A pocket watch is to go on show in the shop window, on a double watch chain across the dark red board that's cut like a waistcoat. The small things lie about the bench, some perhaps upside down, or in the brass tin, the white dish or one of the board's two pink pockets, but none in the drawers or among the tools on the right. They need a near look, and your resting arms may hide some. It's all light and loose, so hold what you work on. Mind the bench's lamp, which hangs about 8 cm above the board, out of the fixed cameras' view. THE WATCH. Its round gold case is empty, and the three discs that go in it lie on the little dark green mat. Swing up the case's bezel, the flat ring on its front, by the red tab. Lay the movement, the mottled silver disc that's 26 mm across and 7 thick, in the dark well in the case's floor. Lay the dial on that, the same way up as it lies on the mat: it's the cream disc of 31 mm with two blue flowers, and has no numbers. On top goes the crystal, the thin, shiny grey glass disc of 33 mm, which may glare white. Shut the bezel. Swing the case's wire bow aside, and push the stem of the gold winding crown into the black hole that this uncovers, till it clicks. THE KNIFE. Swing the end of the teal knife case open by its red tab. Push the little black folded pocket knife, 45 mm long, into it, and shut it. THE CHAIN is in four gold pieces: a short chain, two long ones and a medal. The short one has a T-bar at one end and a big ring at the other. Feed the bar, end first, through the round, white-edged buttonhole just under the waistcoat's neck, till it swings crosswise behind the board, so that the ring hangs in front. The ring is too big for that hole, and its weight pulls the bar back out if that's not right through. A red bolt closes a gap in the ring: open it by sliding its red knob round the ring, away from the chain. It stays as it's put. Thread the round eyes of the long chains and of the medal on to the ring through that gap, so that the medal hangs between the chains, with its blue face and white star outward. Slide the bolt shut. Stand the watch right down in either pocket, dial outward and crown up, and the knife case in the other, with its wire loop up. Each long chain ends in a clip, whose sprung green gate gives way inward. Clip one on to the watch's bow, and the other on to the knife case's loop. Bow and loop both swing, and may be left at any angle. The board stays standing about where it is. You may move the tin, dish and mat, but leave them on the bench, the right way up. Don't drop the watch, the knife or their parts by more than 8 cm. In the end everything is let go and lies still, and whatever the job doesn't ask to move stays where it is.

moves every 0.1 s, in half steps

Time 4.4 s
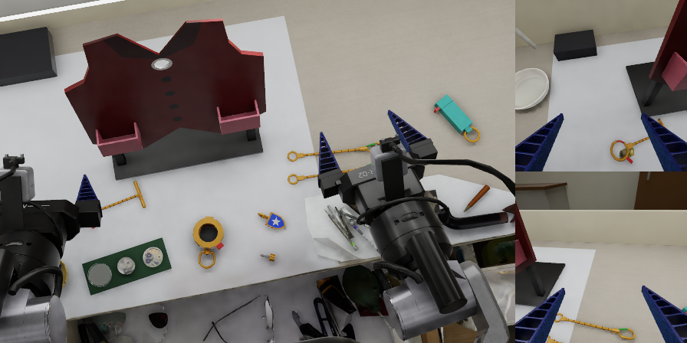C576 R536754329470527592595499531104e577717203 L425758309495560580600504504104e438721189

Le470494496
Le442488492
Le430482494
Le431480498
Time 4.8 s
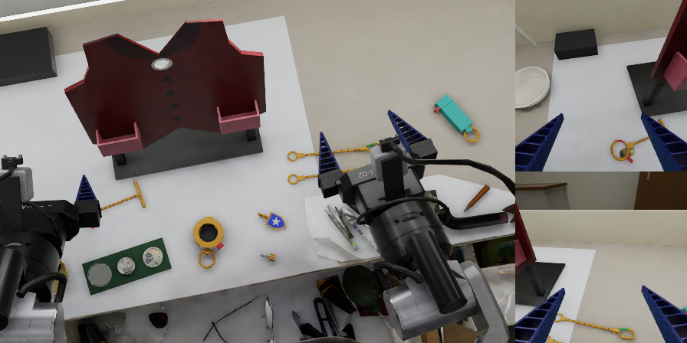C576 R536754329470527592595499531104e577717203 L425758309494560580600503505104e428719188

Le432476502
Le433472507
Le424466511
Le420460514
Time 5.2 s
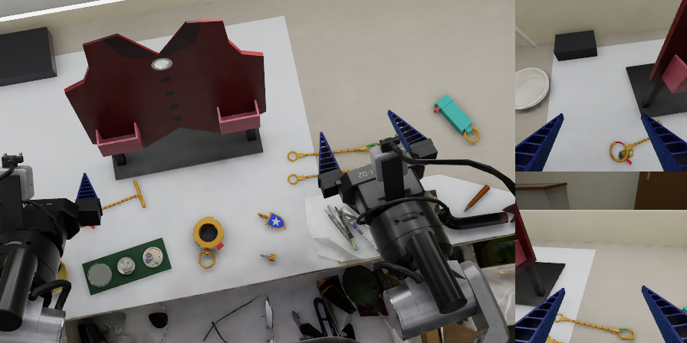C576 R536754329470527592595499531104e577717203 L425757310495559580600503504104e415714190

Le419454518
L499502496e418448524
L497504495e421444529
L496502497e424440533
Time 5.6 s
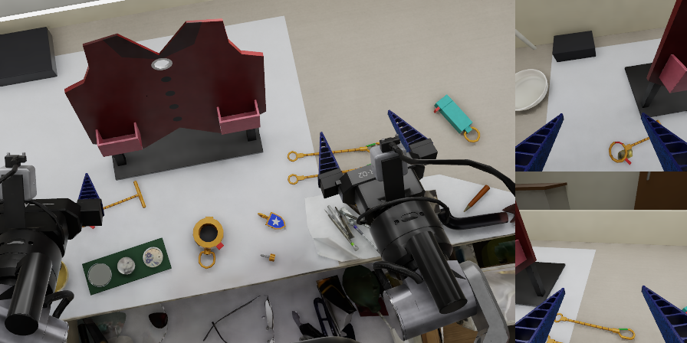C576 R536754329470527592595499531104e577717203 L426757310495559580600503504104e406708193

L495504497e429438539
L491504494e445448532
L491504494
L491502496
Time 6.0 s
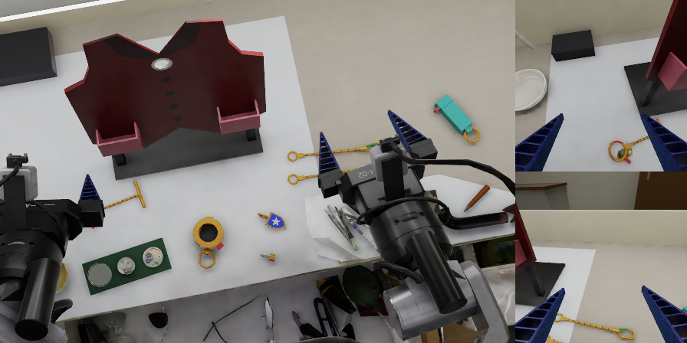C576 R536754329470527592595499531104e577717203 L426758309495560580600504503104e399702197

L492500498
L495500497
hold
hold
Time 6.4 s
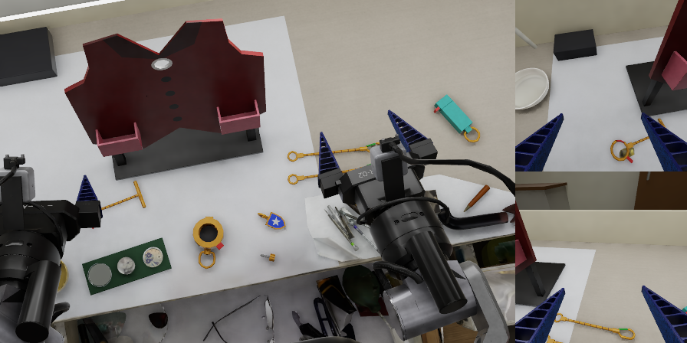C576 R536754329470527592595499531104e577717203 L425758309495560580600504504104e397700198

hold
hold
hold
hold
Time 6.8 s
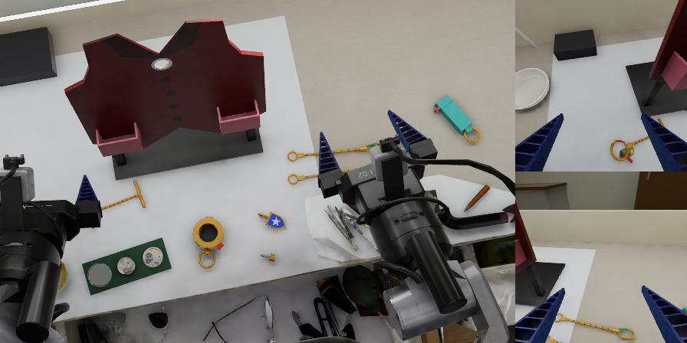C576 R536754329470527592595499531104e578716203 L425758309495560580600504504104e398701198

R493494494502490498460 L528508493496492499460
R486488487507480497460 L554518485491484496460
R484484487509478498460 L573520480489484492460
R483486484507478497460 L565518481489482494460
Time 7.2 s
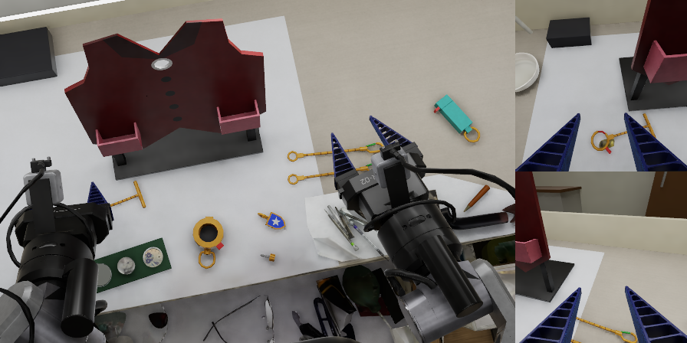C576 R534752327460523588590496542053e587713206 L435761306488565575599502514052e406708201

R483486484507476495461 L570520480489482496460
R484486487507478497476 L569518481489484496475
R482486486507478497491 L565520481489482496490
R485488485507478497500 L559520481491482496500
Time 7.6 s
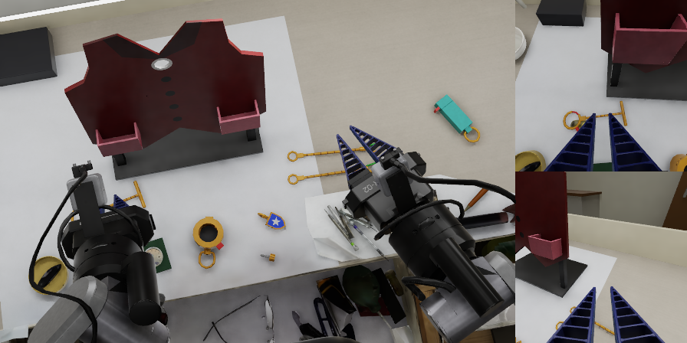C576 R531749324446520582582492556021e599707211 L448764302480570568596501527019e419716205

R486490487507482497500 L555520483491486496500
R489494492505486497500 L537516487493490496500
R489494492502488498500 L524520495495494497500
R493494493504488499500 L513526498496496499500
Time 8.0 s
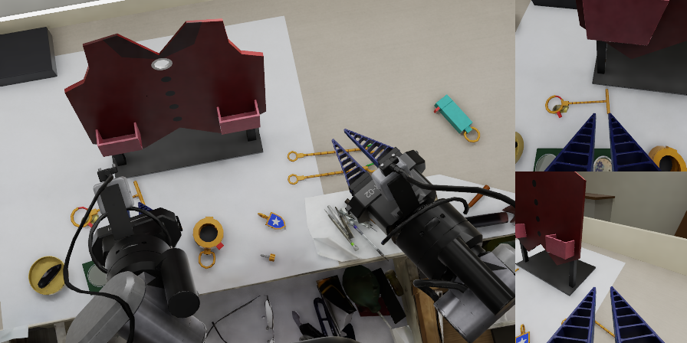C576 R529747321438518576575488565021e605702217 L455769300477574564594500533019e428719208

R491494492504490499500 L508526500498496500500
R495496495502492498500 L508522500
R495494497502494500500 L508518500498498500500
R496496497502494500500 L509516498e501498515
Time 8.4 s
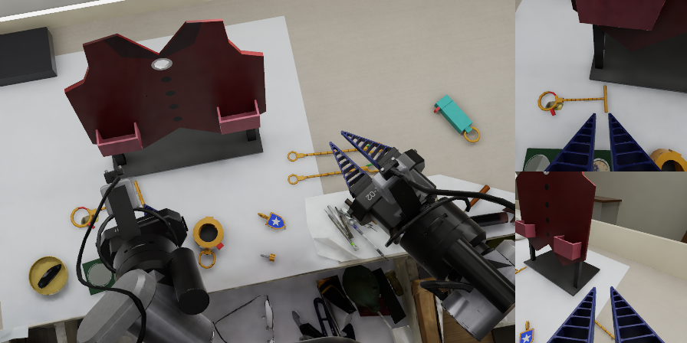C576 R528746320434517574572487568021e607700219 L456772301477574563594500535019e429719208

R495498495500494498500 L508514500498498500500e497496516
R496496497500494498500 L502516498
R495494497502494500500 L502514498498498500500
R496496499 L504508499
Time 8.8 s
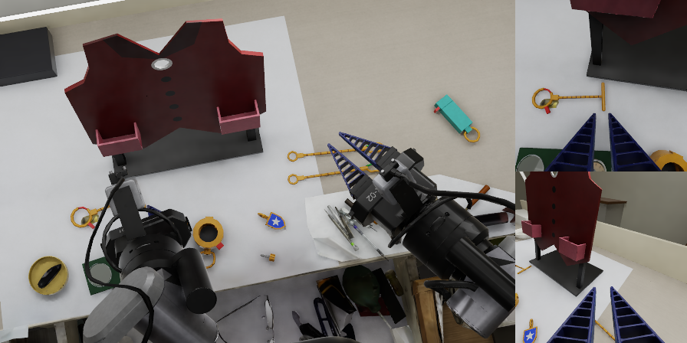C576 R527746320432517571570486570021e609698221 L457774301476575562593500535018e429719210

L502504500
hold
hold
hold
L499504504
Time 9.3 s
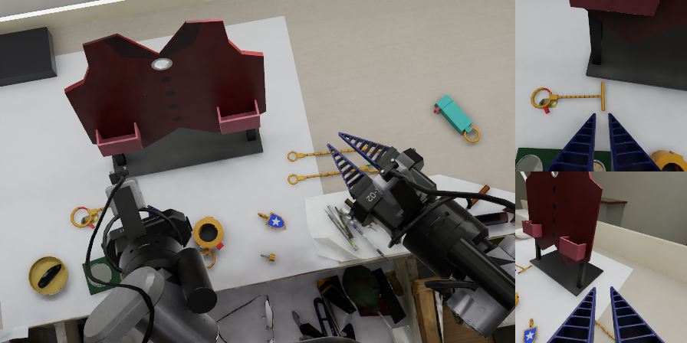C576 R527746320432517571570486570021e609698221 L457775301476575562593500535018e430719210

L498508508498498500500
L498508508
L498506508
L498508508
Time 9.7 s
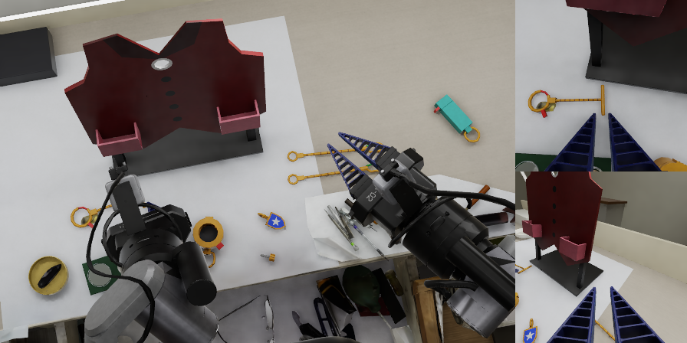C576 R527746320432517571570486570021e609698221 L456776303476575562593500536018e430719212

L498508508e492494517
L498508508500498500500e492494521
L494508509
L496508507
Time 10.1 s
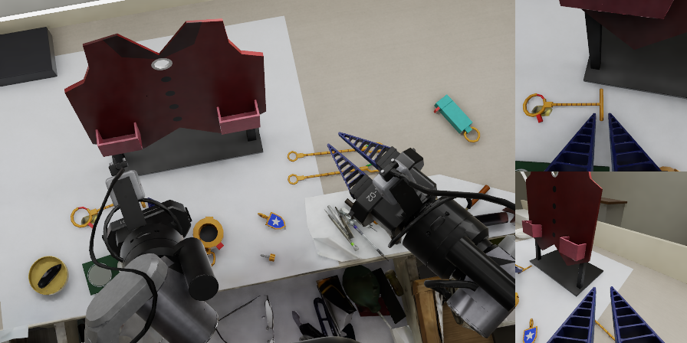C576 R527746320432517571570485570021e609698221 L456777304475575562593500537018e429718214

L497508504
L500506502
L500506500
L502506500
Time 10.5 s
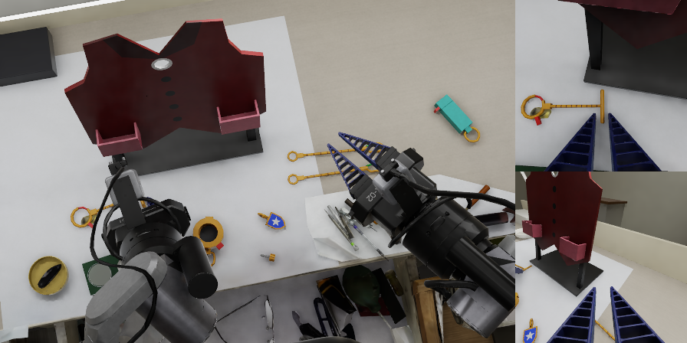C576 R527746320432517571570485570021e609698221 L456778305475575561593500537018e429718215

L502506500e494496511
L500506500e491494513
L496506499
L498508500
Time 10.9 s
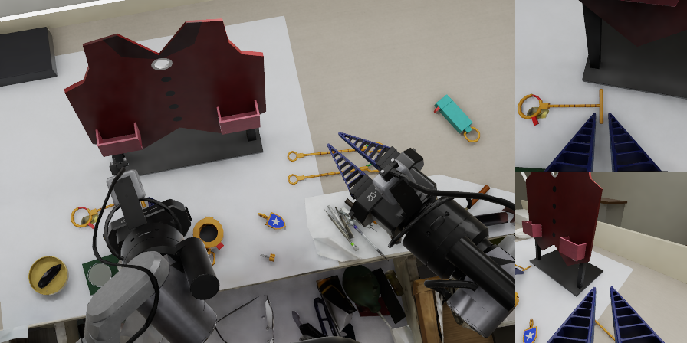C576 R527746320432517571570485570021e609698221 L456779305475575562593500537018e428717216

L498506500
L500500500
L500500500
hold
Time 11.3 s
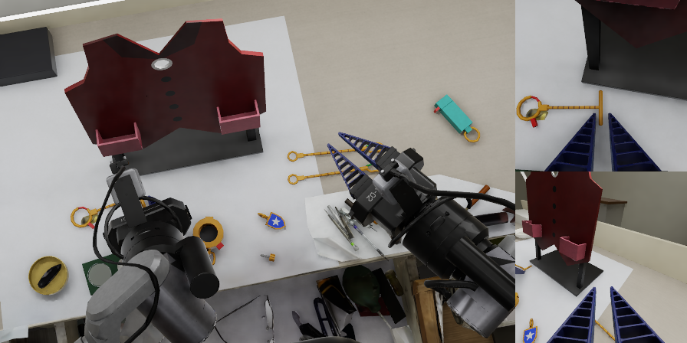C576 R527746320432517571570485570021e609698221 L456779305475575562593500537018e428717217

hold
L500502498500500500482
L500504498500500500482
L500504500500500500493
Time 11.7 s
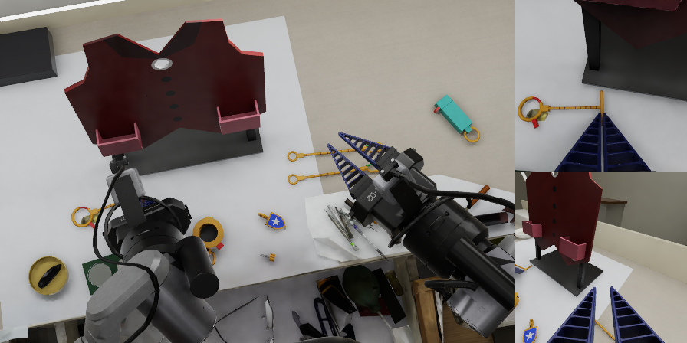C576 R527746320432517571570485570021e609698221 L456779306475575562593500537005e428717217

hold
L500504498
L500504498
L500504498
L501504496
L499504496
L498504498
L500502498
L501502496
R489496492502490498500 L489474492
R479490483507480497500 L482446490
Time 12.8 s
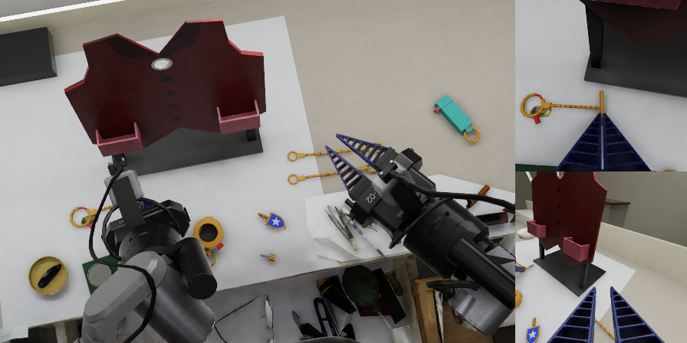C576 R526745319428516568566484573021e610696223 L455777304476576561593500537005e427717216

R473488480509476496500 L476424497
R482494486505484497500 L486446499
R478490485505482497500 L486446497502504500496
R470486478509474496500 L483436492500506500496
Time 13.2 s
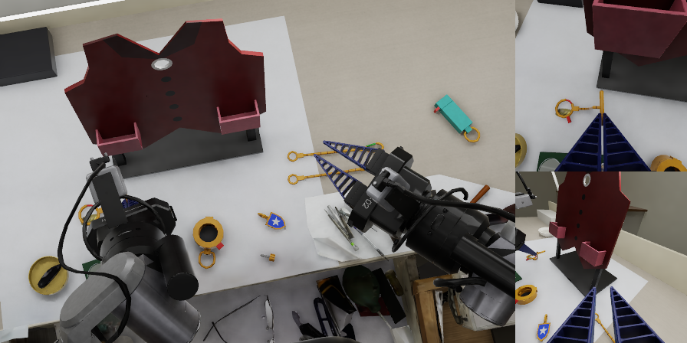C576 R521742315419515557554479582021e612691230 L452766302477576561594501535005e422715216

R473486480509476498500 L484436497500506498496
R472488478509472496500 L493446494499514496496
R463484472511466494500 L498448489495522495496
R459480471513462495500 L503450486493528494496
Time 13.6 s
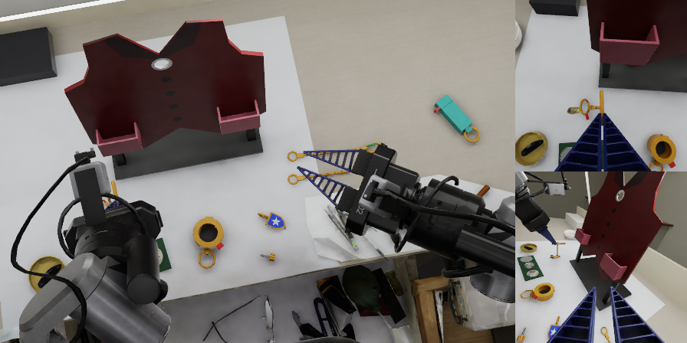C576 R514739309409513539534471590021e613686240 L451756299487579559597499523005e414711215

R459482469511462496500 L507454487493530494496
R461482472511464494500 L508460489493532494496
R459480471513464495500 L513464488493534494496
R459478469513462495500 L513468488493534494496
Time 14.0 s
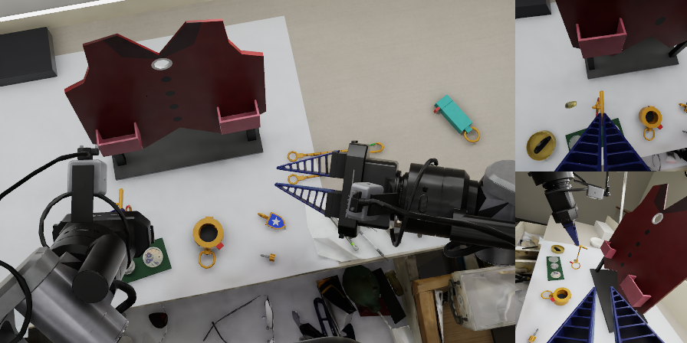C576 R506735302402514514508462592021e610681251 L454750295505584554600495500005e405705215

R461480472513462495500 L515470489493536493496
R461480472513462495500 L512470492495536493496
R459480471513462497500 L512472492497534493496
R455482470513464497500 L511476494501534494496
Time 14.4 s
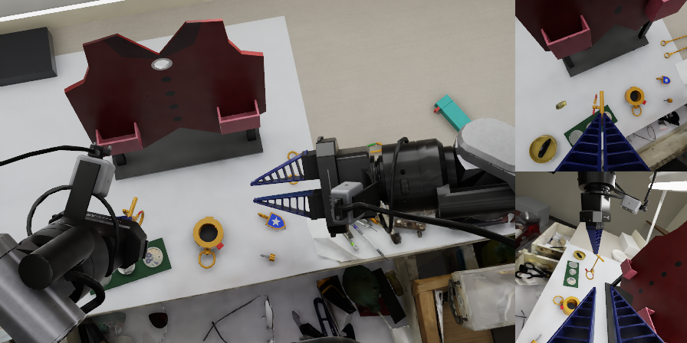C576 R498731296402518488481454587021e604679261 L458746291523586546596488473005e399699215

R451484472511466496500 L511478494503534495496
R440494473507478497500 L509482494503530495496
R433504478504490499500 L509484498505526495496
R439508477502494498500 L506488499505520497496
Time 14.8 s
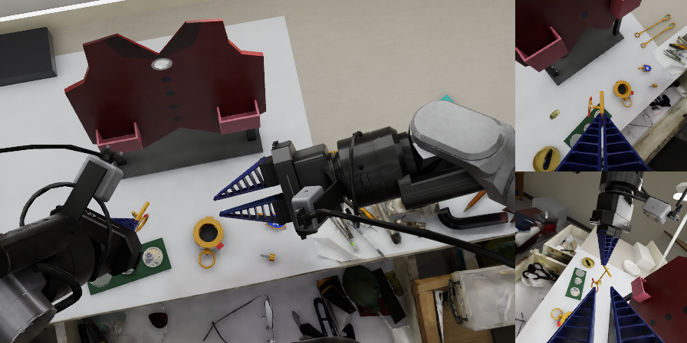C576 R486731291405521476469451581021e597679268 L460743290536584541587485453005e394694214

R466502487 L509488498507524495496
R489498496 L513486497510532492496
L511486496512532492496
L511486498514532493496
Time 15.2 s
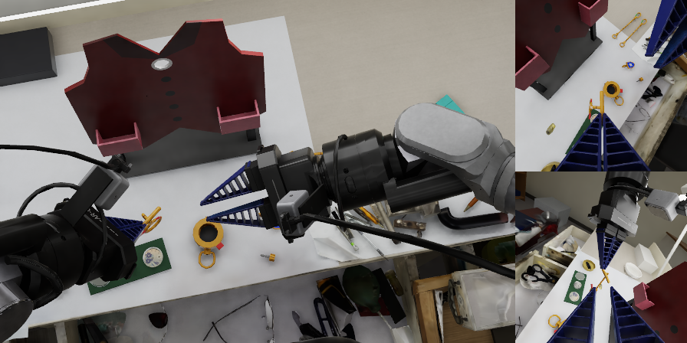C576 R483731290405521475468451581021e595680269 L464740288550579536573484433005e392692212

L513486498516532491496
L510488500518530491496
L510490500518530491496
L512490500518532489496
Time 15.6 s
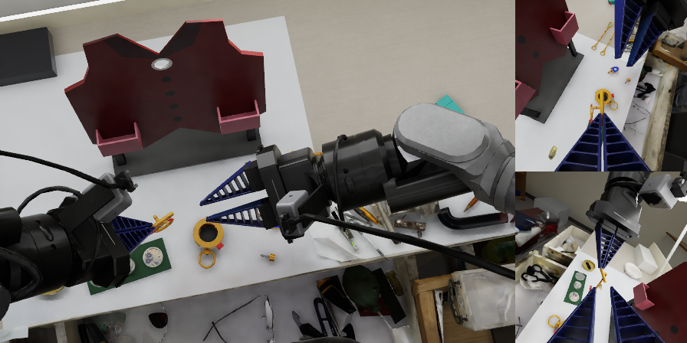C576 R483731290405521475468451581021e595680269 L467738287564570532553489416005e391691209

L504494503511518494496
L504494503509514496496
L510490500513522495496
L510492502511520494496
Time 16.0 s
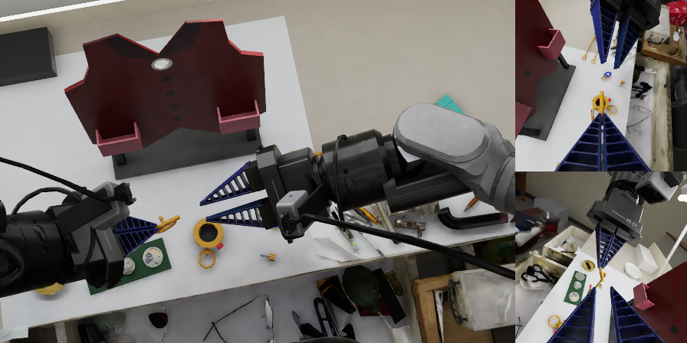C576 R483731290405521475468451581021e595680269 L469736286571565527540494409005e391692209

L510492502511520494496
L510490500514522493496
L510492502512520492496
L504496503505510497496
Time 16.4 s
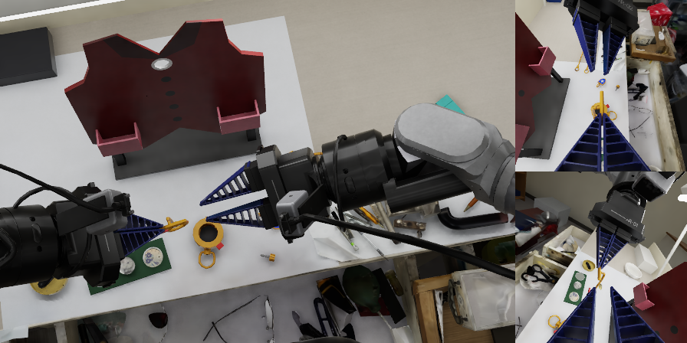C576 R483731290405521475468451581021e595680269 L471735286578559521527499404005e393693211

L501496504
hold
hold
hold
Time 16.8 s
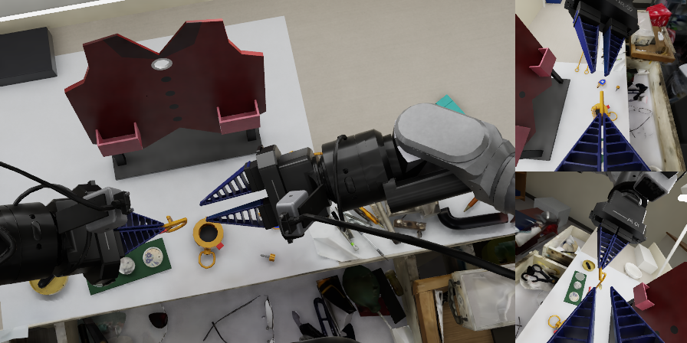C576 R483731290405521475468451581021e595680269 L471735286578559521527500404005e393693211

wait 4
R491506496500498502500
R483510494
R483512494498498502500
R486510497
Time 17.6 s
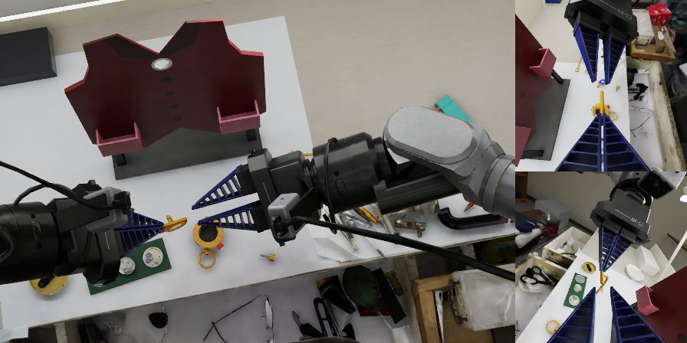C576 R480733289406520474467451581021e592682270 L471735286578560521526500404005e393693211

R492506498
R492504498
R488504498
R484504497
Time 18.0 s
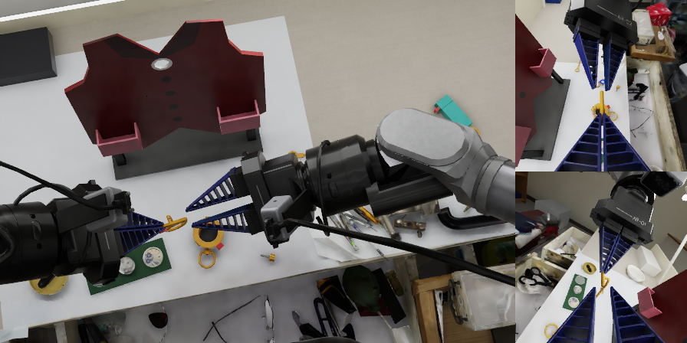C576 R478733288406520474467451581021e591683270 L471735286578560521526500404005e393693211

R488502498
R494502499498500500480
R500502500498500500480
R500502500500500500491
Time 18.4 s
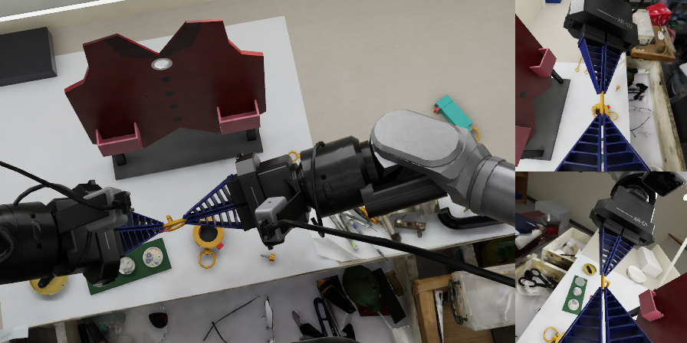C576 R477734288406520474467452581006e590683270 L471735286577560521526500404005e393693211

hold
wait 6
L500500500500500500516
L500500500500500500516
L500500500500500500513
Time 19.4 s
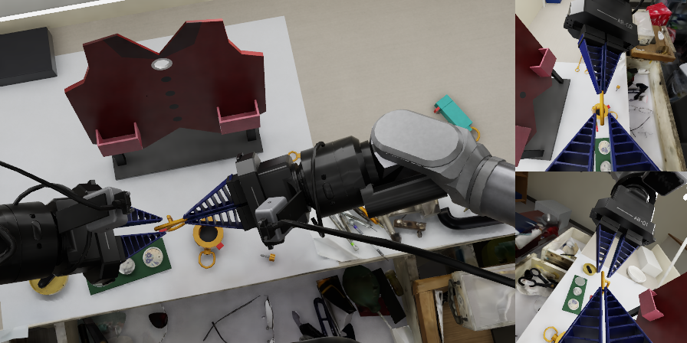C576 R477734288406520474467451581005e590683270 L471735286577560521526500404018e393693211

hold
hold
hold
hold
R503490513495514503496 L492488500504492499500
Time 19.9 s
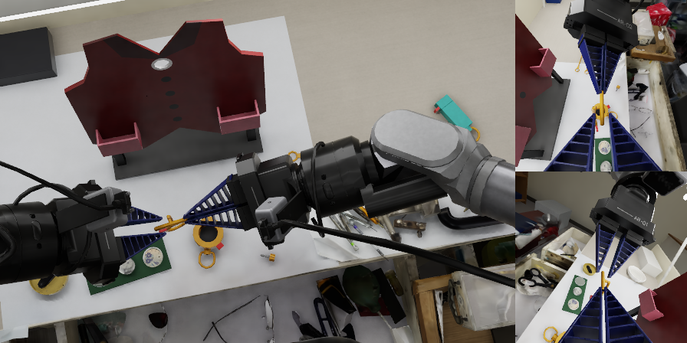C576 R477734289405519475469452582005e591684269 L471734287577559522527500404020e393693210

R505480526493530505496 L483476503507484497500
R508476528491536506496 L503486513509474498500
R507474524490534508496 L530498524509466498500
R509476526490534508496 L547500522511468494500
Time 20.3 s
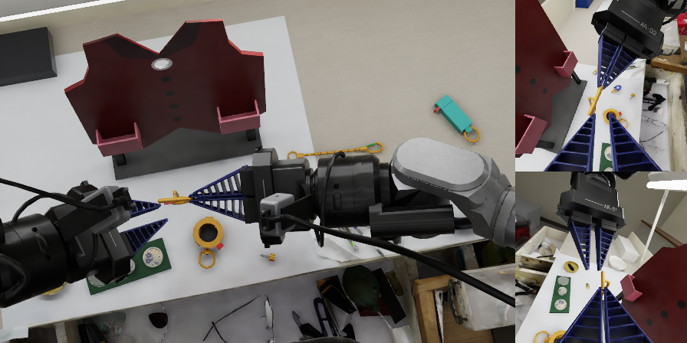C576 R479730295401515499492456590005e598686262 L472732291571556542547506412020e394695204

R505470526490534508496 L547500520512468492500
R508474528491536506496 L536502522512470490500
R507474526491536506496 L531502521513472486500
R507474526490536508496 L518506522514474482500
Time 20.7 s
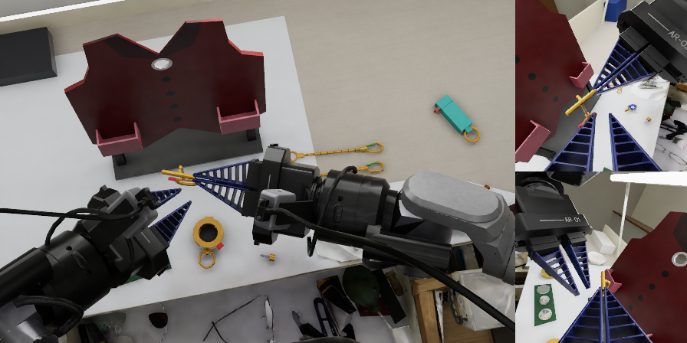C576 R480725302404511527521463591005e603692251 L479732297563544564567510426020e403706196

R507474526490534508496 L512508519514478480500
R508474528490534508496 L498514522515480478500
R508472528490536508496 L490516520515482475500
R509474526490536508496 L481518521515484475500
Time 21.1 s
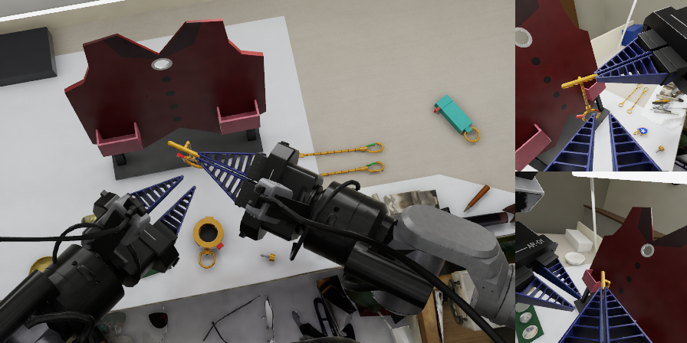C576 R482721307412509547543470585005e602699242 L479732302561526575576507436020e408709190

R507476524493530507496 L480520518515486477500
R505482517495520505496 L481518512509490486500
R503490507500510502496 L492516511506496493500
R502496502 L502508513506498493500e476484536
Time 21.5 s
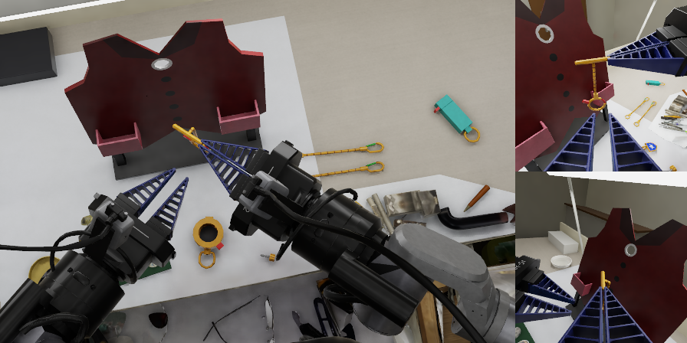C576 R483718310418509557553473580005e598705236 L476734305558513580581502441020e402705193

L502510513505498497500
L503508513503498496500
L501506515503496495500
L502506513503496495500e492494529
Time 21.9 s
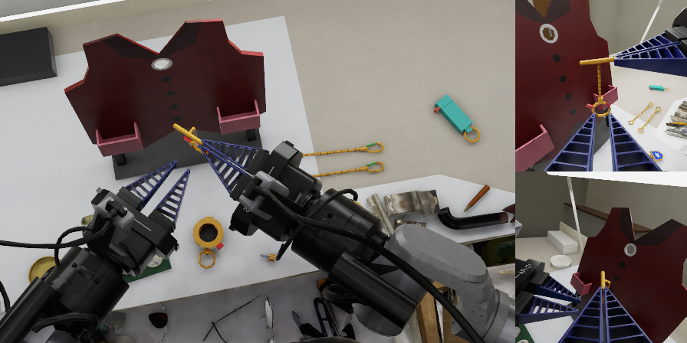C576 R483718310419509557554473580005e598705236 L477735308557509582582501443020e401704198

L502508509503498496500e490492527
L499506504
L498504500
hold
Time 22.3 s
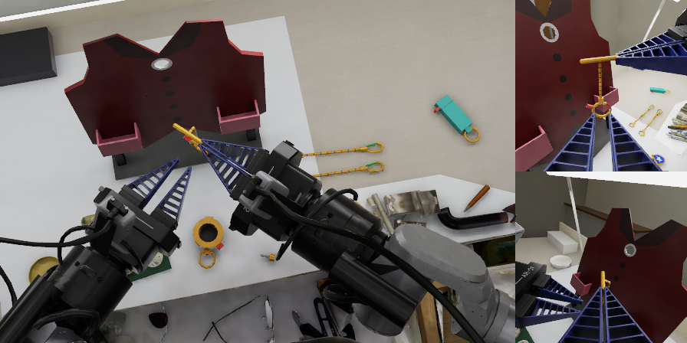C576 R483718310419509557554473580005e598705236 L477735308557507582582501443020e401704200

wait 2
L506500511502494498500
L512498521502490498500
L514498519501490496500
L507498518501490496500
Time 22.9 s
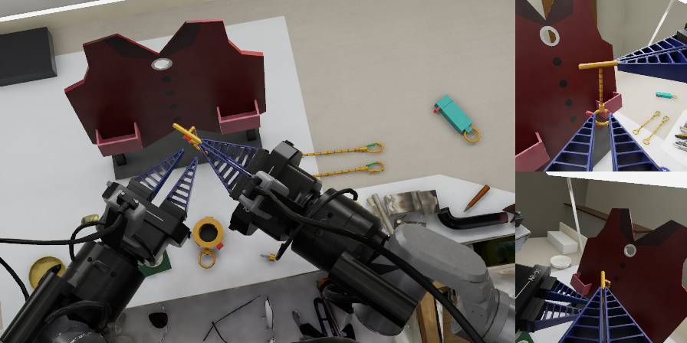C576 R483718310419509557554473580005e598705236 L479735312552505585585501448020e408710198

L504502509500494498500
L503502507
L504502511
L508500512
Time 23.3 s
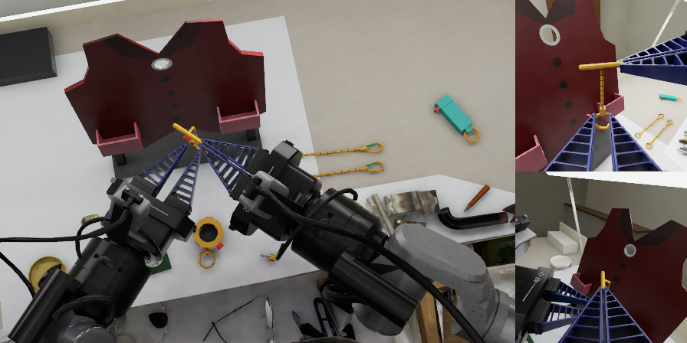C576 R483718310419509557554473580005e598705236 L480735314550505586586500449020e412713197

L508500512
L506500511
L505500507500498500480
L502500502500498500480
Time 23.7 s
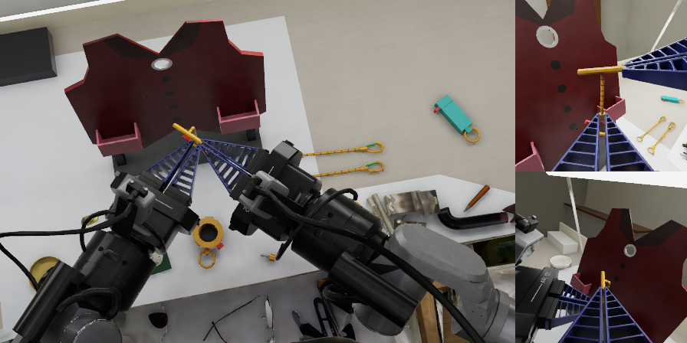C576 R483718310419509557554473580005e598705236 L481735316550504587587501450008e414714198

L500502498500500500492
L500502500500500500494
L502502500500500500494
L502502500500500500494
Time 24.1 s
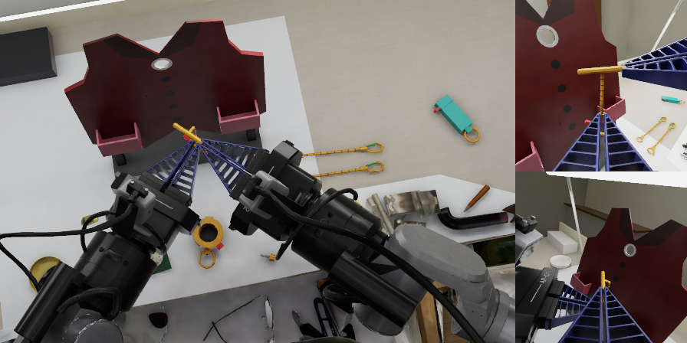C576 R483718310419509558554473580005e598705236 L481735316550504587587501450007e415714198

hold
hold
hold
hold
R494490511502510492496 L492488509505508503494
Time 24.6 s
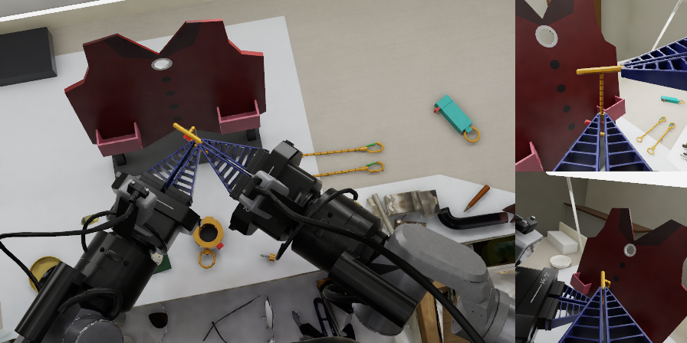C576 R483718311420510559555472579005e597706236 L481735316551504586586501449007e413712200

R487482524503520484496 L486474520511516506494
R480472527506524483496 L482464527516520509494
R482474527506526483496 L489466524516522509494
R483474525506526483496 L487472524514520511494
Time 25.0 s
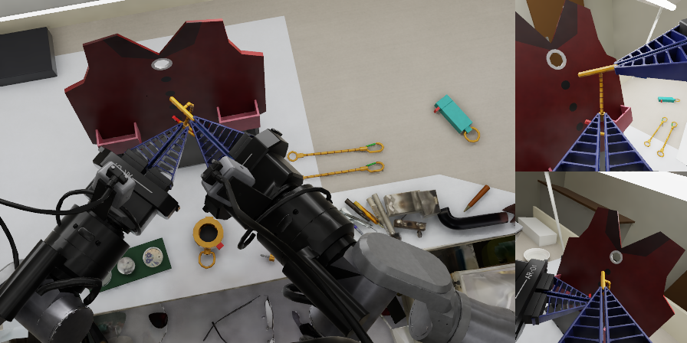C576 R480713317434517573564462567005e585711240 L477729320562499579578510439007e398698217

R483476525506524483496 L485472523514520509494
R482476527506524483496 L485472523515520507494
R482478529506526481496 L483474525514518509494
R489488516502514488496 L491486514509510506494
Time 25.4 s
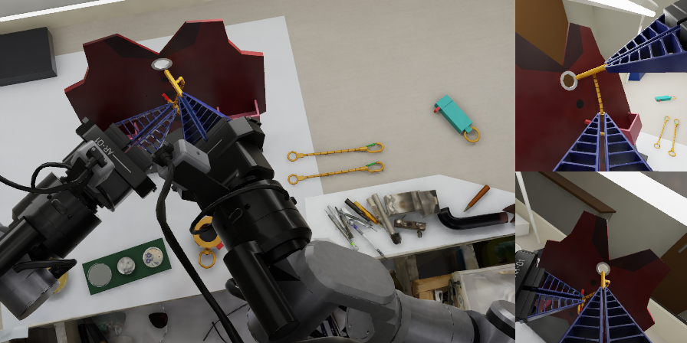C576 R477708323449520584569452554005e569716244 L474723325571495570570520431007e395687228

R493498503 L497496505
R504506501 L502500498
R502502502
R504502503
R504502501
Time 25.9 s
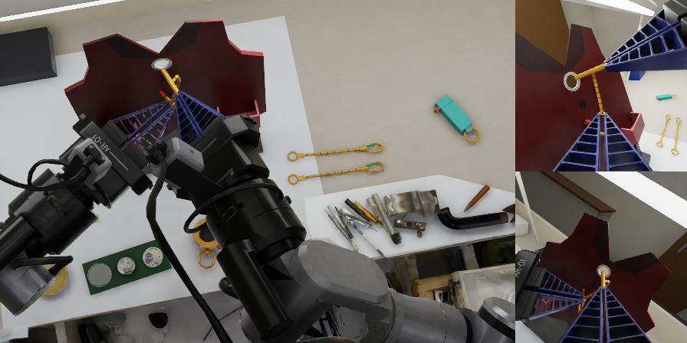C576 R477708323450521584569451554005e568716244 L474723325571495570569521431007e395687229

R502502500
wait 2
R499504504 L502498498
R496506509 L501498496
R494506511 L501498496
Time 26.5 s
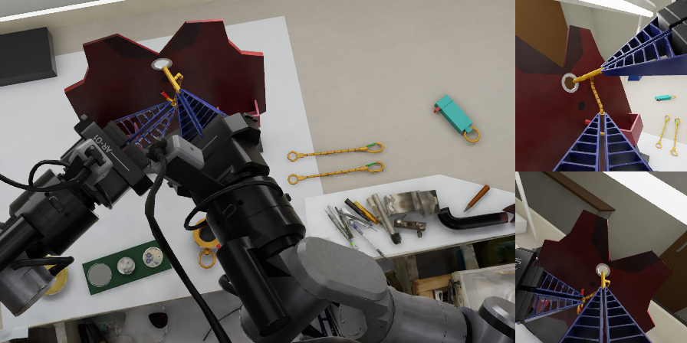C576 R476709324450521584569450553005e568715245 L474723324572495569569521430007e395687229

R492504511
R492504511
R492502509e500492518
R492502509e500490520
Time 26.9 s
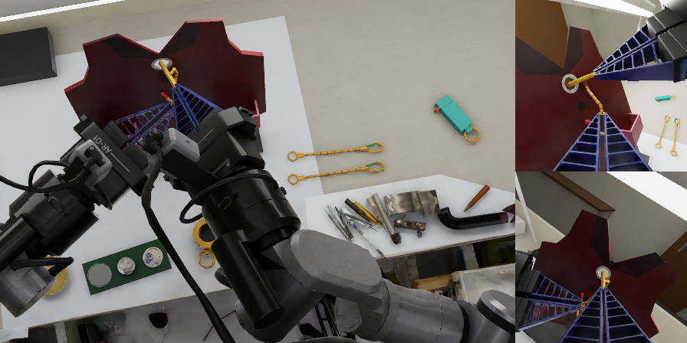C576 R475710326450521584569451553005e567715247 L474723324572495569569521431007e395686228

R492502511 L498500500
R492502511
R492500511 L498498500
R491500513 L498496500
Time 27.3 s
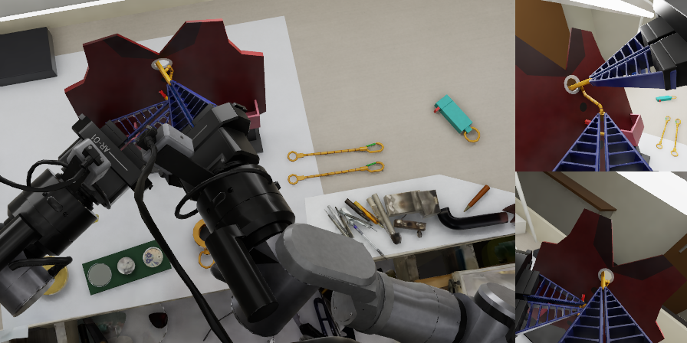C576 R474711328450522584568451554005e566714248 L474722325571495570569521431007e395686228

R500500500 L500500500
R500500500 L500500500
hold
L500496502
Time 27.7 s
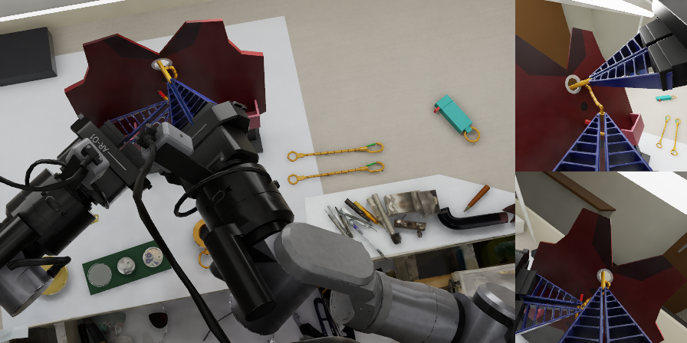C576 R474711328450521584569451553005e566714248 L474722325572495570569521431007e395686228

hold
hold
hold
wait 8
R502496498491502513496 L500500498
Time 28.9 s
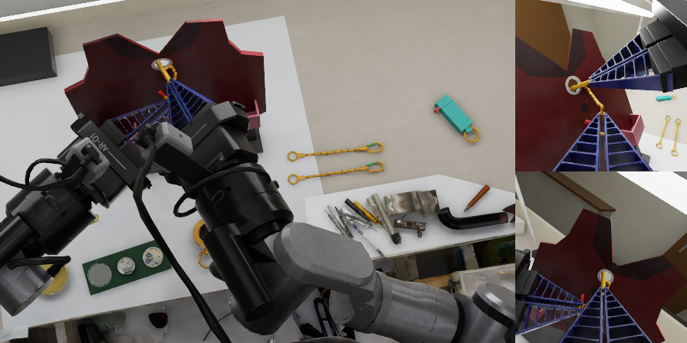C576 R473711328450521584570453554005e566714248 L474722325572495570569521431007e395686228

R503494496482506527496 L503500496
R505494497481510535496 L505500495
R505498497481510535496 L505502495
R504498499479510532496e498504489 L505502495
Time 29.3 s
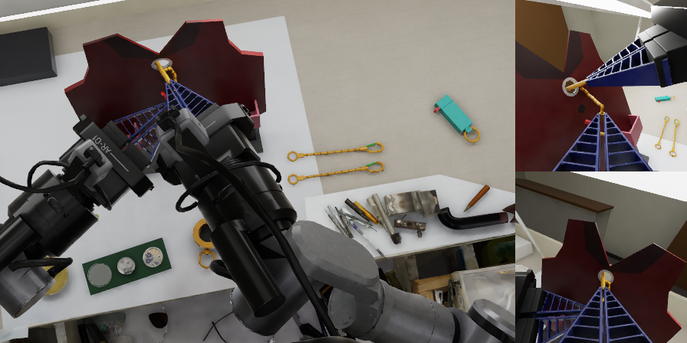C576 R474710327450521584581479554005e564716244 L475722324572495570569521431007e394686228

R504498501479510532496e500502498 L505502495
R502496500481508531496 L505500495
R502498500481508533496 L505500495
R502500498481510533496 L506502493
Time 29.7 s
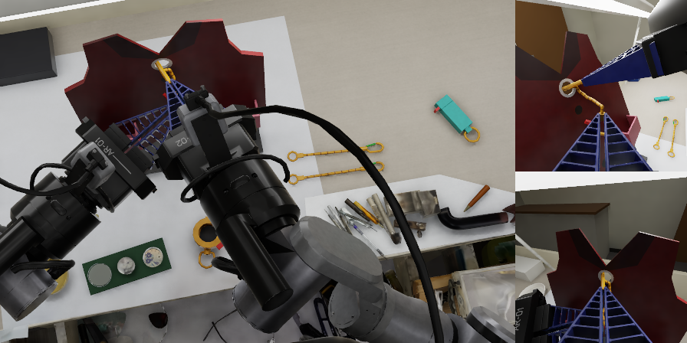C576 R474710327450521584586506550005e563717242 L475721323572495570569521431007e394686227

R502500498481510533496e502502492 L506502493
R502500500481510533496e508500502 L503502496
R502498500481508531496
R500498500490504518496
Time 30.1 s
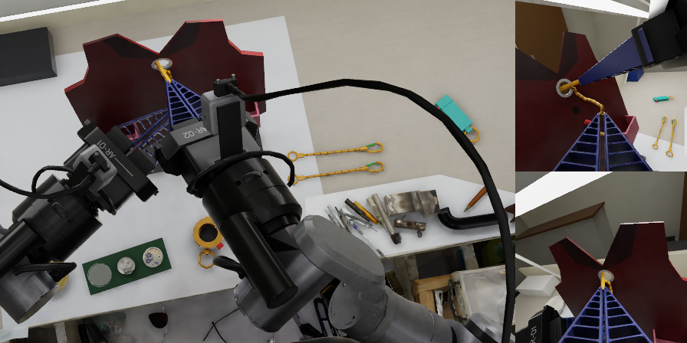C576 R474709327450521584585531542005e562718240 L476722323572495570569521431007e394687227

R502500498497502505496
hold
hold
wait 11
R497500505 L499498504502498500494
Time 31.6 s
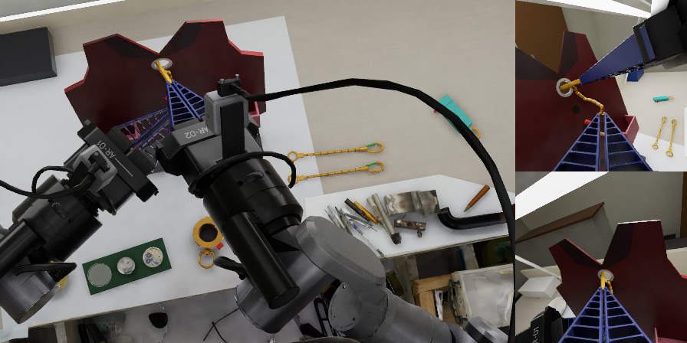C576 R474710327451521584585533541005e562718240 L476722323571495570569521431007e394687227

R496502509 L497494505
R493502513e511490527 L494494509
R493502513e516486534 L494494511
R493502513505498497496 L492492511
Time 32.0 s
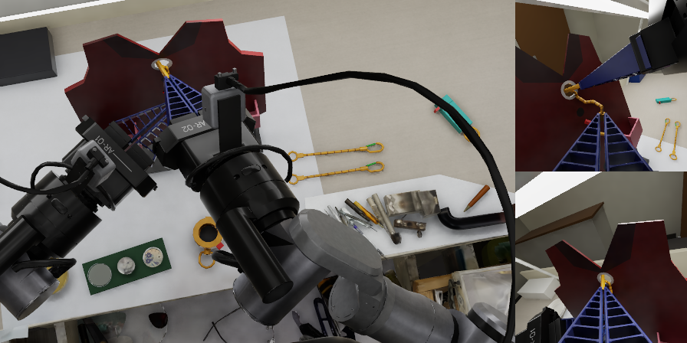C576 R473710329451521584585533541005e563717244 L475720324571494570570521431007e395687227

R492502511505498495496 L490490508
R494502507 L491494504
R494500507506498491496e512484531 L493494505
R494502509509496484496e514480540 L493492505
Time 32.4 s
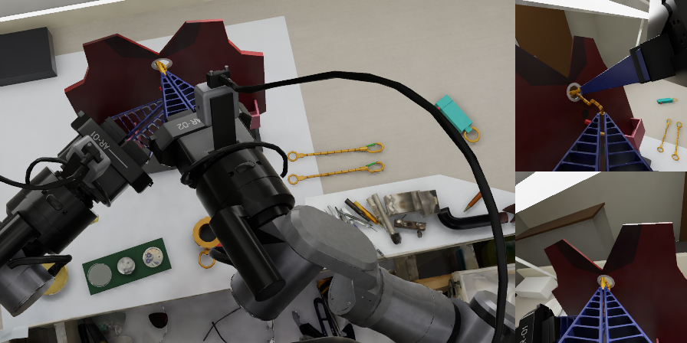C576 R472711331451521584586527543005e564715247 L474719325571495570570521431007e394685228

R496500511515492475496 L493490505
R494502511516492471496 L493492503
R496502511516492471496 L495492503
R494502509518492471496 L497492504
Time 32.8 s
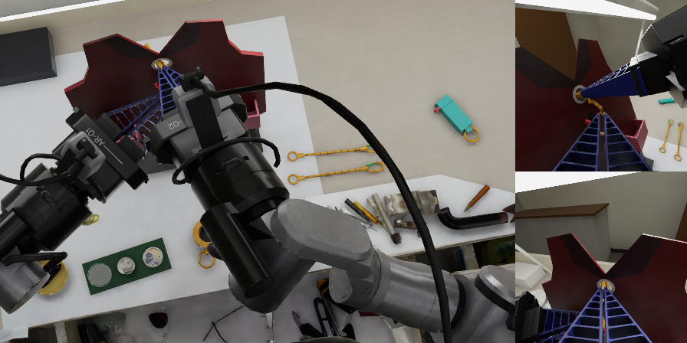C576 R471711333450521584586505550005e566711254 L473718326571495570570521432007e393684228

R496502509519492469496 L498492502
R494502509519492469496 L498494502
R498500508509496484514 L498496502
R499500504503498495505
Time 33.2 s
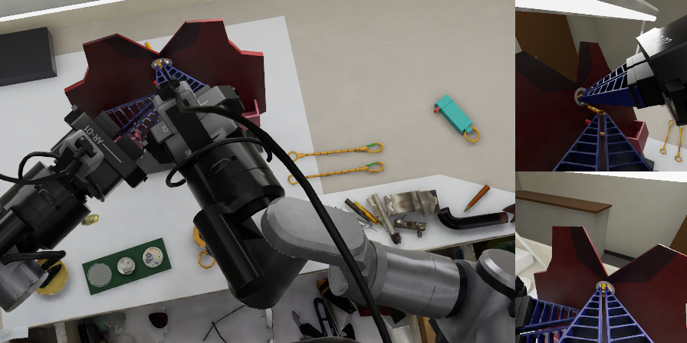C576 R470712333450521584583487553009e566709257 L473717326571494570570522431007e393684228

hold
R503496505
R501498504
R501498504
R501498504
R504496499
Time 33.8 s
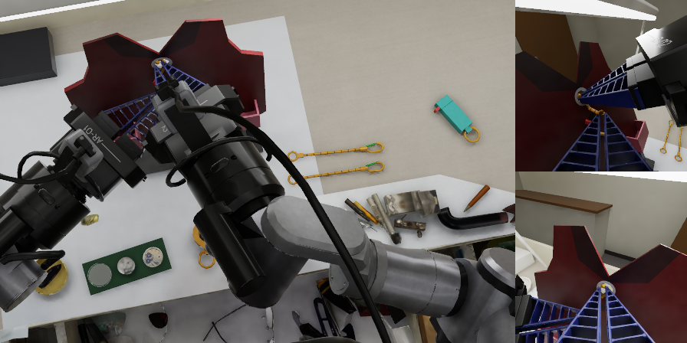C576 R470712334449521584583486554009e567708258 L473717326571495570569522431007e393683228

R507496493
R508496489
R509498487
R506500489
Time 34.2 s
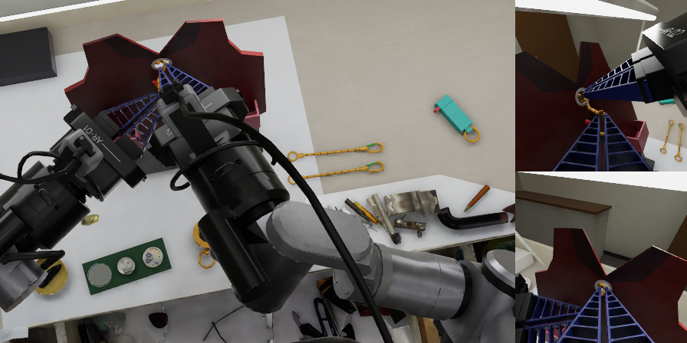C576 R472710332450520584583486553008e568709257 L473717326571495570569522431007e393683228

R502502492
R501504496
R499506496
R499506496
R499506496
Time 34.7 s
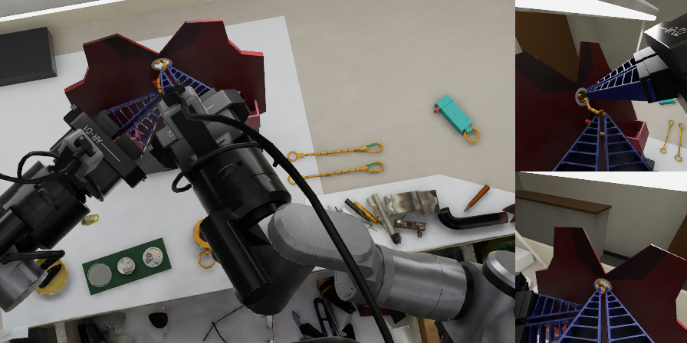C576 R472710332450521584583485553008e568709257 L473717326571495570569522431007e393683228

R499504496
hold
hold
hold
hold
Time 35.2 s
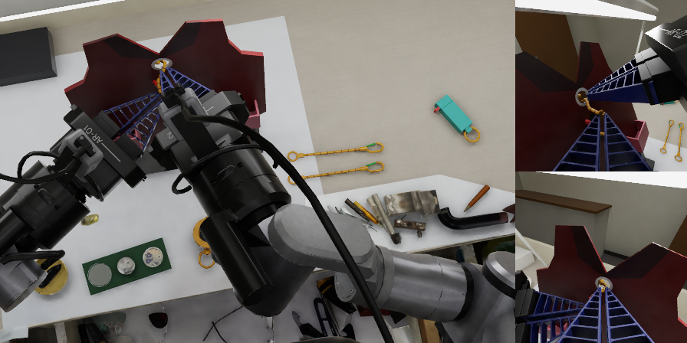C576 R472711332450521584583486553008e568709257 L473717326571495570569522431007e393683228

R499498504500500500493
R497498505500500500493
R499498506
R499498504
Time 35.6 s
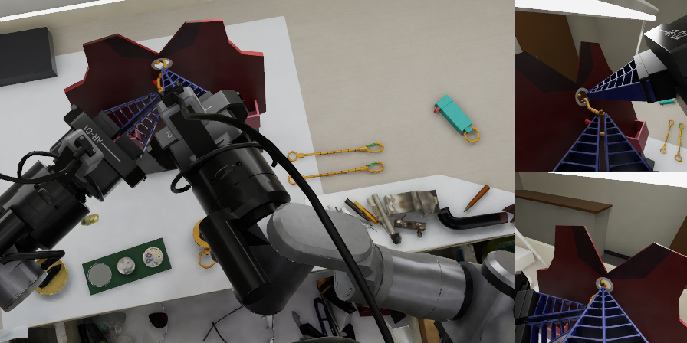C576 R472711332450521584583486554000e568709257 L473717326571495570569522431007e393683228

R498498508
R496500511
R493500513
R493500513
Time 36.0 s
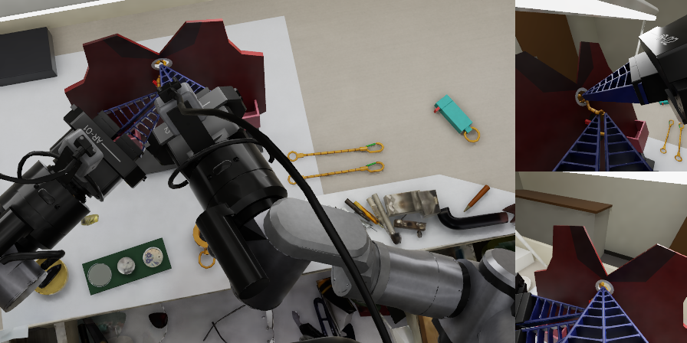C576 R471711333450521584583486554000e567708258 L473717326571495570569522431007e393683228

R493500513
R493500513
R496498509
R499496506
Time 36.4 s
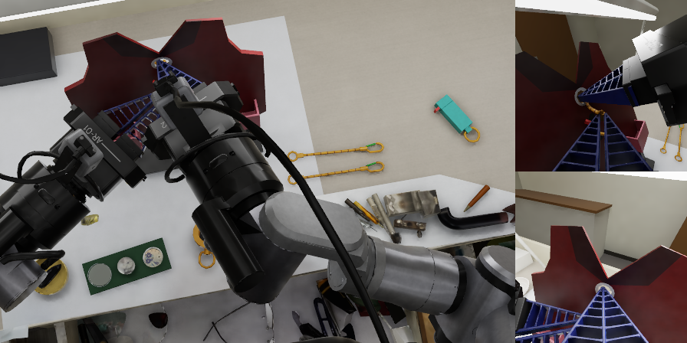C576 R470712335450521584583486554000e566708258 L473717326571495570569522431007e393683228

R503494496
R506494489
R509492487
R506496493
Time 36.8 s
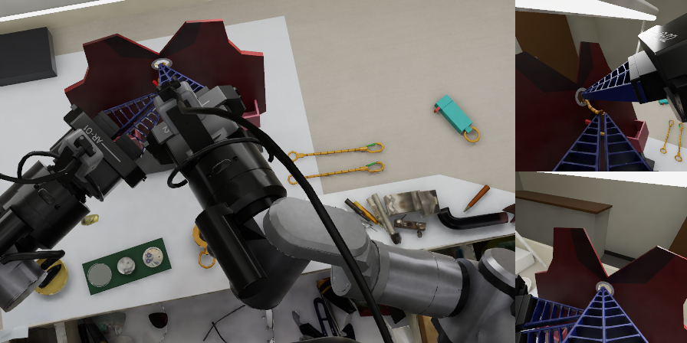C576 R471711333449521584583486554000e567709257 L473717326571495570569522431007e393683228

R507498493
R508498491
R509498487
R508498489
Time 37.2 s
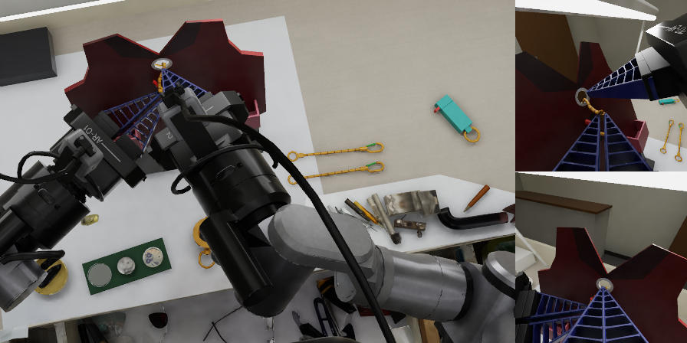C576 R472710331449521584583486554000e568709257 L473717326571495570569522431007e393683228

R505500495
hold
hold
hold
R509496484499494496500 L498498500511492508494
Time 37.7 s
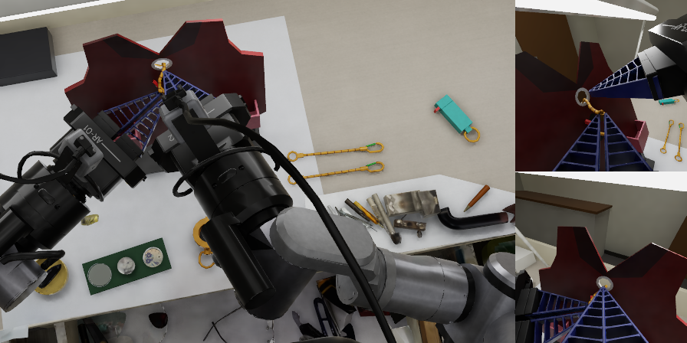C576 R472710330449521583583486554000e569709257 L472717326570495571570524433007e393684227

R517492469498486491500 L498498498522486515494
R513490476499490494500 L499498496513490507494
R504492489500484490500 L498498498514488509494
R498494489499474485500 L498496498523482515494
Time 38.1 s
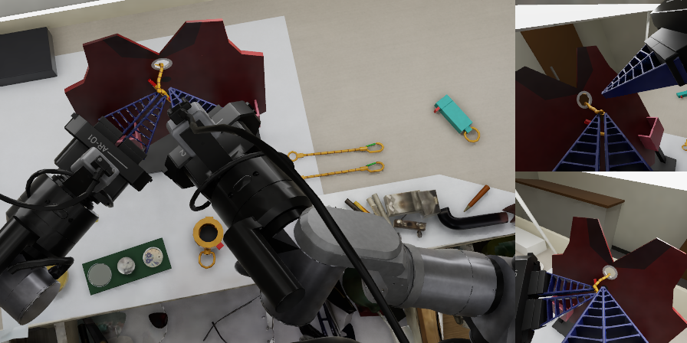C576 R474710325440528575572480566000e578702261 L472716326563490577572543446007e395692221

R501486496501472484500 L497498495523480515494
R495486493502470482500 L495498497523482515494
R495486495500470482500 L496498497525482515494
R495486497500470482500 L496498497525480515494
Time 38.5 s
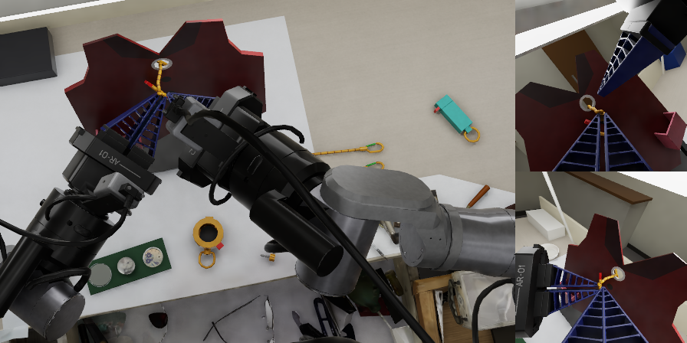C576 R473709323430537561555473579000e585691268 L472716325556484582572559463007e401701214

R496490499500470482500 L495498497525480515494
R496492499500470482500 L493498496525480517494e553554460
R496492499500470482500 L493500496525480517494e559554459
R494492501500470482500 L488502498525478515494
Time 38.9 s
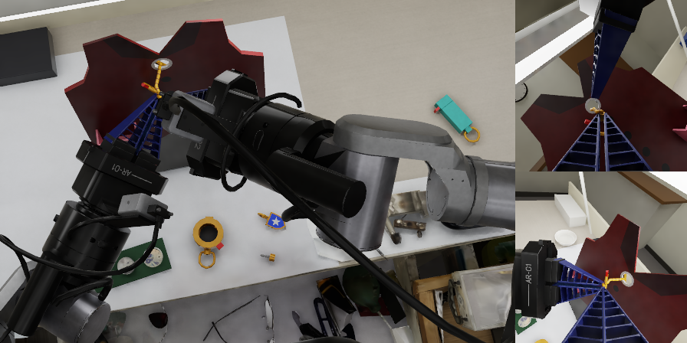C576 R472709321424548543531469590000e588676275 L471715324547474584566573485007e410711207

R491496506500480488500e492460519 L492500498520484512494
R490498510502490492500e487484512 L496502497513490509494
R487504503499490494500 L496502497513490509494e536522485
R487502505499490494500 L496502497513490507494e544524483
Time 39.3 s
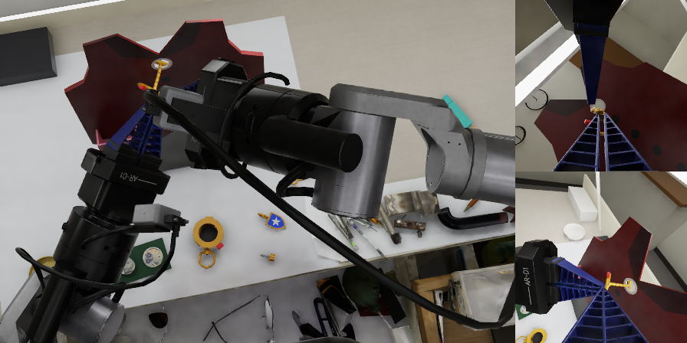C576 R470710321423553536520467592000e587671278 L471714324543468585561579499007e417715205

R491502506501494496500 L494504501507492504494
R495498503 L494500499514488509494
L496498497523482515494
R498496502 L496504497513488509494e540516494
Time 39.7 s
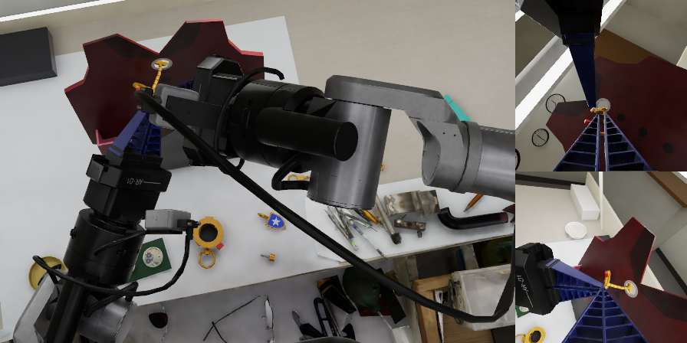C576 R470710322423554534518467593000e585670279 L470714323538462584554583513007e424718204

R498496502 L496504499e518508493
L496502501
hold
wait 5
R489506506
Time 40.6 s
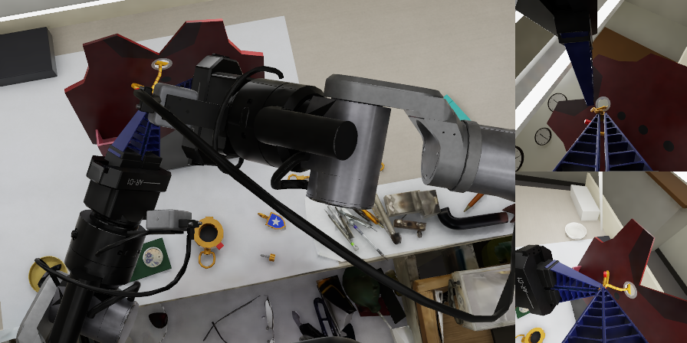C576 R469710322423554534518466592000e585670279 L470714324537462584554583514007e425719203

R477510512
R477510512
R482508511
R483504511
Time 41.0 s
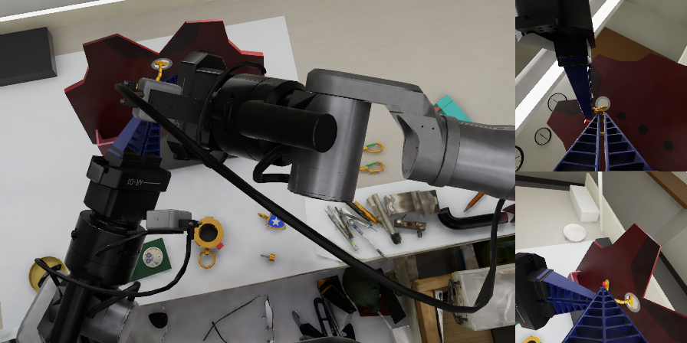C576 R465711324423554534518467593000e581671281 L470714324537462585554583514007e425719203

R482502511
R489500506
R491502506
R492504509
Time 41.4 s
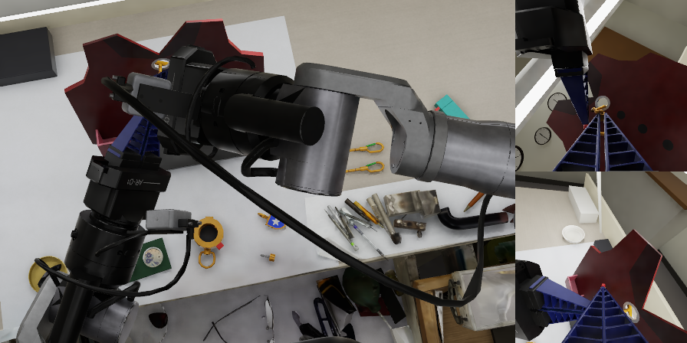C576 R462711326423554534518466592000e577671282 L470714324537462585554583514007e425719203

R490506508
R493508507
R493508507
R492510509
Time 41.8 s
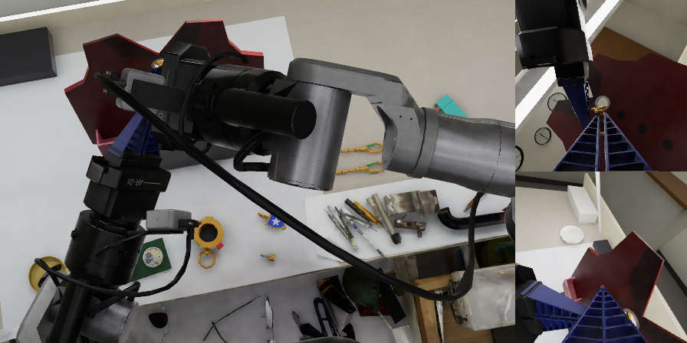C576 R460712327423554535518466592000e576672282 L470714324537462585554583514007e425719203

R495508505
R500504502
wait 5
R500504500
R500504502
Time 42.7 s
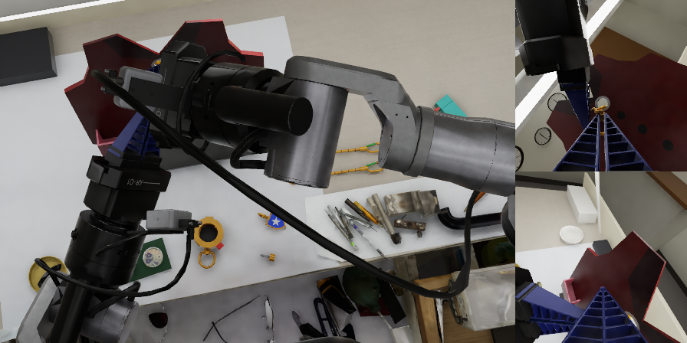C576 R460713328423554535518466592000e575672282 L470714324537462585554583514007e425719203

hold
hold
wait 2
R523486488 L500502500489506494494
R546468477 L502504500476510487494
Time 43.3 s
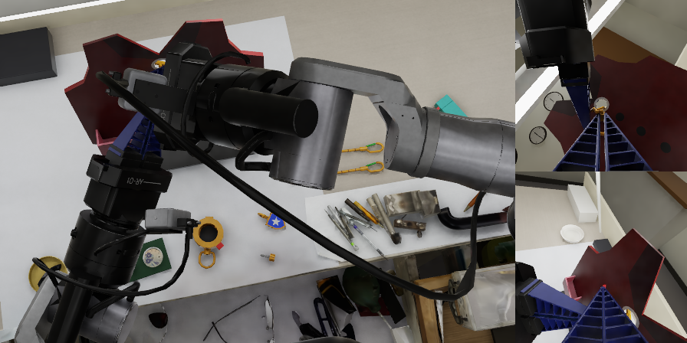C576 R463712327423554534518466593000e577671282 L470714324538465585557582508007e425718203

R535472481 L498504498481506492494
R533506486497498493517 L498504498485504493494e502502478
R549536490493498484517 L498508502479506492494e500500480
R556542495493498482513 L496506501478506489494
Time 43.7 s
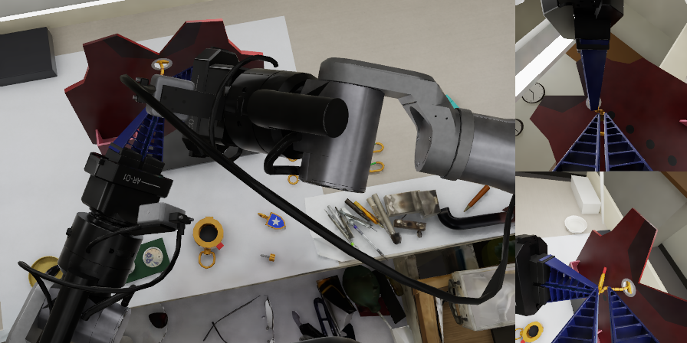C576 R471713324426559532515468594016e583668280 L471716323541475588562578493007e423718199

R550548494494498480500 L494498499482506490494
R557562499494500478500 L494498501484506491494
R549554498496498481500 L498508500479506492494
R535538499497498487500 L500506500485504495494
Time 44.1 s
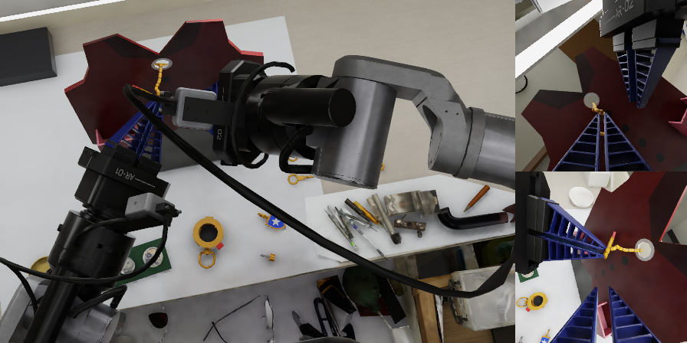C576 R481724323435570528509470595017e586666279 L471716323543483589567572481007e419716198

R535540499495498487500 L498502500487504495494
R543548499493498482500 L496508501481506492494
R553556501494500478500 L498506502481506492494
R535536501497500487500 L500502502487504495494
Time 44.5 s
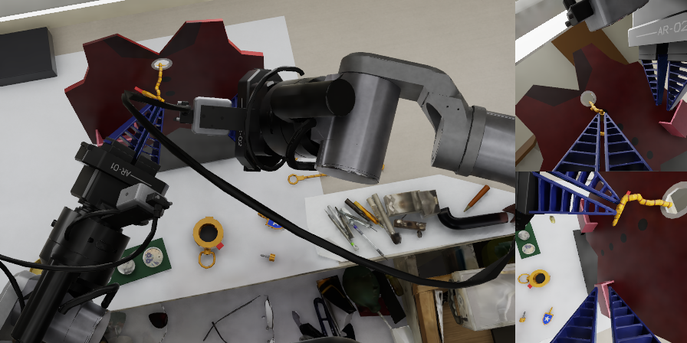C576 R489734322443579525504473596017e586667279 L471716323546491588570566471007e415714199

R535536501497498487500 L498504500487504493494
R543546499495498483500 L498506500481506492494
R551556498494500478500e496516497 L498506500479508492494
R533538499495500487500e496516497 L500502502487506495494
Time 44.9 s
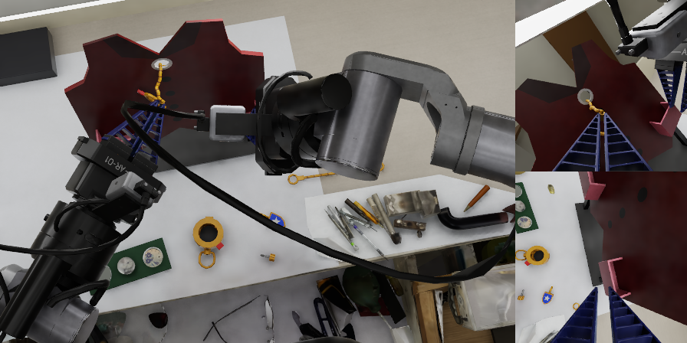C576 R497743322453586521499476597017e586668279 L471717323549498587572557461007e410711200

R531538498495498487500 L500506502487504495494
R541546498495498483500 L500508500481506492494
R550556496494498480500 L498504500481506492494
R535538499497498487500 L498504500487504495494
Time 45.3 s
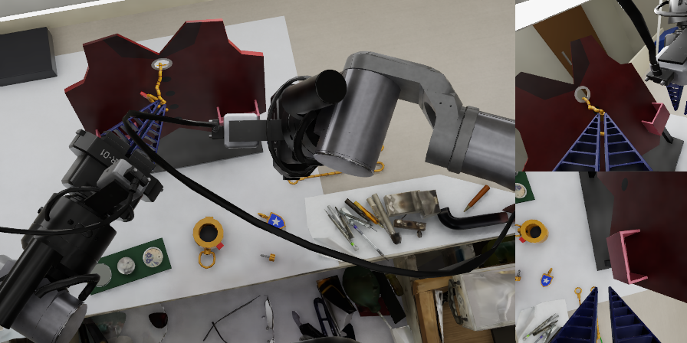C576 R506752322463591517495479598017e584670279 L472717323553505585573549452007e406708203

R535540499495500487500 L500504500487504495494
R542548496493498482500 L500508500481506492494
R548554496494498480500 L498504502481508492494e462462527
R533538499497500487500 L498506502487506495494e471468523
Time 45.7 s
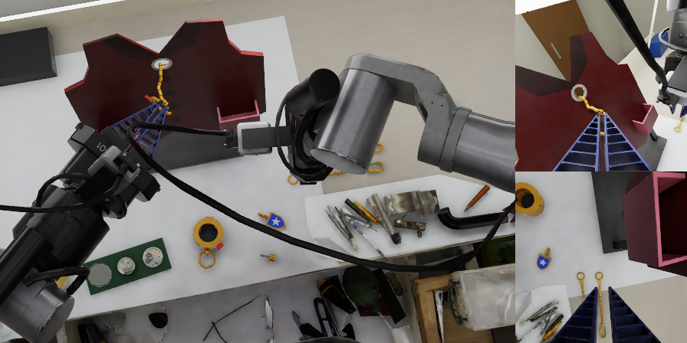C576 R513762321474596513492484598017e582672280 L472718323557511582573538444007e401703207

R522536500498500491500 L498506502489504496494
R516536499497500493500 L498508500487502495494
R515536497497500493500 L494506501488502498494
R510528500 L496504501490502498494
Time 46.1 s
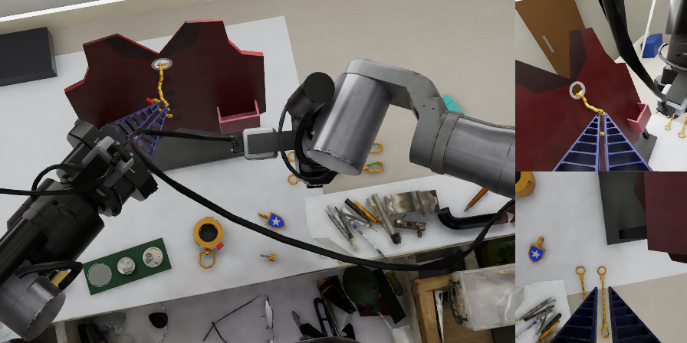C576 R517768321478597512491486599017e580674280 L472718323559515579573531439007e398699210

R508522500499500496500 L498504502492502498494
R508518500 L498506502495502497494
R504514501 L494506501494502499494
R506514501498500498500 L493506503
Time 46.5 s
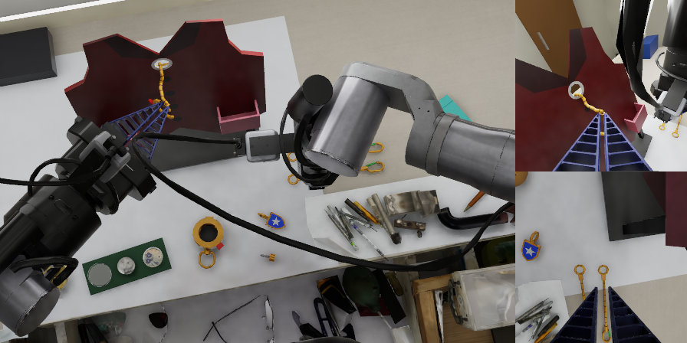C576 R518772321481597511490487599017e579676280 L473718323561517577572528437007e395696212

R504514499 L495504503496500499494
R502510498 L496506501
R502504498 L494506501483504492494
L498506500472508486494
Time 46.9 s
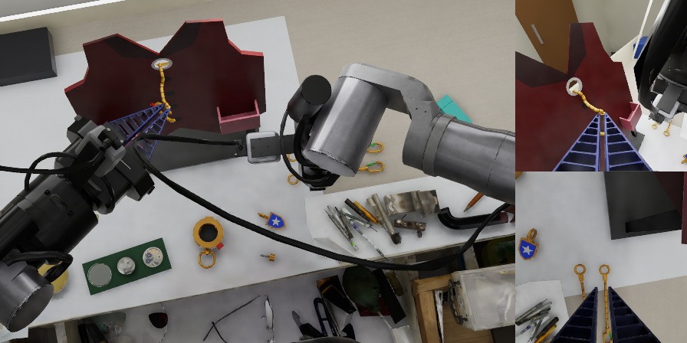C576 R519773321481598511490487599017e578677279 L473719323564520574572519433007e393690216

L497504504470510488494
L506508499472512488494e475350593
L493506505482506496494
L489506502492502500494
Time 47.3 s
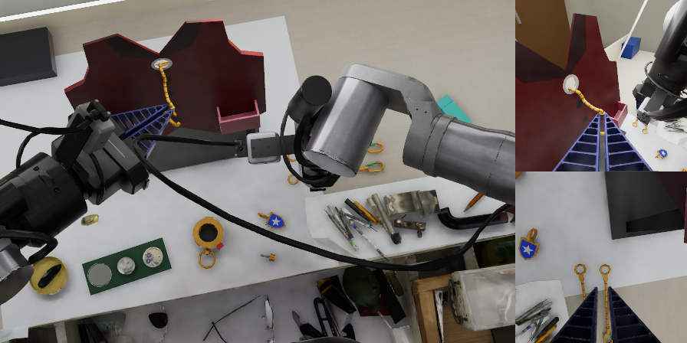C576 R519773321481598511490487599017e578677279 L474720322570527567569502427007e388668229

L489502504
L496500501
L496500501
L496502501
L496502501
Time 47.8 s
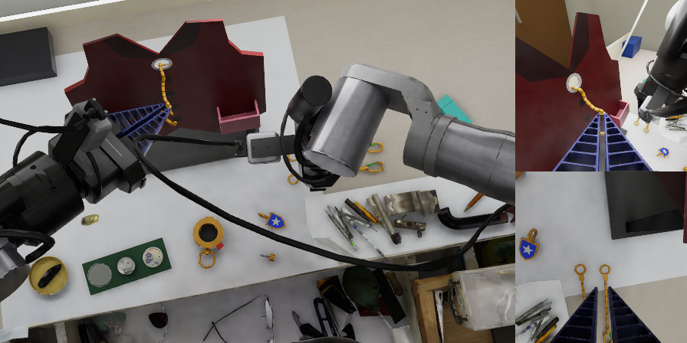C576 R519773321481598511490487599017e578677279 L473720323569527567569503427007e388667230

hold
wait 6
R498506502
R495512503
R495510503500498498500
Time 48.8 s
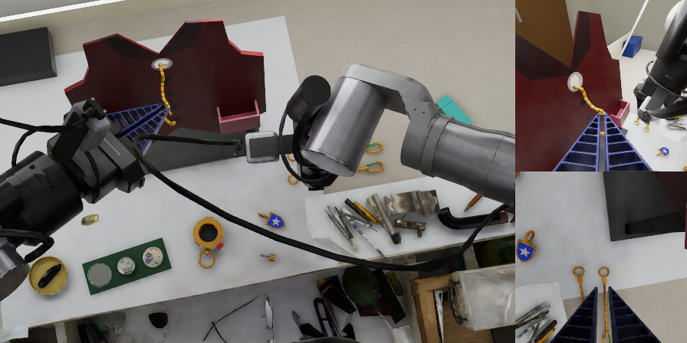C576 R518775321481598511490487599017e577677279 L473720323569527567569502428007e388667230

R496510501
R495512503
R497510504
R497510504
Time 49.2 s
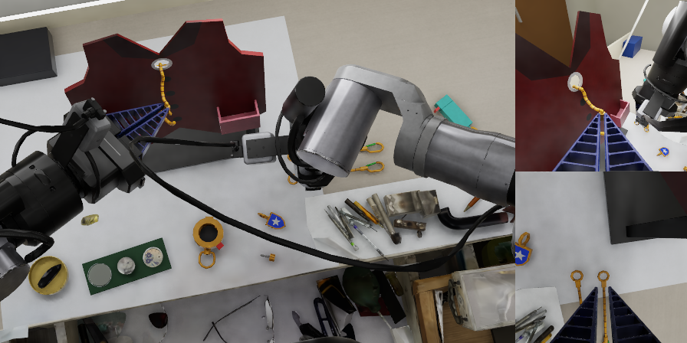C576 R517776322482598511489487599017e575679280 L473720323569527567569502428007e388667230

R495512503
R496512501
R500508500
R504506501
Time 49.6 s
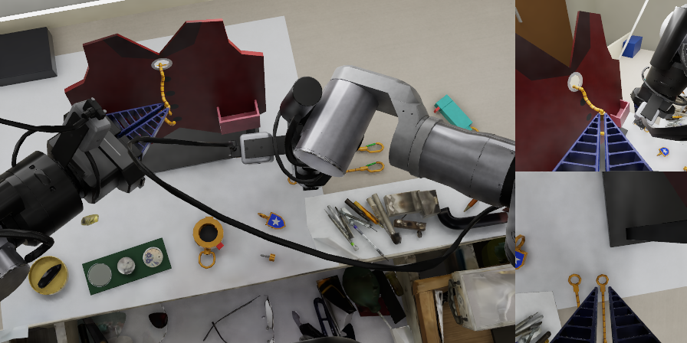C576 R517778322482598511489487599017e574680280 L473720323569527567569502428007e388667230

R504508501
R502508498
R502508498
R502508500
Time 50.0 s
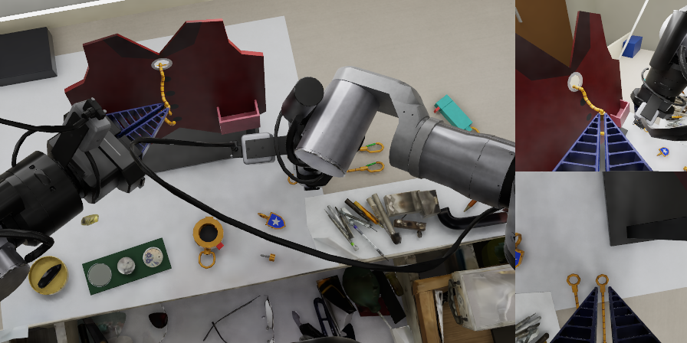C576 R517779323482598511489487599017e574680279 L473720323569527567569502428007e388667230

R502508500
R502508498
R500500500
R500500500
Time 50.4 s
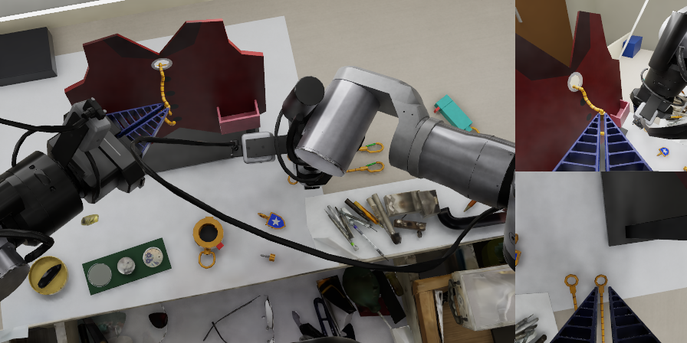C576 R517779323481598511489487599017e574680279 L473720323569527567569502428007e388667230

hold
hold
R500502500500500500484
R500504500500500500484
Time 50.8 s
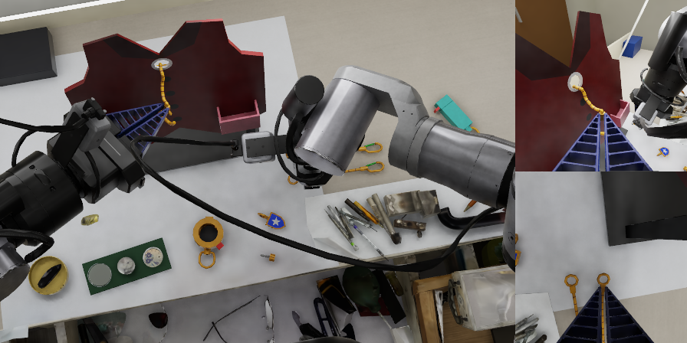C576 R517779323482598511489487599007e574680279 L473720323569527567569502428007e388667230

R500502500500500500494
R500502498500500500495
R500502498500500500495
R500502500500500500495
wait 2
R500454498
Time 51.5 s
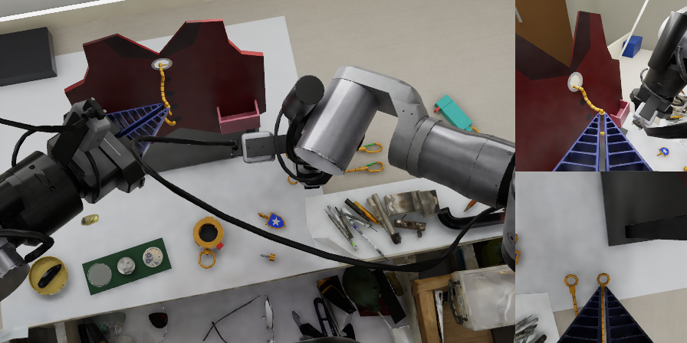C576 R518778322482598510490488599007e575678280 L473720323569527567569502428007e388667230

R500406498
R493378507
R487380503
R476390495500504508495
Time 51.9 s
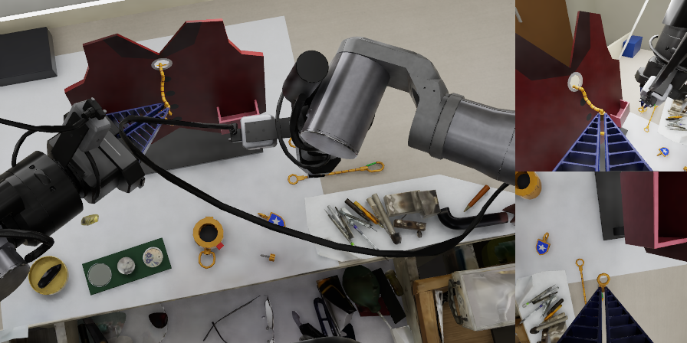C576 R517757322481598510491488599007e579669281 L473720323569527567569502428007e388667230

R463398492499508514495
R442414484498512522495e513486498
R428422481496516528495e509498498
R420434473494518531495
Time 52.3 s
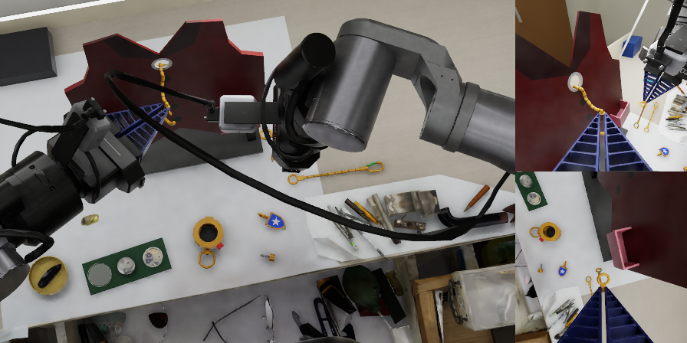C576 R505740319467594511503490599007e582665281 L473720323569527567569502428007e388667230

R416436473496520532495
R414436470496520532495
R414436470496520532495
R435462487496514522495
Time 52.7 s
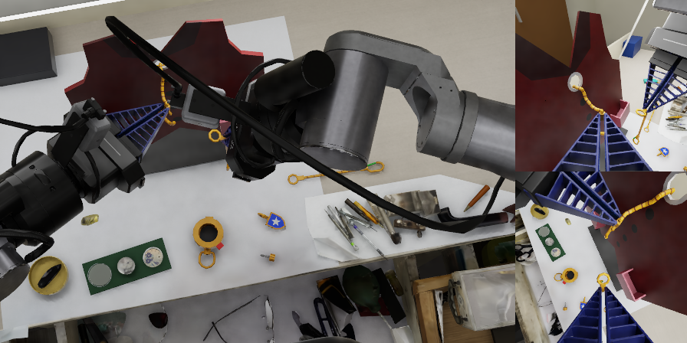C576 R488728314449585514520496598007e582666281 L473720323569527567569502428007e388667230

R458486497498504510495
R474496507499504504495
R476494507
R482496507501502504495
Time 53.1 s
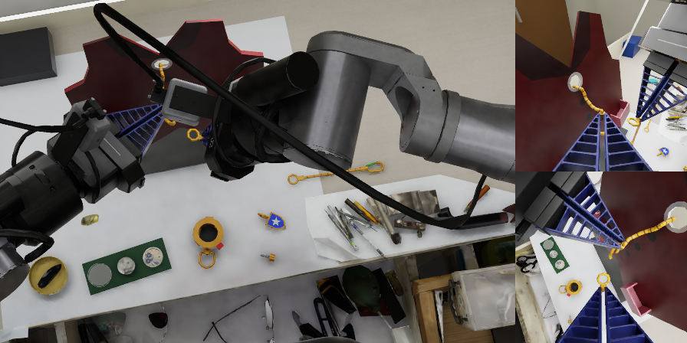C576 R482727314446583514522498598007e578667282 L473720323569527567569502428007e388667230

R484496507
R485498505499502504495
R485496505
R485496505
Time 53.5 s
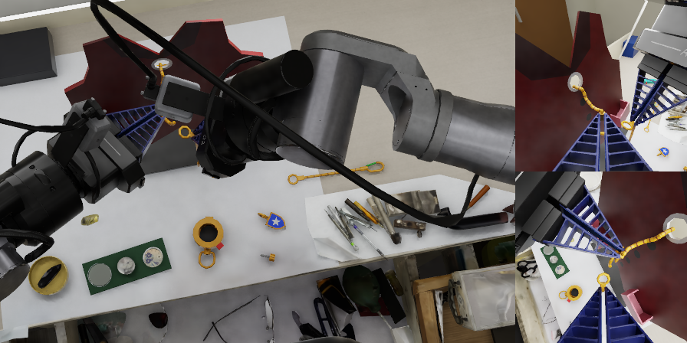C576 R479727315445582514523499597007e577668283 L473720323569527567569502428007e388667230

R489494504
R495496503
Re500508498
hold
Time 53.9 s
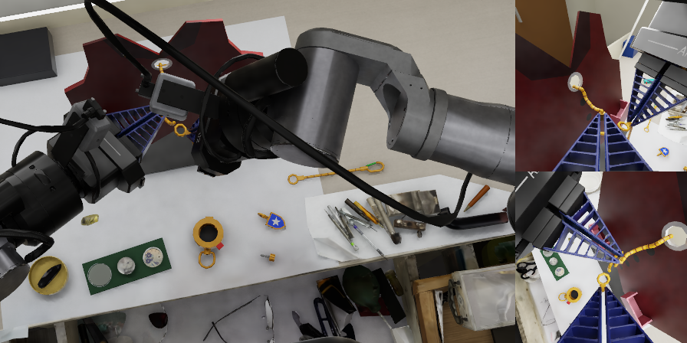C576 R479727315445582514523498597007e576668283 L473720323569527567569502428007e388667230

hold
hold
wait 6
R499500506
R498500510
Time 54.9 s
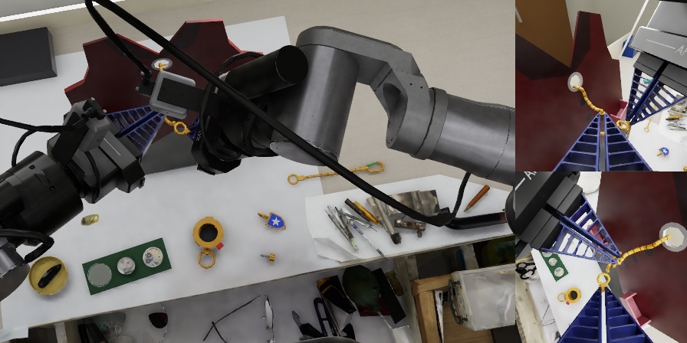C576 R479727316445582515523498597007e575669283 L473720323569527567569502428007e388667230

R494498511
R489496512
R491496506
R493502503
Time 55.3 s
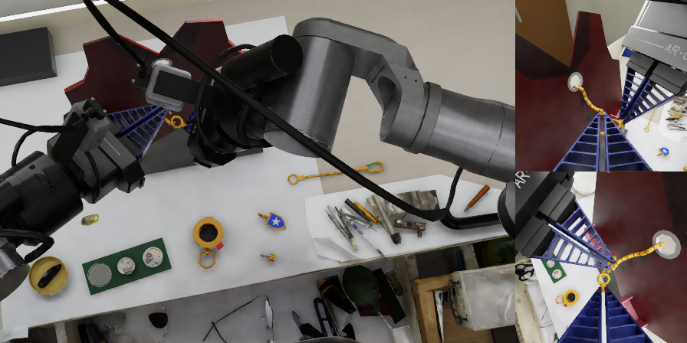C576 R477727318445582514523498597007e574669283 L473720323569527567569502428007e388667230

R494508501
R494512501
R494516501
R496512499
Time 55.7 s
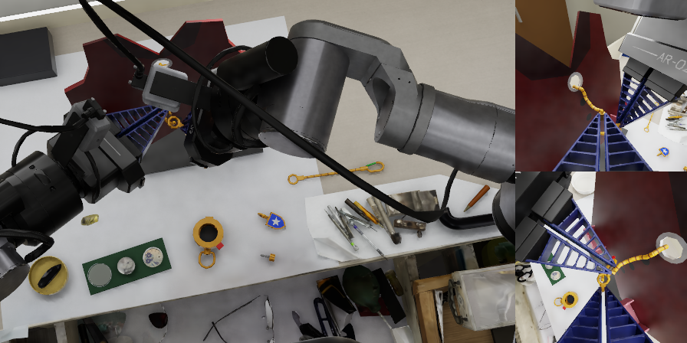C576 R476728318445582515523498597007e573670283 L473720323569527567569502428007e388667230

R498506498
hold
hold
hold
R498502500500502502514
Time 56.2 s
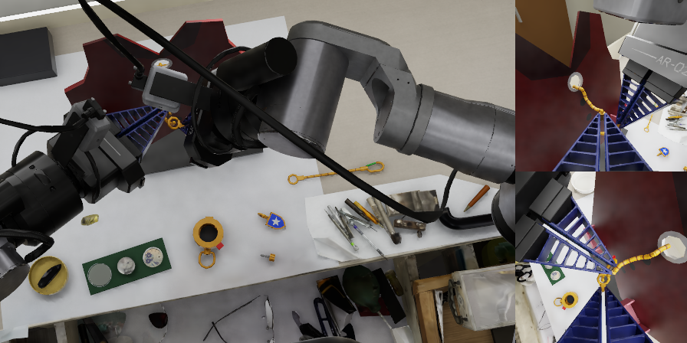C576 R476729319445582515523498597008e572670283 L473720323569527567569502428007e388667230

R498502500500500502510
R500500498500500500507
hold
hold
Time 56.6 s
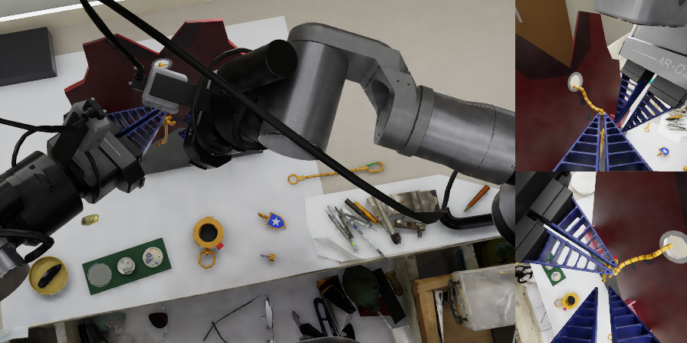C576 R476729318444582515524499597016e573670283 L473720323569527567569502428007e388667230

hold
R524484493
R546470483500502502500
R548500475501506504519
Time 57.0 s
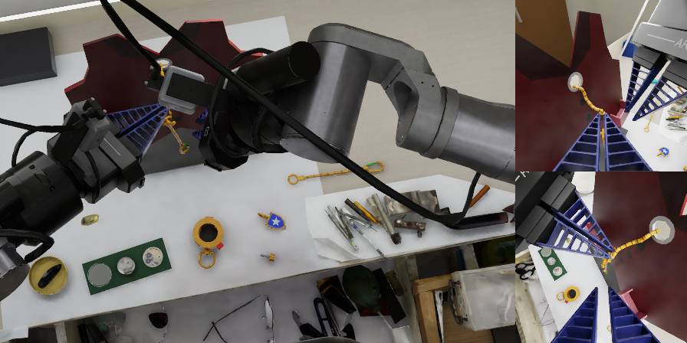C576 R482726317444581516525498597019e579669282 L473720323569527567569502428007e388667230

R539540467501506506519
R534558462499504506511
R537556467499506506500
R535556466501506506500
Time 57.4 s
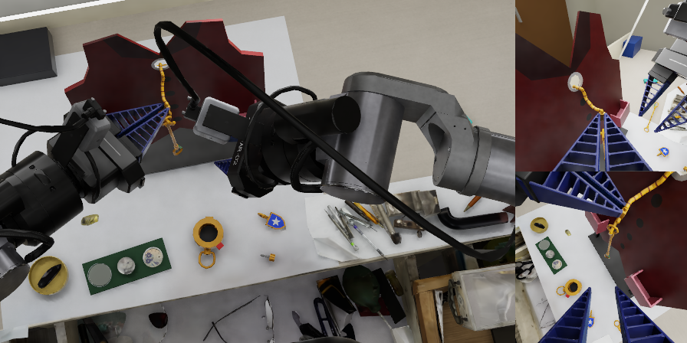C576 R490737310441578520530498595034e590674274 L473720323569527567569502428007e388667230

R535556466501506504500
R536554464499506504500
R538554465499506506500
R537554467499506506500
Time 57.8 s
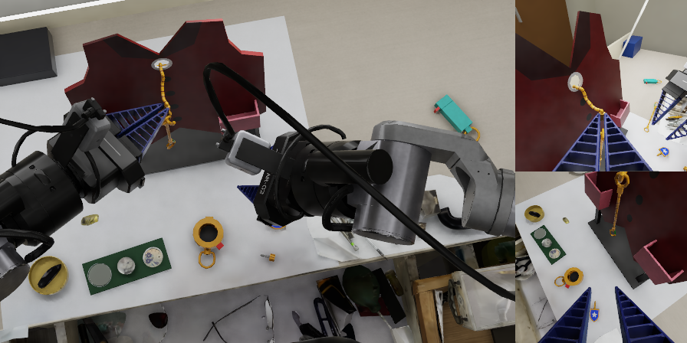C576 R496746305439576523533498594034e598678267 L473720323569527567569502428007e388667230

R535556466499506506500e535532450
R535556466501506506500e534532446
R535554466501508506500
R535554468499508506500
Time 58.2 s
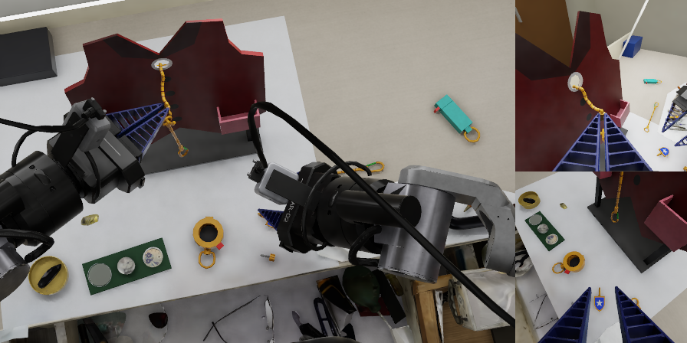C576 R503757299437573527538498593034e604684257 L473720323569527567569502428007e388667230

R535552468499506504500
R534550472499506504500
R522534480499506504500
R514532491
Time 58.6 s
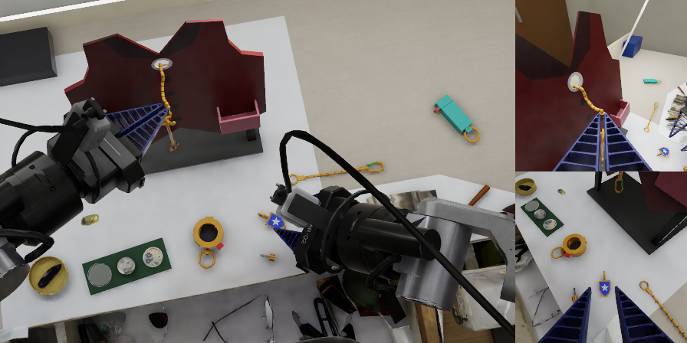C576 R509766295436571529541499591034e608687250 L473720323569527567569502428007e388667230

R505530497
R503530496
R501526494
R501520496
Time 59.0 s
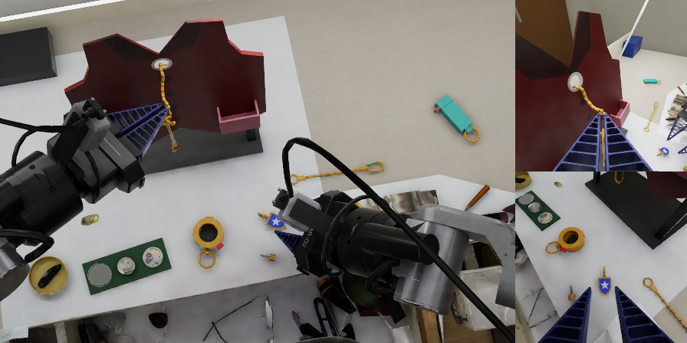C576 R509771294436571530541499591034e607689249 L473720323569527567569502428007e388667230

R501518496
R502516498500502502500
R503518496
R503518496
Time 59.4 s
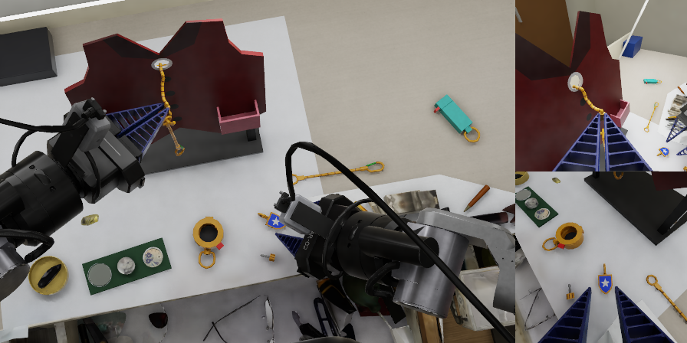C576 R509774294436570530542499591034e606691248 L473720323569527567569502428007e388667230

R500512498
R500506498
hold
hold
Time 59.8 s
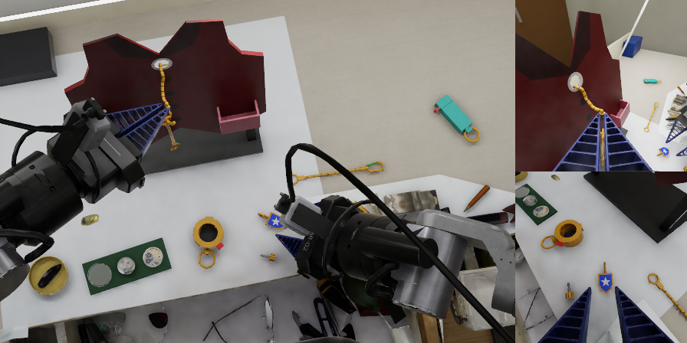C576 R510775294436571530542499591034e606691247 L473720323569527567569502428007e388667230

hold
hold
hold
hold
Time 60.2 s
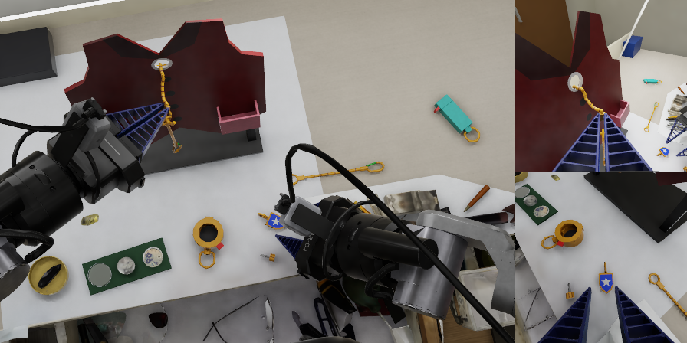C576 R509775294436571530542500591034e606691247 L473720323569527567569502428007e388667230

hold
hold
hold
hold
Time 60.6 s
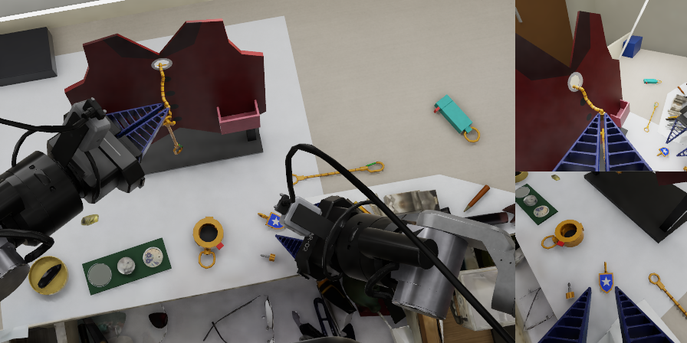C576 R509775294436571530542500591034e606692247 L473720323569527567569502428007e388667230

hold
R493506505
R490512508
R489512512
R492510511500498498500
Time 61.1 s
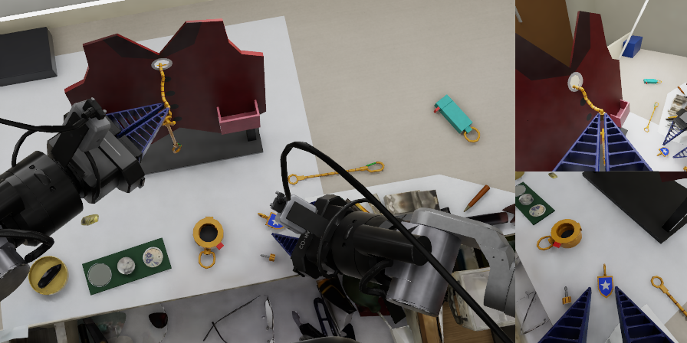C576 R508777295436571530542500591034e604693248 L473720323569527567569502428007e388667230

R490508510
R490508508
R493508507
R493506505
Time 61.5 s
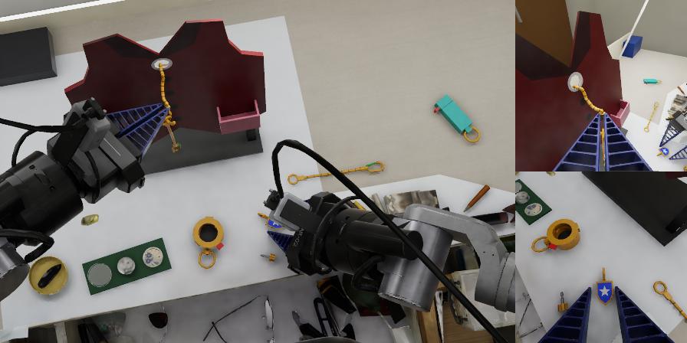C576 R506779296436571529541500591034e602694250 L473720323569527567569502428007e388667230

R495502505502498500467
R497500504502498500467
R500498502500500500480
R502498502500500500480
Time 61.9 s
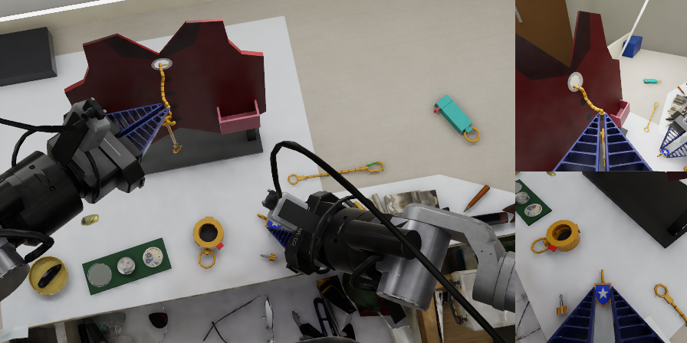C576 R506779296436571529541499591022e601695250 L473720323569527567569502428007e388667230

R502498502500500500480
hold
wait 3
R498460502504500501490
R495420503506500499490
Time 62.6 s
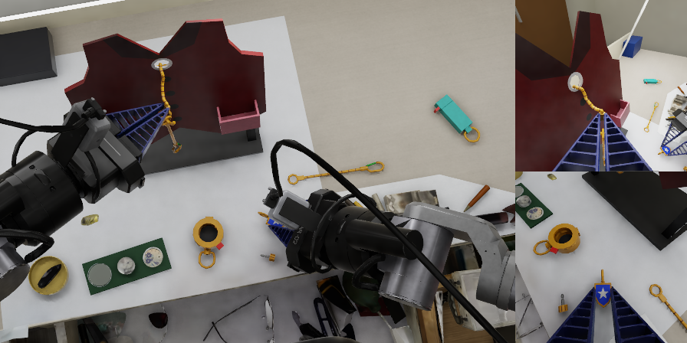C576 R506774297436571530541498591022e602694249 L473720323569527567569502428007e388667230

R486418507518500500490
R482436509527500497490
R481452502529500498490
R480452508533500499490
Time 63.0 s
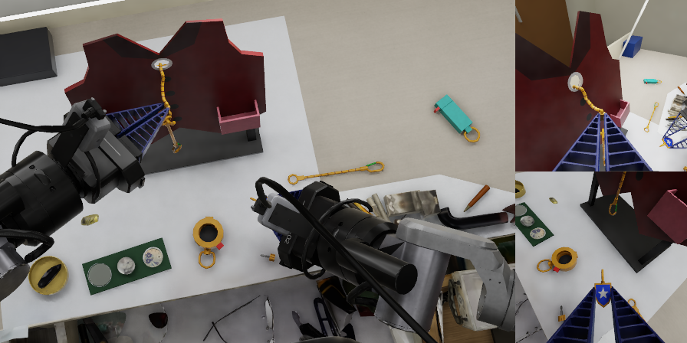C576 R503761300438564544540478589022e604696244 L473720323569527567569502428007e388667230

R480458508533502497490
R480460508533502497490
R480460508535500497490
R482464511536500495490
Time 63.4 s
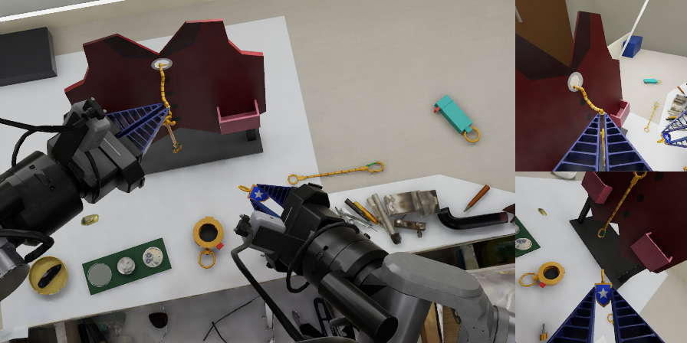C576 R499752303440552560539453580022e600704235 L473720323569527567569502428007e388667230

R480464510535502497490
R480464508535502497490
R480468506533500497490
R482468509534500495490
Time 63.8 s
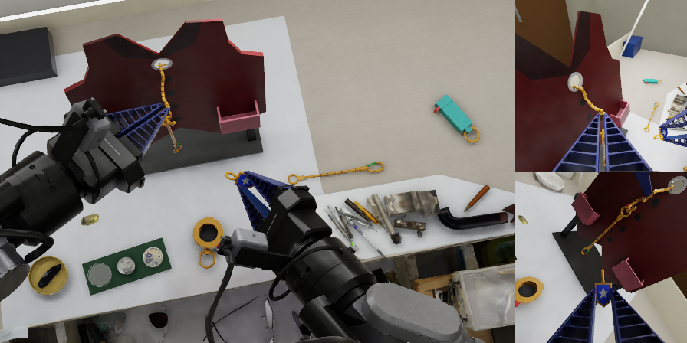C576 R495744306441536572537433564022e594710226 L473720323569527567569502428007e388667230

R483468511534502495490
R482468511536502495490e460526445
R483468511536502495490e456524444
R485470511533502497490
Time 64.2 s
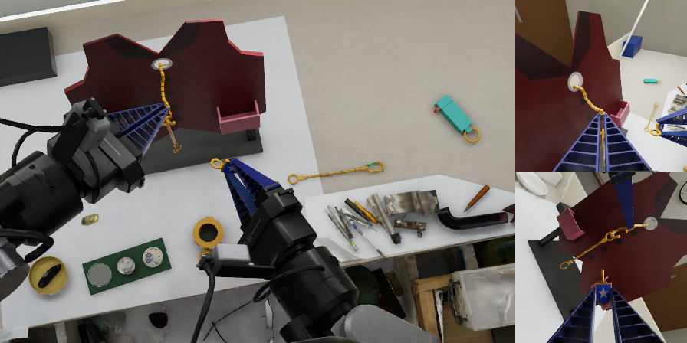C576 R490735308442516580535416542022e586715217 L473720323569527567569502428007e388667230

R485470511533502497490
R485470511534502495490
R485472515534502495490
R482472517534500495490
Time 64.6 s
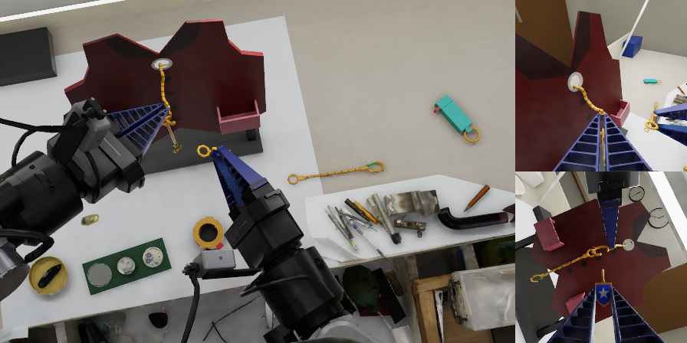C576 R486727311443495582532407516022e577718212 L472720323569527567569502428007e388667230

R480486520521500496490
R481494521511500498490
R484496517
R487496514504500499490
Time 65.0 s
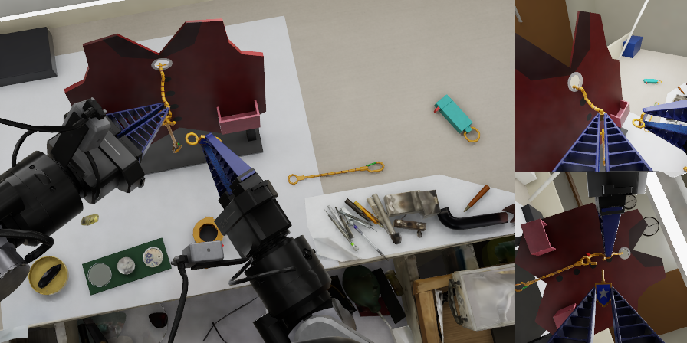C576 R483726314442491581531406512022e575719217 L472720323569527567569502428007e388667230

R489496512
R491498513
R489496512502502500490e497500526
R491496513504502499490e500500531
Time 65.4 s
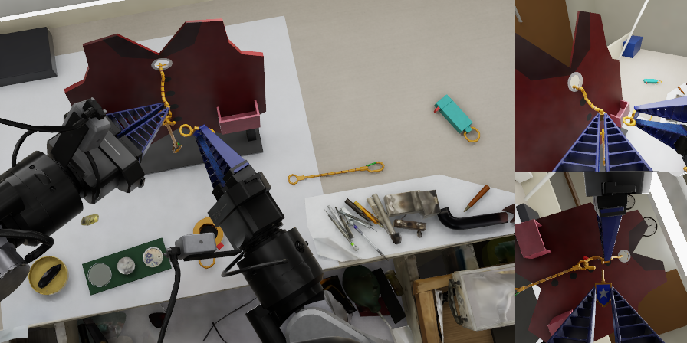C576 R481725317443490582531405510022e573720220 L472720323569527567569502428007e388667230

R491498506
R497500504
hold
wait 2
R497504504
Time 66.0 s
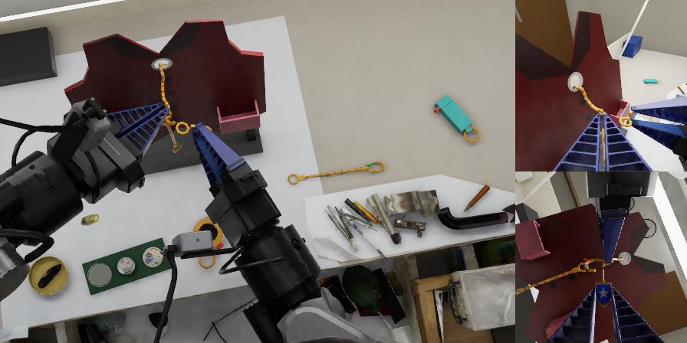C576 R480725317443489581530405509022e573720222 L472720323569527567569502428007e388667230

R492508509
R489506512
R487502512
R493502507e500498520
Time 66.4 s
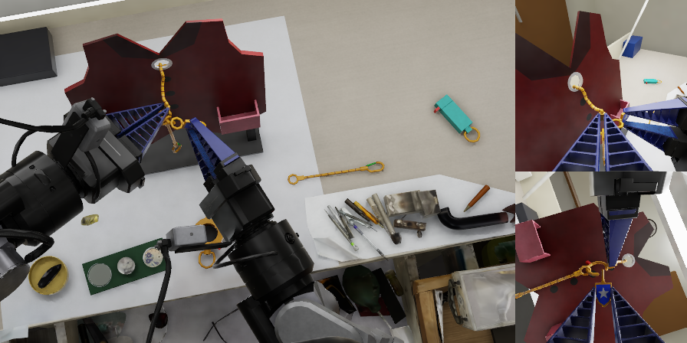C576 R478726319443489581531405509022e571720225 L472720323569527567569502428007e388667230

R495506505e503496523
R493510503
R496508501
R496510501
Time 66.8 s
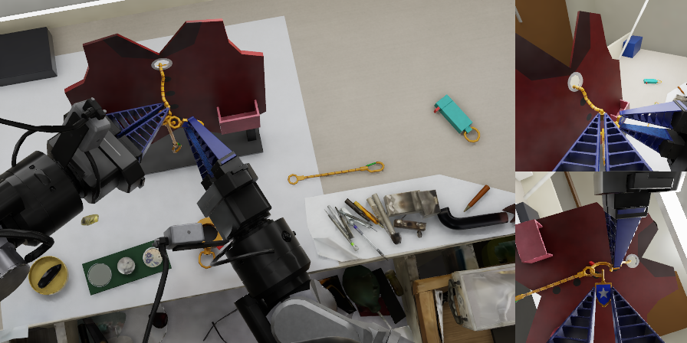C576 R477728320443489581531405509022e571720228 L472720323569527567569502428007e388667230

R496512501
R496510501
R498506500
Re502498511
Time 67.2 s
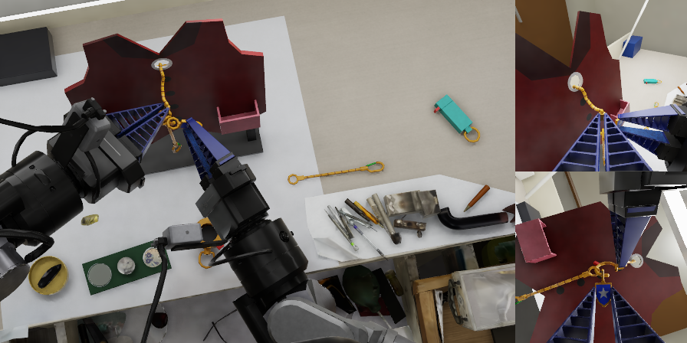C576 R477729320443489581531405509022e570720228 L472720323569527567569502428007e388667230

Re504498509
hold
hold
hold
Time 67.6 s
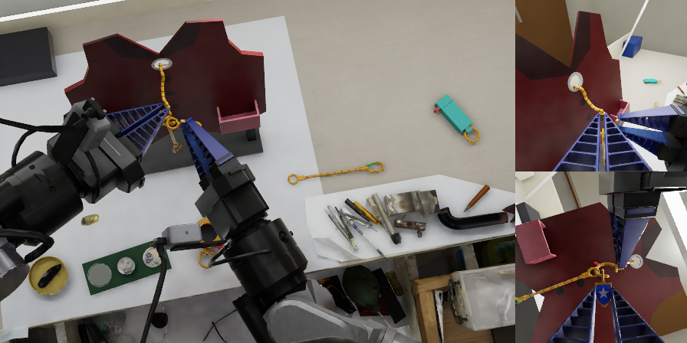C576 R477729320443489581531405509022e571719229 L472720323569527567569502428007e388667230

hold
R500500500500500500514
R500500500500500500510
R500500500500500500508
hold
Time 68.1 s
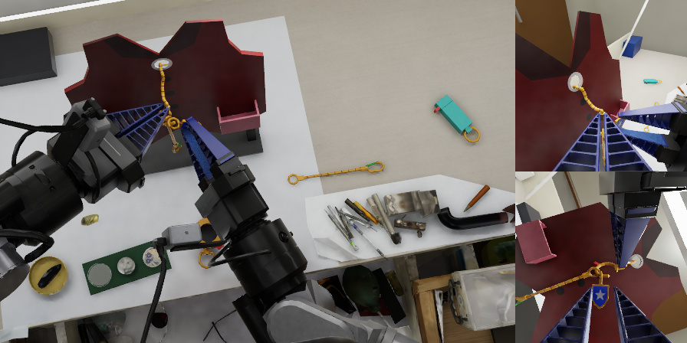C576 R477729320443489581531405509031e571719229 L472720323569527567569502428007e388667230

hold
hold
R519506479496500499500
R539514457491500496500
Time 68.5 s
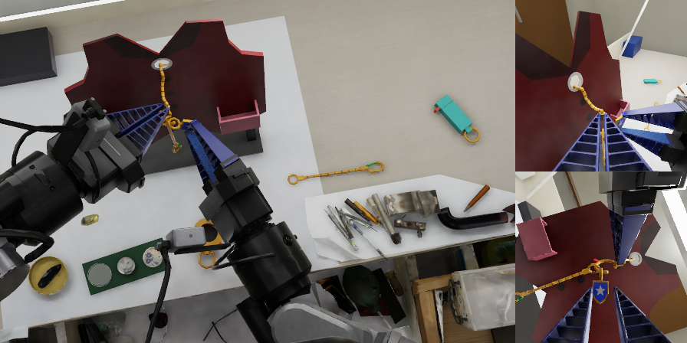C576 R479730318443491582529405510031e573719227 L472720323569527567569502428007e388667230

R532514462491498496500
R524516482483500494487
R527524497472500488487
R533524499468500487492
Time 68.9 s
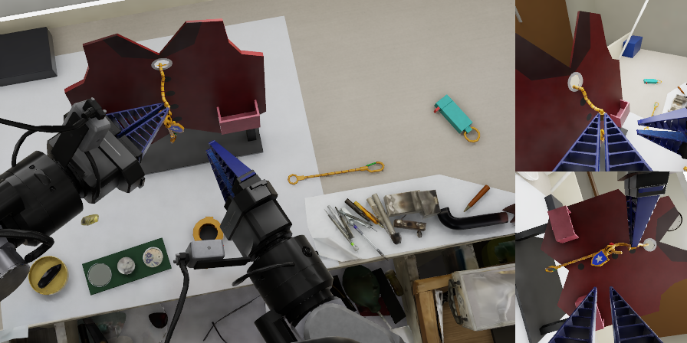C576 R485736314443509581522406526019e579718221 L472720323569527567569502428007e388667230

R533520501468500487500
R528520502468500485500
R522516500470498486500
R525518499470498486500
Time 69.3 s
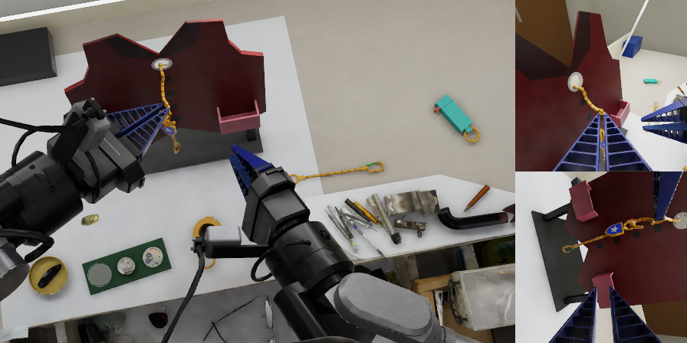C576 R492743314446535576512413549019e588713231 L472720323569527567569502428007e388667230

R527520499470498486500
R526520501470498486500
R526520503471500484500
R527520506471500484500
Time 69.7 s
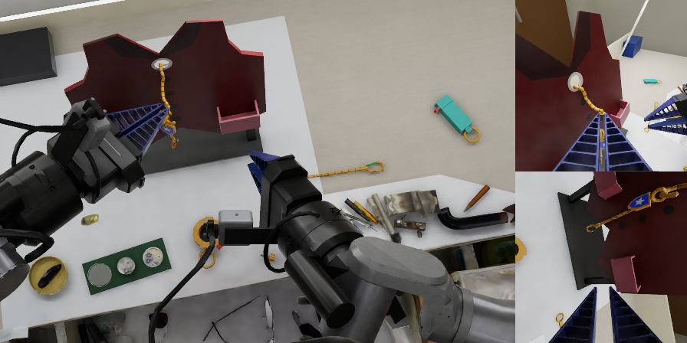C576 R498749313451559564502427568019e592706244 L472720323569527567569502428007e388667230

R525520505470500486500
R529520506468500485500
R529522506469500483500
R533522509471500484500e489476543
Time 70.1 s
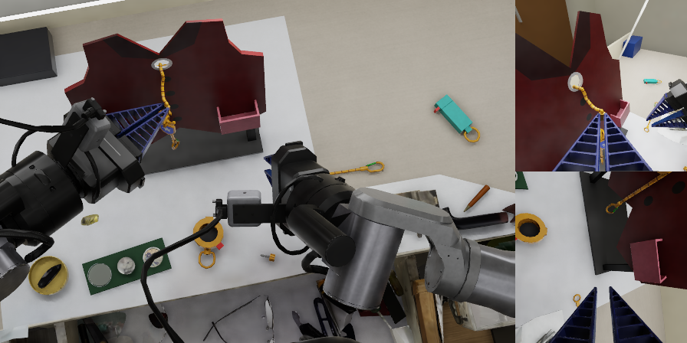C576 R504755312458578547494446584019e591699255 L472720323569527567569502428007e388667230

R531524506471500484500e486480538
R533526509469502483500
R531524508469502483500
R529526508468502485500
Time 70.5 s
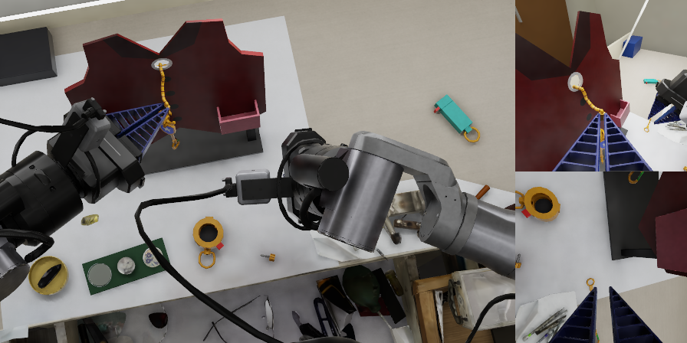C576 R511761312469591527489468594019e588695263 L472720323569527567569502428007e388667230

R529526506468502485500
R531528506469502483500
R527526506472500486500
R515518505484502491500
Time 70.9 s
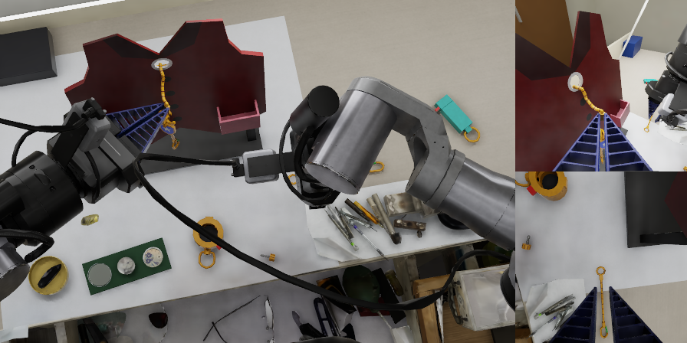C576 R517767313478597507487490599019e581692269 L472720323569527567569502428007e388667230

R509518504491502494500
R502520498493500496500
R504520499495500497500
R500516500494500499500
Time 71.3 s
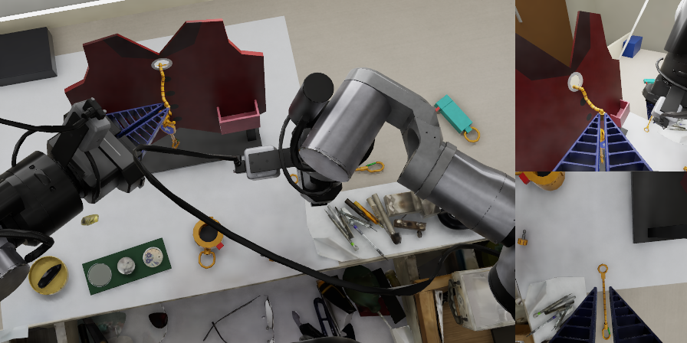C576 R518771313481598502486495599019e578692270 L472720323569527567569502428007e388667230

R500514500
R502514502496500499500
R502516500495500497500
R500512500
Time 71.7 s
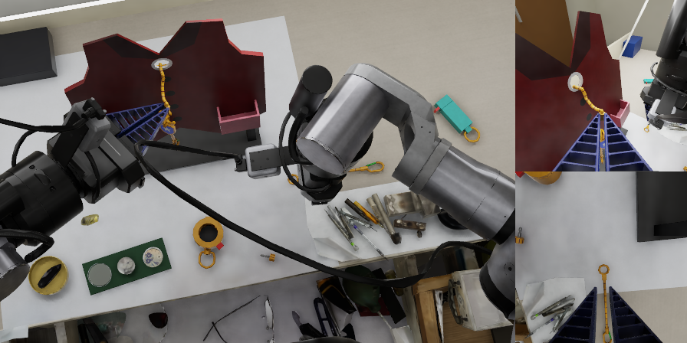C576 R519773313483598499487499599019e576693271 L472720323569527567569502428007e388667230

R498504500
hold
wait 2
R496510501
R496518501500498500500
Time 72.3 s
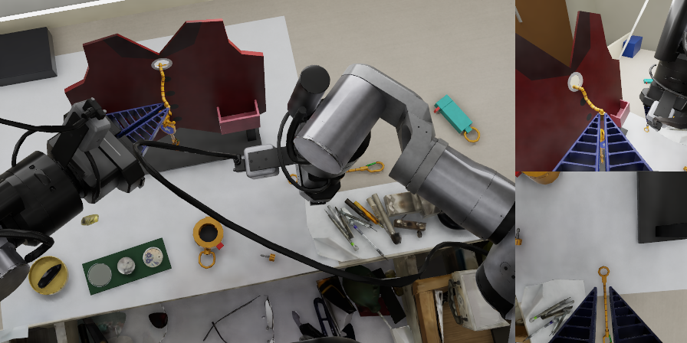C576 R518775313483598499486499599019e575693271 L472720323569527567569502428007e388667230

R496520501
R498518502
R498516502500498500500
R498514502
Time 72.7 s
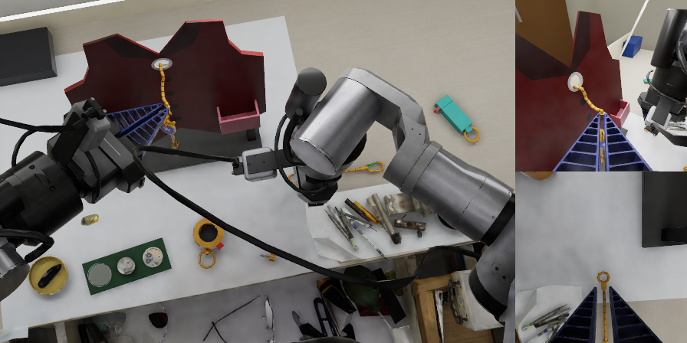C576 R518778313483599498485499599019e573694271 L472720323569527567569502428007e388667230

R498514502
R498512502
R500506502500500500482
R500502500500500500482
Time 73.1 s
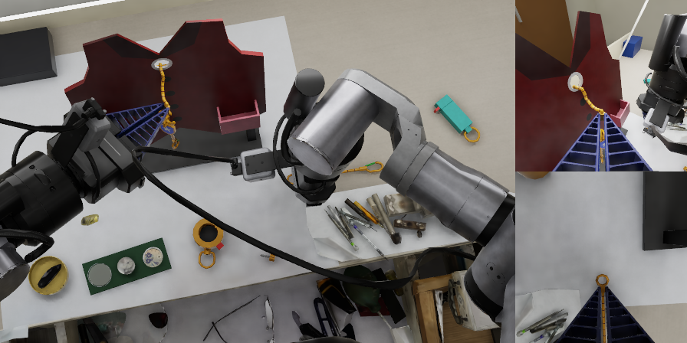C576 R517780313483598498485499599007e572695271 L472720323569527567569502428007e388667230

R502502498500500500493
R502504498500500500495
R500504498500500500495
R502502498500500500495
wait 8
R502456498
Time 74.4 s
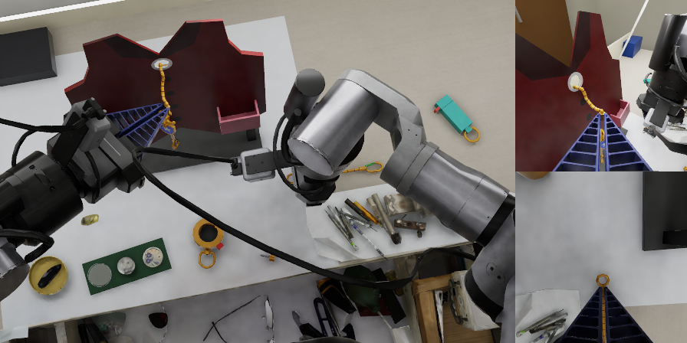C576 R518779313483599498485500599006e573694271 L472720323569527567569502428007e388667230

R502410498
R494384507
R491384506
R481394504503504507495
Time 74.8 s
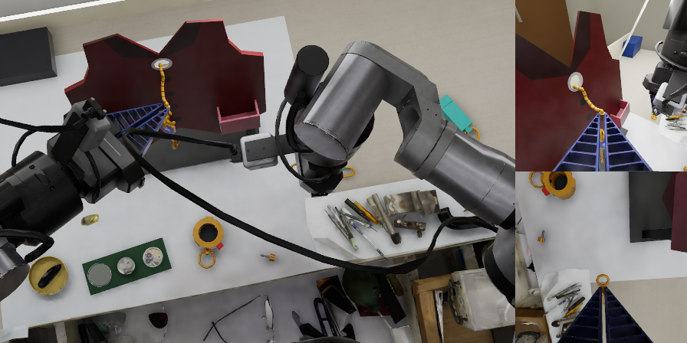C576 R517756313482598498487499599006e577687275 L472720323569527567569502428007e388667230

R471404504504510511495
R457420501503516515495
R447428501504520519495e506476511
R435438497503522523495e504482509
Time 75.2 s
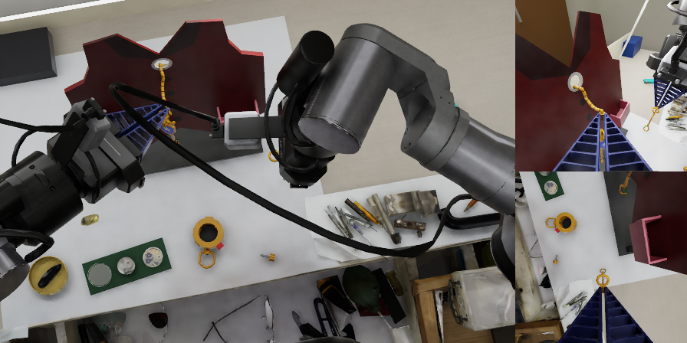C576 R508743313471596503500497600006e578684276 L472720323569527567569502428007e388667230

R431444498505524524495
R427446497505526524495
R425446497505526526495
R427448495505526526495
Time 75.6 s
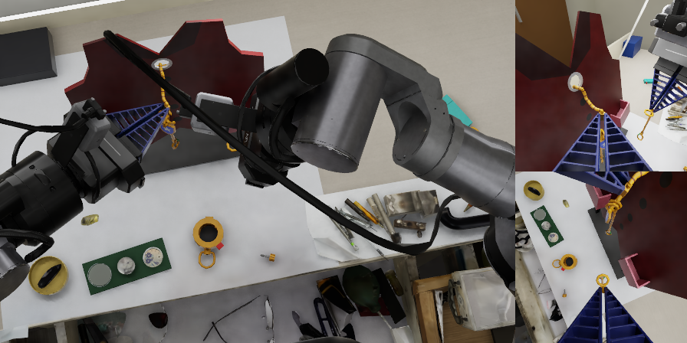C576 R494732313457589513520496598006e576684277 L472720323569527567569502428007e388667230

R428448493503526525495
R445468501503516517495
R463488509502508509495
R475496511501504504495
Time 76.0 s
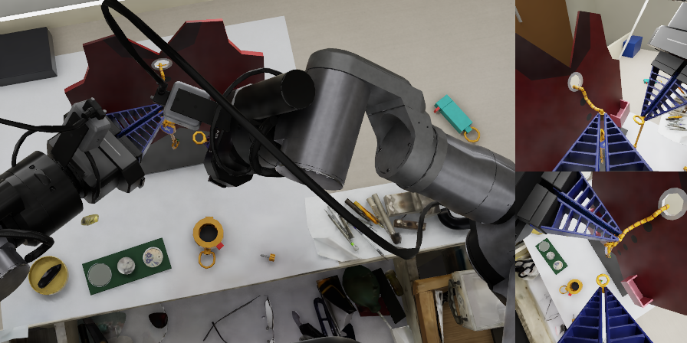C576 R484727313450584519531497595006e572686277 L472720323569527567569502428007e388667230

R480496510502502502495
R484496509502502502495
R484496507
R484498507500504502495
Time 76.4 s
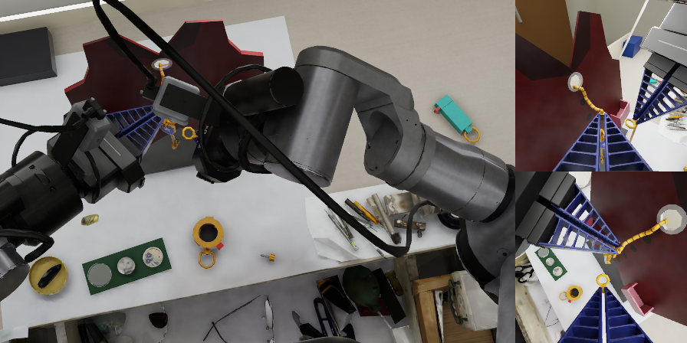C576 R480727315449584520533497594006e570686277 L472720323569527567569502428007e388667230

R484498507
R487496505
R493496505
R497496504
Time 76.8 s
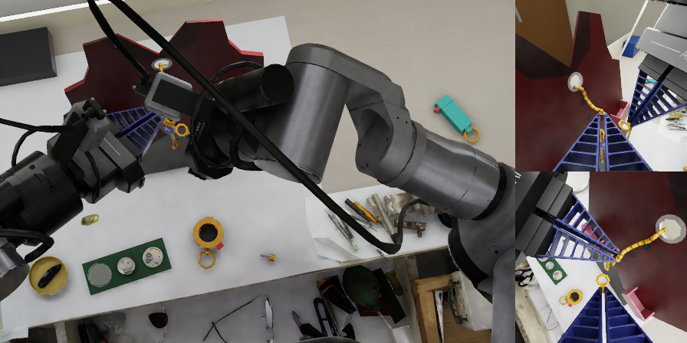C576 R479727315449583521534497594006e568686278 L472720323569527567569502428007e388667230

hold
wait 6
R495500505
R492502509
R492502511
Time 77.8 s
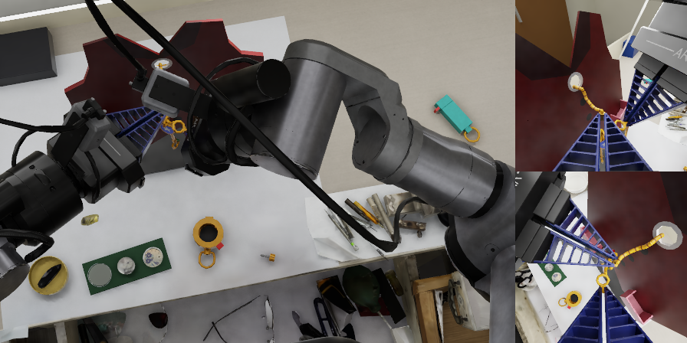C576 R477727317449583521534497594006e567686278 L472720323569527567569502428007e388667230

R492500511
R494500507
R495506503
R496512501
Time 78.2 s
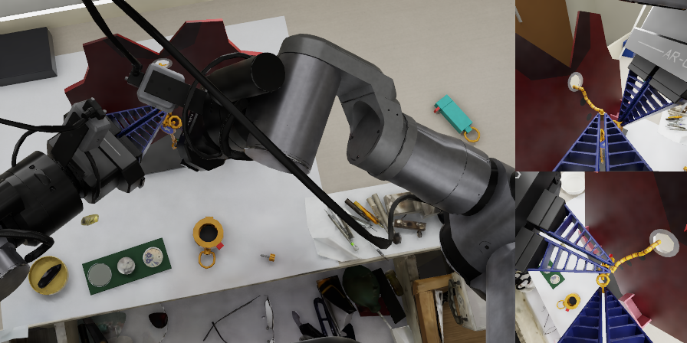C576 R476727318449583521534497594006e565686278 L472720323569527567569502428007e388667230

R494514501
R496516501
R498512500
R500508498
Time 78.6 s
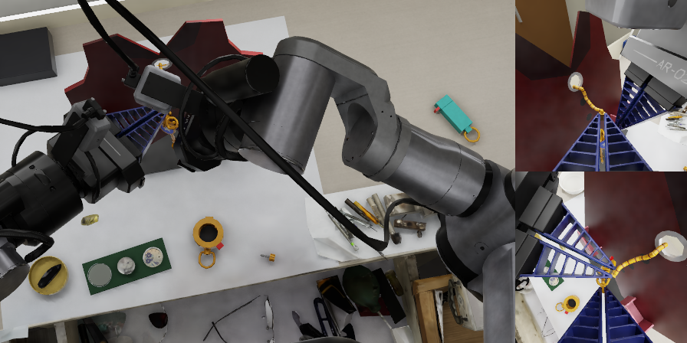C576 R475729318449583521534497594006e564686278 L472720323569527567569502428007e388667230

R502504498
R502504498
hold
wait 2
R500500500500500502514
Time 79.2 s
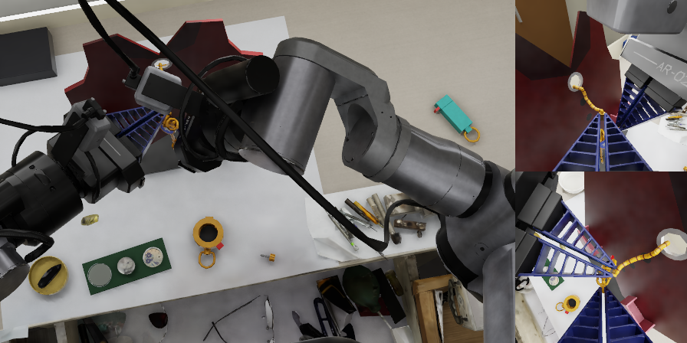C576 R475729318449583521534497594007e565687278 L472720323569527567569502428007e388667230

R500500500500500502510
R500500500500500500507
hold
hold
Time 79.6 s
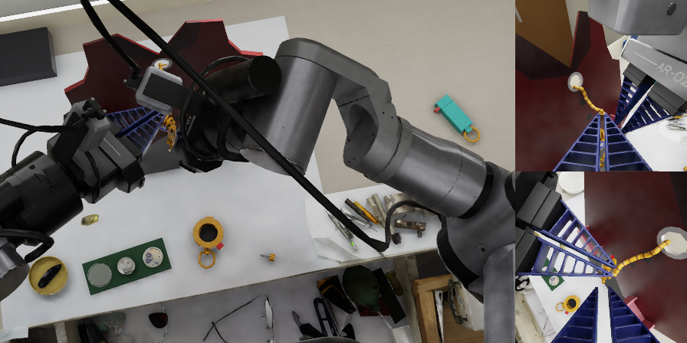C576 R475730318448583521534498594015e565687278 L472720323569527567569502428007e388667230

hold
R511478494499504506500
R525458489497508514500
R520470490496514522485
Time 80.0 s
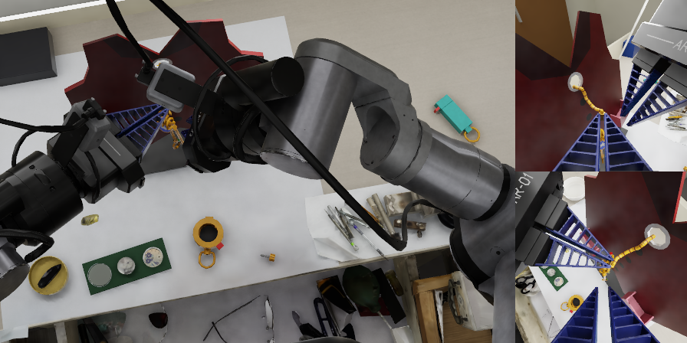C576 R478724317444580522538501593011e569688276 L472720323569527567569502428007e388667230

R508492491494518527485
R500504490492520531495
R501504494492520531500
R499506494492520531500 L523502497496498499494
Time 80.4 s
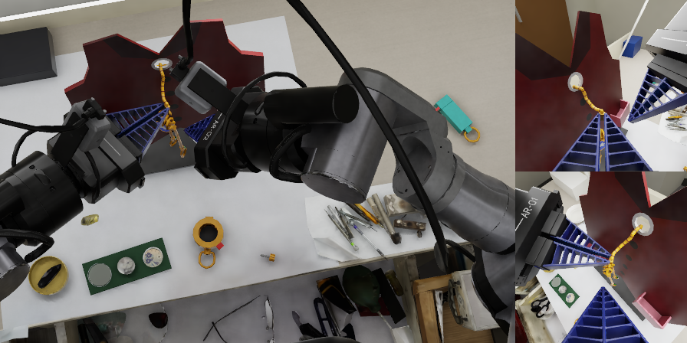C576 R478724316431567527549515586000e577696268 L473720323569528567569503428007e388669229

R503504496494512517500 L511500498494490499494
R503504496497504505500 L492492498493488494494
R498500498497508514500 L474492507491474496494
R497504495494516527500 L493494503486468497494
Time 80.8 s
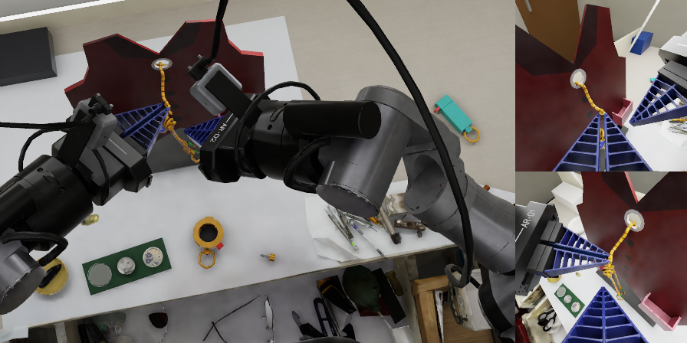C576 R477724315426560530552523582000e579701262 L473721323561533572577498436007e393689219

R498510491492520531500 L500492498483464492494
R497508493489522533500 L498488502485464493494
R497506493489522533500 L504492499483466494494
R501508494492522531500 L507492497483468494494
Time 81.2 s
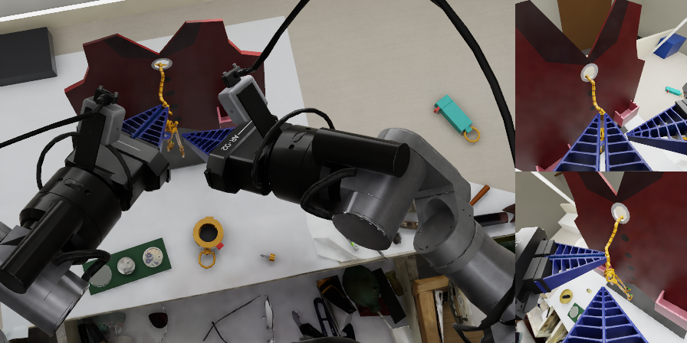C576 R476725314419544539557540572000e581709248 L472721323541541581591489460007e407706215

R499508494492520531500 L507490497485468495494
R499508494491520533500 L507492497485468495494
R501508494491520533500 L509492498485468495494
R501512494490522531500 L509492498484468497494
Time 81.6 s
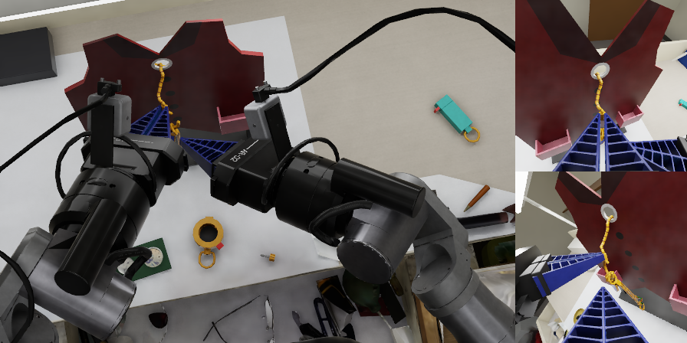C576 R476725313417526549554557562000e580716234 L471720323522551583597483485007e420712220

R501512494490522531500 L509492498482468496494
R500512492490520531500 L509494498482468496494
R500514492490520531500 L506496499484468497494
R499512494489520533500 L508498500490482498494e517486538
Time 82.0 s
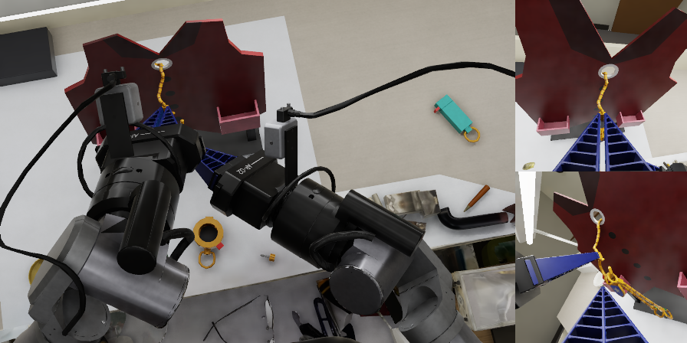C576 R476726313421511560547572550000e576719222 L472720322505560580598480509007e431713229

R499514494489520533500 L506498501e485484522
R499516494490520531500
R498516491490520529500
R498516489492520529500
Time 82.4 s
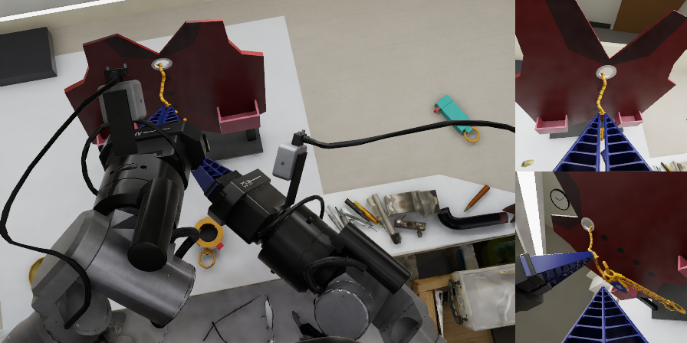C576 R476727312430497571535585538000e576719218 L473719322504560580597480510007e430711232

R496514489492520531500 Le483490505
R494512491492518529500e484504507 Le480488506
R493510493492518529500e468510496
R495510495492520529500
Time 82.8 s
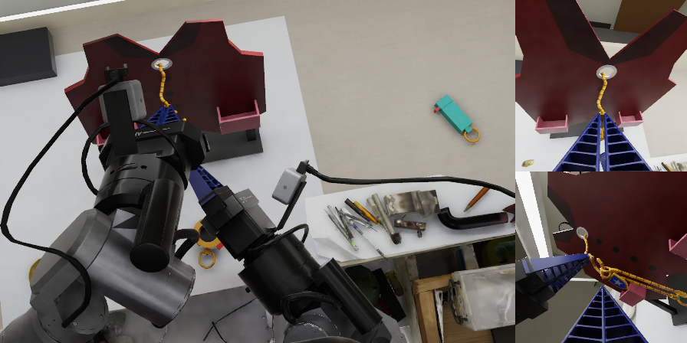C576 R476728311443487581520593529000e574719220 L473719322504560580598480510007e428710233

R495512495492518529500
R492506500494514521500
R493506507495508513500 Le483492505
R492500511498508512500 Le483490505
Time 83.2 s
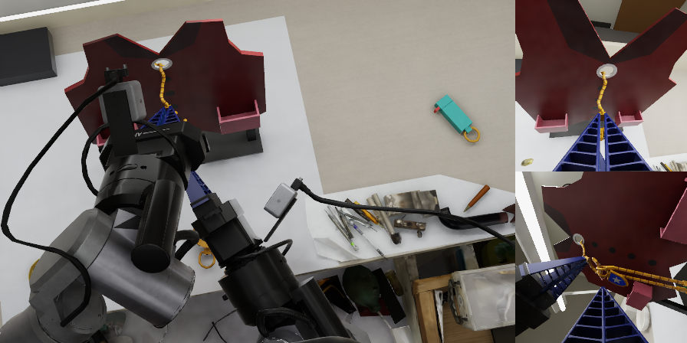C576 R474729312453483587508597524000e567721220 L473720322504561579597480511007e427709234

R493502513498508510500
R493500505499504506500e490500518
Re503498517
hold
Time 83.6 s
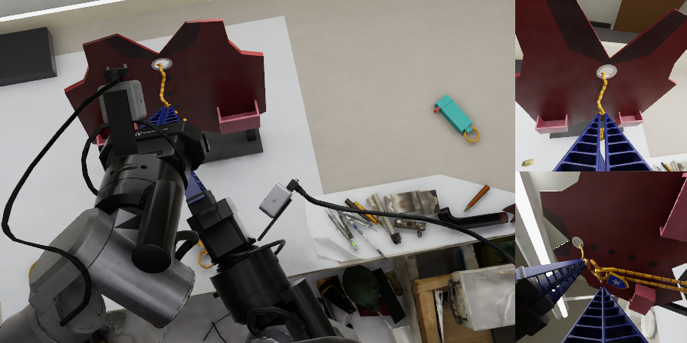C576 R473729313456481588505597523000e564721223 L473719322504561579597480510007e426709234

hold
hold
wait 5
R493496513
R489492526
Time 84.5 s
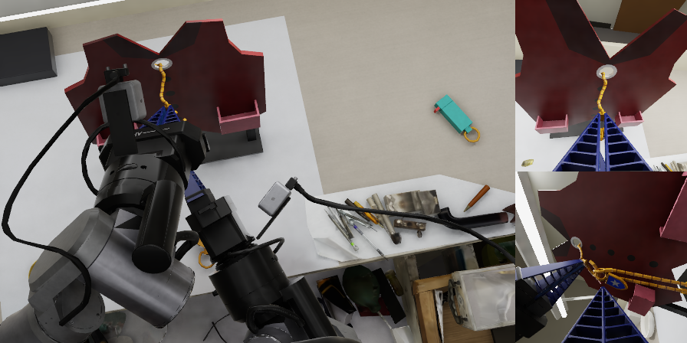C576 R473729314456482588506597523000e564721224 L473719322504561579597480510007e426709234

R485488525
R482490519
R481488514e490498527
R483484515e494496529
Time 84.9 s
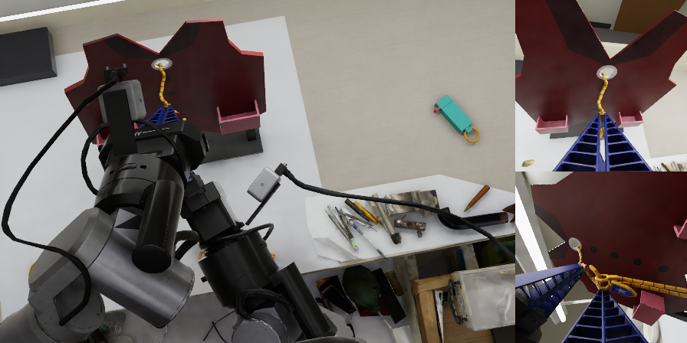C576 R469727318456482588506597523000e561721227 L472719322504560580597480510007e426709234

R487478512
R491476513
R494480509
R497486505
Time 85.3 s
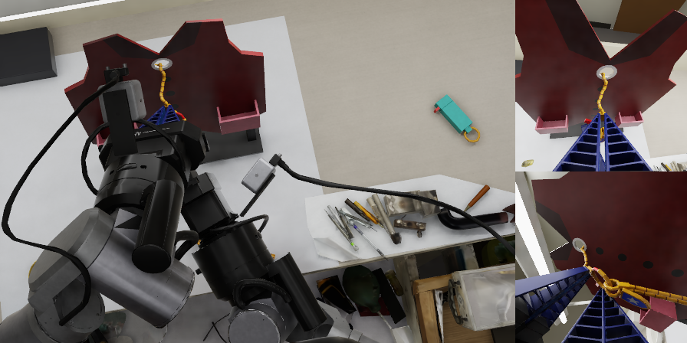C576 R468725320456482588506597523000e560721229 L473719322504560580597480510007e426709234

R500494502
R502494502
R502494502
R500494502
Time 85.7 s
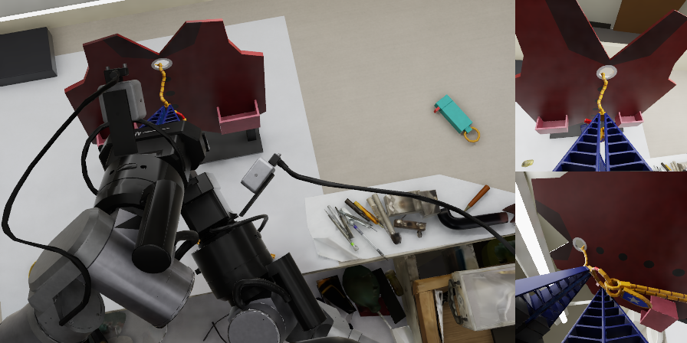C576 R468724320456482588506597523000e561721229 L473719322504560580597480510007e426709234

R502494502
R502496502
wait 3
R513508474
R527516450
R519522457
R533524476489498504538
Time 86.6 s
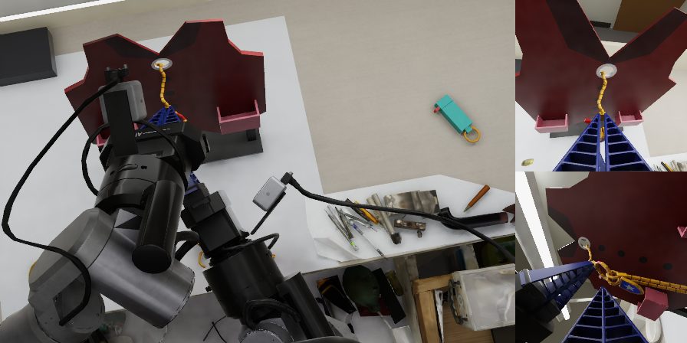C576 R472725314457481588504597523005e565721225 L473720322504561579597480510007e426709234

R555522489482498507538
R567526491480498506529e569488483
R566522497480498506509e566484487 L500504508509504504494
R566522499478496506500 L498510518516510509494
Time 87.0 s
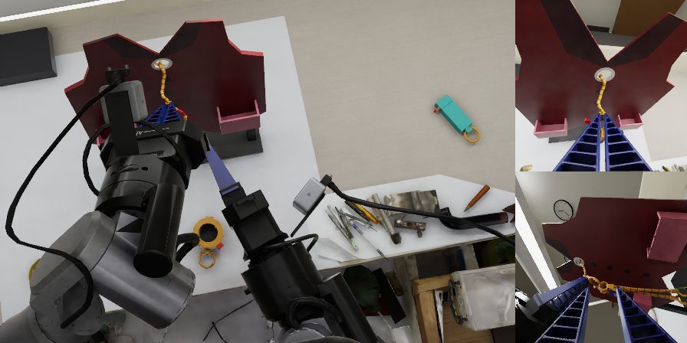C576 R486728314457490590499599511038e577718223 L473720324505557582598481507007e425709233

R569522502478498508500 L496520518516512511494e470500476
R545516501485498505500 L498512512511506508494
R543516501485498505500 L500512510511506508494
R557520501480498506500 L501512516516510509494
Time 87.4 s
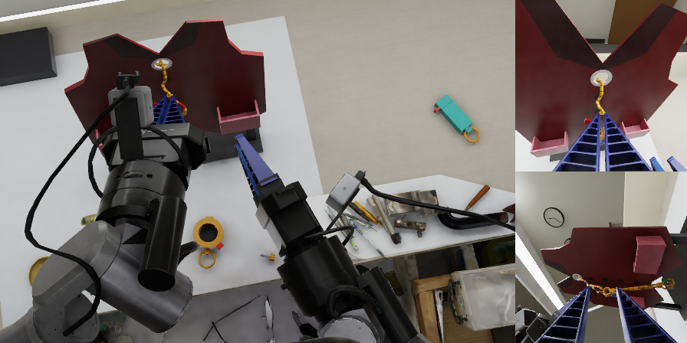C576 R497730316456498590494600499038e587715220 L473722327506548587599487500007e421709229

R573524503478498506500 L496520518518510512494
R545516499485498505500 L498514512511506508494
R545518499485498505500e532480484 L499508504502502502514
R557522499480498508500 L498500502500500500512
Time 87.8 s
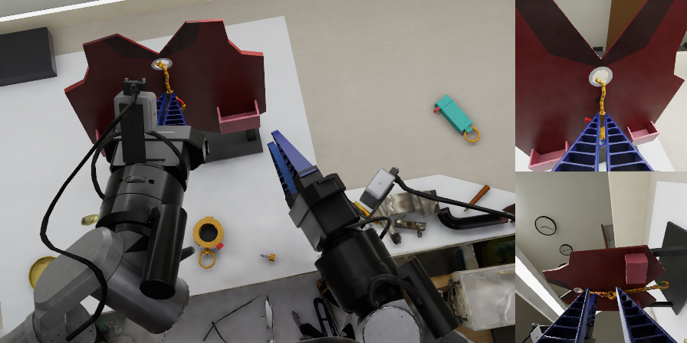C576 R509733317456506589489599488038e596710218 L472724329507543590600492496013e419710226

R576524505478500506500 L498498500502500500509
R545518501485498503500
R545518501485498503500 L497492477500510500500
R557522499480498508500 L492482458498520500500
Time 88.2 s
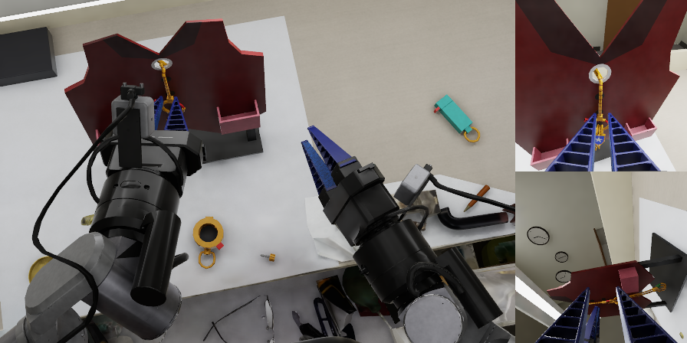C576 R520735319455514588484596476038e604703218 L472723326512544589599492491018e416709224

R575524503478498506500 L484474448500522500500
R547520499485498503500 L491478465502514498500
R549518502485500503500 L489498473495506493482
R559524500478498506500 L488514471489504485482
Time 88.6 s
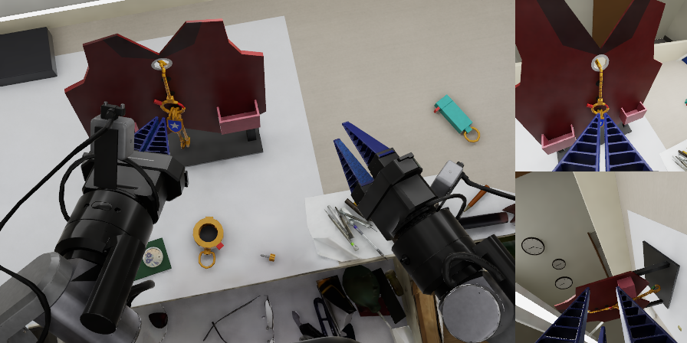C576 R531737320453522586479592466038e611695218 L470722318522546586598487482004e406705219

R575526505478500506500 L480518469489502485493
R547522499485500503500e513480488 L486510481493500493500
R549526500483500503500 L486516481490498488500
R561528500476500505500 L483526474486496481500
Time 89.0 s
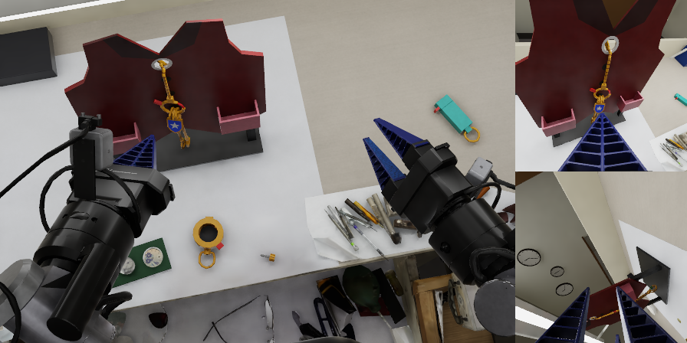C576 R542739322451529582474585455038e616688219 L467725314526550582596476484000e401702213

R571530504477502501500 L479530473485496483500
R566528505477502503500 L479530473483496482500
R568530506474504507500 L477532471482494480500
R560528504479504502500 L478528477485494485500
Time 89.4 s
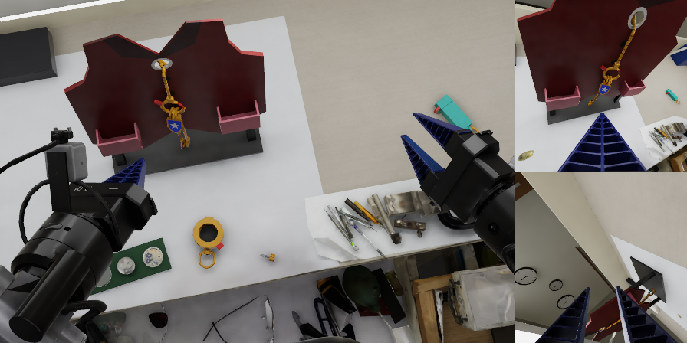C576 R555742324451539578469576443038e622674227 L463731308531556577592461490000e397700207

R559532502477504503500 L478528477483492484500
R566534505470506506500 L477530475480488480500
R554526507480504500500 L481522484486492487500
R548526506480506500500 L483522484486490489500
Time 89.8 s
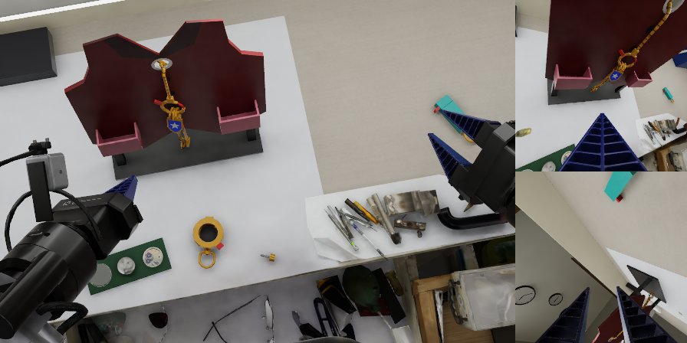C576 R565746326452549573464565433038e623664235 L460736303534561572587450501000e395698203

R556532505471510504500 L482526480480484486500
R565536511467512501500 L477532475477480485500
R559538510467514499500 L478528477477478485500
R551536510467516499500 L480526480477476485500
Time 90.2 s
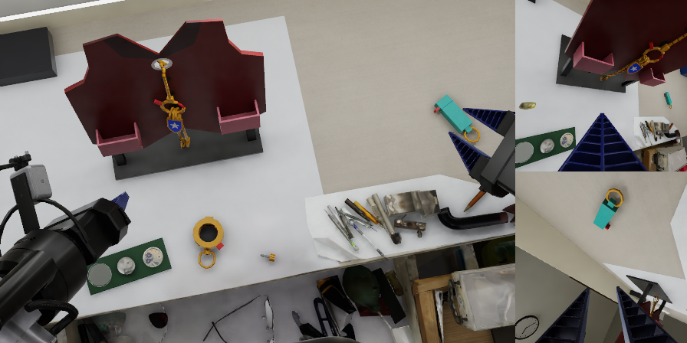C576 R574752328455562564455546424038e621658242 L456742299531569566579443522000e396698201

R545536511467518499500 L481524482477476485500
R536534512468518497500 L483524482476476487500
R531536510468520496500 L483524482476476489500
R524534511469522494500 L485520485476476489500
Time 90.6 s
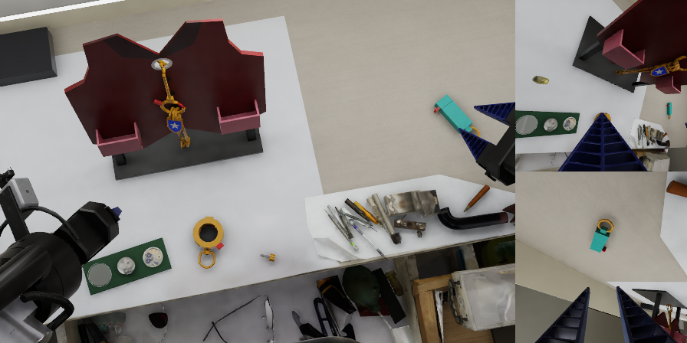C576 R579758331463576554444528422038e617654251 L453747295527577558567442546000e397700201

R518534510468522496500 L484518487476474489500
R518534512468520496500 L486518487478474489500
R524534513467520493500 L486518487478474489500
R522536511480520496500 L486518487475474491500
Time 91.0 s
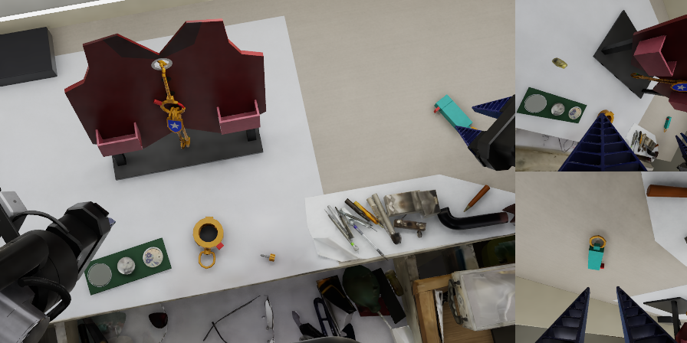C576 R580764333470586541433512427038e610650262 L450751291524584548552447567000e399702203

R521524506492514498500 L491510496487484495500
R515512499
R517508495
R513508495
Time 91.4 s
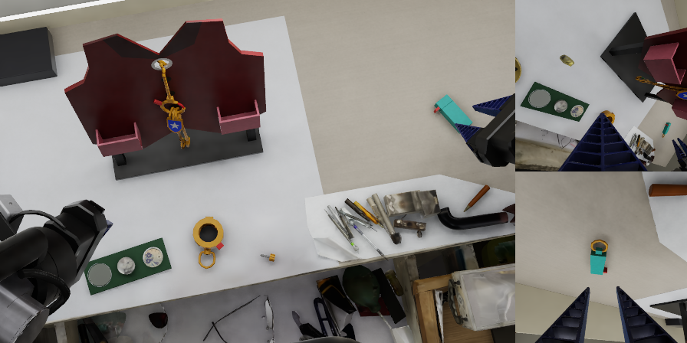C576 R581766334471587541430510429038e608652264 L449751291523586546548449571000e400703204

R513508495
R513506497
R511504498
R506502499
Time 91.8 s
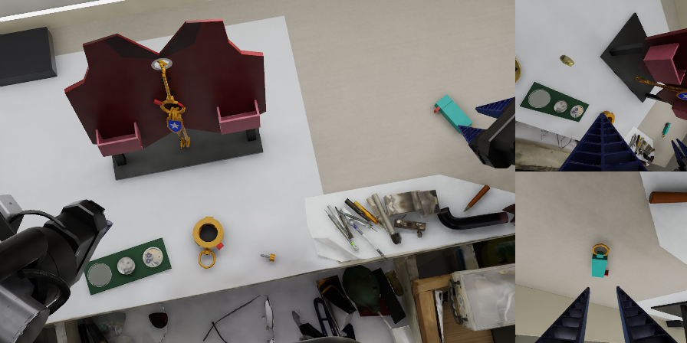C576 R582766333472587541430510429038e608652264 L449751291523586546548449571000e400703204

hold
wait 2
R503498515501514494500 L495506493489490496500
R506496530505526487500 L490512488479480492500
R491496523503516486500 L488514489477476493500
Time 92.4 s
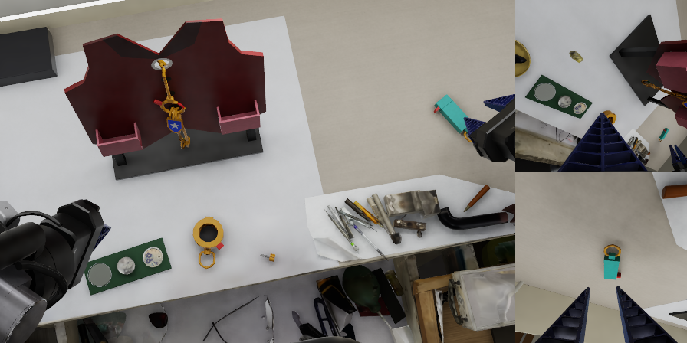C576 R585766337483588545423516438038e608651265 L448753290522589540539454580000e401703206

R485496511502504488500 L488514489477474493500
R488500500500492488500 L490514488477476491500
R487502491498484487500 L488514487477476491500
R485504485496476489500 L488514487475474493500
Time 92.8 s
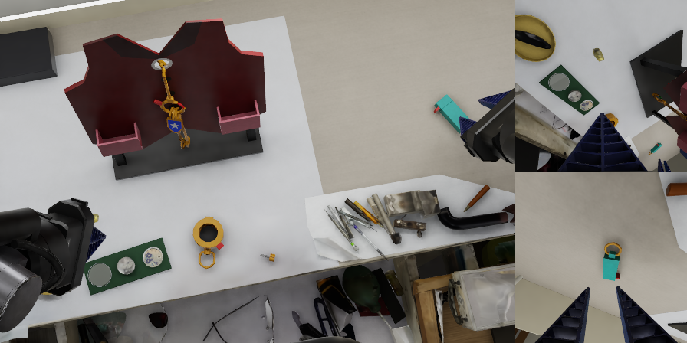C576 R583767336488589544429524433038e607650266 L446757287521594529520467592000e403704209

R484504480494472489500 L488514489475476493500
R486504481494472491500 L488514489477476491500
R488504481494472491500 L486514487477474491500e491488516
R491504486493480494500 L488514487477476493500e488482520
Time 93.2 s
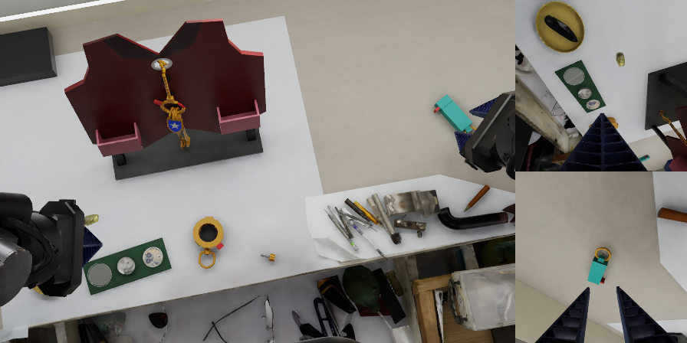C576 R581768332487592537445525420038e607650266 L444760284523596516500483599000e403704213

R494504491492486498500 L484514489476476495500
R496506499493494503500 L487514485475476493500
R500510500493502505500 L488514487475476491500
R505512505490512508500e511534488 L493508494487486495500e485482511
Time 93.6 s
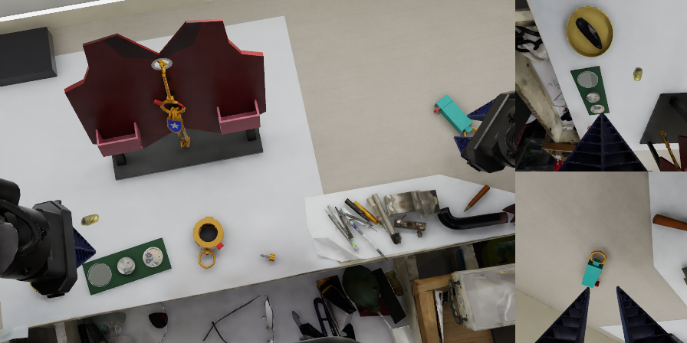C576 R581770331485594531447519417038e607653265 L442762282527596505483500599000e403703216

R504512511490518510500e508538489 Le478478506
R507510516491522513500 L496498499
R505510513493520513500
R508508512494518511500
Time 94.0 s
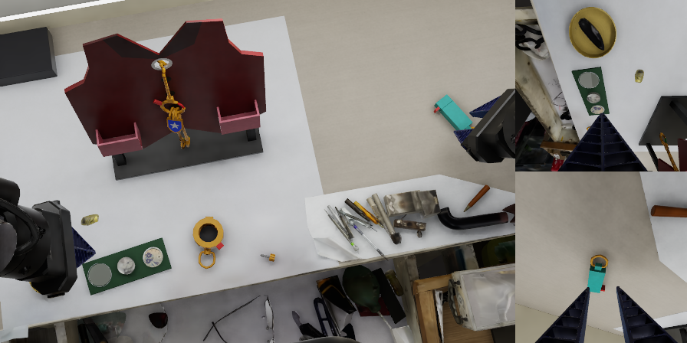C576 R582772333480594527433508426038e608660264 L441763282526596504483500598000e400700217

R506508509494518509500 Le487484503
R506508511494516509500 Le485482503
R504508511494516509500
R504506509494514507500
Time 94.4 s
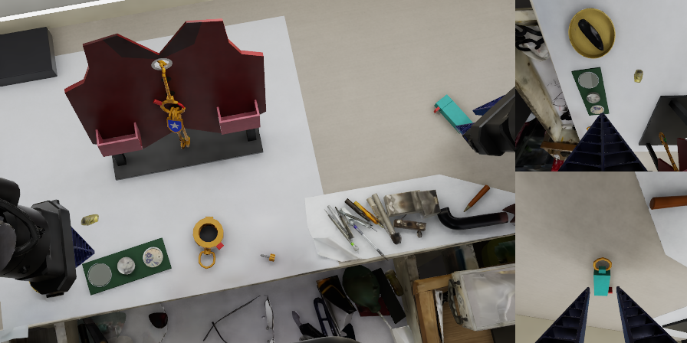C576 R583773335478594526426501433038e607663265 L441762282526596505483500599000e399699217

R501504504497506504500
hold
hold
hold
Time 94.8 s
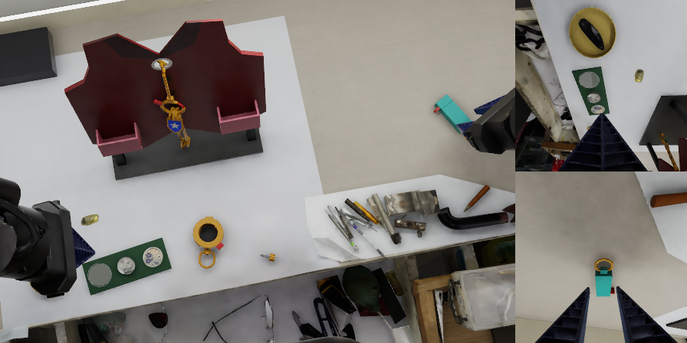C576 R584773335478594526424500434038e607664265 L441762281526596504483500599000e399699217

hold
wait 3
R497510505500504500500
R494516509
R492518509500504500500
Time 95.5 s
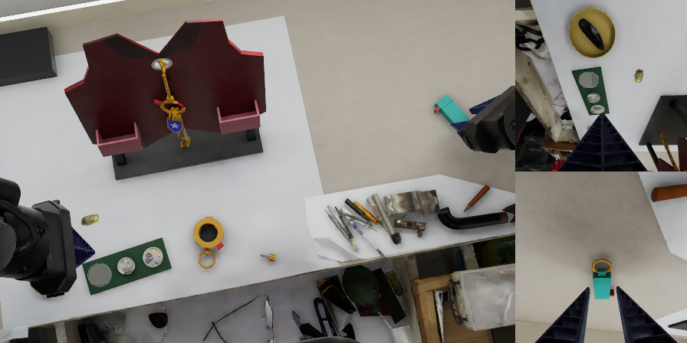C576 R582776337478594526423500436038e605666266 L441762282526596504483500599000e399698217

R498514508
R499514506
R499512504
R497512504
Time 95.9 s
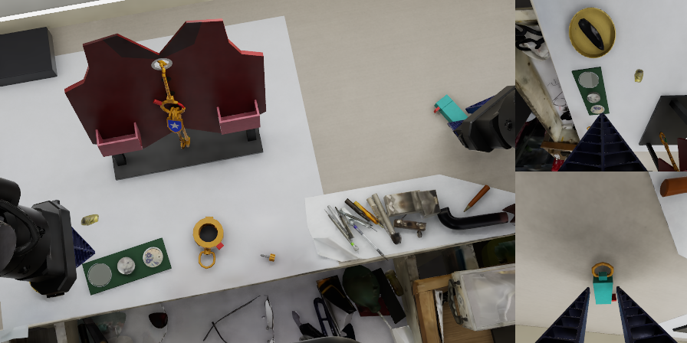C576 R581778338478594526423500437038e603668267 L441762282526596504483500599000e399698217

R497512504
R500508502500502500463
R500502500500502500463
R502500500500500500476
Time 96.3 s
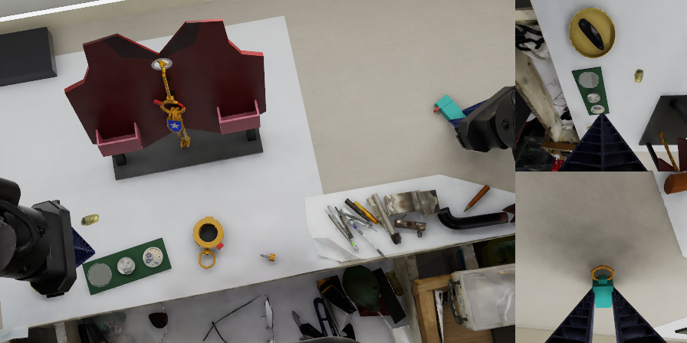C576 R581779338478594526422500437024e603669267 L441762282526596504483500599000e399698217

R500500500500500500478
R502500500500500500478
R500500500500500500477
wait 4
R496472499 L531496500500500498500
R491444496500498500490 L559492500501500496500
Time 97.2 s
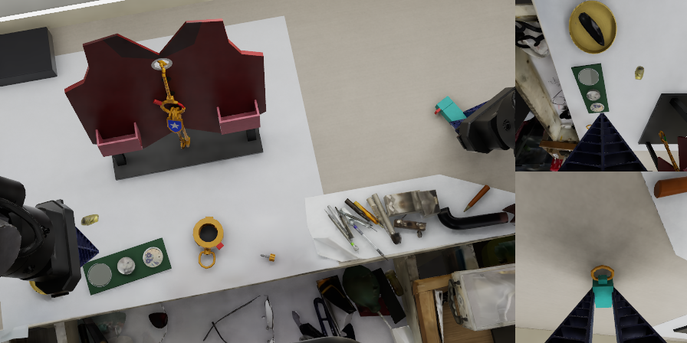C576 R581776337478594526422499437024e604666267 L445762282527596505482500598000e400699218

R488432500502494500490 L572490498501502494500
R462458486502486500490 L568490498501500494500
R441480471500482500490 L572488496
R431490468500480502490 L570490496501502496500e514502523
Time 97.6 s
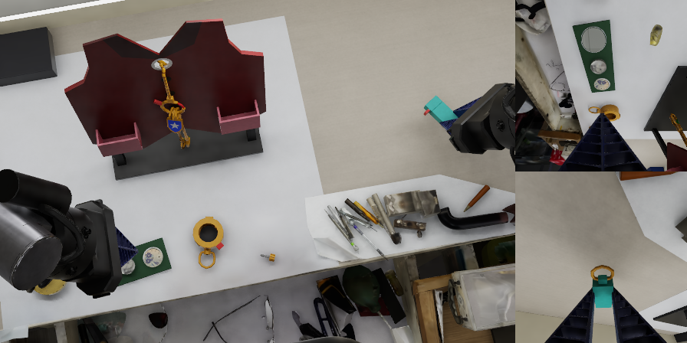C576 R573769333476594524428499430024e606658266 L459760281530595506481500598000e405702221

R437492471502480502490 L568490498501504494500e511500525
R437496471500480500490 L564490499
R431498468500478500490 L569488500501500496500
R453496480502484500490 L543492499
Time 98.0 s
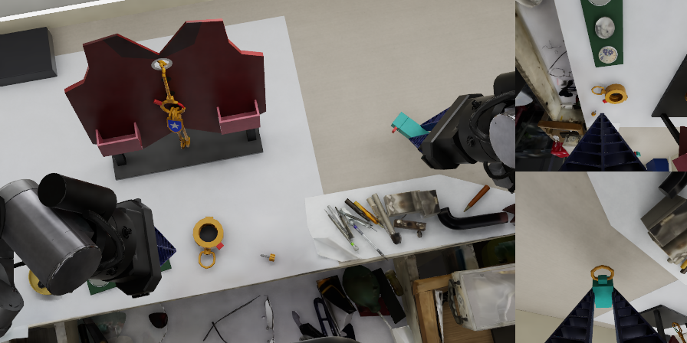C576 R560769327472594520440500420024e605656268 L473757281534594506482500598000e409704226

R453498478500486502490 L536510501
R444496474500482500490 L544524505500500498500
R429496467500478500490e493506507 L558528504e529512516
R453496480502486502490e498510500 L535518501e516504513
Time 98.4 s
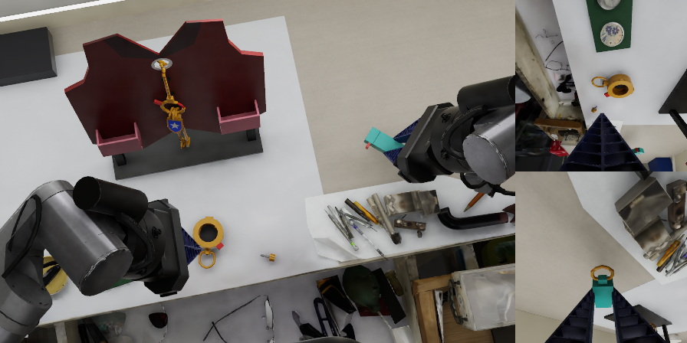C576 R551768322471594517449500414024e603656269 L480761282534594506482500598000e413705228

R453498478500486502490 L515506499
R444500472500482500490
R428496465500478502490
R455496479500486502490
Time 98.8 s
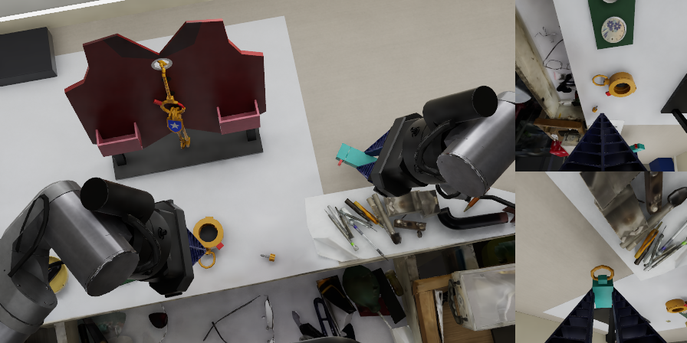C576 R540768316468594513459499409024e601657271 L481762282534594506482500598000e413705228

R457498479500486500490
R444498474500482500490
R428496465500478502490e481516512
R457496479502486500490e491514504
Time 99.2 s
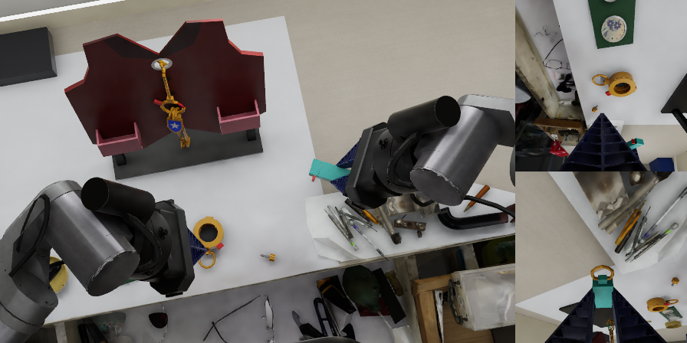C576 R530768311467594510470500404024e597659274 L481762282534594506482500598000e413705228

R455498479500486500490
R445500470500482500490
R427496467500478502490
R457496479500486500490
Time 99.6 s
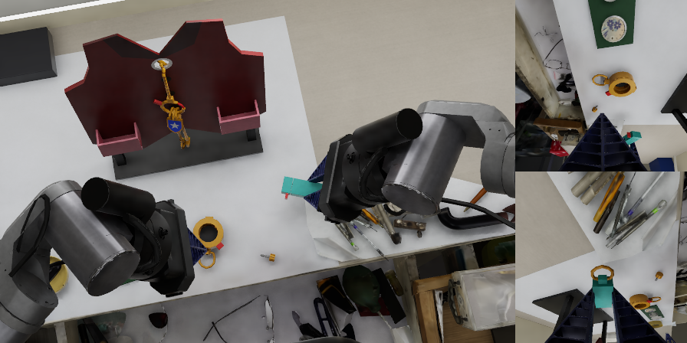C576 R519768306466594505482499402024e593661277 L481762282534594506482500598000e413705228

R457496481500486500490
R446498475502482500490
R429496467502478502490
R457496479500486500490
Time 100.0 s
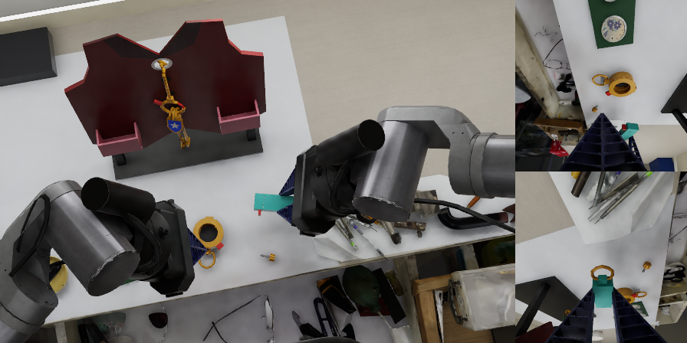C576 R509768300465594502494499400024e587663280 L481762282534594506482500598000e413705228

R457496479500486500490e478518508
R444498474500482500490e469522510
R433498468500480502490
R459498481500488500490
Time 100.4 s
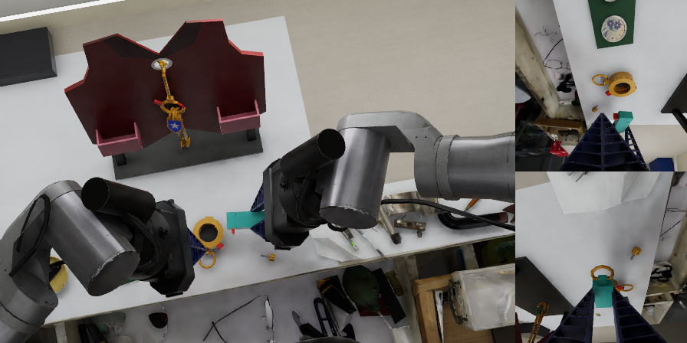C576 R499768294466594497506499400024e581666282 L481762282534594506482500598000e413705228

R466496489502490500490
R466496489502490500490
R466496487500490500490
R473496492500492500490
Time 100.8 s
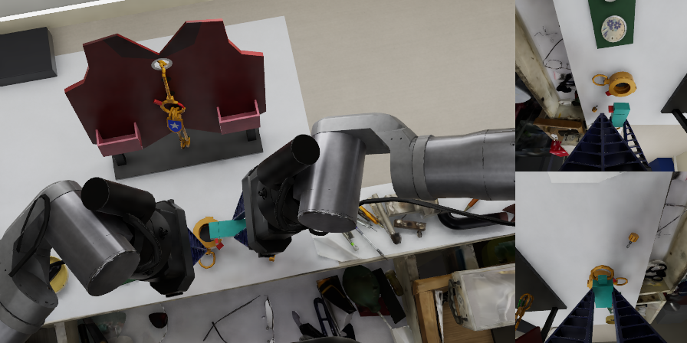C576 R493768291466594495512499401024e576667283 L481762282534594506482500598000e413705228

R477496493502494500490
R482498496502494500490
R485498495
R486498497500496500490
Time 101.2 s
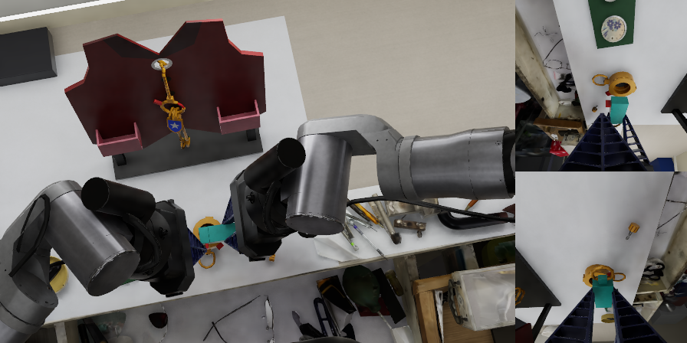C576 R490768290466594494516499401024e573667284 L481762282534594506482500598000e413705228

R486498497
R486498497500496500490e494510499
R488496498
R494498499
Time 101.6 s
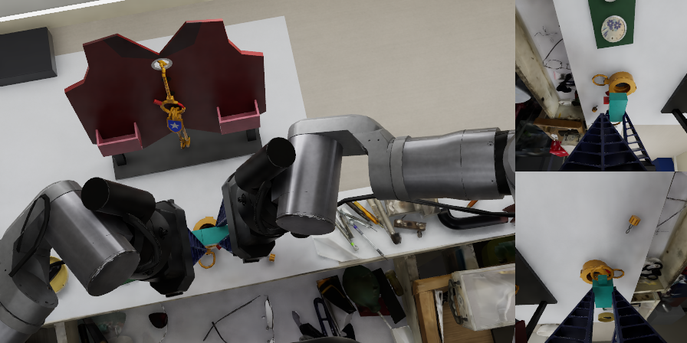C576 R487768289467594493518499402024e571669284 L481762282534594506482500598000e414706228

hold
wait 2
L504518503
L509534506498500498500
L502530502
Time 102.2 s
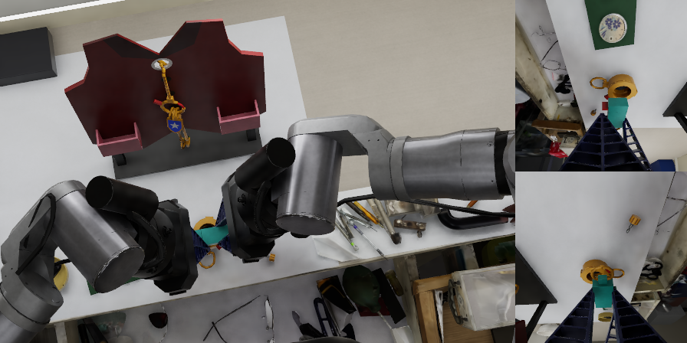C576 R487767289467594493518499402024e571669284 L482765283535594506482500598000e414706228

L490518498
L479508502
L468504506
L467504514
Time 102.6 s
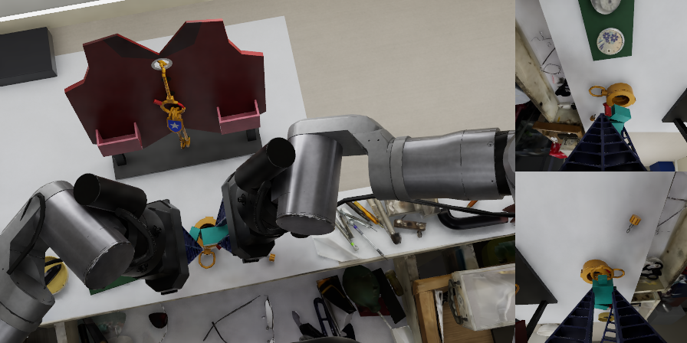C576 R487767289467594493518499402024e571669284 L479767283536593505483501598000e413706227

L470504518
L474504525
L478502530
L483502531
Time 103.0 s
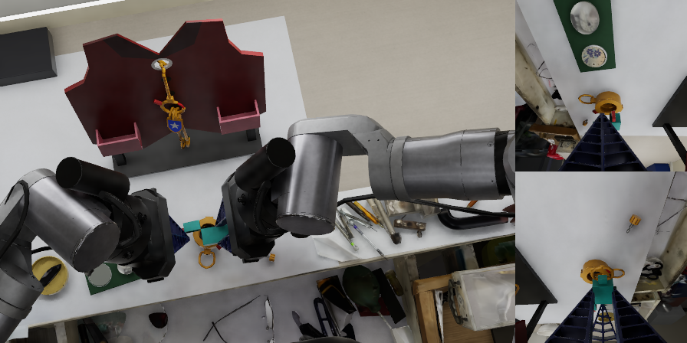C576 R487767289467594493518499402024e571669284 L474768288535594505483501598000e412705229

L489502533
L498500522
L492476509
L484452499
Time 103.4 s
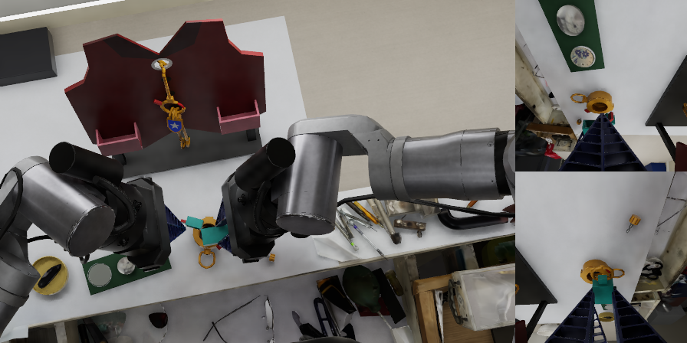C576 R487767289467594493518499402024e571669284 L473765291535593505482502598000e413703231

L484462501
L493486503
hold
hold
L471498490500490500523
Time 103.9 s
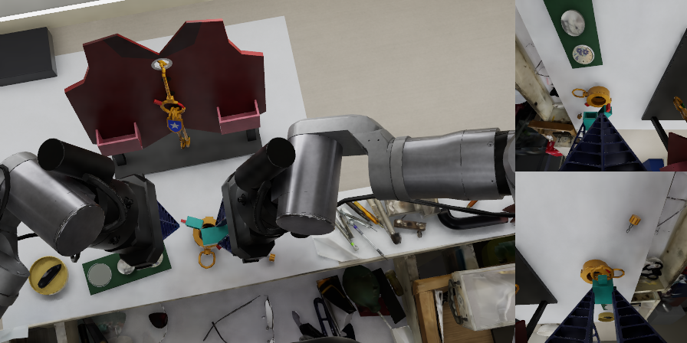C576 R487767289467594493518499402024e571669284 L470762291535593506481501598003e410702230

L443496480500480500523
L445496481500482500517
L449500481502482500500
L441506480502478500500
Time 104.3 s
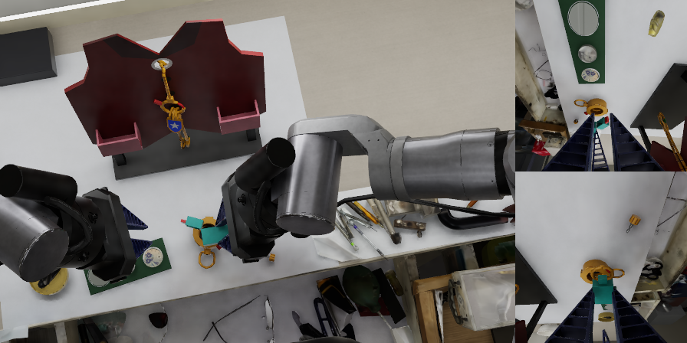C576 R487767289467594493518499402024e571669284 L459762287534594511467501595022e404701221

L435512477500478500500
L437510477500478500500
L436510475500476500500
L439510477500478500500
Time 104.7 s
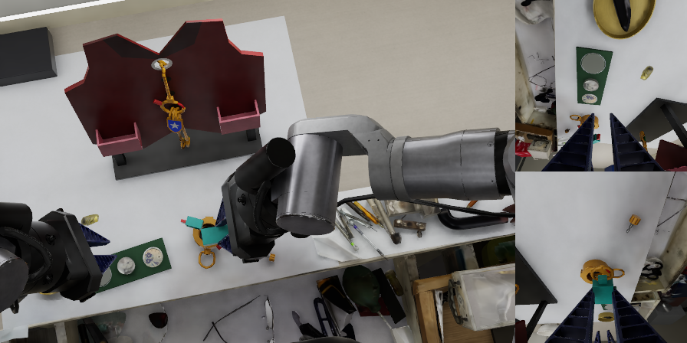C576 R487767289467594493518499402024e571669284 L446764282531594516452501588022e398700209

L437510477500478500500
L433508476502476500500
L436510475500478502500
L440510475500478502500
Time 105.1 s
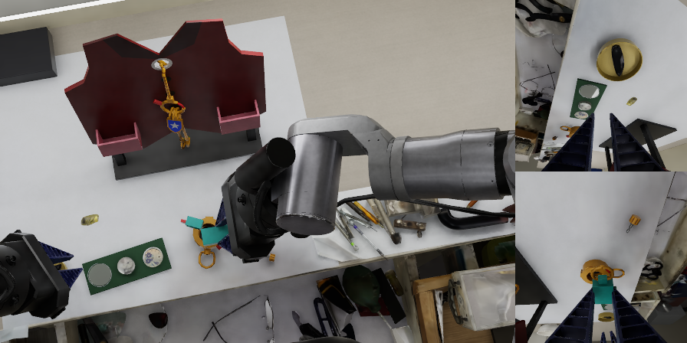C576 R487767289467594493518499402024e571669284 L433766277528594521439500579022e395697199

L443508480502480500500
L449508481500482500500
L460506486500486500500
L469512490500488500500
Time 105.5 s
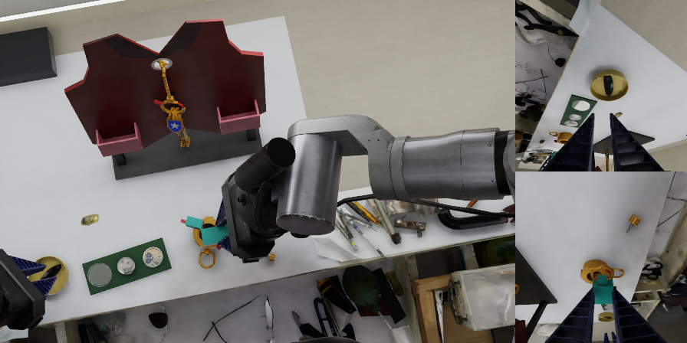C576 R487767289467594493518499402024e571669284 L424768274525594524430500572022e393695192

L479518494500492500500
L483518494500494500500
L488514498
L490512498500496500500
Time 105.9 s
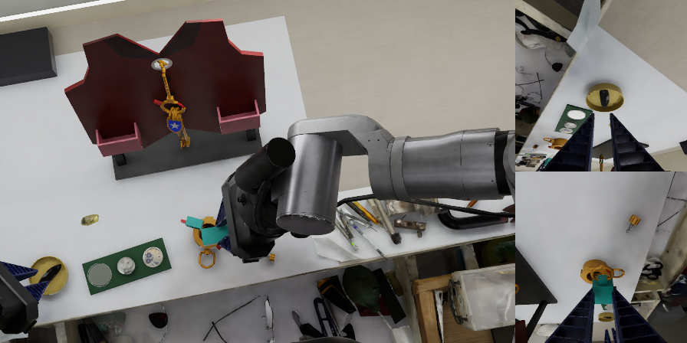C576 R487767289467594493518499402024e571669284 L421771273524594525428500569022e394696190

L492510498
L491510496500496500500
L490512498502494500500
L492508498
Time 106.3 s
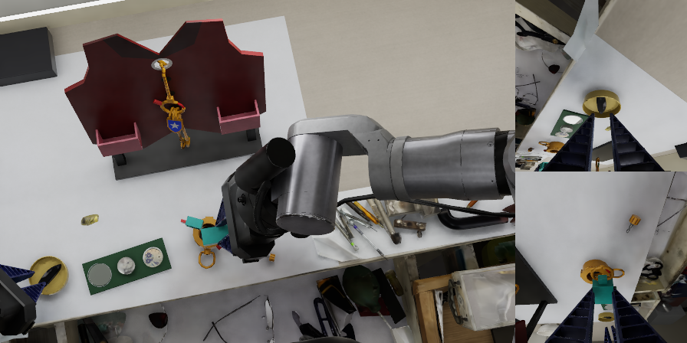C576 R487767289467594493518499402024e571669284 L419773273523594526426500567022e394696189

L498504500
hold
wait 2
L504504503
L505510505
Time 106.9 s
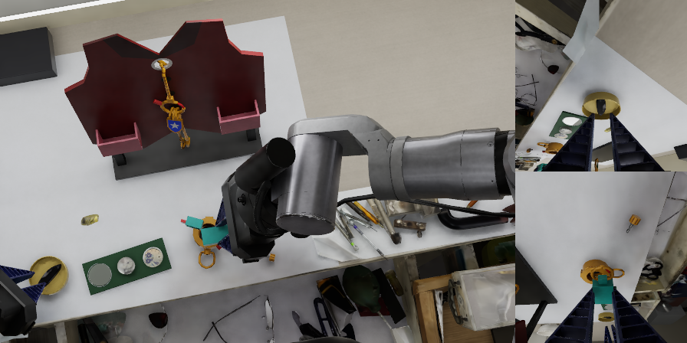C576 R487767289467594493518499402024e571669284 L420774273523594526425500567022e395697189

L505508505
L503508505
L505508505
L505508503
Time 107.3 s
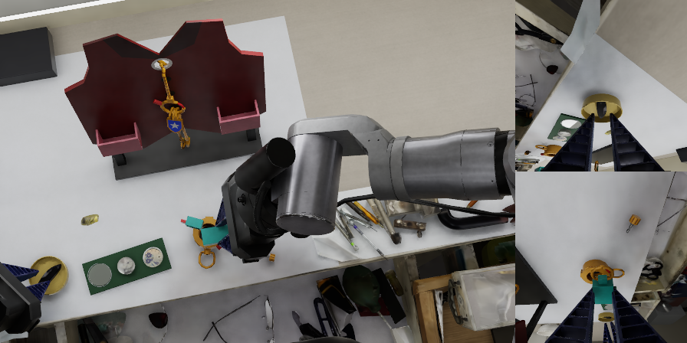C576 R487767289467594493518499402024e571669284 L420775274523594526425500567022e396698189

L503508505
L503512505
L504508503
L502508500
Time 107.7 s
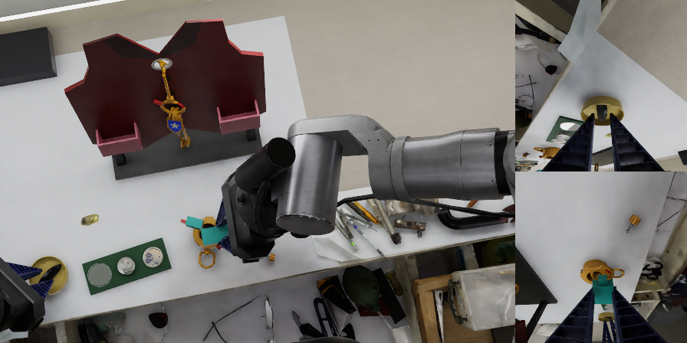C576 R487767289467594493518499402024e571669284 L421777274523594526425500567022e396699190

L500510500
L500510500
L500506500
L500506502
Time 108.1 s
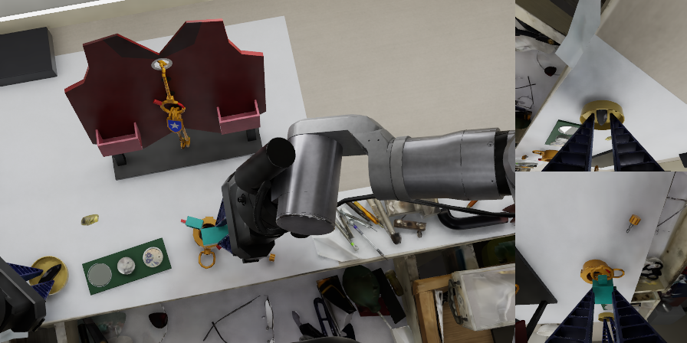C576 R487767289467594493518499402024e571669284 L421779274523594526425500566022e397699190

L500506500
L500506500
L500508500
L500500500
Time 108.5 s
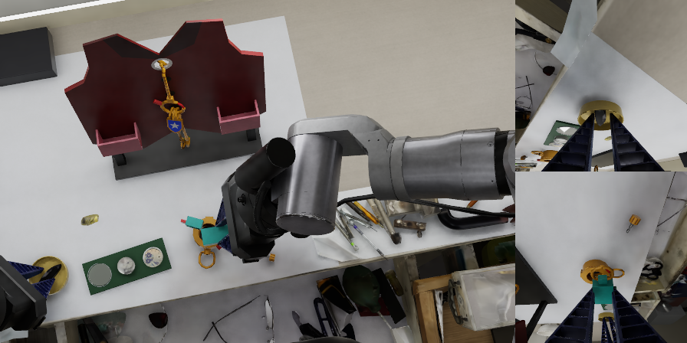C576 R487767289467594493518499402024e571669284 L421779275523593527425499567022e397700190

L500500500
hold
hold
L498502498500500500477
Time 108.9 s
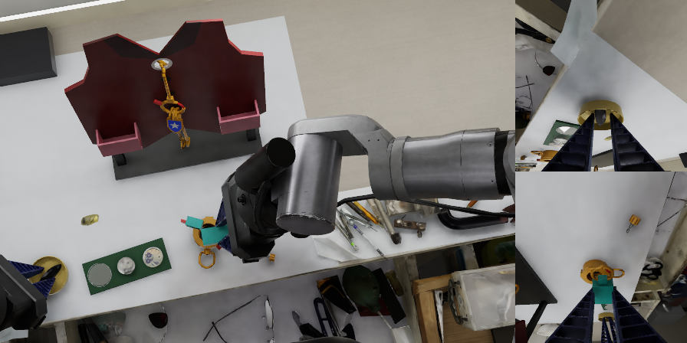C576 R487767289467594493518499402024e571669284 L421779275523593527425499567018e397700191

L498504498500500500477
L498504498500500500487
L500502498500500500487
L500502498500500500487
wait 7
R481498502504492503490 L502474498
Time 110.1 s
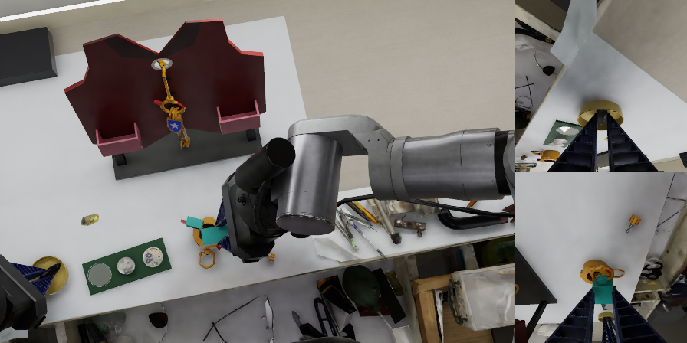C576 R487768289466594493519500402024e571669284 L421779275523594527425500567014e397699191

R463494503507484504490 L506444499500502500490
R456492505507482504490 L509430506502506500490
R454490507507482504490 L534450511504516503490
R453492509509482504490 L558466516505524503490
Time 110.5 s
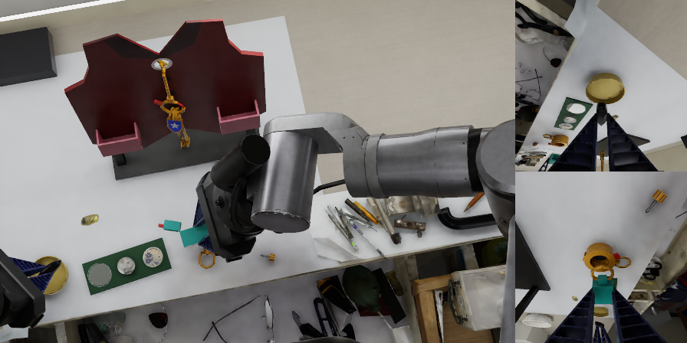C576 R478766289465593493532505405024e565670285 L426768276524594526430498572014e394697192

R458492508507484504490 L559478512504522501490
R480496506504492503490 L561482512504524501490
R495498505 L566484516505528503490
L568484516506526501490
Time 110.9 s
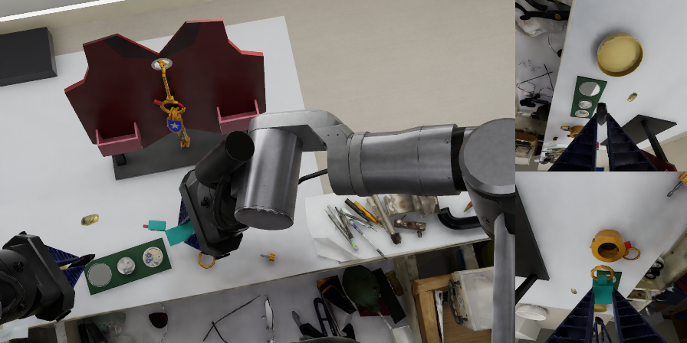C576 R474766290464593493537508408024e561670285 L438765278527593524443495582014e395698199

L569486514504526501490
L569486514504528501490
L564484515506526501490
L537490510504514501490
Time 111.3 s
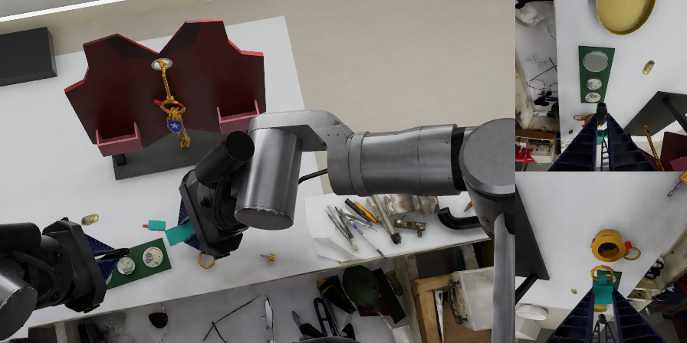C576 R474766290464593494537508408024e561670285 L450763281530593521458493590014e398701206

L531500508502508500490
L531506510502506500490
L533506511500506500490
L525506509
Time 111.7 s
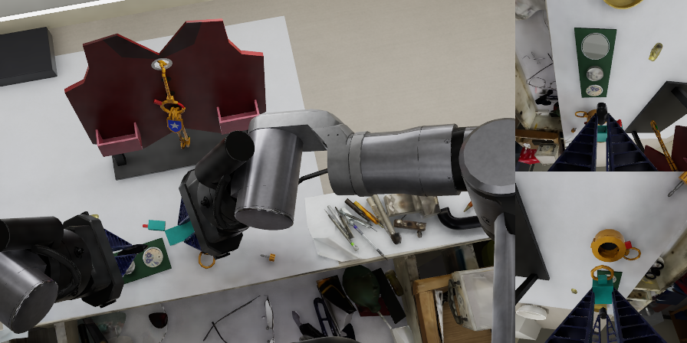C576 R474766290464593494537508408024e561670285 L456764283530593521462492592014e401702210

L521504508500504500490
L515504505
L513502505
L513502505
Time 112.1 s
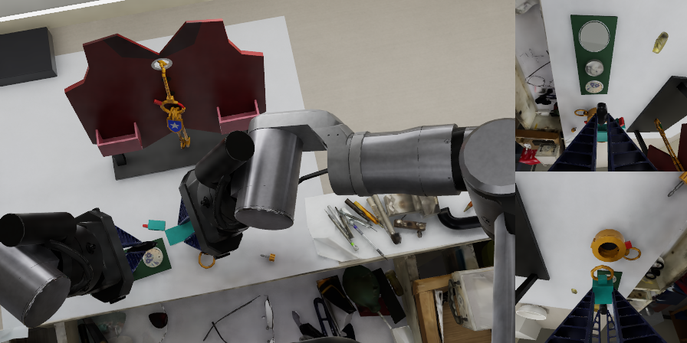C576 R474766290464593494537508408024e561670285 L459765284530593520463492593014e402703212

L515502505502502500490
L513504505
L510502502
L505500503
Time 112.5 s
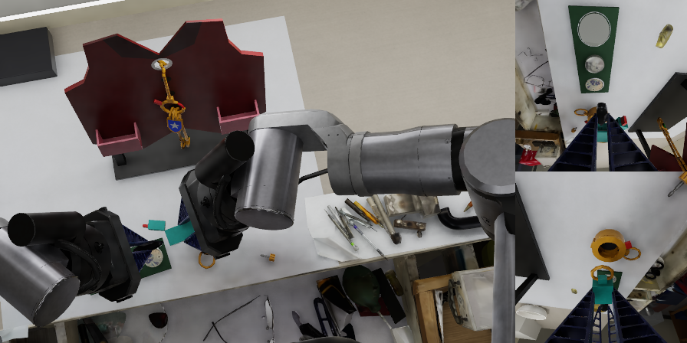C576 R474766290464593494537508408024e561670285 L460765284530593520464491593014e403704213

L504498503
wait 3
L505496503502502500490
L509492504505502503490
L513494505
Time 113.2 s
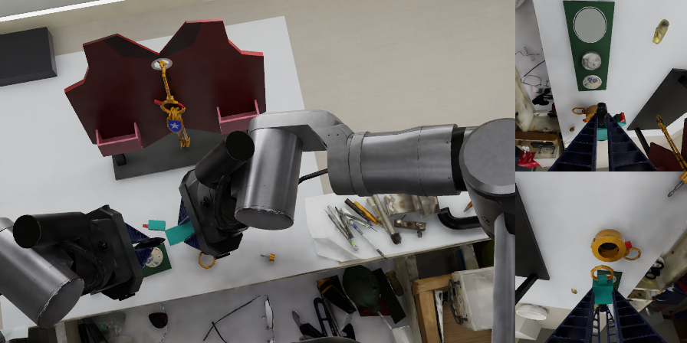C576 R474766290464593494537508408024e562670285 L461765285529593522464489593014e404705214

L516498503
L512500502
L510500502
L513500505
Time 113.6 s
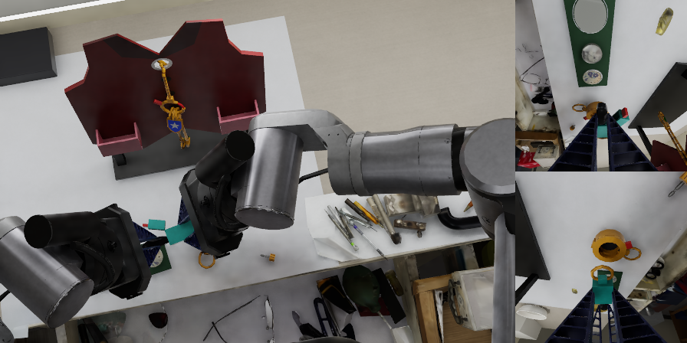C576 R474766290464593494537508408024e562670285 L464765286529593523465488593014e405705215

L511500504
L511500504
L511500504
L509500504
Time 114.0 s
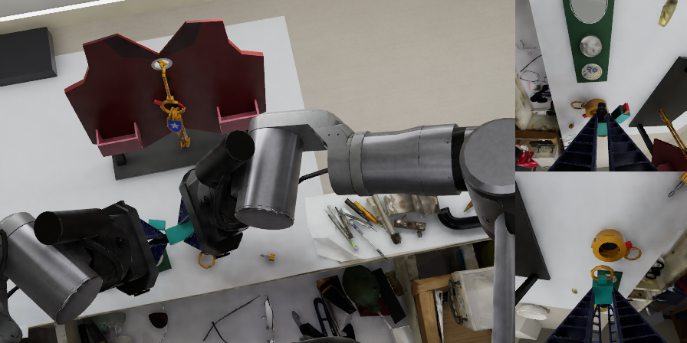C576 R474766290464593494537508408024e562670285 L466765287529593523465488593014e407706216

L506500501
hold
hold
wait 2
L500500500500500500514
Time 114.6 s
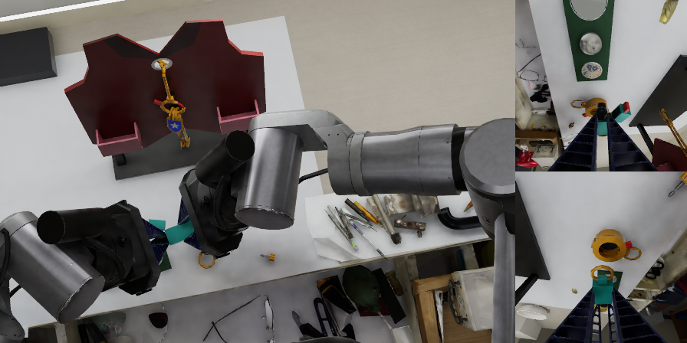C576 R474766290464593494537508408024e562670285 L467765287529593523465489593014e407706217

L500500500500500500507
L500500500500500500505
hold
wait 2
L484500497
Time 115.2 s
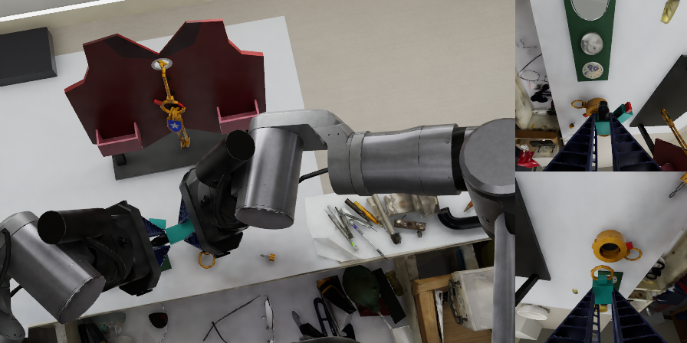C576 R474766290464593494537508407024e562670285 L466765287529593522465489593021e407706216

L471504492
L462506488
L464508485
L480504490498500500479
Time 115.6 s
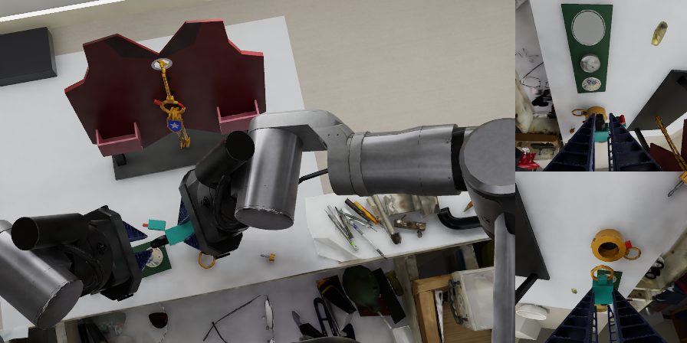C576 R474766290464593494537508408024e562670285 L460765285529593523464488593015e403704213

L493502494498500500479
L501502496500500500491
L498502498
hold
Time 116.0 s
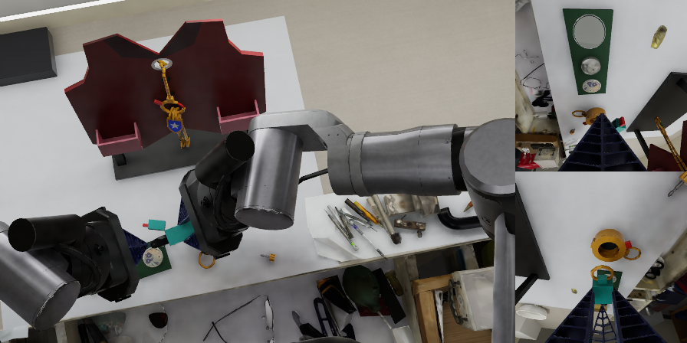C576 R474766290464593494537508408024e562670285 L460766285529593523464488593000e403704212

hold
L510502502
L521502506
L527500508
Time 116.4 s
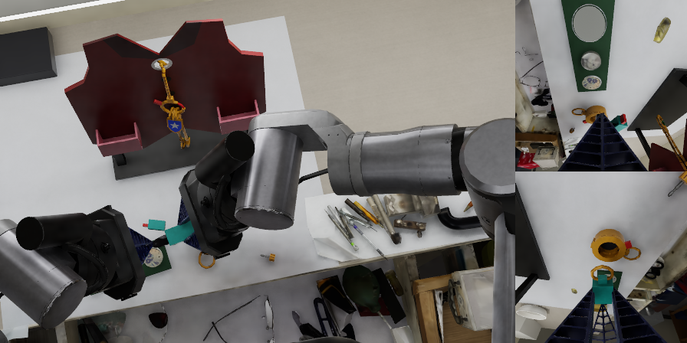C576 R474766290464593494537508408024e562670285 L462766285529593523464488593000e404705214

L523500507
L521500508
L519502506
L523500507
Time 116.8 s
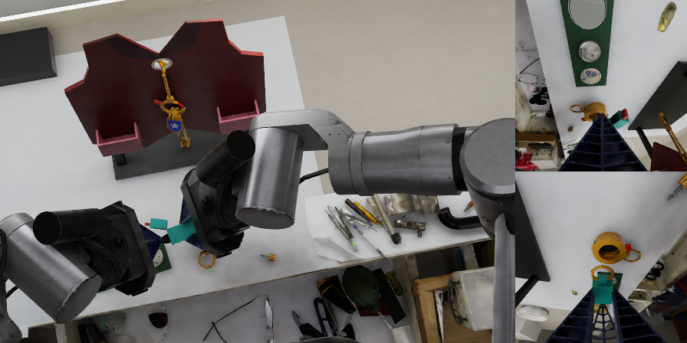C576 R475766290464593494537508407024e562670285 L465766287528593523464488593000e407706216

R496498497 L525498507
R496498497 L508498502
R495496497 L493496494
R495496497 L482476488
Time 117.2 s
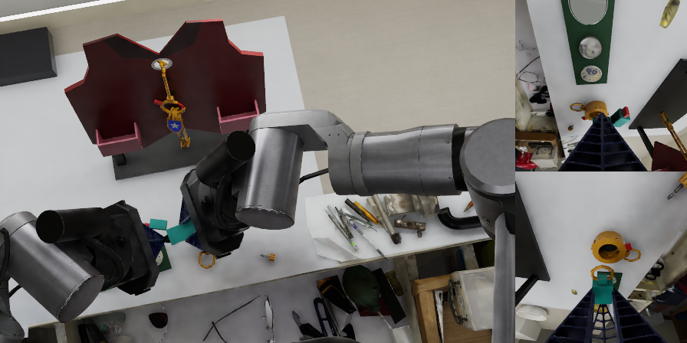C576 R474766290464593494537508408024e562670285 L465764286529593522464489593000e406706216

L475458485
L482470490
L493490496
hold
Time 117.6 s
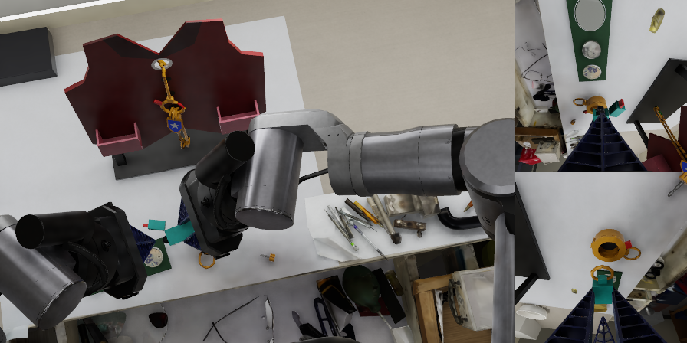C576 R474766290464593494537508408024e562670285 L463760285529593523464489593000e404704217

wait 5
L503496527
L505492556496500499500
L508498559
L509510547
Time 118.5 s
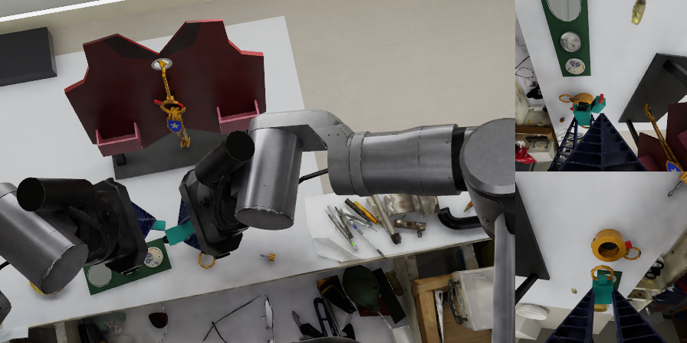C576 R474766290464593494537508408024e562670285 L463760294529593521464490593000e406703223

L507522524
L506524511
L491520492
L482512480
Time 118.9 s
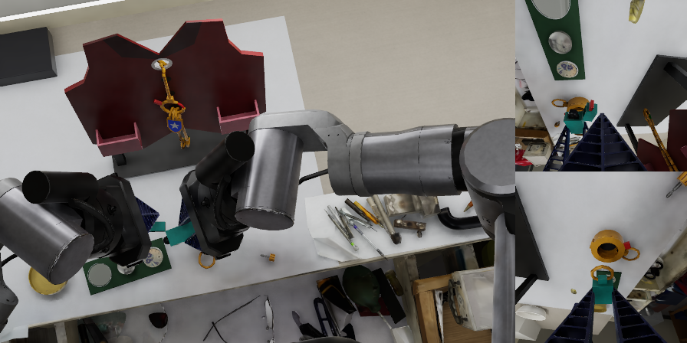C576 R475766290464593493537508408024e562670285 L462764294529593521464490593000e407704222

L480508467
L489506465
L503506466
L513506468
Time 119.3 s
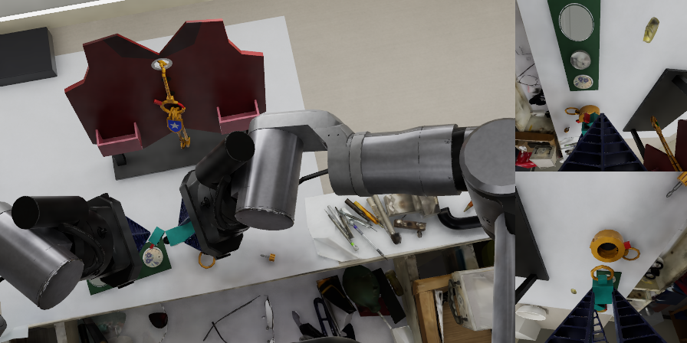C576 R475766290464593493537508408024e562670285 L461765288529593521464490593000e405704217

L526502475
L528502481
L524500491
L500486488
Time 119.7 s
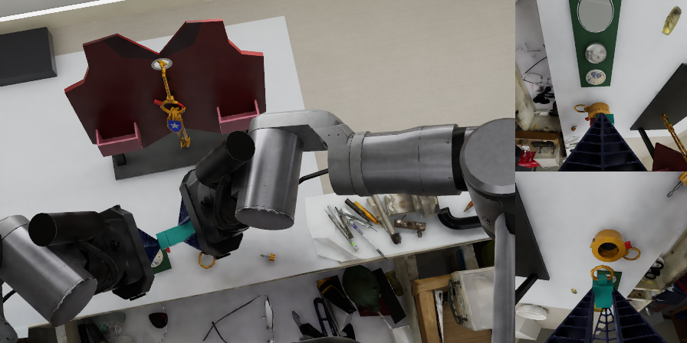C576 R474766290464593494537508408024e562670285 L464765285529593521464490593000e405705215

L478472485
L479480492
L494492499
hold
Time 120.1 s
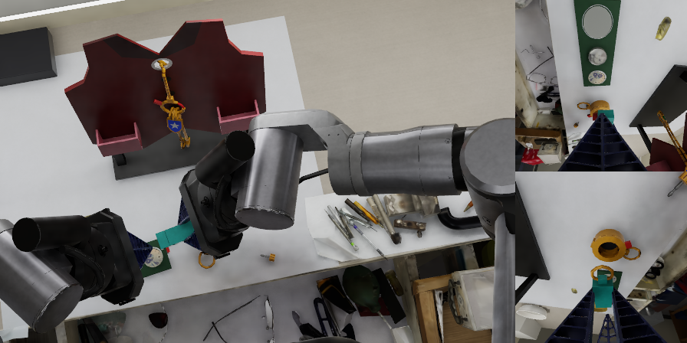C576 R474765290464593494537508408024e562670285 L462762283529593521464490593000e403704213

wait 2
R505496503508486502490 L503496505512510502500
R511492506516472503490 L506490509524520505500
R513488507517466506490 L510488510527524506500
R511488504517466506490 L510488510527526506500
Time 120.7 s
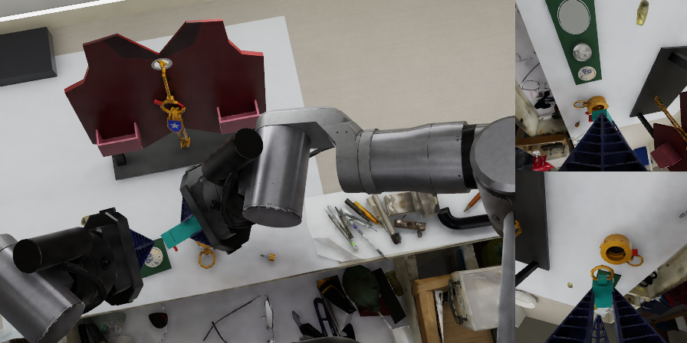C576 R476764291462592496554519418024e564669285 L463760285530590531478474594000e401703210

R511488504517466506490 L511488508527526506500
R509488504517466506490 L509490508527524506500
R511488504517468506490 L511490508527524506500
R511488504517466506490 L509488508527524506500
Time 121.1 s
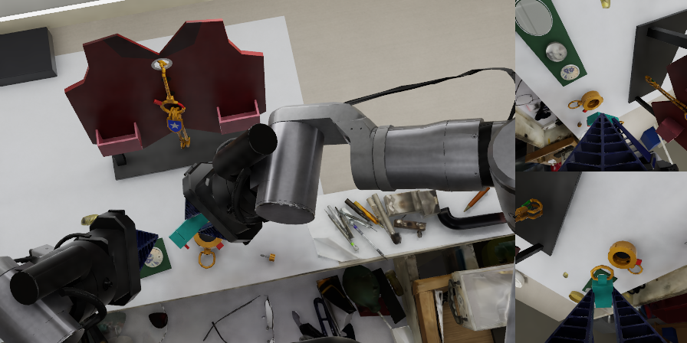C576 R478761293459591499571531437024e567667285 L465757288533584544496455589000e399701205

R513488505517466506490 L511488508527526506500
R511488504517466506490e524504495 L509490508527526506500
R509488504517466506490e524504495 L509488508527524506500
R512490500515468505490 L509488508527524506500
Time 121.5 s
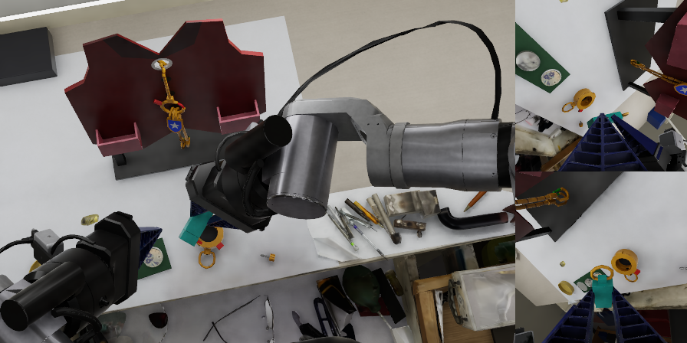C576 R481759294456590500583541462024e571666284 L466754290538575554514438577000e396699201

R514490503515468505490 L511488508527526506500
R512488502517466508490 L506490509527524506500
R512488502517466508490 L504492509527524506500
R512490502515468505490 L506492509527524508500
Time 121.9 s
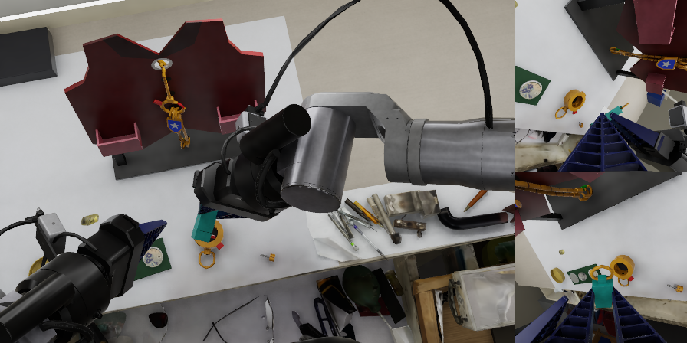C576 R483756296452588500587548490024e575665284 L468751292546565560530425559000e393695200

R511490504515468505490 L506492509525524507500
R512490502517466506490 L508490510527524506500
R514490503517468506490 L506490511527524506500
R512490502517468506490 L506492509527524506500
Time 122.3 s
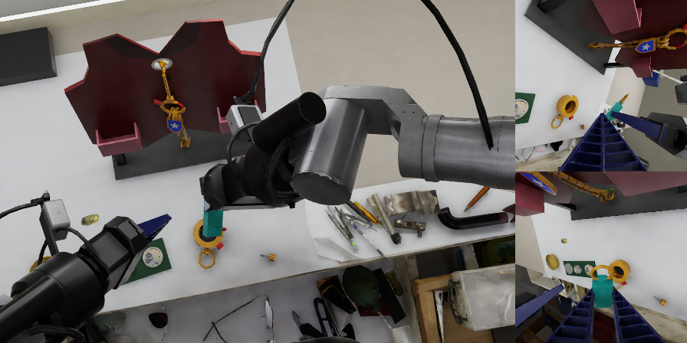C576 R485754297448586499584551518024e578664283 L470749294555555563542417536000e390690202

R514490503517466506490 L506490511527524506500
R514490503515466505490 L506492509527524508500
R514490503515468505490 L506490511529524508500
R513490505517468506490e516512491 L506490511527526506500
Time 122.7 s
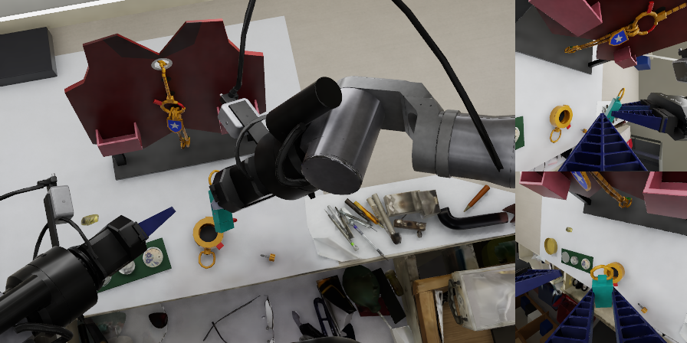C576 R488751298445584497574550545024e581664282 L472746295564544563549414511000e387684209

R513490505517468506490e516512491 L506490511527526508500
R511490504515468505490 L504492511529524508500
R508494502508482502490 L508492510527524506500
R504500501 L508494512527524508500
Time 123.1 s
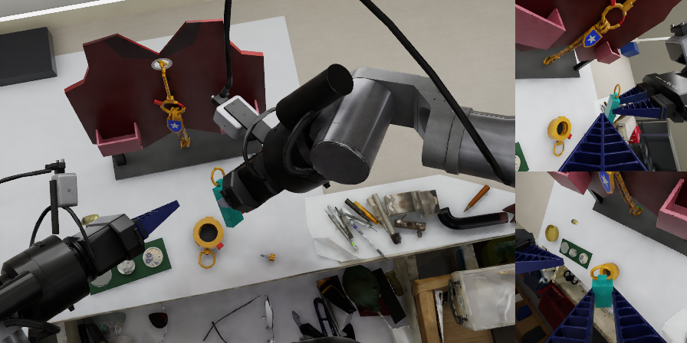C576 R489749299444583495564547561024e583665281 L474744297573535559553416484000e387677219

L511492517527524508500
L515492515525524505500
L519498516516516503500
L520504514507506504500
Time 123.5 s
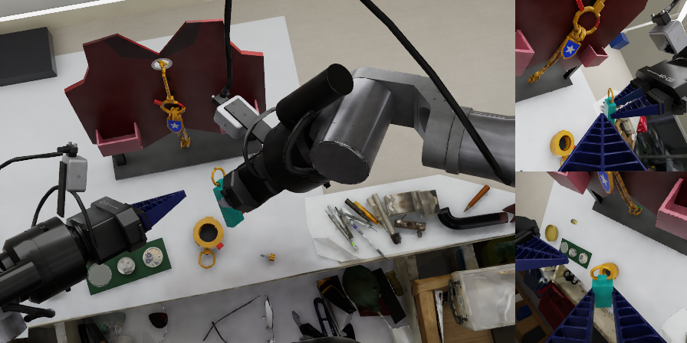C576 R489749299444583495564547561024e583665281 L477743300579530553552422466000e389677226

L518504512504504501500
L514504511504504501500
L513502509
L513502507504502501500
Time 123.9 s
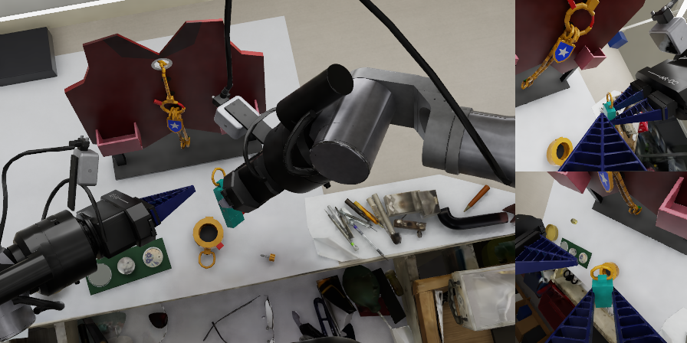C576 R489749299444583495564547561024e583665281 L480743302580529552552423463000e391678228

L513504509
L513504509504502501500
L507502506
L504498503
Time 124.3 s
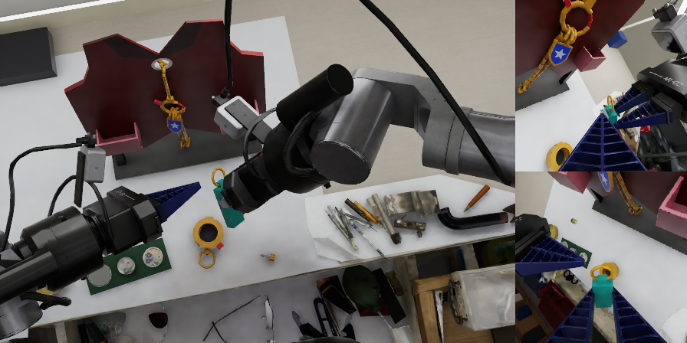C576 R489749299444583494564547561024e583666281 L481744303580529552552424462000e392680230

hold
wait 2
L514500509500502498500
L527502518501502496500
L525502517
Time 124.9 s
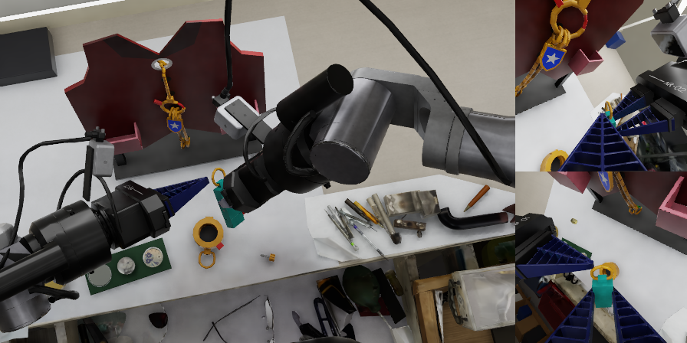C576 R489749299444583494564547561024e583666281 L485744305581527552550423461000e394681231

L518498514
L514490509
L513482505
L517480495
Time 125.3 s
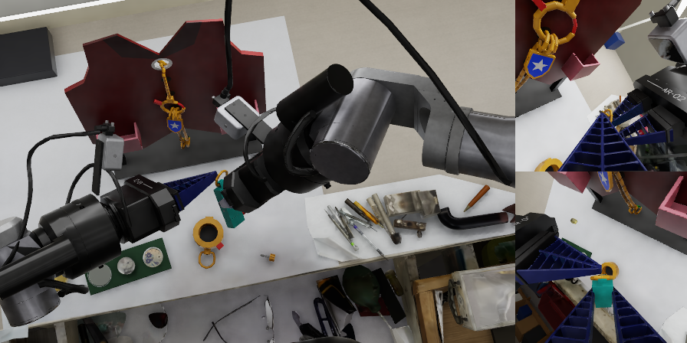C576 R490750299444583494564547561024e583666281 L488742307581527552551423461000e395681233

L518482491
L515492487
L509498486
L507502487
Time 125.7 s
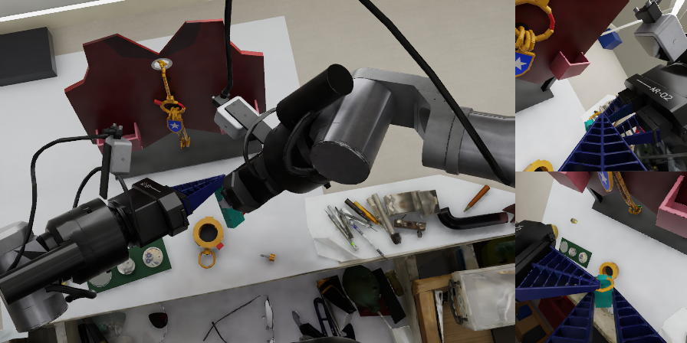C576 R490750299444583494564547561024e583666281 L491740305581527552550423461000e394682231

L506502489
L503502495
hold
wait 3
L473498484498498502500
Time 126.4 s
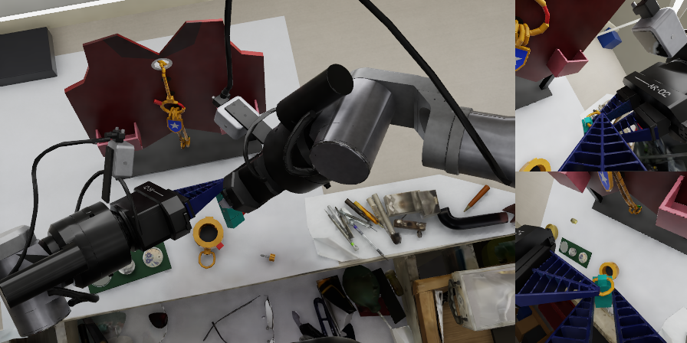C576 R490750299444583494564547561024e583665281 L490740303581527552551423461000e393681229

L447494469495496505500
L453494472495496505500
R503486513514508501490 L471504480488490510540
R507474526528516502490 L475516483480482516540
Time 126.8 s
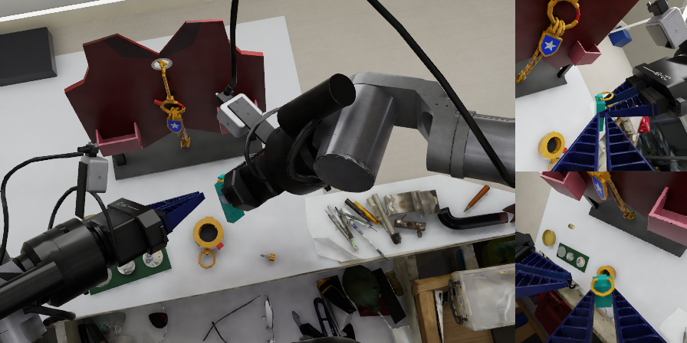C576 R490748302444583503567543561024e585664280 L482741299575537555558424470020e388678224

R507464526532516503490 L475518483480480520540
R506466522532516503490 L478518485478480520530
R507466524533518501490 L478518487478478520517
R508466520531518500490 L478518487478478520507
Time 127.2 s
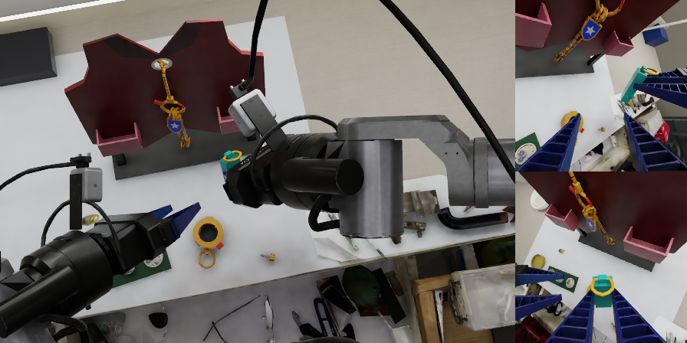C576 R492741308446578531575529559024e590660279 L476747296559557557573432493059e387680217

R506466522530518502490 L482518486478478518500
R507466524532518503490 L482516488480480520500
R507468524533518501490 L480518488478480520500
R506468522531518500490 L480516490480480520500
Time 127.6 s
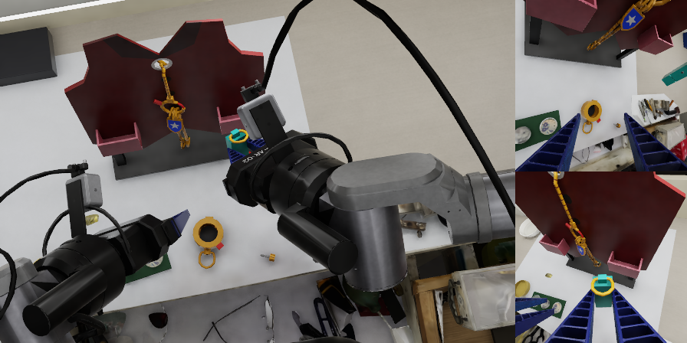C576 R494734315452567556583515553024e590666277 L470752293539574554582445517059e389683219

R505470524530520502490 L482518490480480520500
R507470528530520502490e478550498 L482518488478480520500
R504480531525522499490 L480518488477480522500
R500486539521526498490 L480520490477480522500
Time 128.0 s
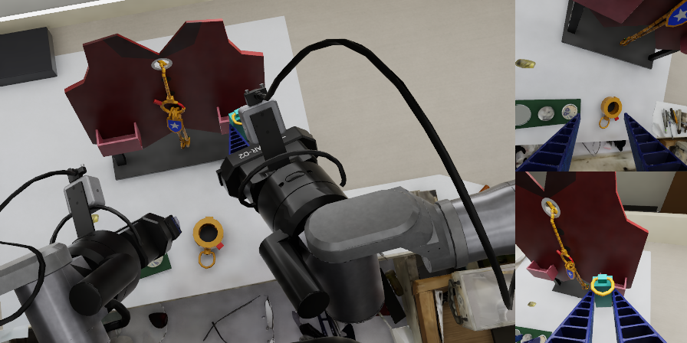C576 R495728322462553575591506542024e585674277 L466756290519587545585462537059e395686227

R496500548513528497490 L481518492480480518500
R496514548505526495490 L483516494484484517500
R495510546503522496490 L487512495487488514500
R496504530502514498490 L492508498493492507500
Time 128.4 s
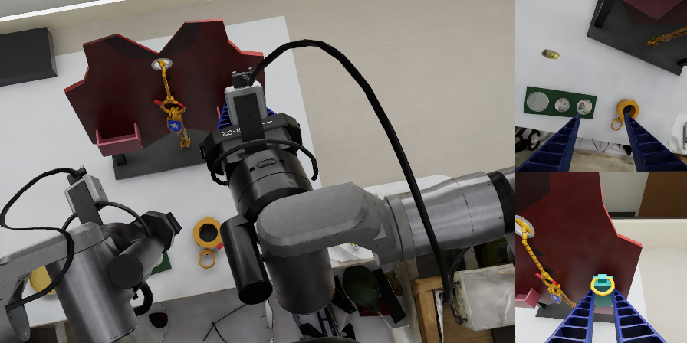C576 R493730330476551582596502527024e574680279 L462759288505593536583476550059e401689234

R499500514502506498490 L488510498490490510500
R501498504 L483514492485486515500
R502496502 L489512496487488514500
L492508498493492507500
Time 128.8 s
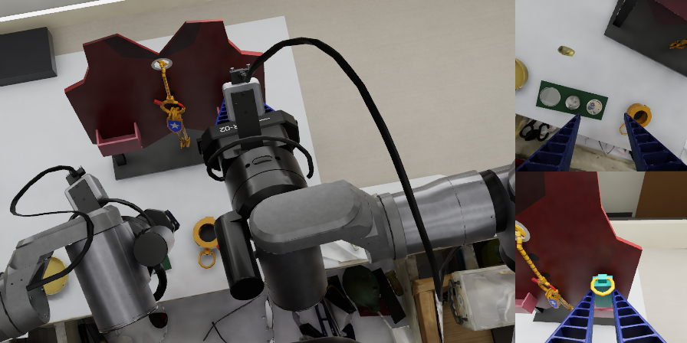C576 R493730331477551583597501525024e573680280 L460762287495596528581488558059e405690239

L494506499495494505500
L490506498492492509500
L491508496490492508500
L490508498492490509500
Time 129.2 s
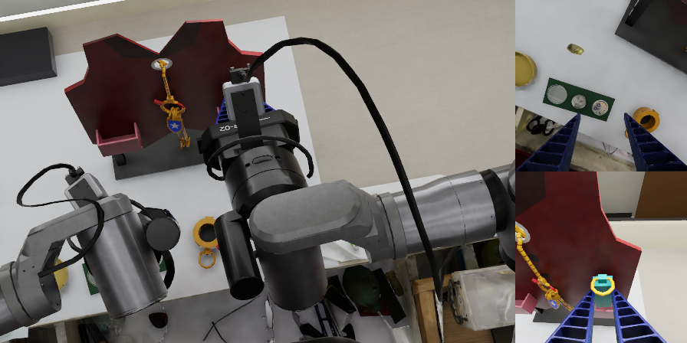C576 R494730331478551583597501525024e573680280 L458763286488597522578495563059e408690241

L491508496492490509500
L496506497495496505500e510482522
Le501480516
L495498505
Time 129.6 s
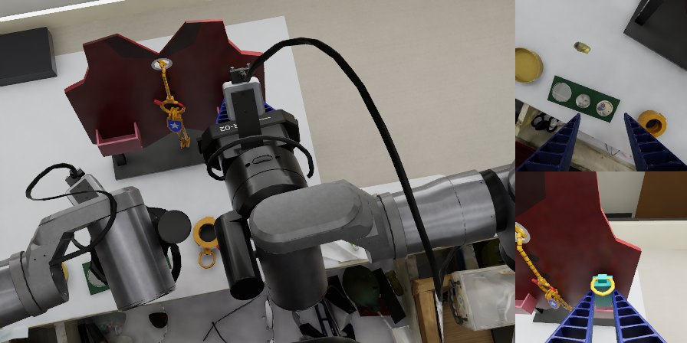C576 R494730331478551583597501525024e573680280 L457764285485597518576500565059e409688244

L497500504
hold
hold
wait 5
R499504506502500500490
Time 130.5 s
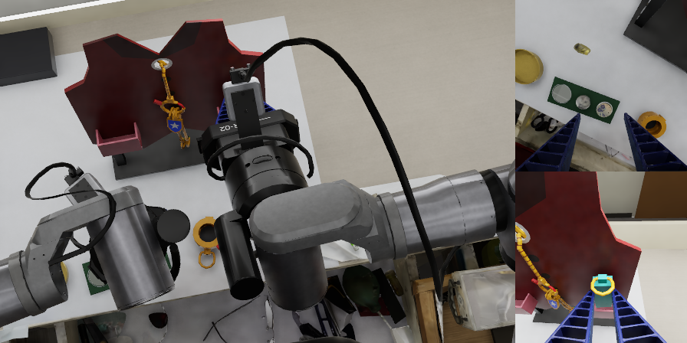C576 R494729331478550584597501525024e573680280 L457764285485597518576500565059e409688244

R498508510506500501490
R498510508
R500516502
R500516502502500500490
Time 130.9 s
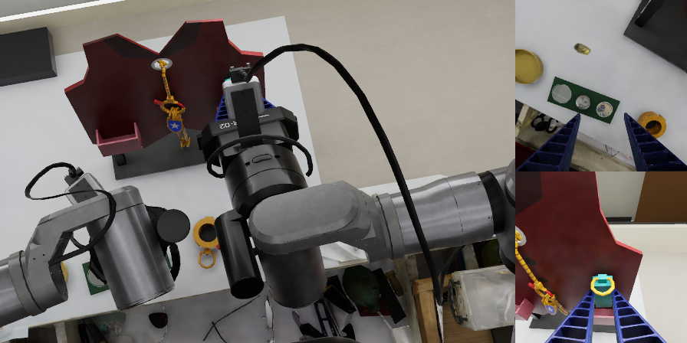C576 R493730333477547585597501525024e572681279 L457764285485597518576500565059e409688244

R500514500
R501516496
R501516496
R501516496
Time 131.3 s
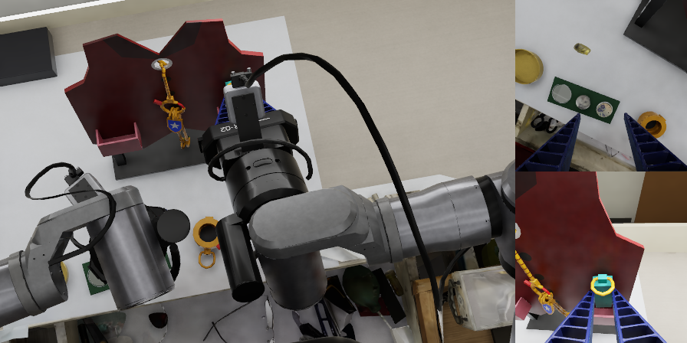C576 R493733333477547585597500525024e572682279 L457764285485597518576500565059e409688244

R501516496
R499516496
R499516496
R501516496
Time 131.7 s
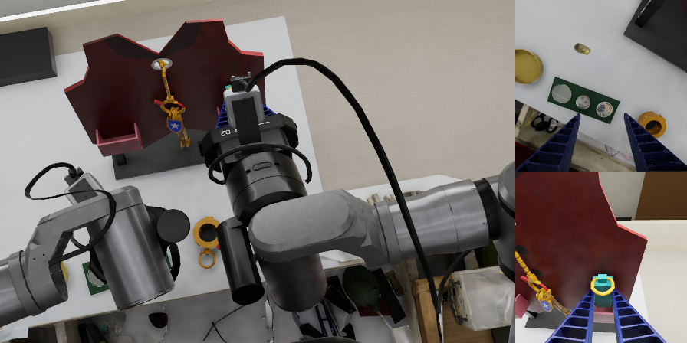C576 R493735333477547585597501525024e572683278 L457764285485597518576500565059e409688244

R501518496
R501518496
R499516496
R501516496
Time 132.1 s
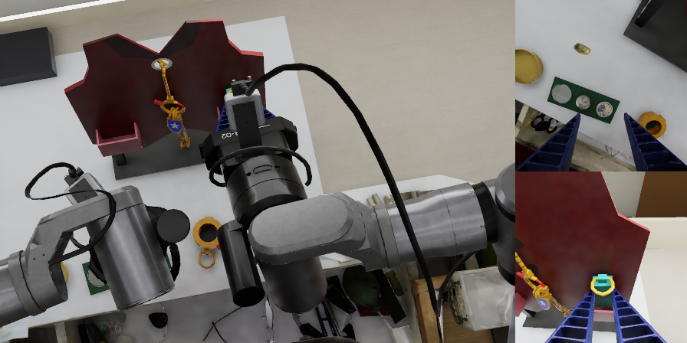C576 R493737332477547585597501525024e572685278 L457764285485597518576500565059e409688244

R501516496
R501516496
R499518496
R501516496
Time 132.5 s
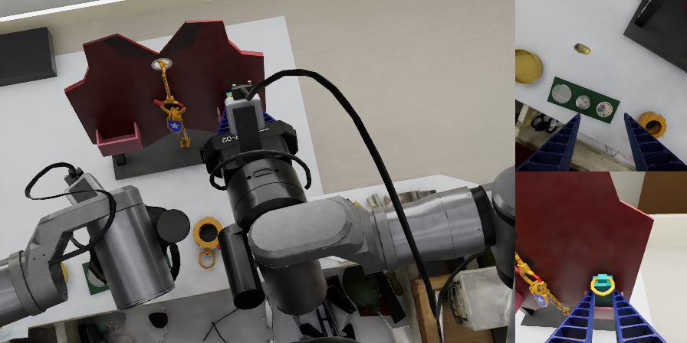C576 R494740332477547585597501525024e572686277 L457764285485597518576500565059e409688244

R501510496
R500506498
R500506498
R500504498
R500504498
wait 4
R500500500498500500514
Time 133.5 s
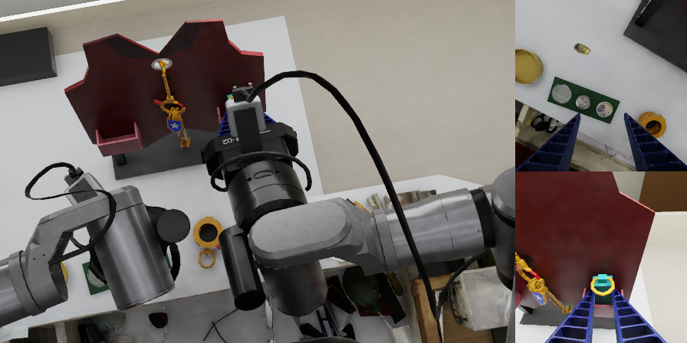C576 R494741331477547585597501525024e572686277 L457764285485597518576500565059e409688244

R500500500500500500509
R498498502502500500507
hold
hold
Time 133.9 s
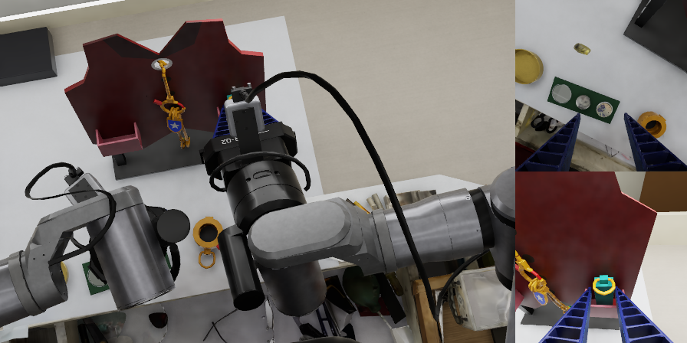C576 R493741331477547585597501526033e572686277 L457764285485597518576500565059e409688244

hold
R510488473498498500500
R517478446498496502500
R514476440498494502500
R513502447497480504530 Le500484510
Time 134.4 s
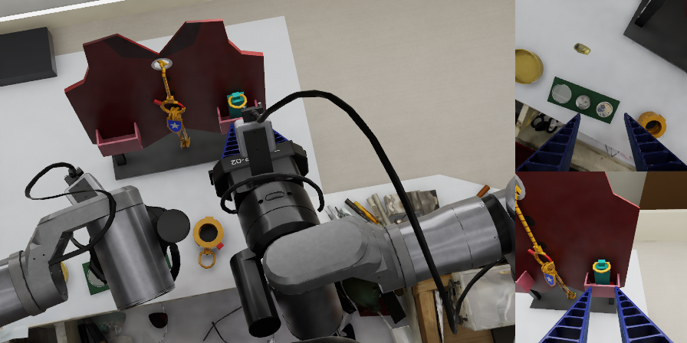C576 R496737323473548584595502530038e577685275 L457765285485597518576500565059e409688244

R516522454495468505530 Le500482512
R527542450493464505519
R519540449495462505500e584482460
R518542444496468501500e566494458 L530504504496498497500
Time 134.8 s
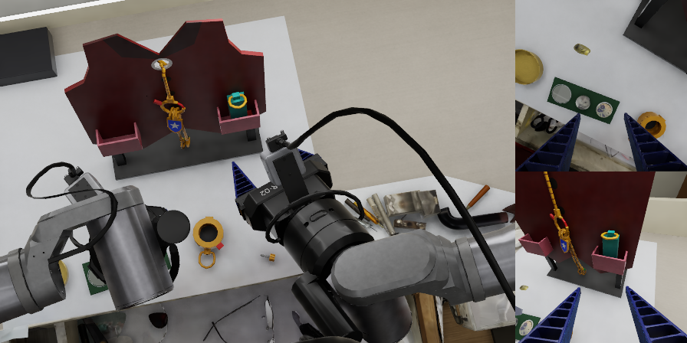C576 R500744313451549572585506553062e593681270 L458765286485597518576500565059e410686246

R514538444498474502500 L559510510493498496500
R508532449500478502500 L567510514493500494500e552498537
R511538445500480498500 L558508514493500494500e547494532
R510540441502480498500 L560508516495498495500
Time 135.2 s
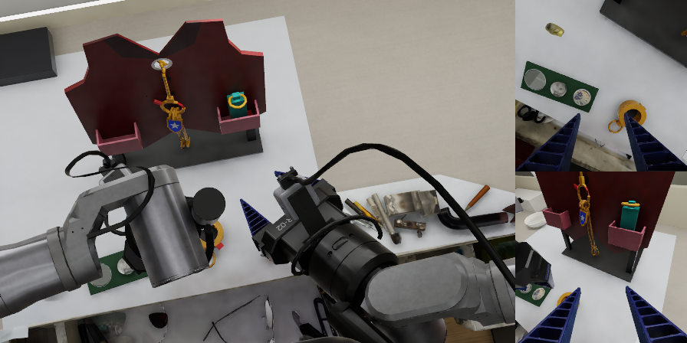C576 R501750302439548564575506566062e600681263 L470767288488599513575500566059e419687251

R509540438502480498500 L564510515495500495500
R510540439502482498500 L552518515495500495500
R509540436504482499500 L540526512
R509540436503482496500 L533528509496498497500
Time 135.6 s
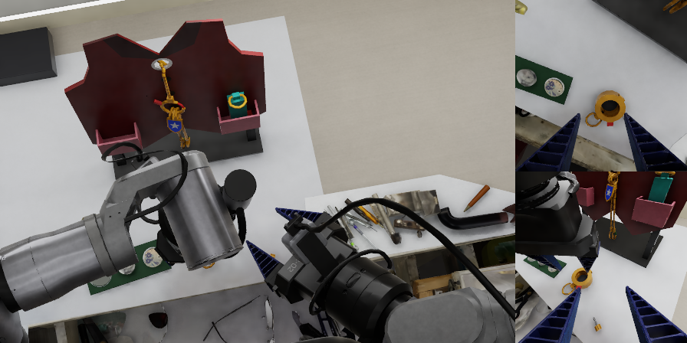C576 R502758289431546556565503576062e604684257 L480771290492599509575500566059e428690254

R507530456502488498500 L523520507
R505522466502490498500e512514472 L509508506
R505522466502490498500e512514472
R503518468502492500500
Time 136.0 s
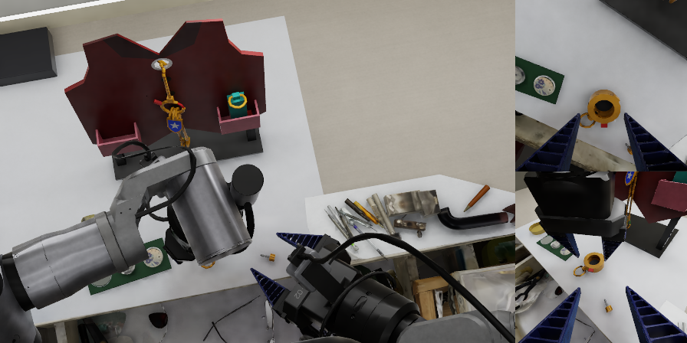C576 R503762282428546552559501581062e606687253 L482773291492599508575501566059e431690254

R503516476502492500500
R500514478500494500500
R501510484500496498500
R499508484500496498500
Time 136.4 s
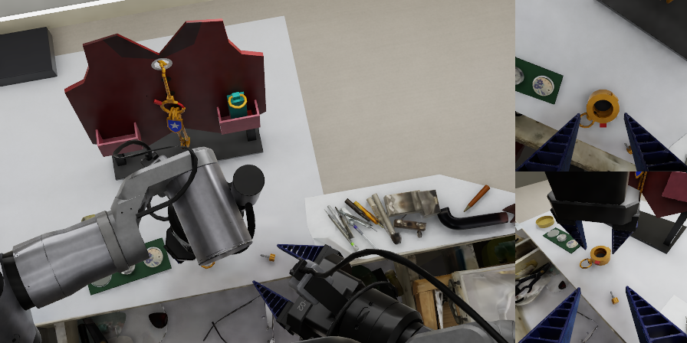C576 R503765278426546549556501583062e607688251 L482773291492599509575500566059e431690255

R501506486502496500500
R501508486502496500500
R501510486500496500500
R498506489
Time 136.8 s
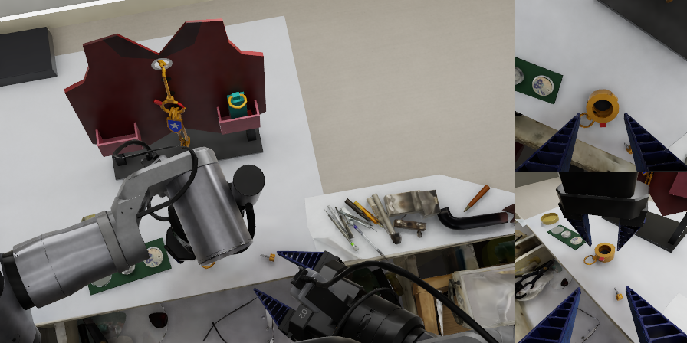C576 R504766276425545548553500585062e607688250 L482773291492599509575500566059e431690255

R499504494
hold
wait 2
L498510502
L498518502500498500500
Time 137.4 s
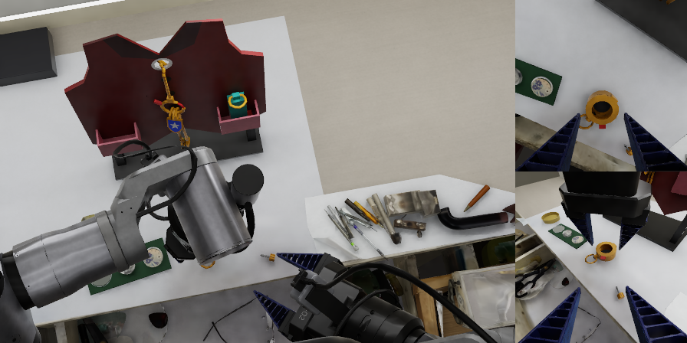C576 R503766275425545547553500585062e607688250 L482774291492599509575500567059e431690255

L498520500
L502518500
L500516500
L500516500
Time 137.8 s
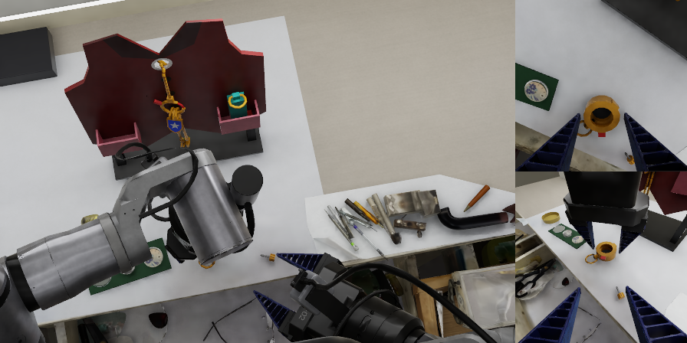C576 R503766275425545547553500585062e607689249 L482777292492599509574500567059e432692254

L498514500
L500514500
L500508498500498500460
L500504498500498500460
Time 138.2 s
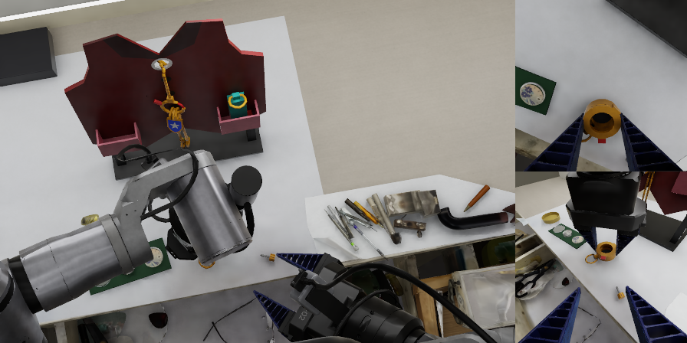C576 R503766275425545547553500585062e607689249 L482779292492599509574500568046e433692254

L500502498500500500460
L500502498500502500460
L500500498500500500460
L500500498500500500460
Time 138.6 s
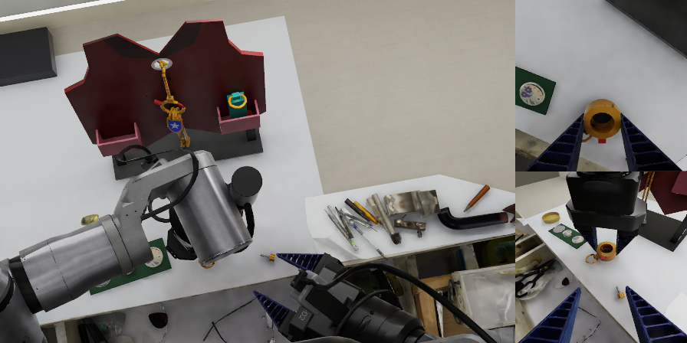C576 R503766275425545547553500585062e607689249 L482779292492599509574500568046e432692254

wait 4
L500490498498514500490
L500480498500528500490
L500480502502536500490
L502488500500538500490
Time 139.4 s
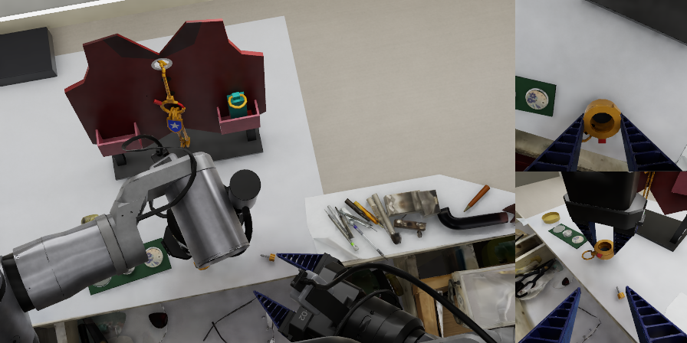C576 R503766275425545547553500585062e607689249 L482776291494599509586501551046e431691254

L504494501500538500490
L504494503502538500490
L504496501502538498490
L502496500500538498490
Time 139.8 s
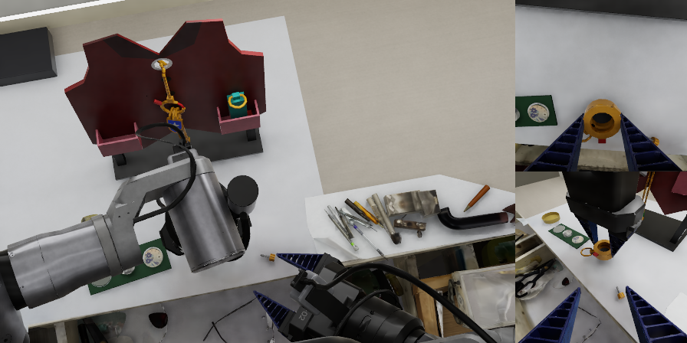C576 R503766275425545547553500585062e607689249 L483776290497599511597500525046e429689255

L502496500500540500490
L504496503502540500490
L504496501502538498490
L502496500500538498490
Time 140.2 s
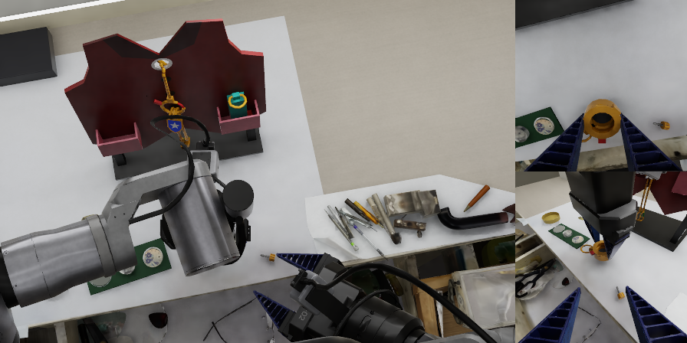C576 R503766275425545547553500585062e607689249 L483776289501599511600500495046e428687256

L502496500500538500490
L504498503502538500490
L504498501502540500490e494500499
L502496500502540500490e494500499
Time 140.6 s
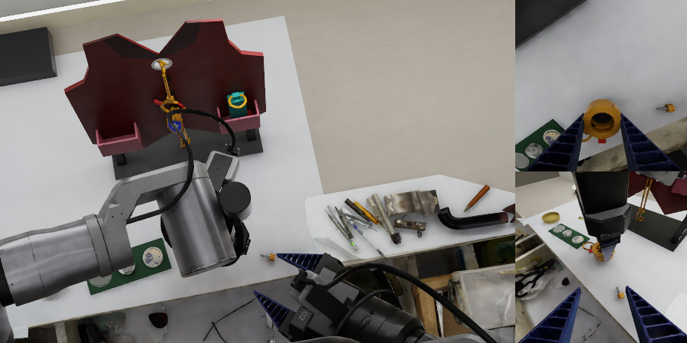C576 R503766275425545547553500585062e607689249 L484776289503599511594500466046e427686256

L502498498500538498490
L502498500500538498490
L502498502500538500490
L504496501502538500490
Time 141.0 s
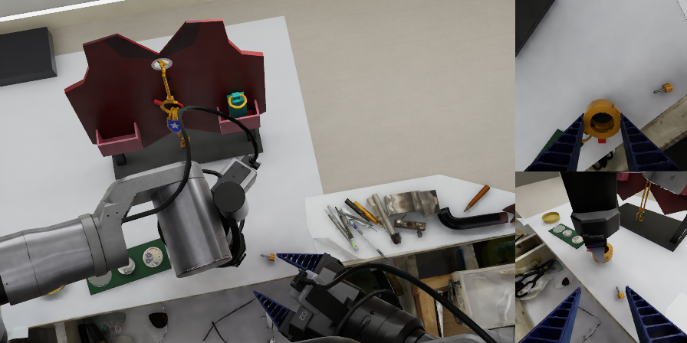C576 R503766275425545547553500585062e607689249 L484776288507599509581500441046e426685256

L502498502502538500490
L502498500500538500490
L502498502500536500490
L501498504502536498490
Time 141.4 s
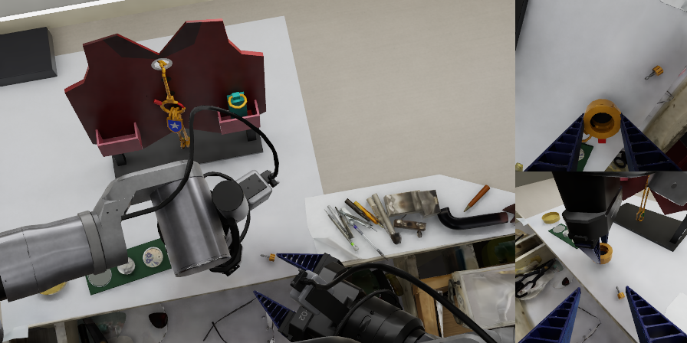C576 R503766275425545547553500585062e607689249 L485776287509599506561500421046e426683257

L502500502502536498490
L502500500500538500490
L502502500500536500490
L501504504502534500490
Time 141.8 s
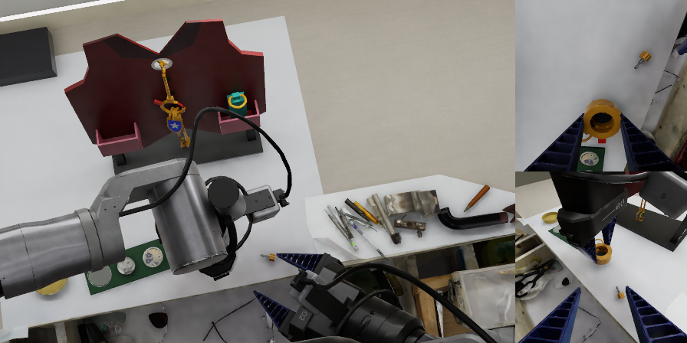C576 R503766275425545547553500585062e607689249 L485777286510599504537500407046e426682258

L504508501502526500490
L504510503500518498490
L504512503500516498490
L502508502500510500490
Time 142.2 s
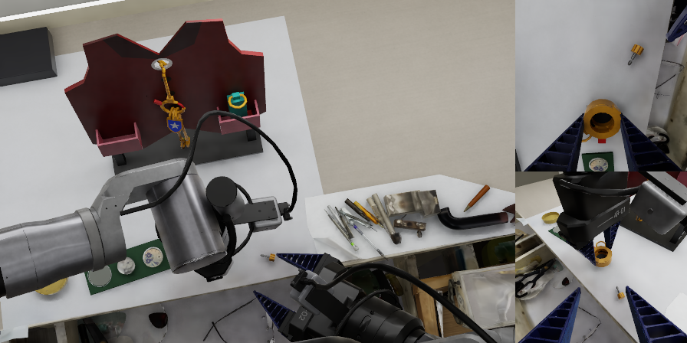C576 R503766275425545547553500585062e607689249 L485779286511599503524500403046e426682258

L504502501
hold
hold
hold
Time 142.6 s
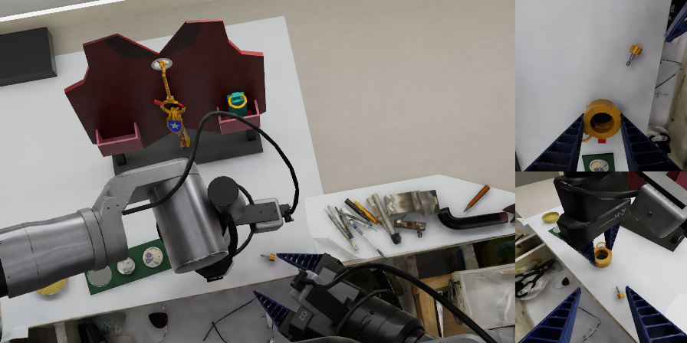C576 R503766275425545547553500585062e607689249 L485779286511599502523500403046e427682258

L502500502500500500514
L500500502500500500513
L500500502502500500511
hold
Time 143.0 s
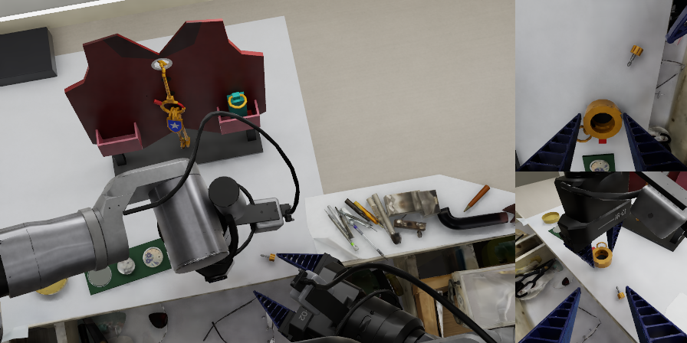C576 R503766275425545547553500585062e607689249 L485779287511599503523500403057e427682258

hold
hold
hold
L496470499503498496500
L492440498503494495500
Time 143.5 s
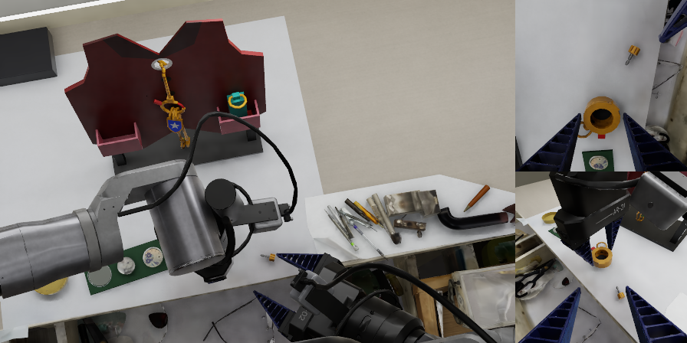C576 R503766275425545547553500585062e607689249 L484773286513599504525501403057e423680257

L494448499503496496500
L495476495509490487460
L490494490514482480460
L485500483517478477460
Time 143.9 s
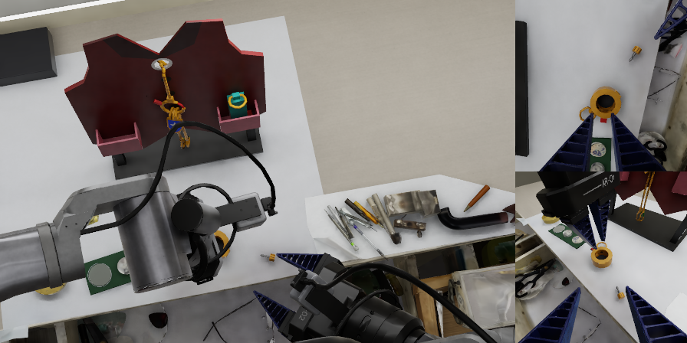C576 R503766275425545547553500585062e607689249 L483770287521597514534506406018e414679253

L492500478517480475475
L490502478515480475490
L490502480515478475500
L489502482515478475500
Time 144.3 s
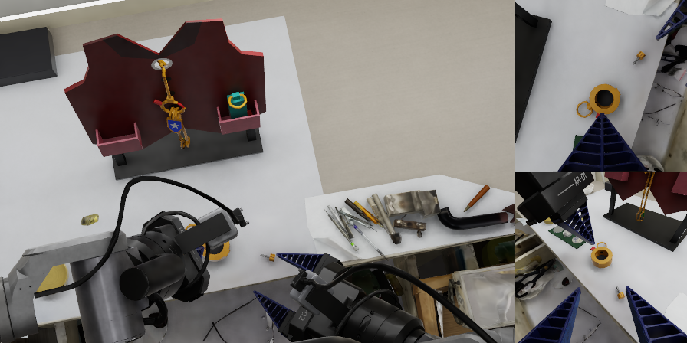C576 R503766275425545547553500585062e606689250 L481770284535588531550511414000e402683240

L490504480515478475500
R477512514 L489504482513480478500
R452522527 L491504482510484482500
R437522536502500498500 L492502488511484484500
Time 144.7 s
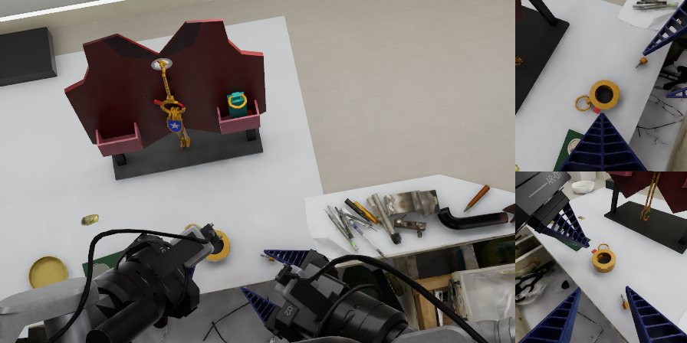C576 R497770278425546547553501585062e602693252 L479770282542579545563511423000e395688226

R443528539 L490504488511484484500
R450530537 L490504488509486484500
R461528533 L490504490507488487500
R468522526e469524500 L491502492506488489500
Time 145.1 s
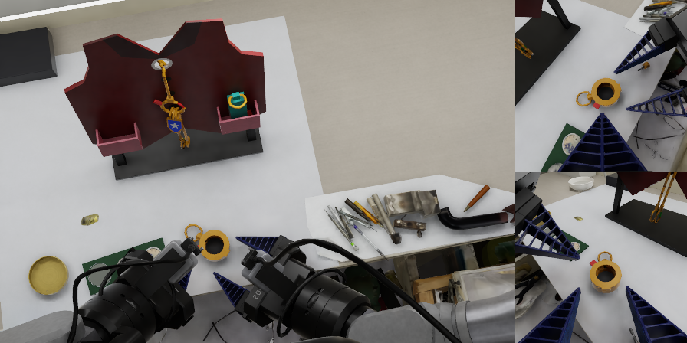C576 R488776283425546547553500585062e593699255 L477770281545570555570510430000e393693213

R482510517e485514495 L495502495503494495500
R496504507 L494504491507488487500
L489500492515480478500
L484512480513476476500
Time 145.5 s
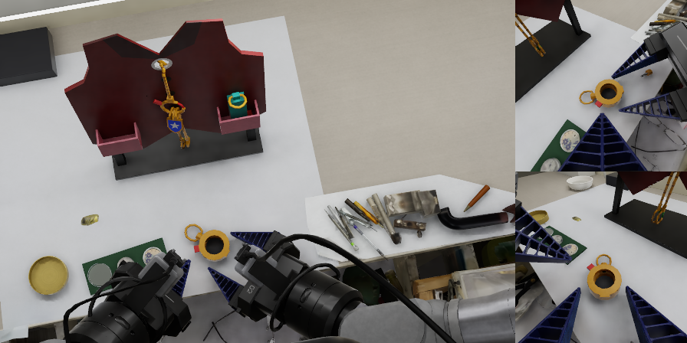C576 R486777285425546548553499585062e591700254 L476769280547560565578507438000e395697201

L482510486515476477500
L489516494509482484500
L493522496504488493500
L497516504503494495500
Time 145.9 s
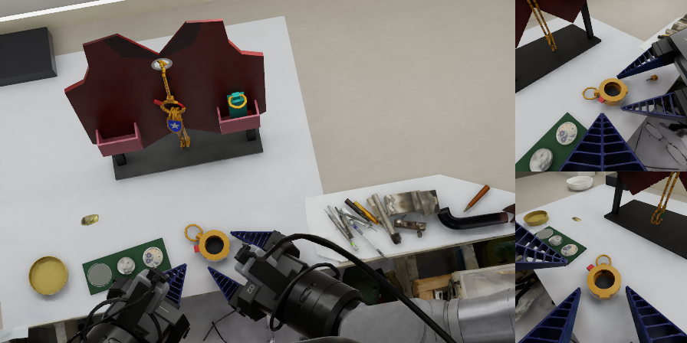C576 R486777285425546548553499585062e591700254 L475772279546550573584502446000e402704185

L498516502501494494500
L497516505503494496500
L499514504503494496500
L498510500
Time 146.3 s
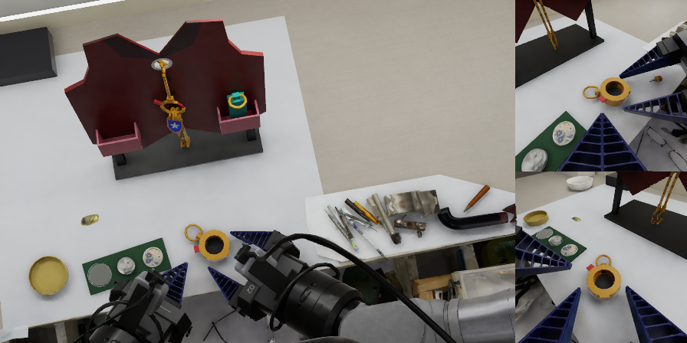C576 R486777285425546548553499585062e591700254 L475774280545548576586501449000e407707182

L498506500
hold
hold
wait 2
R488508510502502500500
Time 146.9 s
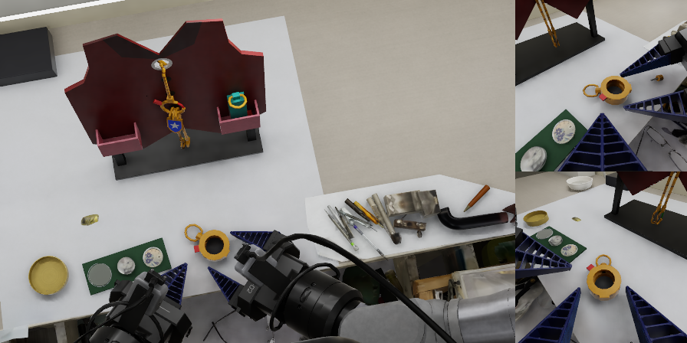C576 R486777285425546548553499585062e591701254 L474775280544548576586501449000e408707181

R476516520
R483510515500502500460
R496502509500502500460
R501498504502500500460
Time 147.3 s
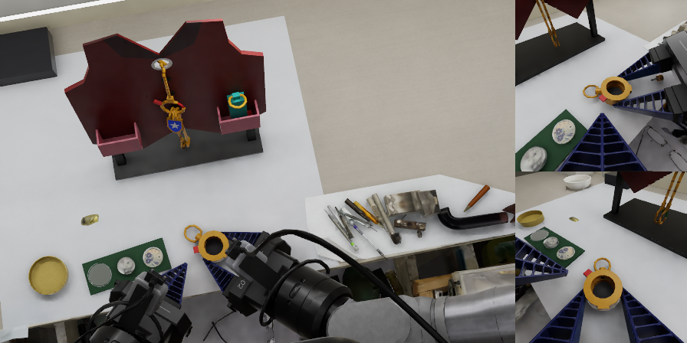C576 R483779287425546549554499584046e588702255 L474775280544548576586501449000e408707181

R501498504502500500460
R502500502500500500460
R500500500500500500460
L509508514
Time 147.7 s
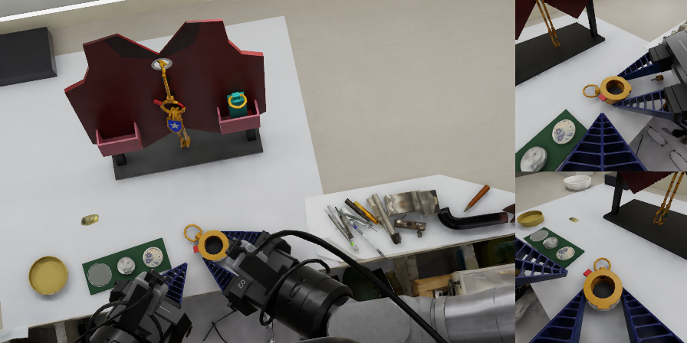C576 R483779287425546549554499584046e588702255 L475775280544548576586501449000e408707182

L519516528500502498500
L520516531
L515514526
L508492512
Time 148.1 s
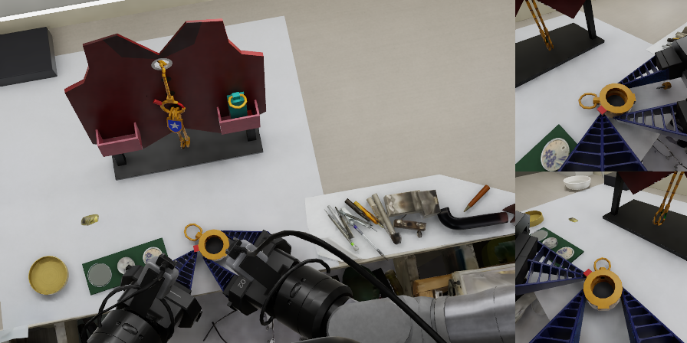C576 R483779287426545549554499584046e588702255 L478777285545547576586500449000e410710187

L502470502
L507460495500504500500
L513460495500508500500
L520466492502516500500
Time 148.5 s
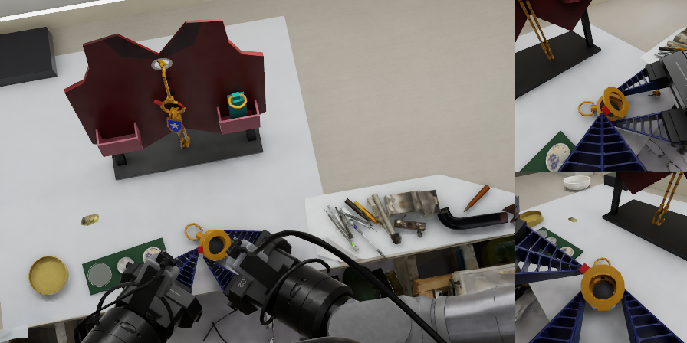C576 R483779287426545549554499584046e588702255 L480771284548547574584500446000e405707190

L527468489502522500500
L531474486502526500500
L536478485502526500500
L536488483500526502500
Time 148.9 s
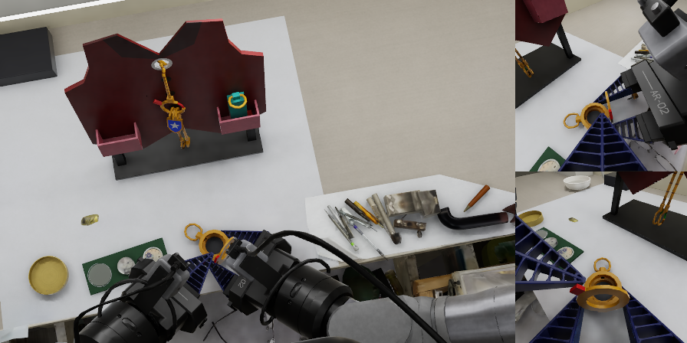C576 R483779287426545549554499584046e588702255 L486766282560547565574500432000e398701198

L537494481500526502500
L495494476502516500500
L459494473
L452498476
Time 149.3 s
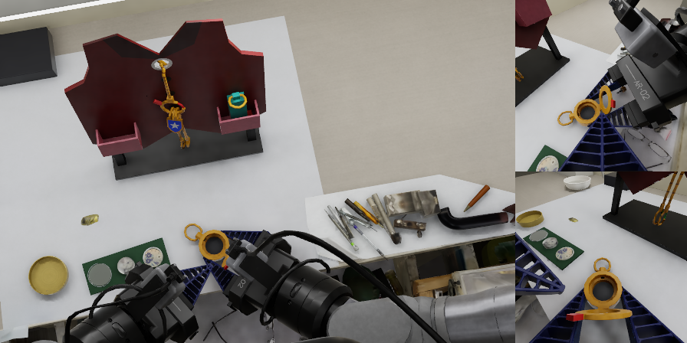C576 R483779287425545549554499584046e588702255 L484765277565547559567501426000e394697200

L466504489
L470514496
L469518500
L476516499
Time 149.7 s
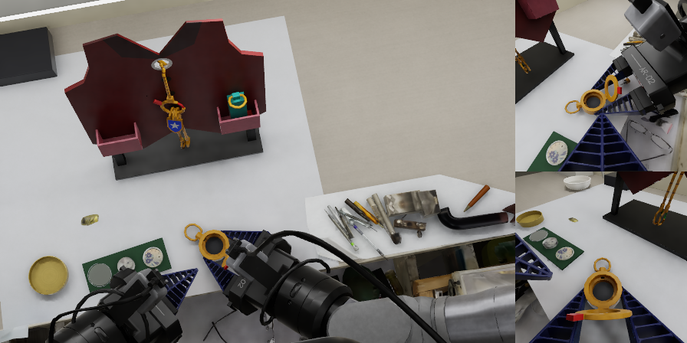C576 R483779287425545549554499584046e588702255 L479767276566547559567500426000e393695197

L480514500
L482510498
L484508499
L484510499
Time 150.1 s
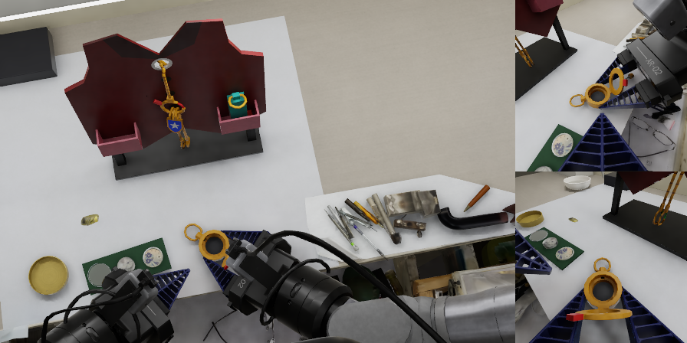C576 R483779287425545549554499584046e588702255 L476769276566547559567500426000e393695196

L484510501
L486508499
L492504500
L496504499
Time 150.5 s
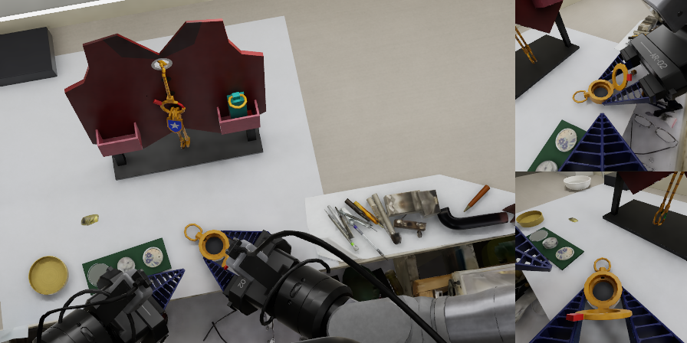C576 R483779287425545549554499584046e588702255 L474770277565547559567500426000e393695195

hold
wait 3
L492500500488488500540
L485500501478476500540
L487496502476472499530
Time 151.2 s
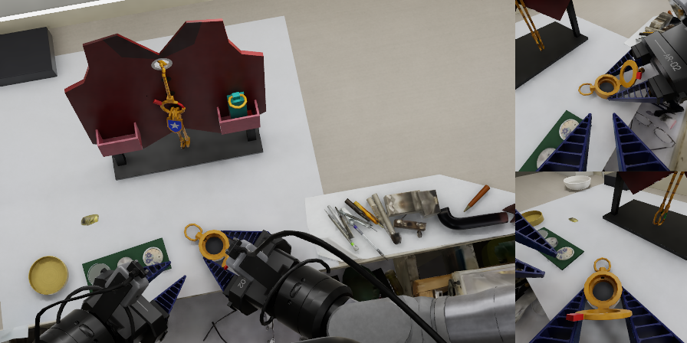C576 R483779287425545549554499584046e588702255 L472770277558553561575493435034e392693196

L489496502474472497510
L487496502474472497500
L487496503476472497500
L487496502474472497500
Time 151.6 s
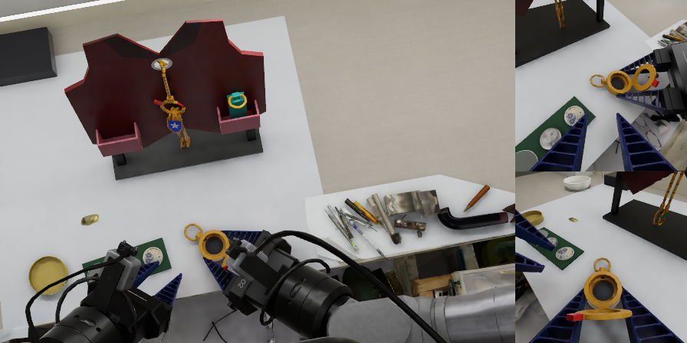C576 R483779287425545549554499584046e588702255 L469770277546564561587480455039e391692199

L487496502474472499500
L487496503476472499500
L489496504476472497500
L489494506476472497500
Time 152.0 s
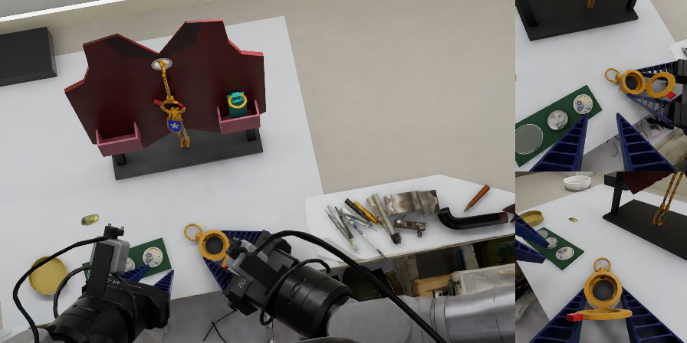C576 R483779287425545549554499584046e588702255 L465771277534575556594473479039e391692204

L489494506476472497500
L489494504474470497500
L487496503474470497500
L488494508476472497500
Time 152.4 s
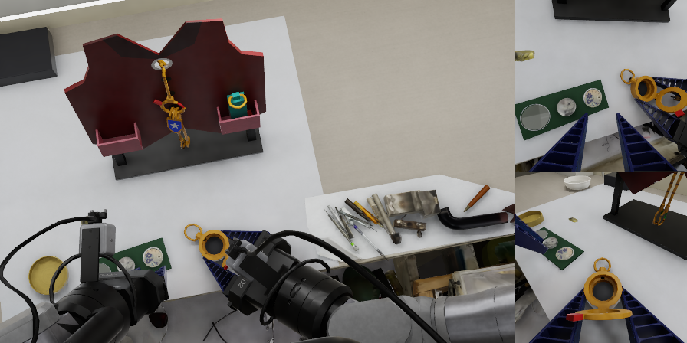C576 R483779287425545549554499584046e588702255 L462770278524586546595469508039e393693210

L486496507476472499500
L484498507476472499500
L485498505476472499500
L485498505476470499500
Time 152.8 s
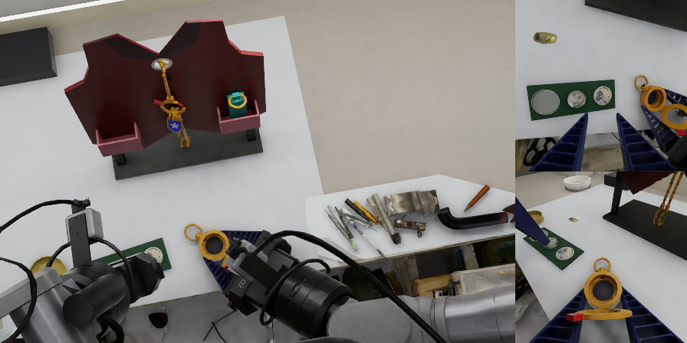C576 R483779287425545549554499584046e588702255 L459770278517592535591472530039e395694216

L486496507476470497500
L484498507474470497500
L482498507474470499500
L483498505476472499500
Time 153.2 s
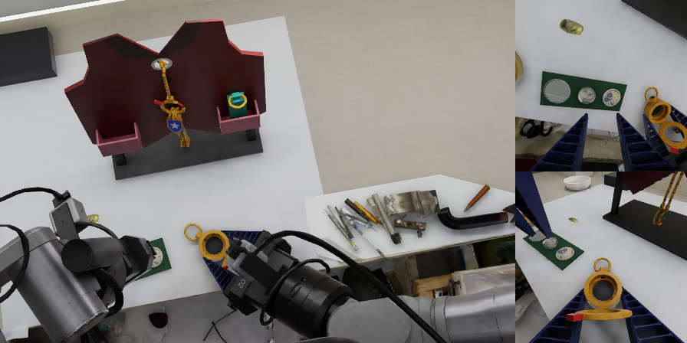C576 R483779287425545549554499584046e588702255 L456770278513597520581478554039e398694222

L485498505476472499500
L483500505474470499500
L485498505474470499500
L483500505476470499500
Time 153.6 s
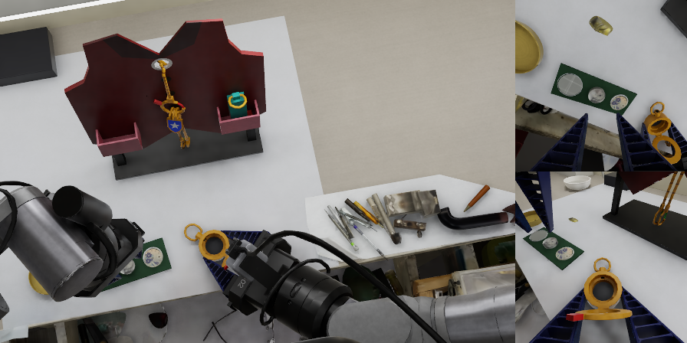C576 R483779287425545549554499584046e588702255 L453770278512599504568489573039e401695228

L485502505476472497500
L489508502482480498500
L493512503490488500500
L496514499492492500500
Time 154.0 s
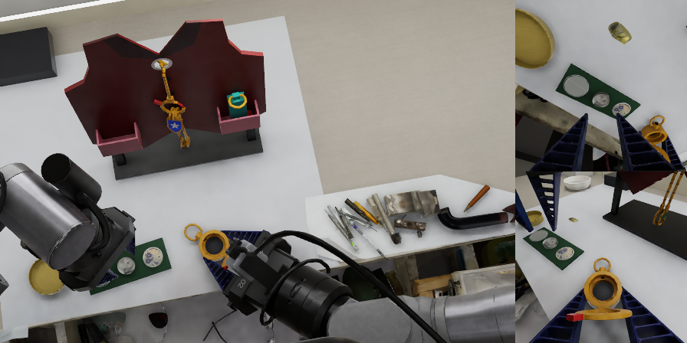C576 R483779287425545549554499584046e588702255 L451772279513599495558497581039e403695231

L496514499492492500500
L498514498492492498500
L498510498494494499500
L498504500
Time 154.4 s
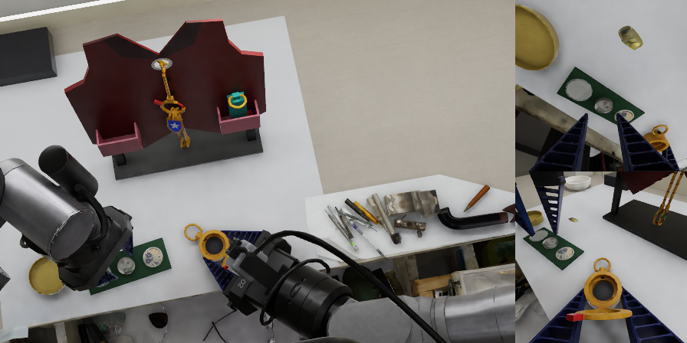C576 R483779287425545549554499584046e588702255 L450774279514599491554500584039e405696232

hold
hold
hold
L504506501
L504512501
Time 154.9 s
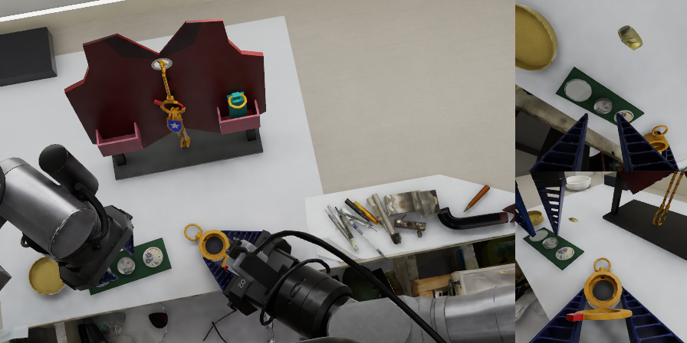C576 R483779287425545549554499584046e588702255 L451775279514599491554500584039e405696232

L502514502
L502514500
L502510500
L500510498
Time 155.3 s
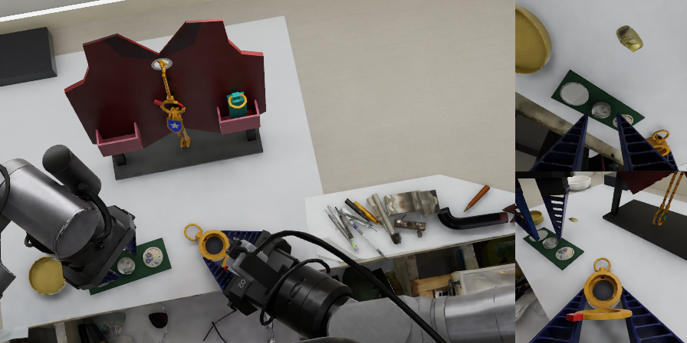C576 R483779287425545549554499584046e588702255 L451777279514599491554500584039e406697232

L500510500
L500508498500500500461
L500504498500500500461
L500502498500500500474
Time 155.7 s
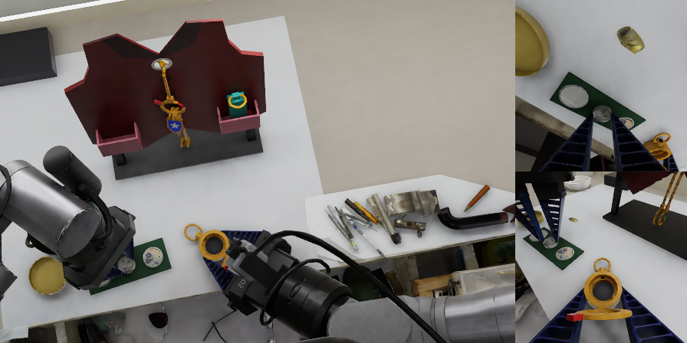C576 R483779287425545549554499584046e588702255 L451778279514599491554500584025e407697233

L500502498500500500476
L500502498500500500476
L500500500500500500476
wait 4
L514470503
L529440506
L552454515
L564484517
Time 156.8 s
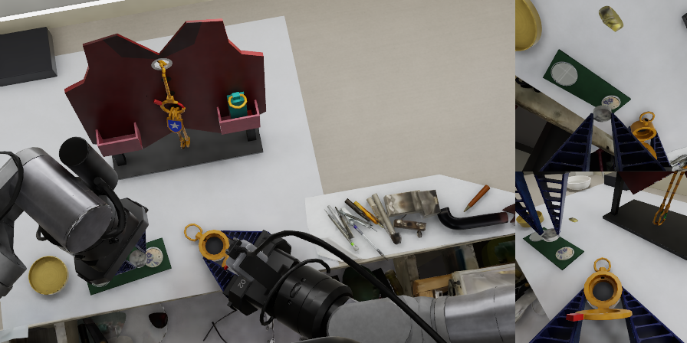C576 R483779287425545549554499584046e588702255 L459771281514599491554500584025e409696236

L573500513
L566500516
L564500515
L556500514
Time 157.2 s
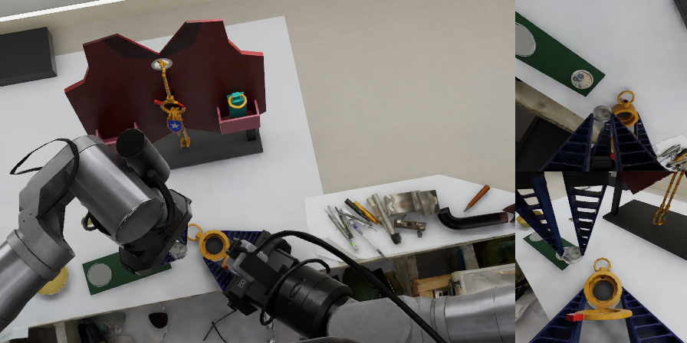C576 R483779287425545549554499584046e588702255 L473771284514599491554499584025e418698243

L541500508e527492526
L529504506e520490520
L525508507
L525508507
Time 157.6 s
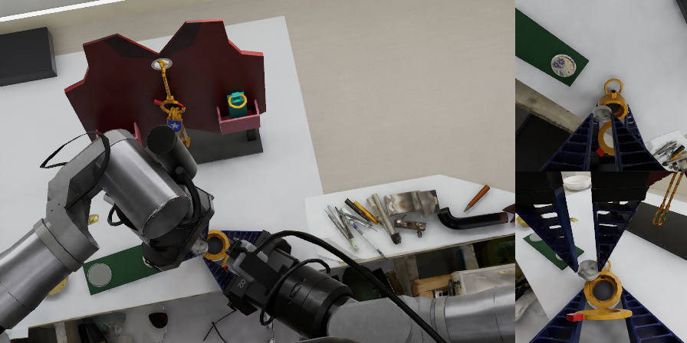C576 R483779287425545549554499584046e588702255 L480771285514599491554500584025e423697246

L519506506
L515506505
L514506503
L514504503
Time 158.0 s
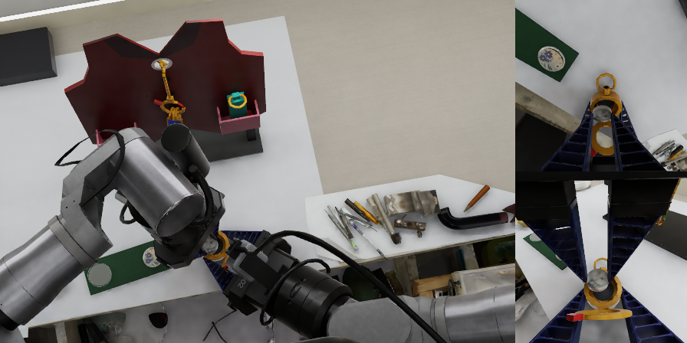C576 R483779287425545549554499584046e588702255 L483772286514599491554500584025e426697247

L511504504
L511504504
L507504504
L504502501
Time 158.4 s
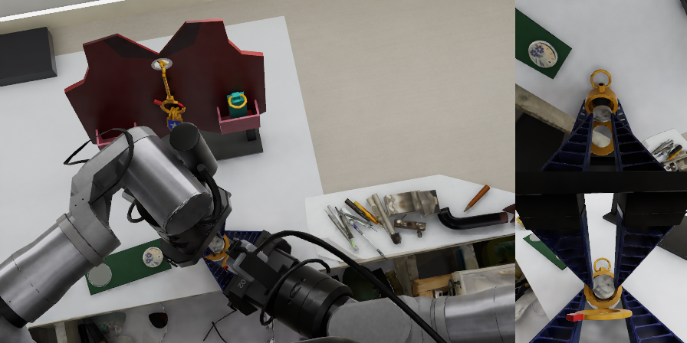C576 R483779287425545549554499584046e588702255 L485773287514599491554500584025e428697248

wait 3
L498504502
L496508501
L496512501
L496514499
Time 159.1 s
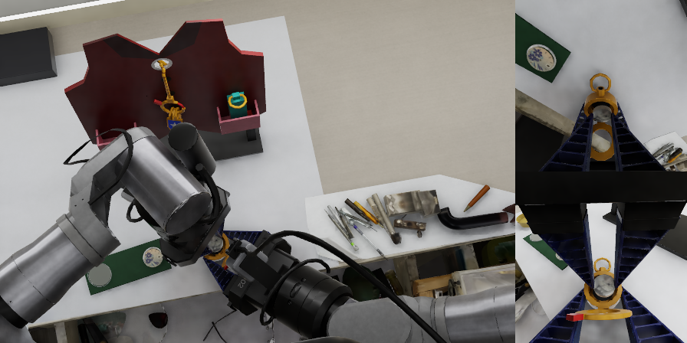C576 R483779287425545549554499584046e588702255 L484775287514599491554500584025e428698248

L498510498500500500514
L498504498
hold
L500502500500500500492
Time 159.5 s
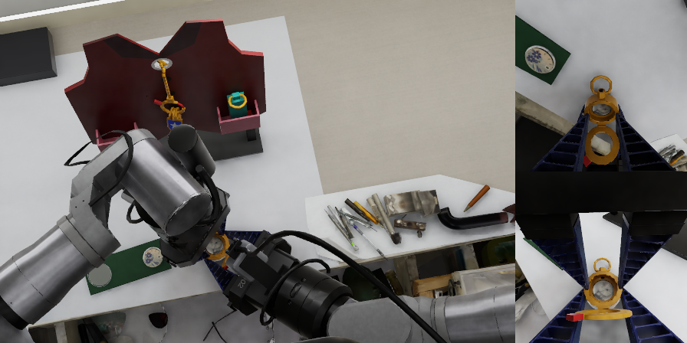C576 R483779287425545549554499584046e588702255 L484775287514599491554500584036e428698248

L500502500500500500491
L500502500500500500494
hold
hold
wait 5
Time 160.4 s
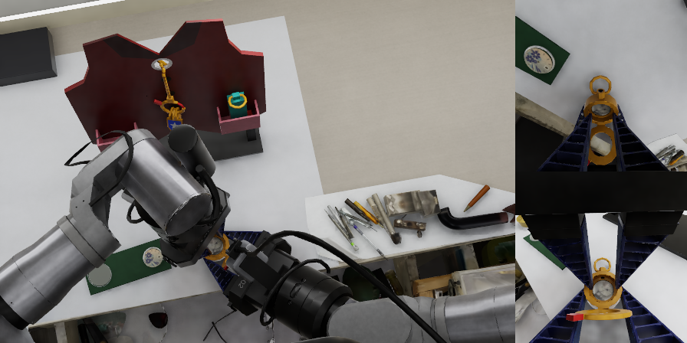C576 R483779287425546549554499584046e588702255 L484775287514599491554500584029e427698247

L473478494500500502515
L447458489500500502515
L431466490500500500510
L437486489
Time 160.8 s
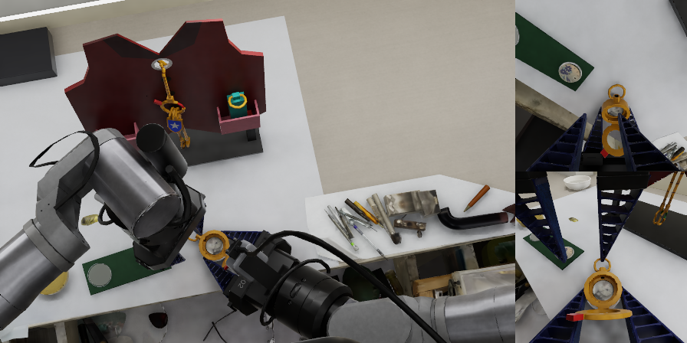C576 R483779287425545549554499584046e588702255 L474771285514599491554500584043e420696245

L443496490
L455494493
L474494497
L484504497
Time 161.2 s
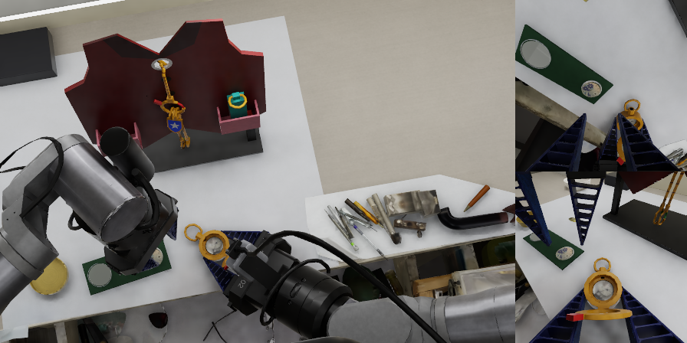C576 R483779287425545549554499584046e588702255 L466770284513599491554500584044e414695242

L484512497
L480514498e487494495
L482510498e488492498
L486508499
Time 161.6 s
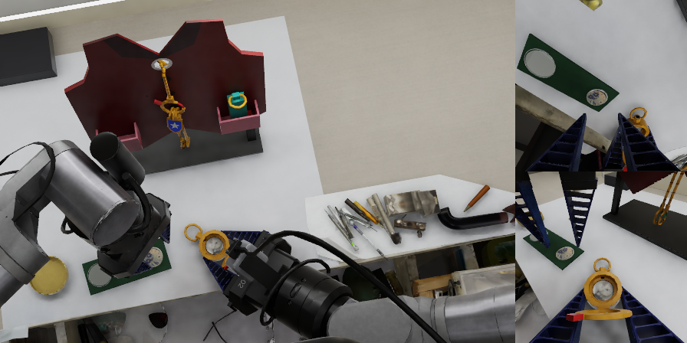C576 R483779287425545549554499584046e588702255 L463773283514599491554500584044e412695240

L488506500
L488508500
L486508499
L488506500
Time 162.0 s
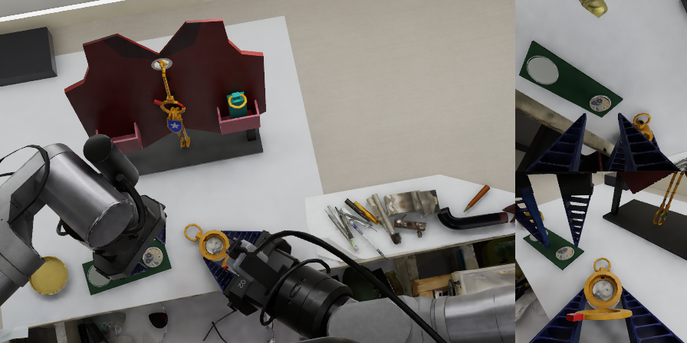C576 R483779287425545549554499584046e588702255 L461775282514599491554500584044e411695240

L492502500
hold
hold
hold
hold
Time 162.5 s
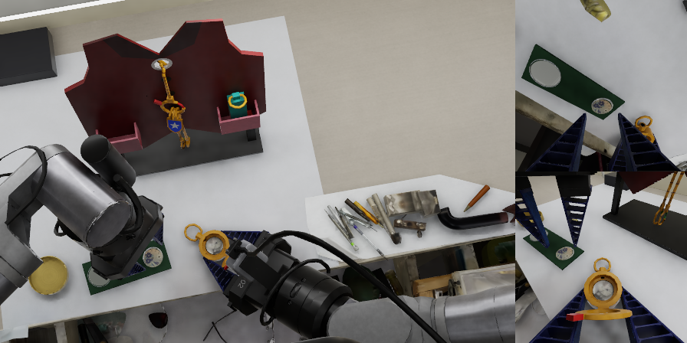C576 R483779287425545549554499584046e588702255 L461775283514599491554500584044e411695239

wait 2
L500506500
L500512500
L500516500
L504516499
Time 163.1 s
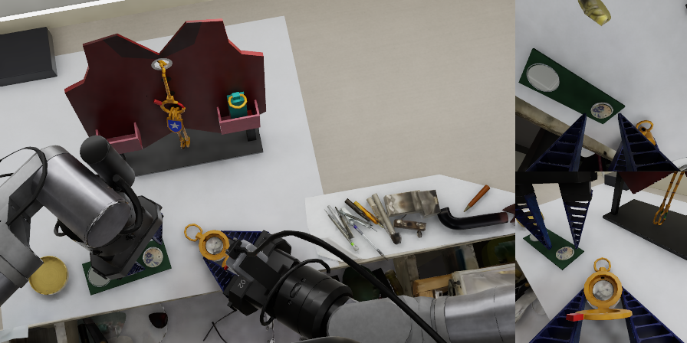C576 R483779287425545549554499584046e588702255 L460777283514599491554500584044e411695239

L502510498
L503510496
L502510498
L502508498500500500460
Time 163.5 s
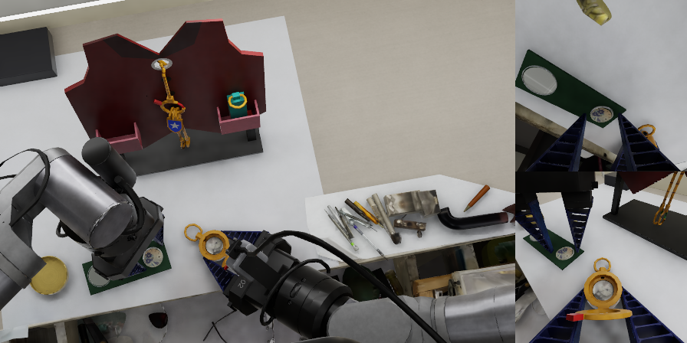C576 R483779287425545549554499584046e588702255 L460779283514599491554500584037e411696239

L502504498500500500460
L502502498500500500470
L502502498500500500471
L502502498500500500471
L502500498500500500471
hold
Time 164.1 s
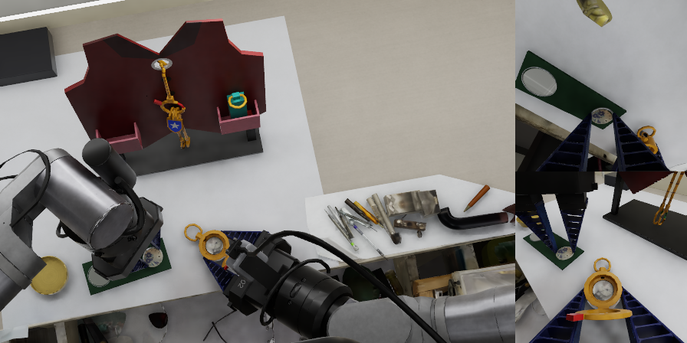C576 R483779287425545549554499584046e588702255 L460779283513599492554500584030e412696239

hold
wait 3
L516468501
L528434504
L550446514
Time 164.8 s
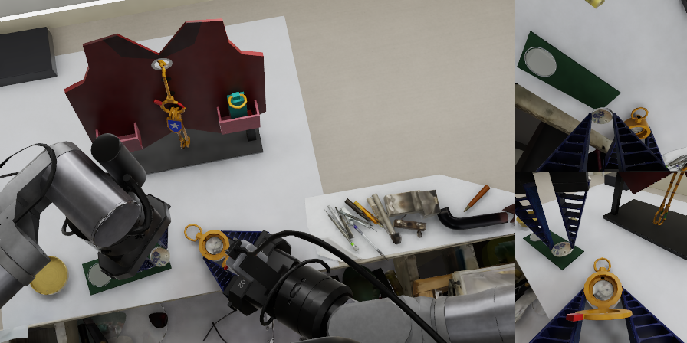C576 R483779287425545549554499584046e588702255 L465772283514599491554500584030e413695241

L560480516
L561498510
L539498510
L529502510
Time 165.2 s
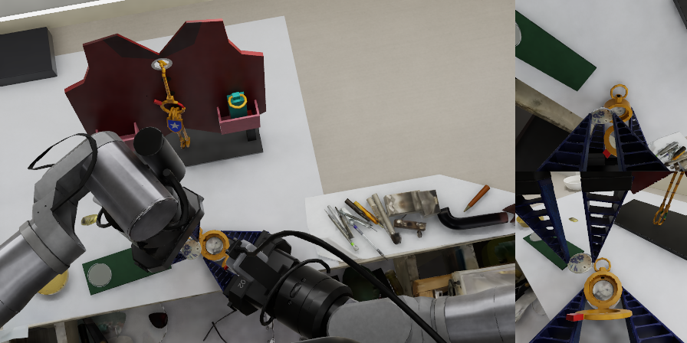C576 R483779287425545549554499584046e588702255 L476771285514599491554500584030e420696246

L525506509
L523506507
L517506508
L513504507
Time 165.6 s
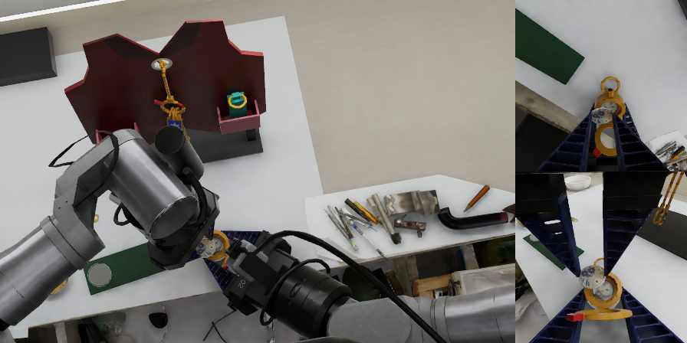C576 R483779287425545549554499584046e588702255 L481772286514599491554500584030e424696247

L511502506
L511502506
L511504506
L509504506
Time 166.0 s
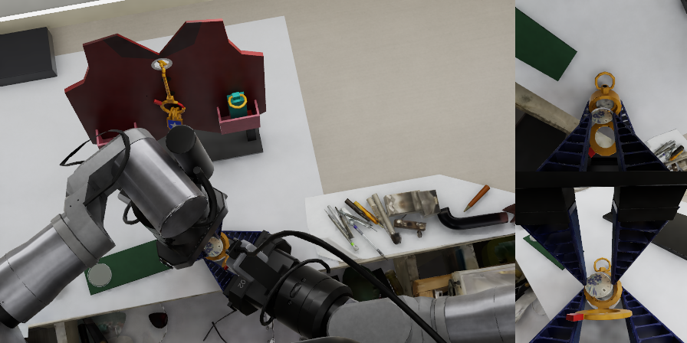C576 R483779287425545549554499584046e588702255 L484773286514599491554500584030e426697248

L507502506
L501500504
L499498504
L497498505
L497498505
L497500504
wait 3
L497504504
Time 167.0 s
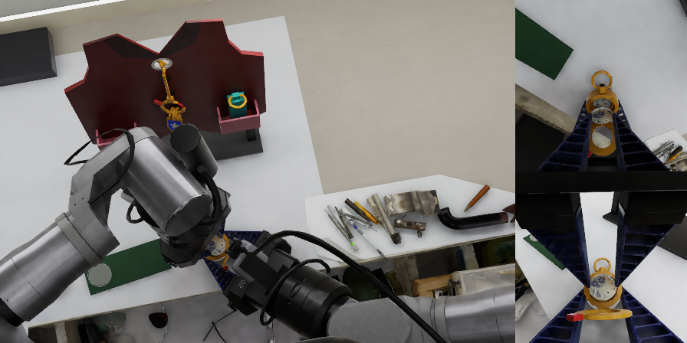C576 R483779287425545549554499584046e588702255 L484773287513599491554500584030e427697249

L495508505
L497510504
L500512500
L500508498500500500514
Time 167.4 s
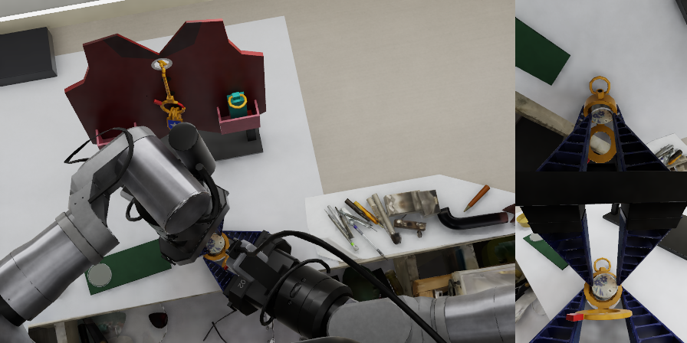C576 R483779287425545549554499584046e588702255 L484775288513599492554500584030e428697249

L499504496500500500507
L500502498500500500505
hold
hold
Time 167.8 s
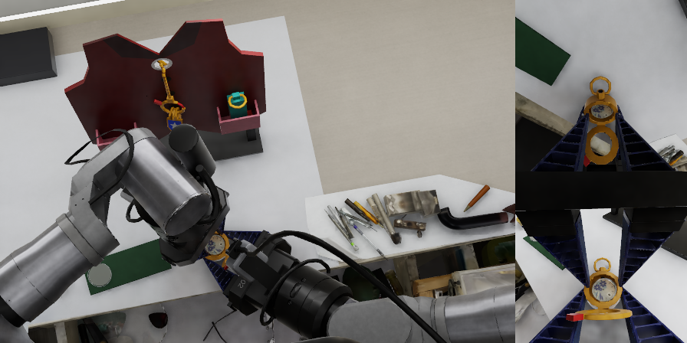C576 R483779287425545549554499584046e588702255 L484775287513599492554500584037e427697248

hold
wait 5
L477480493498500500510
L454460486498500500510
L434470484500500500506
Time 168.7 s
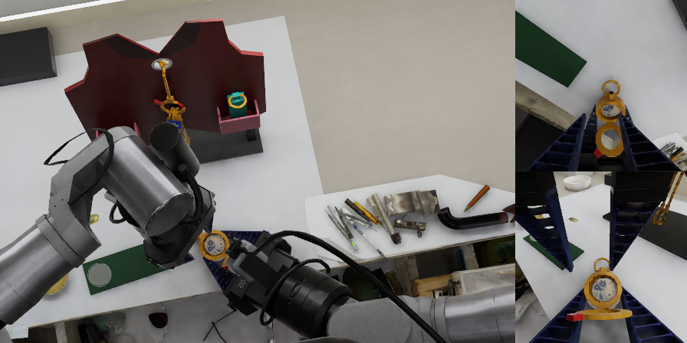C576 R483779287425545549554499584046e588702255 L478771286514599491554500584045e422695247

L433488480
L431498480
L432498482
L432498482
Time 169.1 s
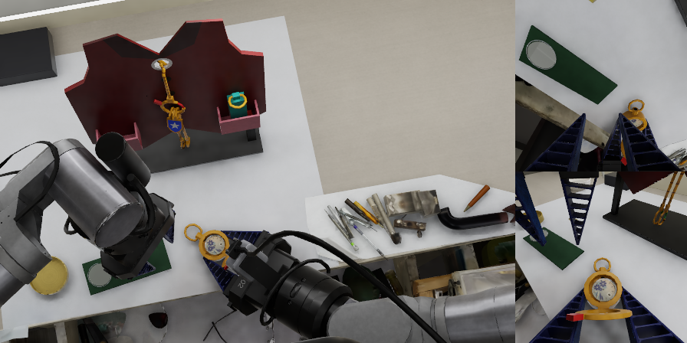C576 R483779287425545549554499584046e588702255 L463770282513599491554500584045e411694240

L432498482
L432496482
L438498483
L447498487
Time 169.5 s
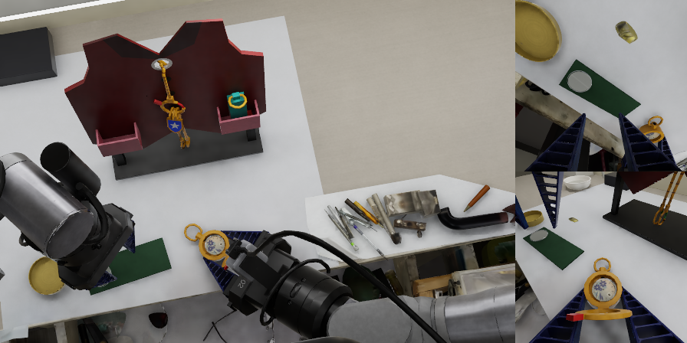C576 R483779287425545549554499584046e588702255 L450770278513599491554500584045e402691234

L459498490
L469506492
L479514494
L485514495
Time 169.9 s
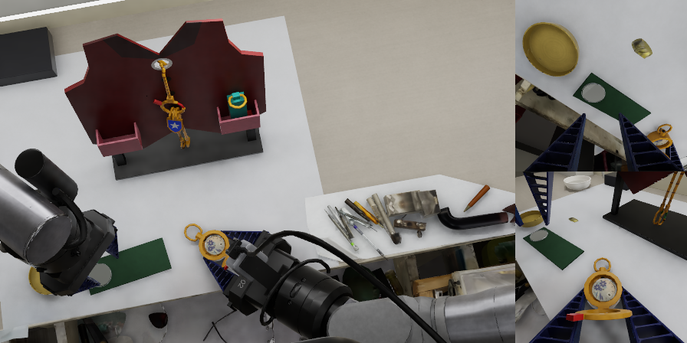C576 R483779287425545549554499584046e588702255 L445772277514599491554500584045e399690230

L484512497
L486510497
L486510497
L488510498
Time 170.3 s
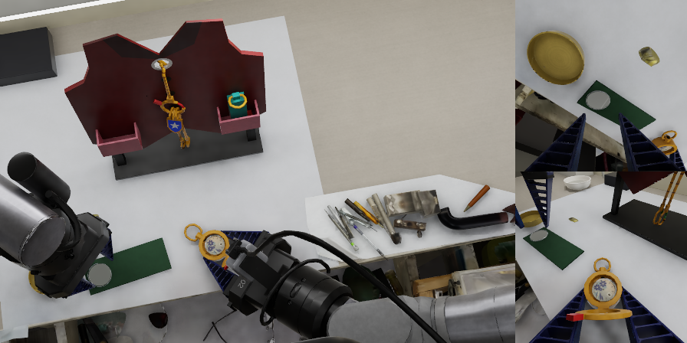C576 R483779287425545549554499584046e588702255 L442774276514599491554500584045e399691229

L488510498
L490508498
L492504498
L496500499
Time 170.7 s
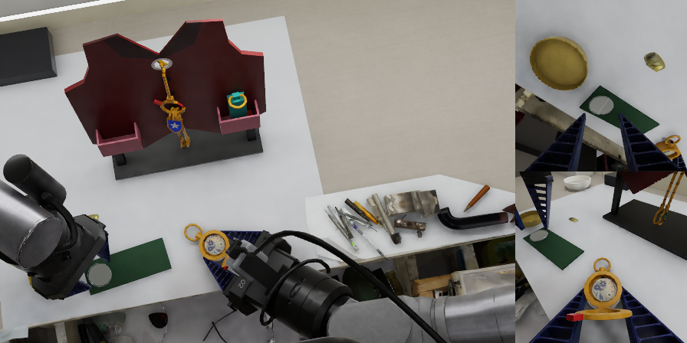C576 R483779287425545549554499584046e588702255 L441775276514599491554500584045e398691229

hold
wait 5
L500506500
L500512500
L498516500
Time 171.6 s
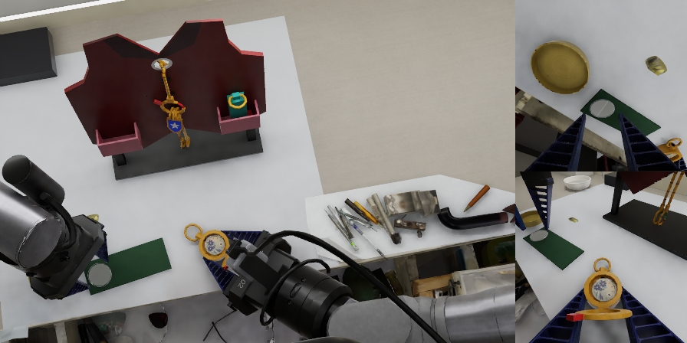C576 R483779287425545549554499584046e588702255 L440776276513599491554500584045e398691229

L500516498
L502512498
L504510499
L502510500
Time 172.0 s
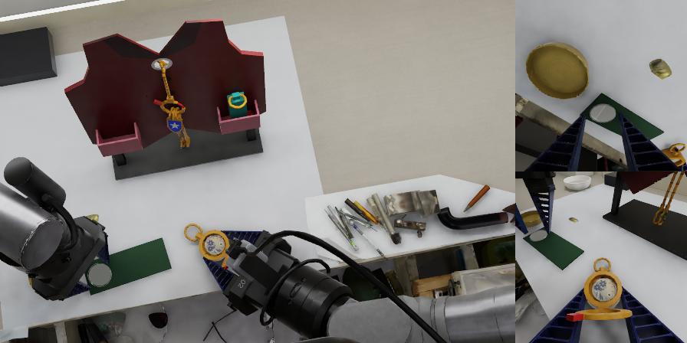C576 R483779287425545549554499584046e588702255 L440779276513599491554500584045e399692228

L502508500500502500460
L502504498500500500460
L502502498500500500468
L502502498500500500469
L502502498498500500469
L502502498498500500469
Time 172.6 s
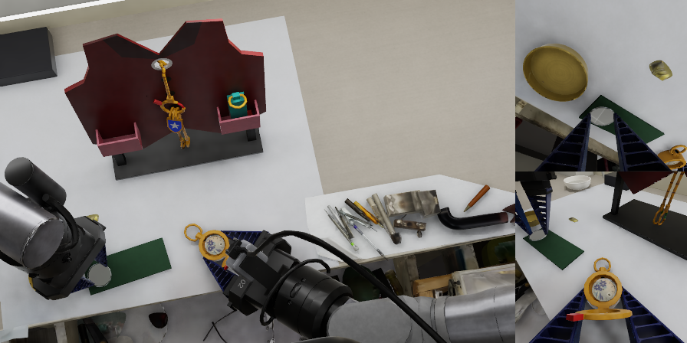C576 R483779287425545549554499584046e588702255 L440779276514599491554500584032e399692229

hold
hold
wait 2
L514468501
L526436503
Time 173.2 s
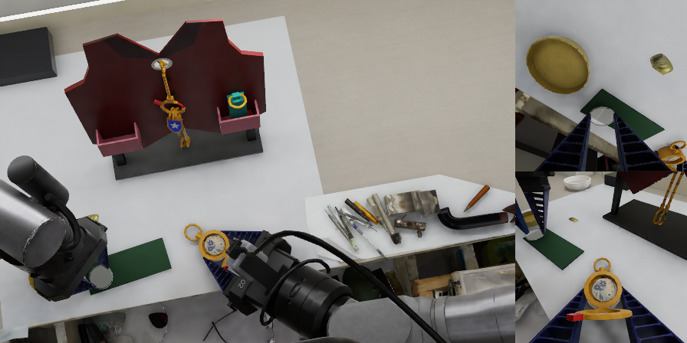C576 R483779287425545549554499584046e588702255 L442775275514599490554501584032e400692230

L548448516
L563480521
L574496517
L570498518
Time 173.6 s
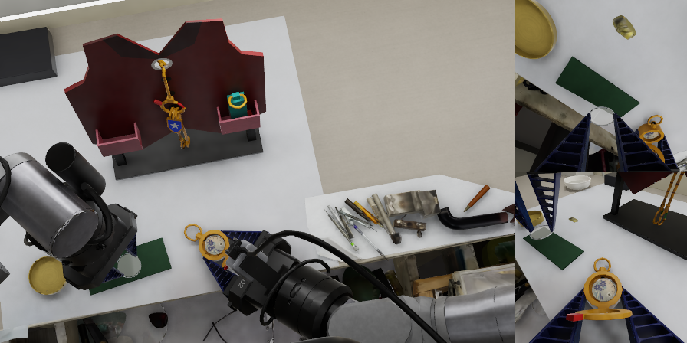C576 R483779287425545549554499584046e588702255 L454771279514599491554500584032e405692236

L570498518
L572498517
L570498518
L566500518
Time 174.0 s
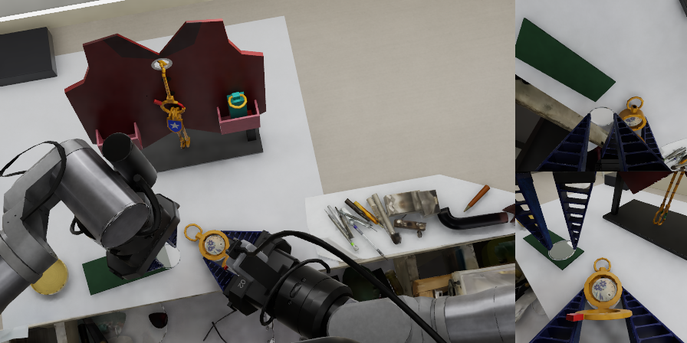C576 R483779287425545549554499584046e588702255 L469771283514599491554500584032e414695242

L558498516
L543498511
L535504509
L529508508
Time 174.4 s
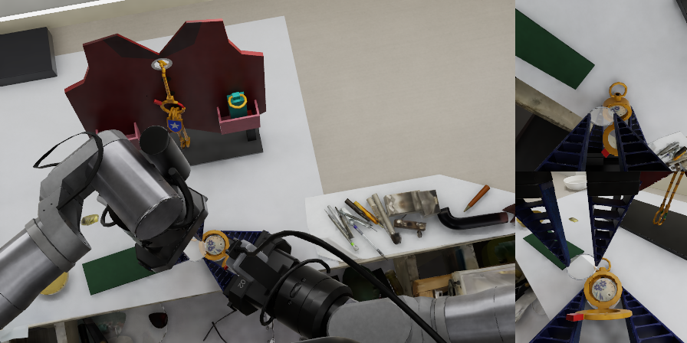C576 R483779287425545549554499584046e588702255 L477771285514599490555501584032e421696246

L527506506
L521504506
L517504506
L515504505
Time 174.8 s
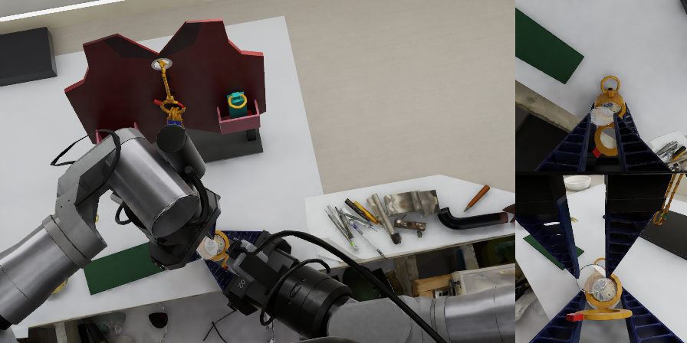C576 R483779287425545549554499584046e588702255 L481772286514599490555501584032e425696248

L515502505
L515502505
L515504507
L511502504
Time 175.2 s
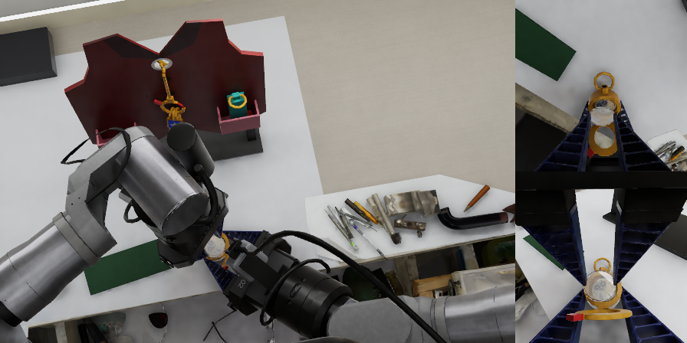C576 R483779287425545549554499584046e588702255 L484773286514599490555501584032e427696248

L505500503
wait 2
L504498501
L504498501
hold
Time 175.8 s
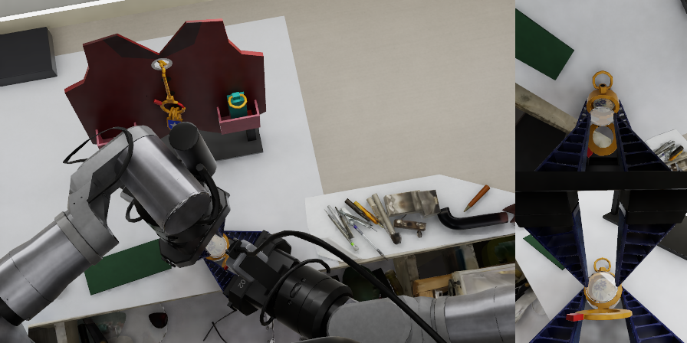C576 R483779287425545549554499584046e588702255 L484773286514599491554501584032e427696249

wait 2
L499504504
L497508505
L497512504
L498514502
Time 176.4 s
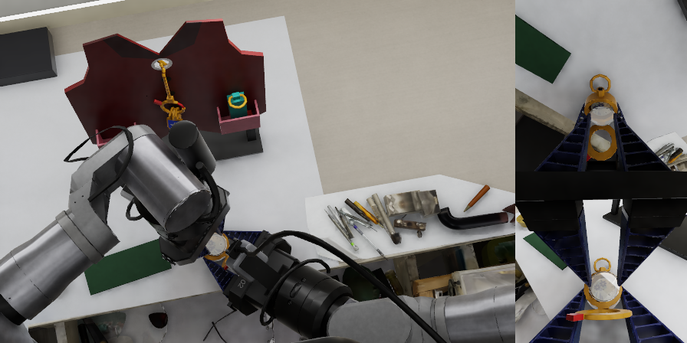C576 R483779287425545549554499584046e588702255 L484774287514599491555500584032e428697249

L500510500500500500514
L498506498500500500507
L500502498500500500505
hold
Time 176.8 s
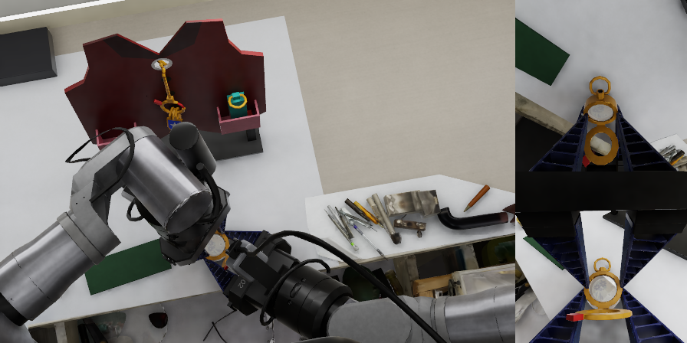C576 R483779287425545549554499584046e588702255 L484775287514599491555500584039e428697249

hold
hold
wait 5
L478478487506508499461
L458458475512514500461
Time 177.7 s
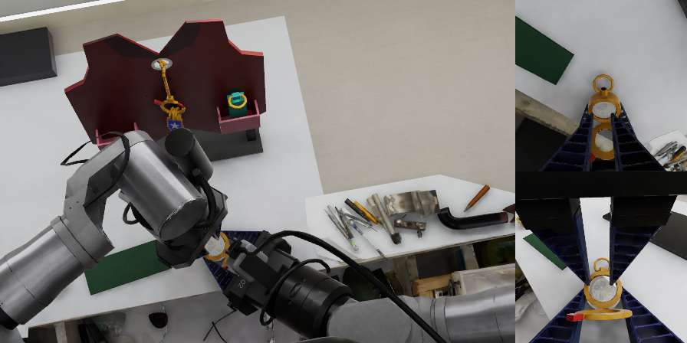C576 R483779287425545549554499584046e588702255 L481773286513599493557498582015e424697247

L447468469518522500476
L455484468523528499500
L463496470523530499500
L475498474521532496500
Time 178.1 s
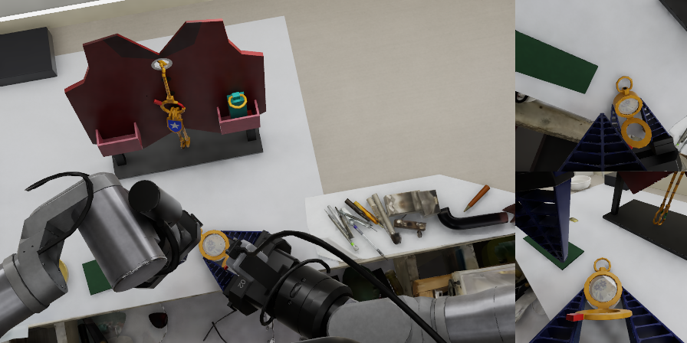C576 R483779287425545549554499584046e588702255 L473769280514599506572485568000e410695238

L482498478520532494500
L483498482520532494500
L491498486521530496500
L495498487523528499500
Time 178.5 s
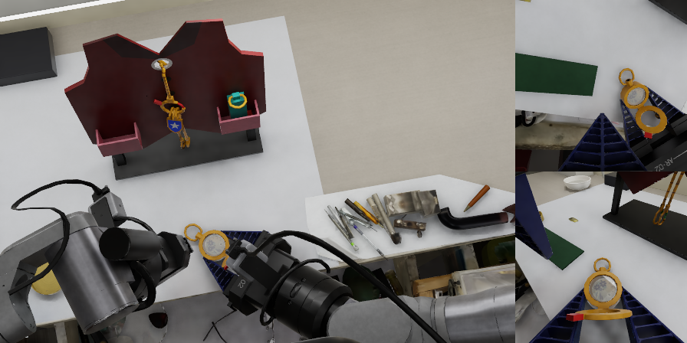C576 R483779287425545549554499584046e588702255 L470769277520596518584474547000e401693231

L501496484525528499500
L503496486525528499500
L507496485522528500500
L507496487524528501500
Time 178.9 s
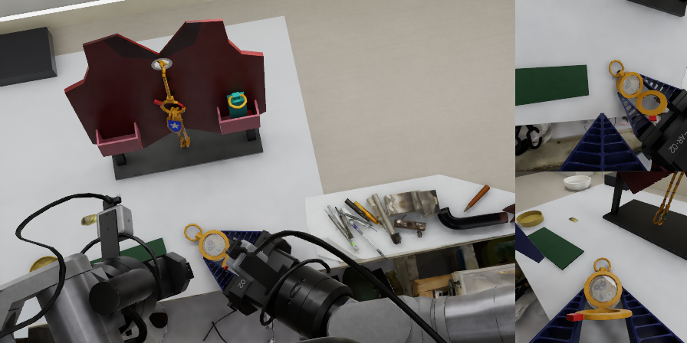C576 R483779287425545549554499584046e588702255 L471768276525592531592467523000e397692224

L509496487526528501500
L509496487524526501500
L511496486524526501500
L511496488526526501500
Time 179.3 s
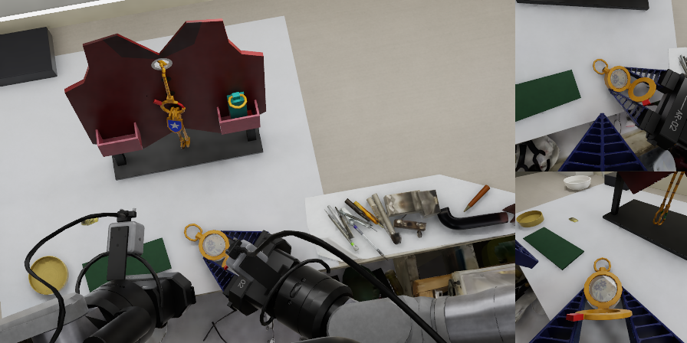C576 R483779287425545549554499584046e588702255 L474767274532585543594466498000e394691218

L513496486526526501500
L513496488526526503500
L513496488526526503500
L513496488524526501500
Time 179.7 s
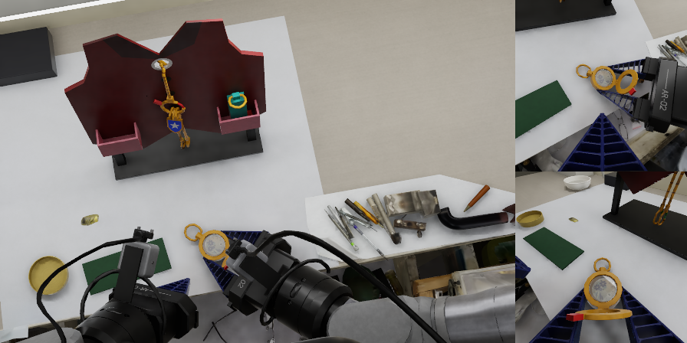C576 R483779287425545549554499584046e588702255 L477765272540576552592470474000e392691211

L511496488524524501500
L510496490526524503500e496502460
L511498488526524503500
L510498490526524503500
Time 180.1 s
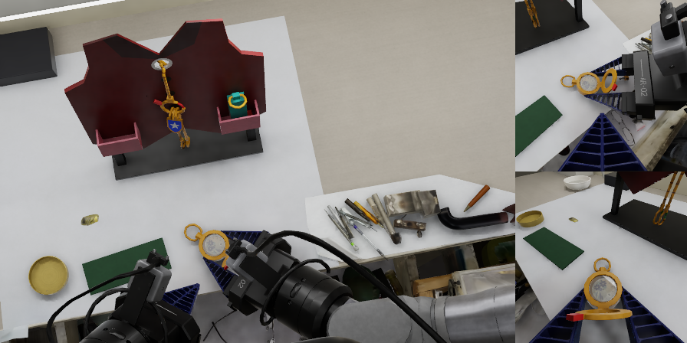C576 R483779287425545549554499584046e588702255 L480763270549565558585478452000e391692204

L508500491528524504500
L508500491528524504500
L508500491526524503500
L509500494524524503500
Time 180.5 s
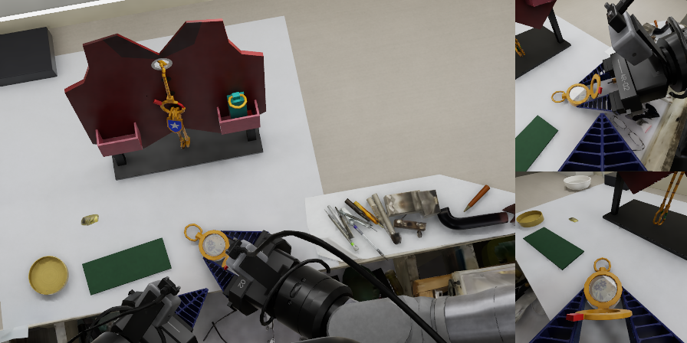C576 R483779287425545549554499584046e588702255 L484762268561552560573493432000e391692198

L503502496514514503500
L502504500508506502500
L509504506510506502500
L511506506510508502500
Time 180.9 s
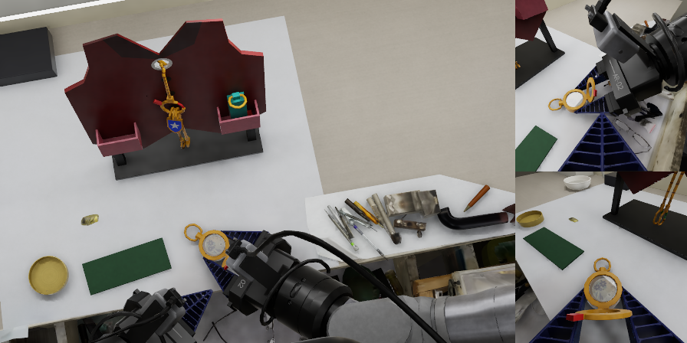C576 R483779287425545549554499584046e588702255 L485762268563550560570497429000e392694196

L509506506508508500500
L507504506508508502500
L501504504
hold
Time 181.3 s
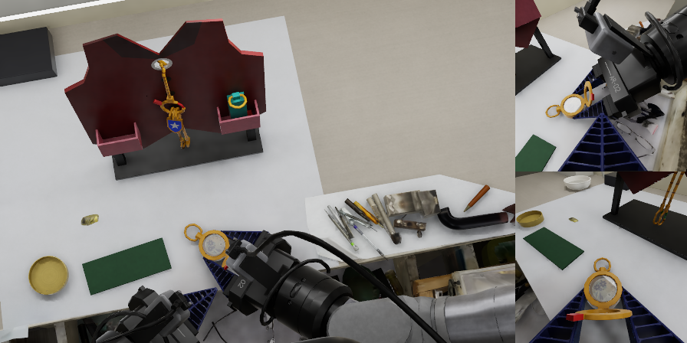C576 R483779287425545549554499584046e588702255 L487763269565548559567500426000e393695197

hold
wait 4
L512508511
L524516521
L527518526500498500500
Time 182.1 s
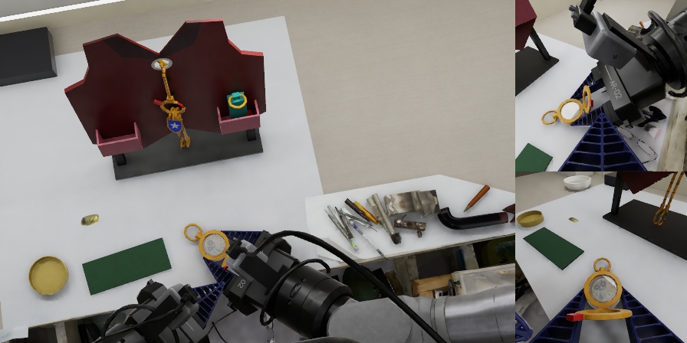C576 R483779287425545549554499584046e588702255 L490765272565547559567501426000e395698199

L525520526
L507510524498494500500
L489498524498492500500
L477492524500484500500
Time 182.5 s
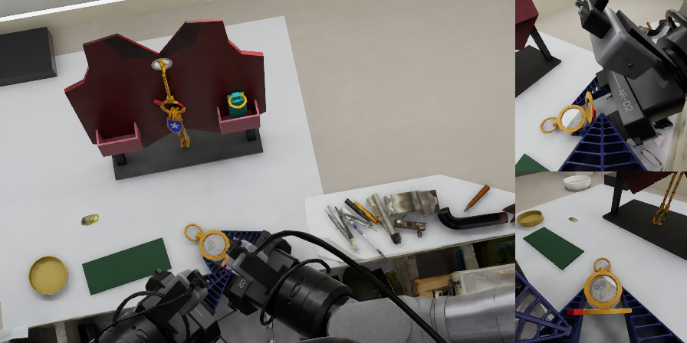C576 R483779287426545549554499584046e588702255 L491766277563547562570500429000e398701201

L468492526502476500500
L469500524498472500500
L469506524498472500500
L469512522500474500500
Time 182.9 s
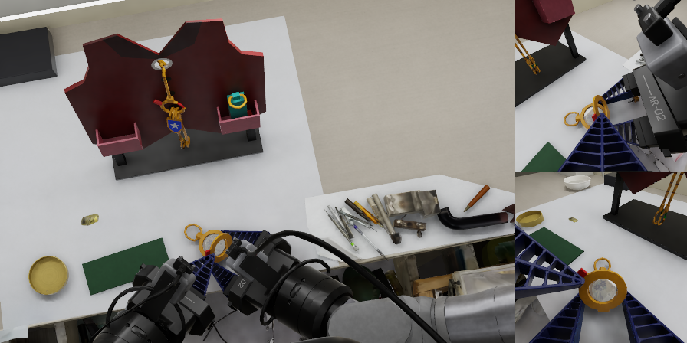C576 R483779287426545549554499584046e588702255 L485766282550547572582501442000e401704196

L470522518498478500500
L471530514498488500500
L473532513
L478536510
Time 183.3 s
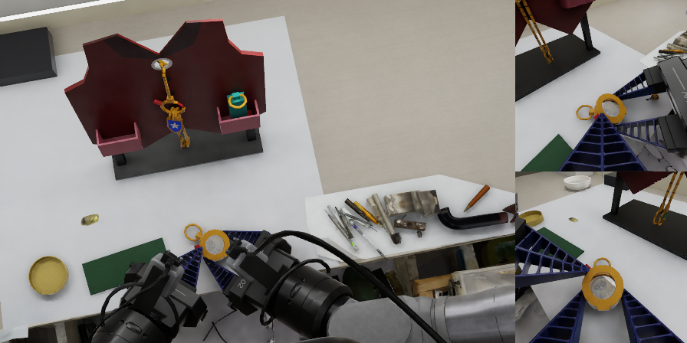C576 R483779287425545549554499584046e588702255 L480771285546547576586500448000e404707193

L484538507
L489526502
L494512499
L485490483
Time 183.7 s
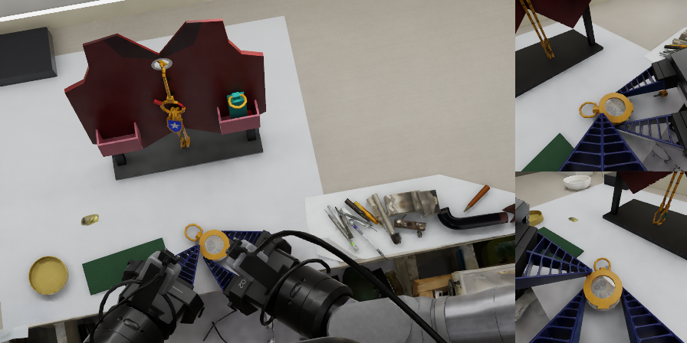C576 R483779287426546549554499584046e588702255 L479774286546547576586500448000e406708192

L477476471
L482478478
R500490500 L487494505
R500484500 L483506521
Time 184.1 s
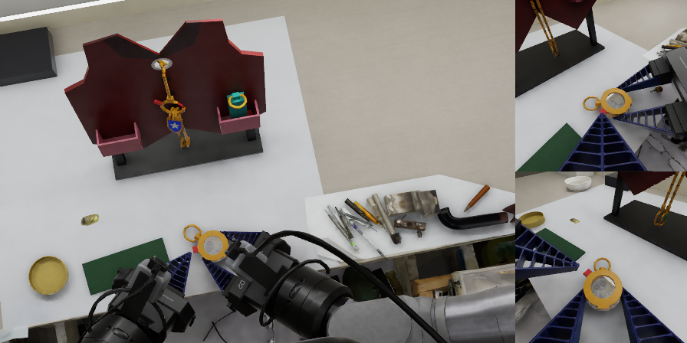C576 R483777287425545549554499584046e588702255 L476771284545547575586500448000e402705190

R502482502 L483508525
R502486502 L486508520
R502492502 L491504513
R502492502 L495502505
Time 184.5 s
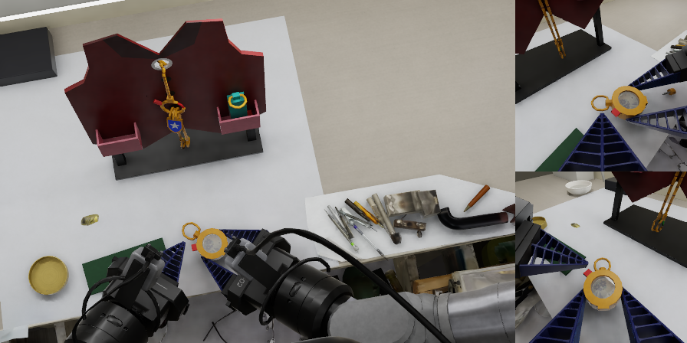C576 R483775287425545549554499584046e589701256 L474772287545547576586500448000e402705193

R504490501
R502486502
R502486500
R502486502
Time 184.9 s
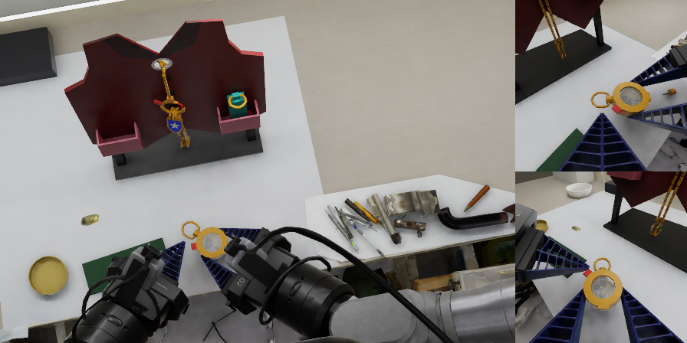C576 R483772287425545549554499584046e589699257 L474772287545547576586500449000e402705193

R502492500
hold
hold
R504502503
R504502503
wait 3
L505506513
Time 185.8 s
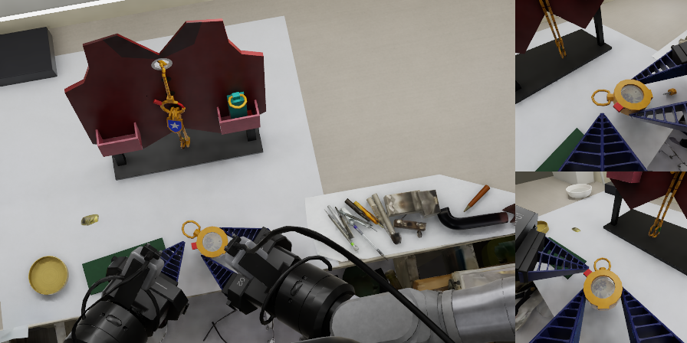C576 R483771287425545549554499584046e590699258 L473773288545548576586500449000e402705193

L511514525
L511502525
L503490517
L498480510
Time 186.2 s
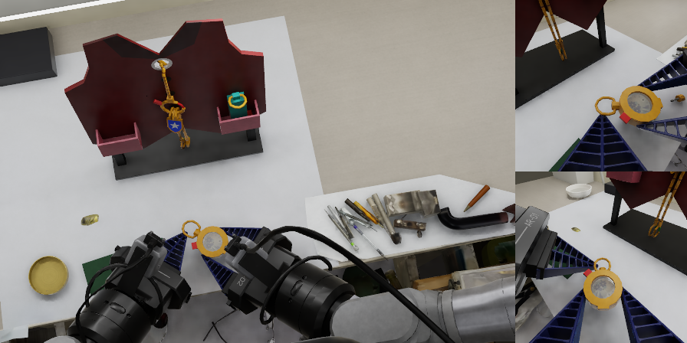C576 R483771287425545549554499584046e590699258 L474773291545548575586500449000e402705197

L499472506
L512470502
L522468500
R499502496 L510466480
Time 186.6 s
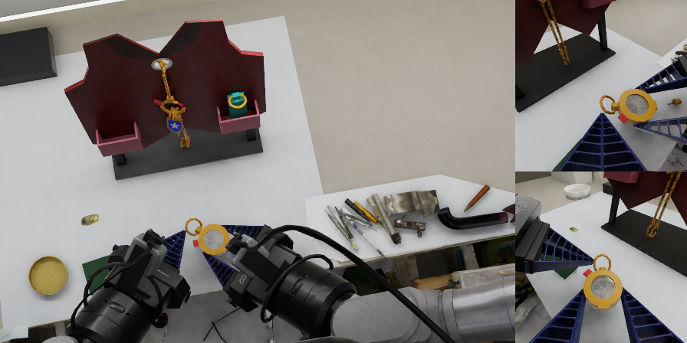C576 R484772288426545549555498584046e590699258 L474769291544549576586500449000e400703198

R497500495 L494464468
R497500495 L487472465
L489480475
R500510500 L497488487
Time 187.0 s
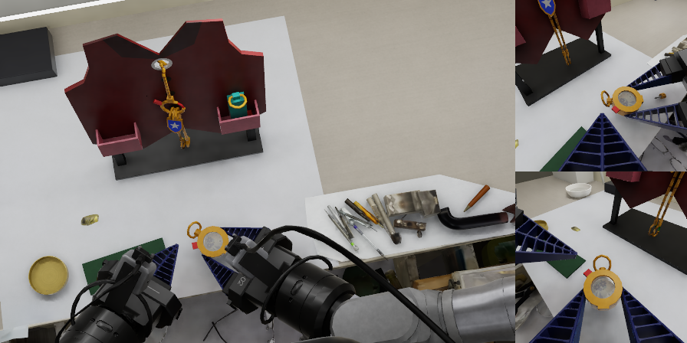C576 R483772287425545549554499584046e590699257 L472764285545548575586500449000e397699193

R500518500 L501494496
R502522502
R502512502
R502510502
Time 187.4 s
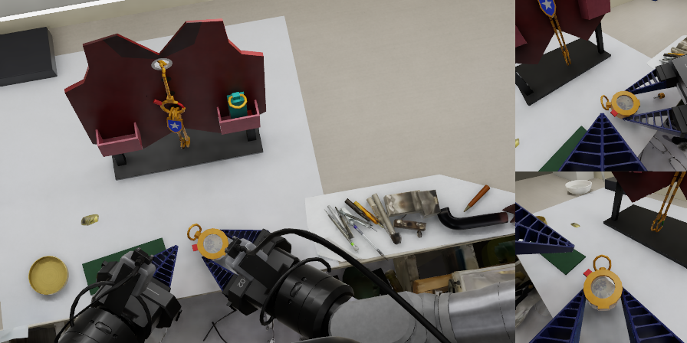C576 R483775287425545549554499584046e589701256 L472764285545548576586500449000e396699192

R502512502
R502516502
R502516502
R502514502
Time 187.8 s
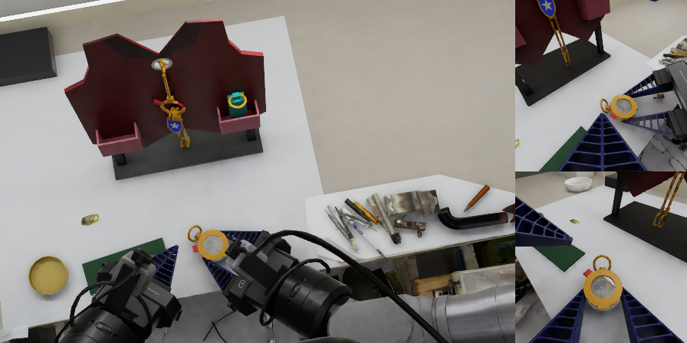C576 R483778287425545549554499584046e588702255 L472764285545548576586500449000e396699192

R502508502500502500515
R502504502500500500515
R502500502500500500513
hold
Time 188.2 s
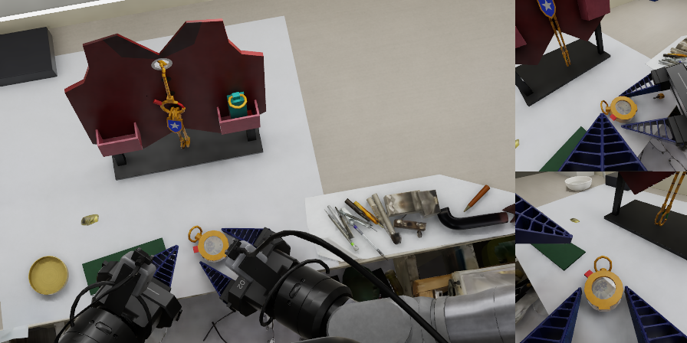C576 R483778287425545548554499584059e588702255 L472764285545548576586500449000e396699192

R502500502
hold
hold
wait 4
R500500502500500500460 L500522508
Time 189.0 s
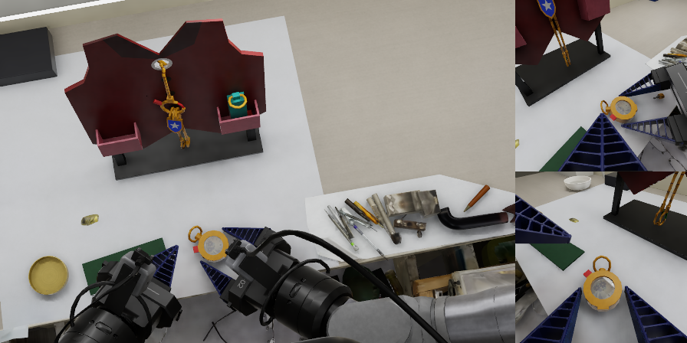C576 R483778287425545549554499584053e588702255 L472764285545547576586500448000e397700193

R500500502500500500460 L501542516
R502500500500500500460 L498554522
R502500500500500500460 L497552524
R500500500500500500460 L500542520
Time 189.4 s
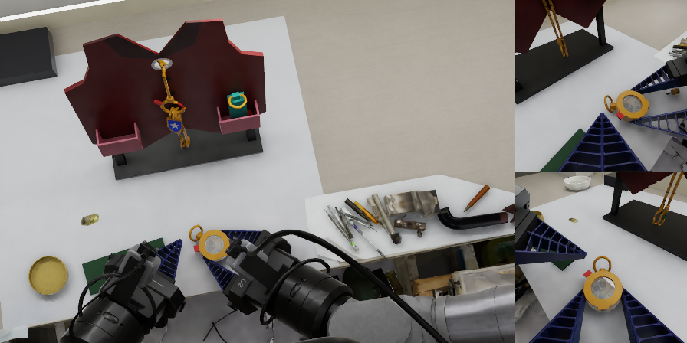C576 R483778287425545549554499584046e588702255 L473774289545547575586500448000e402705194

R500500500500500500460 L502532519
L507518518
L507510518
L510498510
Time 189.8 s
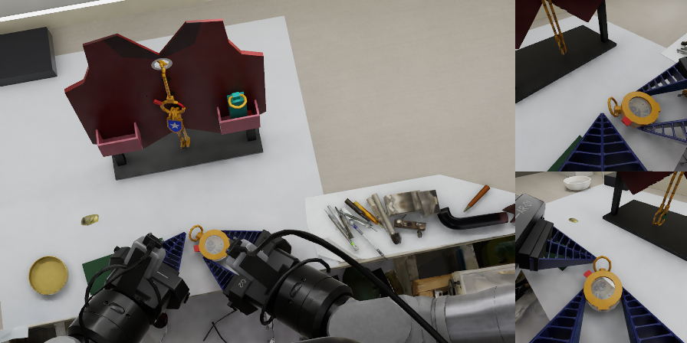C576 R483778287425545549554499584046e588702255 L474777292545548576586500449000e405707196

L509490504
L515486499
L517486495
L515492495
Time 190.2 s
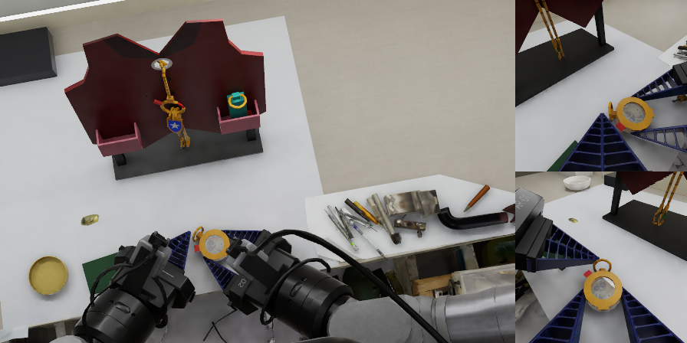C576 R483778287425545549554499584046e588702255 L476775292545548576586500449000e404707197

L507498497
hold
hold
R500500500500500500515 L498494491
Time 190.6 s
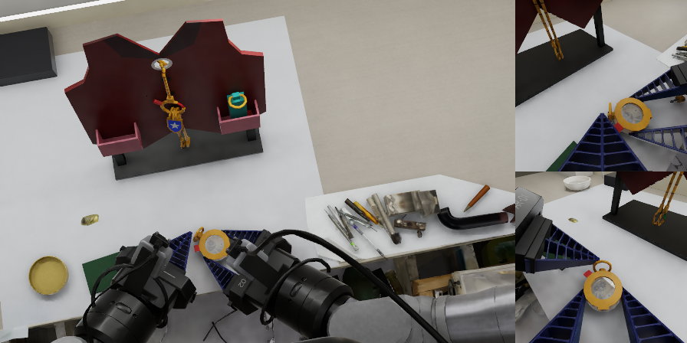C576 R483778287425545549554499584047e588702255 L476774291545547576586500449000e404707196

R498500500500500500515 L493490484
R500500500500500500513 L489490482
R500500500 L489492485
L490494490
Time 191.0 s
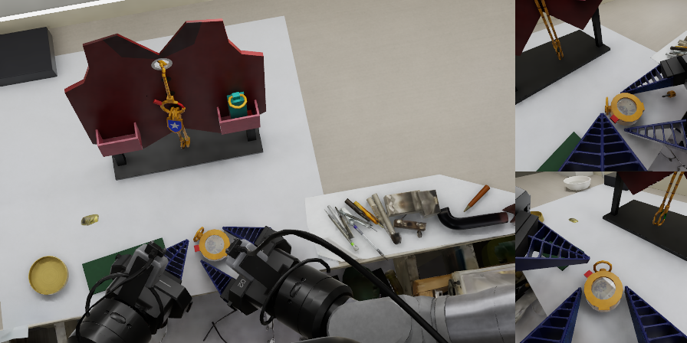C576 R483778287425545549554499584059e588702255 L475772288546547575586500448000e402705194

L492494490
L492494490
L492494490
L491496494
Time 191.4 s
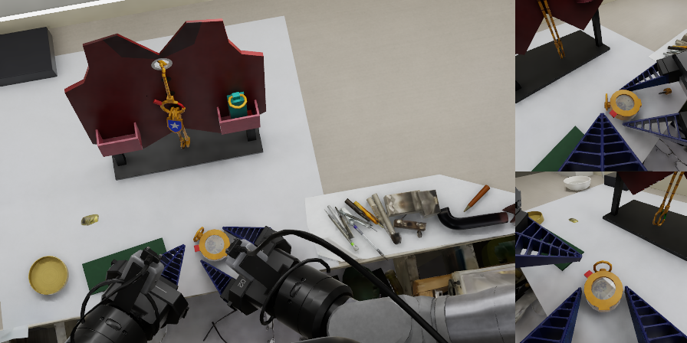C576 R483778287425545549554499584059e588702255 L474771286546547575586500448000e401704192

L495498497
L496500499
hold
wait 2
R521474488500500498500 L495480495494494499500
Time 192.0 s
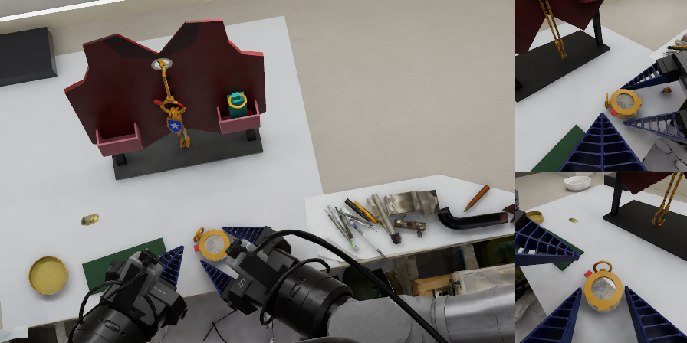C576 R484778287426546549554498584059e589701255 L473771285544548576586499450000e400703192

R542448476499498496500 L492460490488490498500
R541452478497494483463 L504464499481486494540
R529468486500490471463 L511482506475482493540
R524474493501486467475 L514490511473482492540
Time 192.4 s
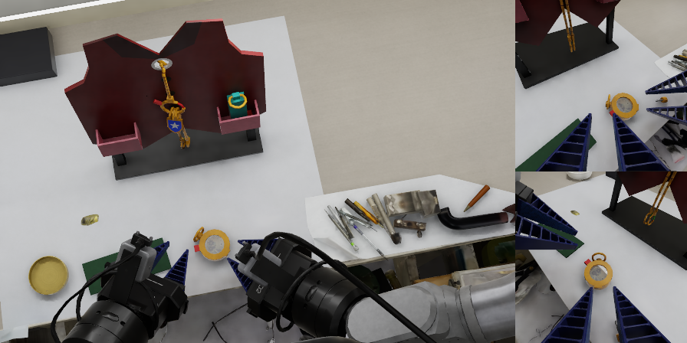C576 R492771284432557545550491586026e594691262 L472766285537559572592488462036e396699200

R530482492499486465494 L512494513471480494530
R532482494498486469500 L511496515471480494517
R532484492497484473500e500452531 L518494514471480492507
R538490495494484478500e516452513 L514496513471478492500
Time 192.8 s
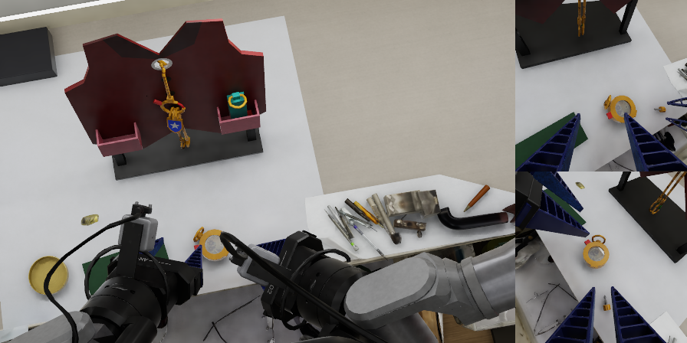C576 R501768282443574535536484592023e594677271 L474767287529574560596476484059e399700212

R538490495491484486500 L513496515473478490500
R544494497486480499500 L511498515473478492500
R548502494480478508500 L509500514471476494500
R541534500482484509500 L511498515471476494500
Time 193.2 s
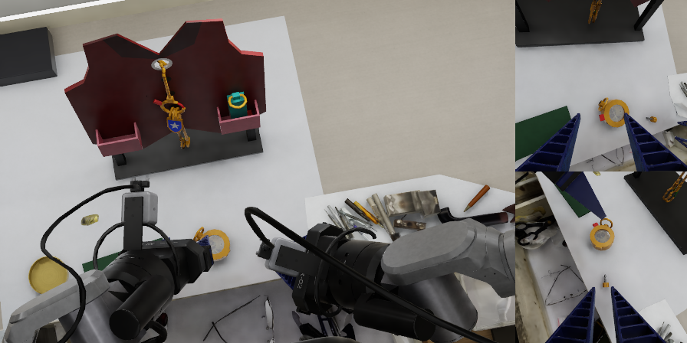C576 R508768280437575519524495597023e599669271 L476767288524584549595470503059e403701220

R520550504488488508500e511520484 L507500514475476495500
R512542500493494503500e505528487 L504500511486486497500
R505516503 L507500507484484497500
L509502504474476497500
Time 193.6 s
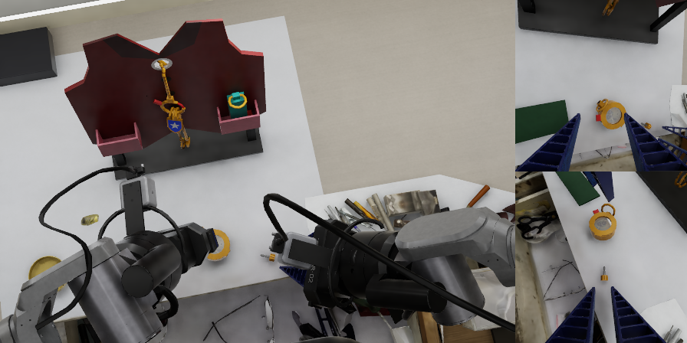C576 R510774281435574514520499598023e600671269 L477768289520590539593470522059e408702227

L513498509474472497500
L509500508474472497500
L509502504474472497500
L509502504476472499500
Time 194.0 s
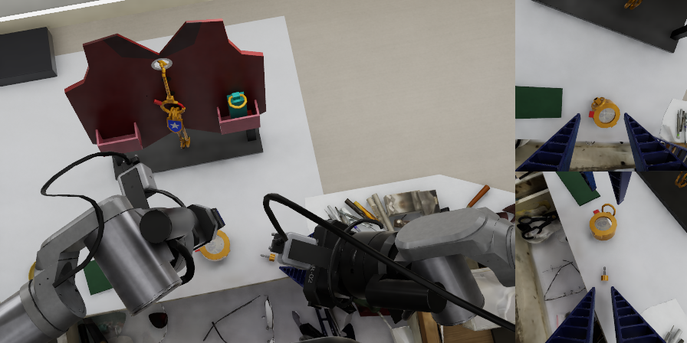C576 R510774281435574514520499598023e600671269 L479768290515596525585474546059e416704234

L512502500475470501500
L513500498475468501500
L513500498477468501500
L511502498477470501500
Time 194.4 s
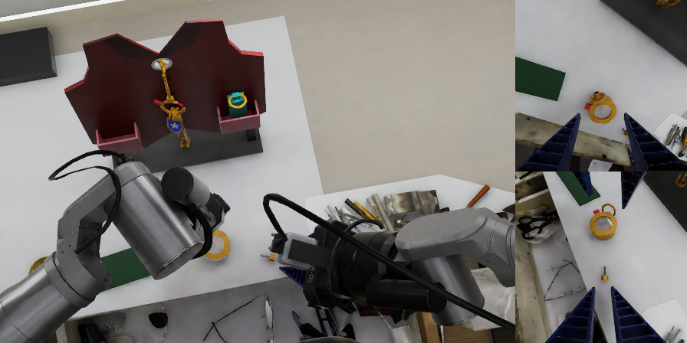C576 R510774280435574514520499598023e600671269 L481768289510599511572485568059e424704240

Re506506491 L511504496477470501500
Re506506491 L511506496477470503500
L511510496483478503500e515480528
L506512499492488500500e500478522
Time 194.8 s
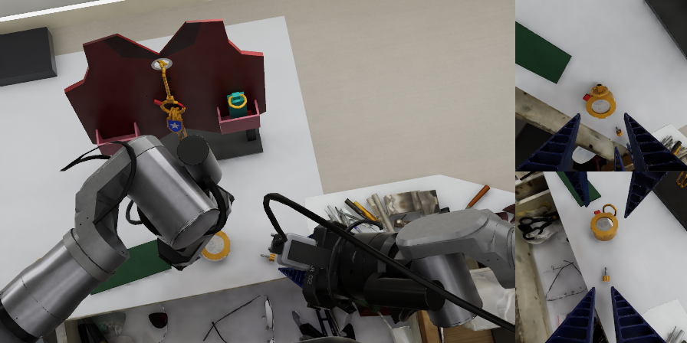C576 R509774280434574514520500598023e601672268 L483770288508600499559496581059e430702244

L498514502495492503500
L502514498494492501500
L509512498494492501500
L506508499496494499500e502488513
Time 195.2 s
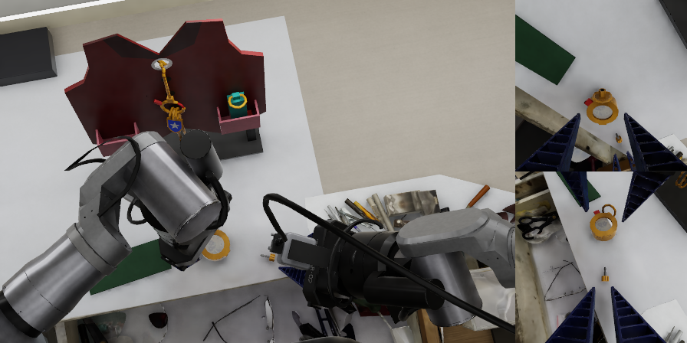C576 R510774280435574514520499598023e601672268 L483772288508600495554500584059e431701246

L504504501e496486511
L497502504
hold
hold
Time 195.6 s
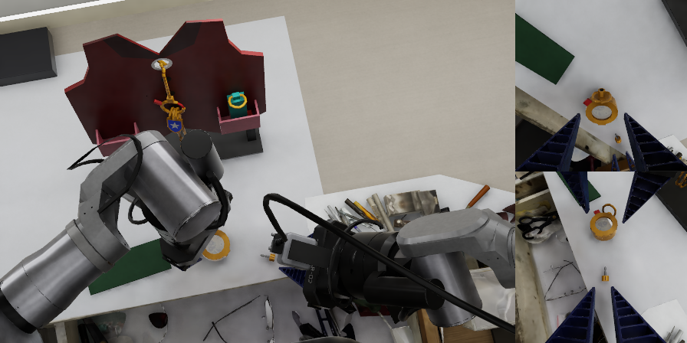C576 R510774280435574514520499598023e601672268 L483773288508600495554500584059e430700247

hold
R493510503500502500500 L502508498
R489518506500504500500 L502516498
R487518505 L500518498498502500500
R489514506502504500500 L501516496
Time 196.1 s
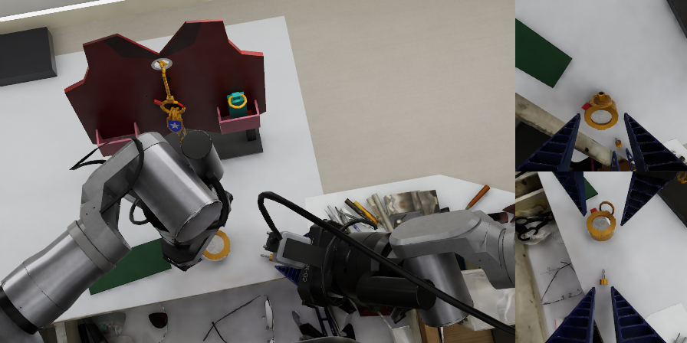C576 R508777282435574515522499598023e599675268 L483775288508600495554500584059e430700247

R491510504 L503512496
R494508501 L503512496e499494506
R495506503 L502514498e499492506
R494504501 L498514502
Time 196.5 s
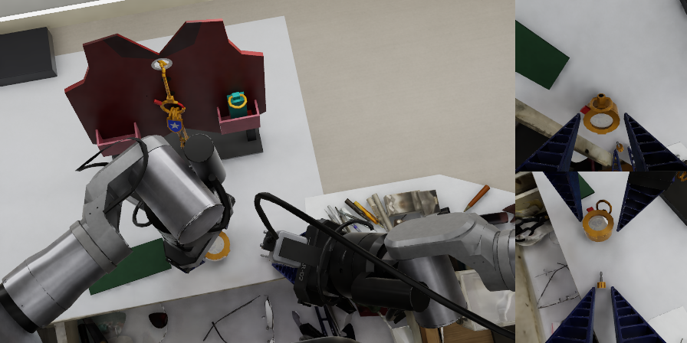C576 R507779282435574517523498597023e599677267 L484778287508600495554500584059e430699247

R492502498 L498512500
R494502499498500500477 L500506500500502500460
R496500499498500500477 L502504498500502500460
R498498502500500500489 L502502498500500500460
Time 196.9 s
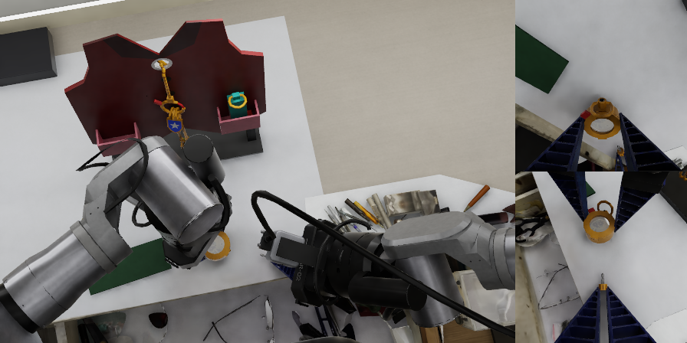C576 R506779282435575516523499597011e598678268 L483779288508600495554500584046e430700247

R500500500500500500491 L502502498500500500460
R498500500500500500491 L502502498500500500460
R498500498500500502491 L502502498500500500460
hold
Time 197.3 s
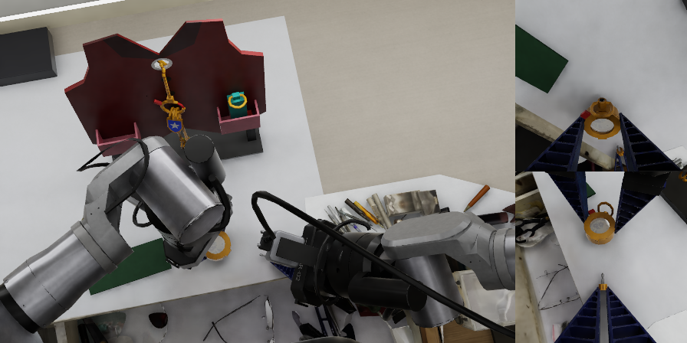C576 R506779282435574516523499597011e598678268 L483779288508600495554500584046e431700247

hold
hold
hold
R500470502506498499491 L500476500502508500490
R500440502513494497491 L498450500502516500490
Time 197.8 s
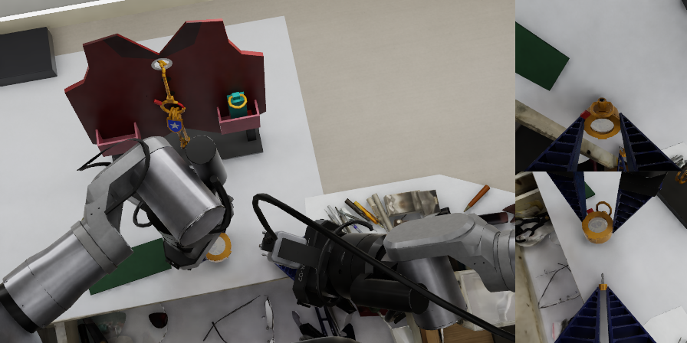C576 R507776282436575518523496597011e599677267 L484776287508600495557500582046e430699248

R491442502523490497491 L495452503504526499490
R490462500531486498491 L495472505506532499490
R493478493531486498491 L494486501506536501490
R497480495531488496491 L495486503506538501490
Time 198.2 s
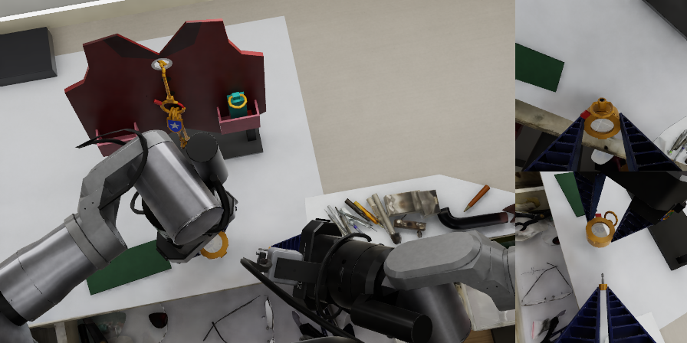C576 R506768283436571528513474596010e602676265 L483771288507600497575497566046e428696249

R495482497532488494491 L493488503506538499490
R495482497532486494491 L493490503506536499490
R493484496533486497491 L495492503506536499490e488480510
R495486497533486497491e510528471 L497492504506538499490e487480512
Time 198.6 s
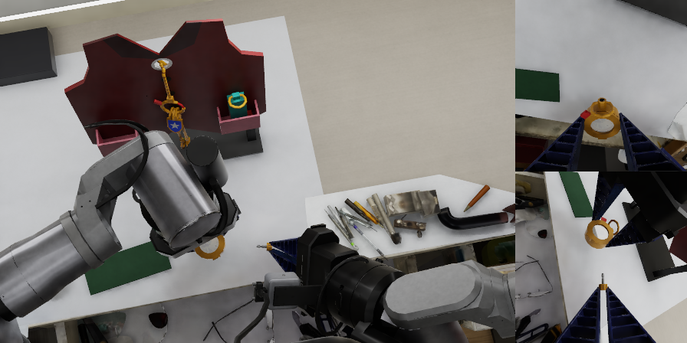C576 R505765284435565539502450587010e604680261 L482770288507600499590494543046e426693251

R495488495534486495491 L493492503508538502490
R495486497534486495491 L496492501506538499490
R495486495533486497491 L496490501506538499490
R497488495532486494491 L495490503506538499490
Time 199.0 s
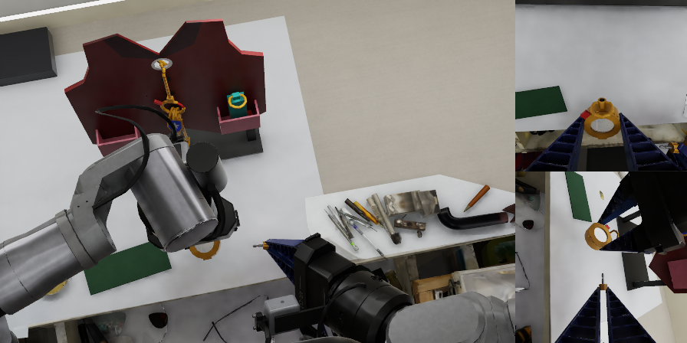C576 R504761284432556548492430571010e605685256 L481768288507600501598493516046e424691252

R498492498532486492491 L498490502509538498490
R496488499534486495491 L498492502509538498490
R498490498534488495491e504522472 L496492499509538498490
R498492498534488495491e504520472 L498490500509538498490
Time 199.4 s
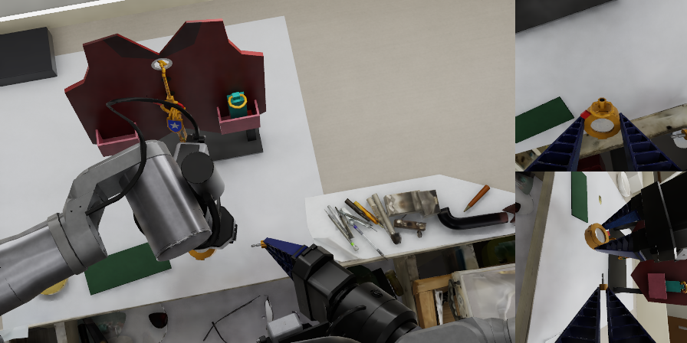C576 R503758285429546554483415549010e605688252 L481767288510599505599491488046e421689251

R498490500534486495491 L496488499509538498490
R500490502534486495491 L498488500509538498490
R498490500534486495491 L498488500509536498490
R498490500534488495491 L500488498509536498490
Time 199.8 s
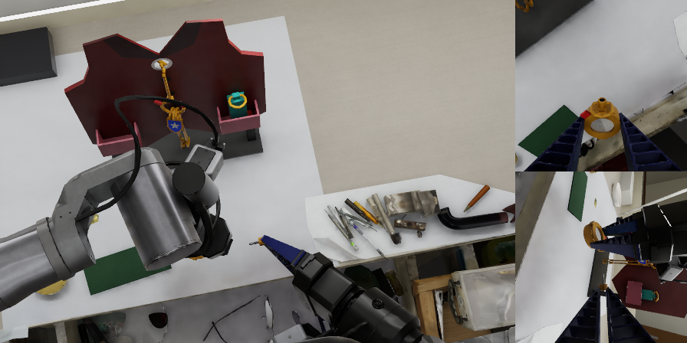C576 R502755285425534557476406524010e605691250 L480765287513599508592491461046e417687251

R498490500536488493491 L498488498509538496490
R496490497534486493491 L499488496509538496490
R496490499534486495491 L499488496509536496490
R496490501536486495491 L501488494509538496490
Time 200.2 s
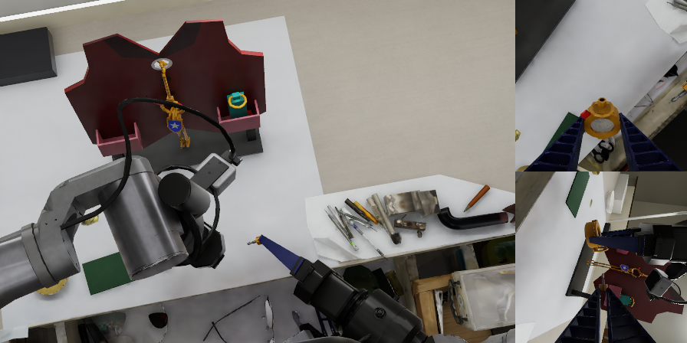C576 R501752285420522556471404497010e604693249 L481763286519598509577492436046e413684250

R493490503534486493491 L499486496509536496490
R493490503534486493491 L499486496509536496490
R489488504534488495491 L501486496509538494490
R485492505531488496491 L501486496509538494490e480496486
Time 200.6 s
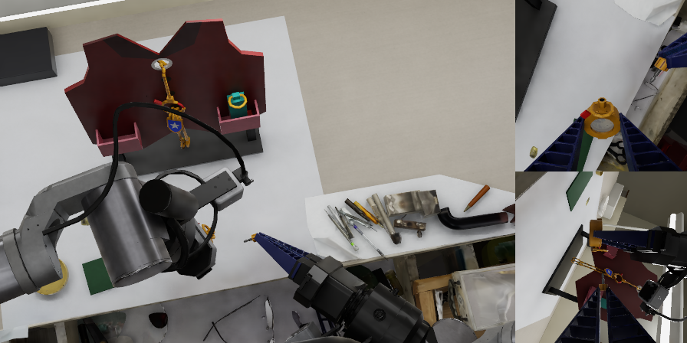C576 R500750286416512553469410471010e601694250 L481761286525596510556494417046e409682248

R474498507521492498491 L499488496509528496490e486500489
R474504509511496498491 L501492496505516497490
R474502507 L500494498504512499490
R480502506504498499491 L500494500502510498490
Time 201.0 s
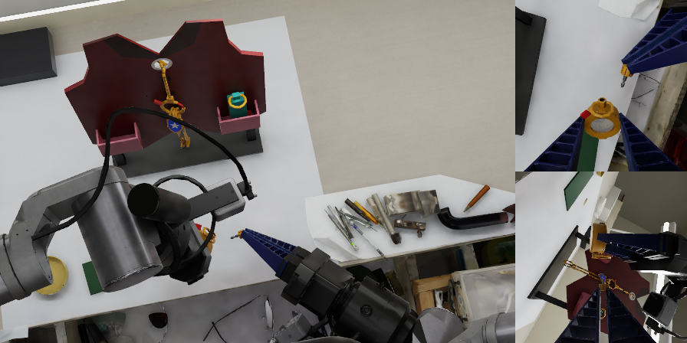C576 R495750287415509551469412463010e598697252 L481759285528596510545496411046e407682247

R481502504 L498496500502510498490
R483502503504498499491e493510494 L498496502502508498490
R485500505e493510494 L498496502502506498490
R491502502 L500496500
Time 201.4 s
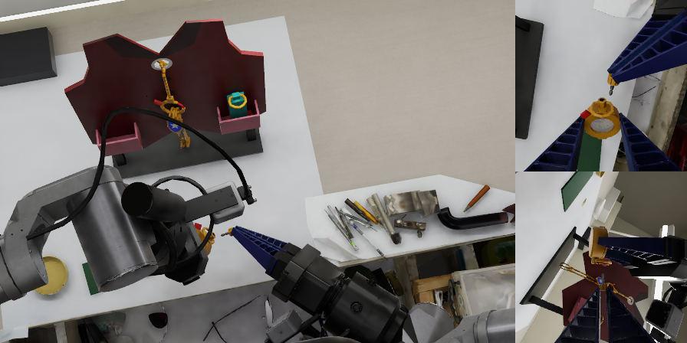C576 R492750288414508550469413461010e596699251 L481759285529595510540497408046e406681246

R496502499 L501492496504518499490
L501488494509534496490
L498490498507522497490
L498496500
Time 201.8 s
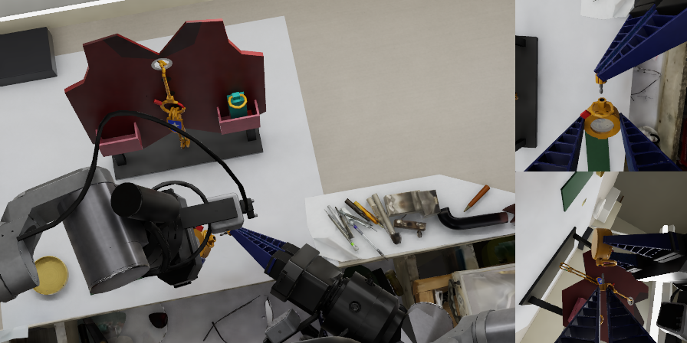C576 R492750288414508550469413461010e596699251 L481758284532594509526500403046e405680245

hold
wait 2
R496502499
R494506499502500498491
R495508497
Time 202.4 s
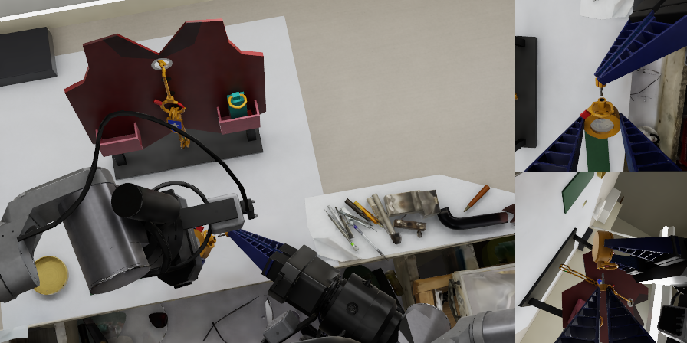C576 R491751288414508550468414460010e595700251 L481758284532594509526500403046e405680245

R495508497503502496491
R496504499
hold
hold
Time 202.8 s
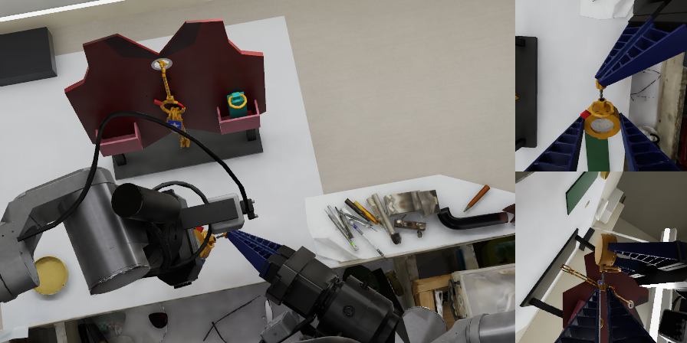C576 R490752287415509551467415460010e595700251 L481758284532594509526500403046e405680245

hold
R500500498
R500498498
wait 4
R496502499
R490504498
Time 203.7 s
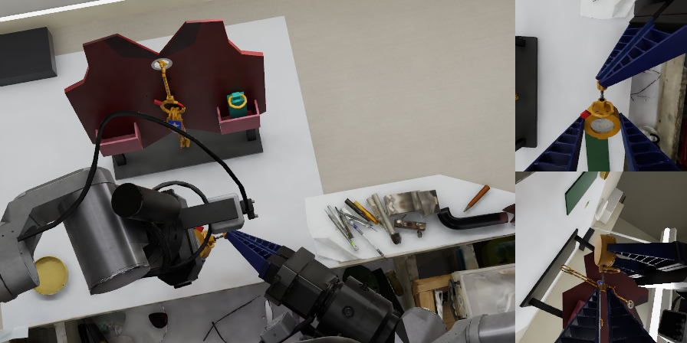C576 R490752287415509551467415460010e594701250 L481758284532594509526500403046e405680245

R487506495
R487508495
R483508494
R481510494
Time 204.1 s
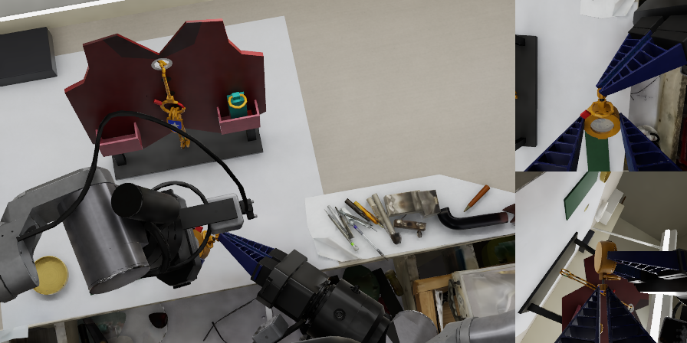C576 R487753287415509552467415460010e592703250 L480758284532594509526500403046e405680245

R483508494
R483510492 L506498501
R487508495 L506498501
R495504495 L506498499
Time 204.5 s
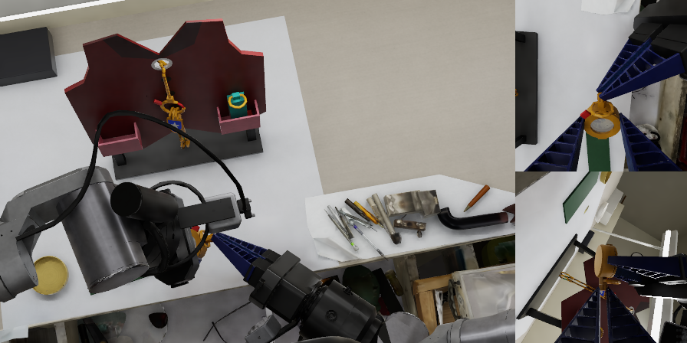C576 R485754287415508552467415460010e590704250 L479758284531595509526500404046e405680245

R501500496 L508496500
R505498497 L508496500
R507498497 L506498499
R503500496 L504500499
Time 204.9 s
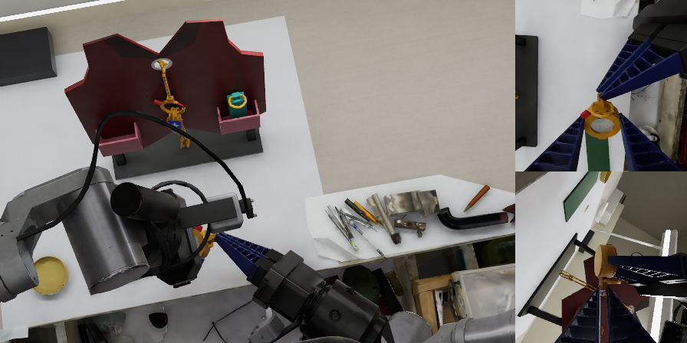C576 R486754286415509552467415460010e591703250 L480758284532594509526500403046e405680245

hold
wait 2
R498500498498498500514
R498500498498498500509
R498500500500500500506
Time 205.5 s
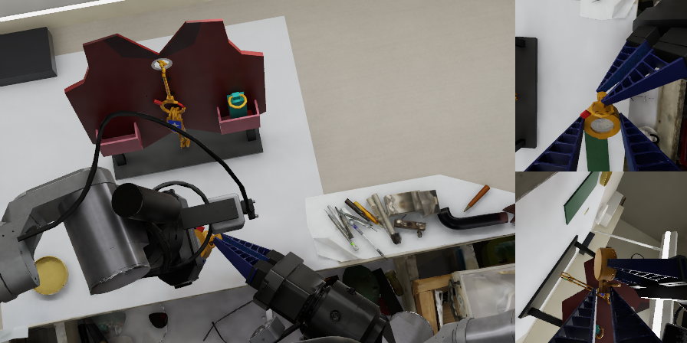C576 R486754286414510551467414460019e592703250 L481758284532594509526500403046e405680245

hold
hold
hold
R526496491495502503500
R551492480489504506500
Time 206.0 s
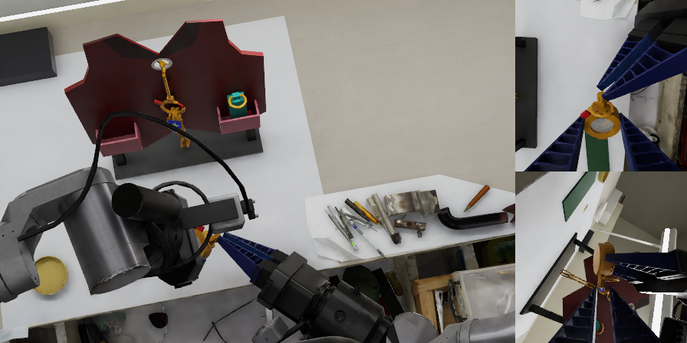C576 R489753285415509552468413462019e593702249 L481758284532594509526500403046e404680245

R540500486478506510494 L490490510507486493490
R516500501472508517494 L481482521515474487490
R503498513470510518500 L478478520517472485490
R501500516468510516500 L480478516517472485490
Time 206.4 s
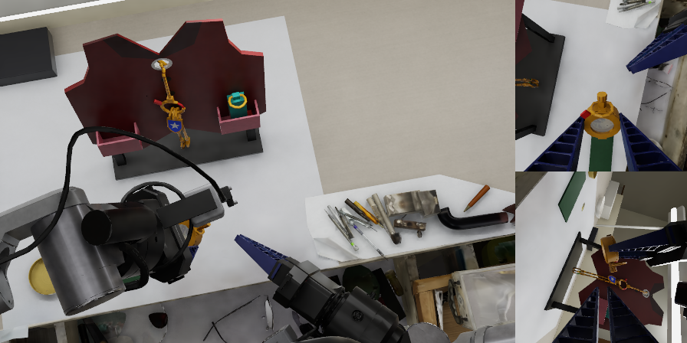C576 R493754286417511555476404483014e596701248 L477754289537590525542508410046e398680238

R499500516468510518500 L482476519518472483490
R501500516468510518500 L482478517518472483490
R501500516468510516500 L480478518518472483490
R499498516470510516500 L480478516518472483490
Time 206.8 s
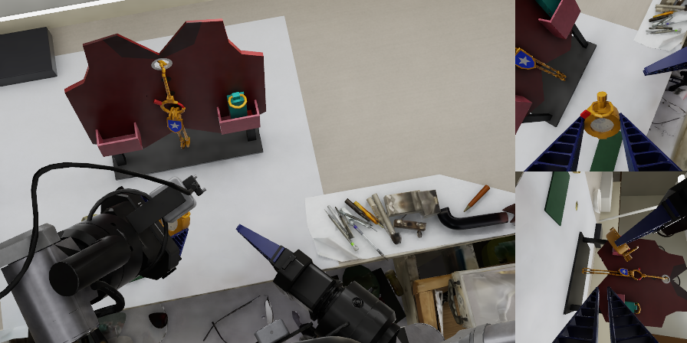C576 R494754290420514558488401508014e597700249 L473749294539580545562513422046e392682228

R498498518470512518500 L480478518517472485490
R498498518468512518500 L480478516517472485490
R499498516468510518500 L480476518518472483490
R499498516468510518500 L480478516518472483490
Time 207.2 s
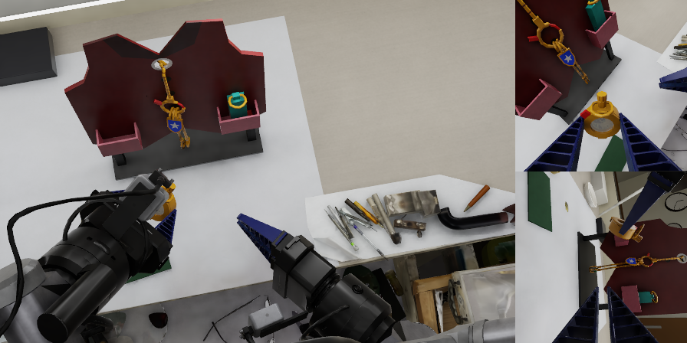C576 R494755294424519562504406534014e597699249 L467744299535567566580516441046e391687216

R500498518470510518500 L480478518518472483490
R498496518470510518500 L484480517518472483490
R500498518470510516500 L482478519518472483490
R498496518470510518500 L480480516516472483490
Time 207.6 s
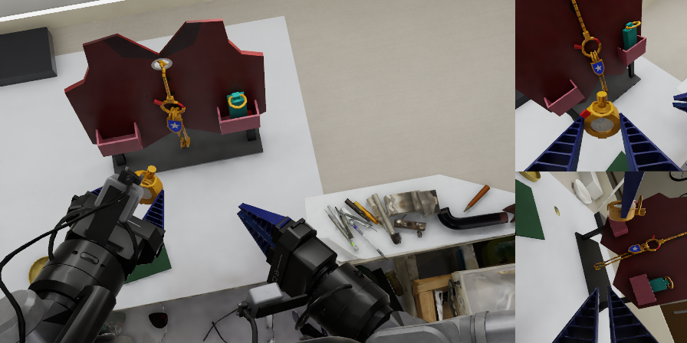C576 R494755297425523562517416551014e598698250 L463739303528555579590513458046e394695207

R498498520468510518500 L478478518518472483490
R498498520468510518500 L480478518518470483490
R498494520470510518500e506494499 L482480519518470483490
R498496518470510518500e507494497 L478482520518470483490
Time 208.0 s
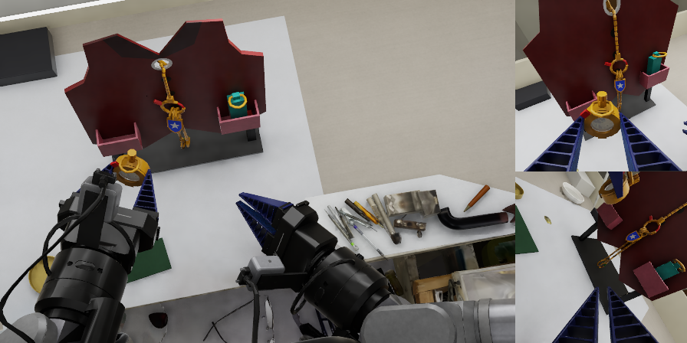C576 R494755301427528562532433568014e599696251 L459734308516540590598507480046e402705199

R501498516470510518500 L477484522515472485490
R501500516470510516500 L477484522515472485490
R500498518468510516500 L478490530515468487490
R498496520468510518500 L481498535512468490490
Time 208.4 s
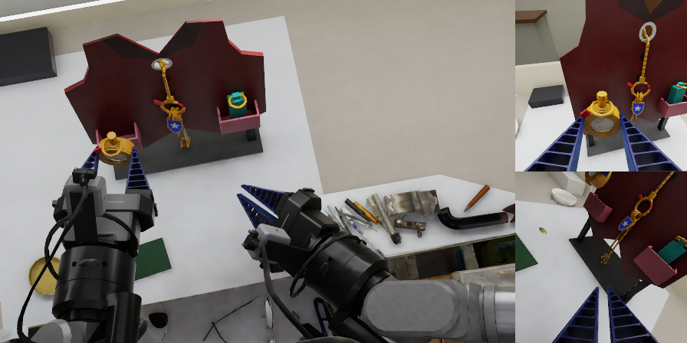C576 R494755304428534560544456578014e600694253 L454731314499529596600499502046e415714195

R498494518476508516500 L486508538505472497490
R498496512483506511500 L488512536500478500490
R500500508486504507500 L493510533500484502490
R500498508489504506500 L493508525500486502490
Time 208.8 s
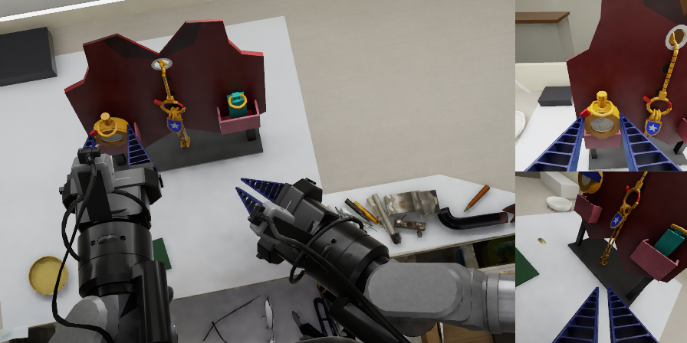C576 R494755306428536559551470581014e600692254 L452732320484527595599500516046e426719199

R500498508491504504500 L496506522500488500490
R498498510486504509500 L500504512
R498498512479506514500 L499502504
R503500515482508511500 Le486496509
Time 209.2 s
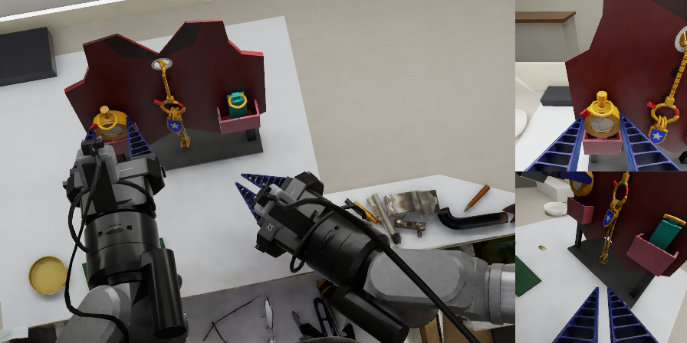C576 R494755308428538557556484581014e601691255 L452733322481527594598499520046e429720202

R501500515482506511500 Le483494511
R499500514477506512500
R503498517480508510500
R500496510491504506500
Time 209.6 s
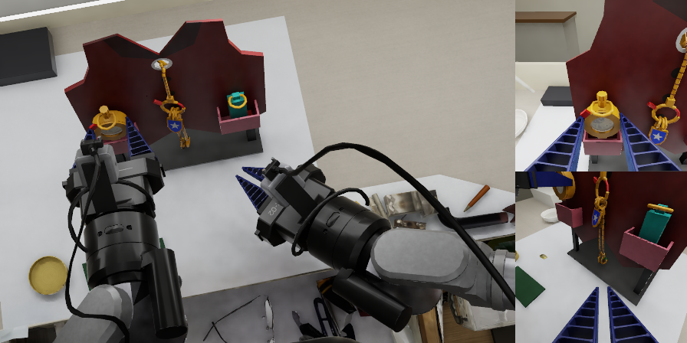C576 R494755310427541555560500580014e601690257 L451733322481527594598499520046e428720203

hold
hold
hold
hold
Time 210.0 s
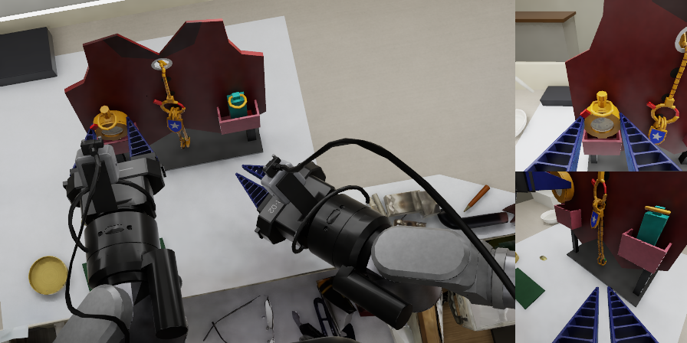C576 R494755311427541555560500580014e601690257 L452733322481527594598499520046e428719203

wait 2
L499504504
L499508506500502502490
L499508506
L499510504
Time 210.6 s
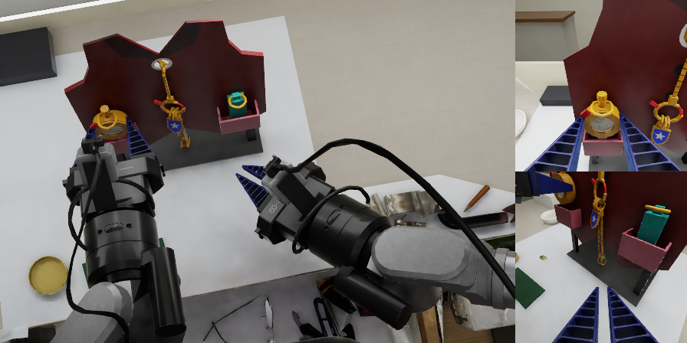C576 R494755311427541555560500580014e601690257 L451735323481528594598500520046e427719204

L499512504
L500508502
L502508500
L502512498
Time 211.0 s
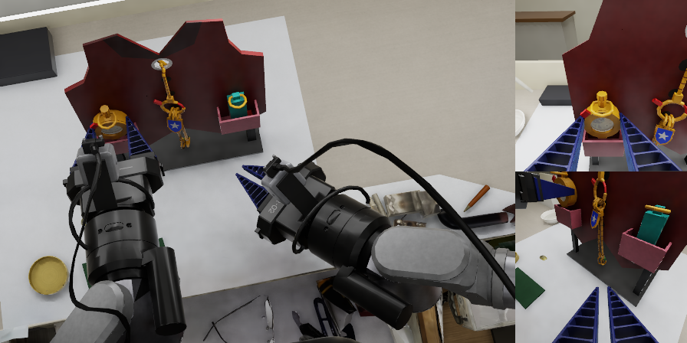C576 R494755311427541555560500580014e601690257 L451736324481527594598500520046e427719204

L503514496e493498503
L503512496e491498502
L500510500
L500510498
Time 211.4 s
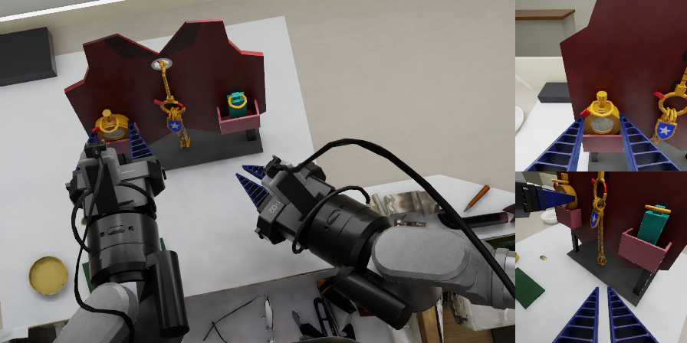C576 R494755311427541555560500580014e601690257 L451739323481527594598500520046e426719204

L502512498
L502514498
L502512498
L503512496
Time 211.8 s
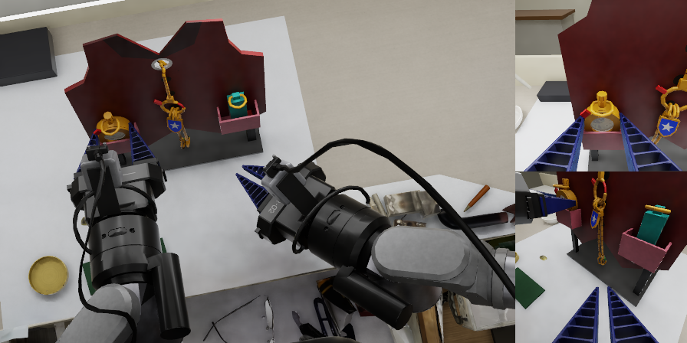C576 R494755311427541555560500580014e601690257 L451741323481527594598500520046e427719203

L503514496
L503514496
L504506499
L504502499
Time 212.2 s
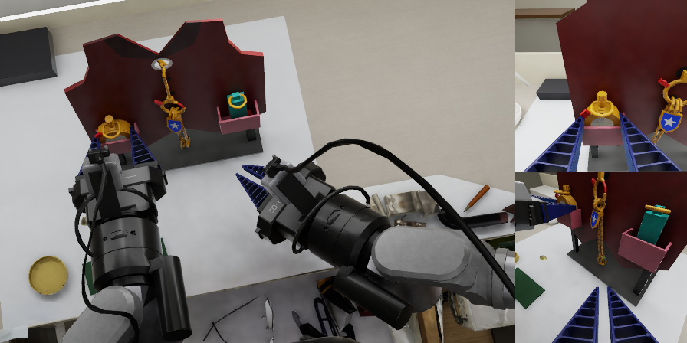C576 R494755311427541555560500580014e600690257 L451743322481527594598500520046e427719202

hold
hold
hold
R483508505500514498500 L502500500500500500514
R467516512500528498500 L502500500500500500513
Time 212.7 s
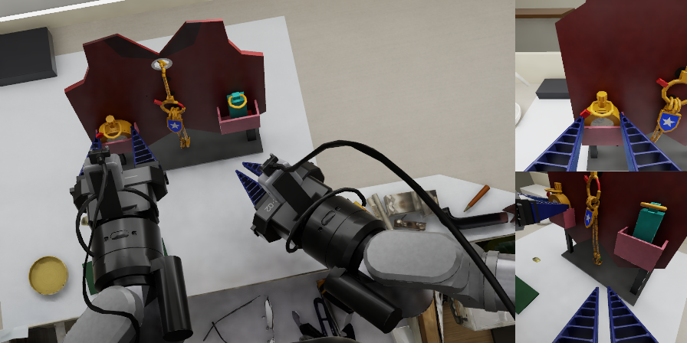C576 R493756312432541561566499575014e598692257 L451743322481527594598500520051e427719202

R454514505500528502500 L508494471500504500511
R463514511500526500500 L514490444500506500500
R474514509500520500500 L512492441500506500500
R469514510500522500500 L509506465498518502460
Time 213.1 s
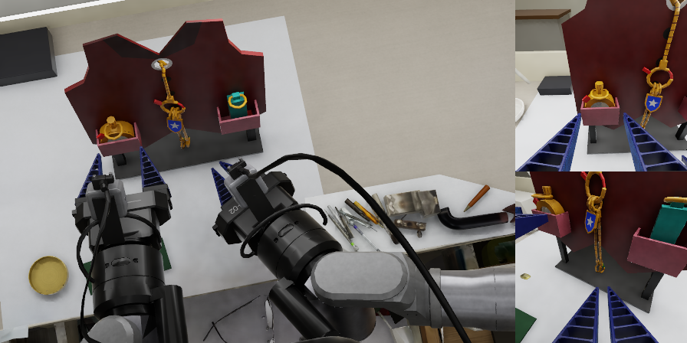C576 R485759314443541572578499562014e585703256 L454742314487527595599500514051e423718195

R466518516500530498500 L510520480496532501460
R454522523500526500500 L507526487496538501468
R460526537500520500500e419534486 L506526489498538502487
R481516533500512498500 L501516496500522502500
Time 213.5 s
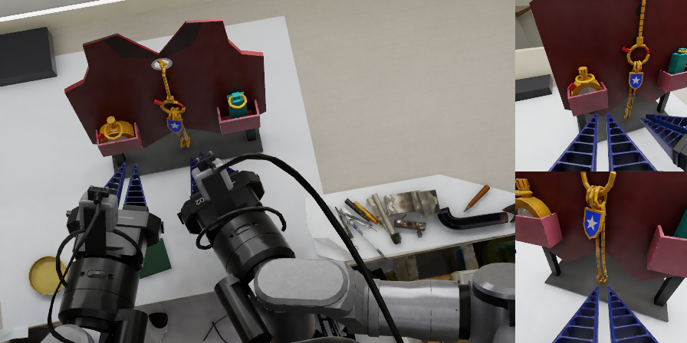C576 R477763319456541580587500549014e571710254 L457746311510529595599501489013e409710193

R495506513 L501518496498522502500
R502502502 L509522494496534501500
L502532492495538503500
L506530493497538504500
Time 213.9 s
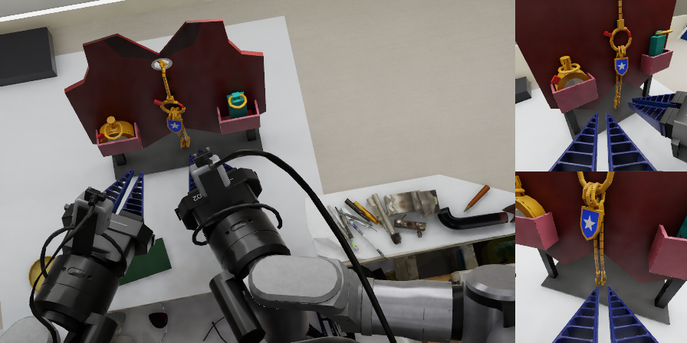C576 R477764320457541580588499548014e569711253 L459751309533531589594501465013e401704196

L504528493497534504500
L499524496498530502500
L498520498498524502500
L494512501498512502500
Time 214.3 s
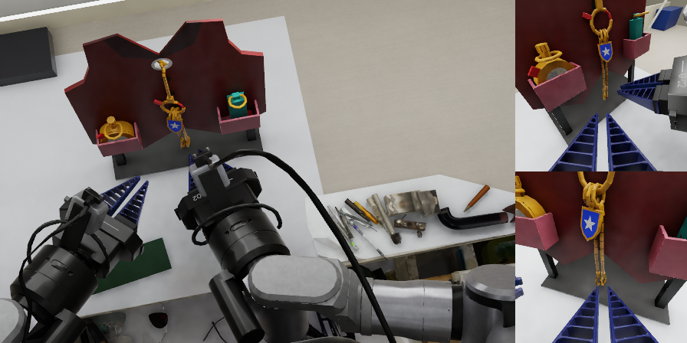C576 R477764320457541580588499548014e569711253 L460756308549533580585501447013e397700199

L498508500498510502500
L503510496498514502500
L500512498500516502500
L498514498500516500500
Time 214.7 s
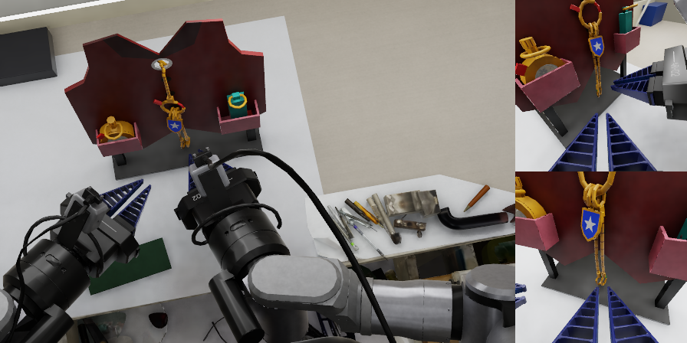C576 R477763320457541580588499548014e569711253 L461758307558534574579501438013e396699202

L498512500500512500500
L497506504500506502500
L499500504
hold
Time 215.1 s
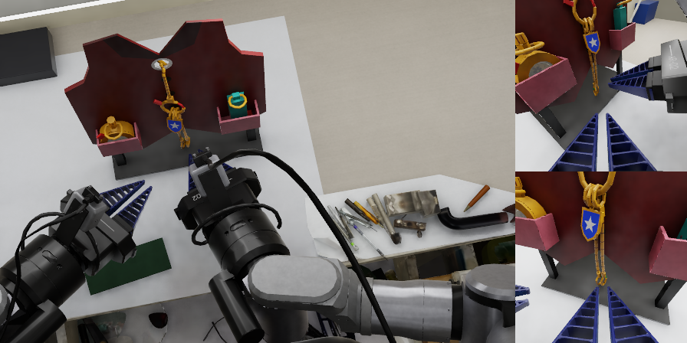C576 R477763320457541580588499548014e569711253 L462759306561535571576501435013e397699203

L496500501
L496500501
L496500501
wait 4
R496506511502498500500
R492510521
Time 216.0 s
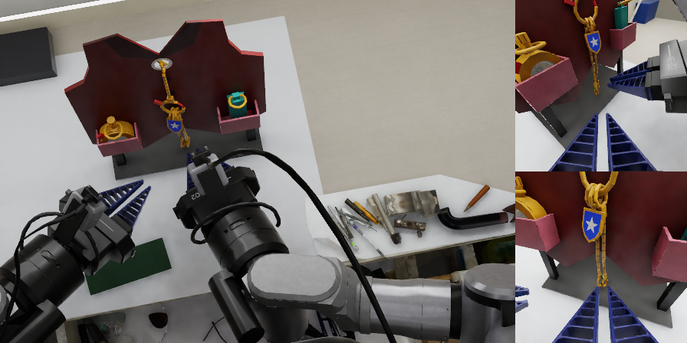C576 R476764321456541580587499549014e568711254 L461759307561535572576501435013e396699203

R493510523504500501500
R494506519
R498506510
R498504512
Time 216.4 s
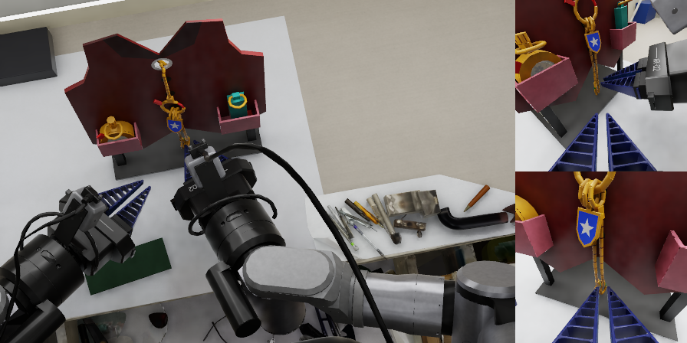C576 R475765324456539581587499548014e566711254 L461759307560535572576501435013e396699203

R494506511
R495506513
R495508513
R498506512
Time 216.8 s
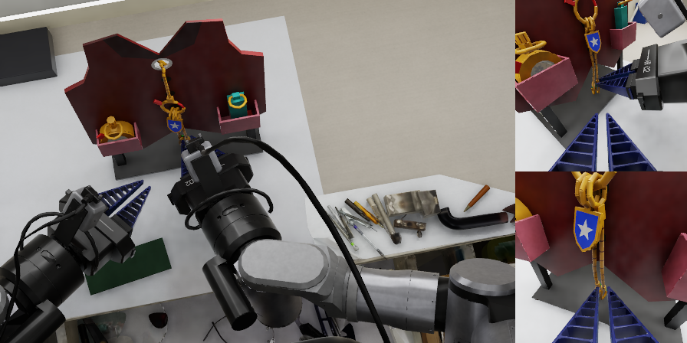C576 R474766326456539581587499548014e564711255 L461759307560535572576501435013e396699203

R499504506500500502487
R500502502500500502487
R502502500500500500495
hold
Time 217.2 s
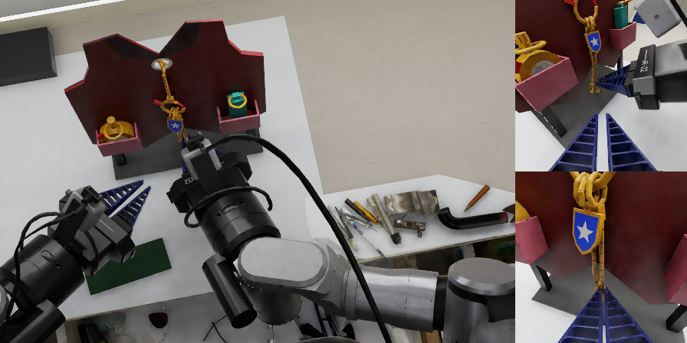C576 R473766327455539581587500549006e564711255 L461759307560535572576501435013e396699203

hold
hold
hold
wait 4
R523468476494496499496 L515470487503504495500
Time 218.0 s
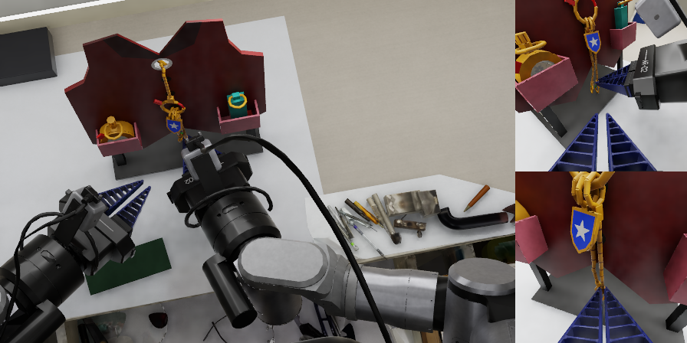C576 R475766326455540580587499549006e566710255 L461758306561534572576501435013e396699203

R549434451488494500496 L528442473506508491500
R544420456487492502496 L531442476506510491500
R526426471485490503496 L525456487505508495500
R528428485487492502496 L520464492505506495500
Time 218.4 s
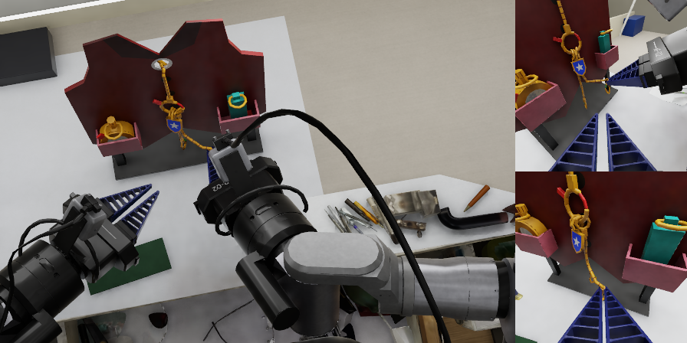C576 R484754319452549573585504553006e581702259 L466748303566529570573500431013e394696200

R518444493494494501496e536470514 L513474495503504496500
R515446495492494500496 L513474498503504496500
R525440497485492501496 L516466503505506495500
R529428508487492502496 L518462504505506495500
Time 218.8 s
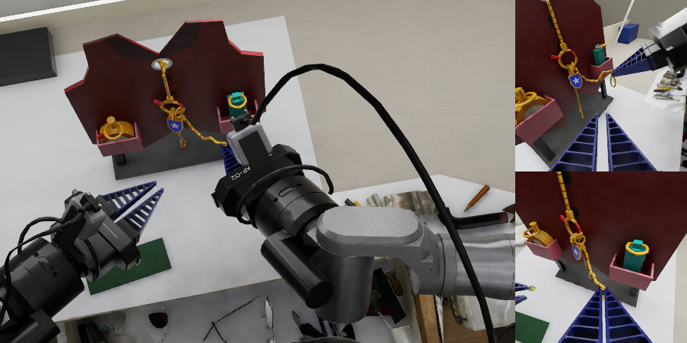C576 R490743318449556566583509556006e589692264 L468743303569525568571500429013e393695201

R517442506492494500496 L514470503505506497500
R515434526490492500496 L518450520507508493500
R519418545484490501496 L527424536510512490500
R515430548494496501496 L517444528507508493500
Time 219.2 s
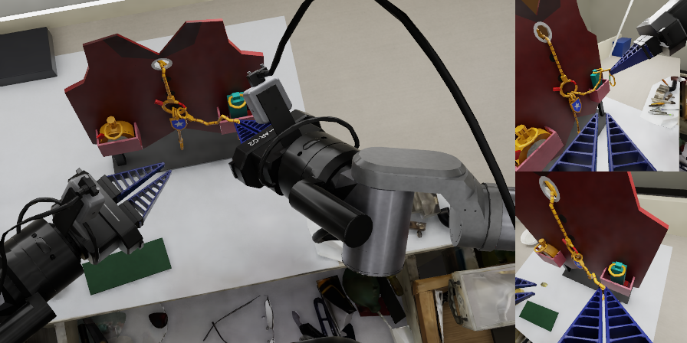C576 R494731323446562557580515559006e595678270 L472732307573519565567500425013e392694205

R502470521 L506482509
R496500497e498508498
Re498508498
hold
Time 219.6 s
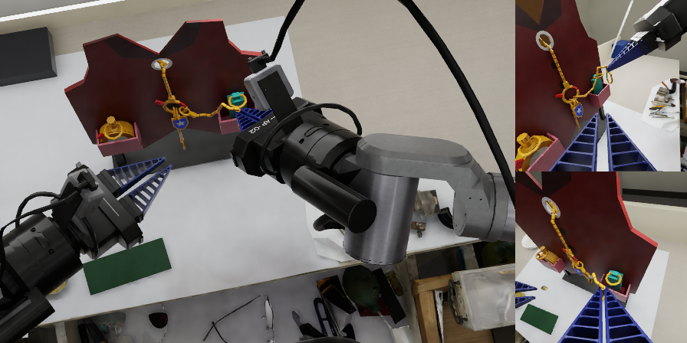C576 R494729324446562557579515559006e595676271 L472731307574518565566500425013e392694206

hold
hold
hold
R500498510
R500498518
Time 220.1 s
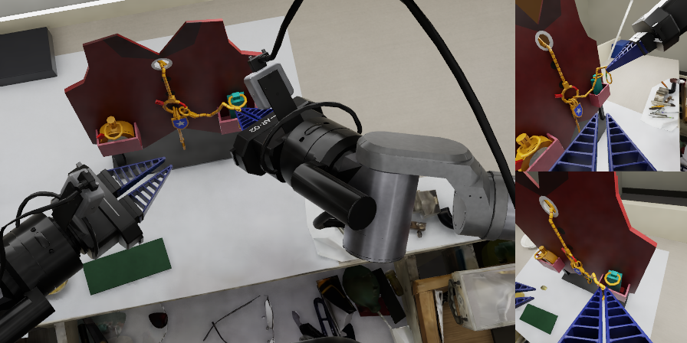C576 R494729325446562557579515559006e595676271 L472731307574518565566500425013e392694206

R500498520
R498498518
R499500516
R499500514
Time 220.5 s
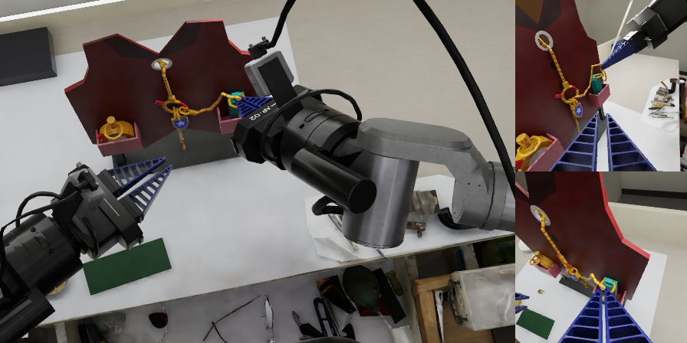C576 R494729328446562557579515559006e594675272 L472731307574518565566500425013e392694206

R500496512
R498494510
R499490506
R500488502
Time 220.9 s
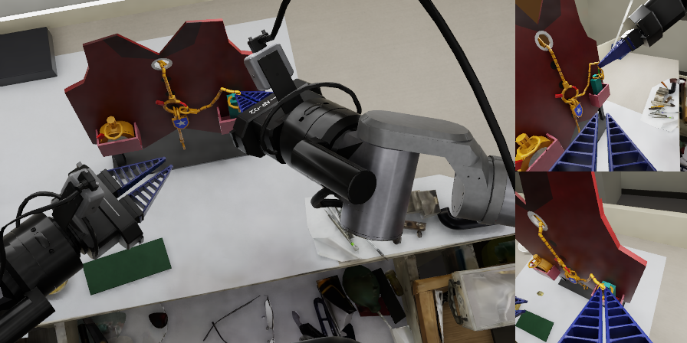C576 R494728330446562557579515559006e594675272 L473731307574518565566500425013e392694206

R500490500
R498494500
hold
hold
R500498500500500500514 L497522505495486503500
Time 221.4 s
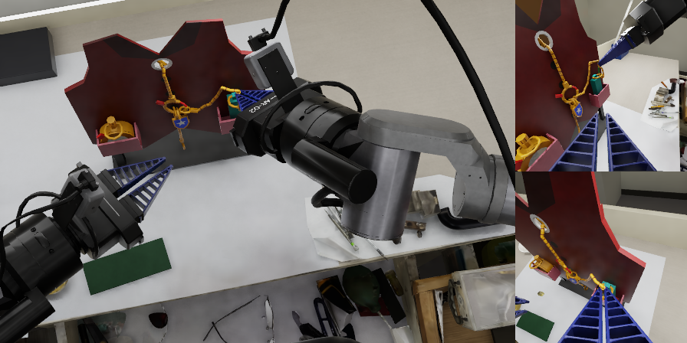C576 R494727330446562557579515559007e595674272 L472732308572519566568500426013e393694206

R500498500500500500512 L496544509491470504500
R515484478502496500509 L503552505489466506500
R533472458504494503500 L503550505489466506500
R525482466 L503528505495480503500
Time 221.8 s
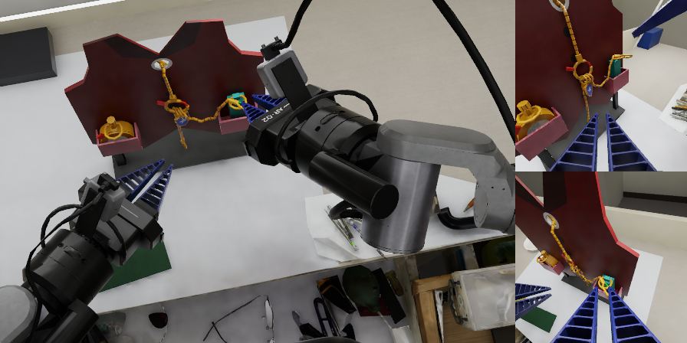C576 R498724326444561557578514561016e599672269 L472741310555526579582498443013e395697205

R501524476507490504500 L504526503495484503500
R488556479515482507500 L494536507493476505500
R493568474509484504500 L503532505493478503500
R495566476509484504500 L503530505493478503500
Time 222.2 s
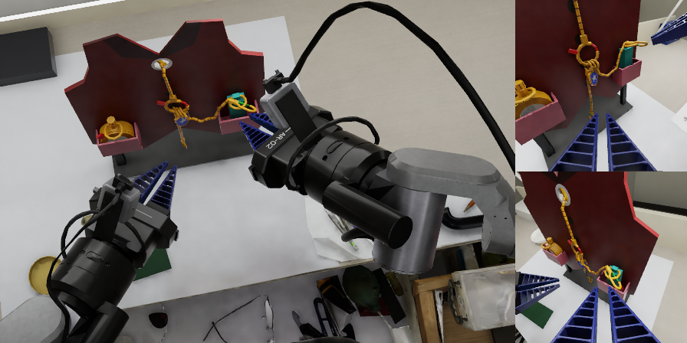C576 R496731322436553556570511571016e602678264 L471748311542531585590498457013e399702206

R488566477515480507500 L498536508493474505500
R497570477509486504500 L501532506493478505500
R496568479509486504500 L497536505493478505500
R489562482513482507500 L494536507493476505500
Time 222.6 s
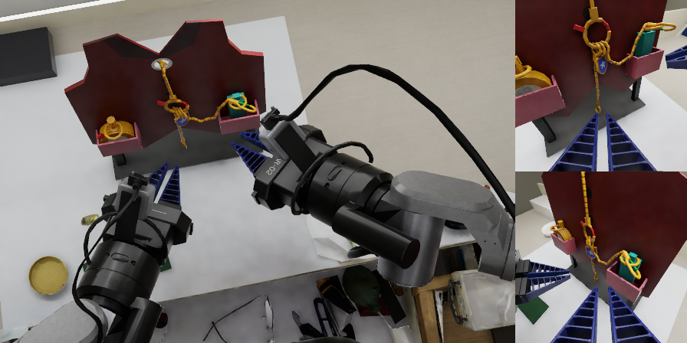C576 R493743318426544552559506580016e602687257 L471755313526537589596499473013e406708207

R496566481509486504500 L497534505493478505500
R500540488506492501500 L495520503495488503500
R500532490504494503500 L498516508498492502500
R498530491505492503500 L497518514500492502500
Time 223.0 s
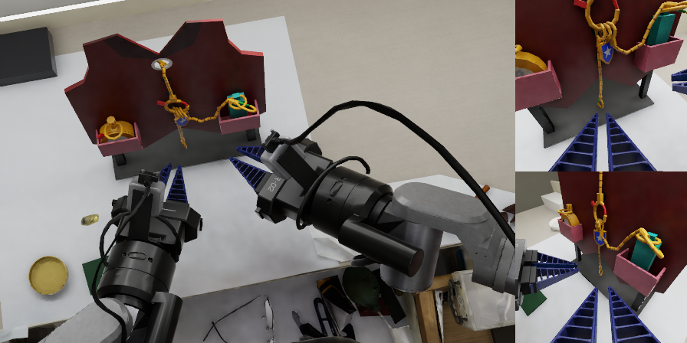C576 R492750315421539548553503585016e601692253 L471759314517539590598499481013e412712208

R498534489506492501500 L499516516500492502500
R499528494506494501500 L493514513498494502500
R499522494 L496508511498496502500
R501518496502498502500 L496508511
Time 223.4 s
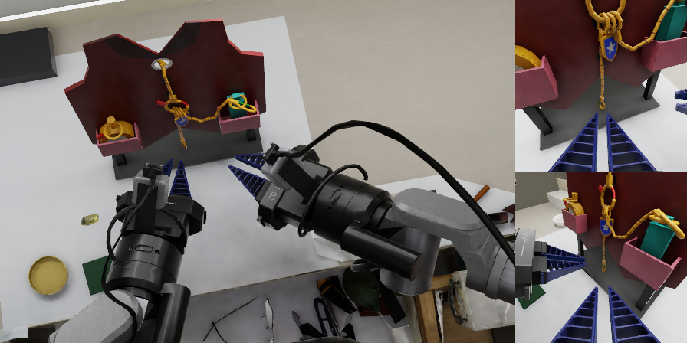C576 R491755314419536546550501587016e599696251 L471762317514541590599500485013e415713210

R499516494504496503500 L498506510500496502500
R501518496502496500500 L496506507
R501518494502496500500 L496506507500496502500
R499514496 L496506507
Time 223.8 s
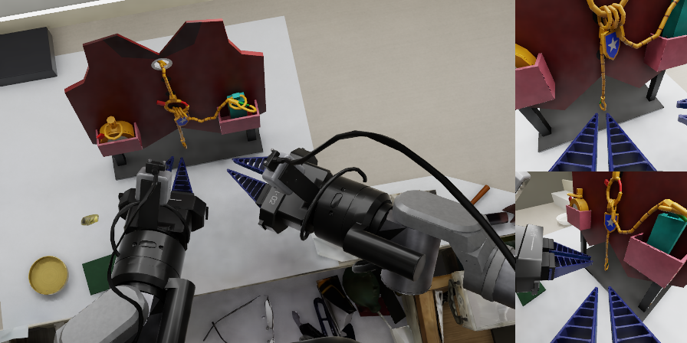C576 R491758313417534544547499588016e598698250 L471764318512541590599500487013e417714211

R501510496 L497502505
R502504498 L495500503
hold
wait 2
L499504514502498500500
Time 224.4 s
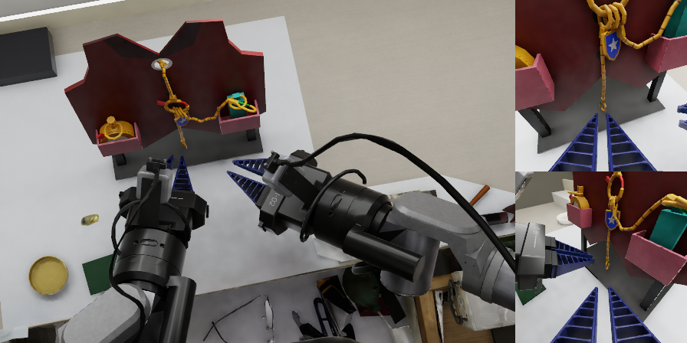C576 R491758313417534544547499588016e598698250 L471764319511541590599501487013e418715211

L503508523
L507508524
L504506519502498500500
L502504511
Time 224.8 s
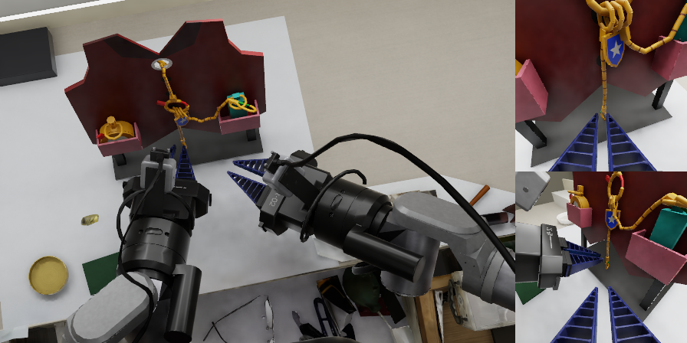C576 R491758313417534544547499588016e598698250 L472765323510540591599501489013e421715214

L502504509
L502504513
L503504513
L503506513
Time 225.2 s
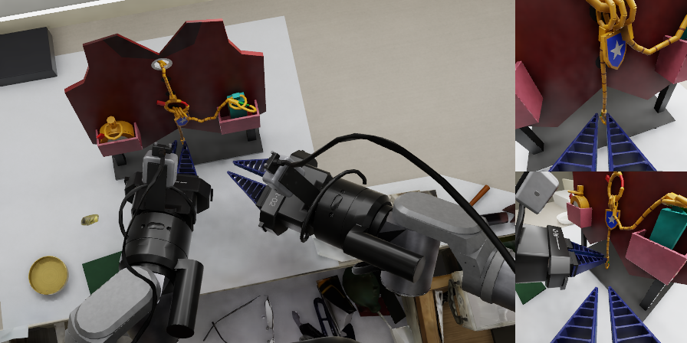C576 R491758313417534544547499588016e598698250 L472766325510540591599501489013e422716215

L503504513
L502502509
L502500502500500498488
L502500500500500498488
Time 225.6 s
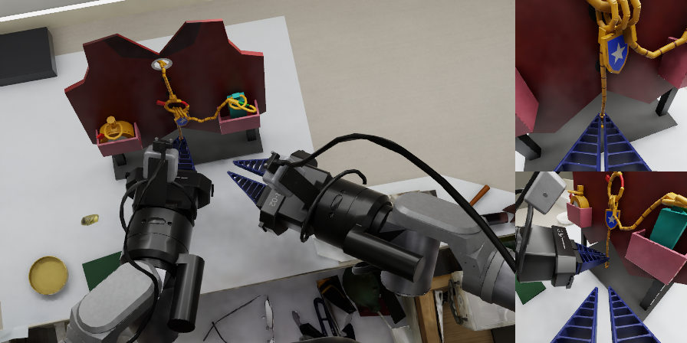C576 R491758313417534544547499588016e598698250 L472766327510540591599501489006e423716217

L500500498500500500495
L500502498500502500495
L500502498500502500495
hold
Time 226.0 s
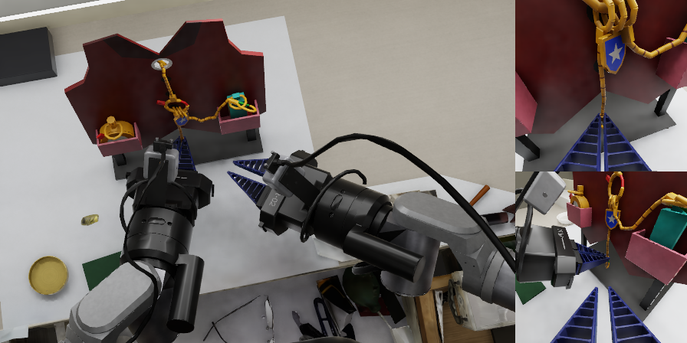C576 R491758313417534544547499588016e598698249 L473766327511540591599500488006e423715216

hold
hold
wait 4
R492476480503494505500 L488470467496502499495
R486454460504490509500 L476442436492504498495
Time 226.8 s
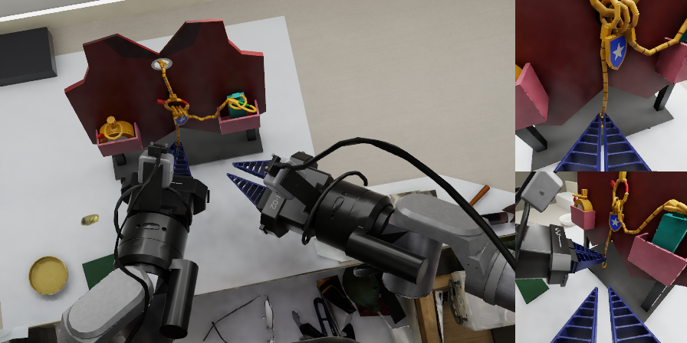C576 R490756310416532543545499589016e599698249 L470763322511542590599500488006e418714215

R483452464504492509500 L475430442492506498495
R484460476503494507500 L480432459490508498495
R485466483503494507500 L476434467490508498495
R492478490501496504500 L487454485
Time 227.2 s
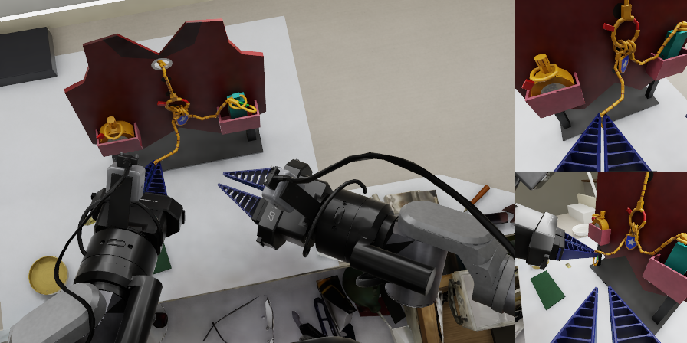C576 R488748306412527540541499591016e601696248 L465752313516548586599498483006e404705212

R489476494501496504500 L486456491496506499495
R487470495501494506500 L474446487490508498495
R483466494502492509500 L467434491492506500495
R489476496501496504500 L483452494496506499495
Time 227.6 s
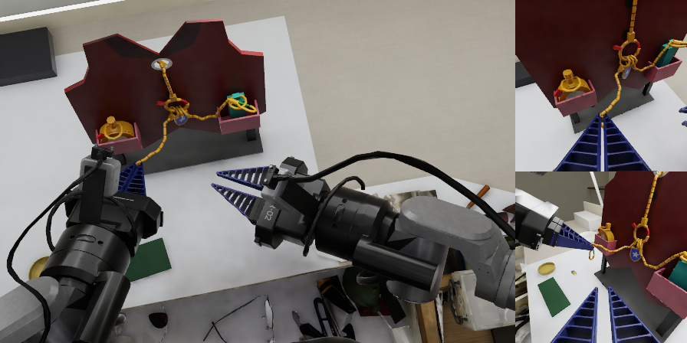C576 R486743305410524537538499593016e602695249 L460743310520554582598496479006e395694214

R478458508503492507500 L477442514492508498495
R463432519505488513500 L461424531488510498495
R474450517506492509500 L470434535
R491486506 L491474514
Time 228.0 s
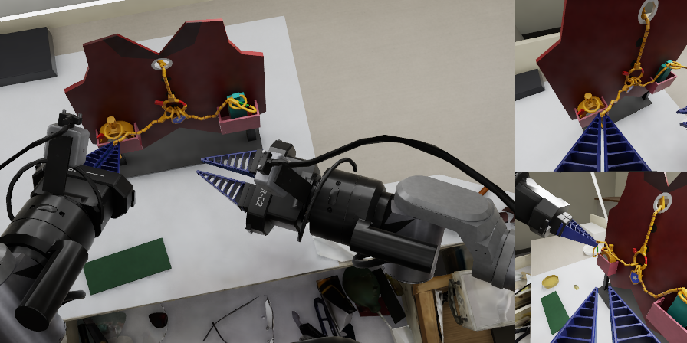C576 R481735307407517532533499594016e601693253 L455732314524558578597493475006e388681218

hold
hold
hold
hold
hold
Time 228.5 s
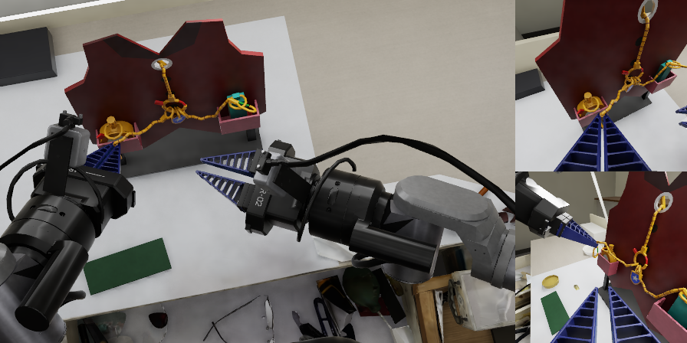C576 R481735307407517532533499595016e600693254 L455733314524558578597493475006e388681218

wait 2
L498500510
L494500519
L494500521
L494500517
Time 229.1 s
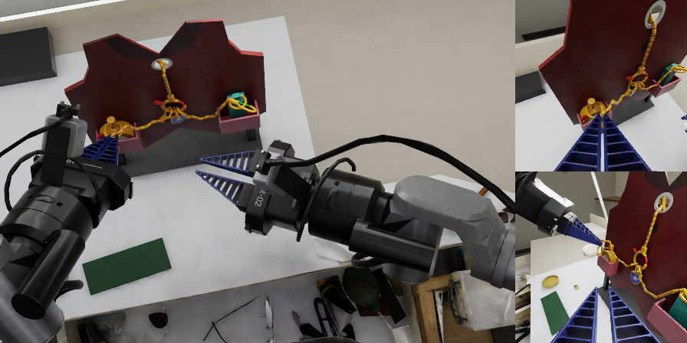C576 R481735307407517532533499595016e600693254 L454732317524558578597493475006e388681220

L495500513
L493500513
L496496511
L496494511
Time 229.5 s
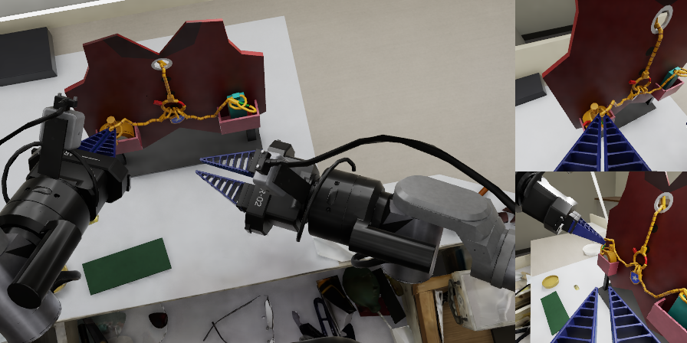C576 R481735307407517532533499595016e600693254 L453732319525558578596493475006e388680221

L497490505
L498488502
L500492500
L500496500
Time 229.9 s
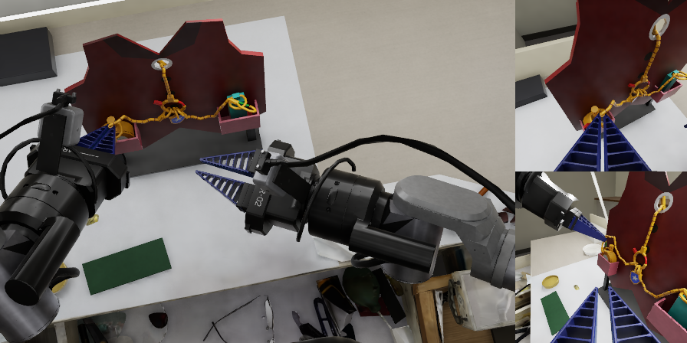C576 R481735307407517532533499595016e600693253 L453731320525558578596493475006e388680221

hold
hold
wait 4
R516502501498516498529 L498500502500498500514
R532504504497532495529 L498500502500498500511
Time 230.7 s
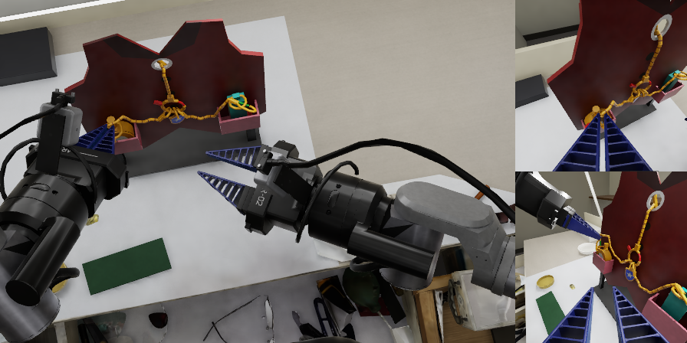C576 R483735308410519540540498592035e601695250 L453731320524558578597494475011e388679221

R535504497495536497518 L495484474502500500508
R535500499496534497500 L490470449
R525500499498522500500 L490478457
R526500501496526499500 L505506466515502499529
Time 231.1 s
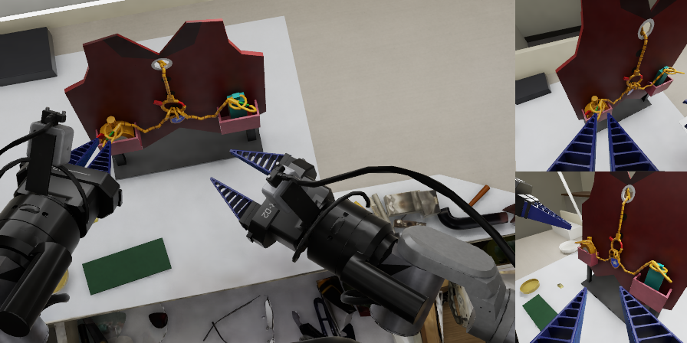C576 R489736308421522557559500581045e601703235 L452726313524554580597495475021e386678215

R536504505497534495500 L512526464525502499529
R535502499496534497500 L520544451521502496518
R533502501496530497500 L517534465521502496500
R524502501496524497500 L514532470515500497500
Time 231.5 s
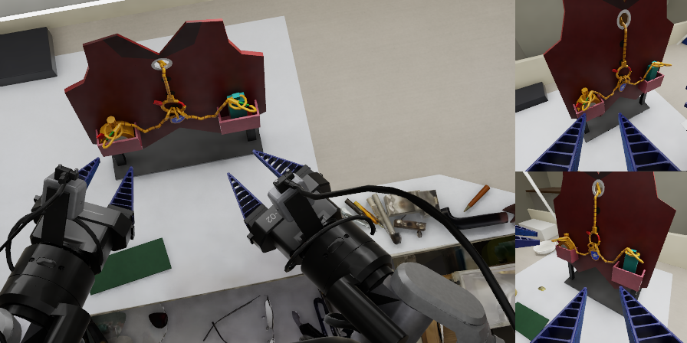C576 R495737309436526573575499566045e596709222 L455731306526539588596499472044e389689201

R515500499498514500500 L504524482507498497500
R506500499 L503518486507500497500
L502514490510500500500
L503520486506500499500
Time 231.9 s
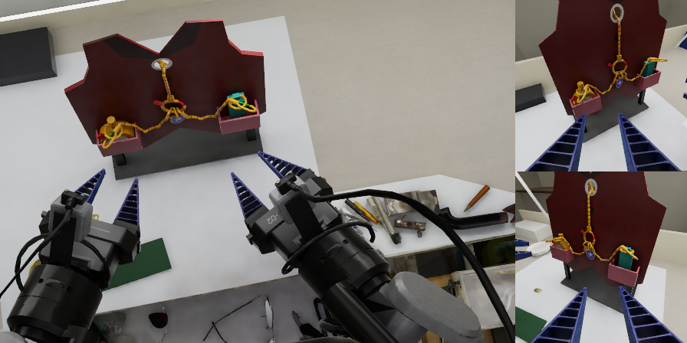C576 R496737309439526575578500563045e593711218 L456734304527533591596500472044e393695194

L502516488506500499500
L502514490506500499500
L504514489505500497500
L502514490506500499500
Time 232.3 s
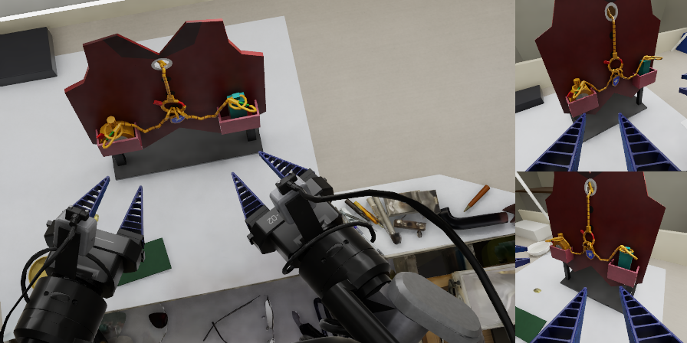C576 R497737309439526575578500563045e594711218 L457736302528528592596501471044e396698188

L502512492
L499510496
hold
hold
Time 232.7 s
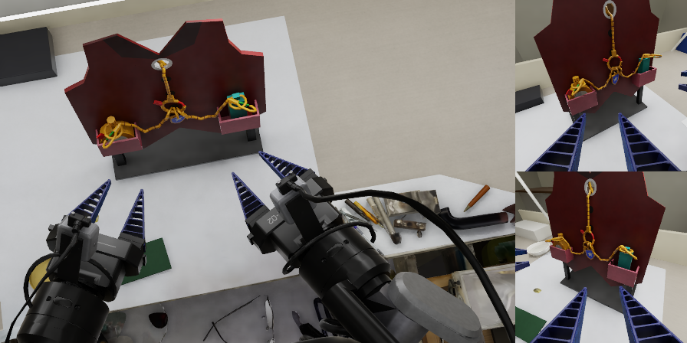C576 R497737309439526575578500563045e594711218 L458737301528527592596501471044e398700186

hold
hold
hold
hold
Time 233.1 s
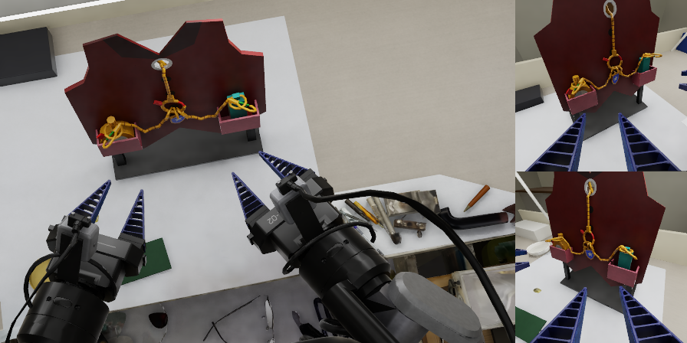C576 R497737309439526575578500563045e594711218 L457737301527527592596501471044e398700186

hold
hold
hold
hold
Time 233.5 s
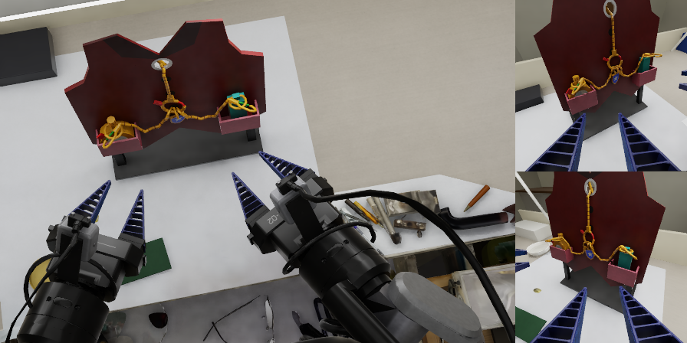C576 R497737309439526575578500563045e594711218 L457737301527527592596501471044e398700186

hold
hold
hold
hold
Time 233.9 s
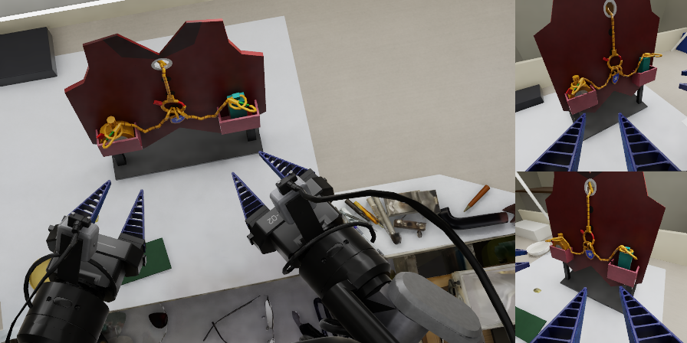C576 R497737309439526575578500563045e594711218 L457737301527527592596501471044e398700186

done
